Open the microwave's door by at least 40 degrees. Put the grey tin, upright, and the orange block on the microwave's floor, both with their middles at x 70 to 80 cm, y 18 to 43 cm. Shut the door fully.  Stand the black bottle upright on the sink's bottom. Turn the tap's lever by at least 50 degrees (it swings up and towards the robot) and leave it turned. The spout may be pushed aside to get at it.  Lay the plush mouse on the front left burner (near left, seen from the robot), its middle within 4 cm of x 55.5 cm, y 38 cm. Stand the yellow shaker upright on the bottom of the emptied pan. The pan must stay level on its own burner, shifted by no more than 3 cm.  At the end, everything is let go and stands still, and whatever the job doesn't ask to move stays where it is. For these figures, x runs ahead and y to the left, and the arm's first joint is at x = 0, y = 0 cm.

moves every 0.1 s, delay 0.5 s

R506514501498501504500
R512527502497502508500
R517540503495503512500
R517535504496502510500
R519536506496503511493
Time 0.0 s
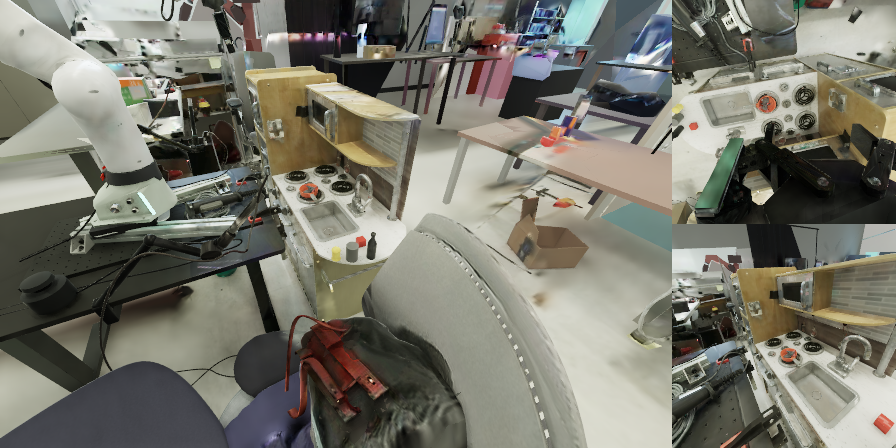C538 R417526506509598519471484594087e325461408

R521534508497502512493
R523536509497503513495
R520527509498502510500
R521530510497502511500
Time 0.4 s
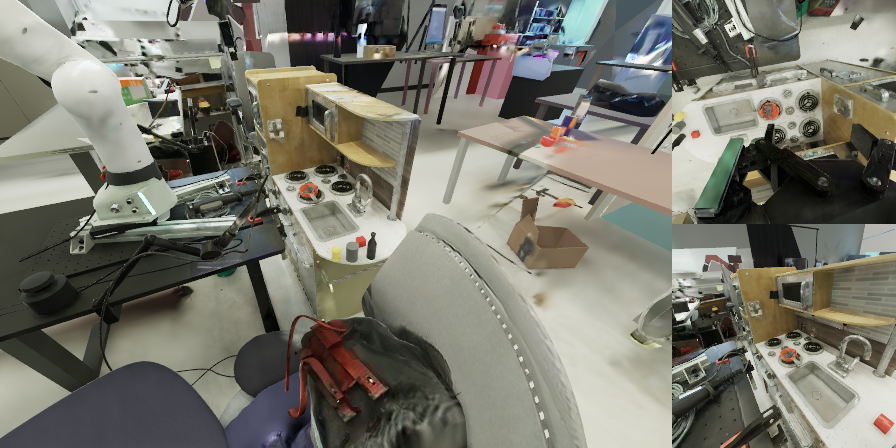C538 R418533505503599516474486595087e330459411

R521532511497502511500
R523536510496502512500
R521528509497502509500
R523531509497502508494
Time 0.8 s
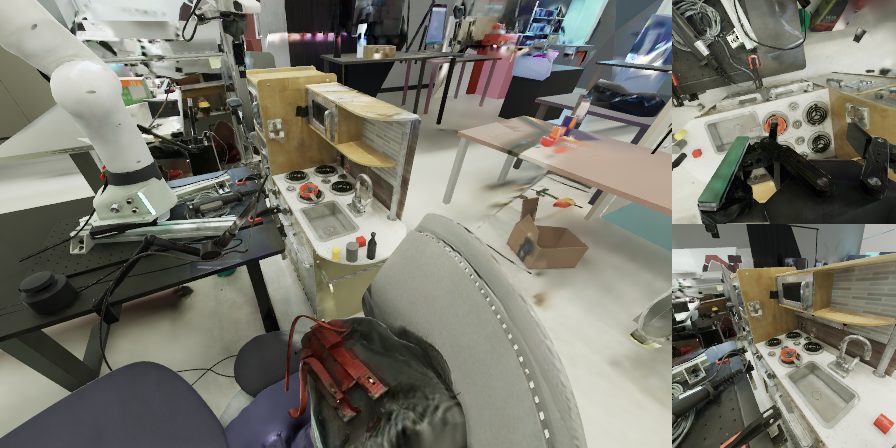C538 R423545505492599511478488597080e341455418

R524533508497503507494
R526537507496503507495
R522530506497503506500
R524532507497504504500
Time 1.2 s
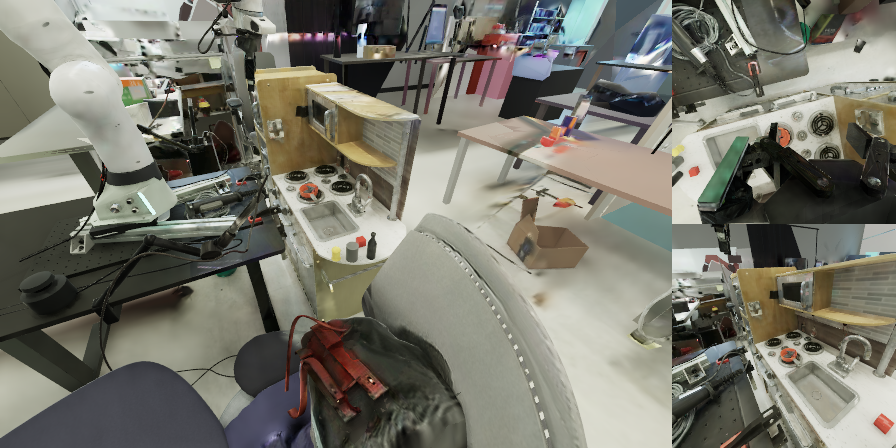C538 R427556507482598508482489598080e353454425

R525534507497505503500
R526538507496506502500
R522530506496505502500
R523533506496506501500
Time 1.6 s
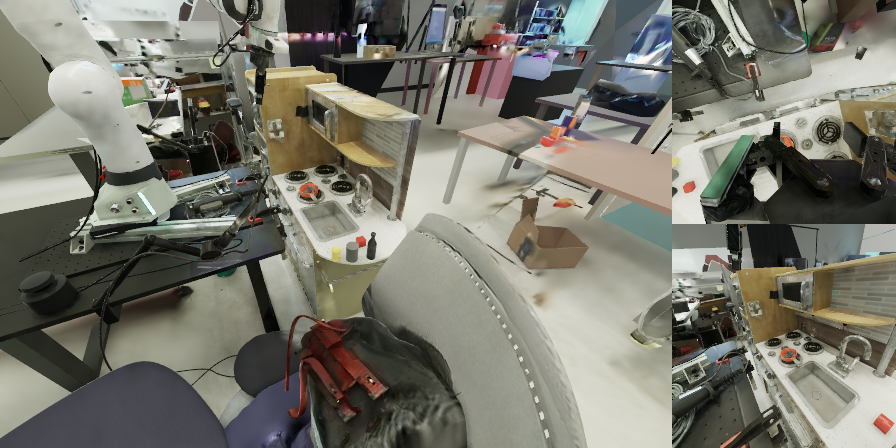C538 R431566508474596505485490598074e366455431

R525535506497506500500
R527539506497507499500
R522531505497506499500
R523533505497506498500
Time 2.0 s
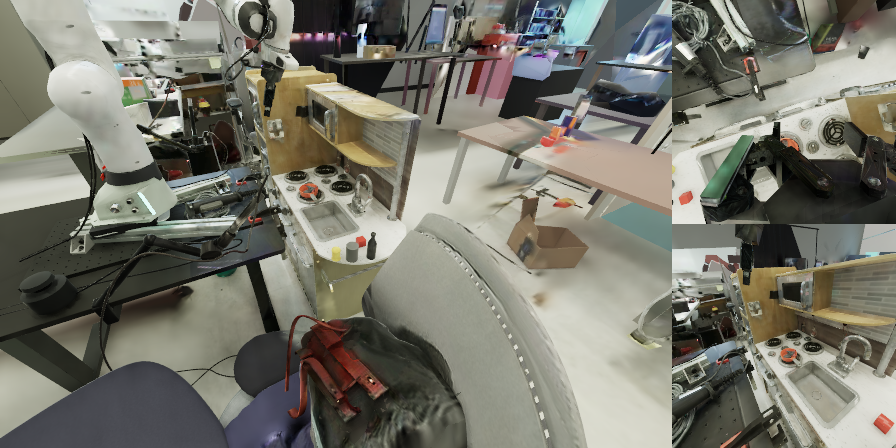C538 R436577509470595504488492599074e376457435

R525535505497507497500
R527539505497508496500
R522532504497507496500
R522534505497507495500
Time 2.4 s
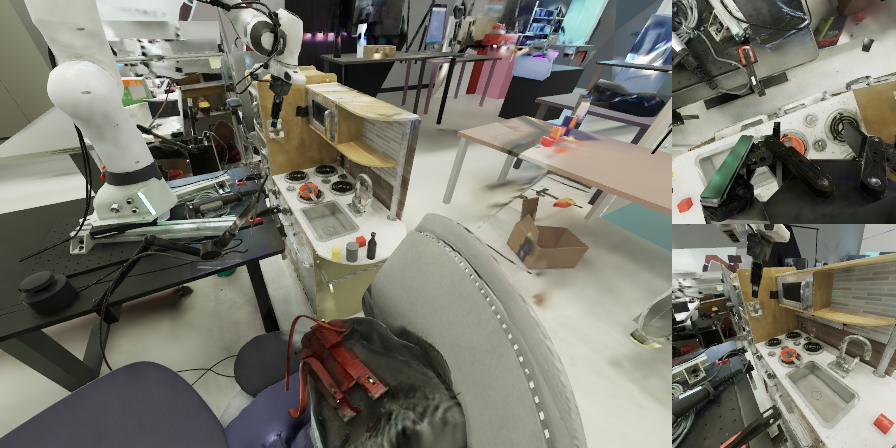C538 R441586510469595504492494600074e384461439

R523536506497507494500
R525540506497508493500
R521532505497506494500
R522534505497507494500
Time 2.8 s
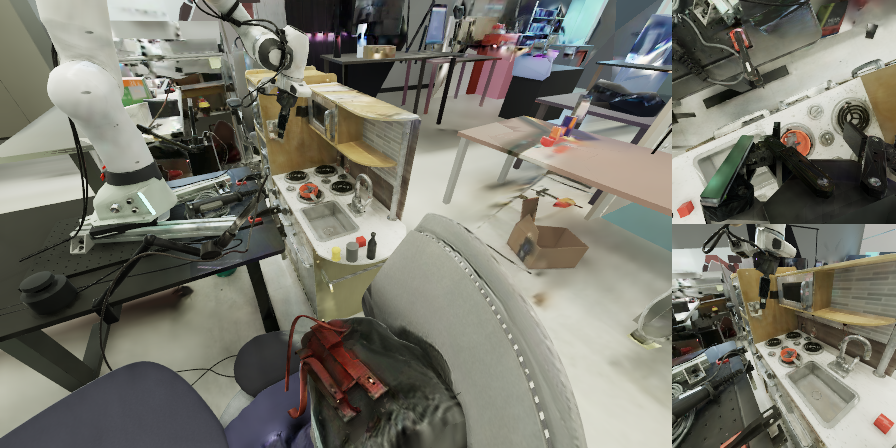C538 R447598510472596504499496600074e392465443

R524536505497507493500
R526540505497508491500
R521533505497507493500
R521536505497507493500
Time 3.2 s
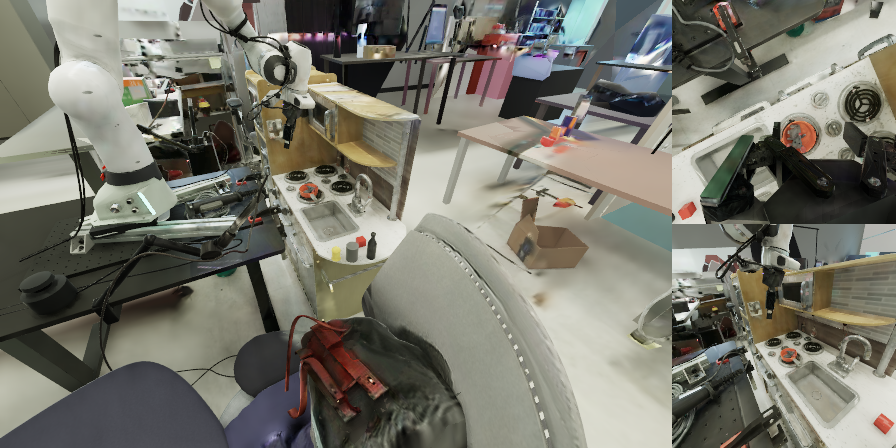C538 R452607511476597504504497600074e398469446

R524537505497507492500
R526539505497508491500
R522533505498506493500
R520531505498506494500
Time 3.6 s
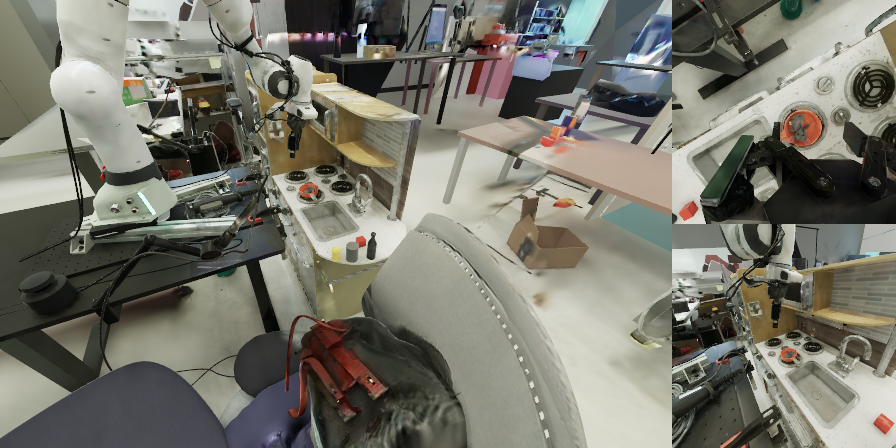C538 R457619511483598503510499599074e403475450

R519526505498505494500
R519523504498505494500
R517520504498505495500
R514517503498504495500
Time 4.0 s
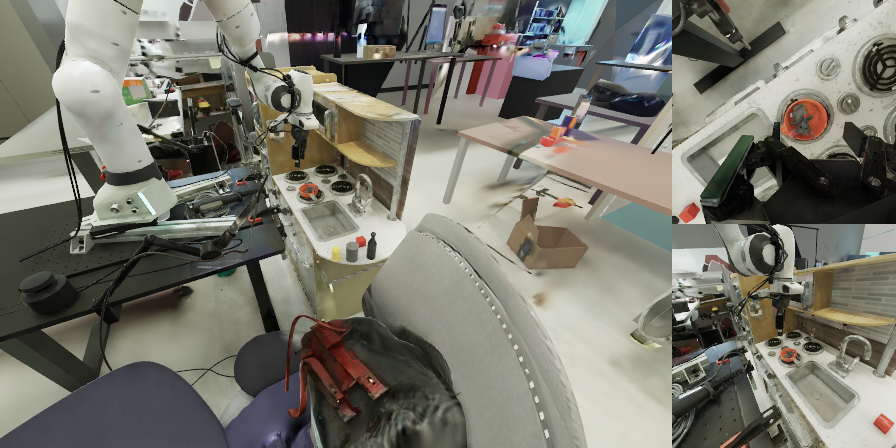C538 R462630512489599502516500599074e407481455

R513514503498503496500
R512511503498503496500
R511510503499503496500
R511509502499503496500
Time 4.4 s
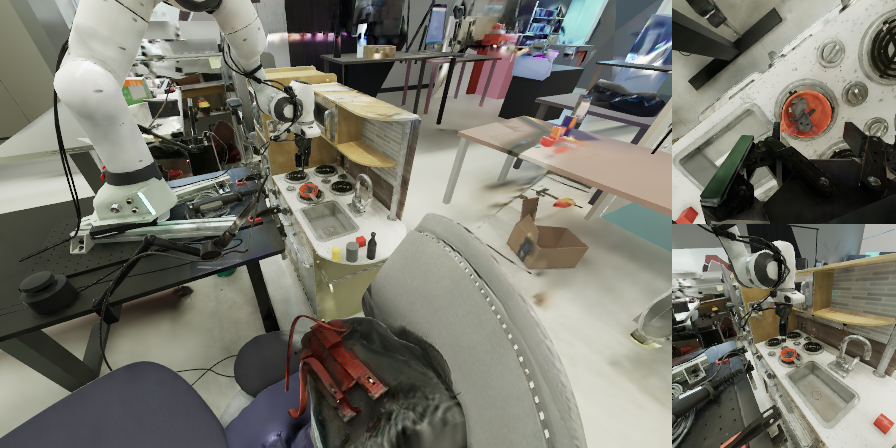C538 R466638512494600502521500598074e410487459

R510510502499503496500
R509508501498502497500
R508505501498502498500
R507502502
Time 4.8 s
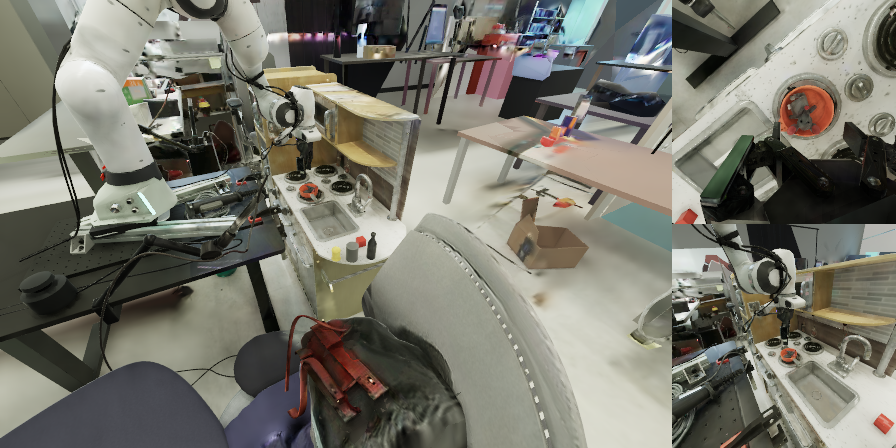C538 R468641513496600501523500597074e411490461

R506501502
R505500501
R505500500
R504501500
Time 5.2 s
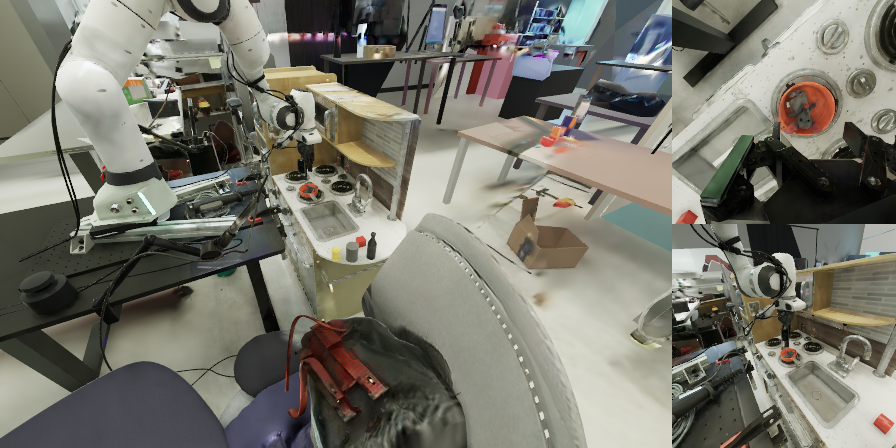C538 R469644513498600501524500597074e412492463

R502501500
hold
hold
hold
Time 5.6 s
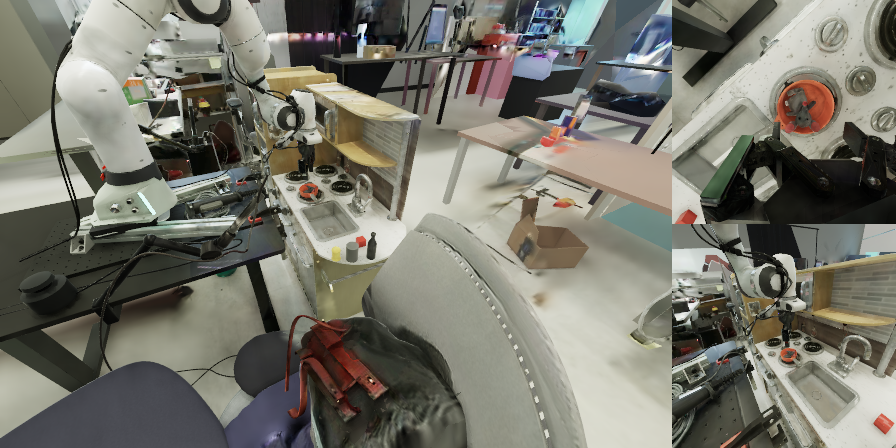C538 R470644513499600501525500597074e412493463

hold
hold
hold
hold
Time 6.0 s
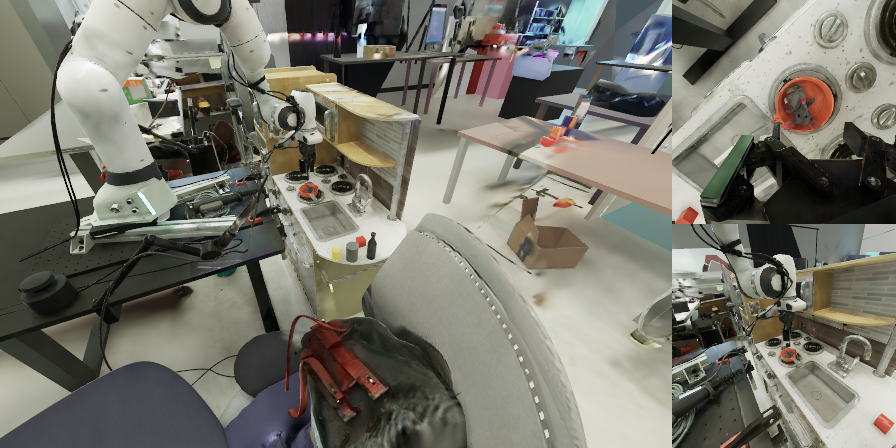C538 R471645513500600500526500597074e412493464

R500512499500499500460
R500522499501499500460
R501529499501499500461
R502525500501499499472
R504524502502499498482
R505520503502499498491
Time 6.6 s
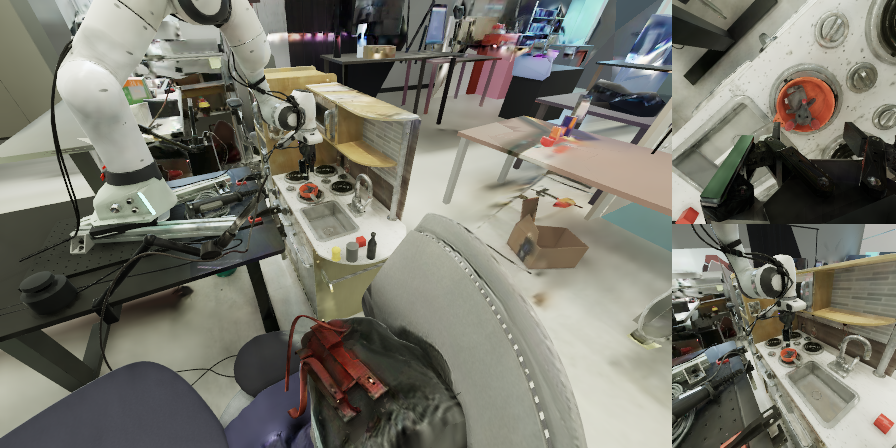C538 R471645513500600499526501597073e412494464

R505518503
R505515503
R505514503
R505513504
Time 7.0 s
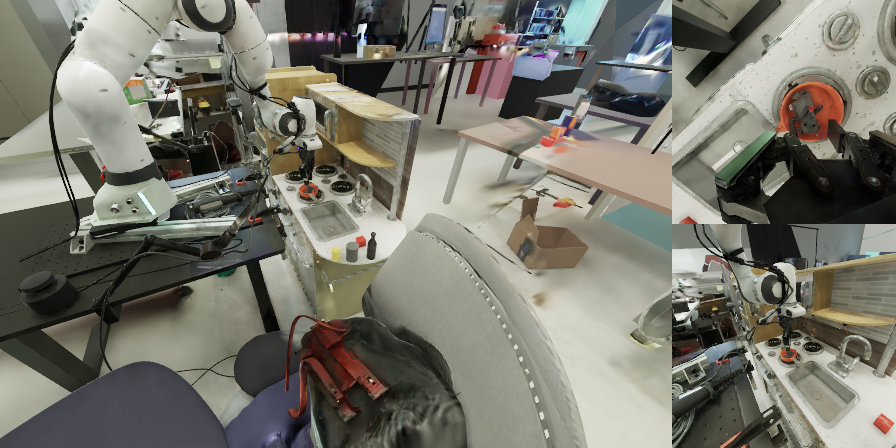C538 R470650512498600498526502597042e413497465

R505512504
R505512503
R504510503
R504508503
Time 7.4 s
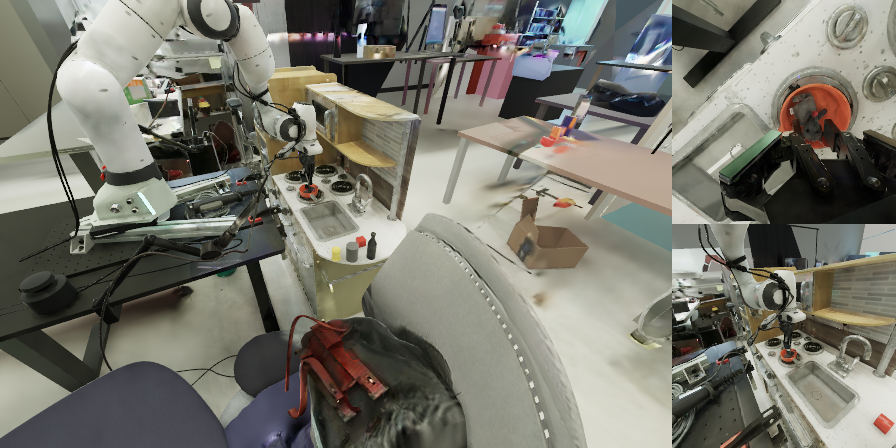C538 R470656512498600498526502597033e415501467

R504505503
R504503503
R504502503
R503501503
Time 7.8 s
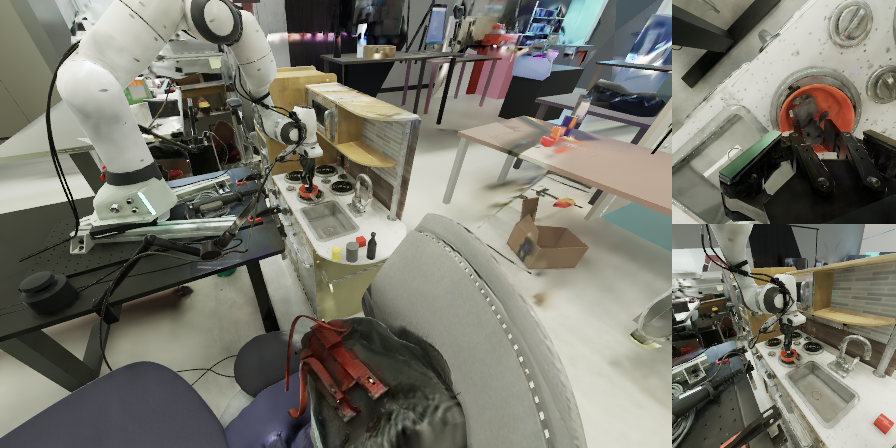C538 R470659512498600498526502597033e416503467

R502502502
hold
hold
hold
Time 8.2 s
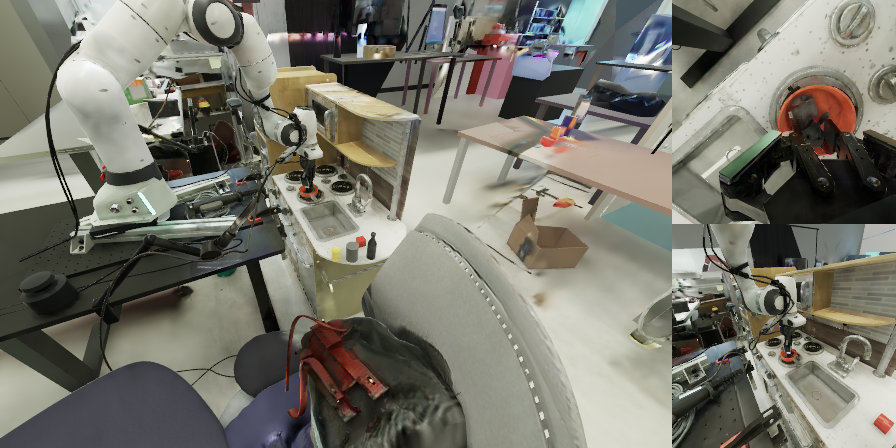C538 R470660512498600498526502597033e416505468

hold
hold
hold
hold
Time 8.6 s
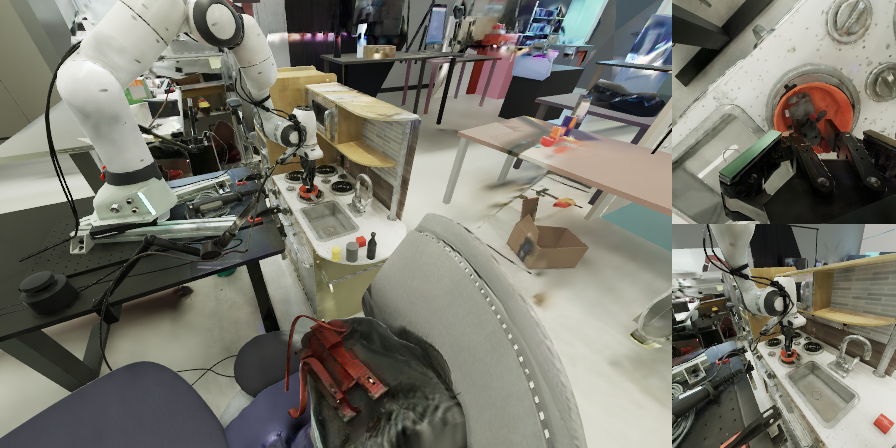C538 R471661513500600500526500597033e416505468

hold
hold
hold
hold
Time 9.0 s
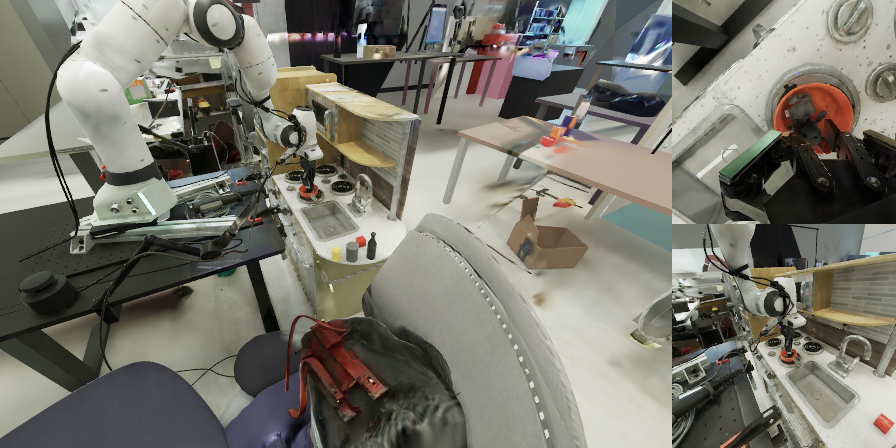C538 R471661513500600500525500597033e416505468

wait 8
R499499499500501500466
R499499499500500500466
R499499499500500500469
R499499500500500500475
R499499500500500500476
R499499499500500500476
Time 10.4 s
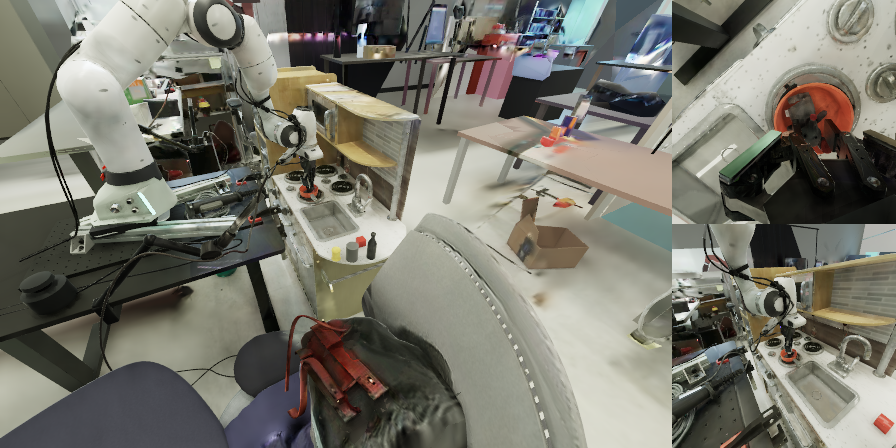C538 R471661513500600500525500597032e416505468

hold
hold
hold
hold
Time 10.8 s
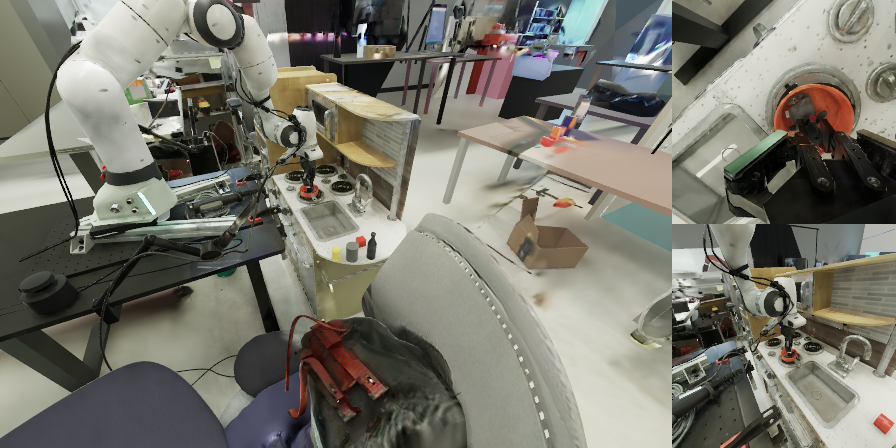C538 R471661513500600500525500597023e416505468

R499476502
R499452504500498500490
R494447513501490499490
R487450521500482499490
R480466527499476499490
R478482530499473498490
R479495530498472497490
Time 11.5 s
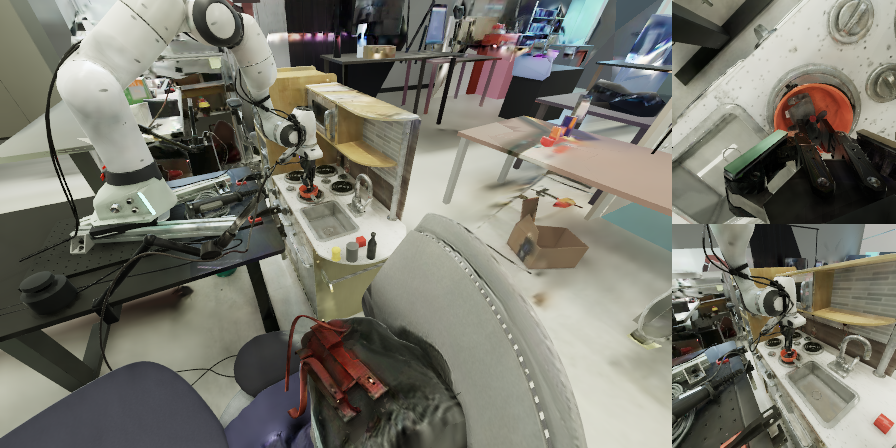C538 R471660513500600500525500597023e416505468

R482501530499471497490
R485503531499471496490
R488503533500471496490
R490504535501472495490
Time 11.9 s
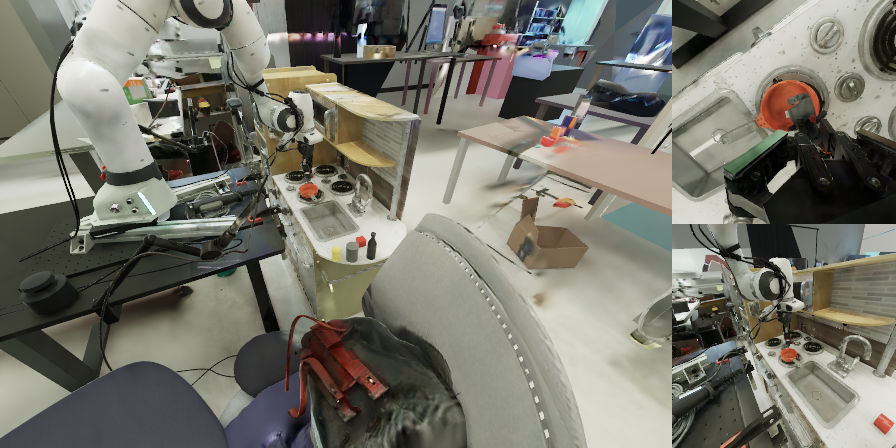C538 R471646519503600503512497599023e412495466

R492504537501472495490
R493506539501471495490
R494507541501471495490
R494510543502471495490
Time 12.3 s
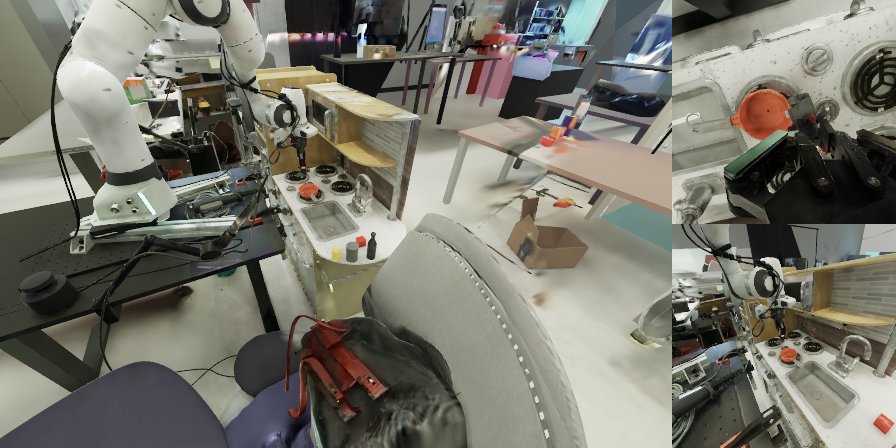C538 R463644528504600504480497598023e409494468

R495512544502472495490
R494520546502473495490
R494525546502475495490
R496526541502480496490
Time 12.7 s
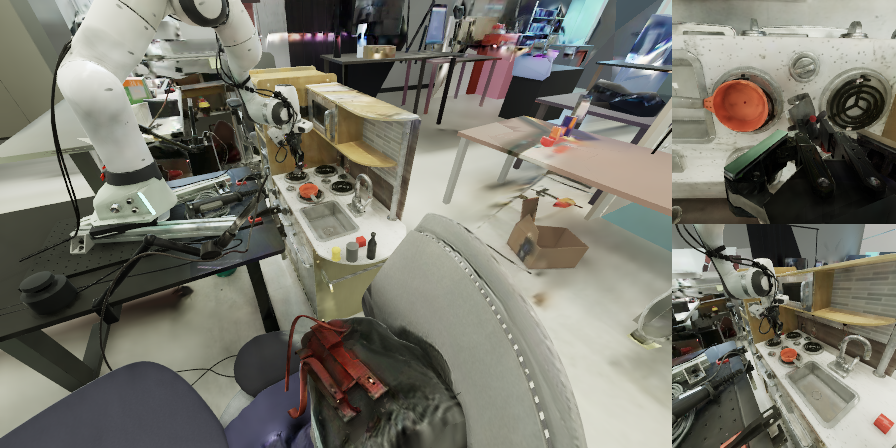C538 R457643537506600506453498588023e407494470

R499530534501487497490
R503531528501492498490
R506531524501496498490
R507529522501497498490
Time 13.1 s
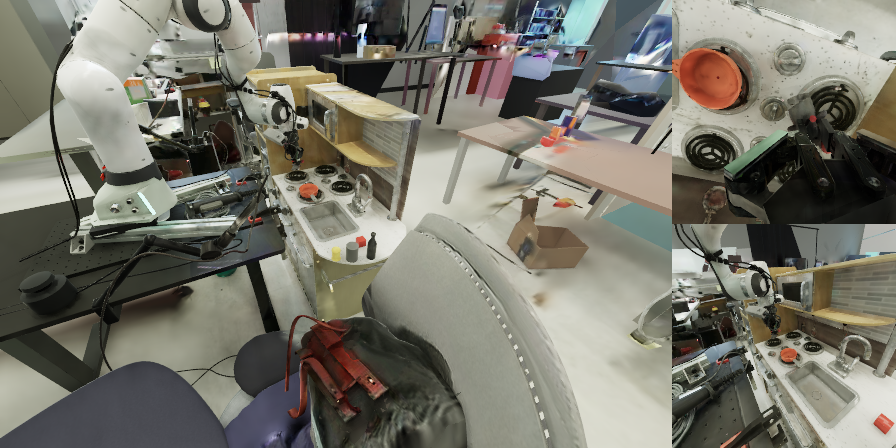C538 R453644547508599510431498572023e407497472

R507525520501498498490
R507522518501498497490
R507519517501498497490
R507518516501499497490
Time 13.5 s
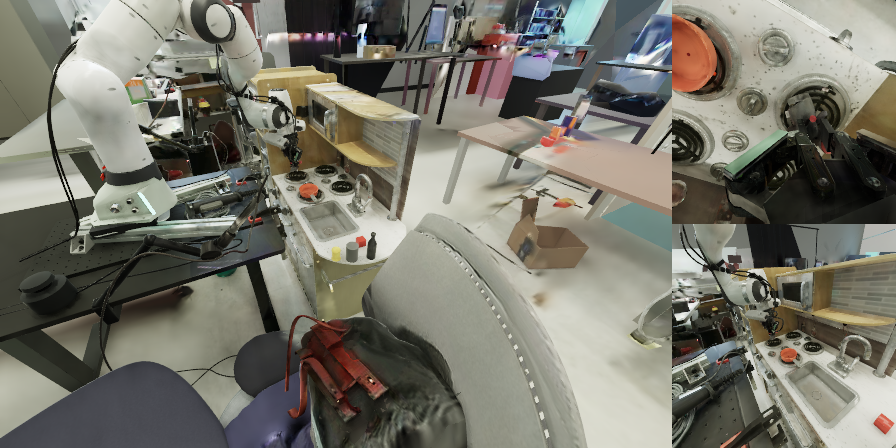C538 R449649553508599511422499563023e407502475

R508517515
R508518514
R508516512
R508513511
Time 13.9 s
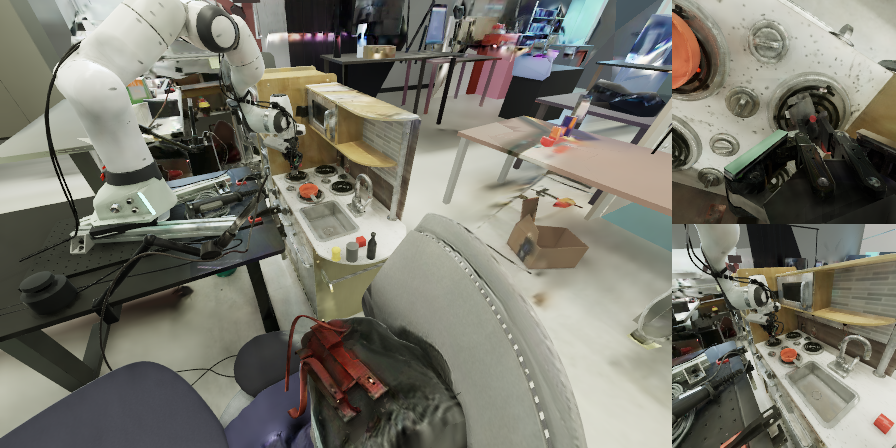C538 R448655556507599512421498561023e408508478

R509511510
R509509509
R509508509
R508508508
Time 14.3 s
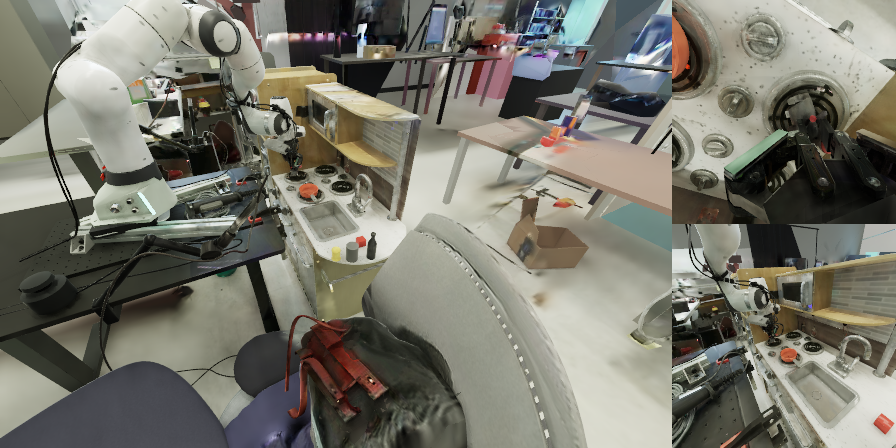C538 R448657558507599512420498561023e408511479

R507508508
R505506506
R503504504
R502501502
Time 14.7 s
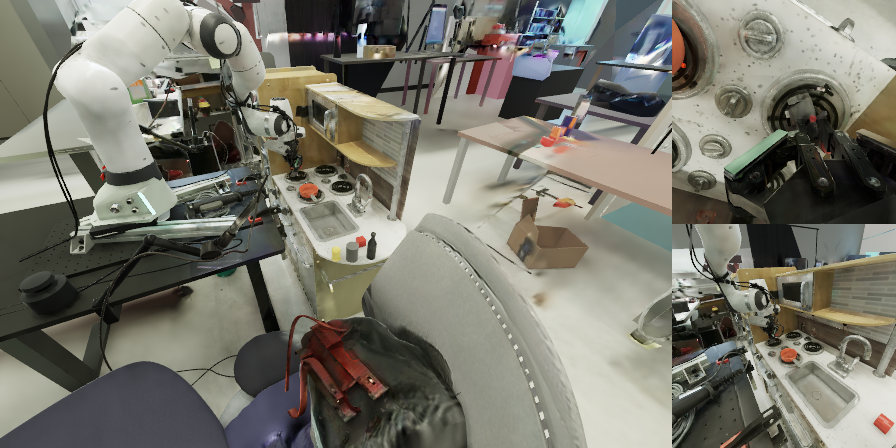C538 R448658559507599512420499560023e408512480

hold
R500498499
R499498498
R499498498
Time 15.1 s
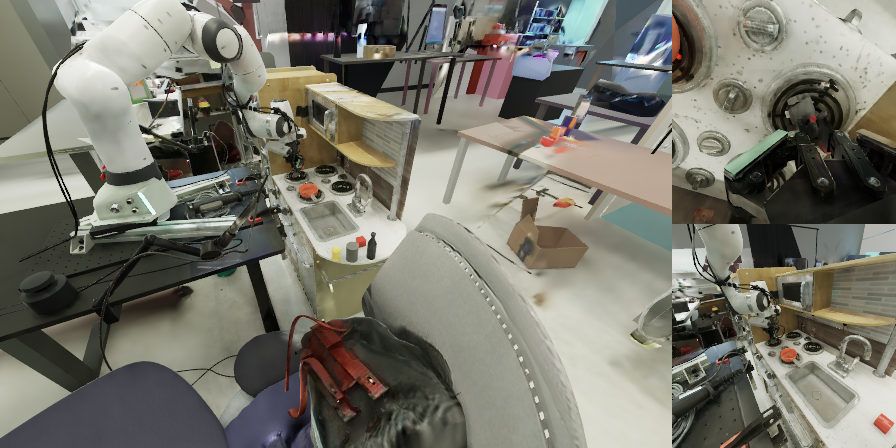C538 R450660560509599512420500560023e408515481

R499498498
R499498498
R499498498
R499498498
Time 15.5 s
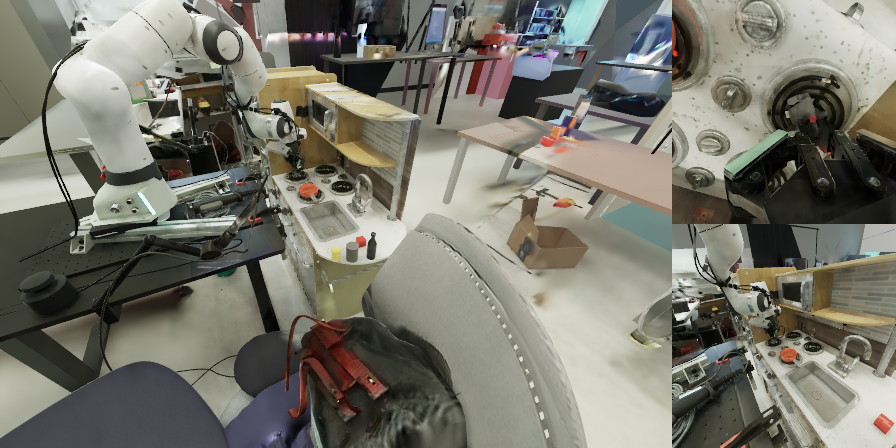C538 R450661561510599513420500561023e408516481

R499498498
R499498498
R499498498
R499498498
R499498498
R499498498
R499498498
R499499498
R499499498
R499500498
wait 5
R500500501500499500517
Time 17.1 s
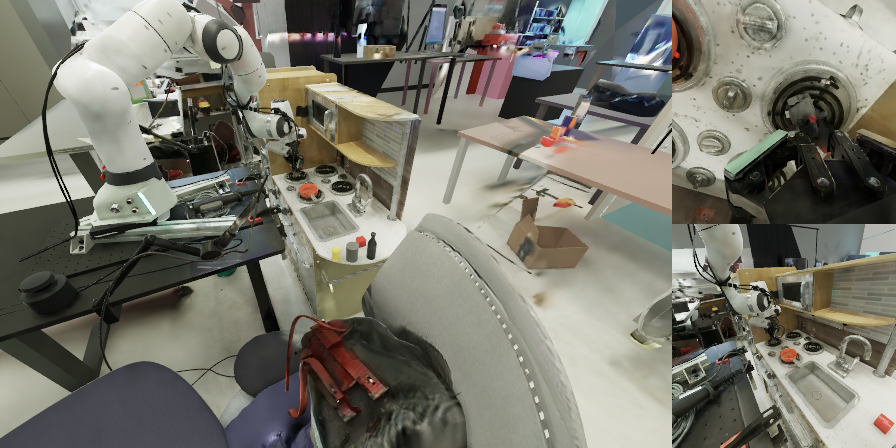C538 R450660561510599512420500561023e408515481

R500500501500499500517
R500500501500499500517
R500500501500499500510
hold
hold
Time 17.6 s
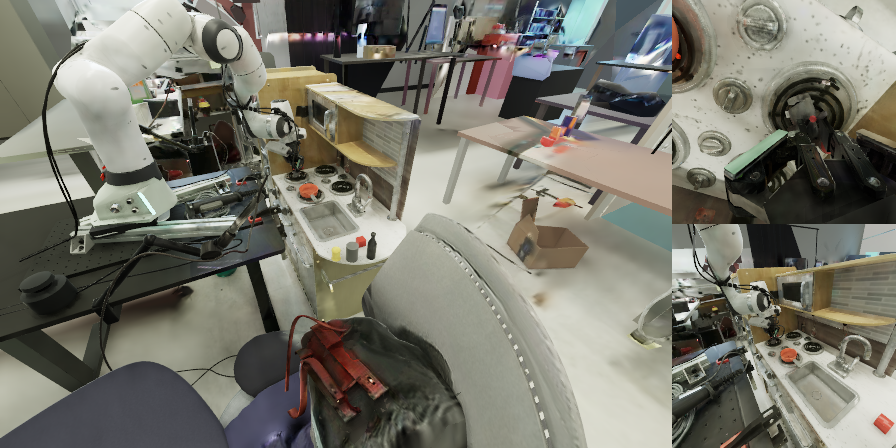C538 R450660560510599512421500561023e408515481

hold
hold
hold
hold
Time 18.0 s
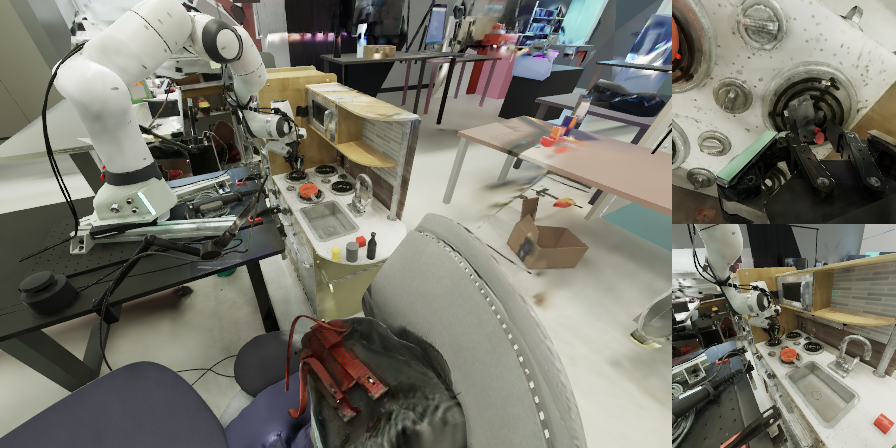C538 R450660560510599512421500561040e408515481

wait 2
R504480491
R508460482
R512455469500501501500
R514457458499502501500
R512465451498503501500
R506478459
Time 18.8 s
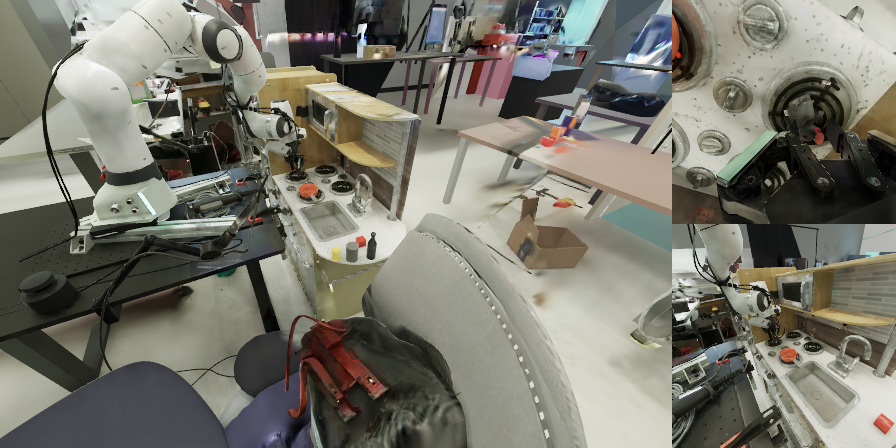C538 R450660560510599512420500560040e408515481

R505487460499505501500
R508493461499507501500
R513495458500509500500
R512496466500509499500
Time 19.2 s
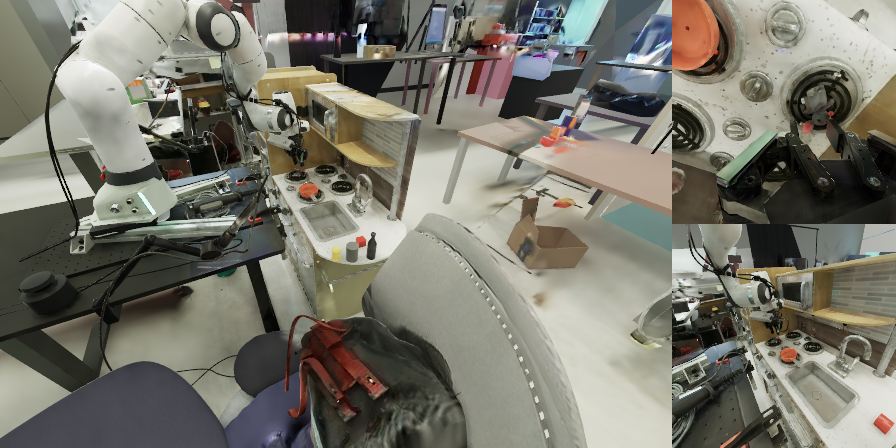C538 R456649555510599513421500561040e410506475

R515497465501511499506
R516497464501513499506
R519498461501515499505
R515497469501513499500
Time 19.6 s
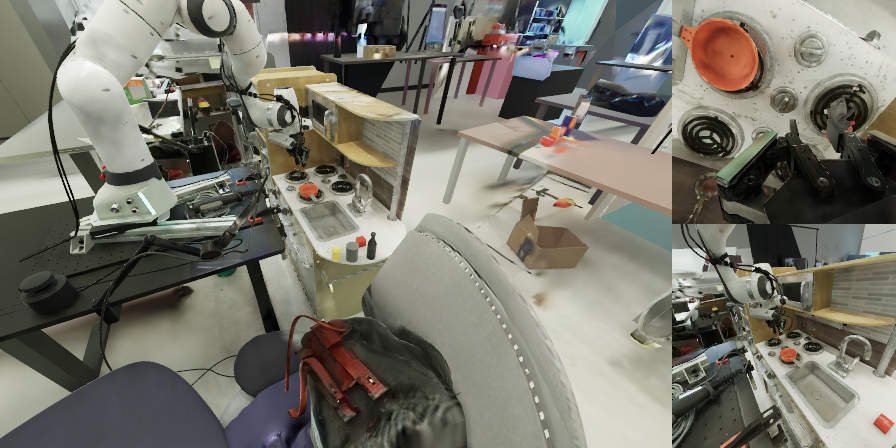C538 R459645544510599511423501563040e411499470

R516497468501514499500
R516497467501515499500
R519498463501517499500
R515498470501514499500
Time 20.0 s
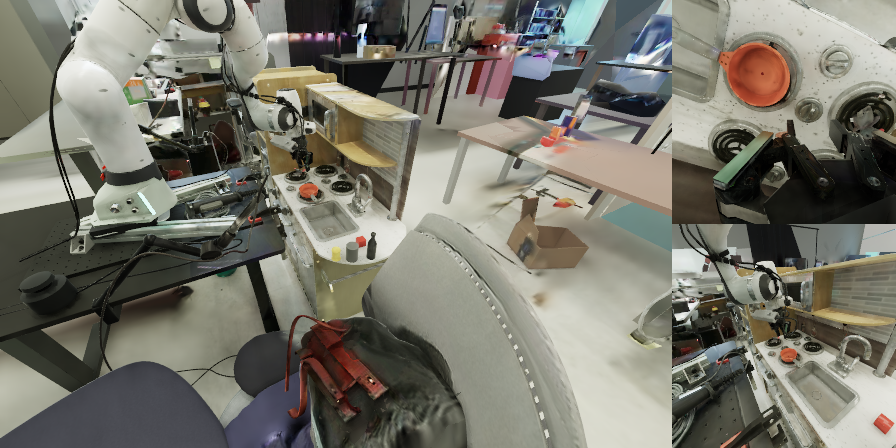C538 R465645532512599508428503569046e412496466

R517498468501514499507
R518498467502515499507
R520498463502517499505
R516497470502514499500
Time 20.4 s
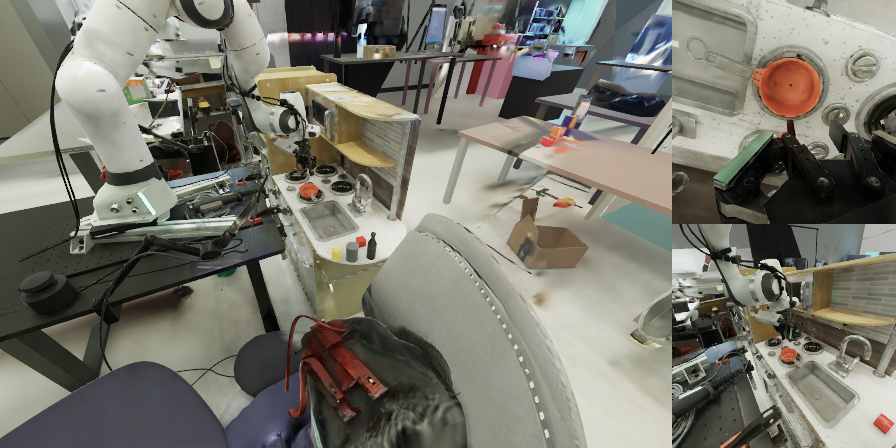C538 R471645521513599506435504576046e413495463

R517497469501515499500
R518497468501516499500
R520497464501518499500
R516498471502515499500
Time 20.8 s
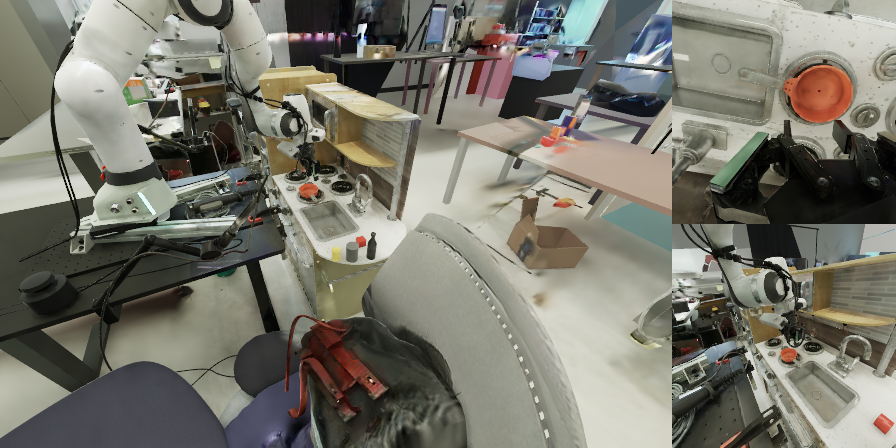C538 R476646512514599504443505582053e414494461

R517498469502516499507
R519497467502517499507
R522497464502519499505
R518497471502516499500
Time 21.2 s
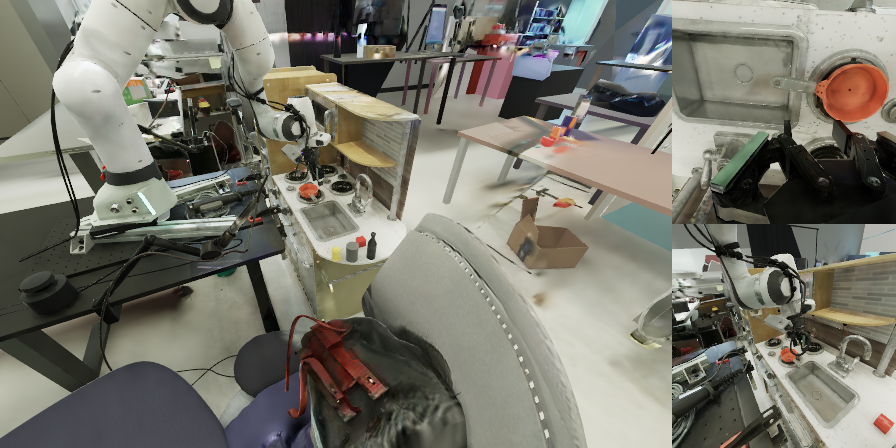C538 R481646501515599502453506588053e416493458

R518497470502516499500
R520497469502518500500
R522497465502520500500
R519497472501517500500
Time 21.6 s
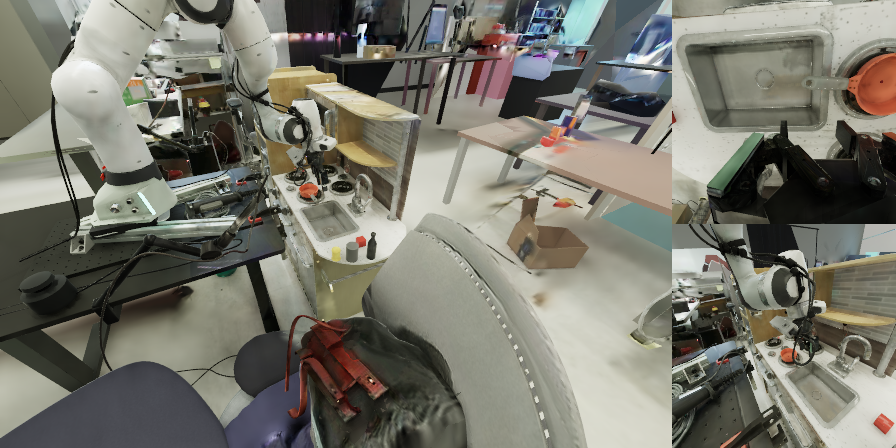C538 R488646489515599499466506594060e418493454

R521498470501518501500
R523498469501519501500
R526498466501521502500
R529498463501523502500
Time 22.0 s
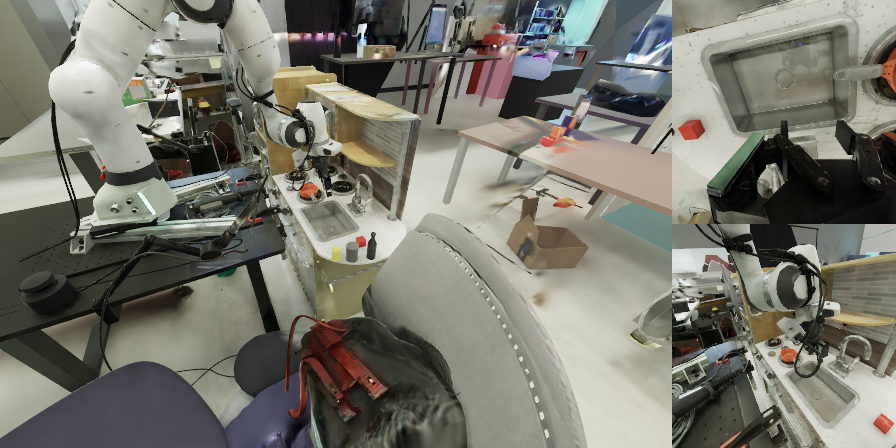C538 R493645480515599498477505597059e420493451

R530499461502524502500
R529500465502523502500
R529502465502523502500
R529503465502524502500
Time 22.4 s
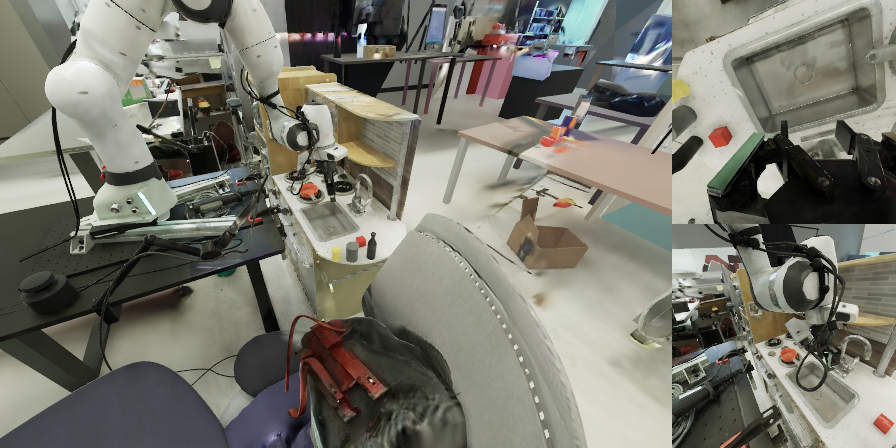C538 R498645468514599497493504600059e422493446

R527505470502522502500
R528506469503523502500
R530506467503524503500
R528507471503522503500
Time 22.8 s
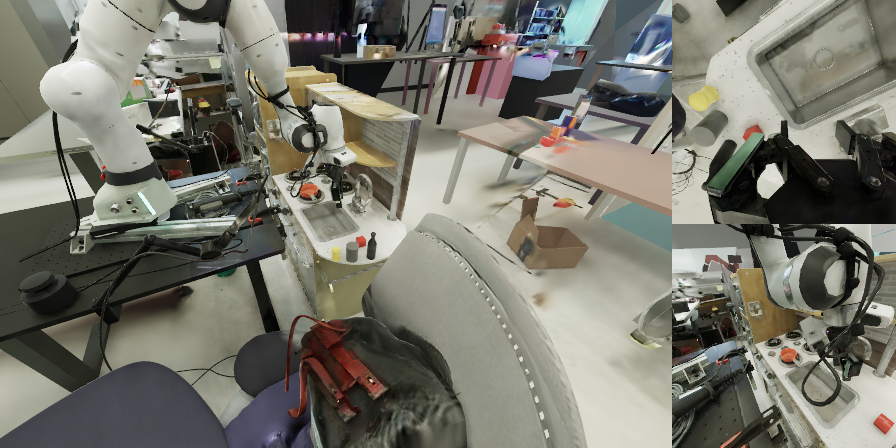C538 R505643457512599495511503599059e424493441

R530506469503523502500
R531507468503524502500
R528507473502522502500
R529507471503522503500
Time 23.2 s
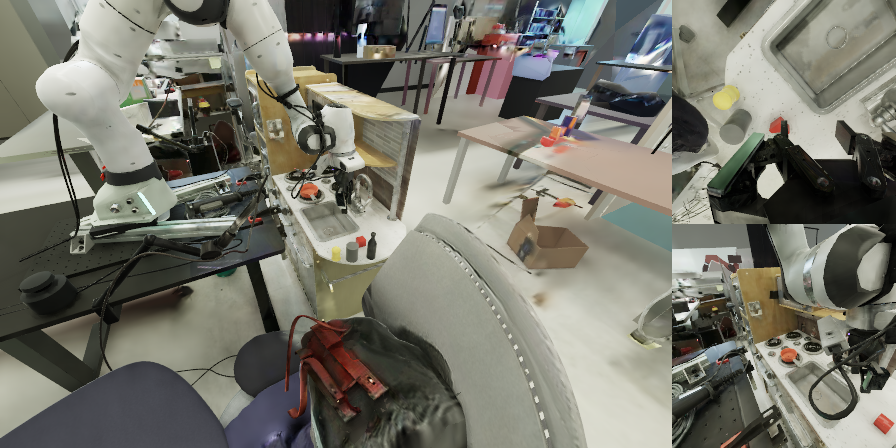C538 R511641444509600495532502595059e426494435

R529507472503522503500
R528507473503521502500
R523508482502516501500
R521509486502514501500
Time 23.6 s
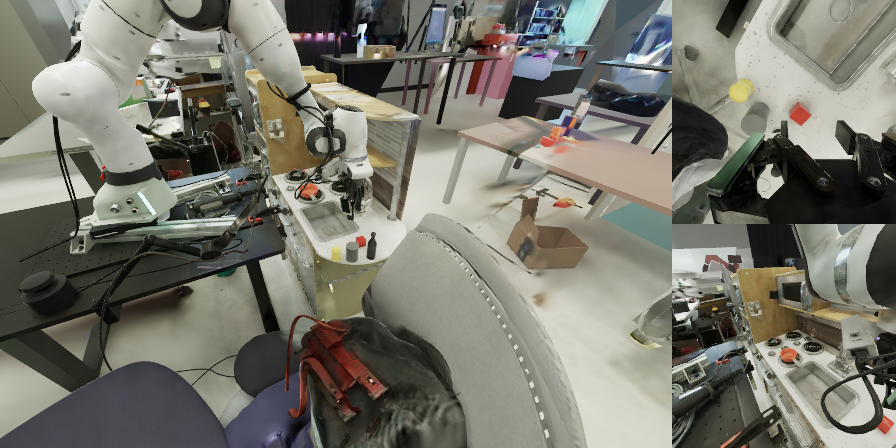C538 R518640433506600496550500587059e428497431

R518509490501513502500
R518509490501513502500
R517508491501512501500
R516508492501511501500
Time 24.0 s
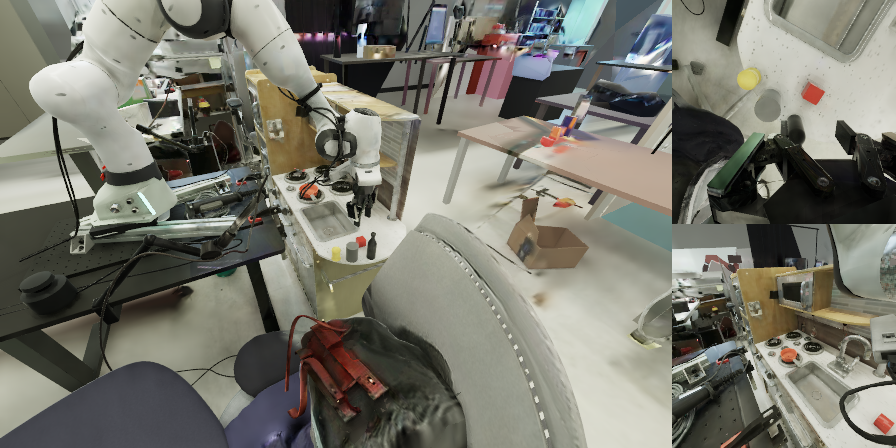C538 R523639423503600498564500577059e430500427

R514508493502510501500
R513508494502509501500
R513508494501509501500
R513508495501509501500
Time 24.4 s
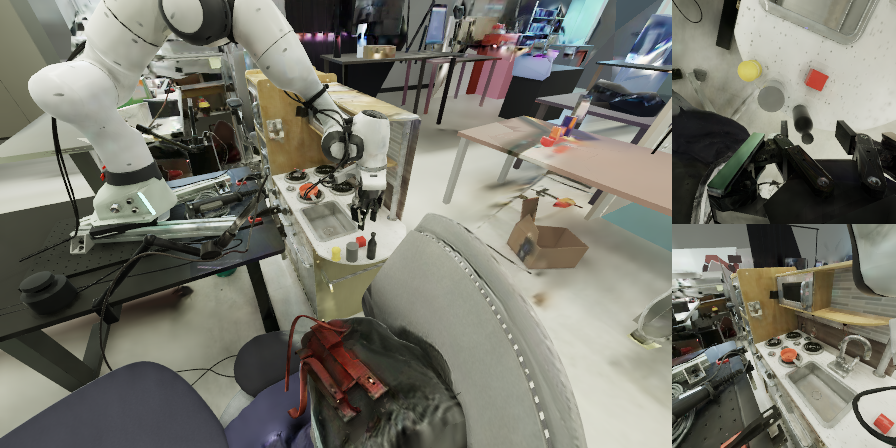C538 R526639419501600498571500570059e432503425

R511508498501508500500
R510508500501506500500
R508508502501505500500
R507508503501504500500
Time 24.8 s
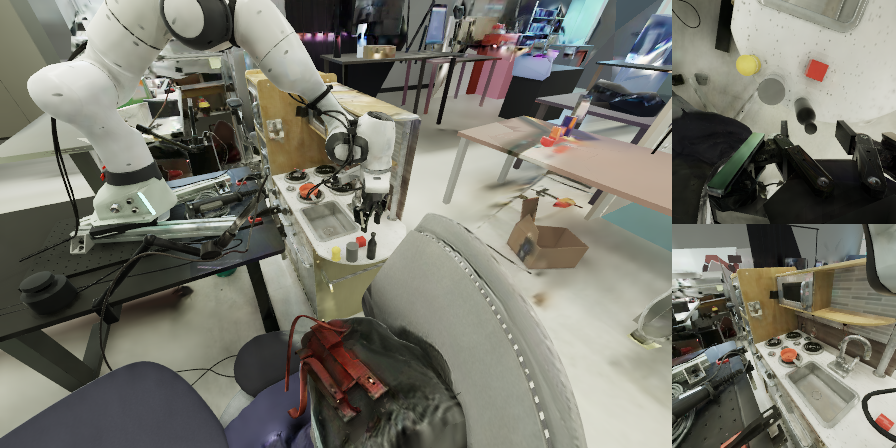C538 R529639415500600499575500566059e433505424

R506507503501504501500
R506507503501504501500
R506507502500504500500
R505505501
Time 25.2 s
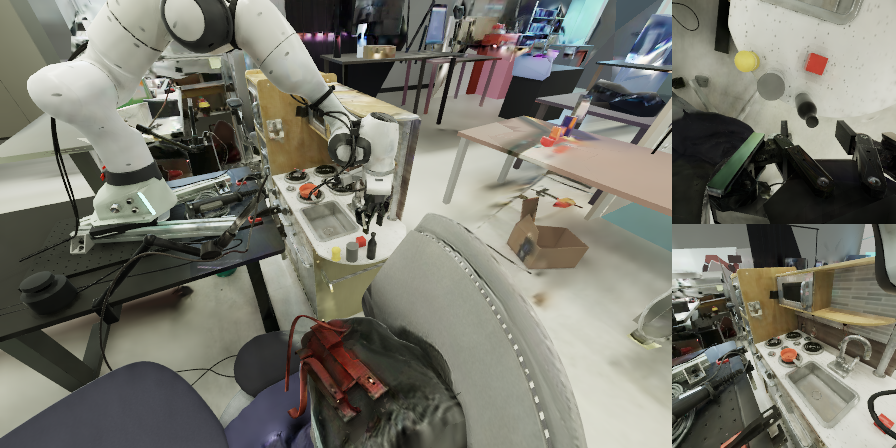C538 R530639414500600499577500563059e433506423

R503503501
R501501501
hold
R499498500
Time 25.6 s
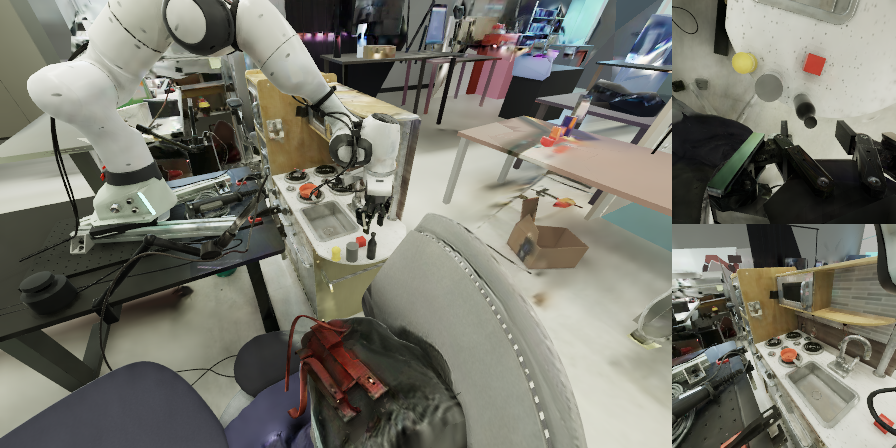C538 R530640414500600500578500562059e433507423

R499498499
R498498499
R498499499
R498499500
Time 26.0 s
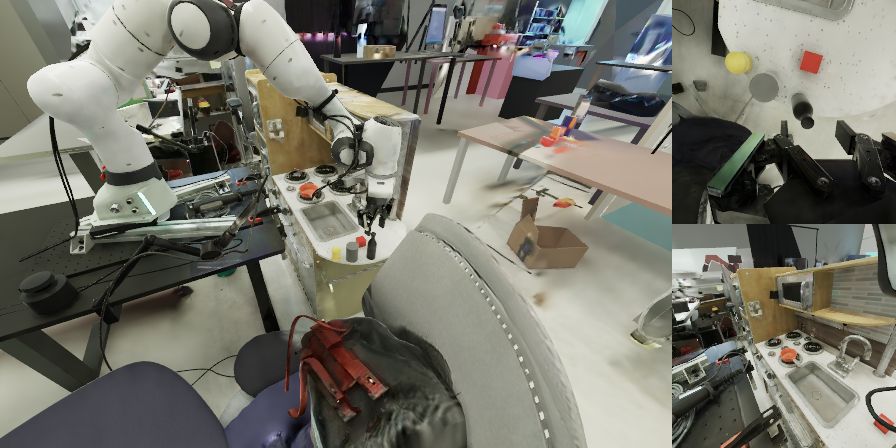C538 R532642415500600500580500560059e434509424

R498499500
R498499501
R498499501
R498499500
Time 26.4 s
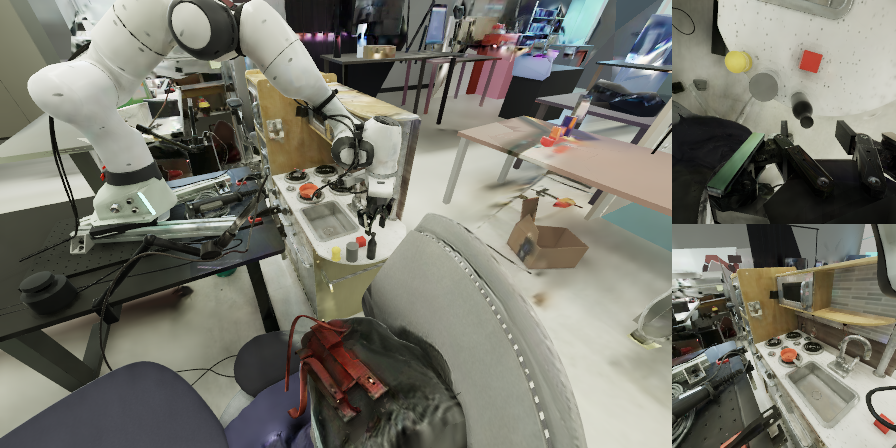C538 R532642414500600499580500560059e434509424

R498499500
R498499500
R498499500
R498499500
R498499500
R498499500
R498511500
R498520500
R499527500
R502525500
R505526500
R509524501
R512523501501499497500
R514522501501499497500
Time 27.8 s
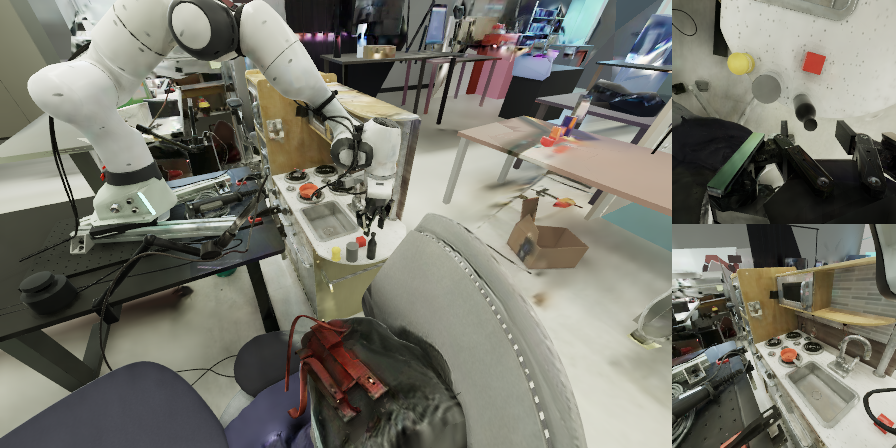C538 R531643414499600499580501560059e434509424

R515520500501499497500
R516519500501499496500
R515519500501499496500
R515519500501499496500
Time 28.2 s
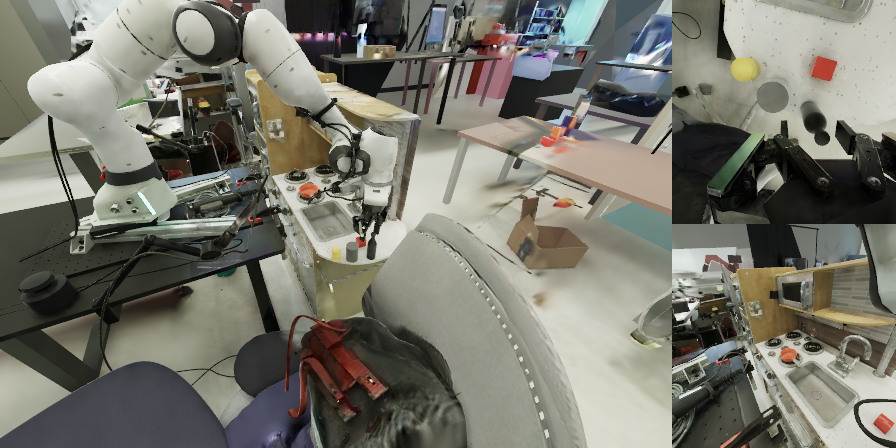C538 R528649414497600499580503560059e435512424

R515517500501499496500
R515514500501499496500
R515511500501499496500
R514509501501499497500
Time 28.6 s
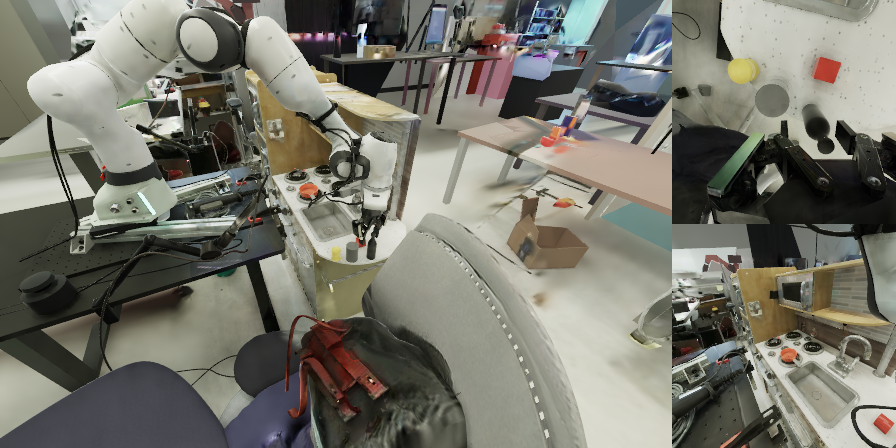C538 R528652414496600499580503560059e436514424

R514509501501499497500
R513509501501499497500
R511509500500499497500
R508507499
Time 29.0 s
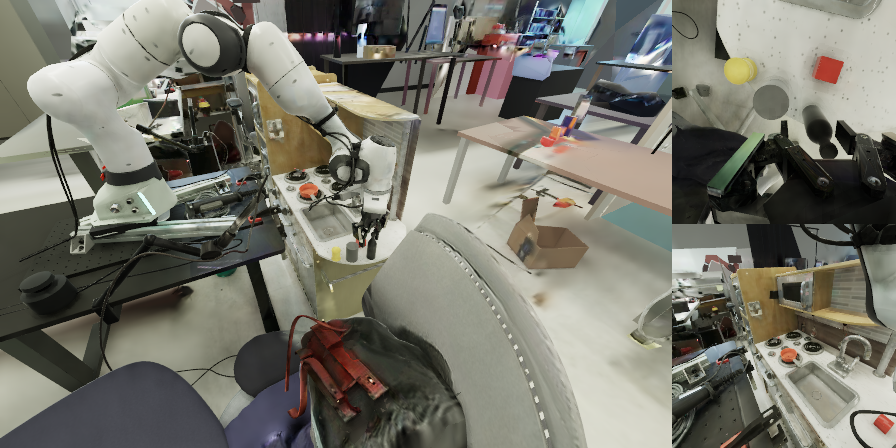C538 R528654414497600499580503560059e436517424

R505504500
R502501500
R501498500
R500497500
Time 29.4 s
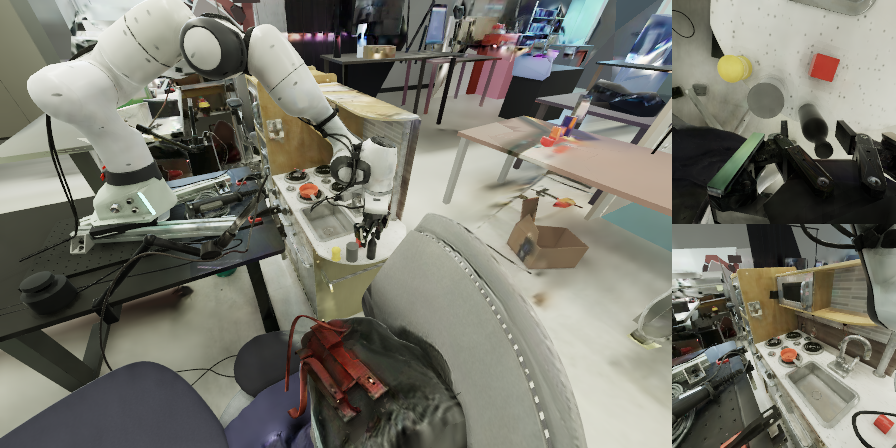C538 R530655414498600500580501560059e437518423

R499497500
R498498500
R497498500
R497498500
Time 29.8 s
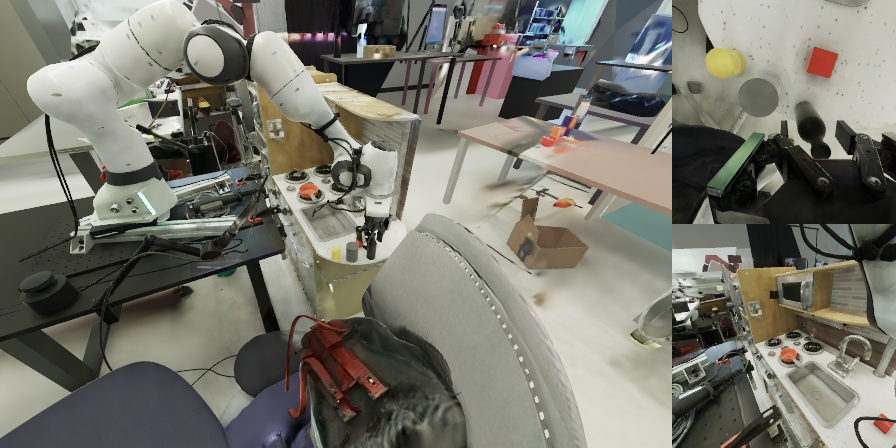C538 R532657414500600500580500560059e437521423

R497498500
R497498500
R497498500
R497498500
R497498500
R497498500
R497498500
R497498500
R497499500
R498499500
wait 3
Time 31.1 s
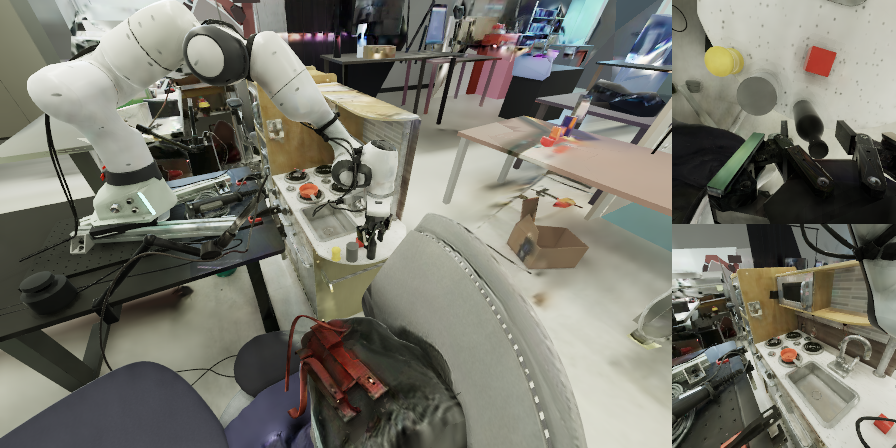C538 R532657414500600500580500560059e437521423

hold
hold
R500500500500500500460
R500500500500500500460
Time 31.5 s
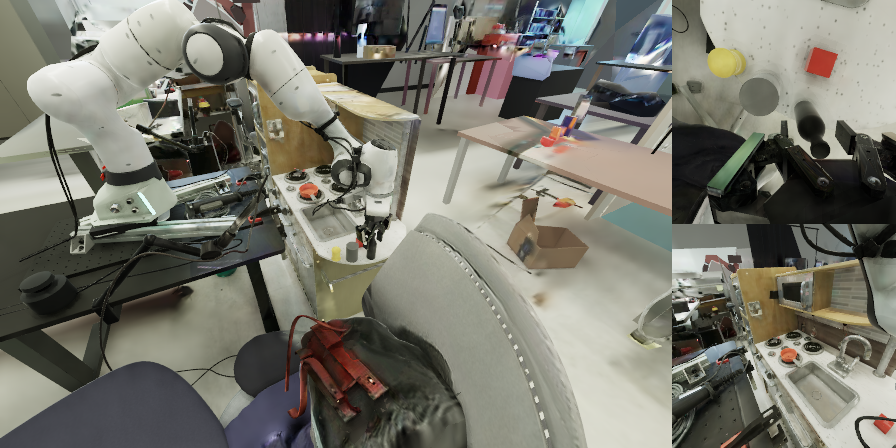C538 R531657414500600500580500560059e437520423

R500500500500500500460
R500500500500500500460
R500500500500500500463
R500500500500500500469
R500500500500500500469
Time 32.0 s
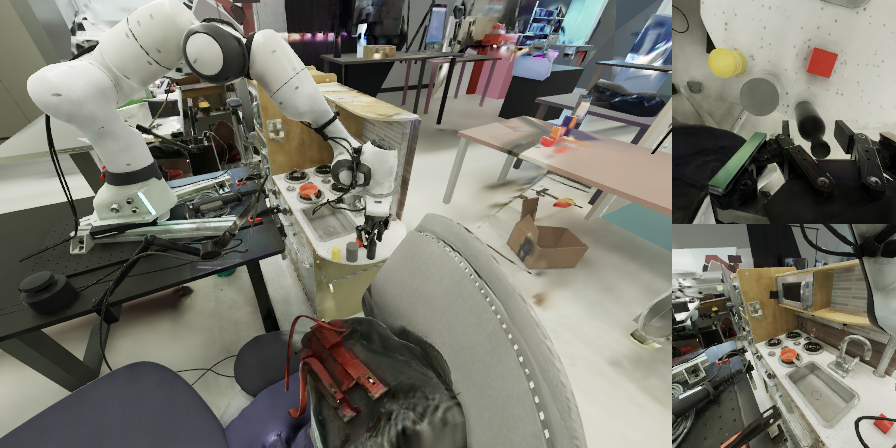C538 R531657414500600500580500560051e437520423

R500500500500500500469
hold
hold
hold
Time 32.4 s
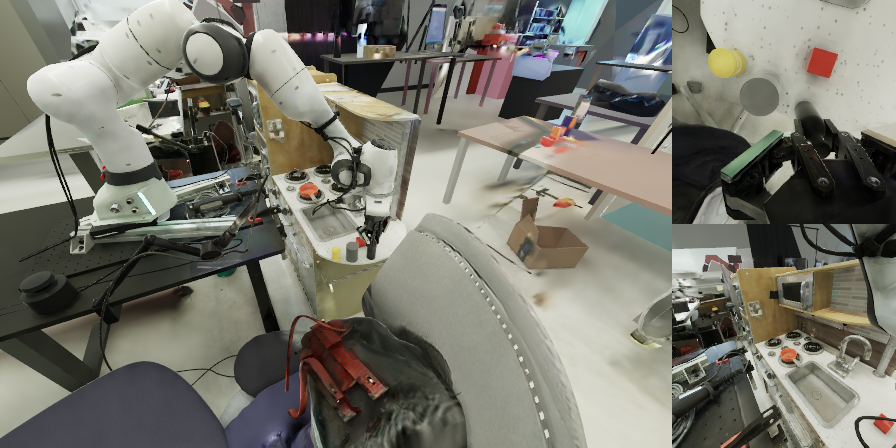C538 R531656414500600500580500560030e437520423

hold
R499478502
R498455503
R490453515500497500490
R480459527500495501490
R472472535500494502490
R467488539499493502490
R467498540499492501490
R470503539499492499490
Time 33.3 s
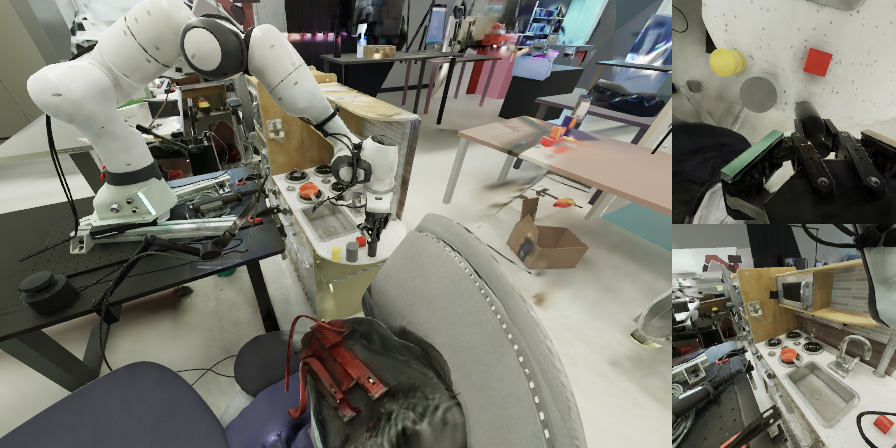C538 R532652415501600500580499561030e436517424

R479503526499494498490
R481502526499494498490
R482501527499494498490
R480501533499493498490
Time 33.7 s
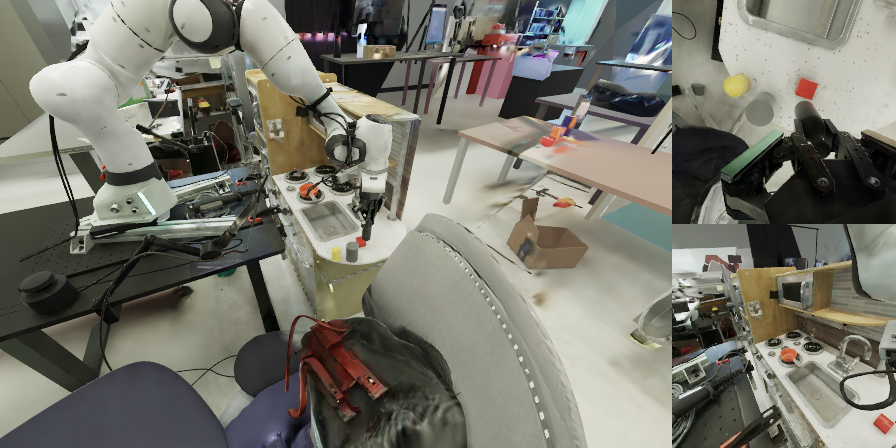C538 R526643425499600501576500565030e433506428

R485500526499494498490
R485500528499493498490
R484500530499493498490
R482501534499492497490
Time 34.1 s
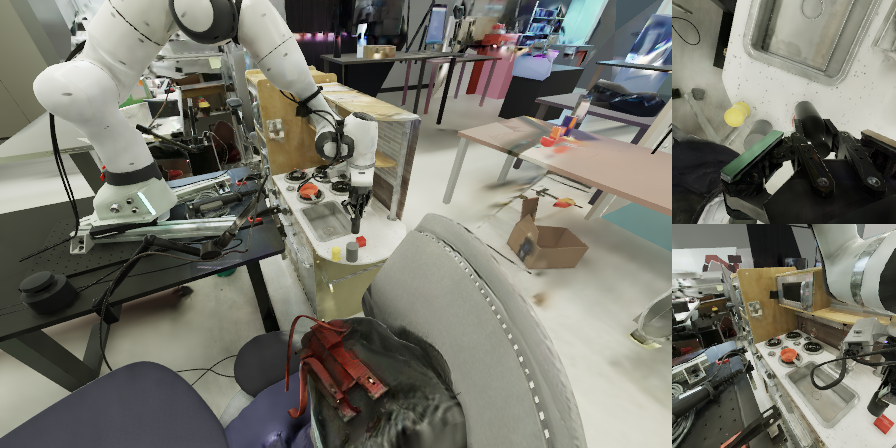C538 R518645436498600501572501570030e430502433

R487500526499494497490
R486505527499494497490
R486510528499494498490
R485514532499493498490
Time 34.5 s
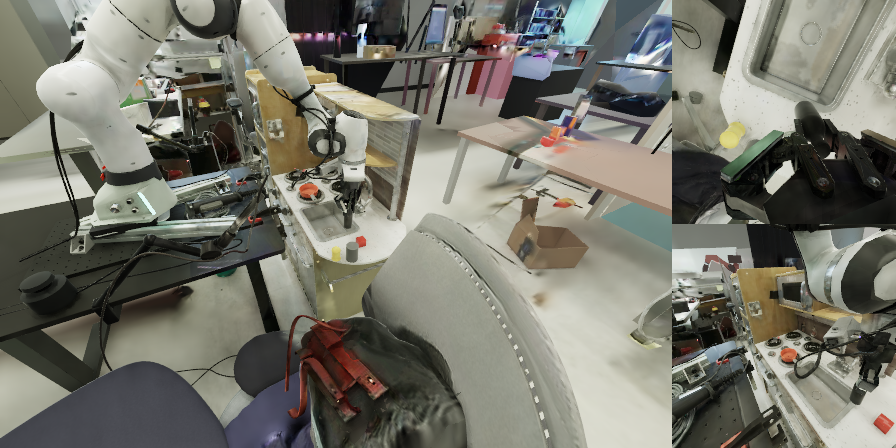C538 R512646445498600501568501573030e429500437

R490526526499495497490
R496538519499497497490
R502546510499498497490
R507542505499500497490
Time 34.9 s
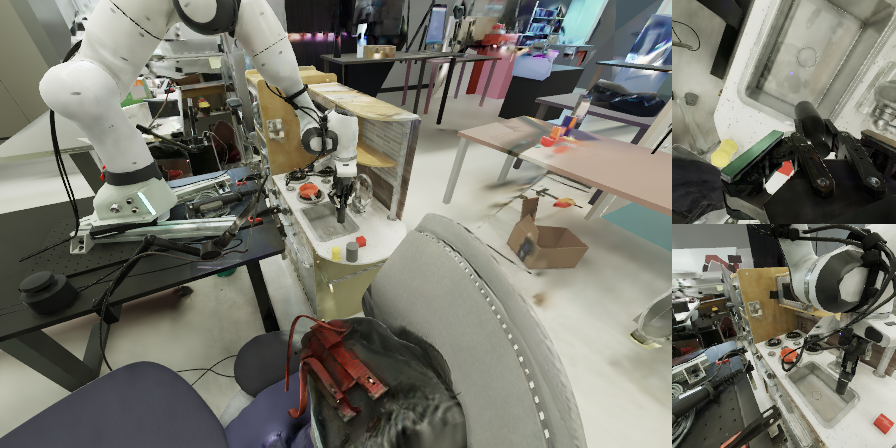C538 R505648455498600501562501578030e427499442

R512540503499500497490
R516535505500501497490
R518531506500501497490
R518528506500501497490
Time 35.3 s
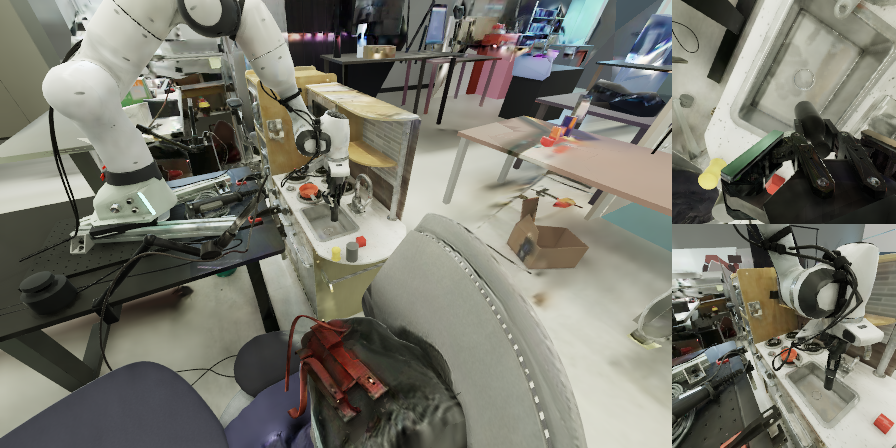C538 R499653463497600501557501582030e426500445

R518526506500501497490
R517523506500501497490
R517521506501501496490
R516520506501501496490
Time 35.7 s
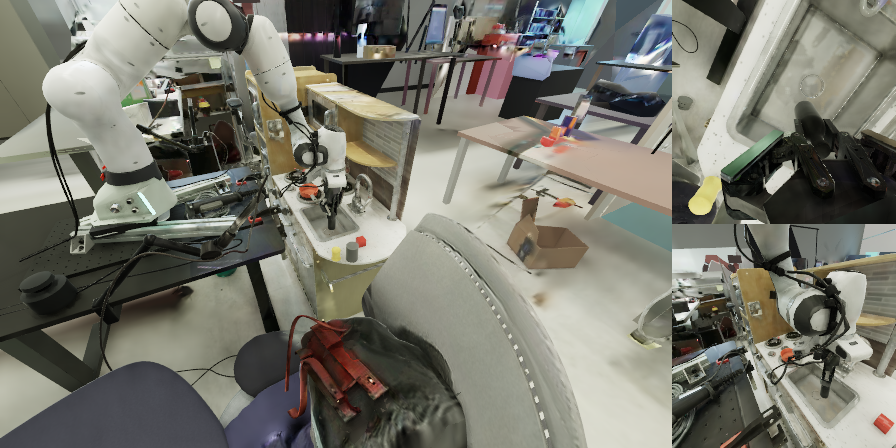C538 R497662462497600500557502582030e429507446

R515520506501501497490
R514520506501501497490
R515517506501501497490
R515514505501501497490
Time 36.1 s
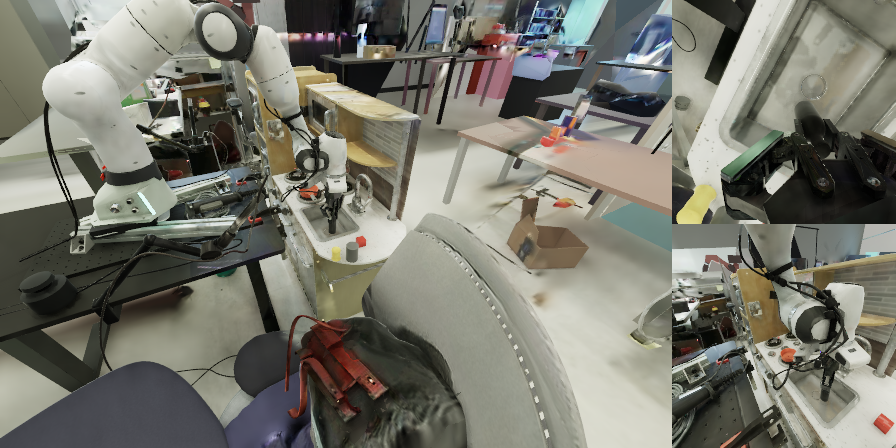C538 R497667462497600499557502582030e430511447

R515511505501501497490
R515509505501501497490
R514509505501501497490
R514509505501501497490
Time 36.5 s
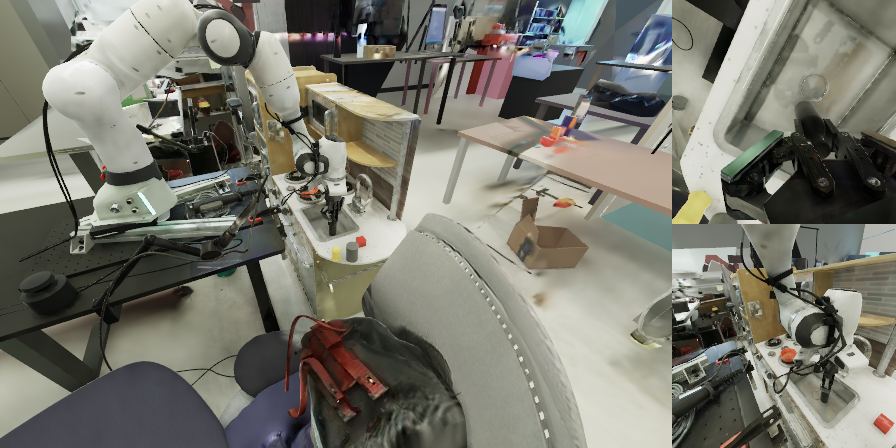C538 R497670462497600499556502582030e431514447

R512509504
R508507502
R505504501
R502501501
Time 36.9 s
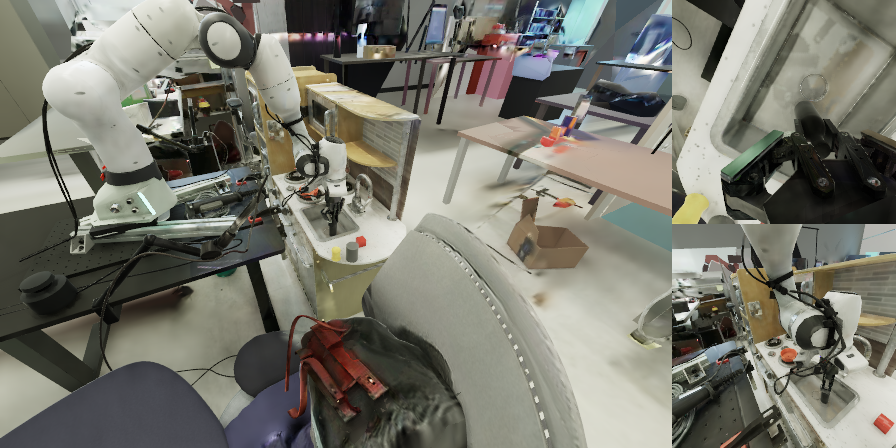C538 R498671462498600499556502583030e431515447

hold
hold
R498501500
R498500500
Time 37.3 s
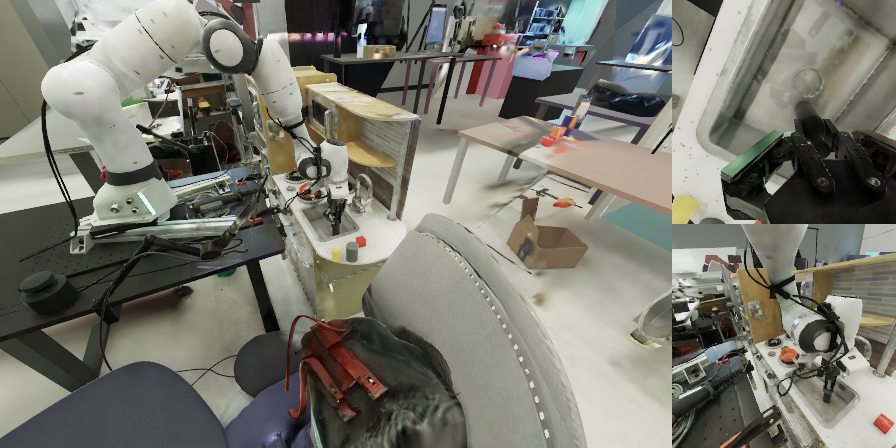C538 R501673463500600500557500582030e432518447

R498500500
R498500500
R498500500
R498500500
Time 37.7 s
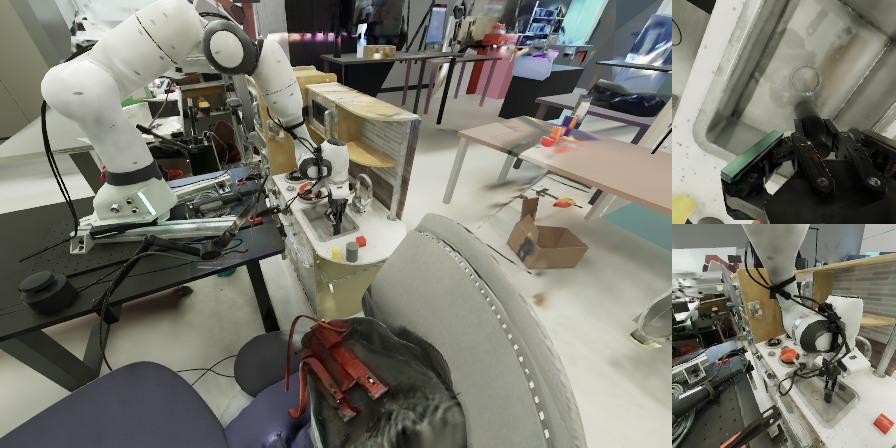C538 R502673463500600500557499582030e433518446

R498500500
R498500500
R498500500
R498500500
R498500500
R498500500500500501521
R498500500500500501521
R498500500500500501522
R499499500499500500515
R502497499499501500506
R503495499
R503495498
R504495498
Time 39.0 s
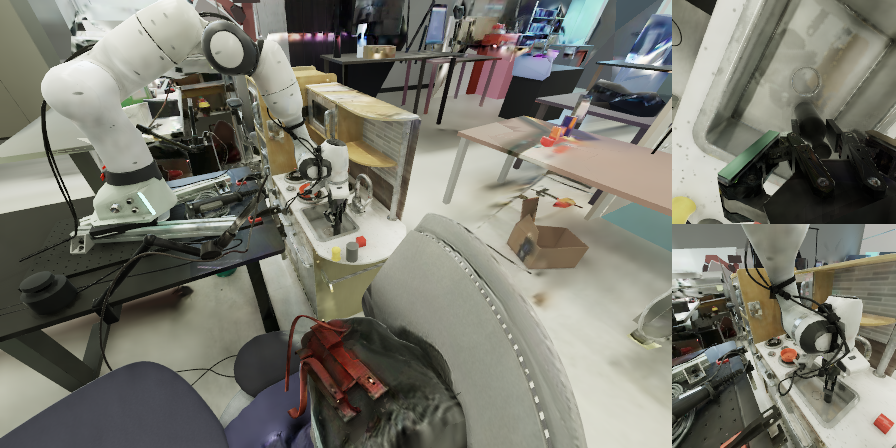C538 R501674464500600500557500582041e433518446

R503496499
R502496500
R500497500
R499498500
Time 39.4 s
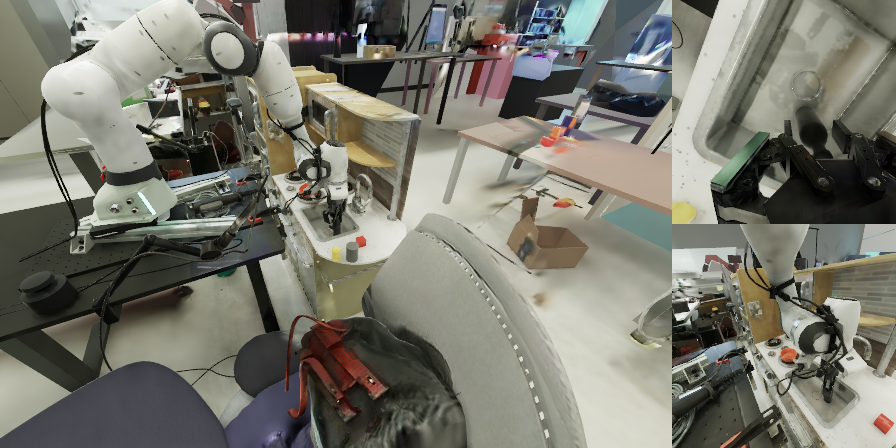C538 R500675464500600500558500582052e433519447

R498475500
R497452499
R501435498506500505494
R503427495511500509494
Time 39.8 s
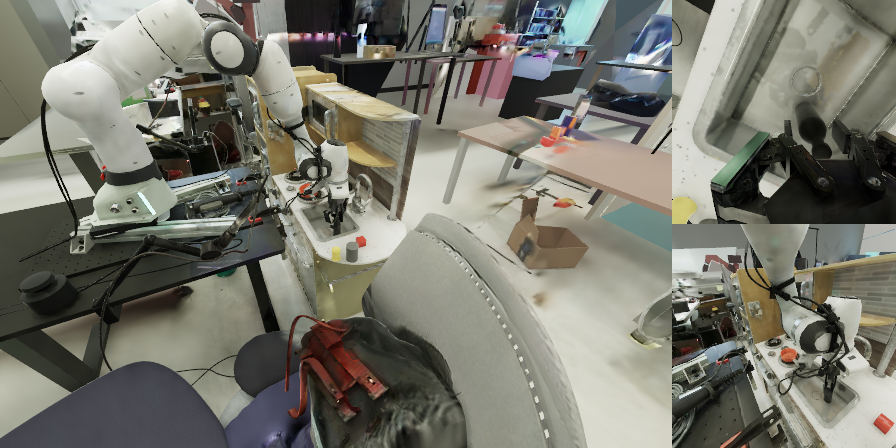C538 R502674464501600500558500582052e432518447

R506437492517500514479
R510452490522499516484
R515469490525499517473
R522483494527499516483
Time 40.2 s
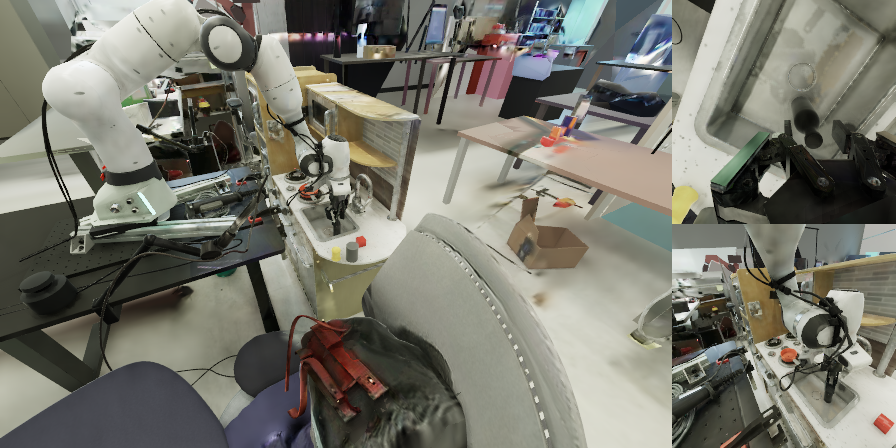C538 R503668464501600500558500582051e432515446

R529494500529496510470
R535502505531495505477
R537512509530493496486
R537518511528492488500
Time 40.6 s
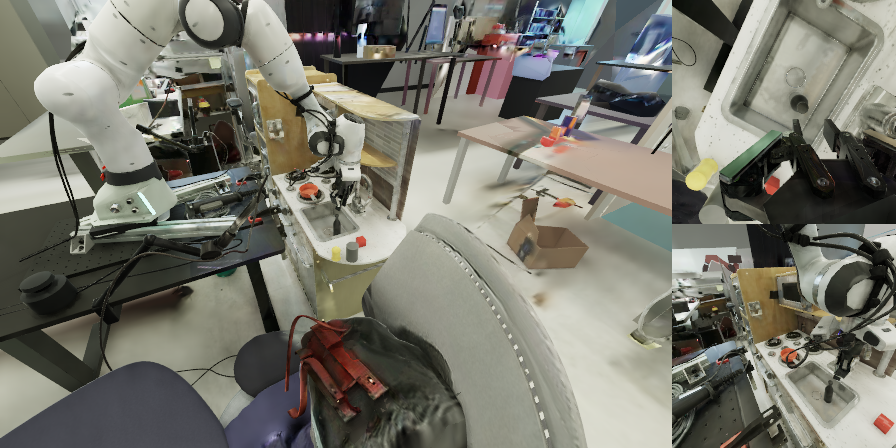C538 R506649461487598512560498580031e431504435

R533522511523491481500
R530522512520491477500
R529522512517492473500
R528521511515493472500
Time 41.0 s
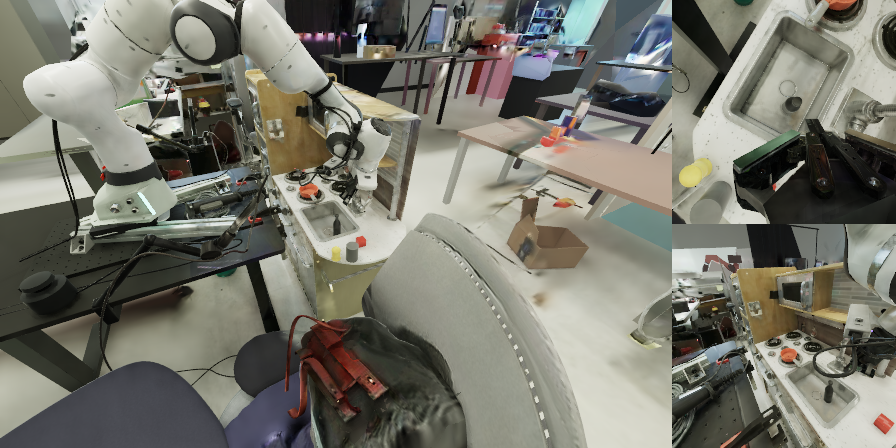C538 R511643458475591534559486580002e434509421

R528522511514494471500
R528522510513494471500
R533521513511496476500
R536519514508498482500
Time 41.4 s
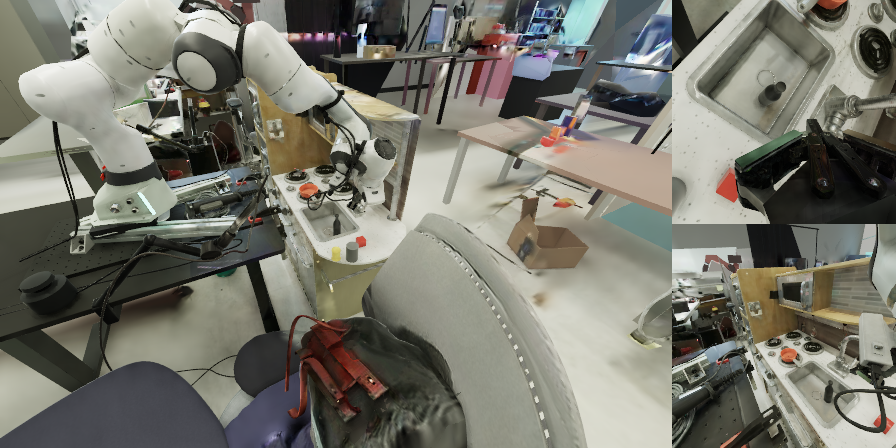C538 R518647460483585550547462580000e436517412

R539517514506499486500
R535512510504501489500
R533511508503501491500
R530511507502502493500
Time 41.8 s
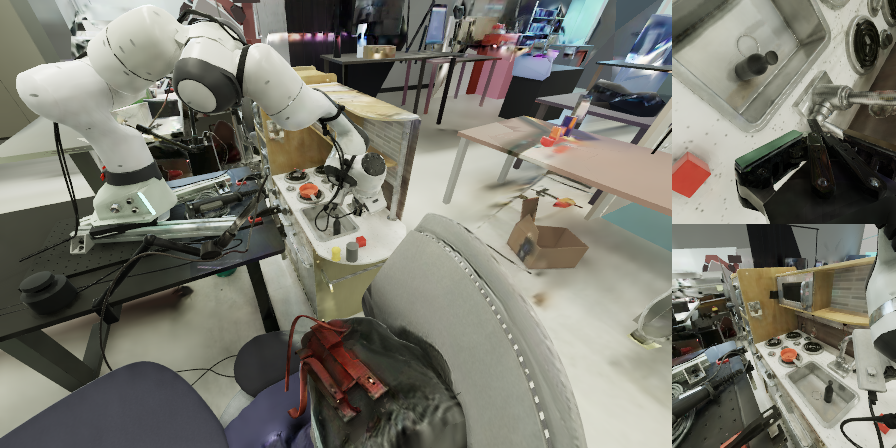C538 R524653464499580560529443577000e437524407

R529510506502502494500
R526510505502502495500
R523510503502501497500
R520510501501501497500
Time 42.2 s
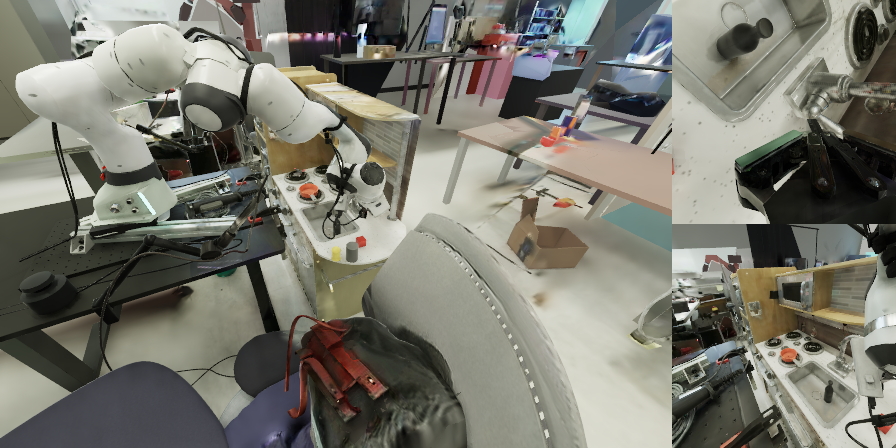C538 R530656469505577564521437575000e438532407

R520510500501502498500
R519510499
R517510498
R514510495
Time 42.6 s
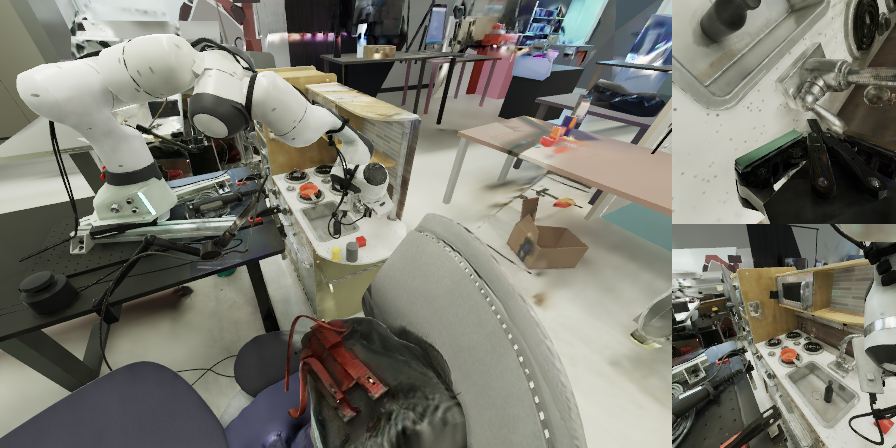C538 R534657471507577564519436574000e438536410

R512509494
R510508492
R509508492
R508507491
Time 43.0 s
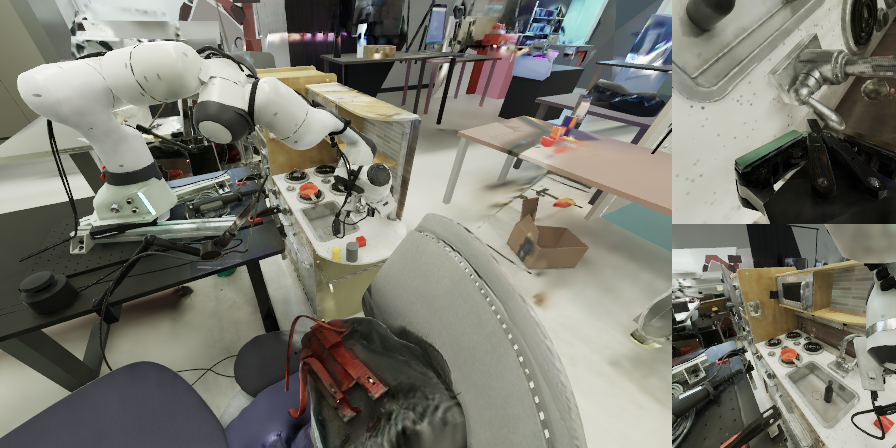C538 R538658474507575565518435574000e438540413

R508507491
R506507493
R504505495
R502503498
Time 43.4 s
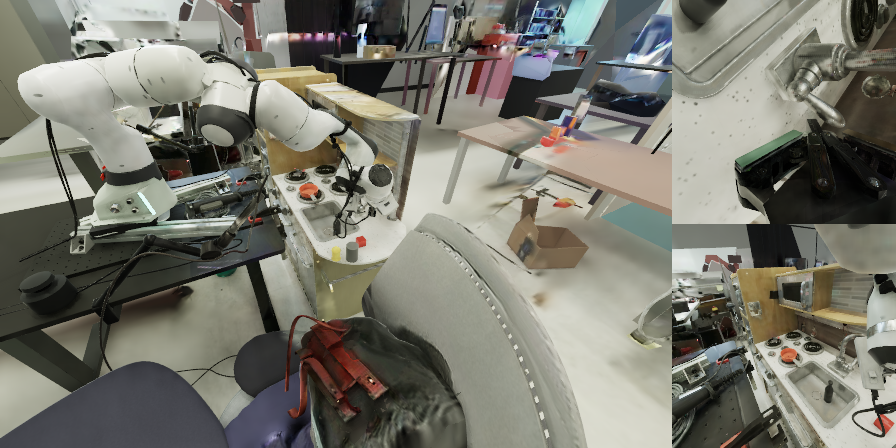C538 R539658475508575565517434573000e438543414

hold
hold
hold
hold
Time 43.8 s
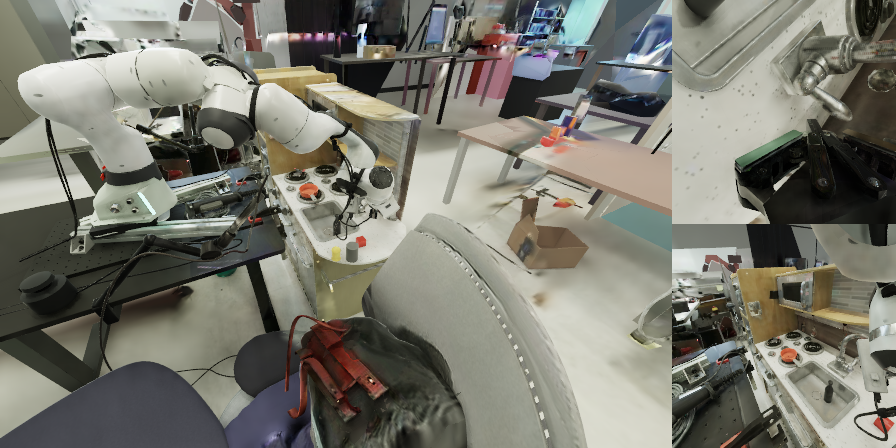C538 R541659473509575565518435573000e438544414

hold
hold
hold
hold
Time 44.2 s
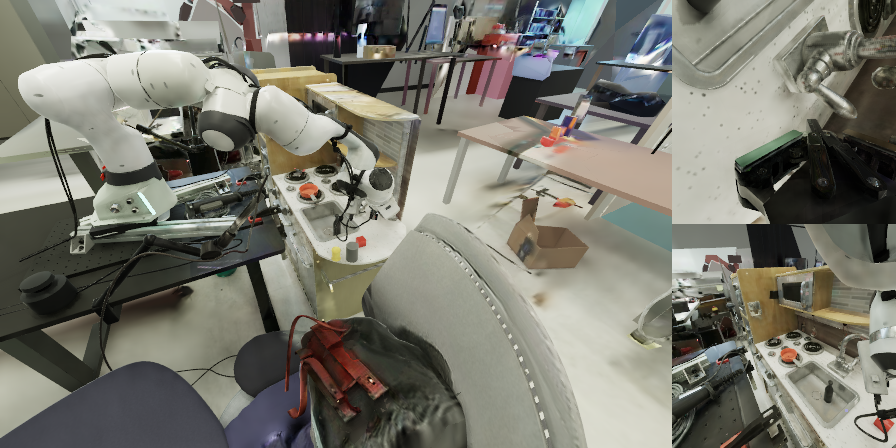C538 R541661473510575565519434573000e438545415

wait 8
R498501507
R498503514
R495497516
R493492516
R489484510500501498500
R487478503499502497500
R481474500500502496500
R475473497500502496500
R474478498501501496500
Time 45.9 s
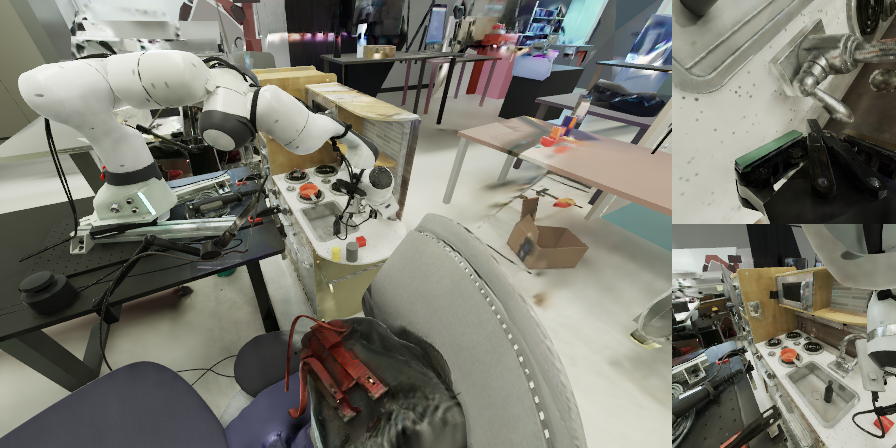C538 R540661475509576565519435573000e438545415

R475483500501500496500
R479487502500499496500
R482489503500500496500
R486490504500500496500
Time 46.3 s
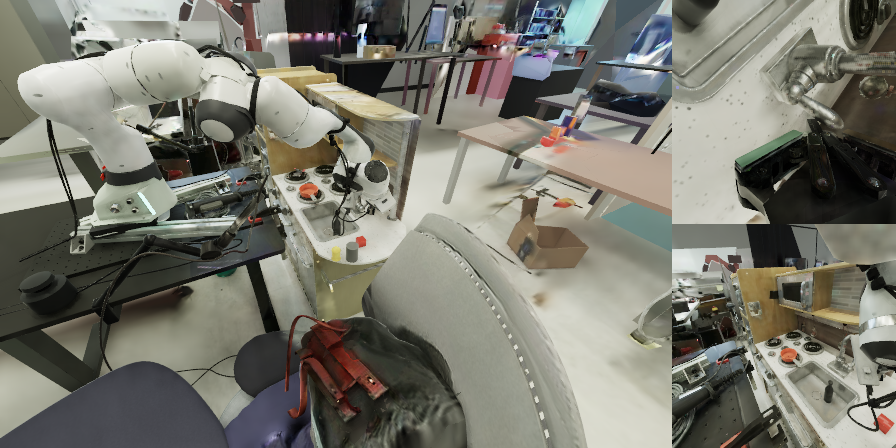C538 R538657476511576564519435574000e438539413

R488490505501500496500
R492491504501500496500
R495492503501500496500
R498492502501500496500
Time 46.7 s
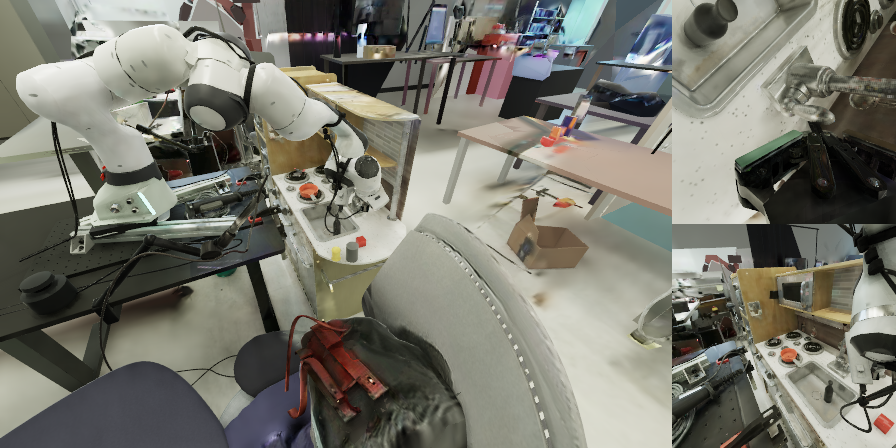C538 R533653475512576563519435574000e438531408

R500493503501500496500
R501493503501500496500
R502493504501500496500
R502494503501500496500
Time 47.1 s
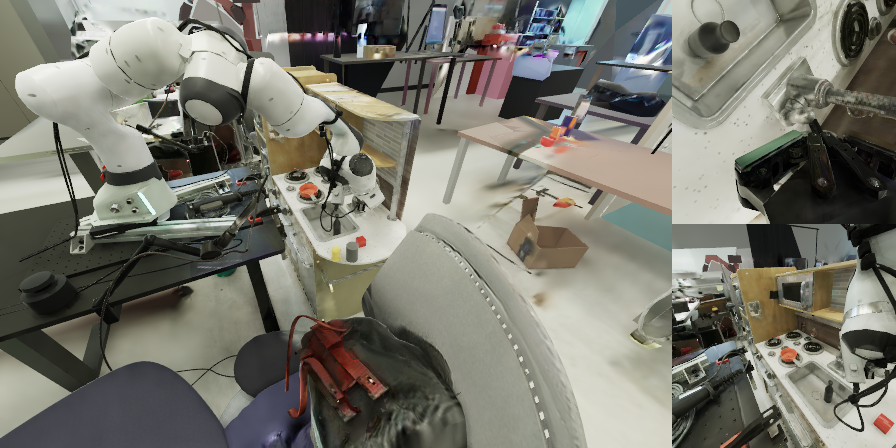C538 R529652475513576563519436574000e437528407

R501496502
R501498500
hold
hold
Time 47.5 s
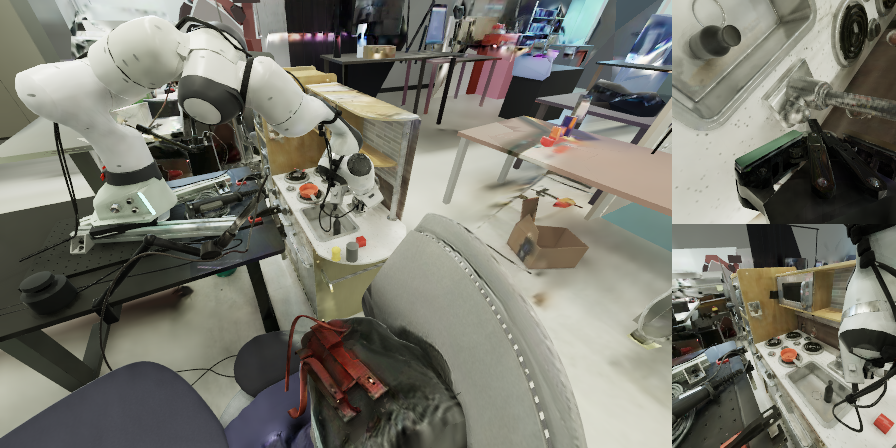C538 R529652475513576563518435574000e437527406

hold
hold
hold
hold
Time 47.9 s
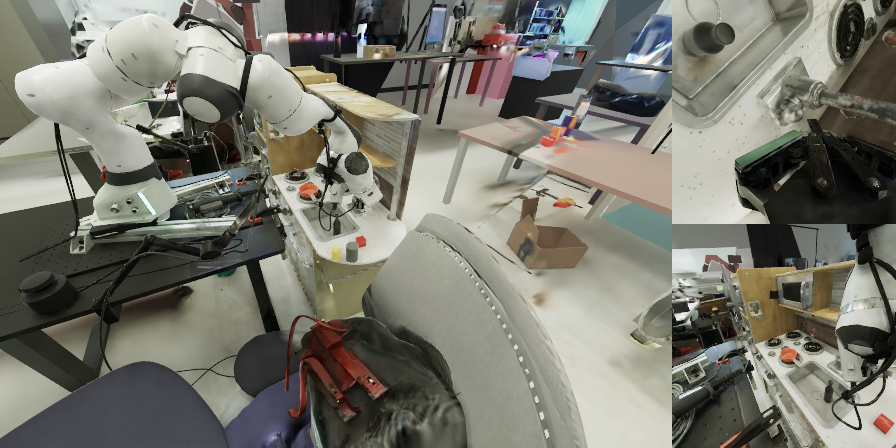C538 R529650476516575564516434574000e437526406

R506496488
R512491475
R513491474
R504480461499499501500
R494471452497498502500
R482477449491497503534
R471485449485496503534
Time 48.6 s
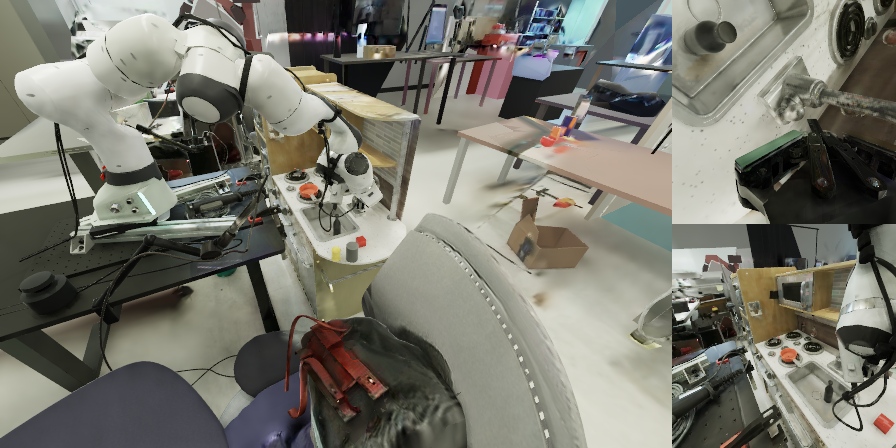C538 R529650475516575564516434574000e437525405

R467494457483495504531
R464502461480495504540
R465507462478495504540
R470509465479497504531
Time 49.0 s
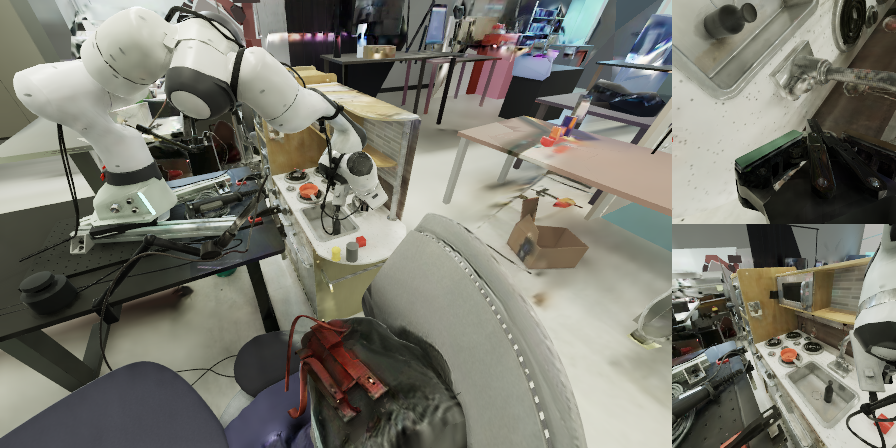C538 R533645464519576563517435574001e435521401

R471508464479497504522
R472506462479496504513
R472505459479496505500
R471504458480495505500
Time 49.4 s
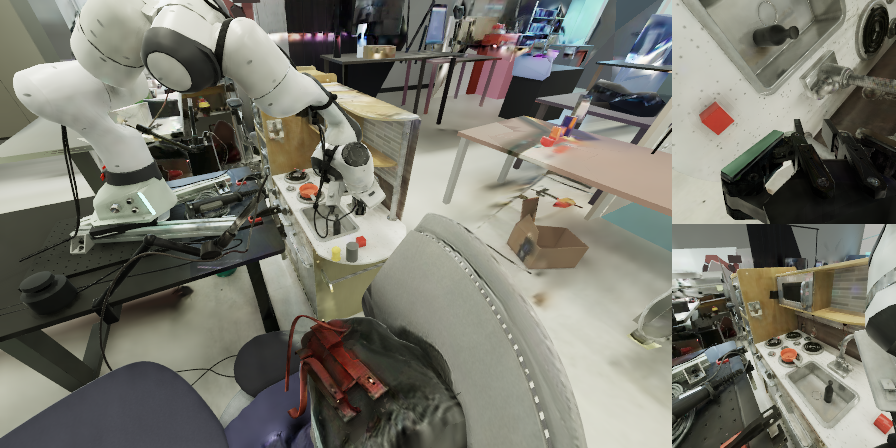C538 R526643452516582555515443581030e432511400

R472503458480495505500
R472503461481495504500
R478502470485496503500
R481501476487497503500
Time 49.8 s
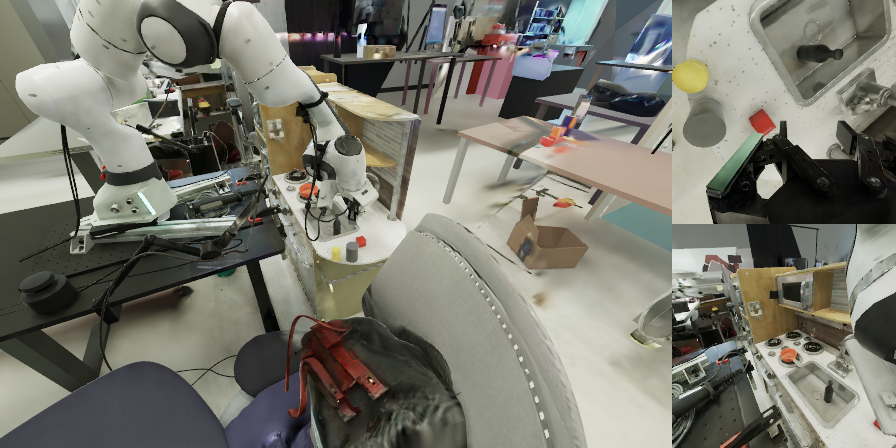C538 R517647439511593536512462592061e431503406

R484501480489497503500
R486501481489497503500
R488501484490498502500
R490501487491498502500
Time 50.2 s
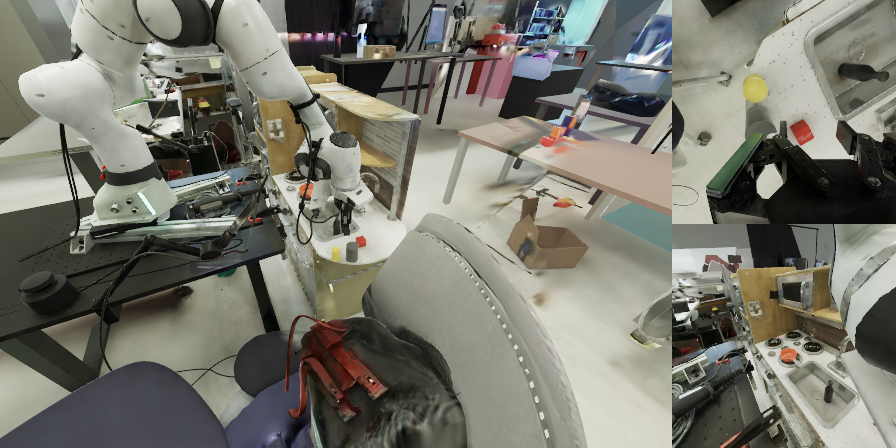C538 R510648427506597522508478597061e430499411

R492500491493498501500
R493500493494499501500
R494500493494499501500
R495500493494499501500
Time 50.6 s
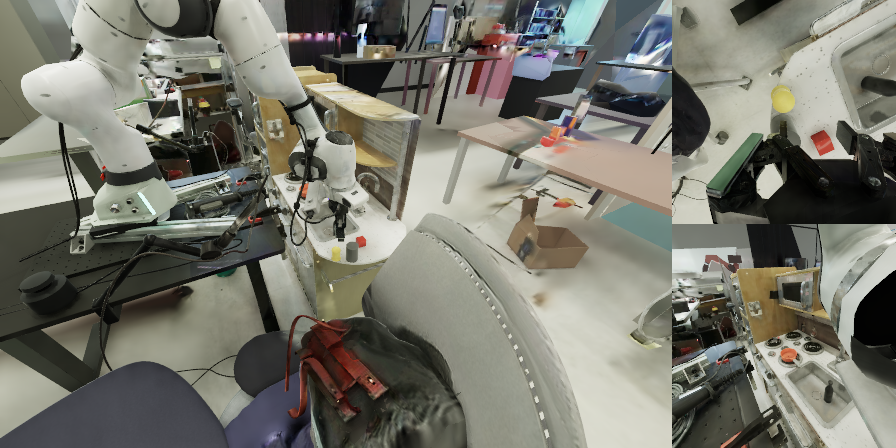C538 R504649419502599511505489599061e429497415

R495500494494498501500
R497500497495499501500
R498500500496499501500
R500499501497500501500
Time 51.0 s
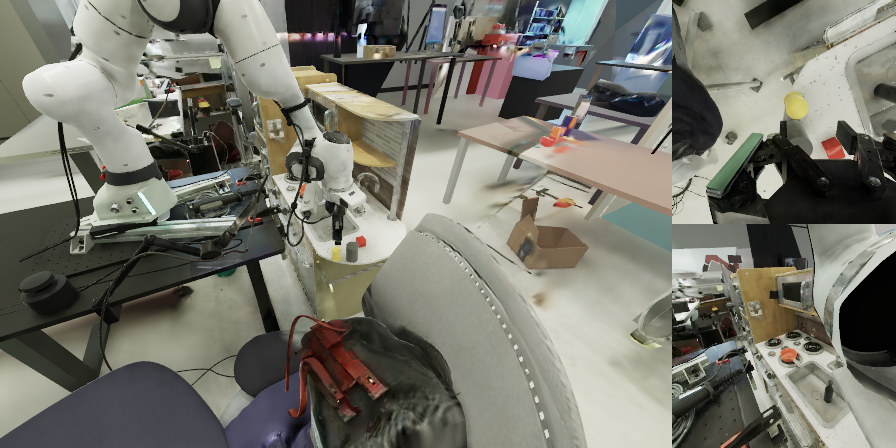C538 R502650415501600506504494600061e428496417

R500499502
R500499502
R500499502
R500499502
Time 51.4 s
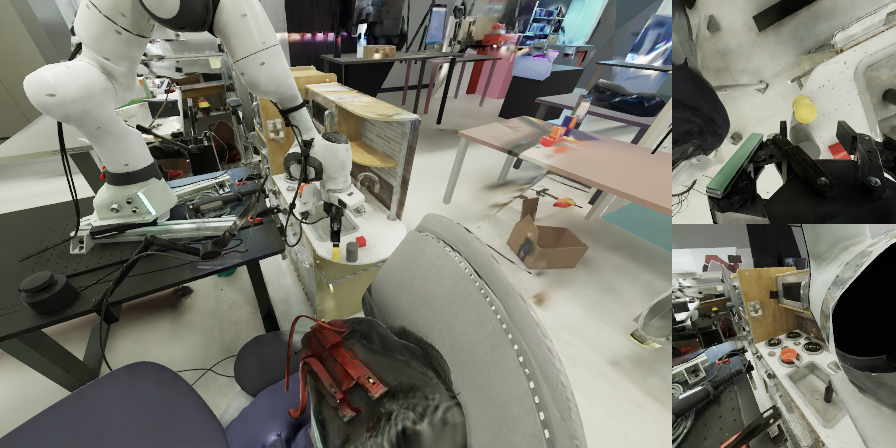C538 R500650412500600503503497600061e428496418

R500499502
hold
hold
hold
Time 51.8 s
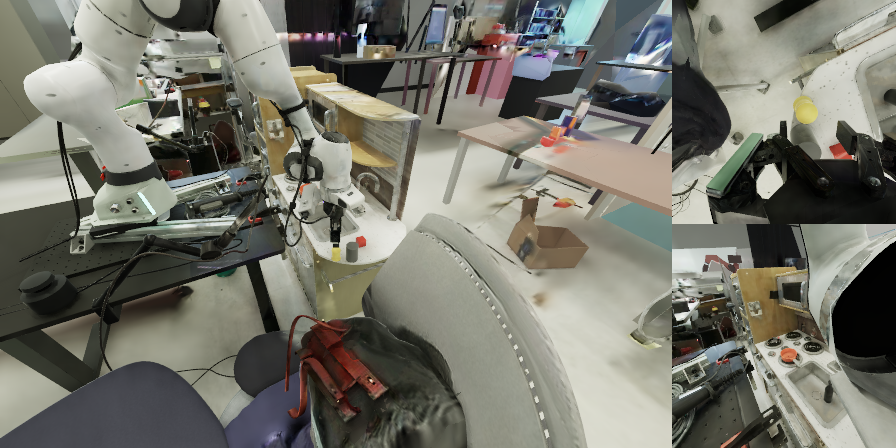C538 R500650412500600502503498600061e428495419

hold
hold
hold
hold
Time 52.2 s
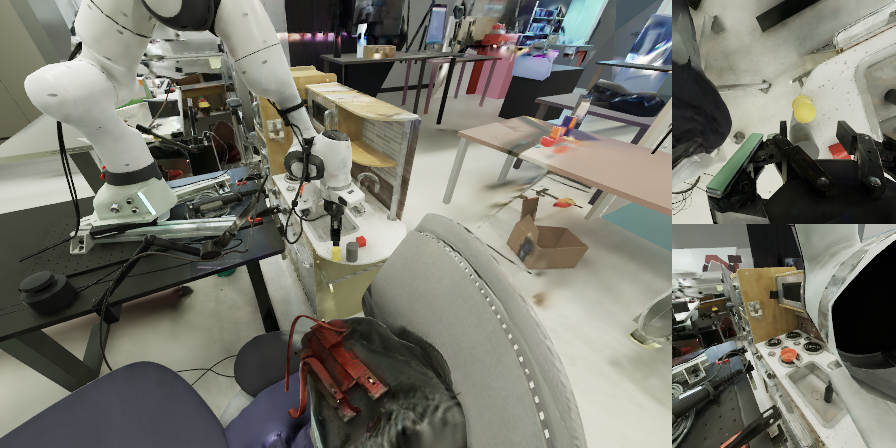C538 R501650413500600500503500600061e428495420

hold
hold
R501513500
R501523500
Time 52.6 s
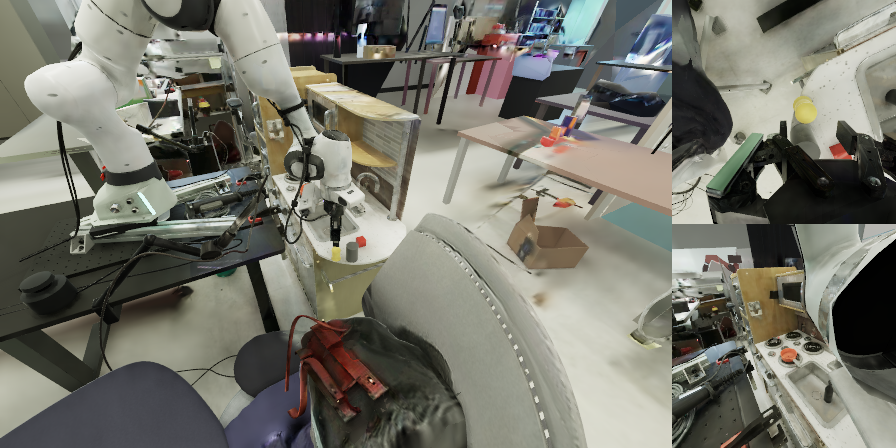C538 R500650413500600500503500600061e428495420

R501531500
R503529500
R507530500
R510528500500499497500
R512527500500499496500
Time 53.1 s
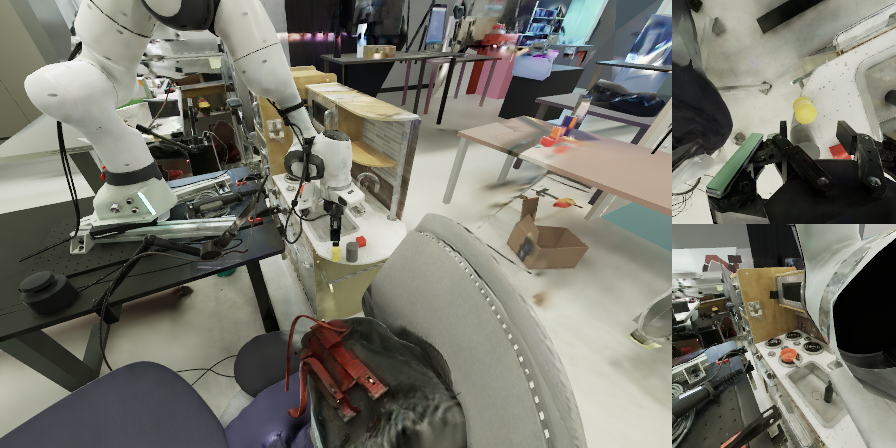C538 R500650413499600500503500600061e428496420

R512525501500499496500
R512524501500500497500
R511522501501500497500
R511521501501500497500
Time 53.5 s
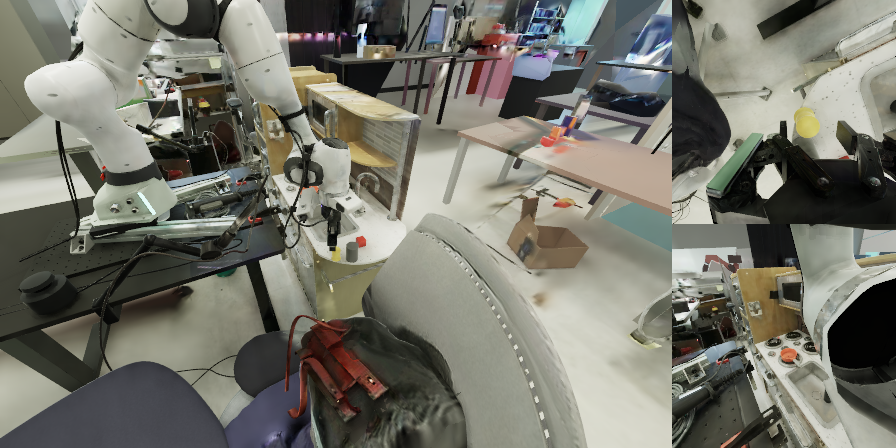C538 R497655413497600500503500600061e430499420

R511521501501500497500
R511519501501500497500
R511516502501500497500
R511514502501500496500
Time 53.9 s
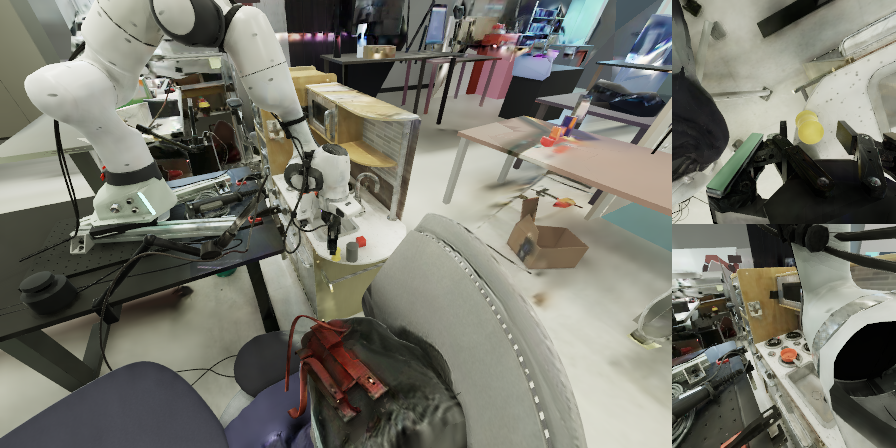C538 R497659412497600499502501600061e432502420

R511512502501500496500
R510511501501500497500
R509511501501500497500
R508510501
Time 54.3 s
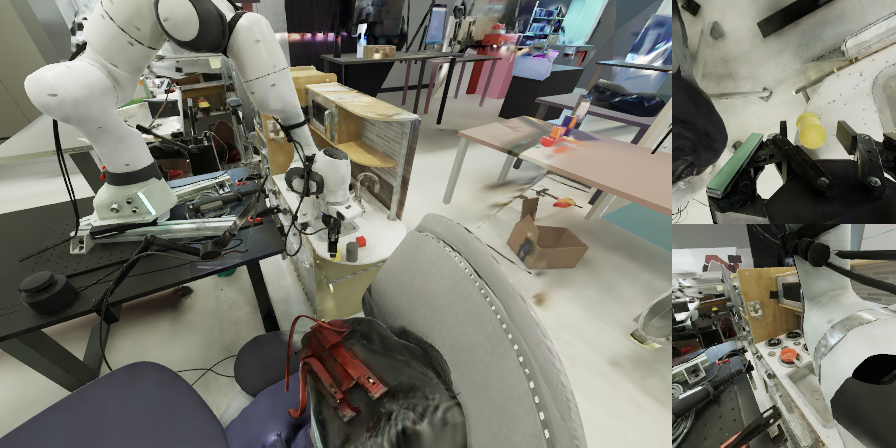C538 R498662412497600499502501600061e433504420

R505508500
R503505500
R502501500
hold
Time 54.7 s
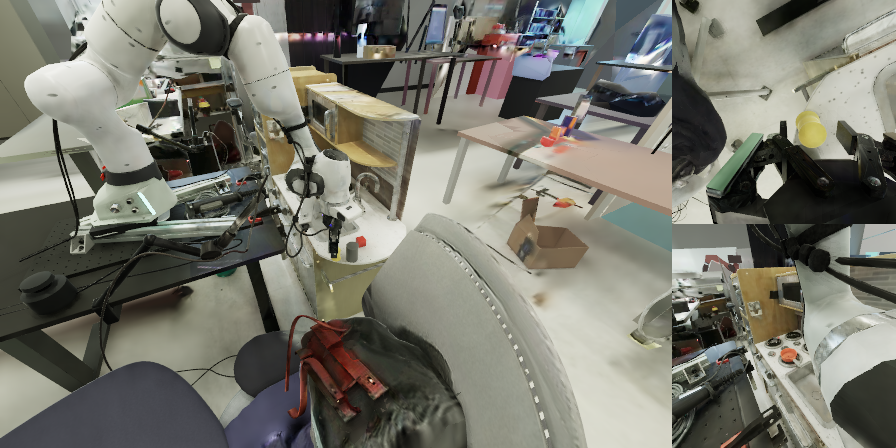C538 R499663413498600499502501600061e433505420

R500497500
R499498500
R497498500
R497498500
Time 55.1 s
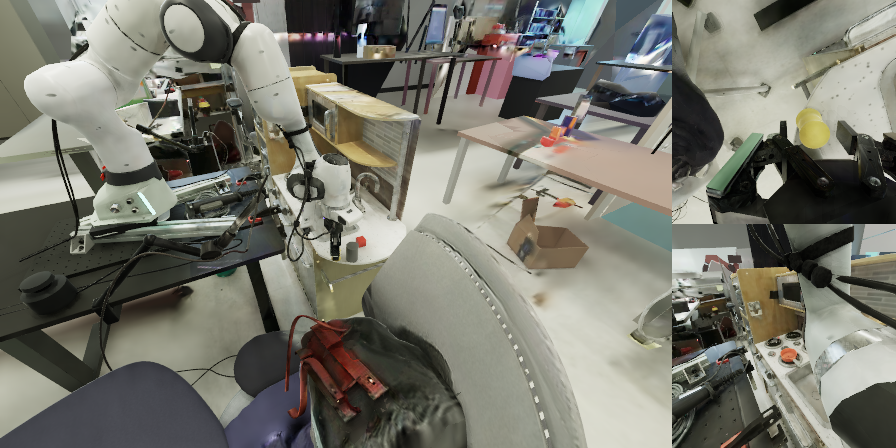C538 R500666413500600500503500600061e434508419

R497498500
R497498500
R497498500
R497498500
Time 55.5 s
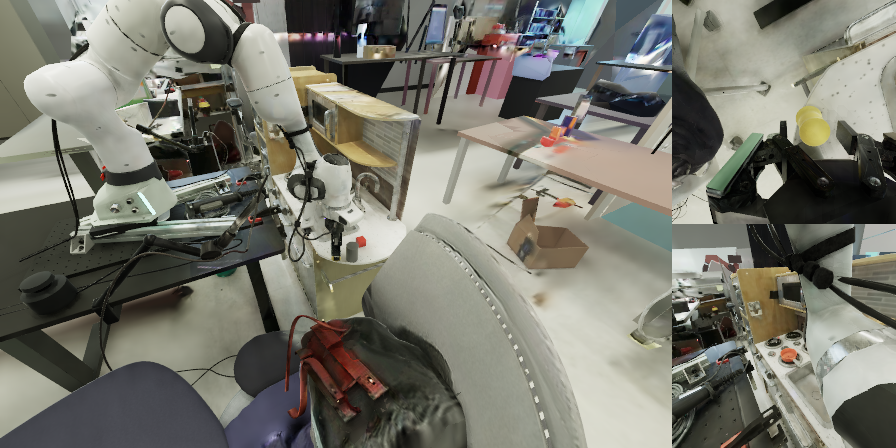C538 R501666413500600500503500600061e434508419

R497498500
R497498500
R497498500
R498498500
R498498500
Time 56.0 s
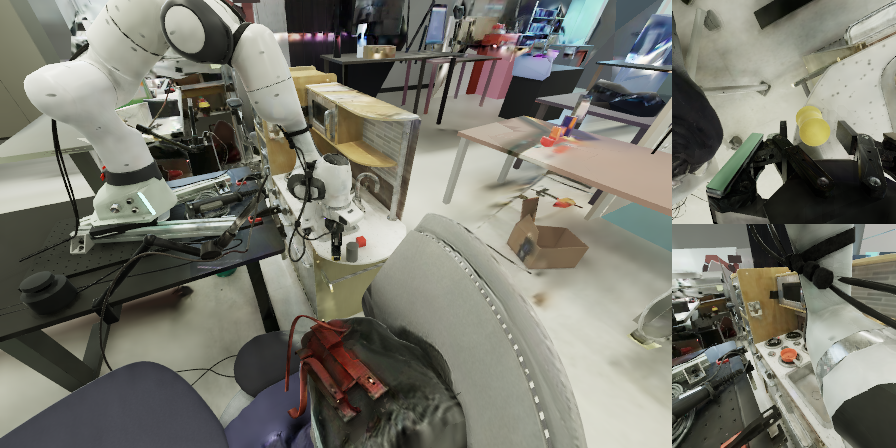C538 R501666413500600500502500600061e434508419

R499498500
R499498500
hold
hold
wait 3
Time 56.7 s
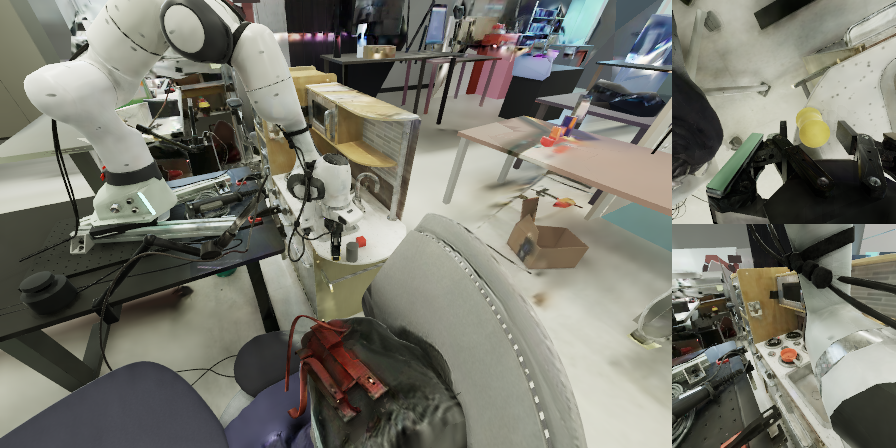C538 R500666413500600500502500600061e434508419

R500500500500500500460
R500500500500500500460
R500500500500500500460
R500500500500500500460
R500500500500500500461
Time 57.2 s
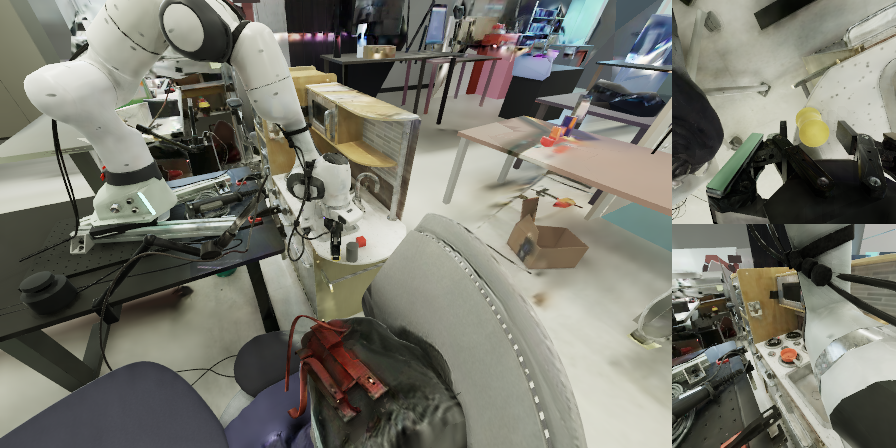C538 R500665413500600500502500600061e434508419

R500501500500500500467
R500500500500500500467
R500500500500500500467
hold
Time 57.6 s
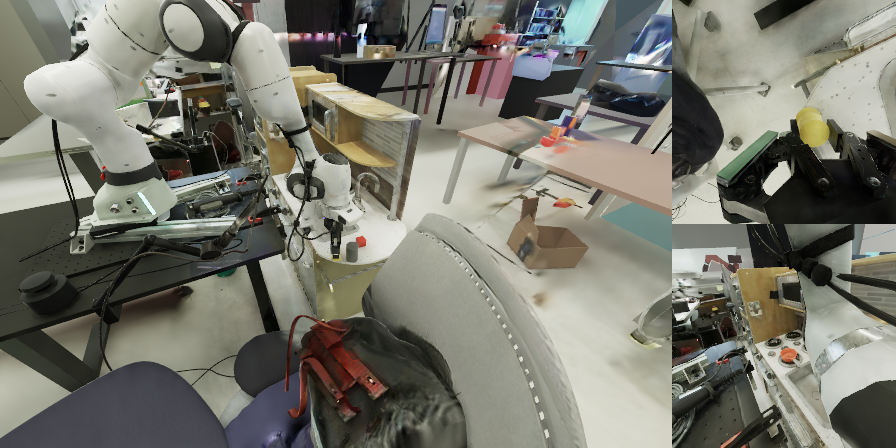C538 R500665413500600500502500600036e434508419

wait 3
R498481507500499500490
R496461514
R491460528500496500490
R486465539500495501490
R482476547499494501490
R484488536499496501490
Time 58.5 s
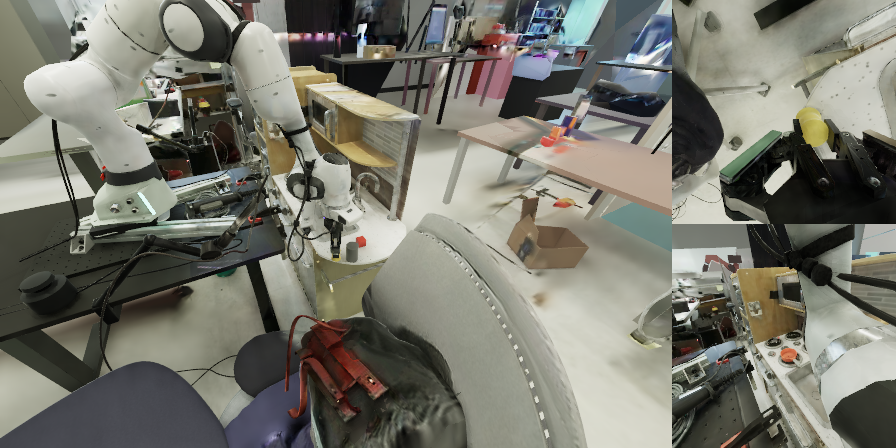C538 R500665413500600500502500600033e433507419

R485494535499496500490
R486496534499497500490
R487495538499497499490
R492495531
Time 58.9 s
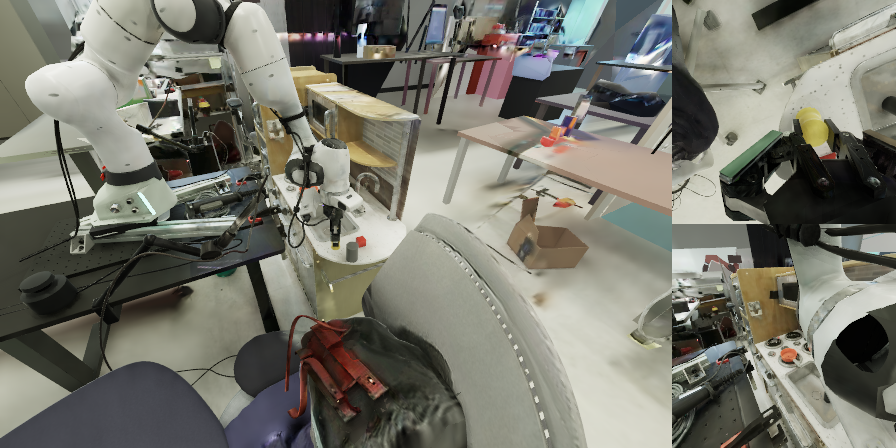C538 R499656420500600501498499600033e431500422

R492494534499498498490
R492494537499497497490
R491494542499496497490
R494495533499498497490
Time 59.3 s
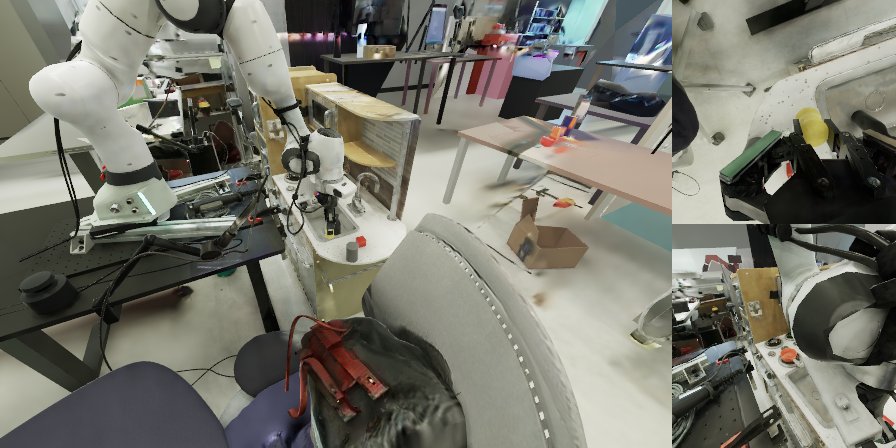C538 R494654431498600501490499600033e428496428

R493495535499498497490
R493495536499497497490
R492494540499496497490
R495495532499497497490
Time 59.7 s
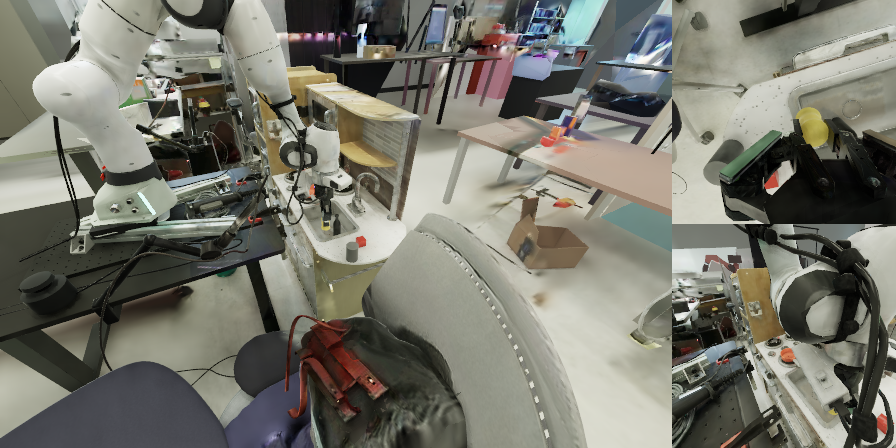C538 R491653440497600501486499599033e427495433

R494495534499497497490
R493495536499497497490
R492494541499496497490
R494495533500497497490
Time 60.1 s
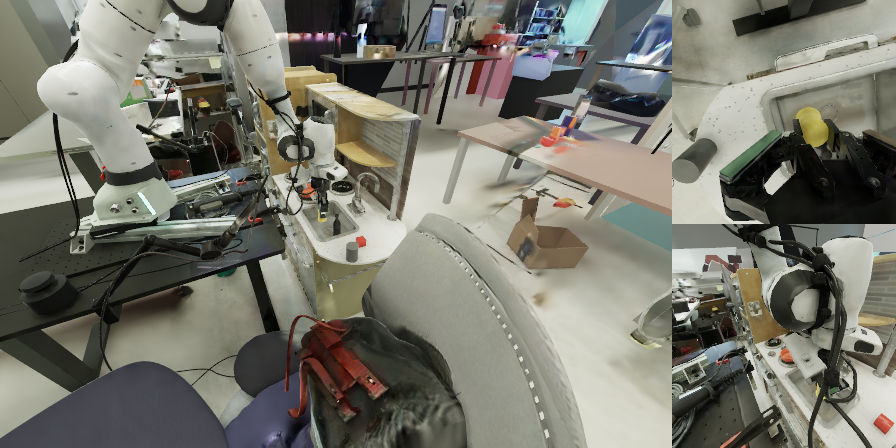C538 R487652453497600500480499598033e424493439

R493495535500497497490
R493495536499497497490
R492494541499496497490
R494495533499497498490
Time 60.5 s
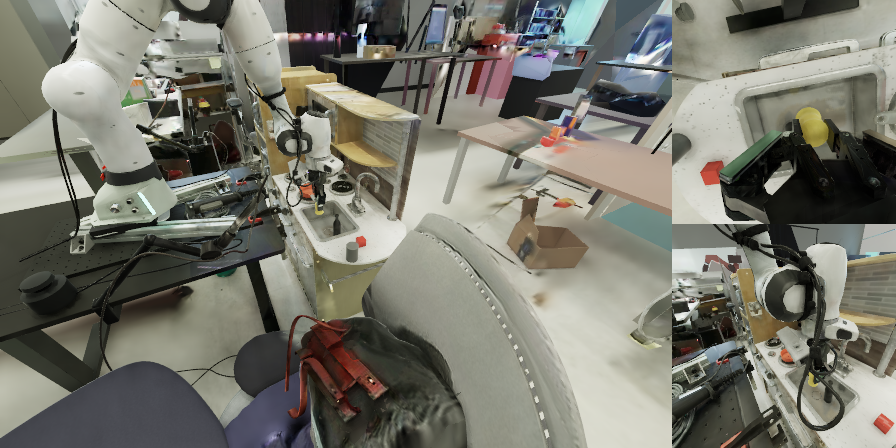C538 R484651462497600500476499597033e422492444

R494495536499497498490
R494495537499497498490
R493495542499496498490
R497496534499497499490
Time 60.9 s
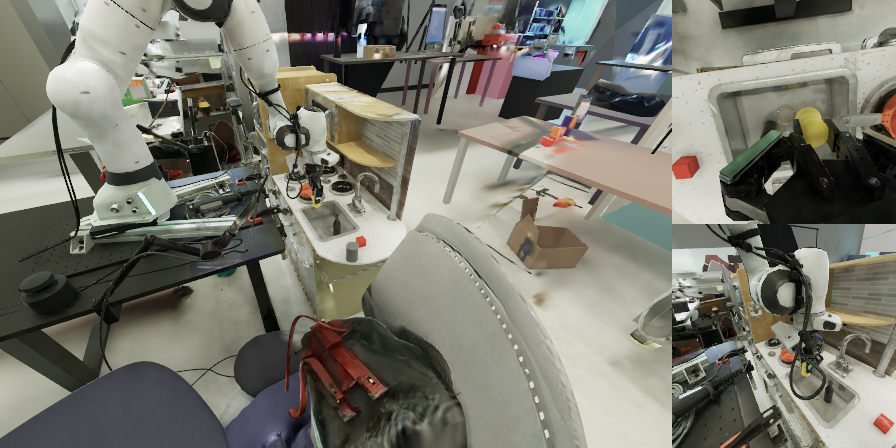C538 R480650474498600501470499595033e420492449

R496496537499497499490
R497496540499497499490
R496496545499496499490
R498497536499497499490
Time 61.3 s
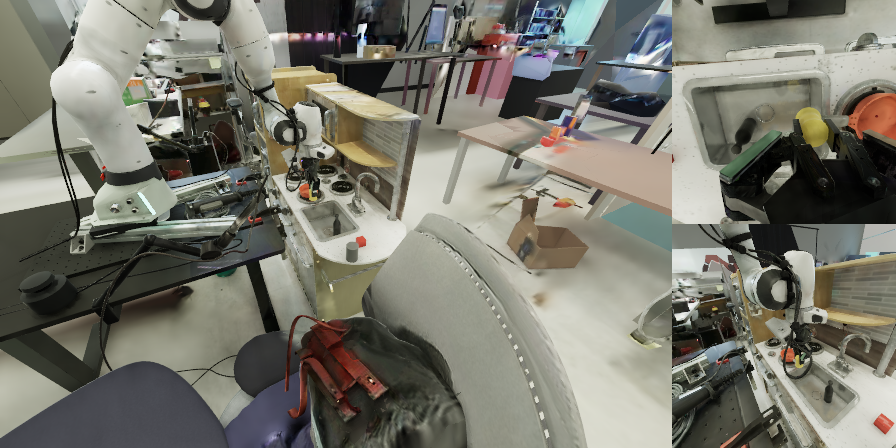C538 R476648485499600501465499594033e417491454

R498503538499497498490
R497509539498497498490
R497513541498497499490
R500515534
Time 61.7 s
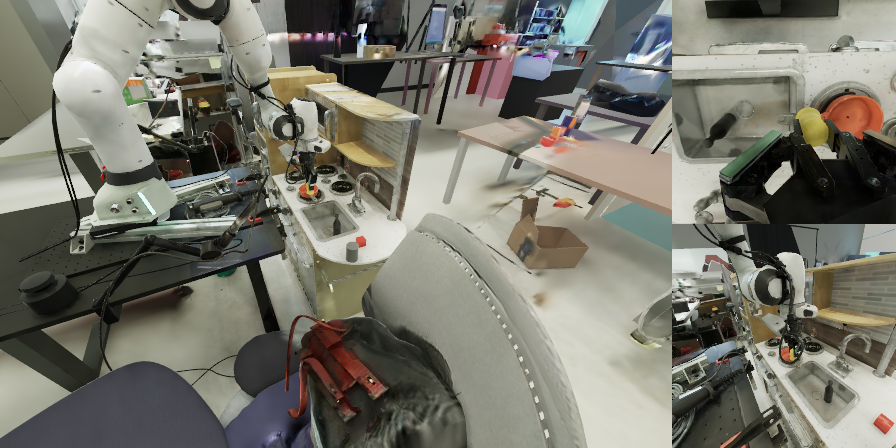C538 R473647496499600501459499591033e414491458

R504523524
R508529513
R510532508
R511531507
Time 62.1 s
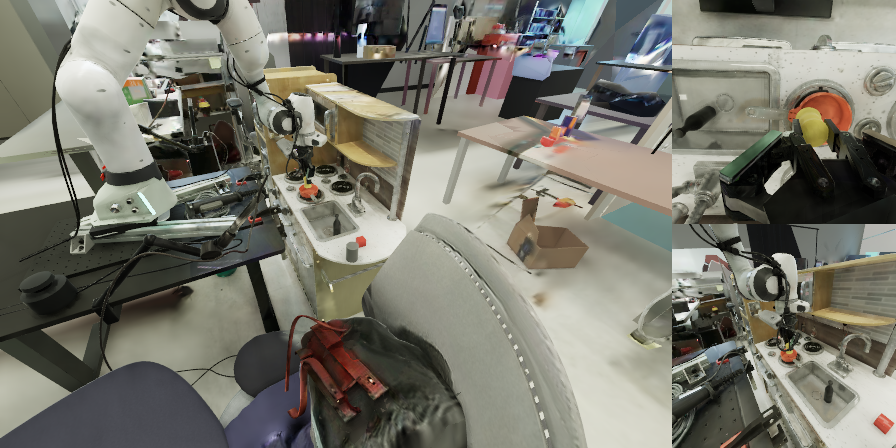C538 R469646506499600501454498589033e412491462

R512528508500501497490
R513524509500501497490
R513521509501501496490
R513520509501502496490
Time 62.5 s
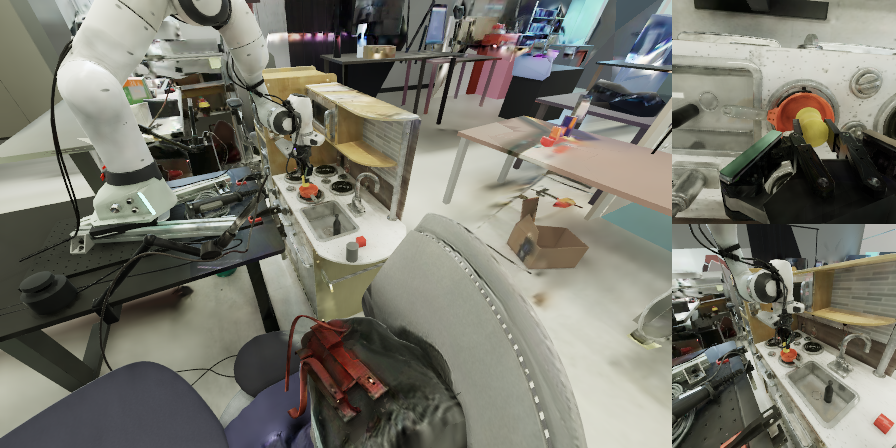C538 R467648512498600500452499588033e411494465

R512519509501502496490
R511519509501502497490
R511517509500502497490
R511514509501502497490
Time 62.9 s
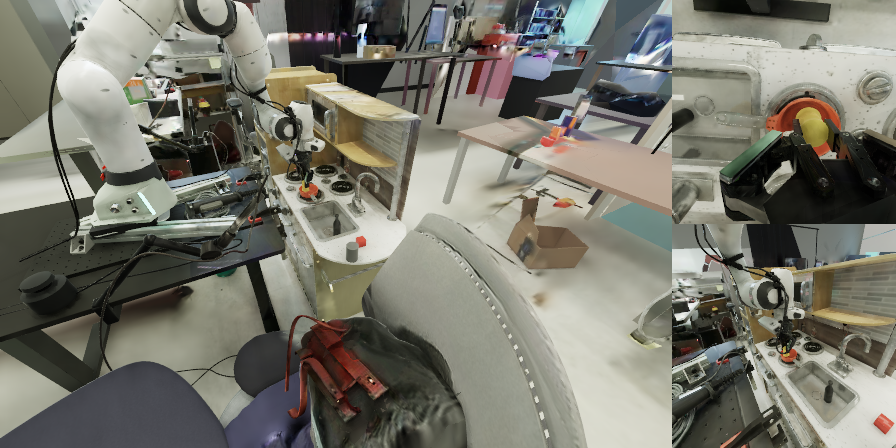C538 R466655512497600499452499588033e413499467

R511512508501502497490
R511510508501502497490
R510509508501502497490
R510509508501502497490
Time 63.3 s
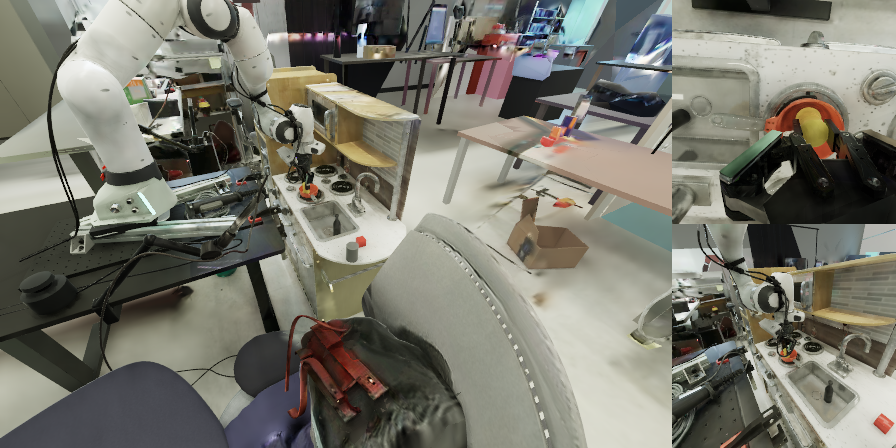C538 R466657512497600499452499588033e414501468

R508509507501501497490
R506508504
R503505502
R501502501
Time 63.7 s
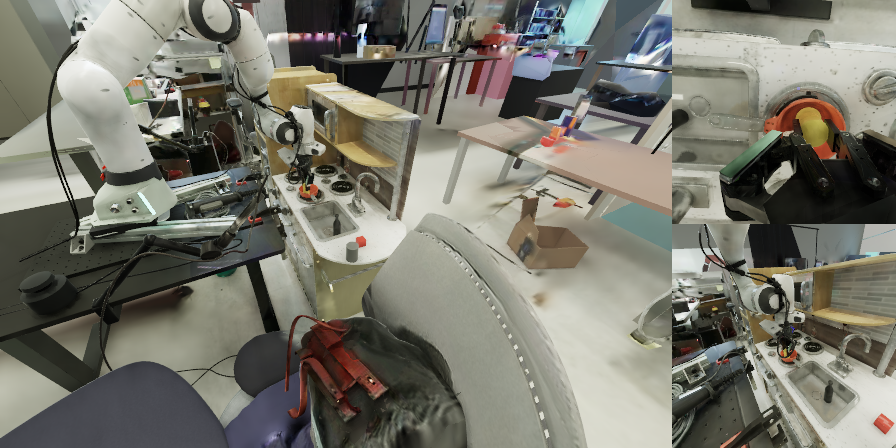C538 R467658512497600499452499588033e414502468

R501502501
hold
hold
hold
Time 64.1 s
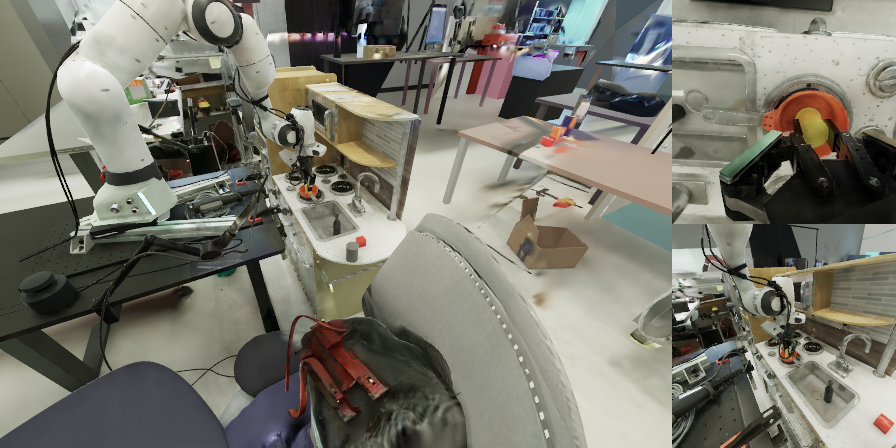C538 R469660514500600500453500588033e415504469

R499502500
R499502500
R498502499500500500515
R498501499500500500515
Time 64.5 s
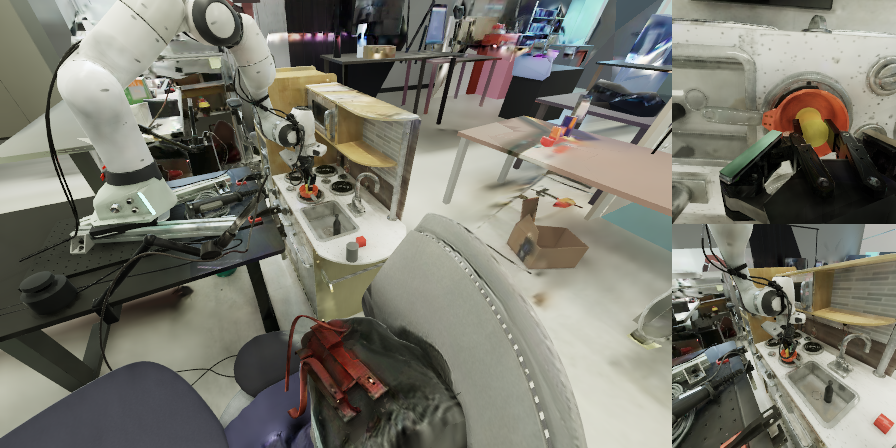C538 R469660514500600500453500588033e415505469

R498501499500500500515
R498501499499500500509
R499498500
R500496500
R500495500
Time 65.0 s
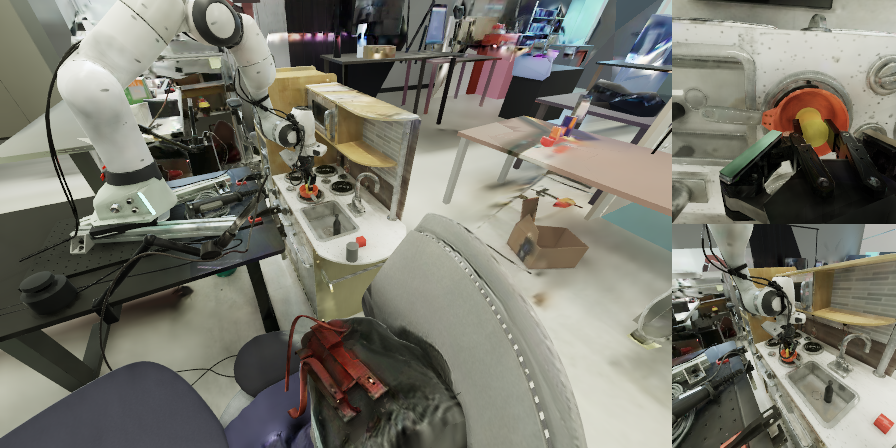C538 R470660514500600500453500588035e415505469

R499495499
R498496499
R498496498
R498496498
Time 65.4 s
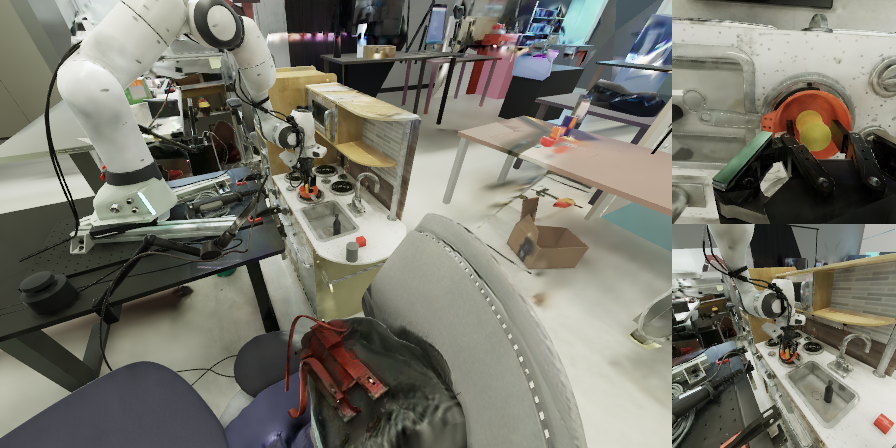C538 R469662514500600500453500588048e416506469

R499472497
R499448497500501501500
R499427497502502501500
R497414495505503502500
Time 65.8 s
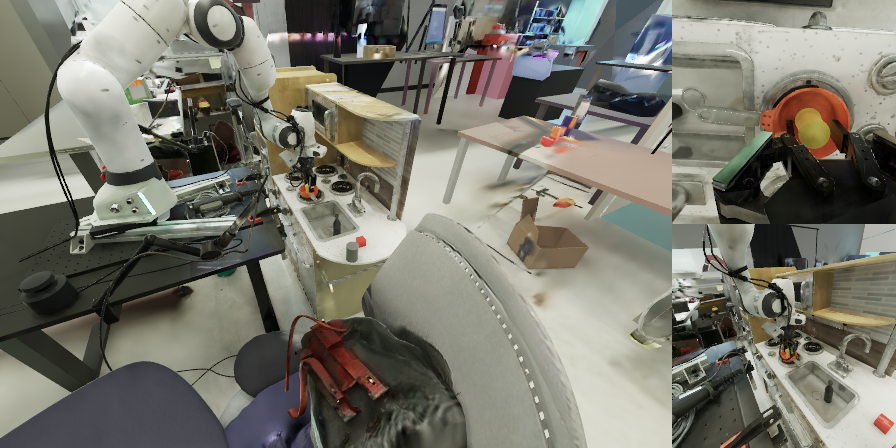C538 R470662515501600501453500588048e416506469

R495410493508505502500
R493412493510506503500
R492414492511506502500
R493417494510504501500
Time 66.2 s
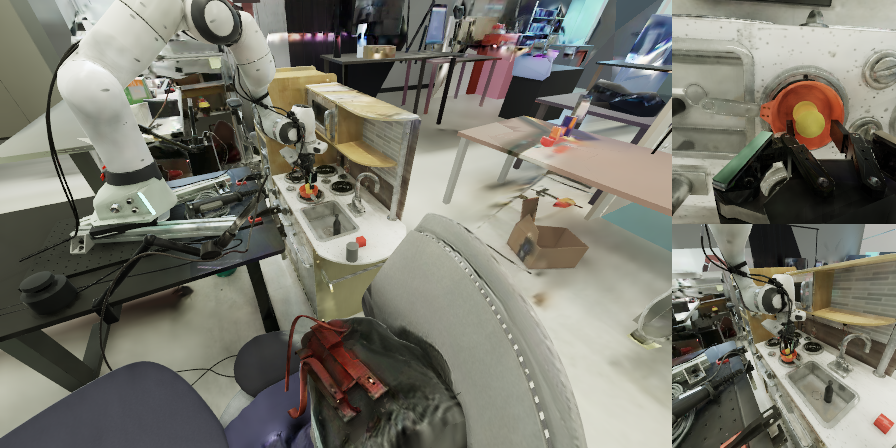C538 R471656516501600501453500588048e414502468

R494418495509502496500
R496419497508501492500
R498420498505499486500
R500421500503499481500
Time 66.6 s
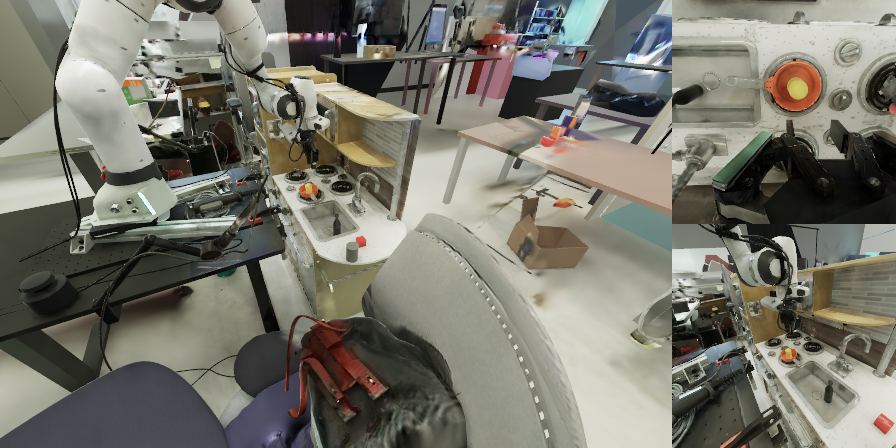C538 R474630517502600507459494591048e408485459

R510428503501498477500
R518436507500498475500
R522463508501499483500
R522487508502499490500
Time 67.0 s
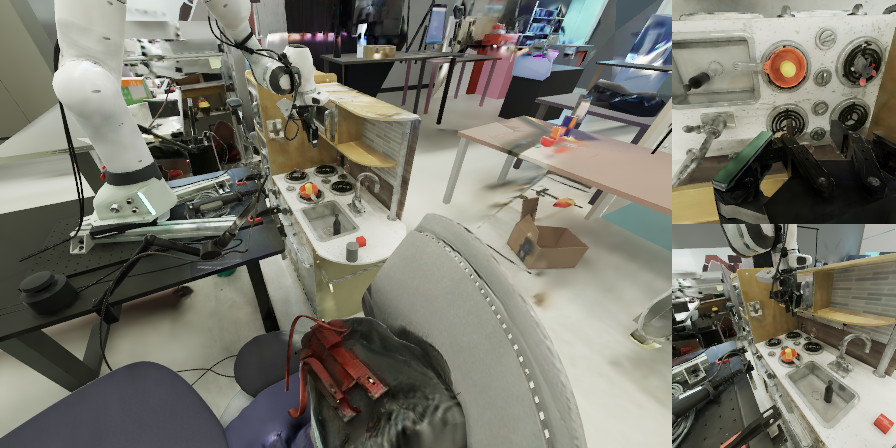C538 R477609518507599514462490592048e401473451

R521504508502499496500
R523511508
R523512511
R522511512
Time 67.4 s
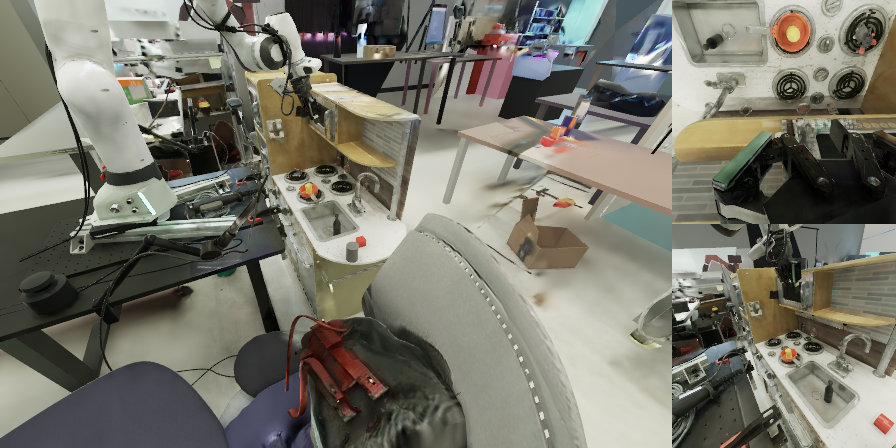C538 R481586519527595515459498591048e388464445

R521510511
R520509510
R519508510
R519508510
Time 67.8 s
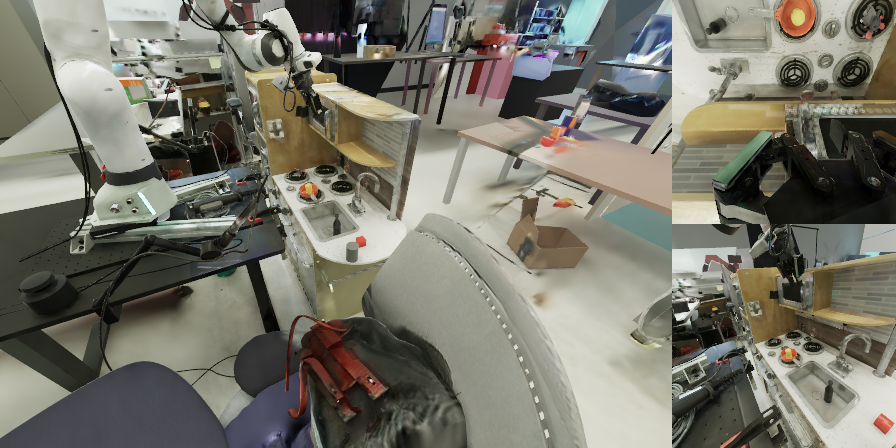C538 R485582520534593515459500591048e387464445

R516507509
R513507507
R510506506
R509505506
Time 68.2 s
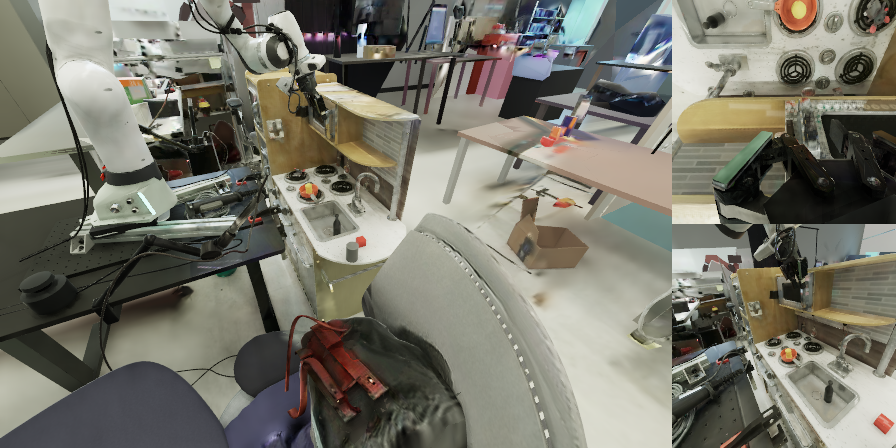C538 R488583522534593515460500591048e390466448

R508504506
R508504506
R507504505
R505504504
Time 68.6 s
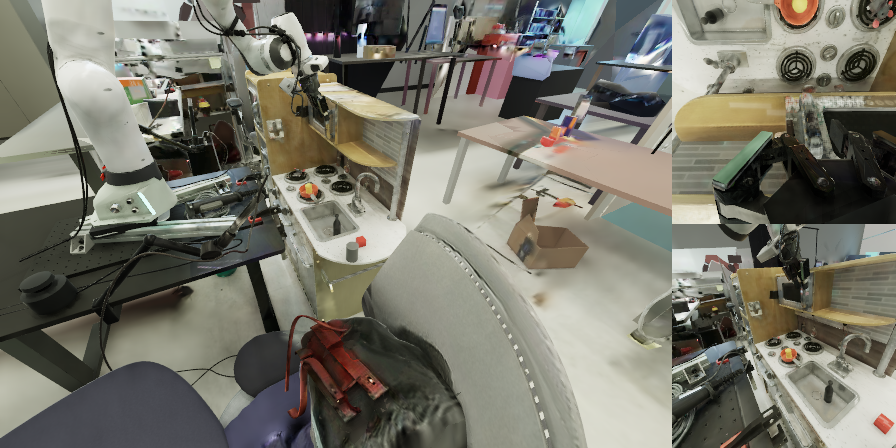C538 R491584523535593515460501592048e391467449

R502502503
R500500502
R499499501
R498498500
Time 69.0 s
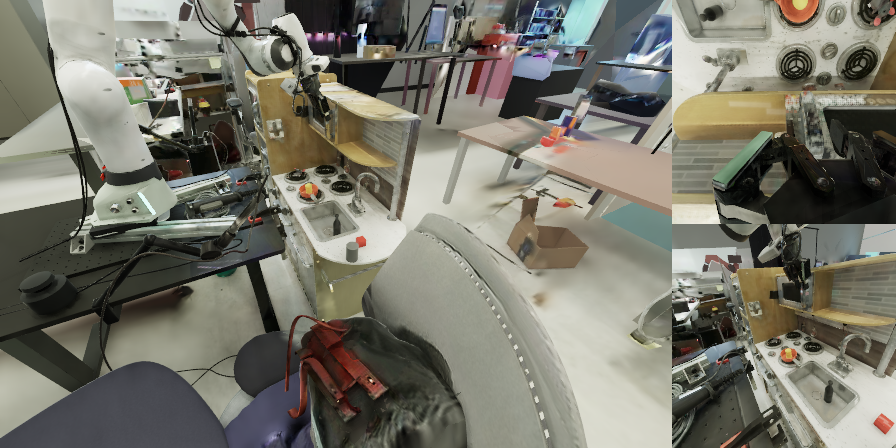C538 R492584523535592515459501591048e392467449

R498499499
R499499499
R499499498
R499499498
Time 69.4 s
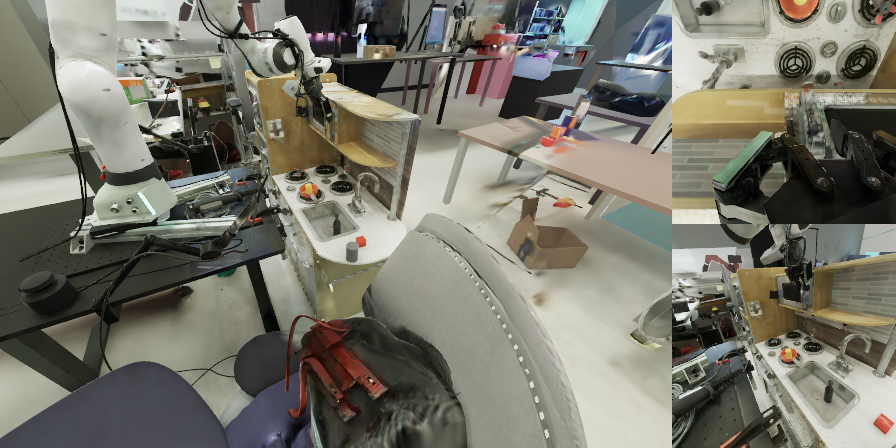C538 R493586524535592517458500591048e394469450

R499499499
R499499499
R499499499
R499499499
R499499499
R499499499
R499499499
R498499499
R498499499
R498499499
R498500499
R498500499499501500460
R498500498499501500460
R498501498499501500460
R498501498499501500465
R499501498499501500474
R499500498500501500480
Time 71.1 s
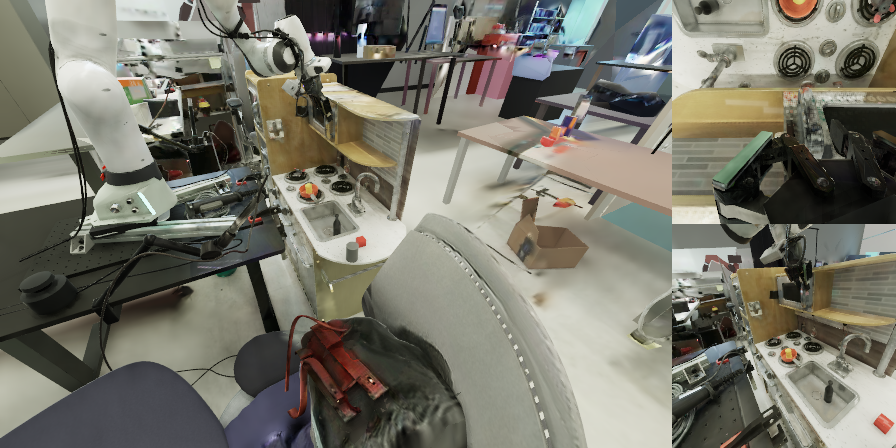C538 R493585525535592517458500591046e393468450

R499500498500501500480
R499500499500500500480
hold
hold
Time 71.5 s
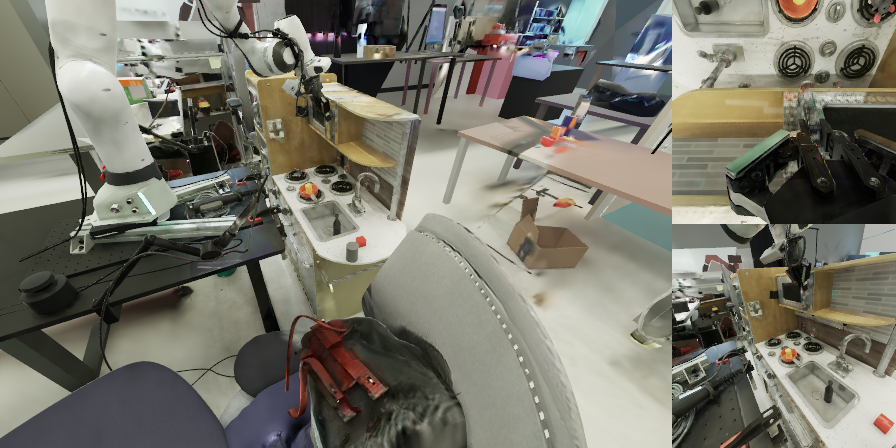C538 R493585525535592517458500591019e393468450

hold
hold
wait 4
R486500495500506500490
R471500492500512500490
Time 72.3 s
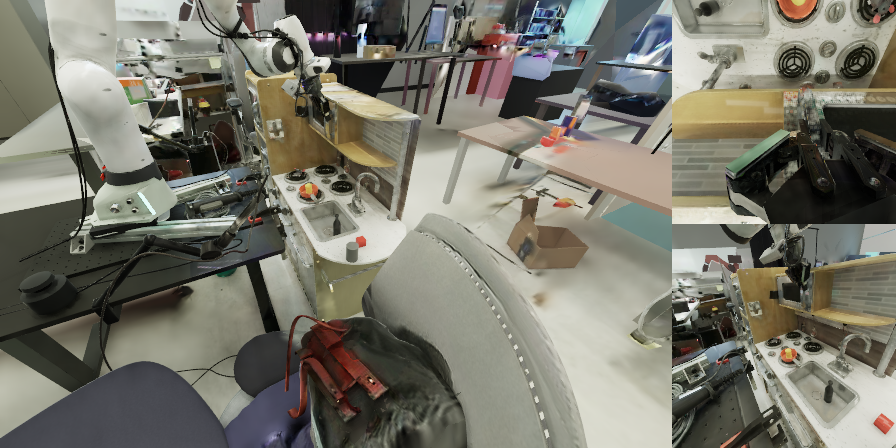C538 R493585524535592517458500591020e393468450

R463500490500516500490
R455500491500518500490
R452500492500520500490
R454500494500518500490
R452500497500519501490
R452500500500519501490
R455500501500518501490
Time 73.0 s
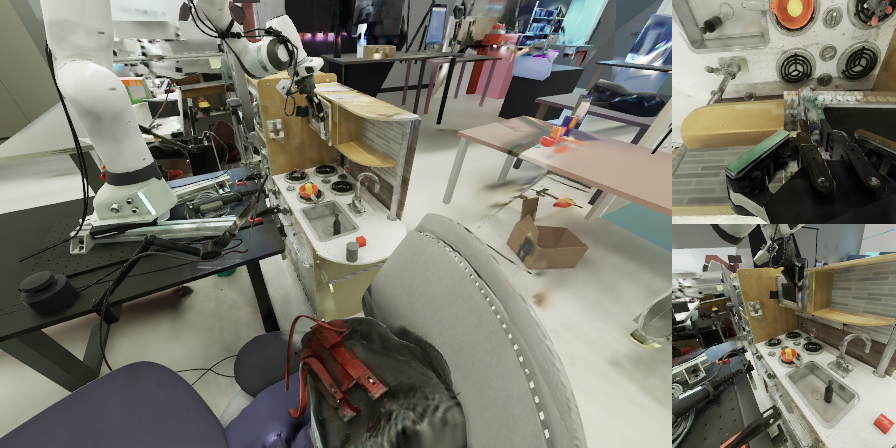C538 R486585522537592513468500595020e388466449

R454500504500518500490
R453500507500519500490
R456500508500518500490
R456500511500518500490
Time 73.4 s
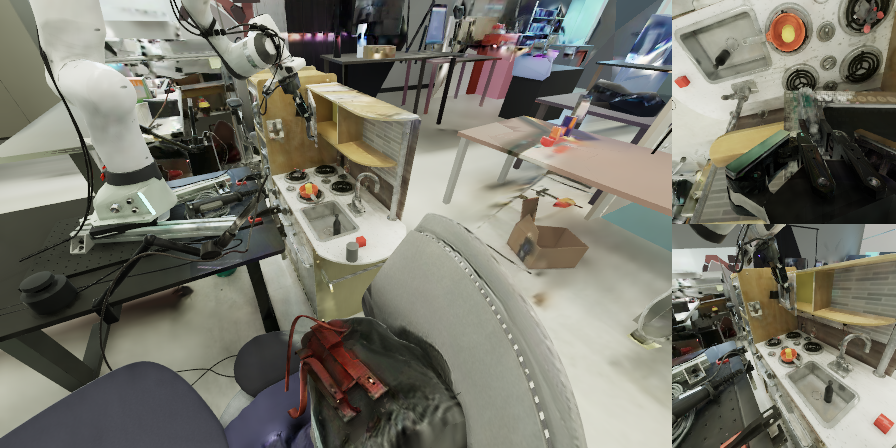C538 R473585520539592505487500599020e381462447

R457500513500518500490
R460500513500517500490
R471500511500512500490
R476500510500511500490
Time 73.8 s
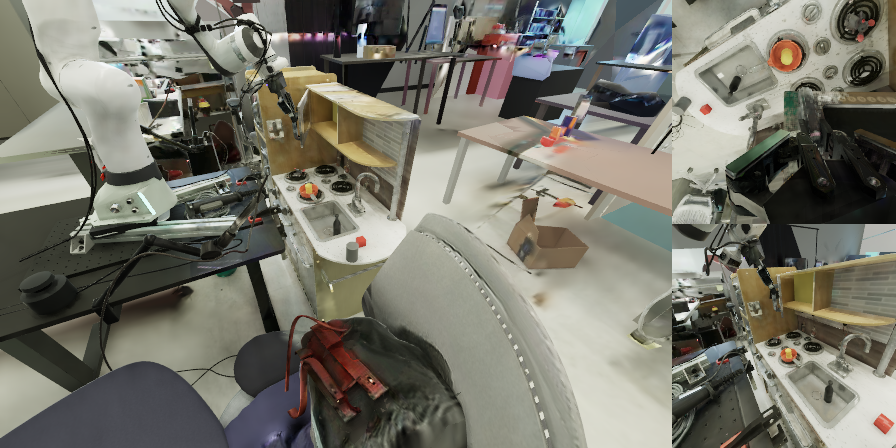C538 R459585521539592497506500600020e376460445

R479500510499510501490
R480500510499510501490
R481500509499509501490
R484500509499508502490
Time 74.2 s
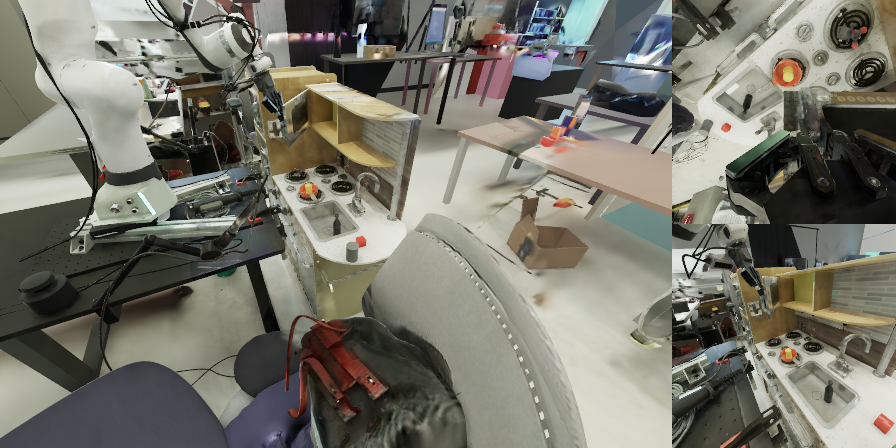C538 R447585524538592491524500597020e372459446

R485500508499508502490
R486500507498507502490
R486500507498507502490
R486500507498507502490
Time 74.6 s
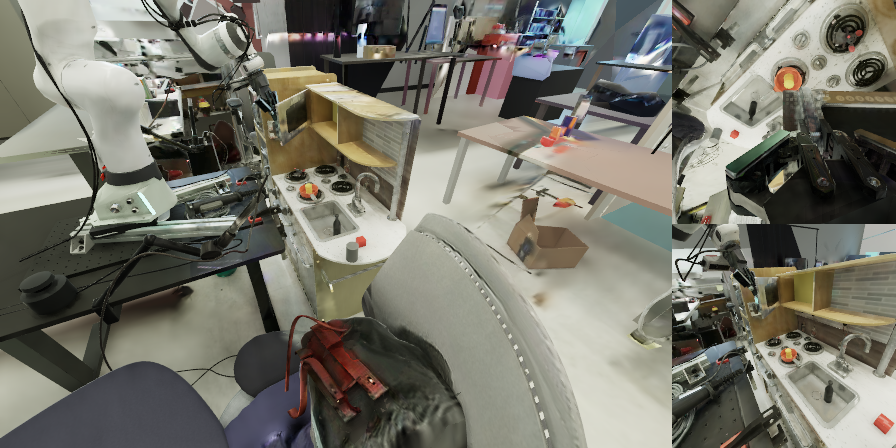C538 R441585526539592489531498595020e371459446

R488500507498507502490
R490500505498505502490
R492500504498504502490
R494500503498504503490
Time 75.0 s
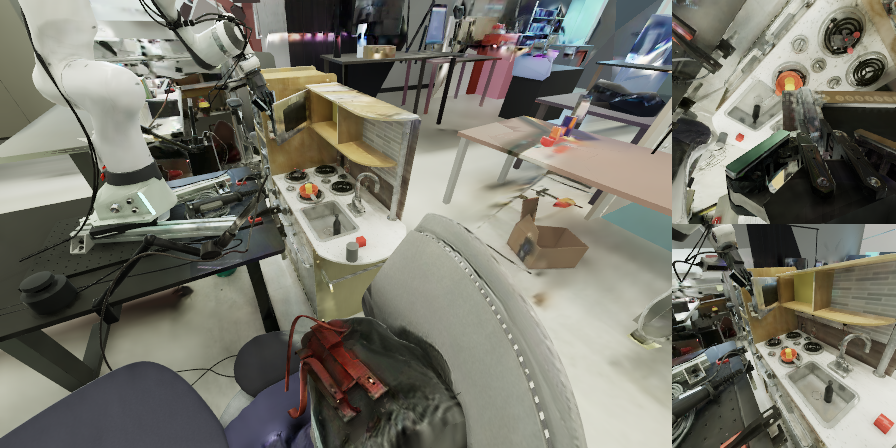C538 R439585528538592487535498593020e370459447

R494500503498504503490
R494500503498503503490
R495500503498503502490
R495500503498503502490
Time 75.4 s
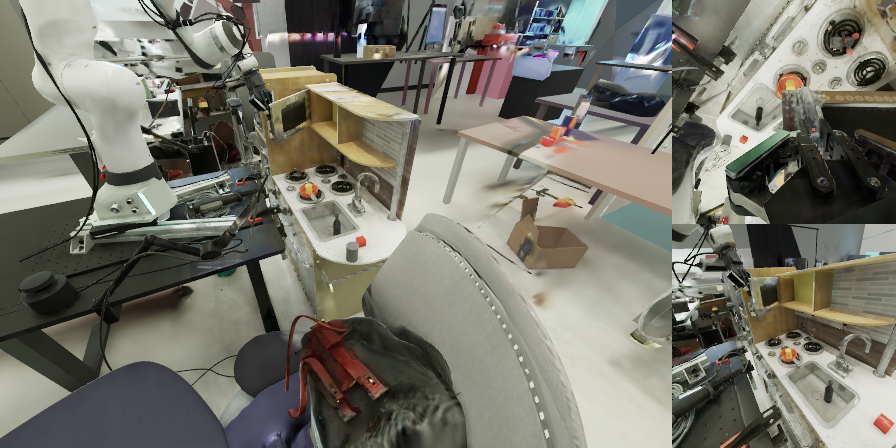C538 R436585529538591486539498592020e370460448

R495500503498503502490
R495500503498503502526
R495500503498503502526
R495500503498503502526
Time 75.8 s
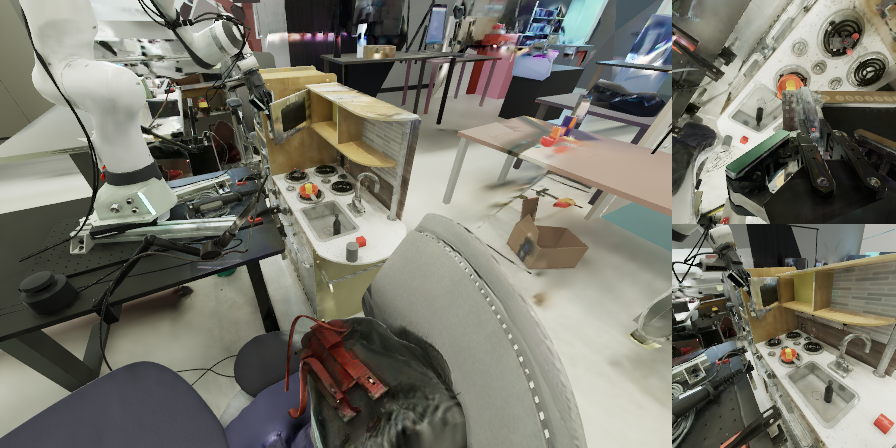C538 R436585529538592486539498592020e370460448

R495500507500502502518
R496499510501501502509
R499499509
R501500507
R502502504
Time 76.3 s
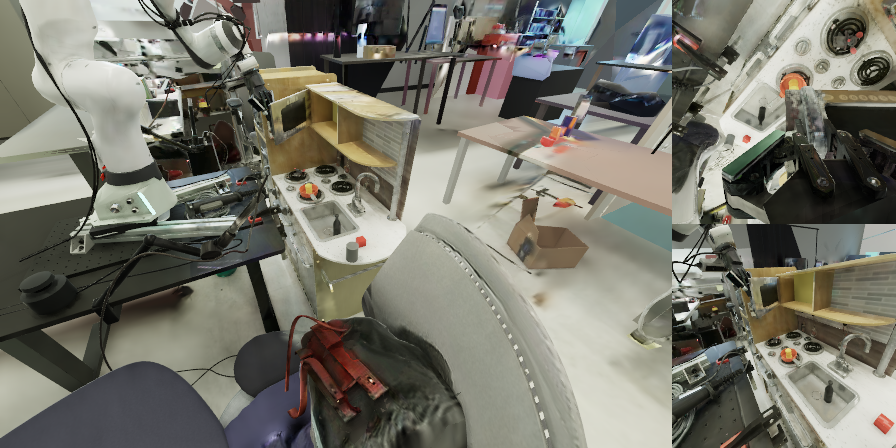C538 R436585528537591484540500591032e370460448

R502504502
R502504501
R502503501
R502501501
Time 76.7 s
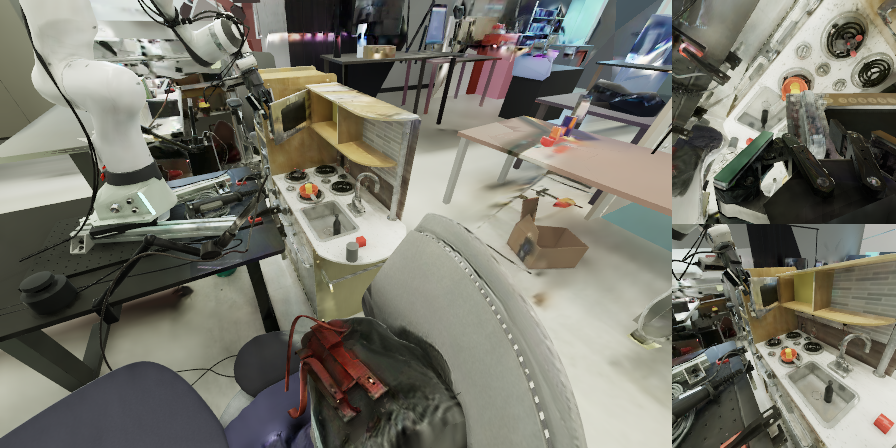C538 R434584529536592484542500591046e369460448

R490481503
R479462505
R487444491
R500432476
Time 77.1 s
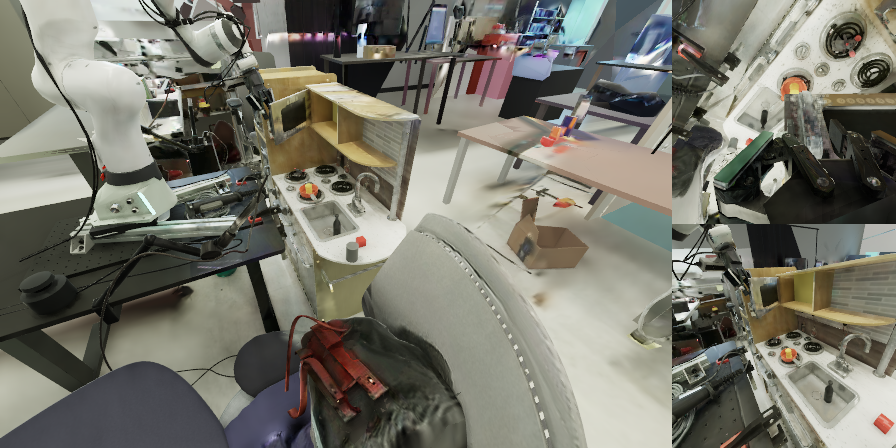C538 R434585529535592483542500591046e370460449

R515439463500501497500
R524451457499503496500
R527465455498504495500
R520481463498503495500
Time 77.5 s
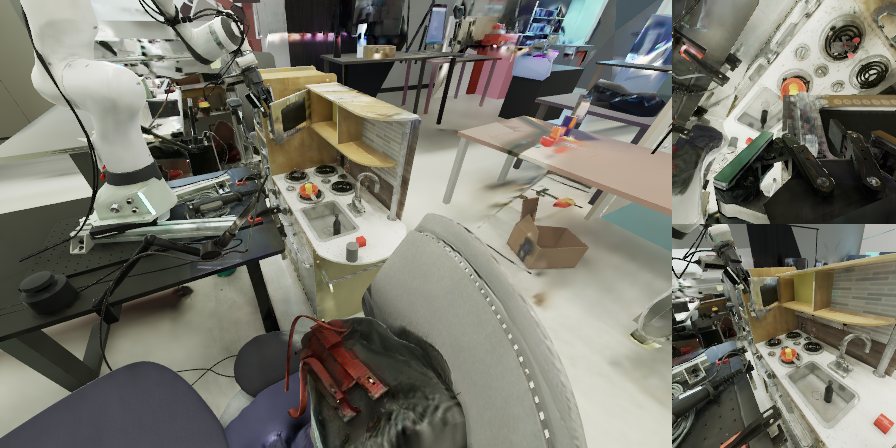C538 R433582531535592483542501591046e369459448

R523491464497504492507
R526496462495505490507
R532498459494507487505
R526498466496507489500
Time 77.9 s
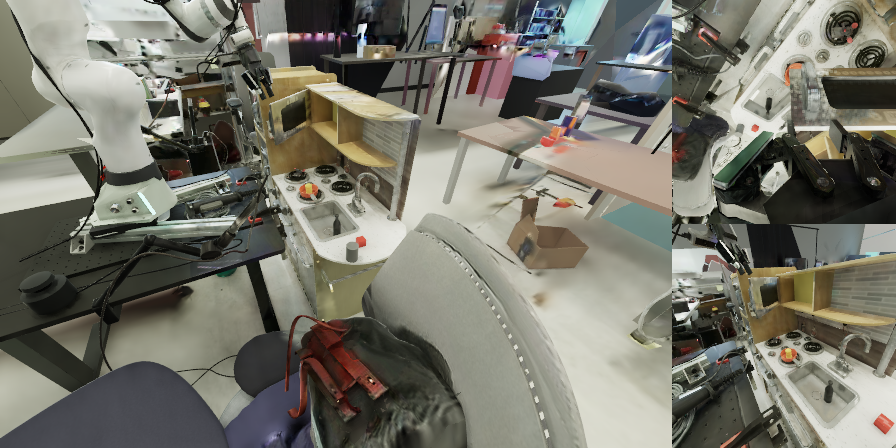C538 R437564525536591481544501590046e366456438

R527500467497508488506
R530502466496508486506
R534504463495509485500
R528505469496508487500
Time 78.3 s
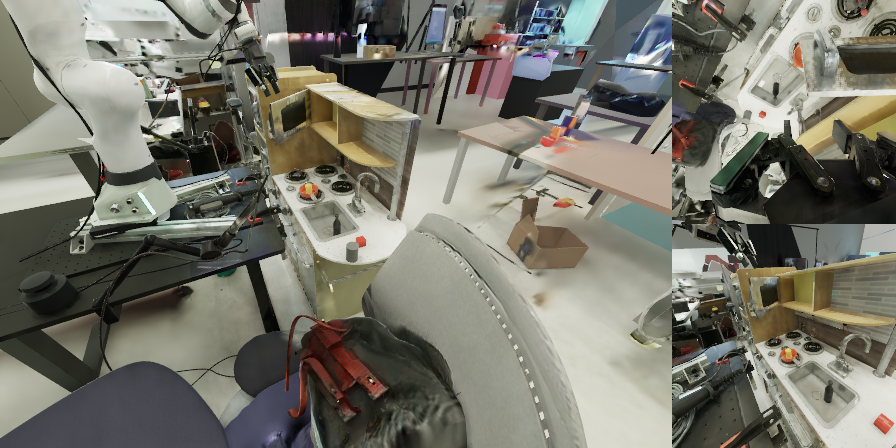C538 R444561516540588476547503588053e366455434

R528508470496508488504
R530509469496509487500
R534510465496509486500
R528508471497507488500
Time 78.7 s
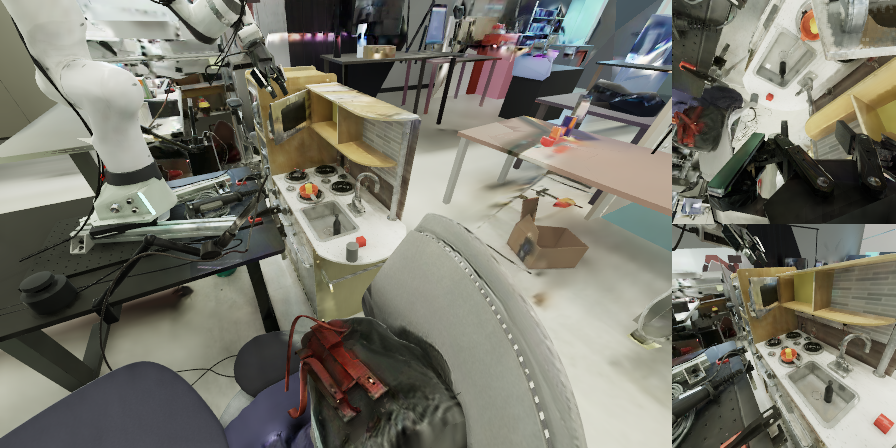C538 R453561507547583468553502585059e367455434

R527512471497507490505
R526515470498508490505
R529517467497508490500
R524515473498506491500
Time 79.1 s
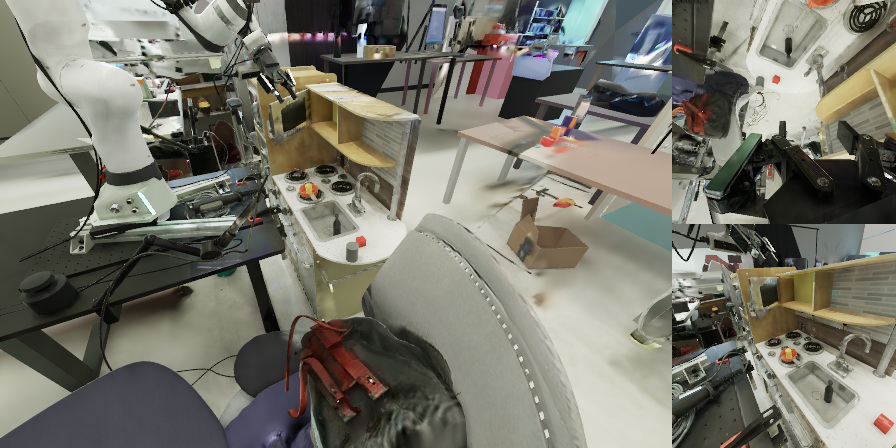C538 R462563499552576460560501580063e369456436

R524518473499506492500
R524521474500506492500
R527524472500507492500
R523521479501505493500
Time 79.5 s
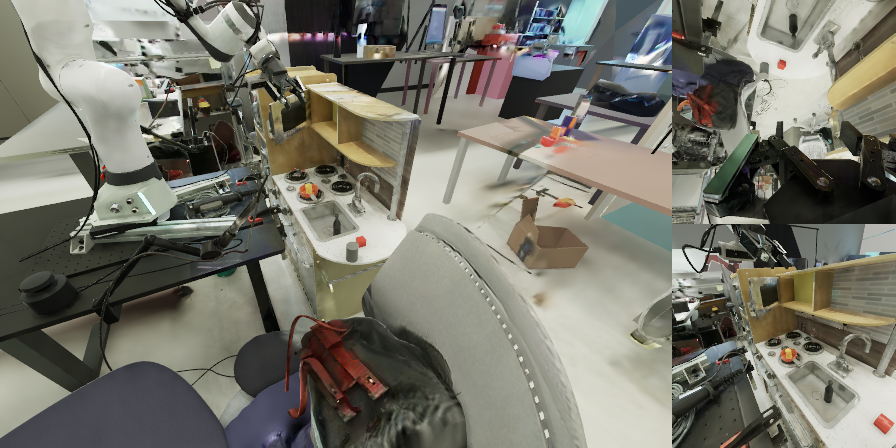C538 R470566490554570453566500575068e372457439

R524524479501504494500
R525527479501504494500
R526530476502505495500
R523526482502504495500
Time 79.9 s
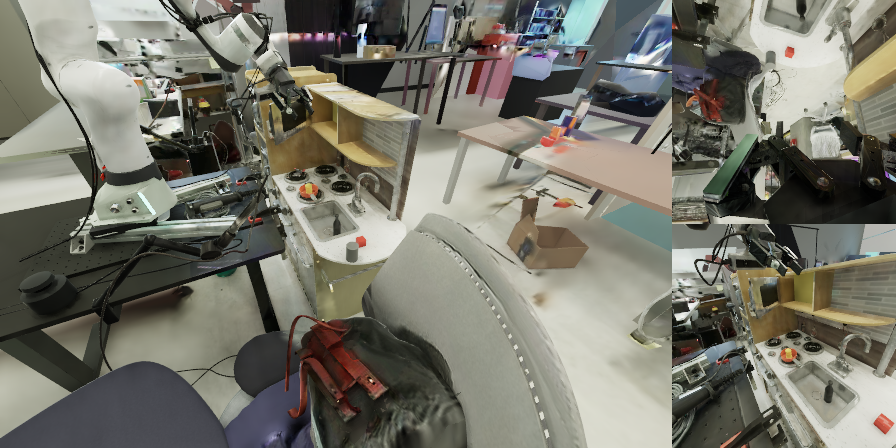C538 R476571481553565446572499570068e376459443

R523528481502503496500
R523530481502503496500
R523533478503504496500
R520528482503503496500
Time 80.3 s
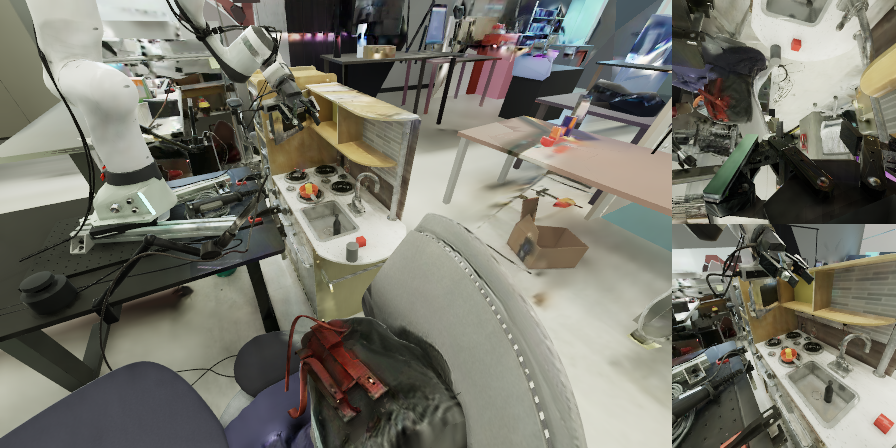C538 R481578473551563441576498565068e380462447

R520530481503503497500
R520532481503503497500
R521536478503504498500
R518530483503503498500
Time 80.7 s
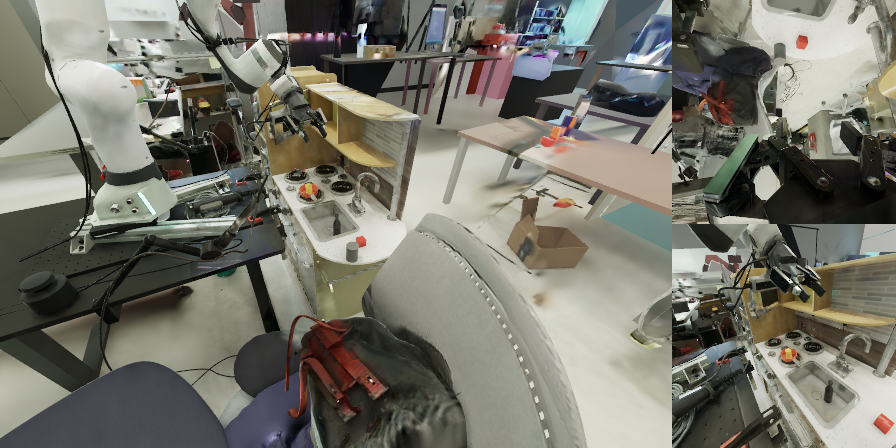C538 R486586465548562438580498560068e385465451

R518532482503503498500
R517534481504503498500
R518538479504504499500
R515532483504503499500
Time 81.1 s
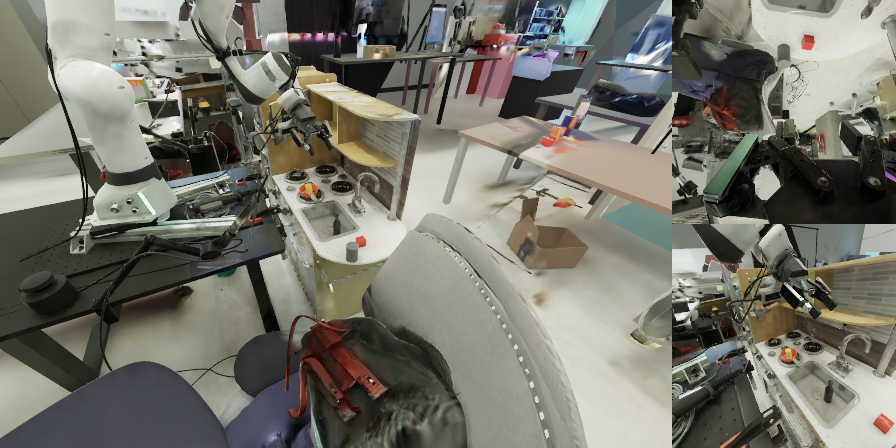C538 R491595458545562436583498556068e391469454

R515534482504504499500
R515536481504504499500
R516540479505505499500
R513534483505504499500
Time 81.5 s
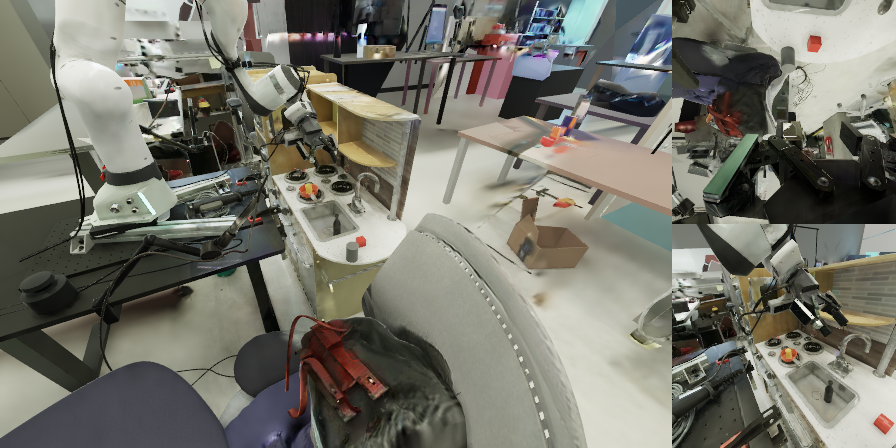C538 R494602453542563435585498553068e396473456

R513535482505505499500
R514536482505505500500
R515540479505506500500
R513534484504504500500
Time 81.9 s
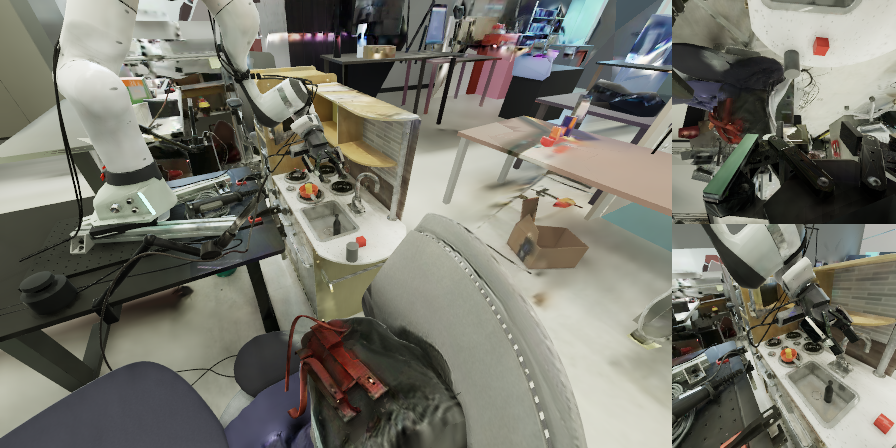C538 R498611446538564433587499549068e402479458

R513536482504504500500
R514537482504504500500
R514539480504505501500
R513534484504504501500
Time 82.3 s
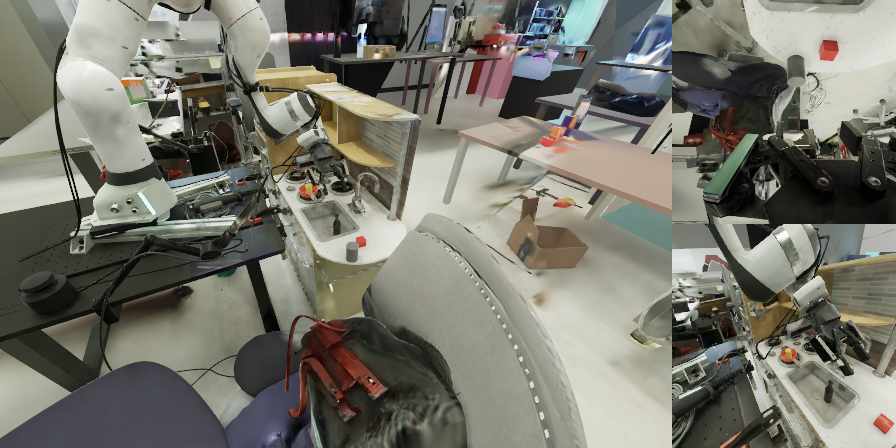C538 R501621439534566433589499545068e409486459

R512532486504503501500
R511528489504502501500
R509525491504501501500
R508522493504501501500
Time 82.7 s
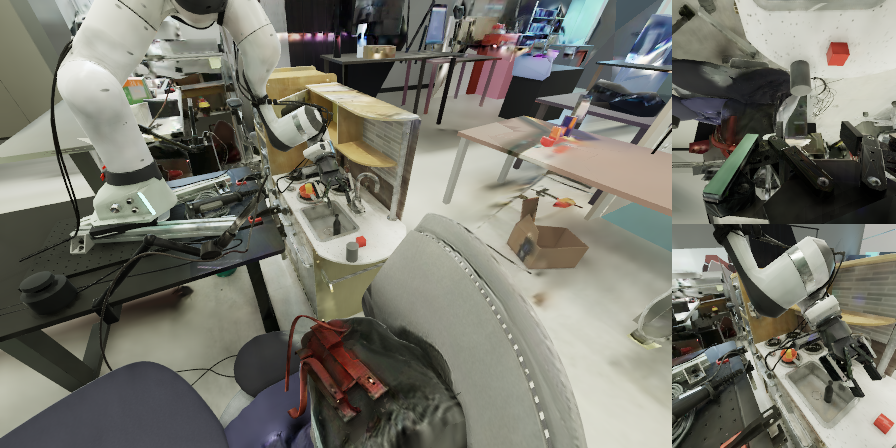C538 R505631432529567432592500539068e416494459

R507519495504501501500
R505516497504501501500
R505514498504500501500
R504513498504500502500
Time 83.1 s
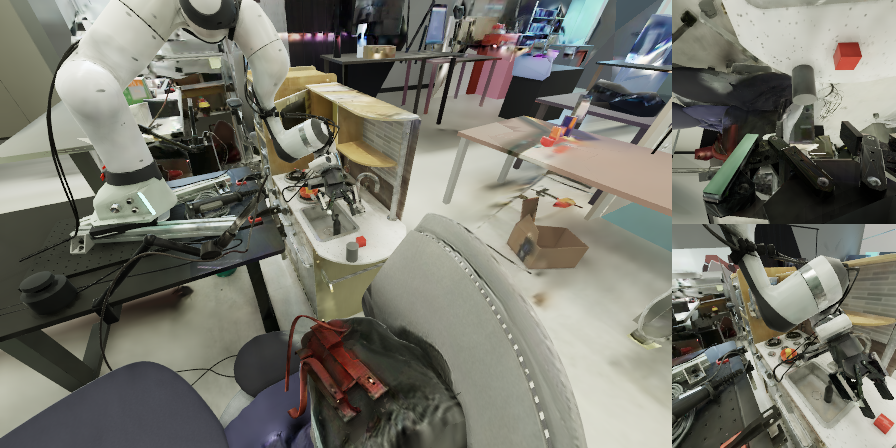C538 R508639426526568431594500535068e421501458

R503513498504500502500
R503513498504500501500
R502511499503500501500
R501509500503499501500
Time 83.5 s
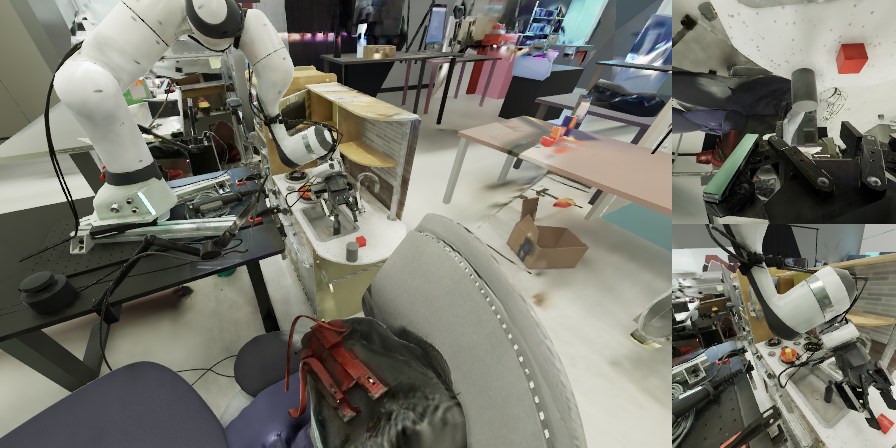C538 R510644423524568431594500533068e424505457

R500507502503499501500
R500505503503499501500
R500504503503499501500
R500504503503499501500
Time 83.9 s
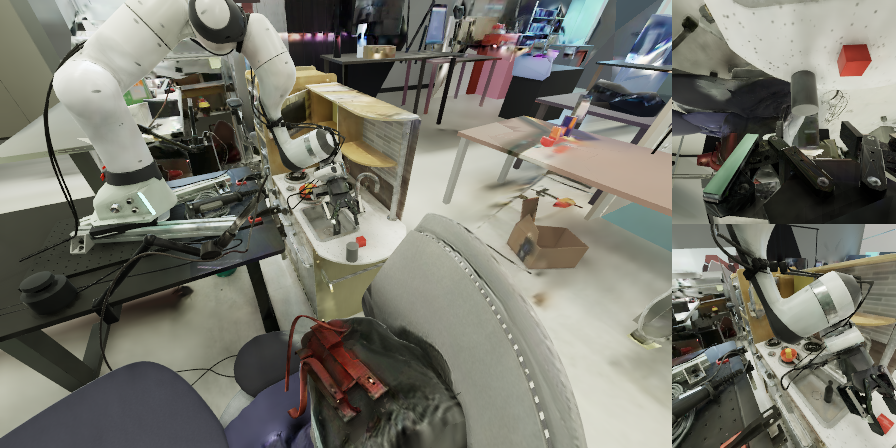C538 R511646421523569431595500532068e425507456

R499504502503500501500
R499502501
hold
hold
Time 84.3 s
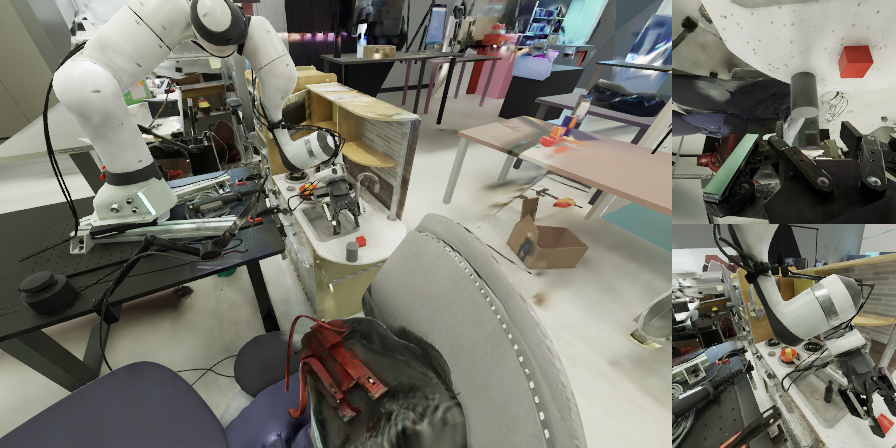C538 R511647421523569431595501532068e426509456

hold
hold
hold
R499498500
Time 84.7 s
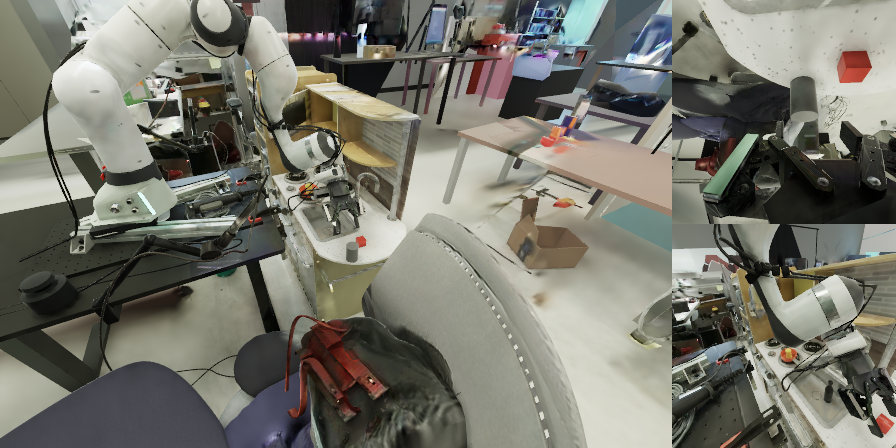C538 R511648422522571433595501532068e426509455

R499498499
R499498499
R499498499
R499498499
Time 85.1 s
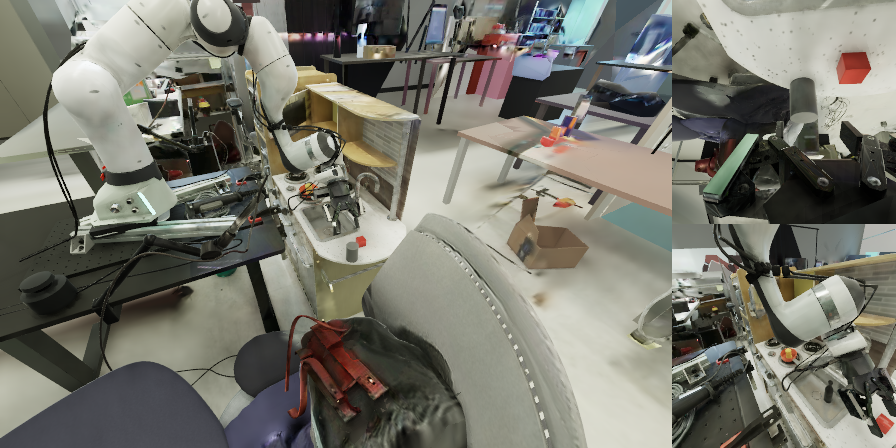C538 R512648422522571434595501532068e426509455

R499498499
R499498499
R499499499
R499499499
R498499499
R498499499
R498499499
R498499499
R501511491
R503520484
R506527480
R507526484
R511528487
R514526491501498498500
R515525493500497498500
R515524494500497498500
R515522495500498498500
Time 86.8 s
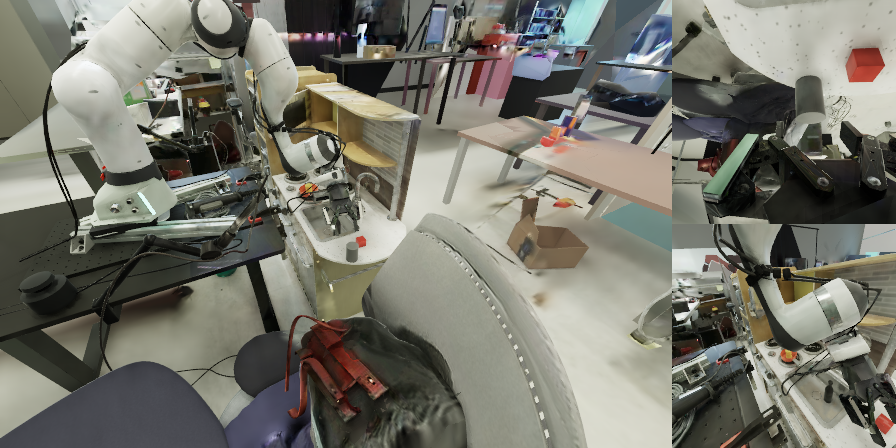C538 R510650418521571433595502531068e427510454

R515520496500498497500
R514519496501498497500
R514519496501498497500
R513519495501498498500
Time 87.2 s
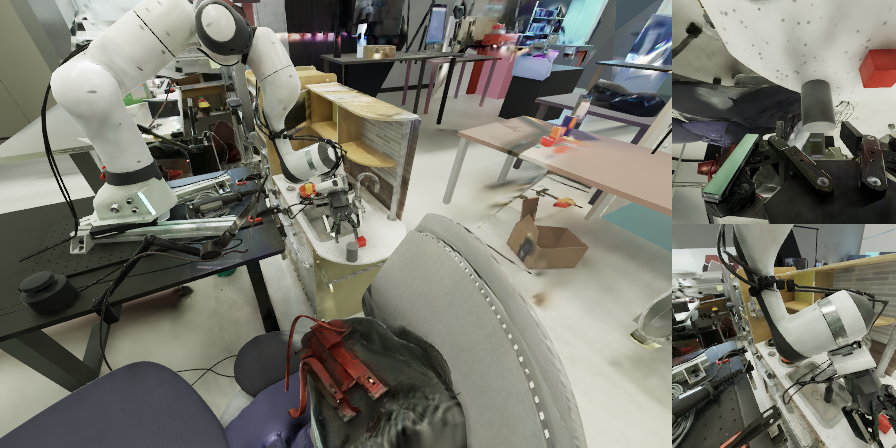C538 R510655414520572433595502531068e429513453

R512517497
R512515499500498498500
R511513501500498498500
R511511502500498498500
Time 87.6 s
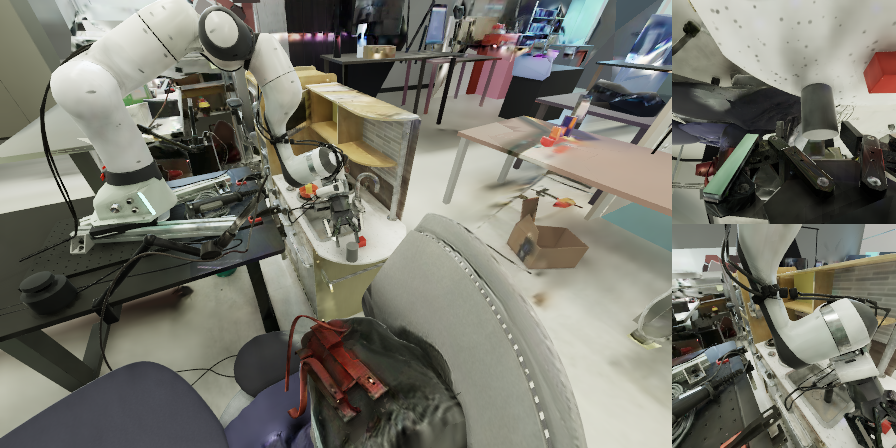C538 R511658413520571433595502531068e430516452

R510511502500498498500
R510511502
R509510501
R507508500
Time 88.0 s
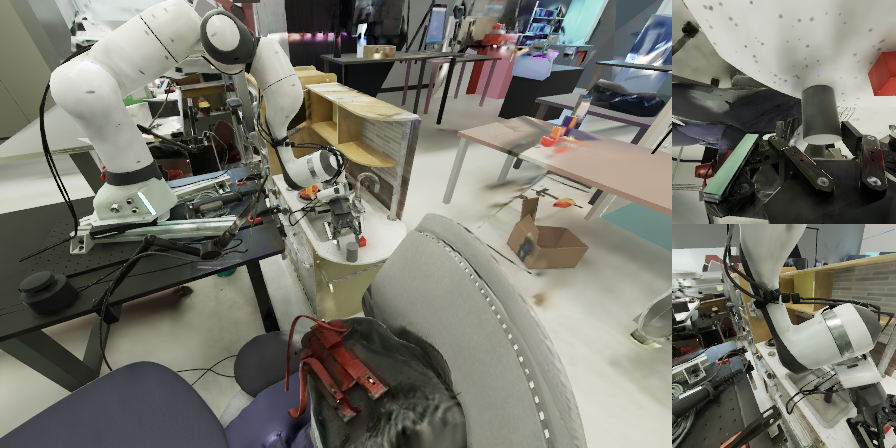C538 R512660411520571433595502531068e430518452

R504504499
R503501499
R501498499
R500497500
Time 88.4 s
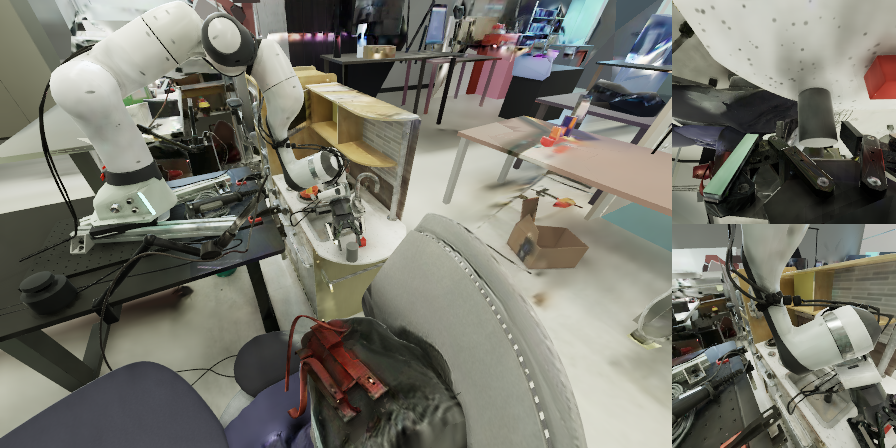C538 R513660412521571433595502532068e431519452

R499497500
R498498501
R498498501
R498498501
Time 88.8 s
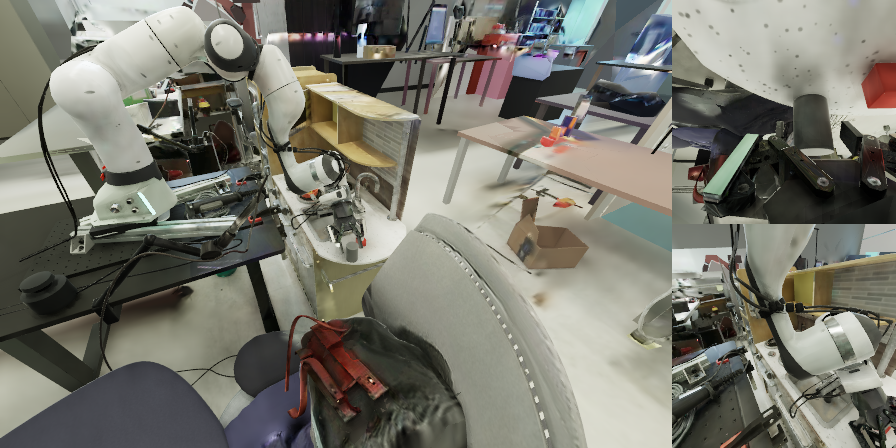C538 R515663411522571433594501533068e431522452

R498498501
R498498501
R498498501
R498498501
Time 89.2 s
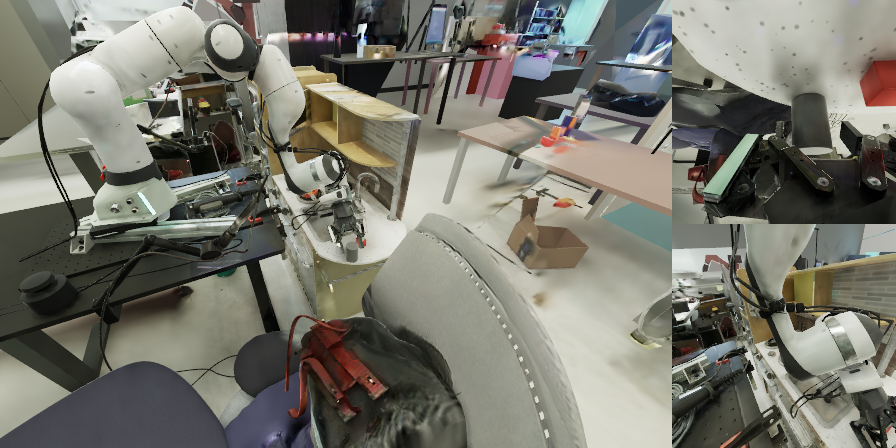C538 R515663411523571433594500533068e431522452

R498498501
R497498501
R497498501
R497499500
R497499500
R497500500
R498500500
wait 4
R500500500500500500460
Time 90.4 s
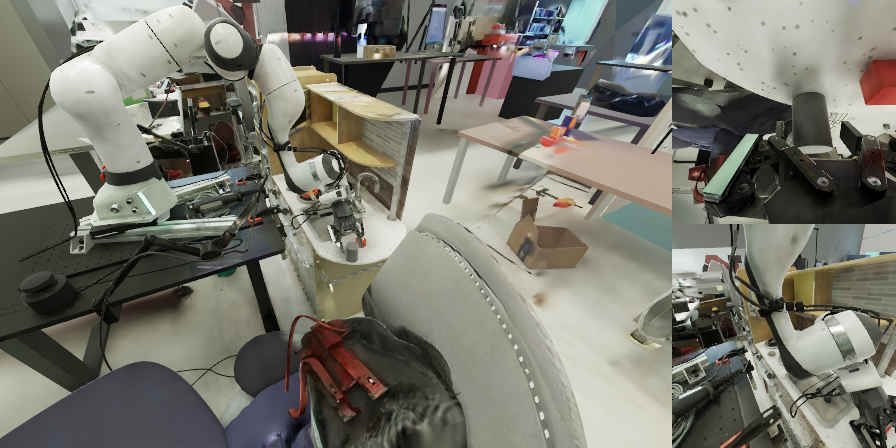C538 R515662412523571433594500533068e431522452

R500500500500500500460
R500500500500500500460
R500500500500500500460
R500500500500500500460
R500500499500500500460
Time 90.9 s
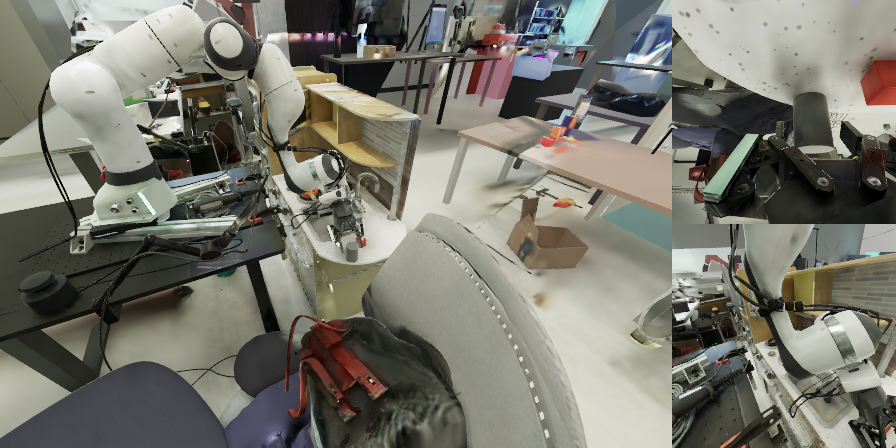C538 R514662412523571433595501533068e431522452

R500500499500500500460
R500500500500500500460
hold
hold
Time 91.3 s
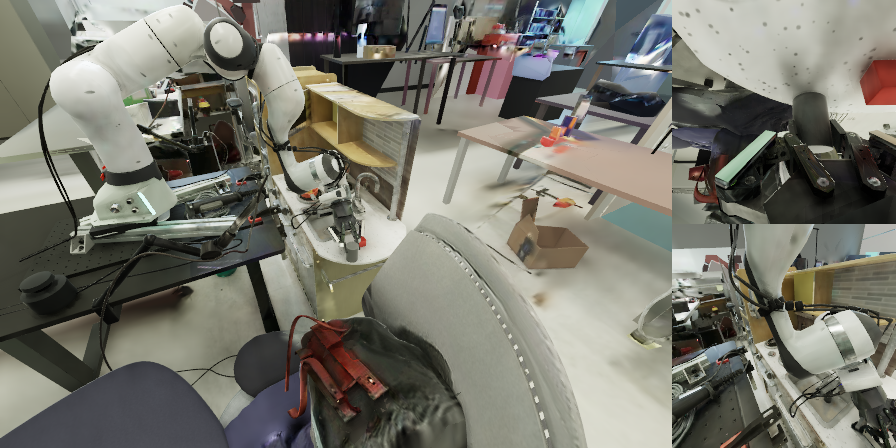C538 R514662412523571433594501533042e431522452

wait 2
R498477505
R496453510
R491438523501494501490
R485430534502488503490
R478441540502482506490
R473457541503478508490
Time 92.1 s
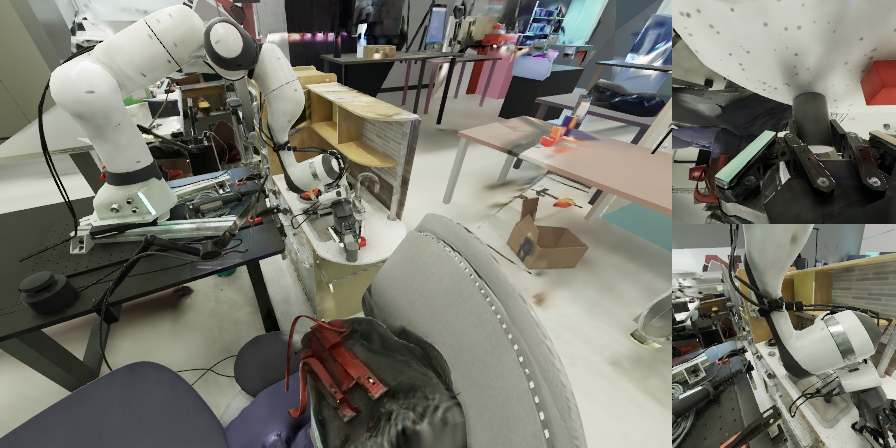C538 R514662412523571433595501533042e431520452

R475474530503481507490
R477482528503480507490
R480485529503479508490
R487488522502482506490
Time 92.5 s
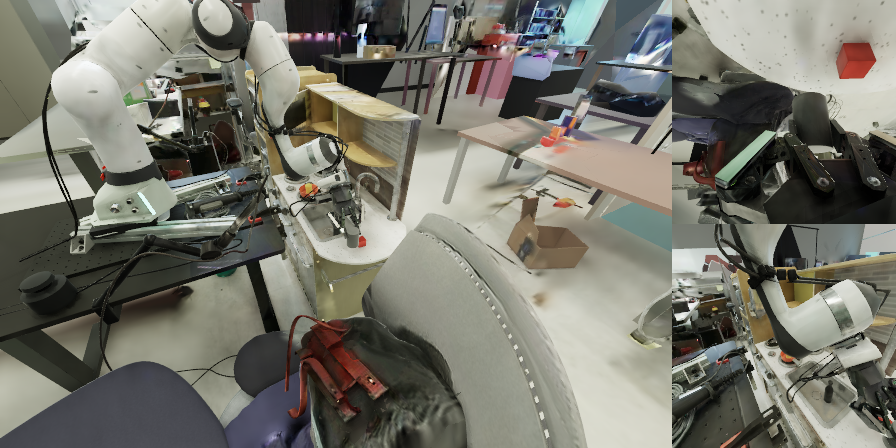C538 R514648419527572436592499538042e427509453

R487485526502481506490
R488483530502479506490
R491485525501482505490
R490483528501481505490
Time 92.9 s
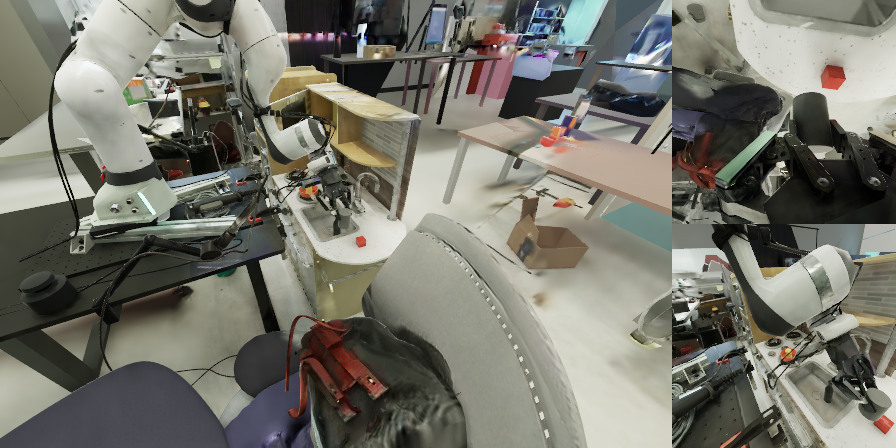C538 R508640430534576444584501554042e420497455

R490482531502478505490
R493484525501482504490
R493482527501481503490
R493481530501479503490
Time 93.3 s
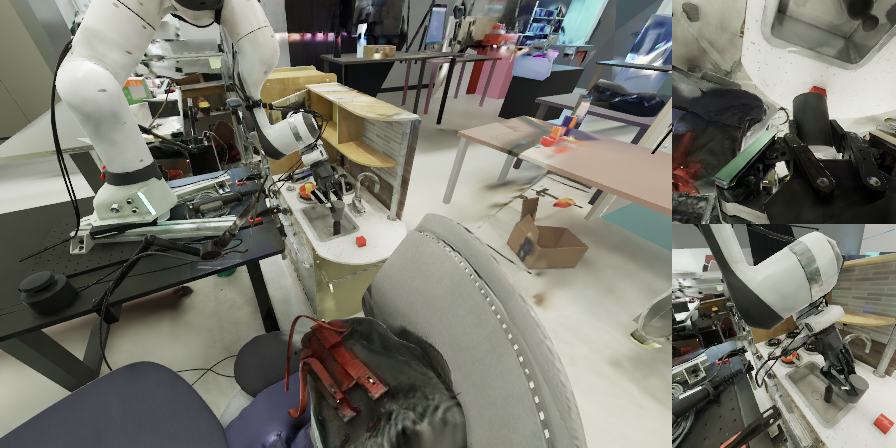C538 R502638441540580456571503570042e416491455

R495483526501481503490
R495481529501480502490
R496480532501479502490
R498481528500481501490
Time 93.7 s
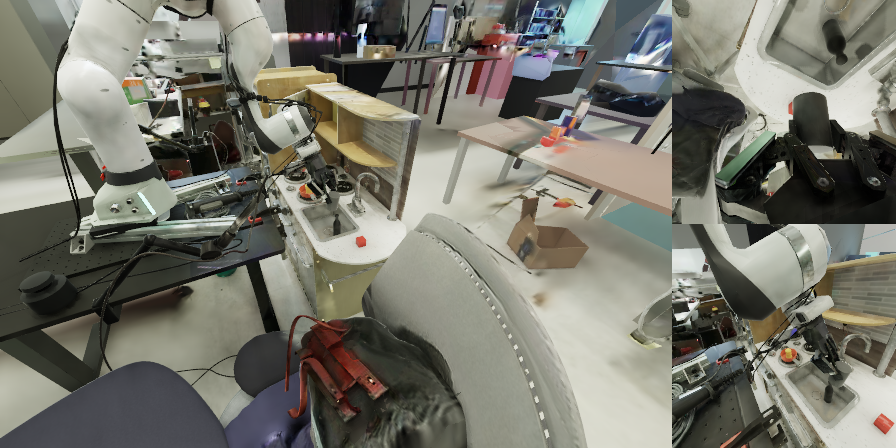C538 R498634451544584467557503582042e412487455

R499479531500481500490
R499478534500479499490
R500479532500481499490
R502477535501481498490
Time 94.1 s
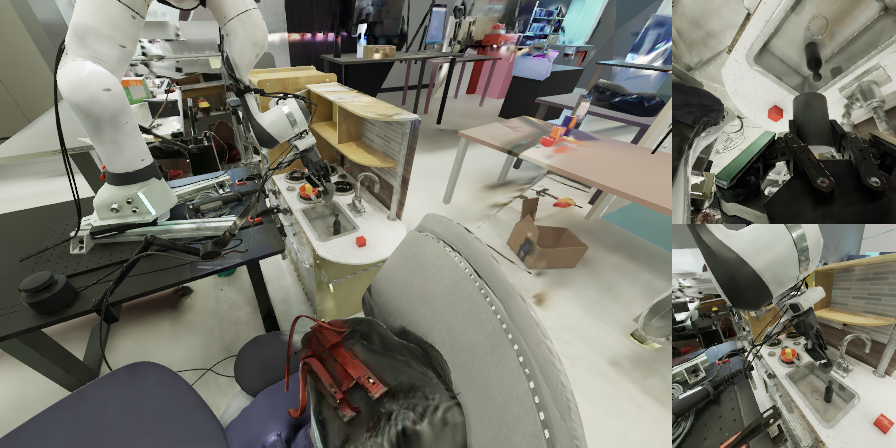C538 R495631460546586476543502590042e410483455

R503476538501481497490
R505477538501481497490
R508475541502482496490
R511474543502482495490
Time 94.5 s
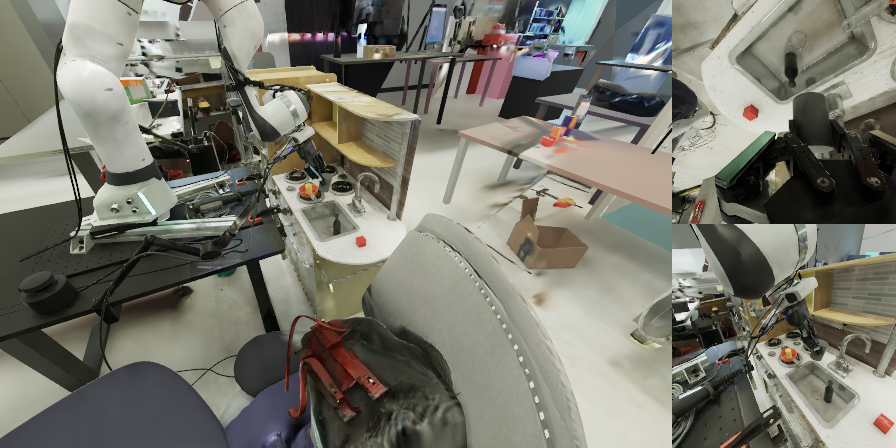C538 R491626471548587489522500598042e406480455

R512475543502483494490
R514470551503480493490
R515465557504478491490
R518460563504476490490
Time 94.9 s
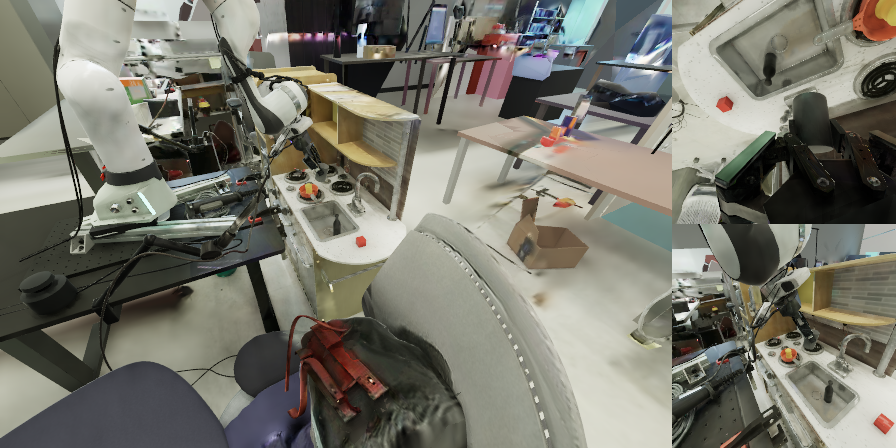C538 R488622480549587499504499600042e404477454

R519457566504476489490
R520457567504476488490
R519458568505476488490
R518468563504479490490
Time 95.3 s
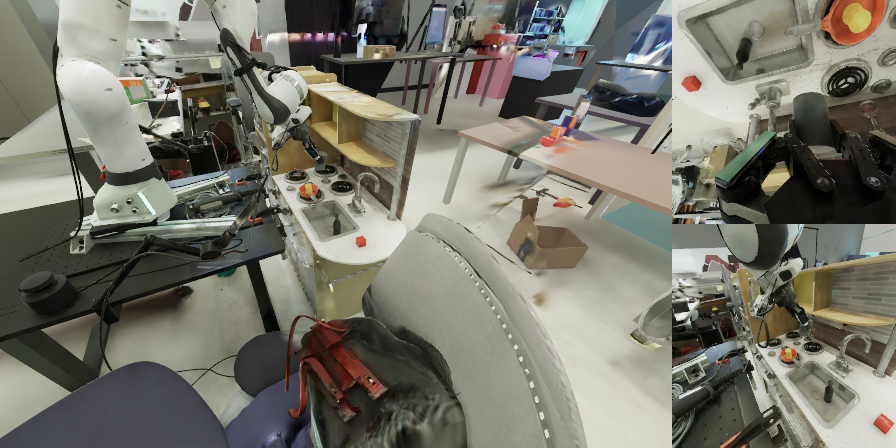C538 R486614495552585512481498598042e402475452

R519476557504482492490
R519485554503484494490
R517494541502489497490
R517505542501490498490
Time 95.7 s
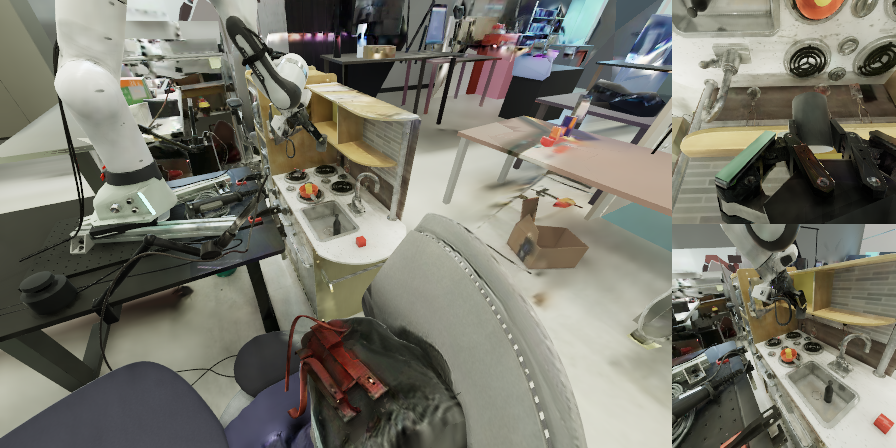C538 R487602514555579529456498590042e402473449

R517513545500489499490
R516517549500488499490
R516516544500490500490
R518518540500492500490
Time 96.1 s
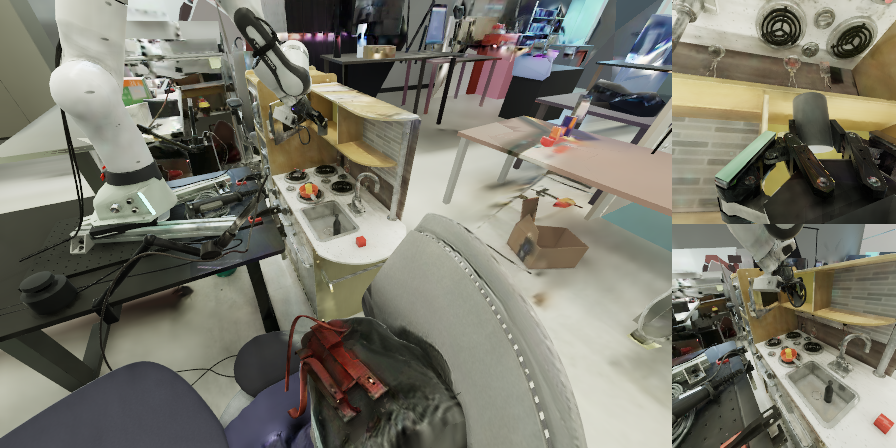C538 R488592530555573542439500579042e404474448

R520517535500494500490
R521516530500496500490
R521515526500497500490
R519514523
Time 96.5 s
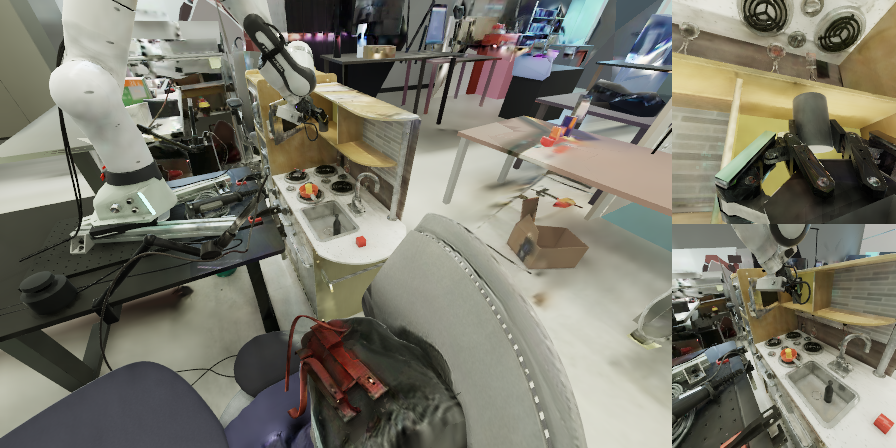C538 R488593541551572547432500573042e407479451

R518513520500497499490
R517511519
R517511517
R516510516
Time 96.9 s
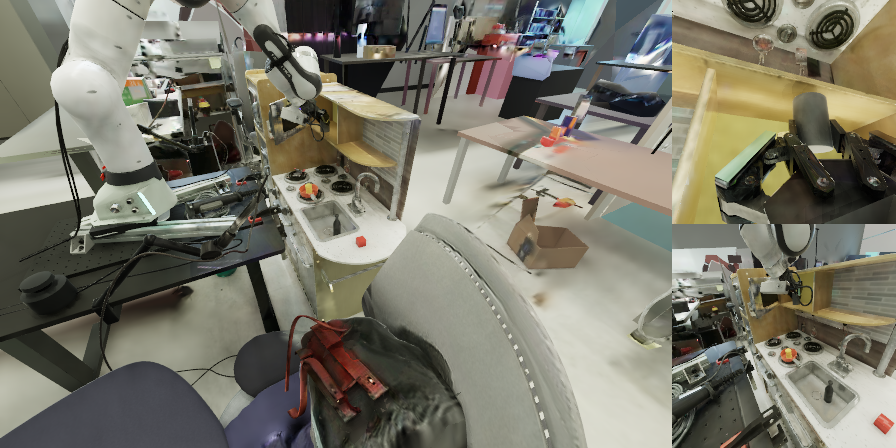C538 R490596548549572550429500570042e411484455

R515510516500498500490
R514509514
R513508511
R513507509
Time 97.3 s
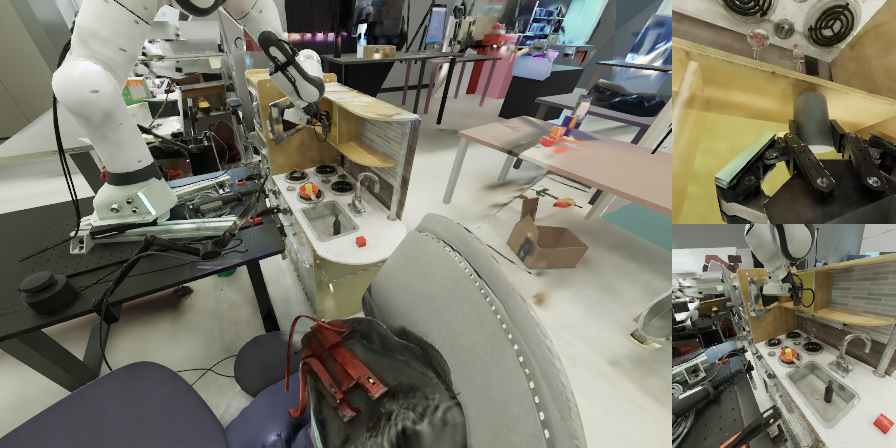C538 R492599553548571551427500569042e413489458

R512506507
R512506507
R511505507
R510505506
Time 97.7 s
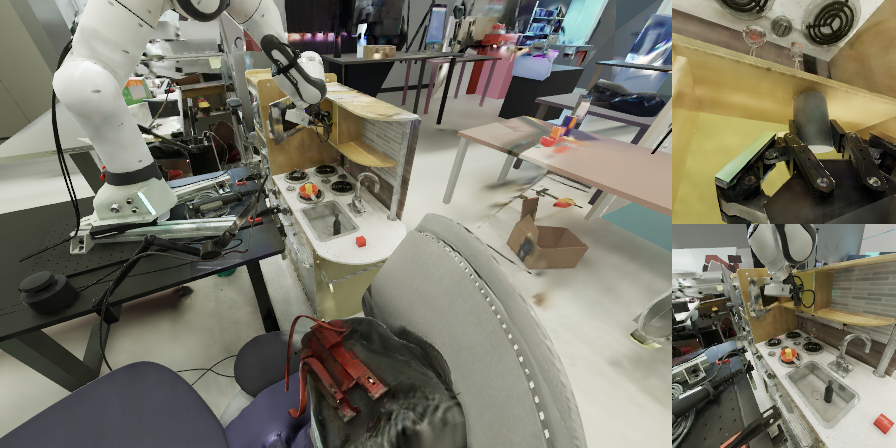C538 R492600555547572552427499568042e413491460

R508503506
R506500504
R503500502
hold
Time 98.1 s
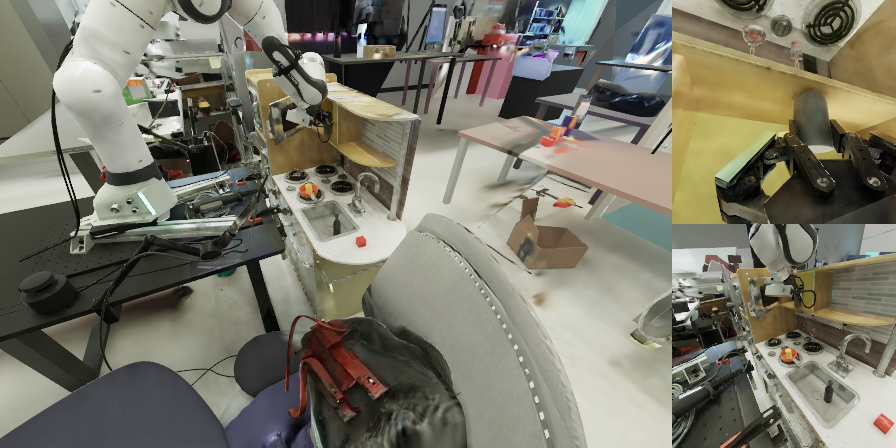C538 R493600556547572552426499568042e414492460

hold
hold
R499500498
R499500498
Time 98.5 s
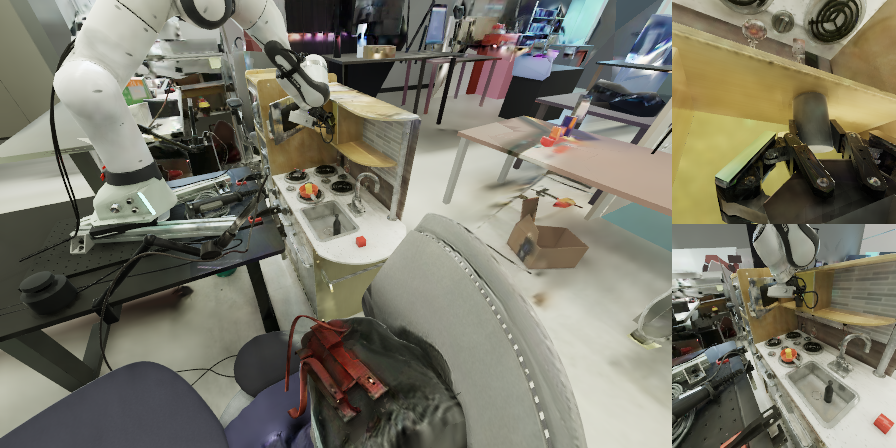C538 R495601557547571552426500567042e415495461

R499500498
R499500498
R499500498
R499500498
R499500498
R499500498
R499500498
R499500498
R499500498
R499500498
R499500498
R499500498500500500514
R499500498500500500513
R499500498500500500513
R500499499500500500508
R501495502
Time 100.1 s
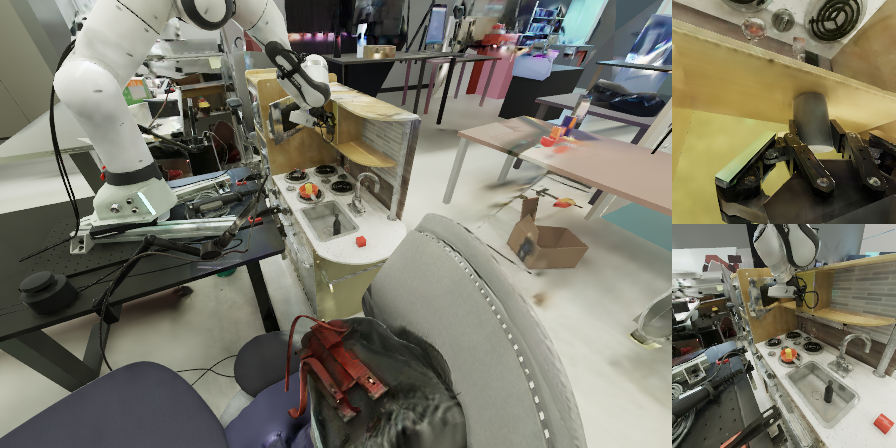C538 R496601558547571552426500567042e415495462

R502493504
R502494504
R502495503
R502497502
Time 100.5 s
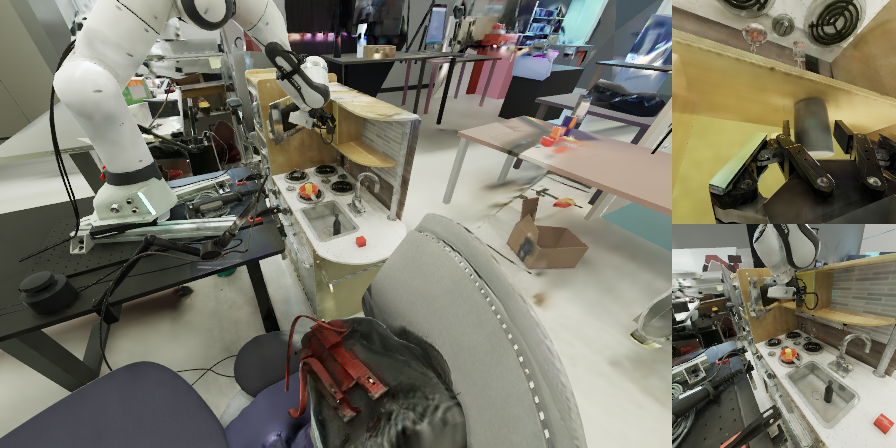C538 R495603557546572552426500567055e415495461

R501499502
hold
R493496490
R485490478500498499500
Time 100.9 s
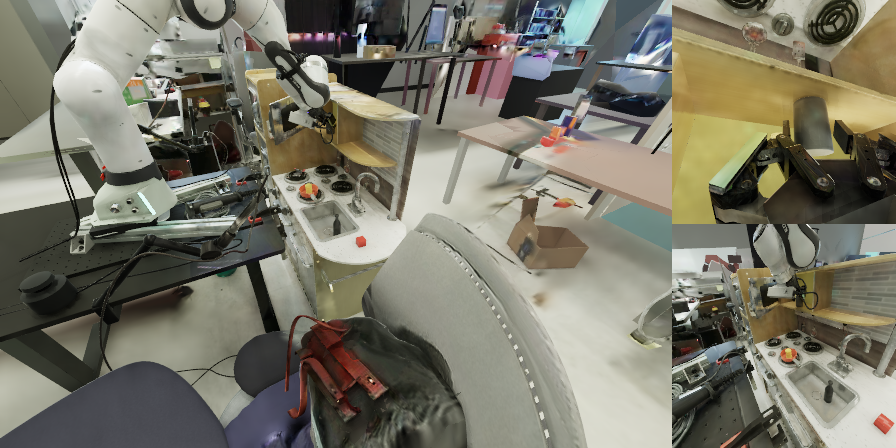C538 R495602557546572552426499567055e415495461

R478485466
R481486466
R484485458
R485486455498502499500
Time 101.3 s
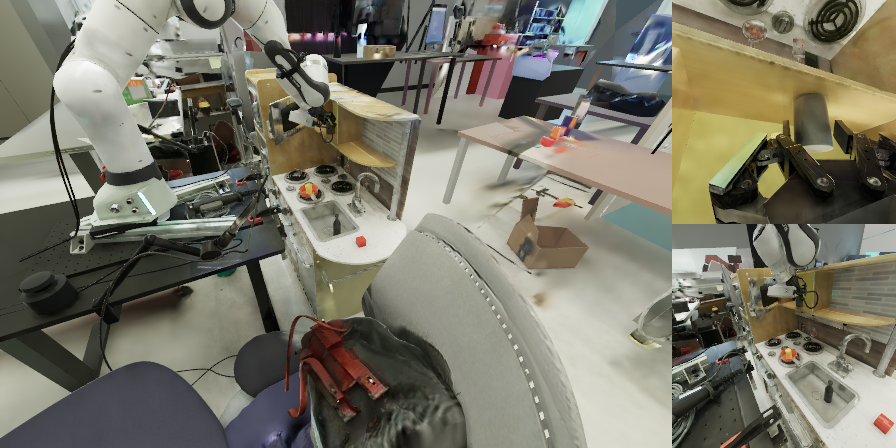C538 R495601557546572552426499567055e415494460

R484486451499503498500
R488489459499503498500
R490494456499507498500
R493499453499511497500
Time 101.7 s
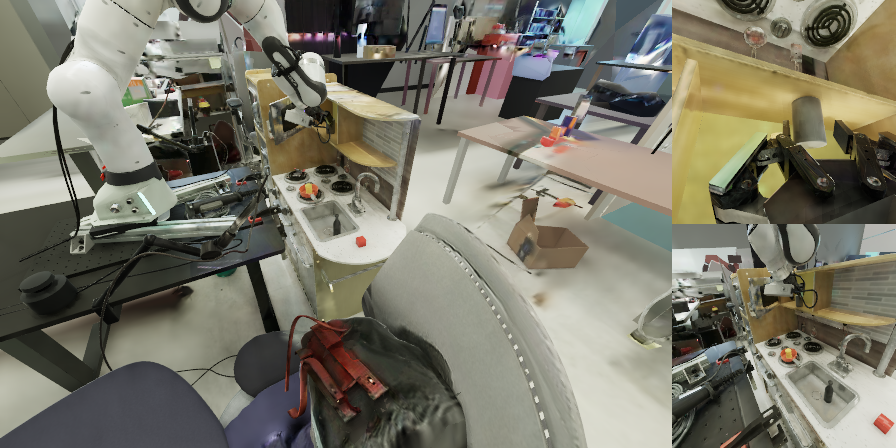C538 R491598551545571554425498566055e416489452

R493502450500514496500e483475471
R493501462500512497500e487480476
R495505460501514496500
R500509458501518495500
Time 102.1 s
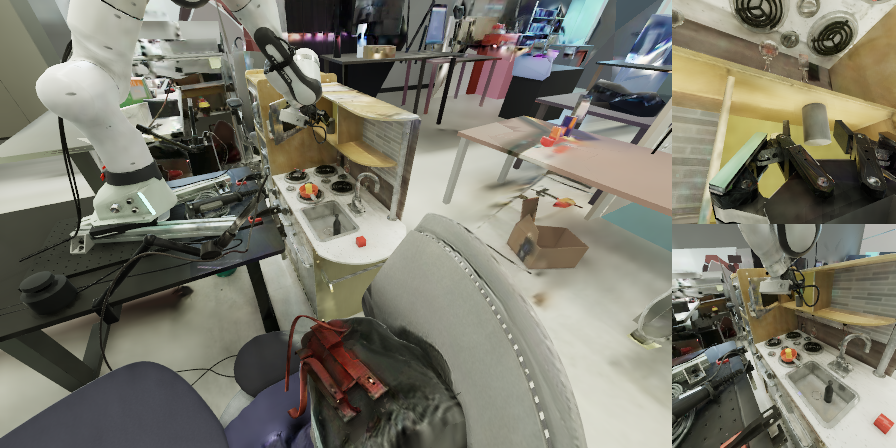C538 R488595541546571553425500566055e415483443

R501510462501518495500
R500513460501520494500
R501513459501522494500
R501510464502519494500
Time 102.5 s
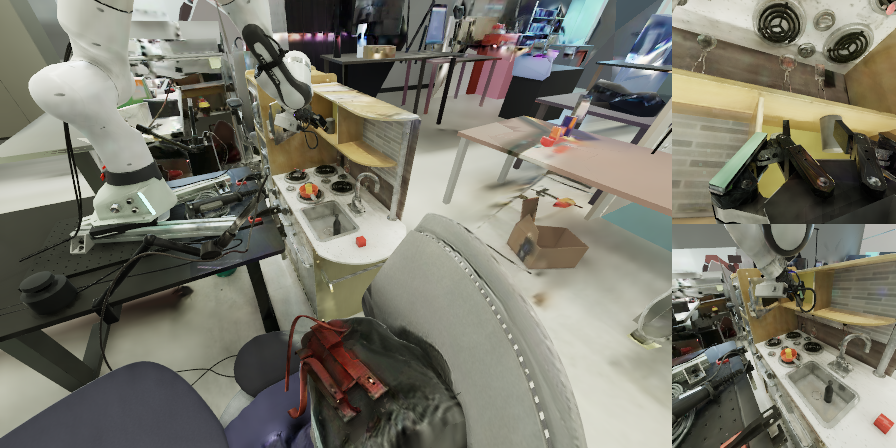C538 R487597528553570547432503573055e412477436

R502511462502520495500
R505512459502522494500
R505510463502520495500
R506513463503520496500
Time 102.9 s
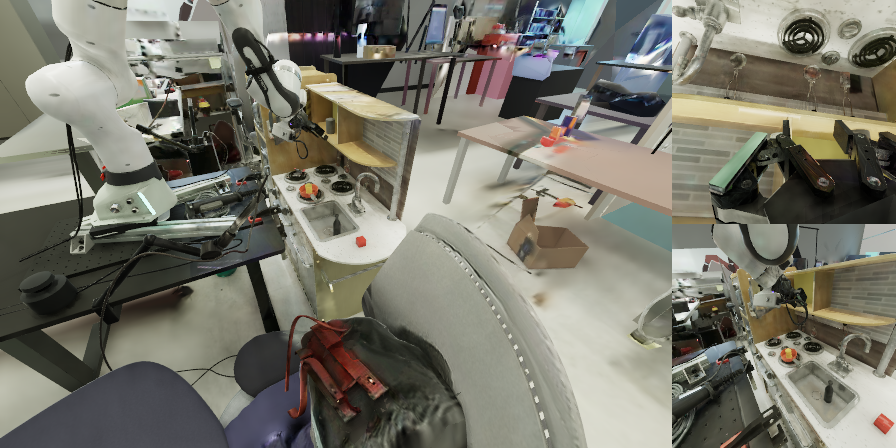C538 R488602519563568538443507582055e411475433

R507516463503521496500
R507514469504519497500
R509519469504521498500
R510523469505522498500
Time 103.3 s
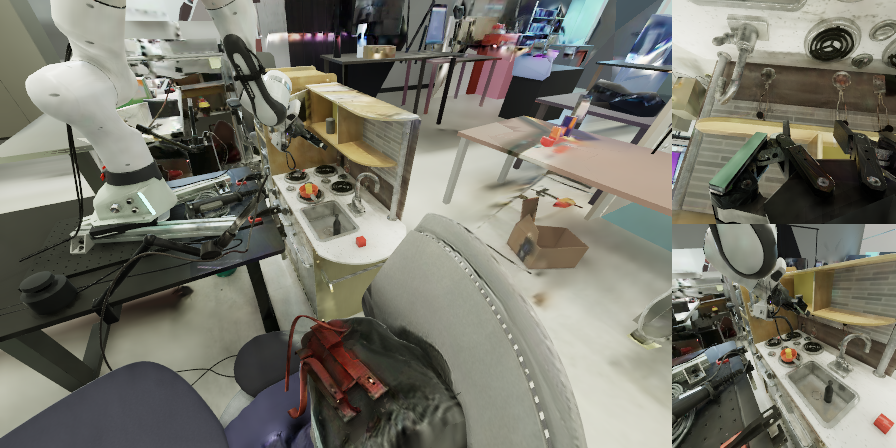C538 R489607508573564525459511591055e410475433

R510522474505519499500
R511525473505520500500
R514527471506522500500
R514523478506519500500
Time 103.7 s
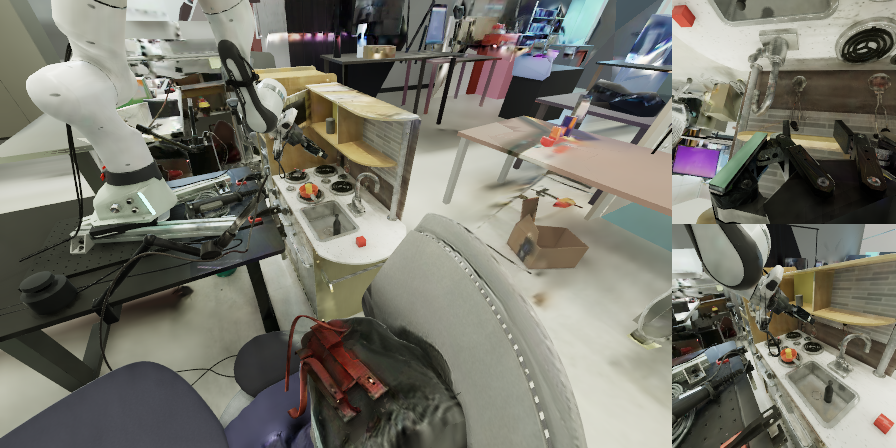C538 R491612494579560508480513597055e411475433

R518525478506520501500
R520528476507522501500
R519524481507519501500
R520527479507521502500
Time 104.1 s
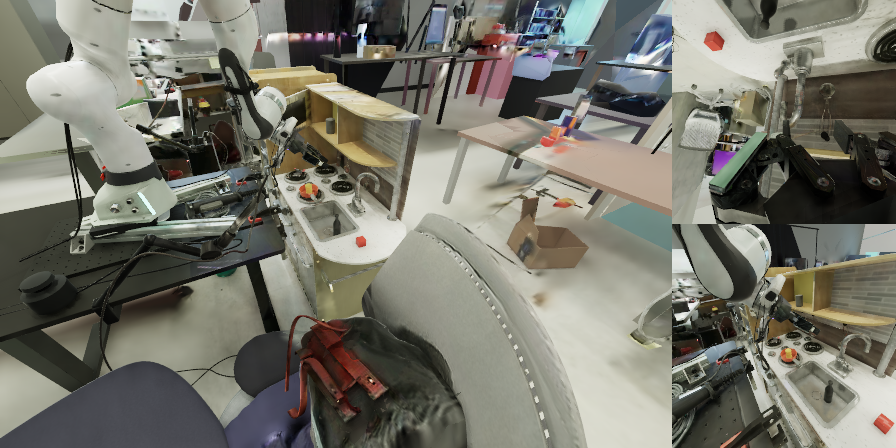C538 R493617484580559494499512599055e414478433

R522530476508523502500e524530492
R520526481507519502500e522527491
R522529478508520502500
R522532476509522503500
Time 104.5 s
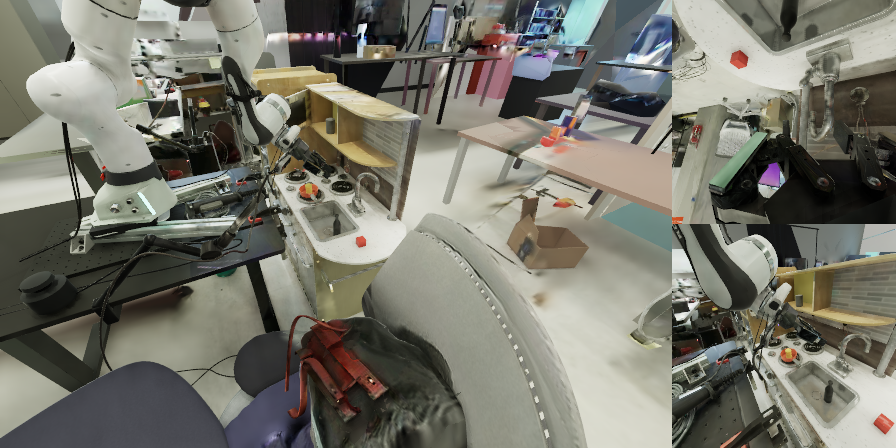C538 R496622475578560482515510598055e417482433

R519527482508519503500
R521528481508521503500
R523530479509523503500
R520526484507519503500
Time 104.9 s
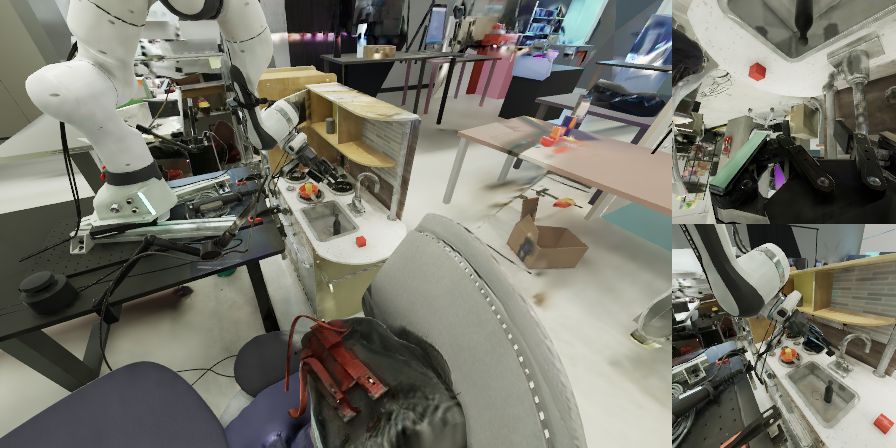C538 R501627467572562470533507594055e422487432

R522529481507520503500
R523532477507521504500
R520528482506517504500
R522529480506517504500
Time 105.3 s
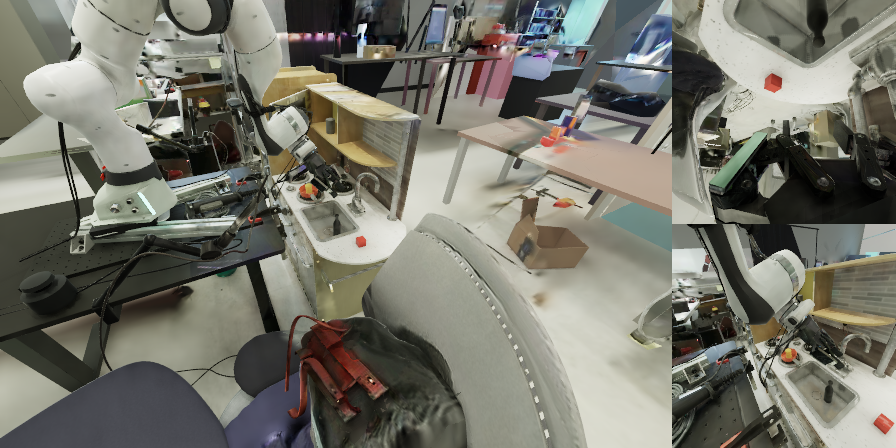C538 R505634458563567460551504586055e426493428

R521528481506517504500
R520527481506517504500
R516522488505513503500
R515521490504511503500
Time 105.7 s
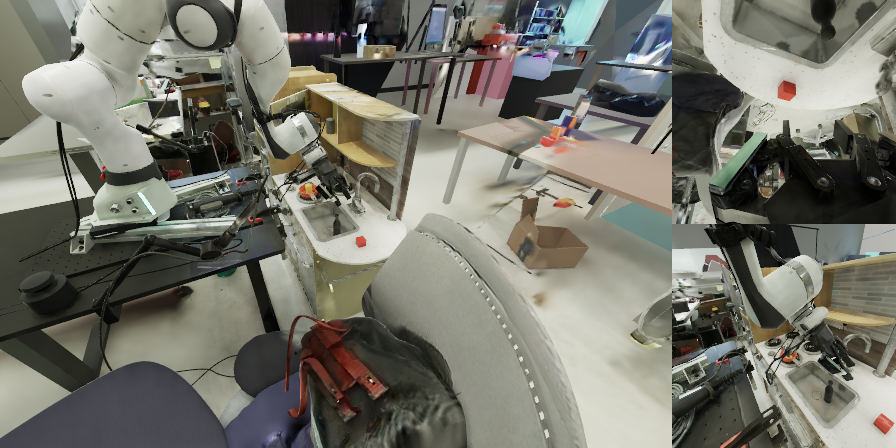C538 R509638452553571453565501576055e429498426

R513519492503510502500
R512518493503509502500
R511517494503509502500
R510516494503508502500
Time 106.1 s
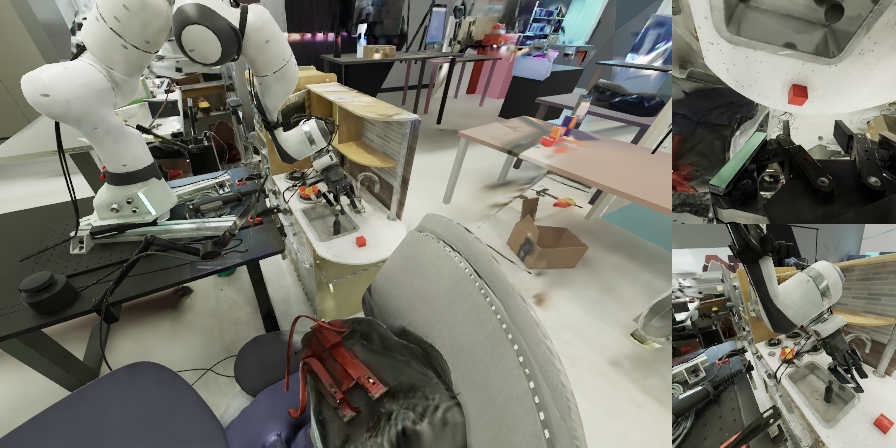C538 R514644444542575449578500563055e433505422

R510515494503507502500
R509514494502507502500
R509514494502507502500
R508512496502506502500
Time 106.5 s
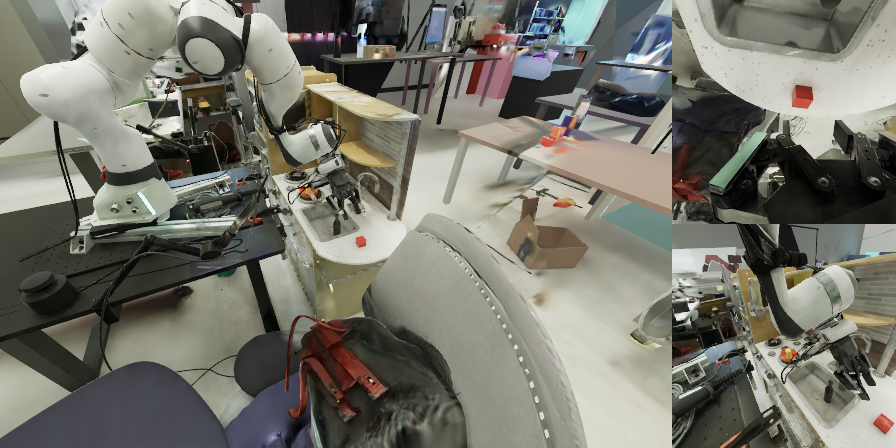C538 R516647441537577447582500557055e434509421

R507511499502505502500
R505509500501503501500
R504508501501503501500
R503508502
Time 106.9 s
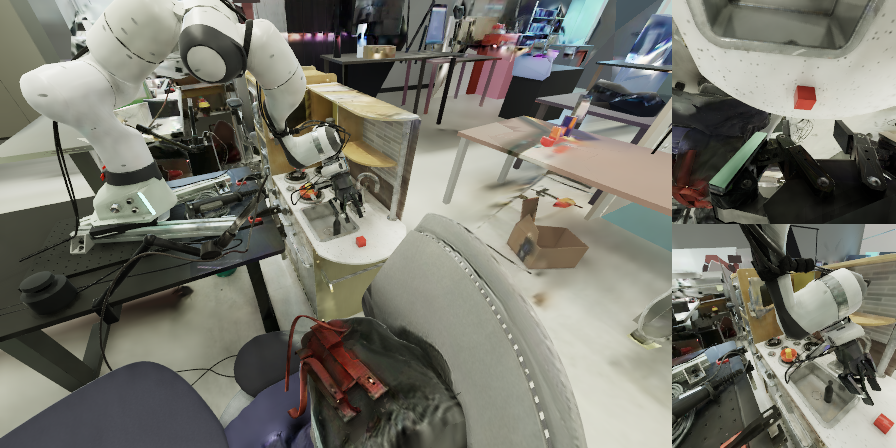C538 R518650438532578447586500551055e435512420

R503507502
R503507502
R503505501
R502503501
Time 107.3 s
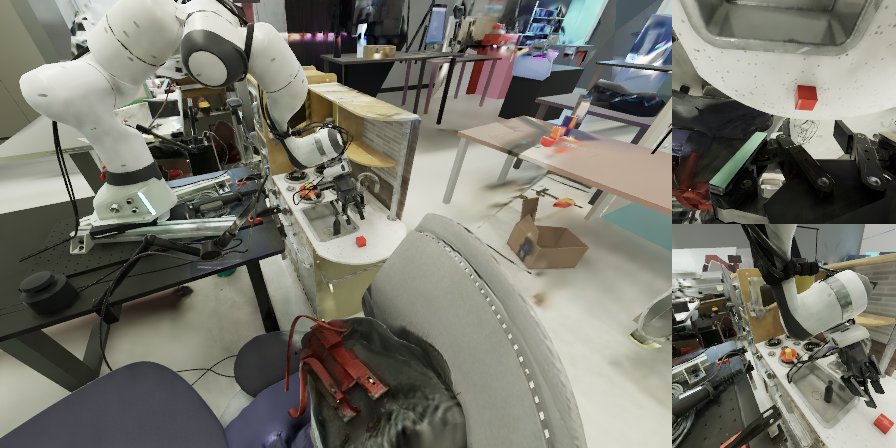C538 R519651437530579446587500549055e436513419

hold
hold
hold
R499498499
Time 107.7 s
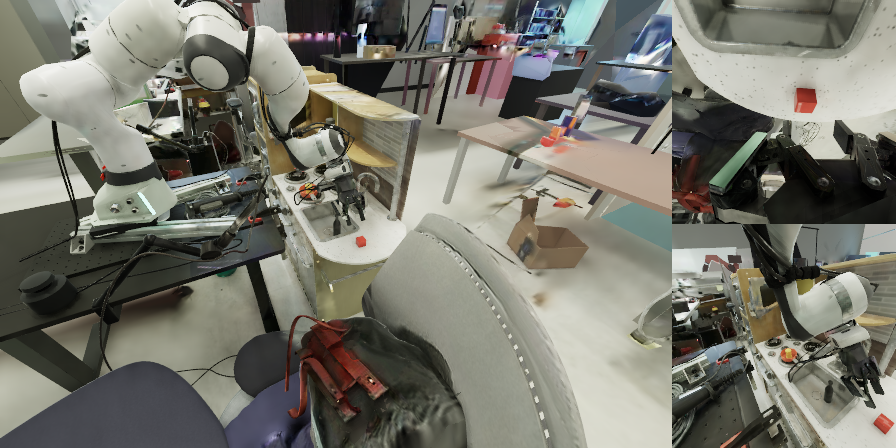C538 R520652437529579446588500547055e436515419

R499499499
R499499499
R499499499
R499499499
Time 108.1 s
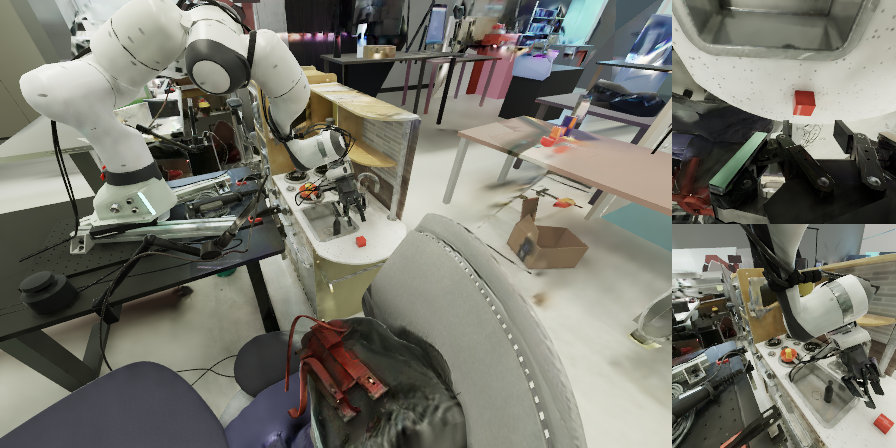C538 R520653437528580446588500547055e436516419

R499499499
R499499499
R499499499
R499499499
R499499499
R499499499
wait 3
R502511493
R505521488
R508529485
R509527490
R513528494
R516527497502498498500
R517525498502497498500
R517524499502497498500
R516522500502498498500
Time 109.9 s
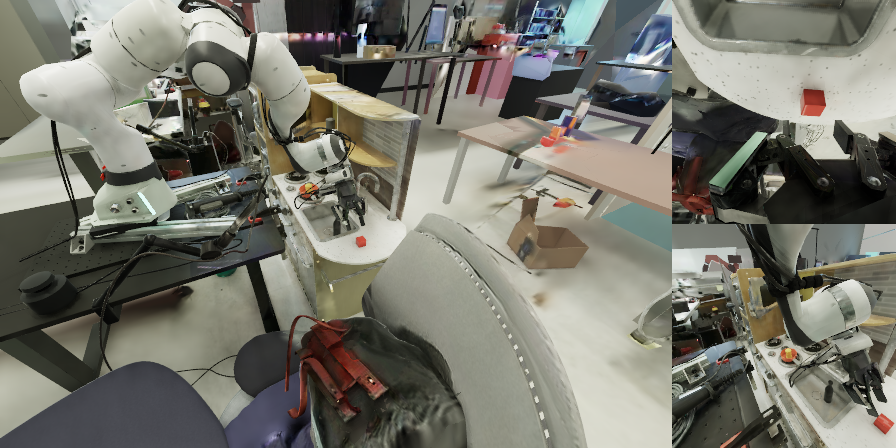C538 R519655434527579445589502546055e437517419

R515520500502498498500
R515519501502498498500
R513519500502498498500
R511522500502498499500
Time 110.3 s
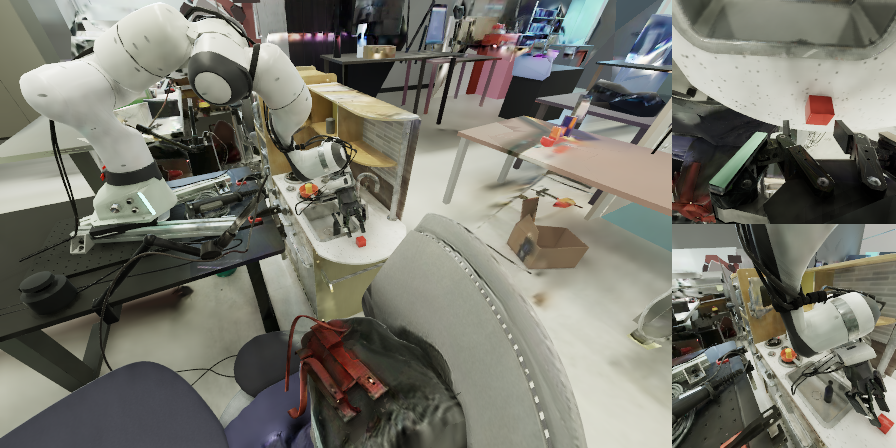C538 R520661430526579444589503546055e438522418

R509521500502498499500
R507520501502498499500
R507517503502498499500
R509512504502498498500
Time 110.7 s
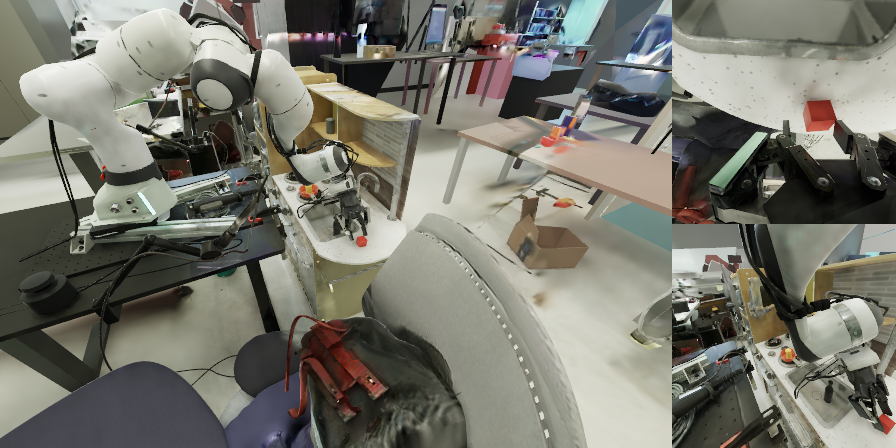C538 R522663429527579444589502546055e438525418

R511509504502498498500
R511508504502498498500
R509508503502498498500
R506507502
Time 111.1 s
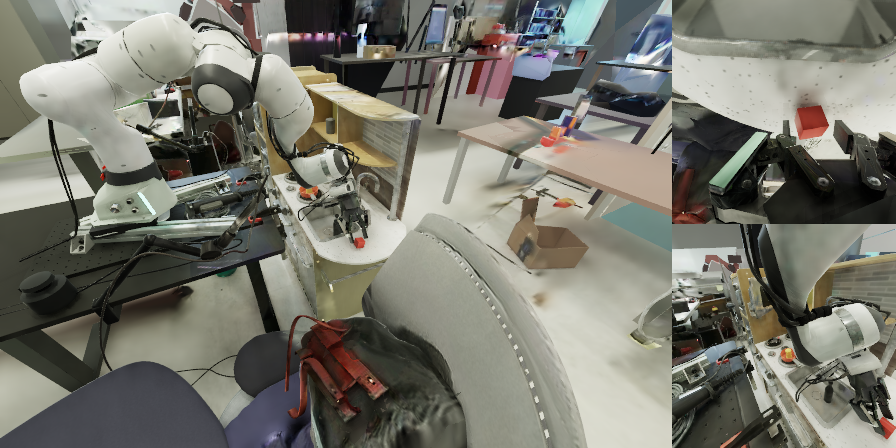C538 R522666428526579444589503546055e438527418

R503505501
R501502501
hold
R500498501
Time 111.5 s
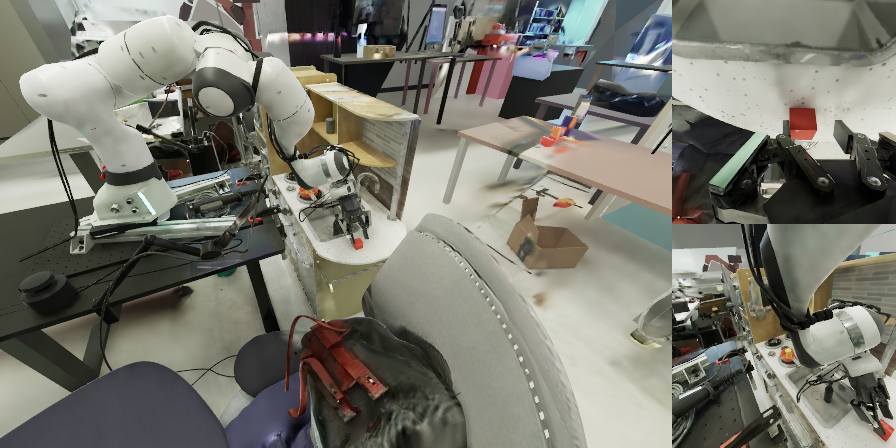C538 R523667428527579445589502546055e438528418

R499498501
R499498500
R499498500
R499498500
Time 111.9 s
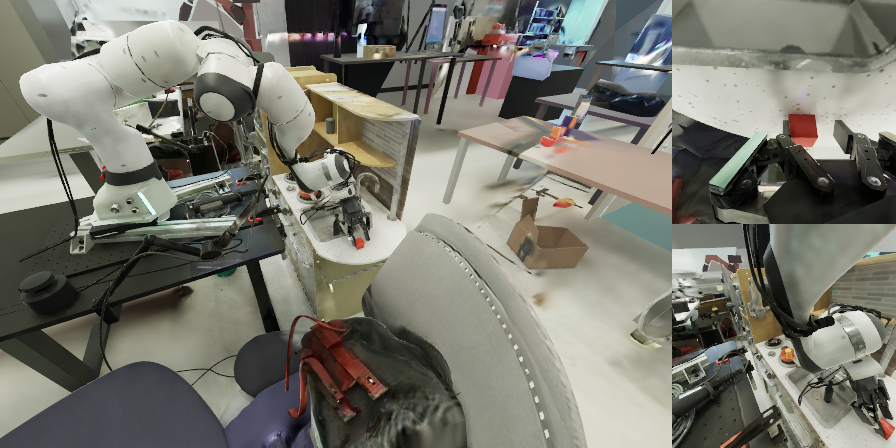C538 R525669429529580447588500548055e439530418

R499498500
R499498500
R499498500
R499498500
R499498500
R499498500
R499498500
R499498500
R499498500
R498498500
R498499500
R498499500
R498499500
R498500500
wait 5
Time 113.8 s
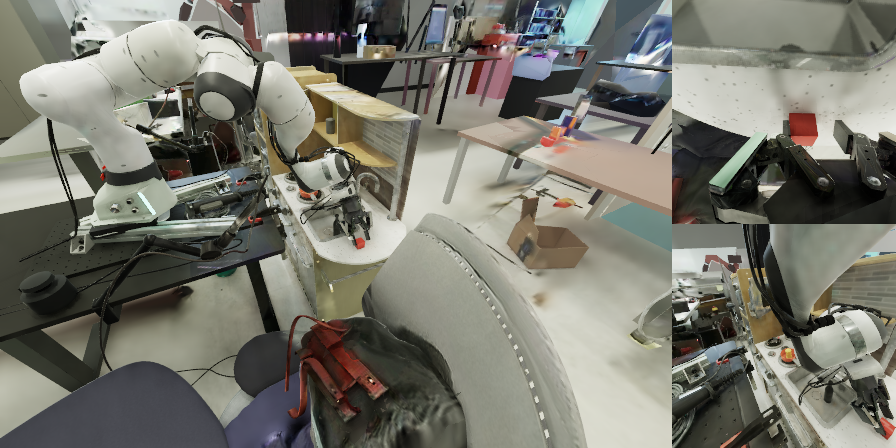C538 R525668429529580447588500548055e438530418

R499500496
R497500494
R496500491
R495500489
R496499489
R497499492
R499500495
R500500497
hold
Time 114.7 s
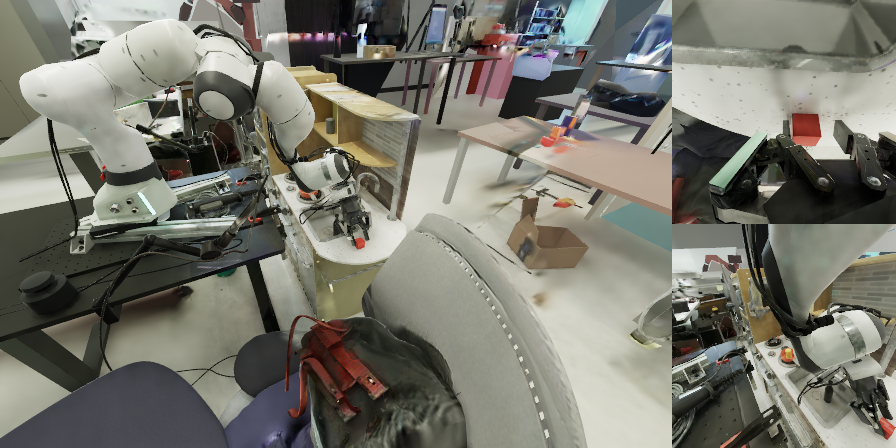C538 R524669428528580447588501548055e438529417

hold
hold
hold
hold
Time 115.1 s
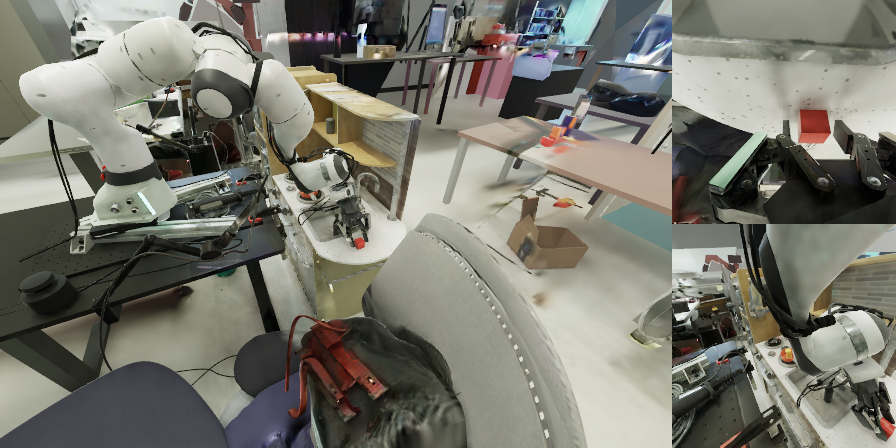C538 R523668426528580446588501547055e438529416

hold
hold
hold
hold
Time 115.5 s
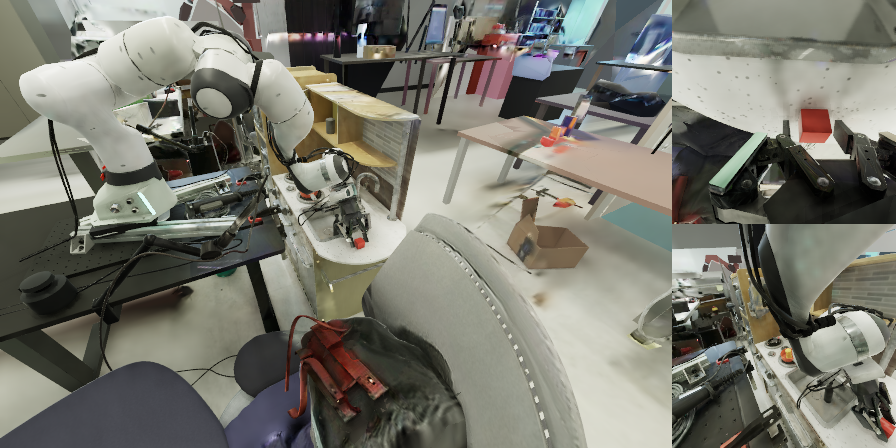C538 R523668426528579446588501547055e438528416

R500500500500500500460
R500500500500500500460
R500500500500500500460
R500500500500500500460
R500500500500500500467
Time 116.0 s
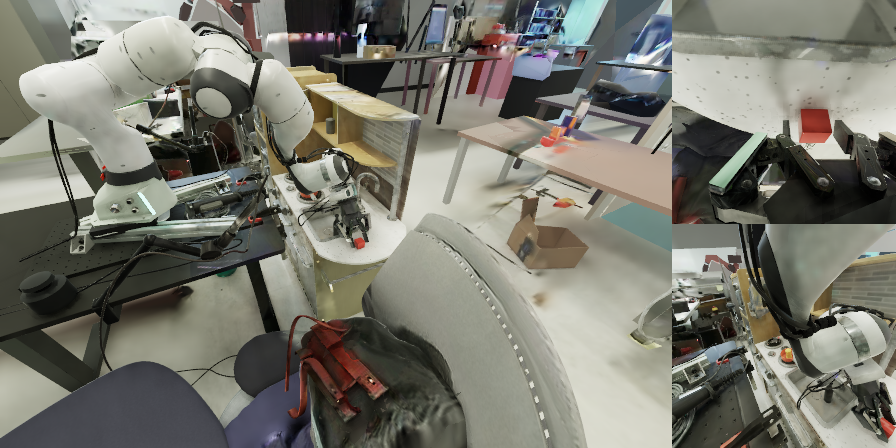C538 R523668426529580447588500547055e438528416

R500500500500500500469
R500500500500500500469
R500500500500500500469
hold
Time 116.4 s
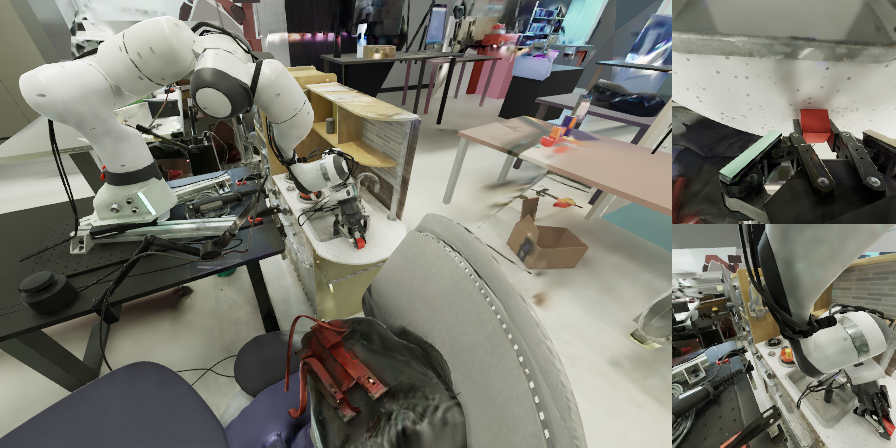C538 R523668426529580447588500547031e438528416

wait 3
R498477504
R496454508
R490436520500496500490
R484426528499492501490
R476436534499488502490
R472450536498485503490
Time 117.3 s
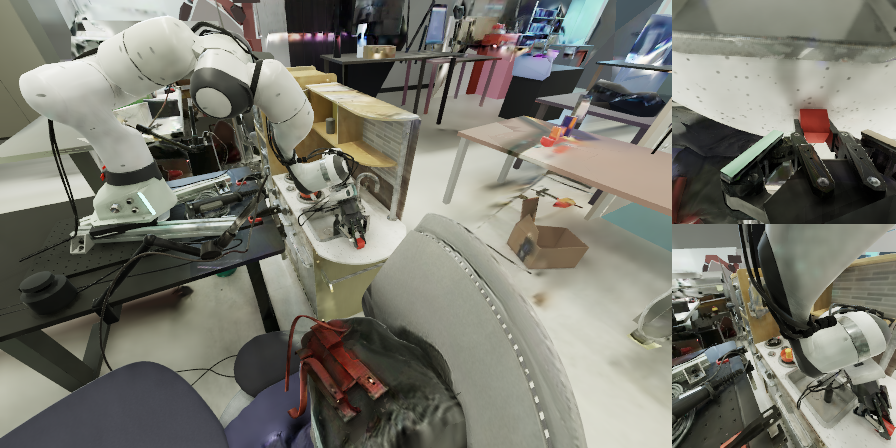C538 R523668426529580447588500548030e438527416

R471463536498483503490e484455513
R475472536498481503490e485463514
R479475538497479502490
R483475537497479502490
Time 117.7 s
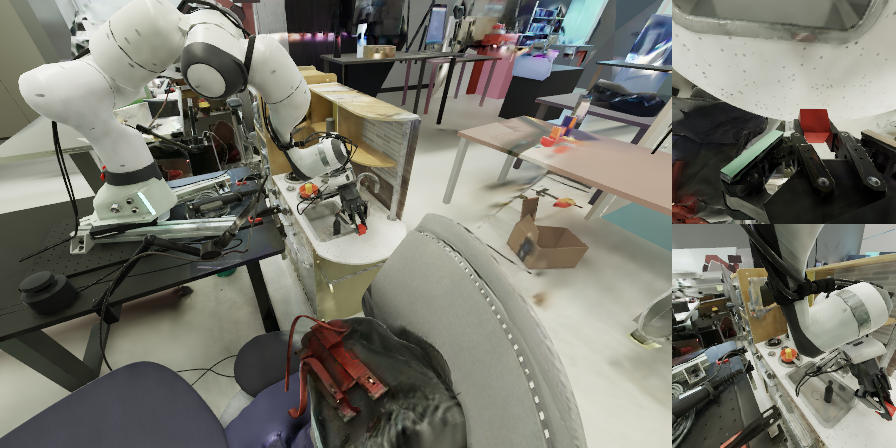C538 R523653432534580450585497552030e436516416

R484475538497479501490
R485473539497479501490
R487474539498479501490
R487473541498479501490
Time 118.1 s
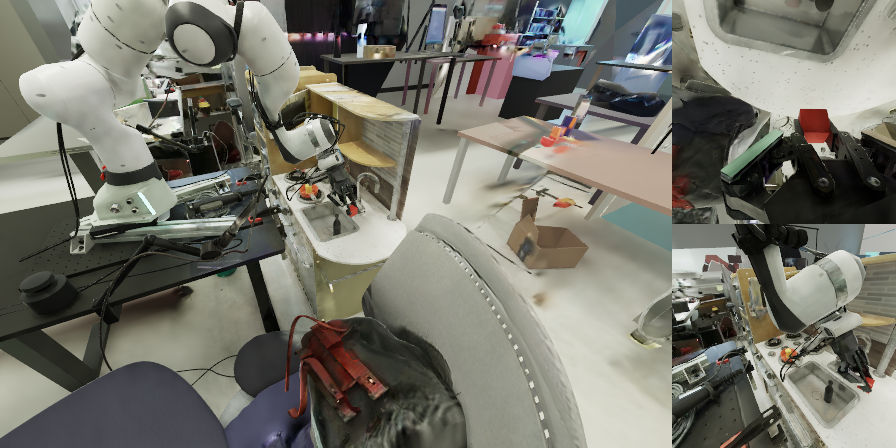C538 R516643444540580456577498564030e432503418

R488472542498478500490
R488473541498479500490
R488472542497478500490
R489472543497478499490
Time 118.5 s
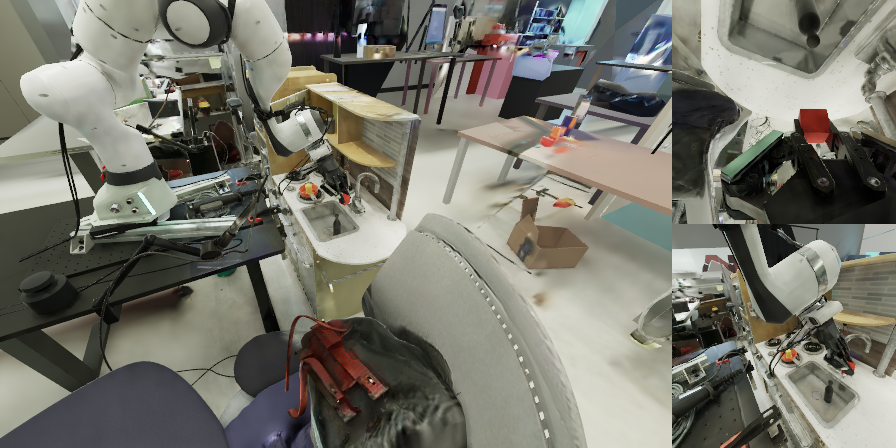C538 R510637455547580463563498578030e428496422

R491472541497479499490
R491471542498479498490
R492470543498478498490
R494472539498479498490
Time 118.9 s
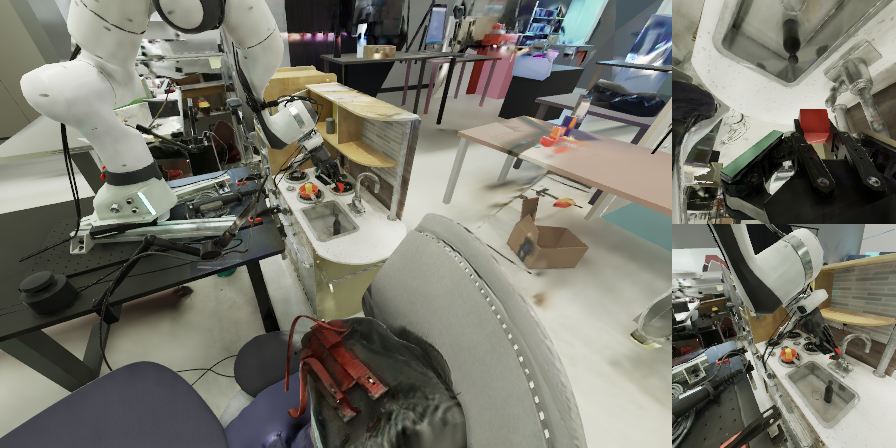C538 R505632466552581472549498587030e425491423

R494471540498478498490
R495470541498477497490e485484510
R497472537498480497490e487487510
R497469540498478496490
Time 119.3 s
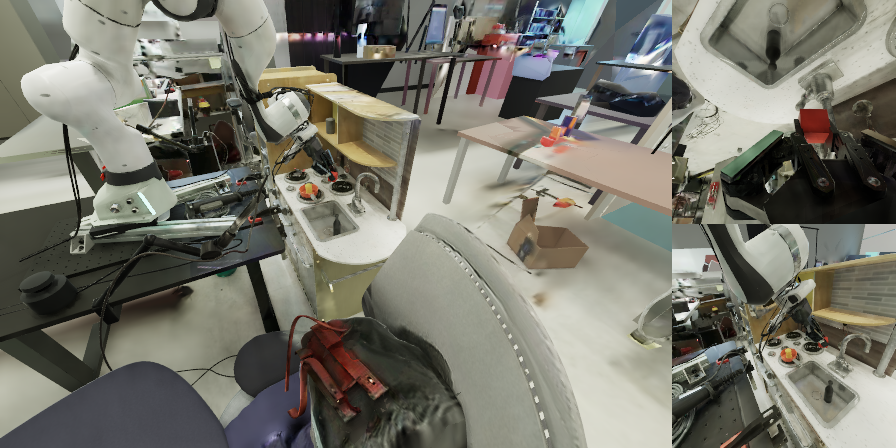C538 R499626479557581484529498596030e422486425

R497466543498475495490
R498463545499472494490
R499460545499471493490
R502460544499471492490
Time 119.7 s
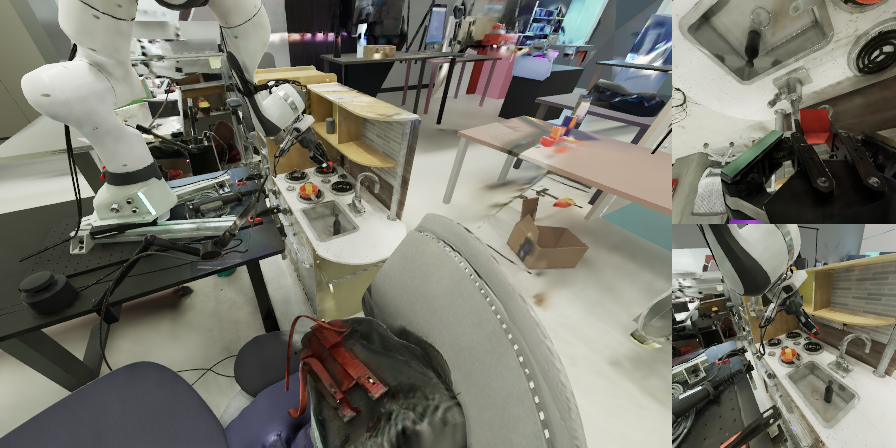C538 R495620490559580497509497600030e418482427

R504459543500471492490
R510462547500474492490
R515466551501477492490
R519471551501481492490
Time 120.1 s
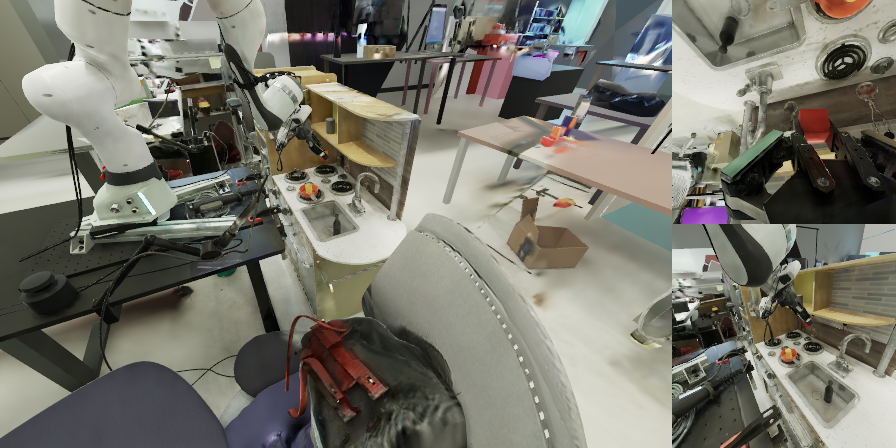C538 R491613501560579512485497599030e415478428

R522482555501489493490
R526493559501496495490
R527502561501500496490
R527506552500502497490
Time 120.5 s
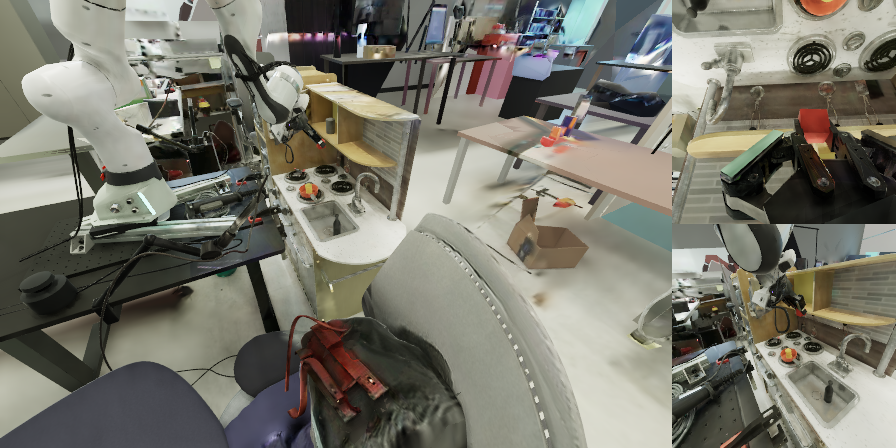C538 R488605512558576528459498591030e412476428

R529510543500503497490
R532511534500503498490
R534510528500503498490
R533509525499503498490
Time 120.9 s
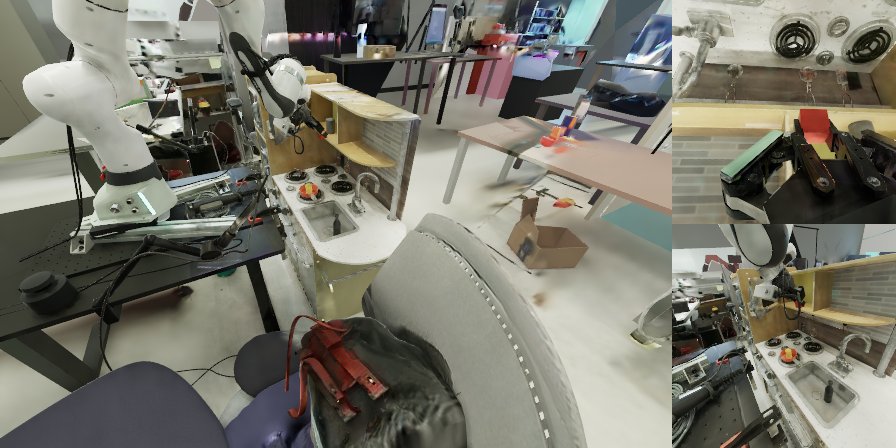C538 R489599523558573535450499587030e413477431

R530508523499503498490
R527506522499502497490
R525505521499502497490
R524504520499502497490
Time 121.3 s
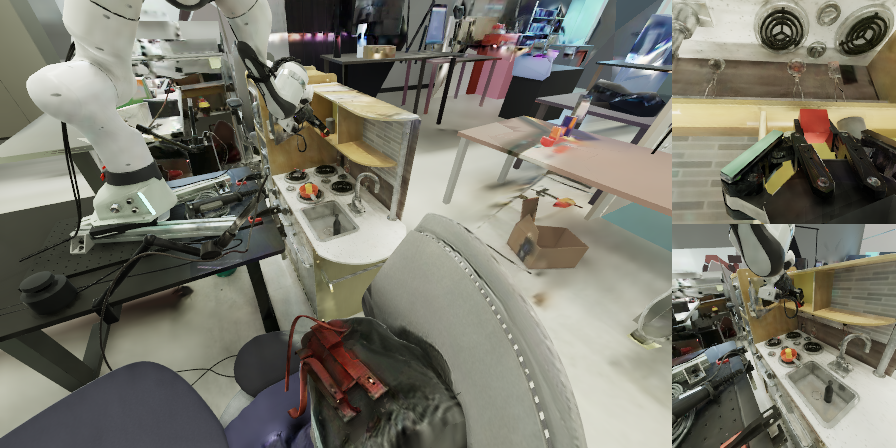C538 R492602533559573534452498588030e417482436

R524504519499502498490
R523504518499502498490
R522503516499502498490
R520502513498502498490
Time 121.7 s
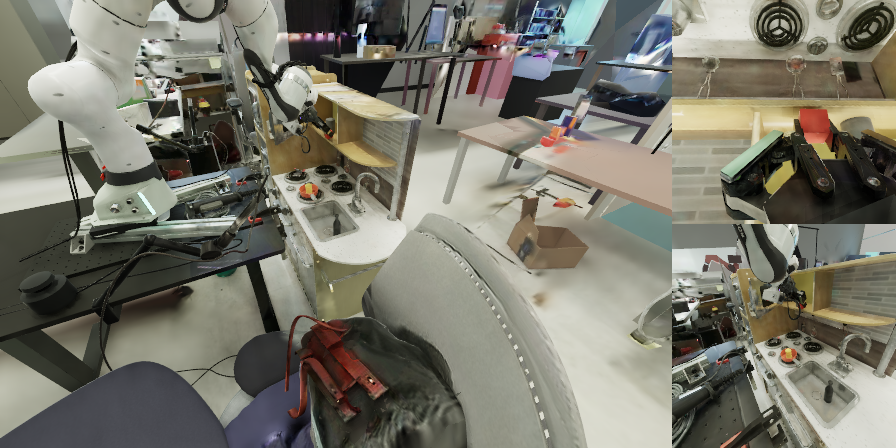C538 R496605536560573533453498588030e420487438

R518500511498502498490
R517499510498501497490
R517499510498501497490
R517499510498501497490
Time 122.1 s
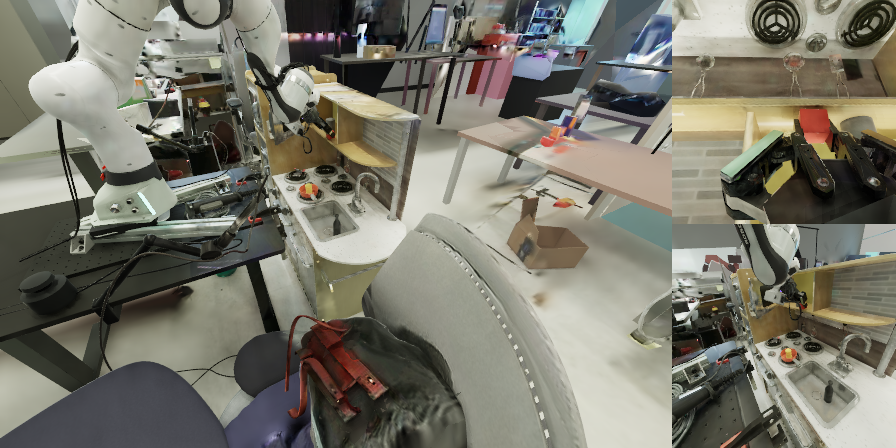C538 R497606539560573533454498589030e422489439

R515499509
R511500508
R507500504
R503500501
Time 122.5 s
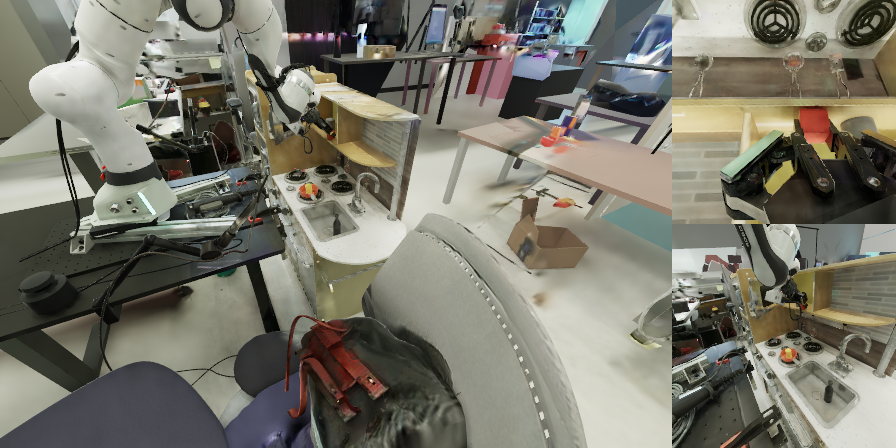C538 R498606539561573532455498589030e422490440

hold
R499498498
R499498498
R498498498
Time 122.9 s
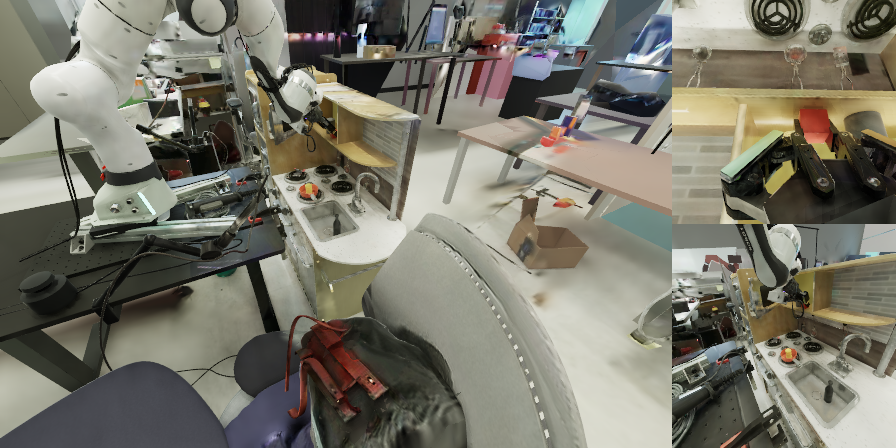C538 R501606542562572531455500590030e423492441

R498498498
R498498498
R498498498
R498498498
R498498498
R498499498
R498499498
R498499498
R498499498
R498499498
R499499499
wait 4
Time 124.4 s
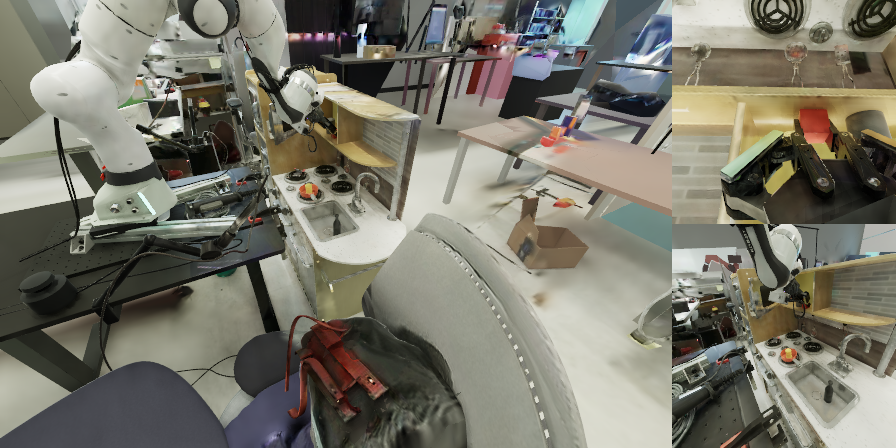C538 R502607542562572531455501590030e424493441

hold
R500500500501500501514
R500500500501500500513
R500500500501500500513
R499500501501500500507
hold
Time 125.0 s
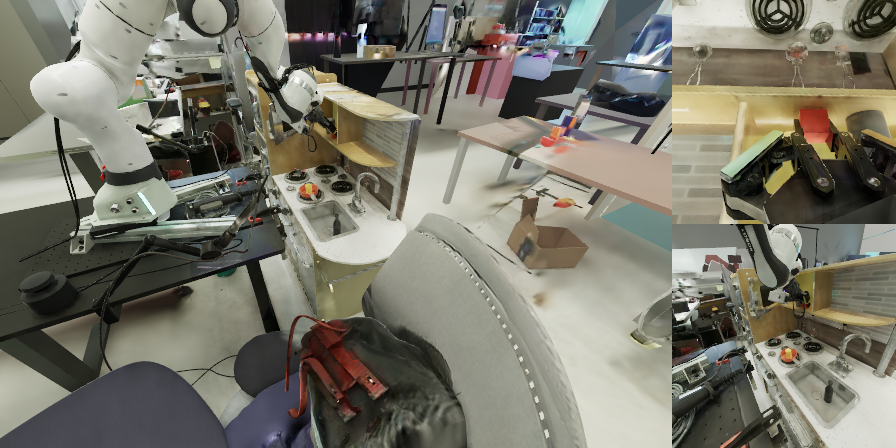C538 R502606542563572531455501589030e423492441

hold
hold
hold
hold
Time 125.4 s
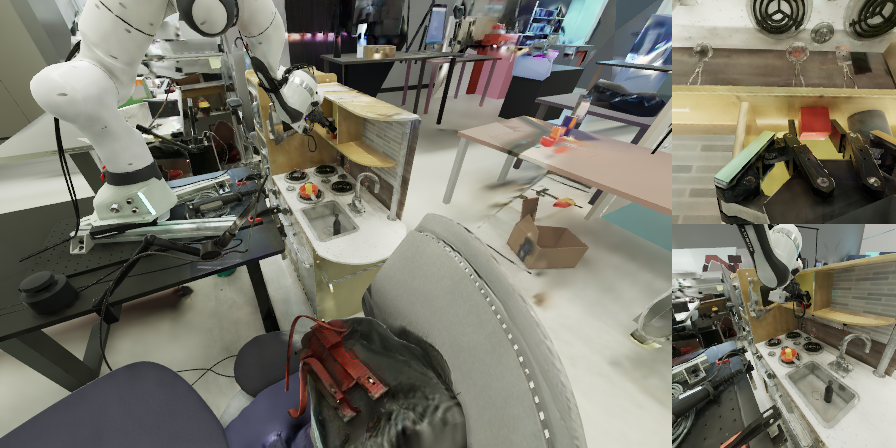C538 R502606541563572530456501590043e423492441

hold
hold
R489493493500495500500
R478487485500490500500
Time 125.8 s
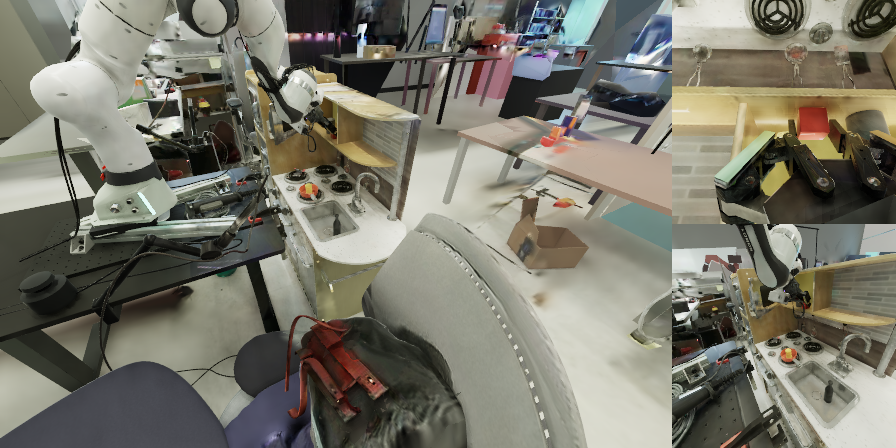C538 R502606542562572531456500590043e423492441

R470480476500487500500
R476482476499490500500
R474470467499491500500
R471459462499491499500
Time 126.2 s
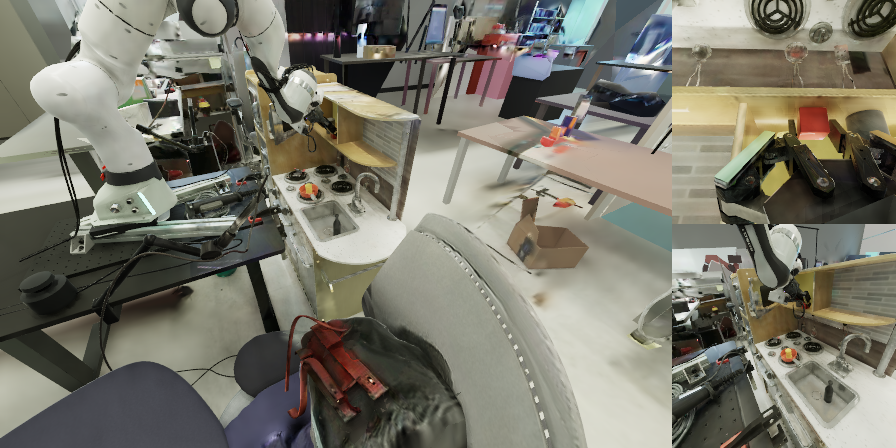C538 R502606542562572531455500589043e423492440

R468448456499495499493
R468441449498499498493
R473442455498510497467
R477444464498518497472
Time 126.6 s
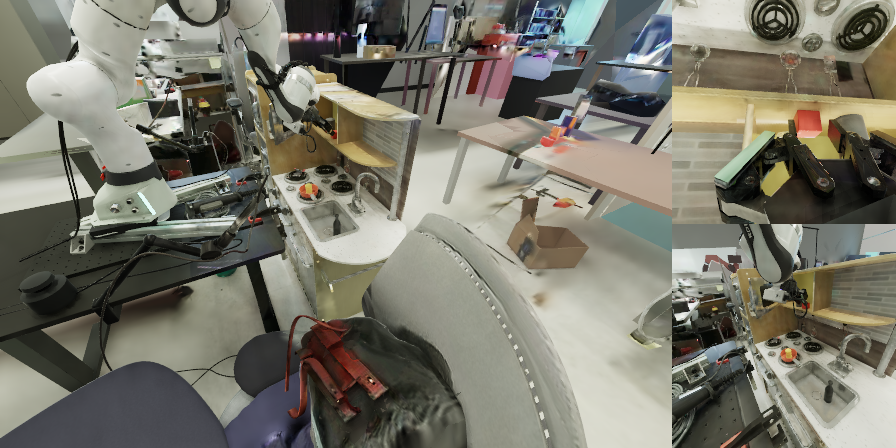C538 R495603537557572539445499583043e420486435

R468447491497520498466
R459449513497517499476
R458457524495510498486
R461465526494505498500
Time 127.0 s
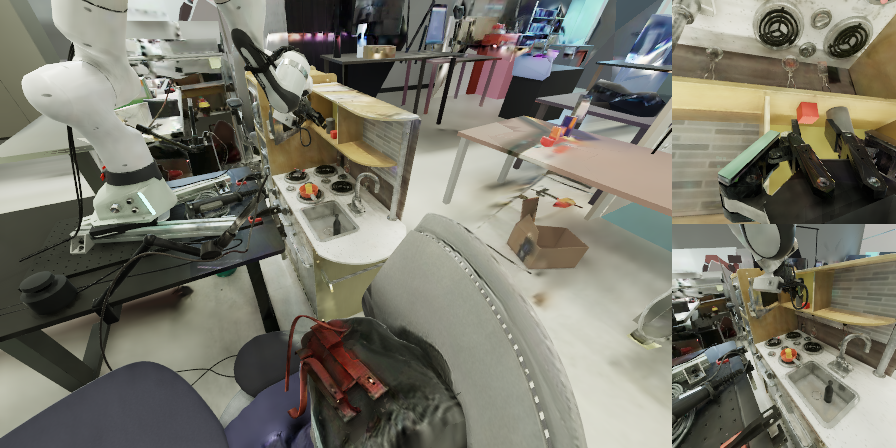C538 R487591526554573543440497580035e411475429

R467472524494502498500
R480481515495501498500
R481483517495500499500
R480483521496499500500
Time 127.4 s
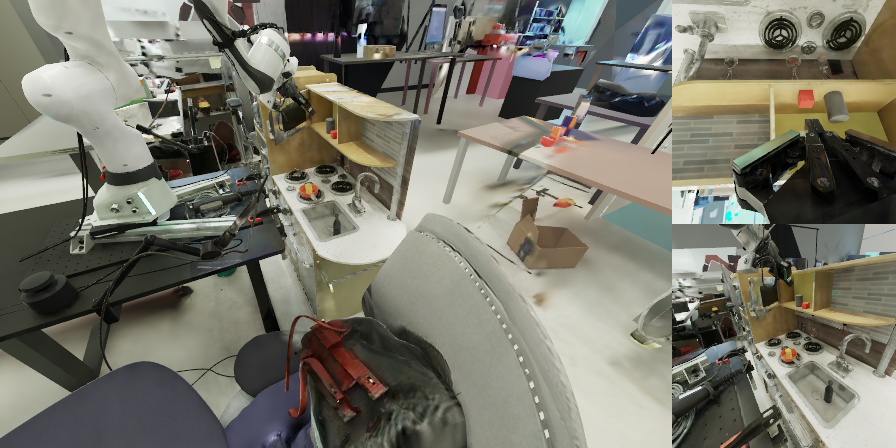C538 R477577525558574535454495589002e393463431

R475481528496498501500
R480483523496498500500
R478482524496498500500
R476481525496498500500
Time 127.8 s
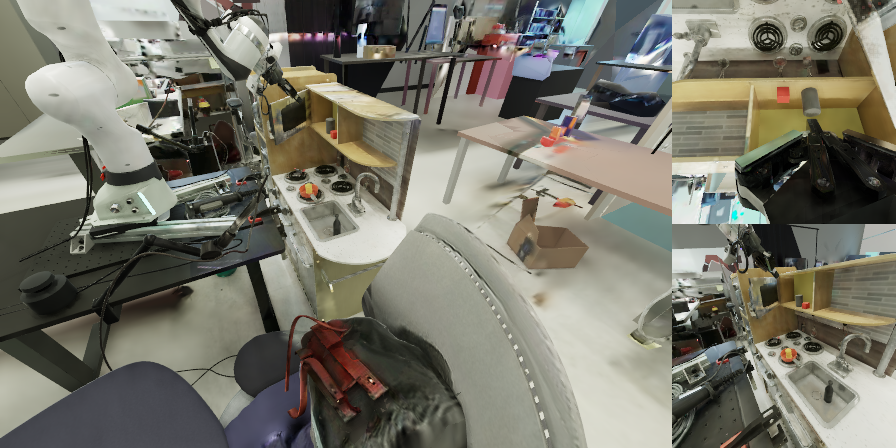C538 R466570532559574531456497590000e381459434

R473479529496498500500
R479481524496498500500
R477489527496498500500
R477496530496498500500
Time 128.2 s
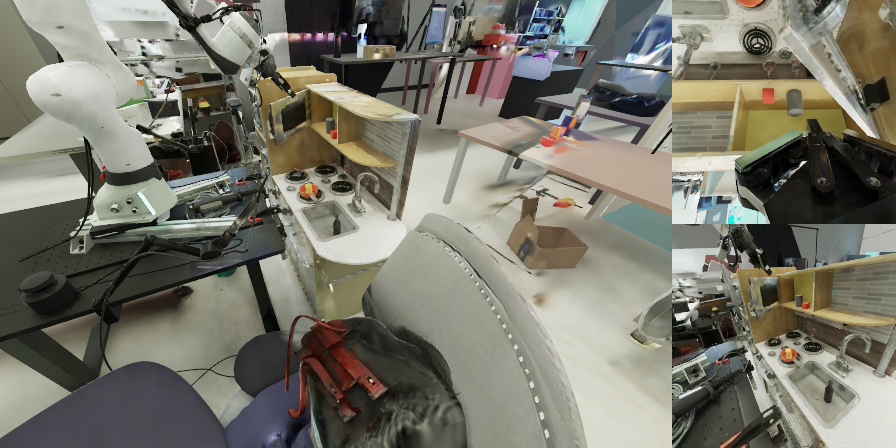C538 R459567539557576531456497590000e377458436

R476501532497498501500
R483516528498499502500
R492530522
R499542517
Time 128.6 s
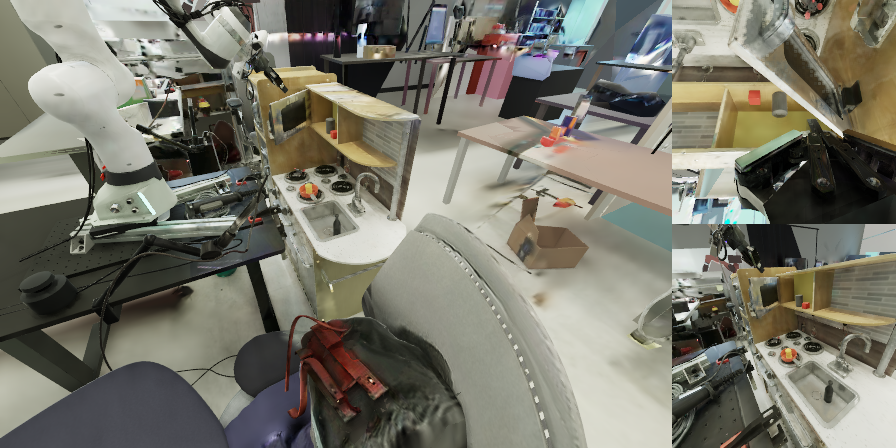C538 R450563546555577531454497589000e372457437

R504535516
R520524510
R534511505501500501500
R546503499
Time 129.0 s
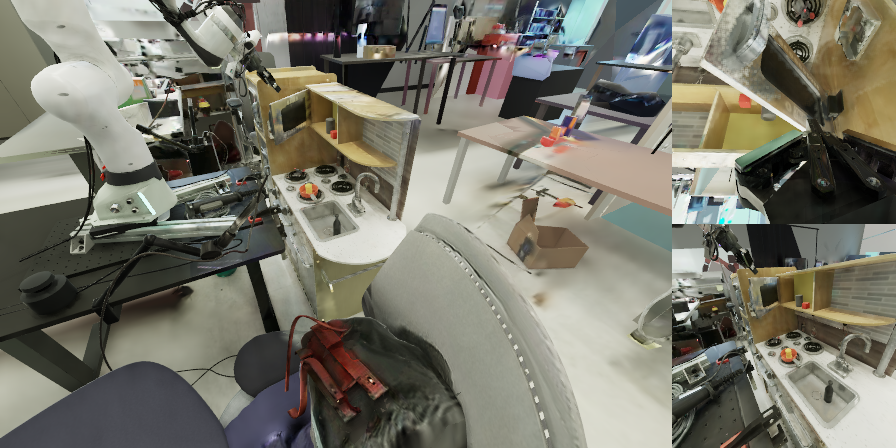C538 R442565551556578529453501588000e373457438

R538499502
R539498503503499500500
R542498504503498499500
R548498503503498498500
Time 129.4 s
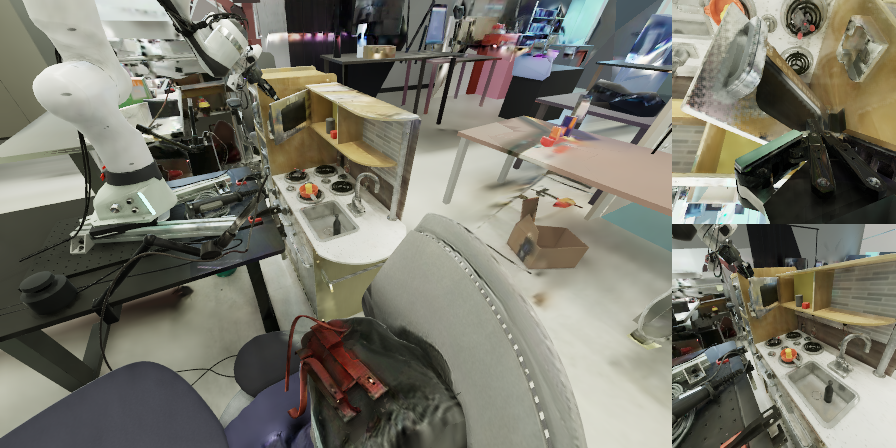C538 R441575550554579529452501588000e381460440

R541498505
R544499508
R546499511503499499500
R548499513502498499500e530517506
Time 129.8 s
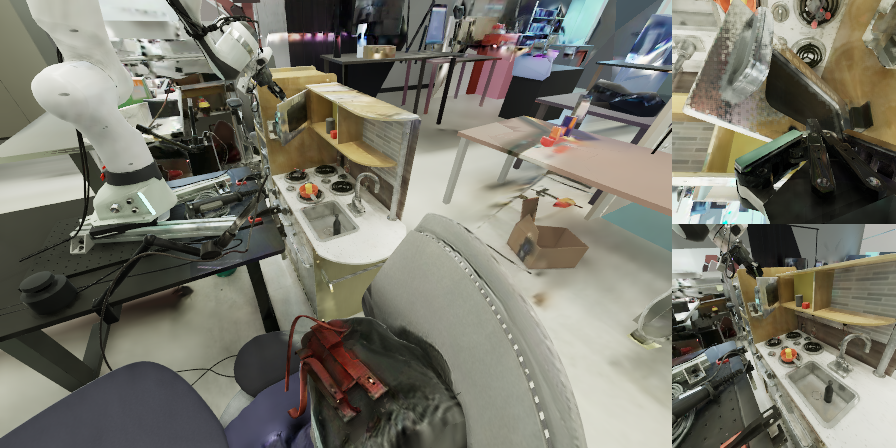C538 R453576546556578528454501589000e386461439

R539499513e526515506
R536500515
R531500518501497499500
R529501519501497499500
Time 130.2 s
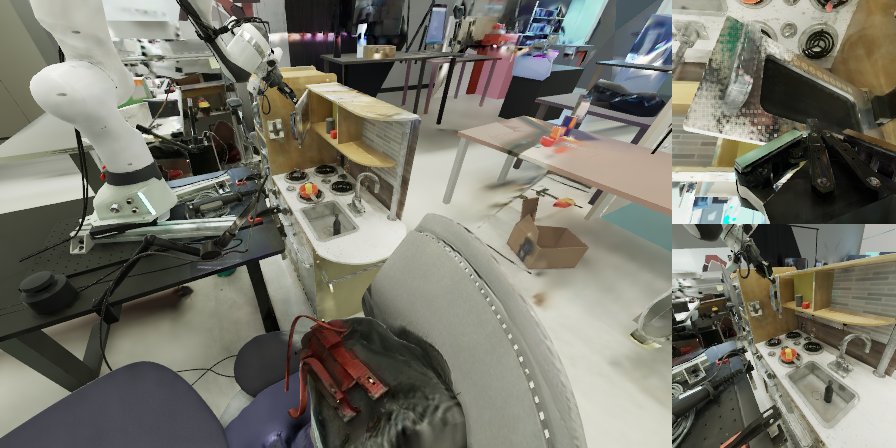C538 R463576543557577529454501589000e390463438

R527501518500497498500
R525502517500497499500
R521502516500497499500
R519502516499497499500
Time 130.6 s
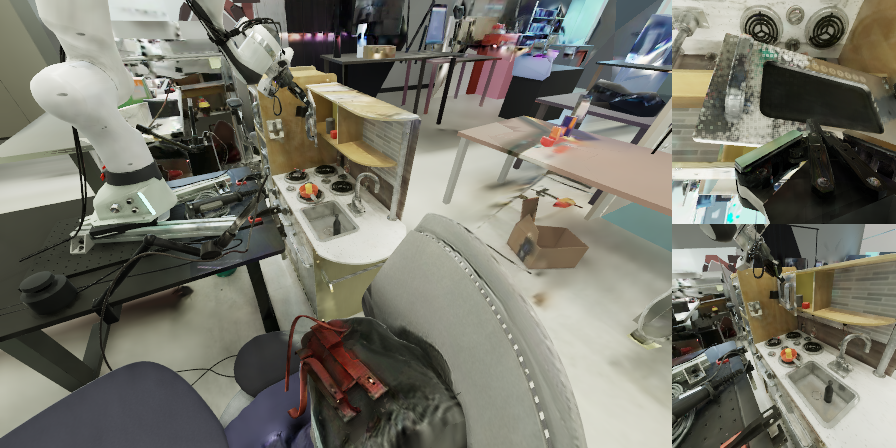C538 R474575543558576530455500589000e395465438

R518502516499497499500
R516501515499497499500
R517502515499497499500
R518502515499497499500
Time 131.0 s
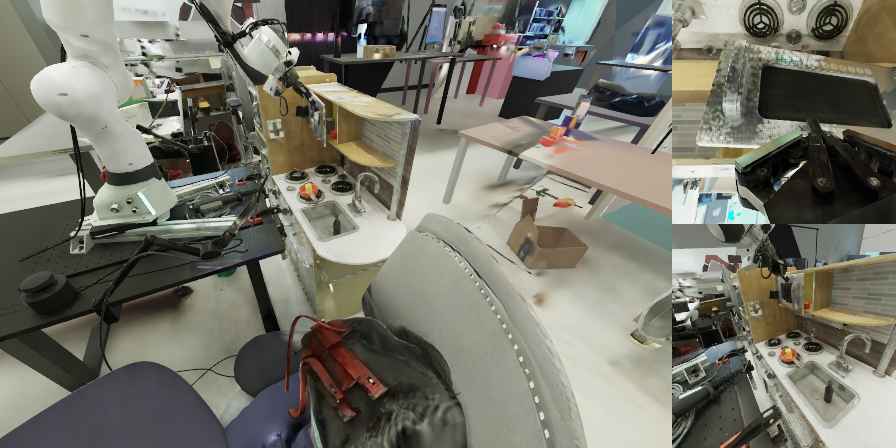C538 R479575544559575530455499589000e398467439

R517502515499497499500
R514502514499497499500
R512502513
R510502512
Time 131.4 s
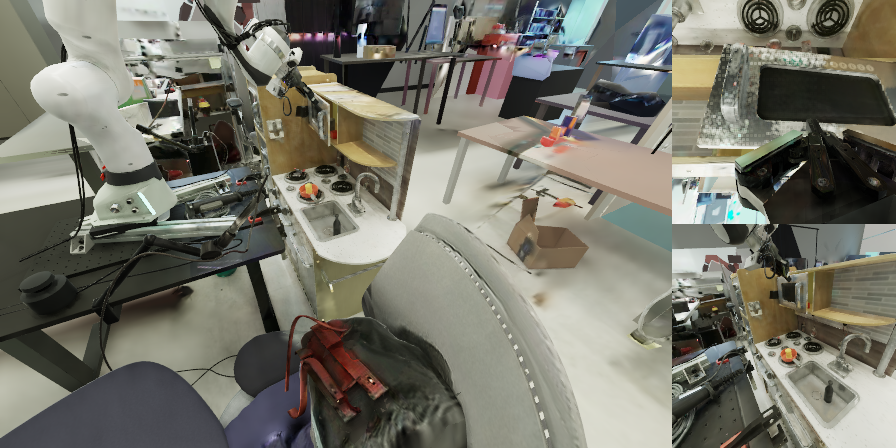C538 R481575545559575531455499589000e400469439

R510502511
R510502511
R509502510
R506502507
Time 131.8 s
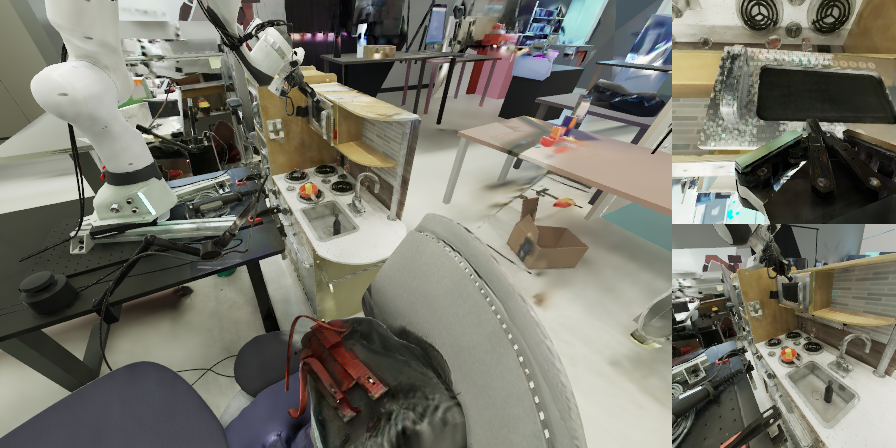C538 R483575546559574531455498589000e402470439

R504502504
R504499502
R504498501
R505497500
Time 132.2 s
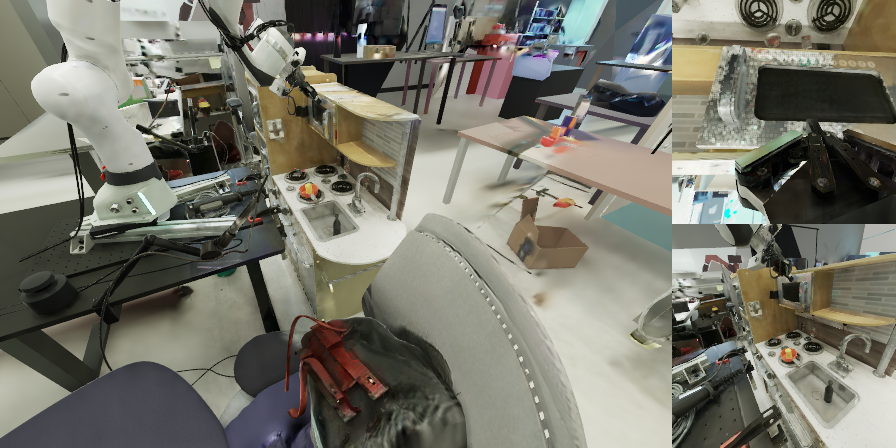C538 R484575547559574532454499589000e402470440

R505497500
R492495492499502501500
R479493484
R467492476499502502500
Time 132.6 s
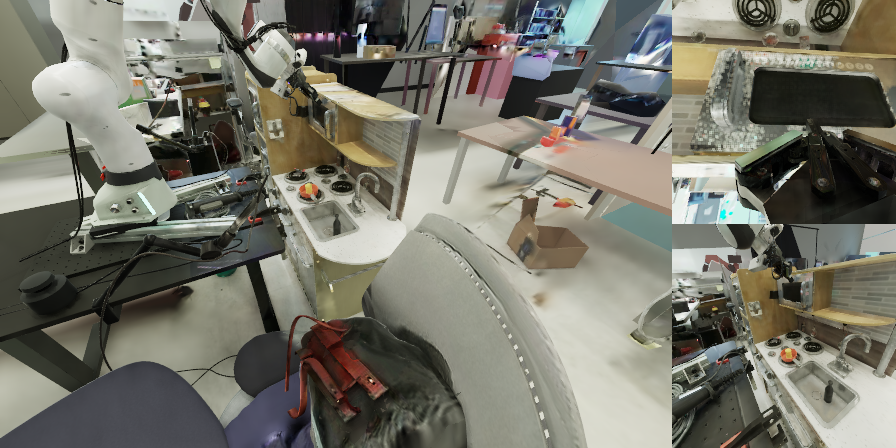C538 R485576549558574532452500588000e404472441

R465492475498502502500
R461490466496505507532
R463489460495506511532
R465489457493506512530
R470491459493505509520
R473494461493505508539
R476497463493505507529
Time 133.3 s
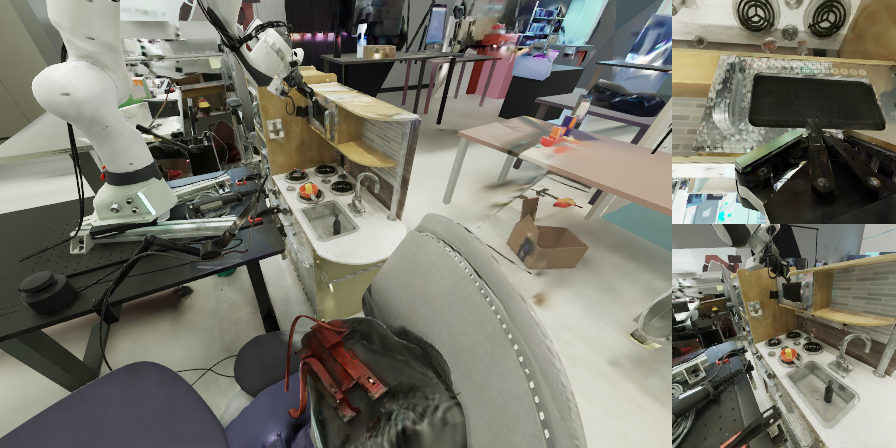C538 R481576548557576532452499588001e401469440

R478499465493505507528
R480500468493504506520
R482500470493504505511
R483500471493504505500
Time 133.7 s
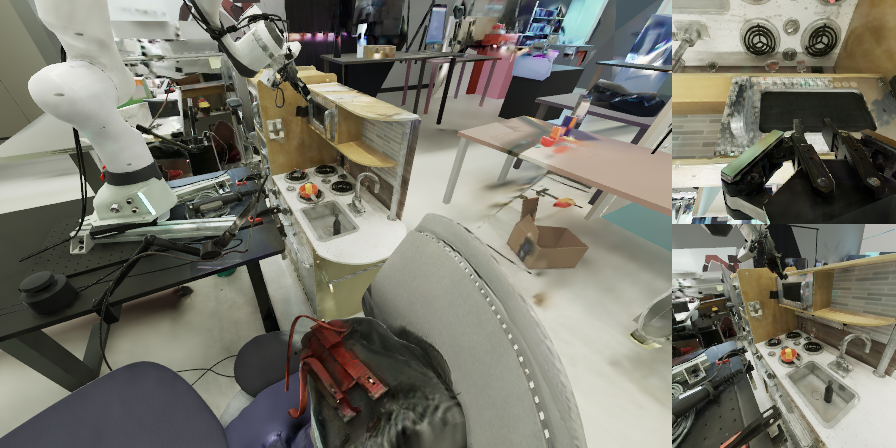C538 R474572542549583527456497590031e394465437

R483500472493504505500
R484500472494504504500
R485501475494503503500
R487502477495503501500
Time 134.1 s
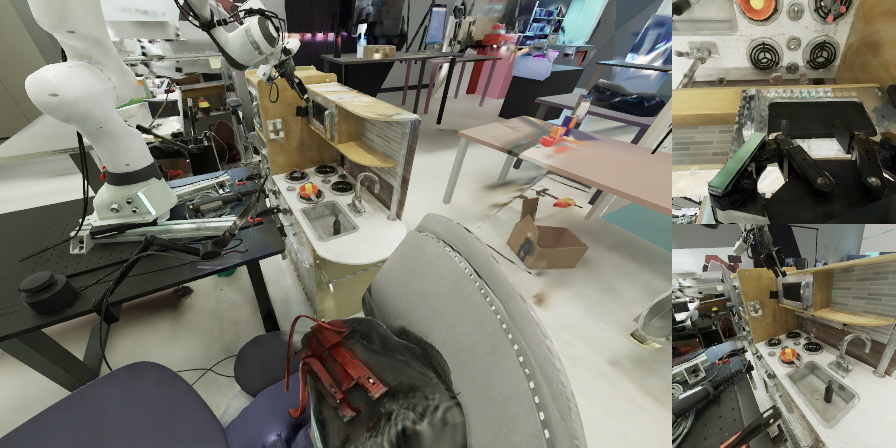C538 R471571538544586524458496591057e390462435

R488503479495503501500
R489504480496503500500
R490504481496503500500
R490503481496502500500
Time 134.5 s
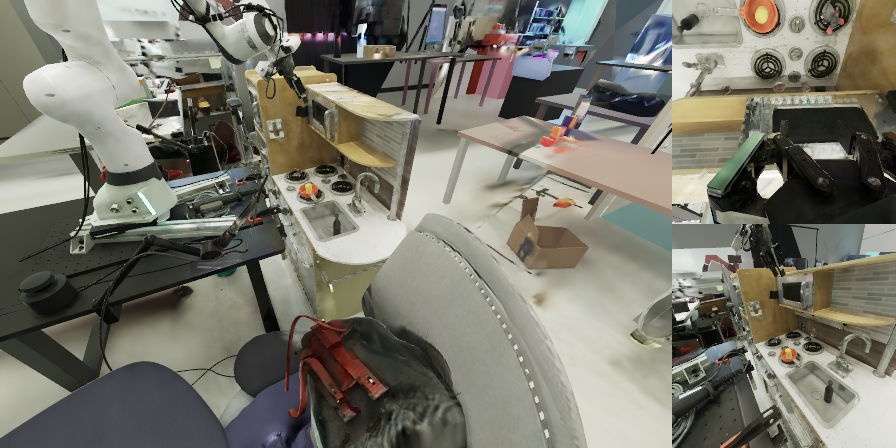C538 R469570536540589521459496591060e388461435

R491502483496502500500
R494499488497502499500
R497498493
R499498498
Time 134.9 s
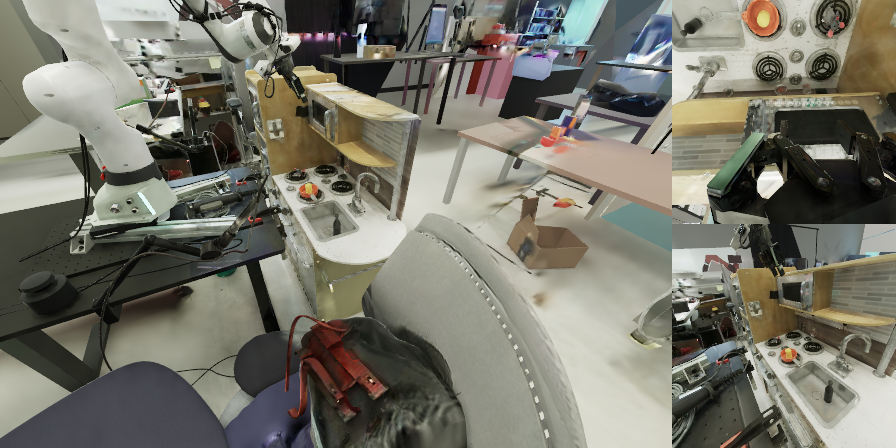C538 R469570535539590520460497592060e387461434

hold
R501500503
R501501503
R501501503
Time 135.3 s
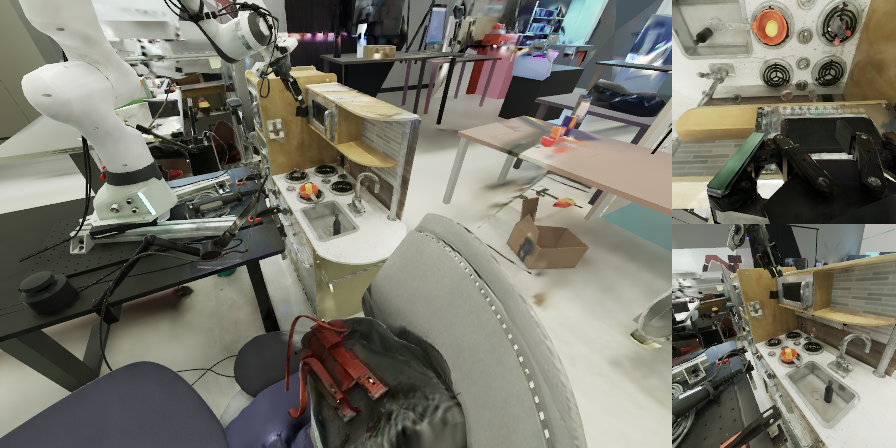C538 R466571530539591516461500592060e383459434

R501501503
R501501504
R501501504
R501501504
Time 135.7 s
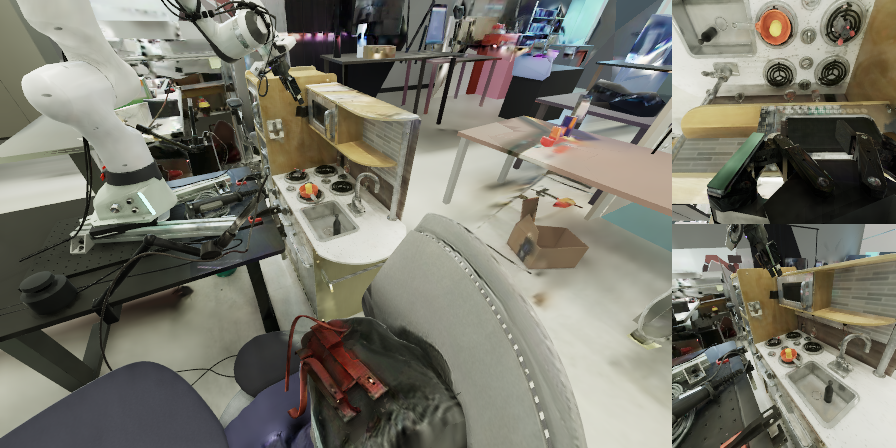C538 R466570529540591515462501592060e381459434

R501501504
R501501504
R501500504
R501500503
R501500502
hold
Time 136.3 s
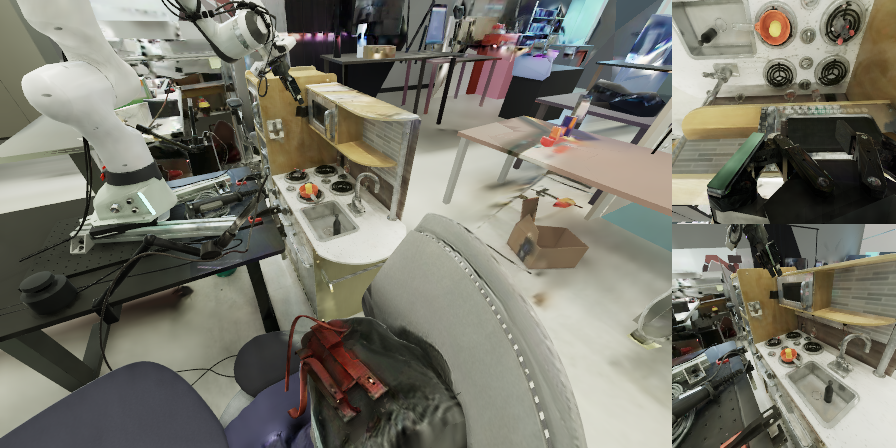C538 R466571529540591515462501593060e381459434

hold
hold
hold
hold
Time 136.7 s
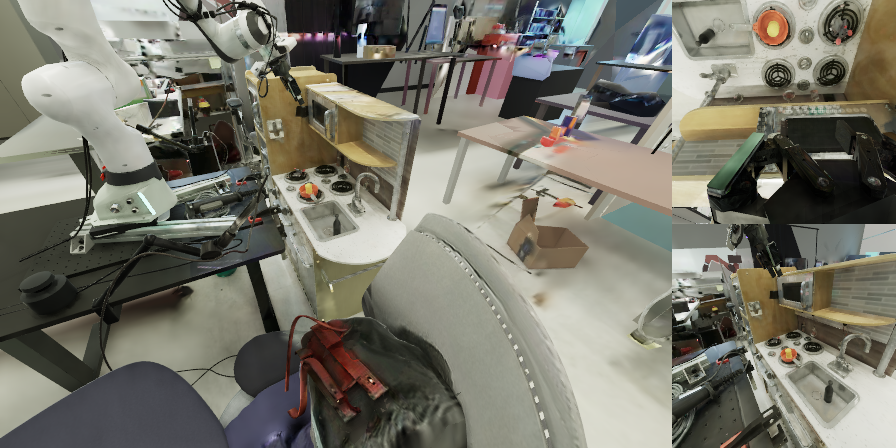C538 R466571530539591516463500593060e382459434

hold
hold
hold
hold
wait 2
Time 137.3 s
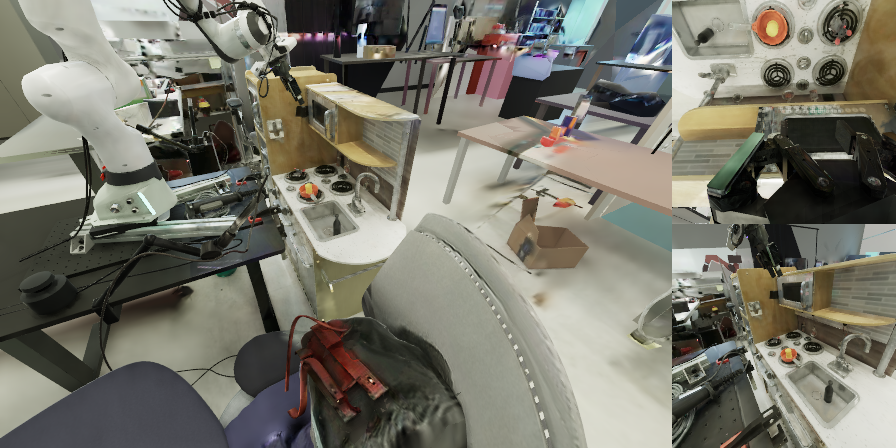C538 R466571530539591516462500593060e383459434

hold
hold
hold
hold
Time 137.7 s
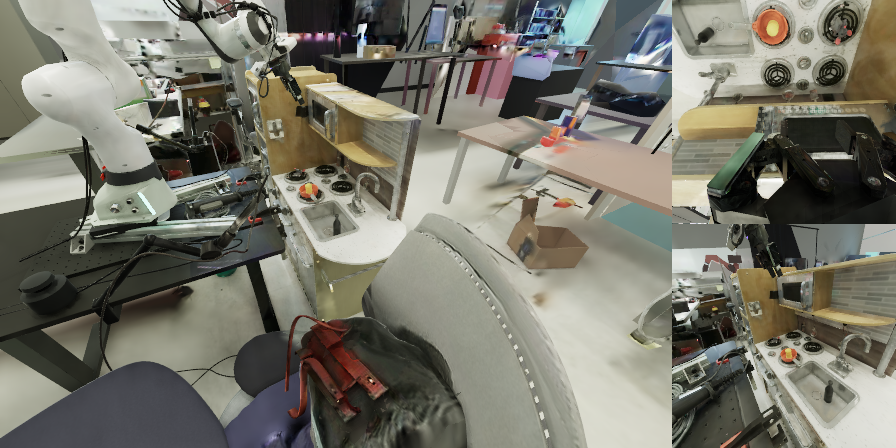C538 R466571530539591516462500592060e383459434

hold
hold
hold
hold
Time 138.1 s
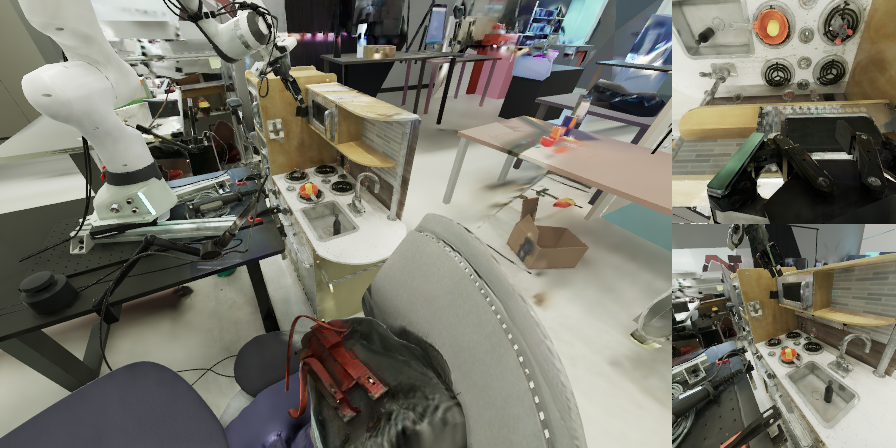C538 R466571530539591516462500593060e383459434

done
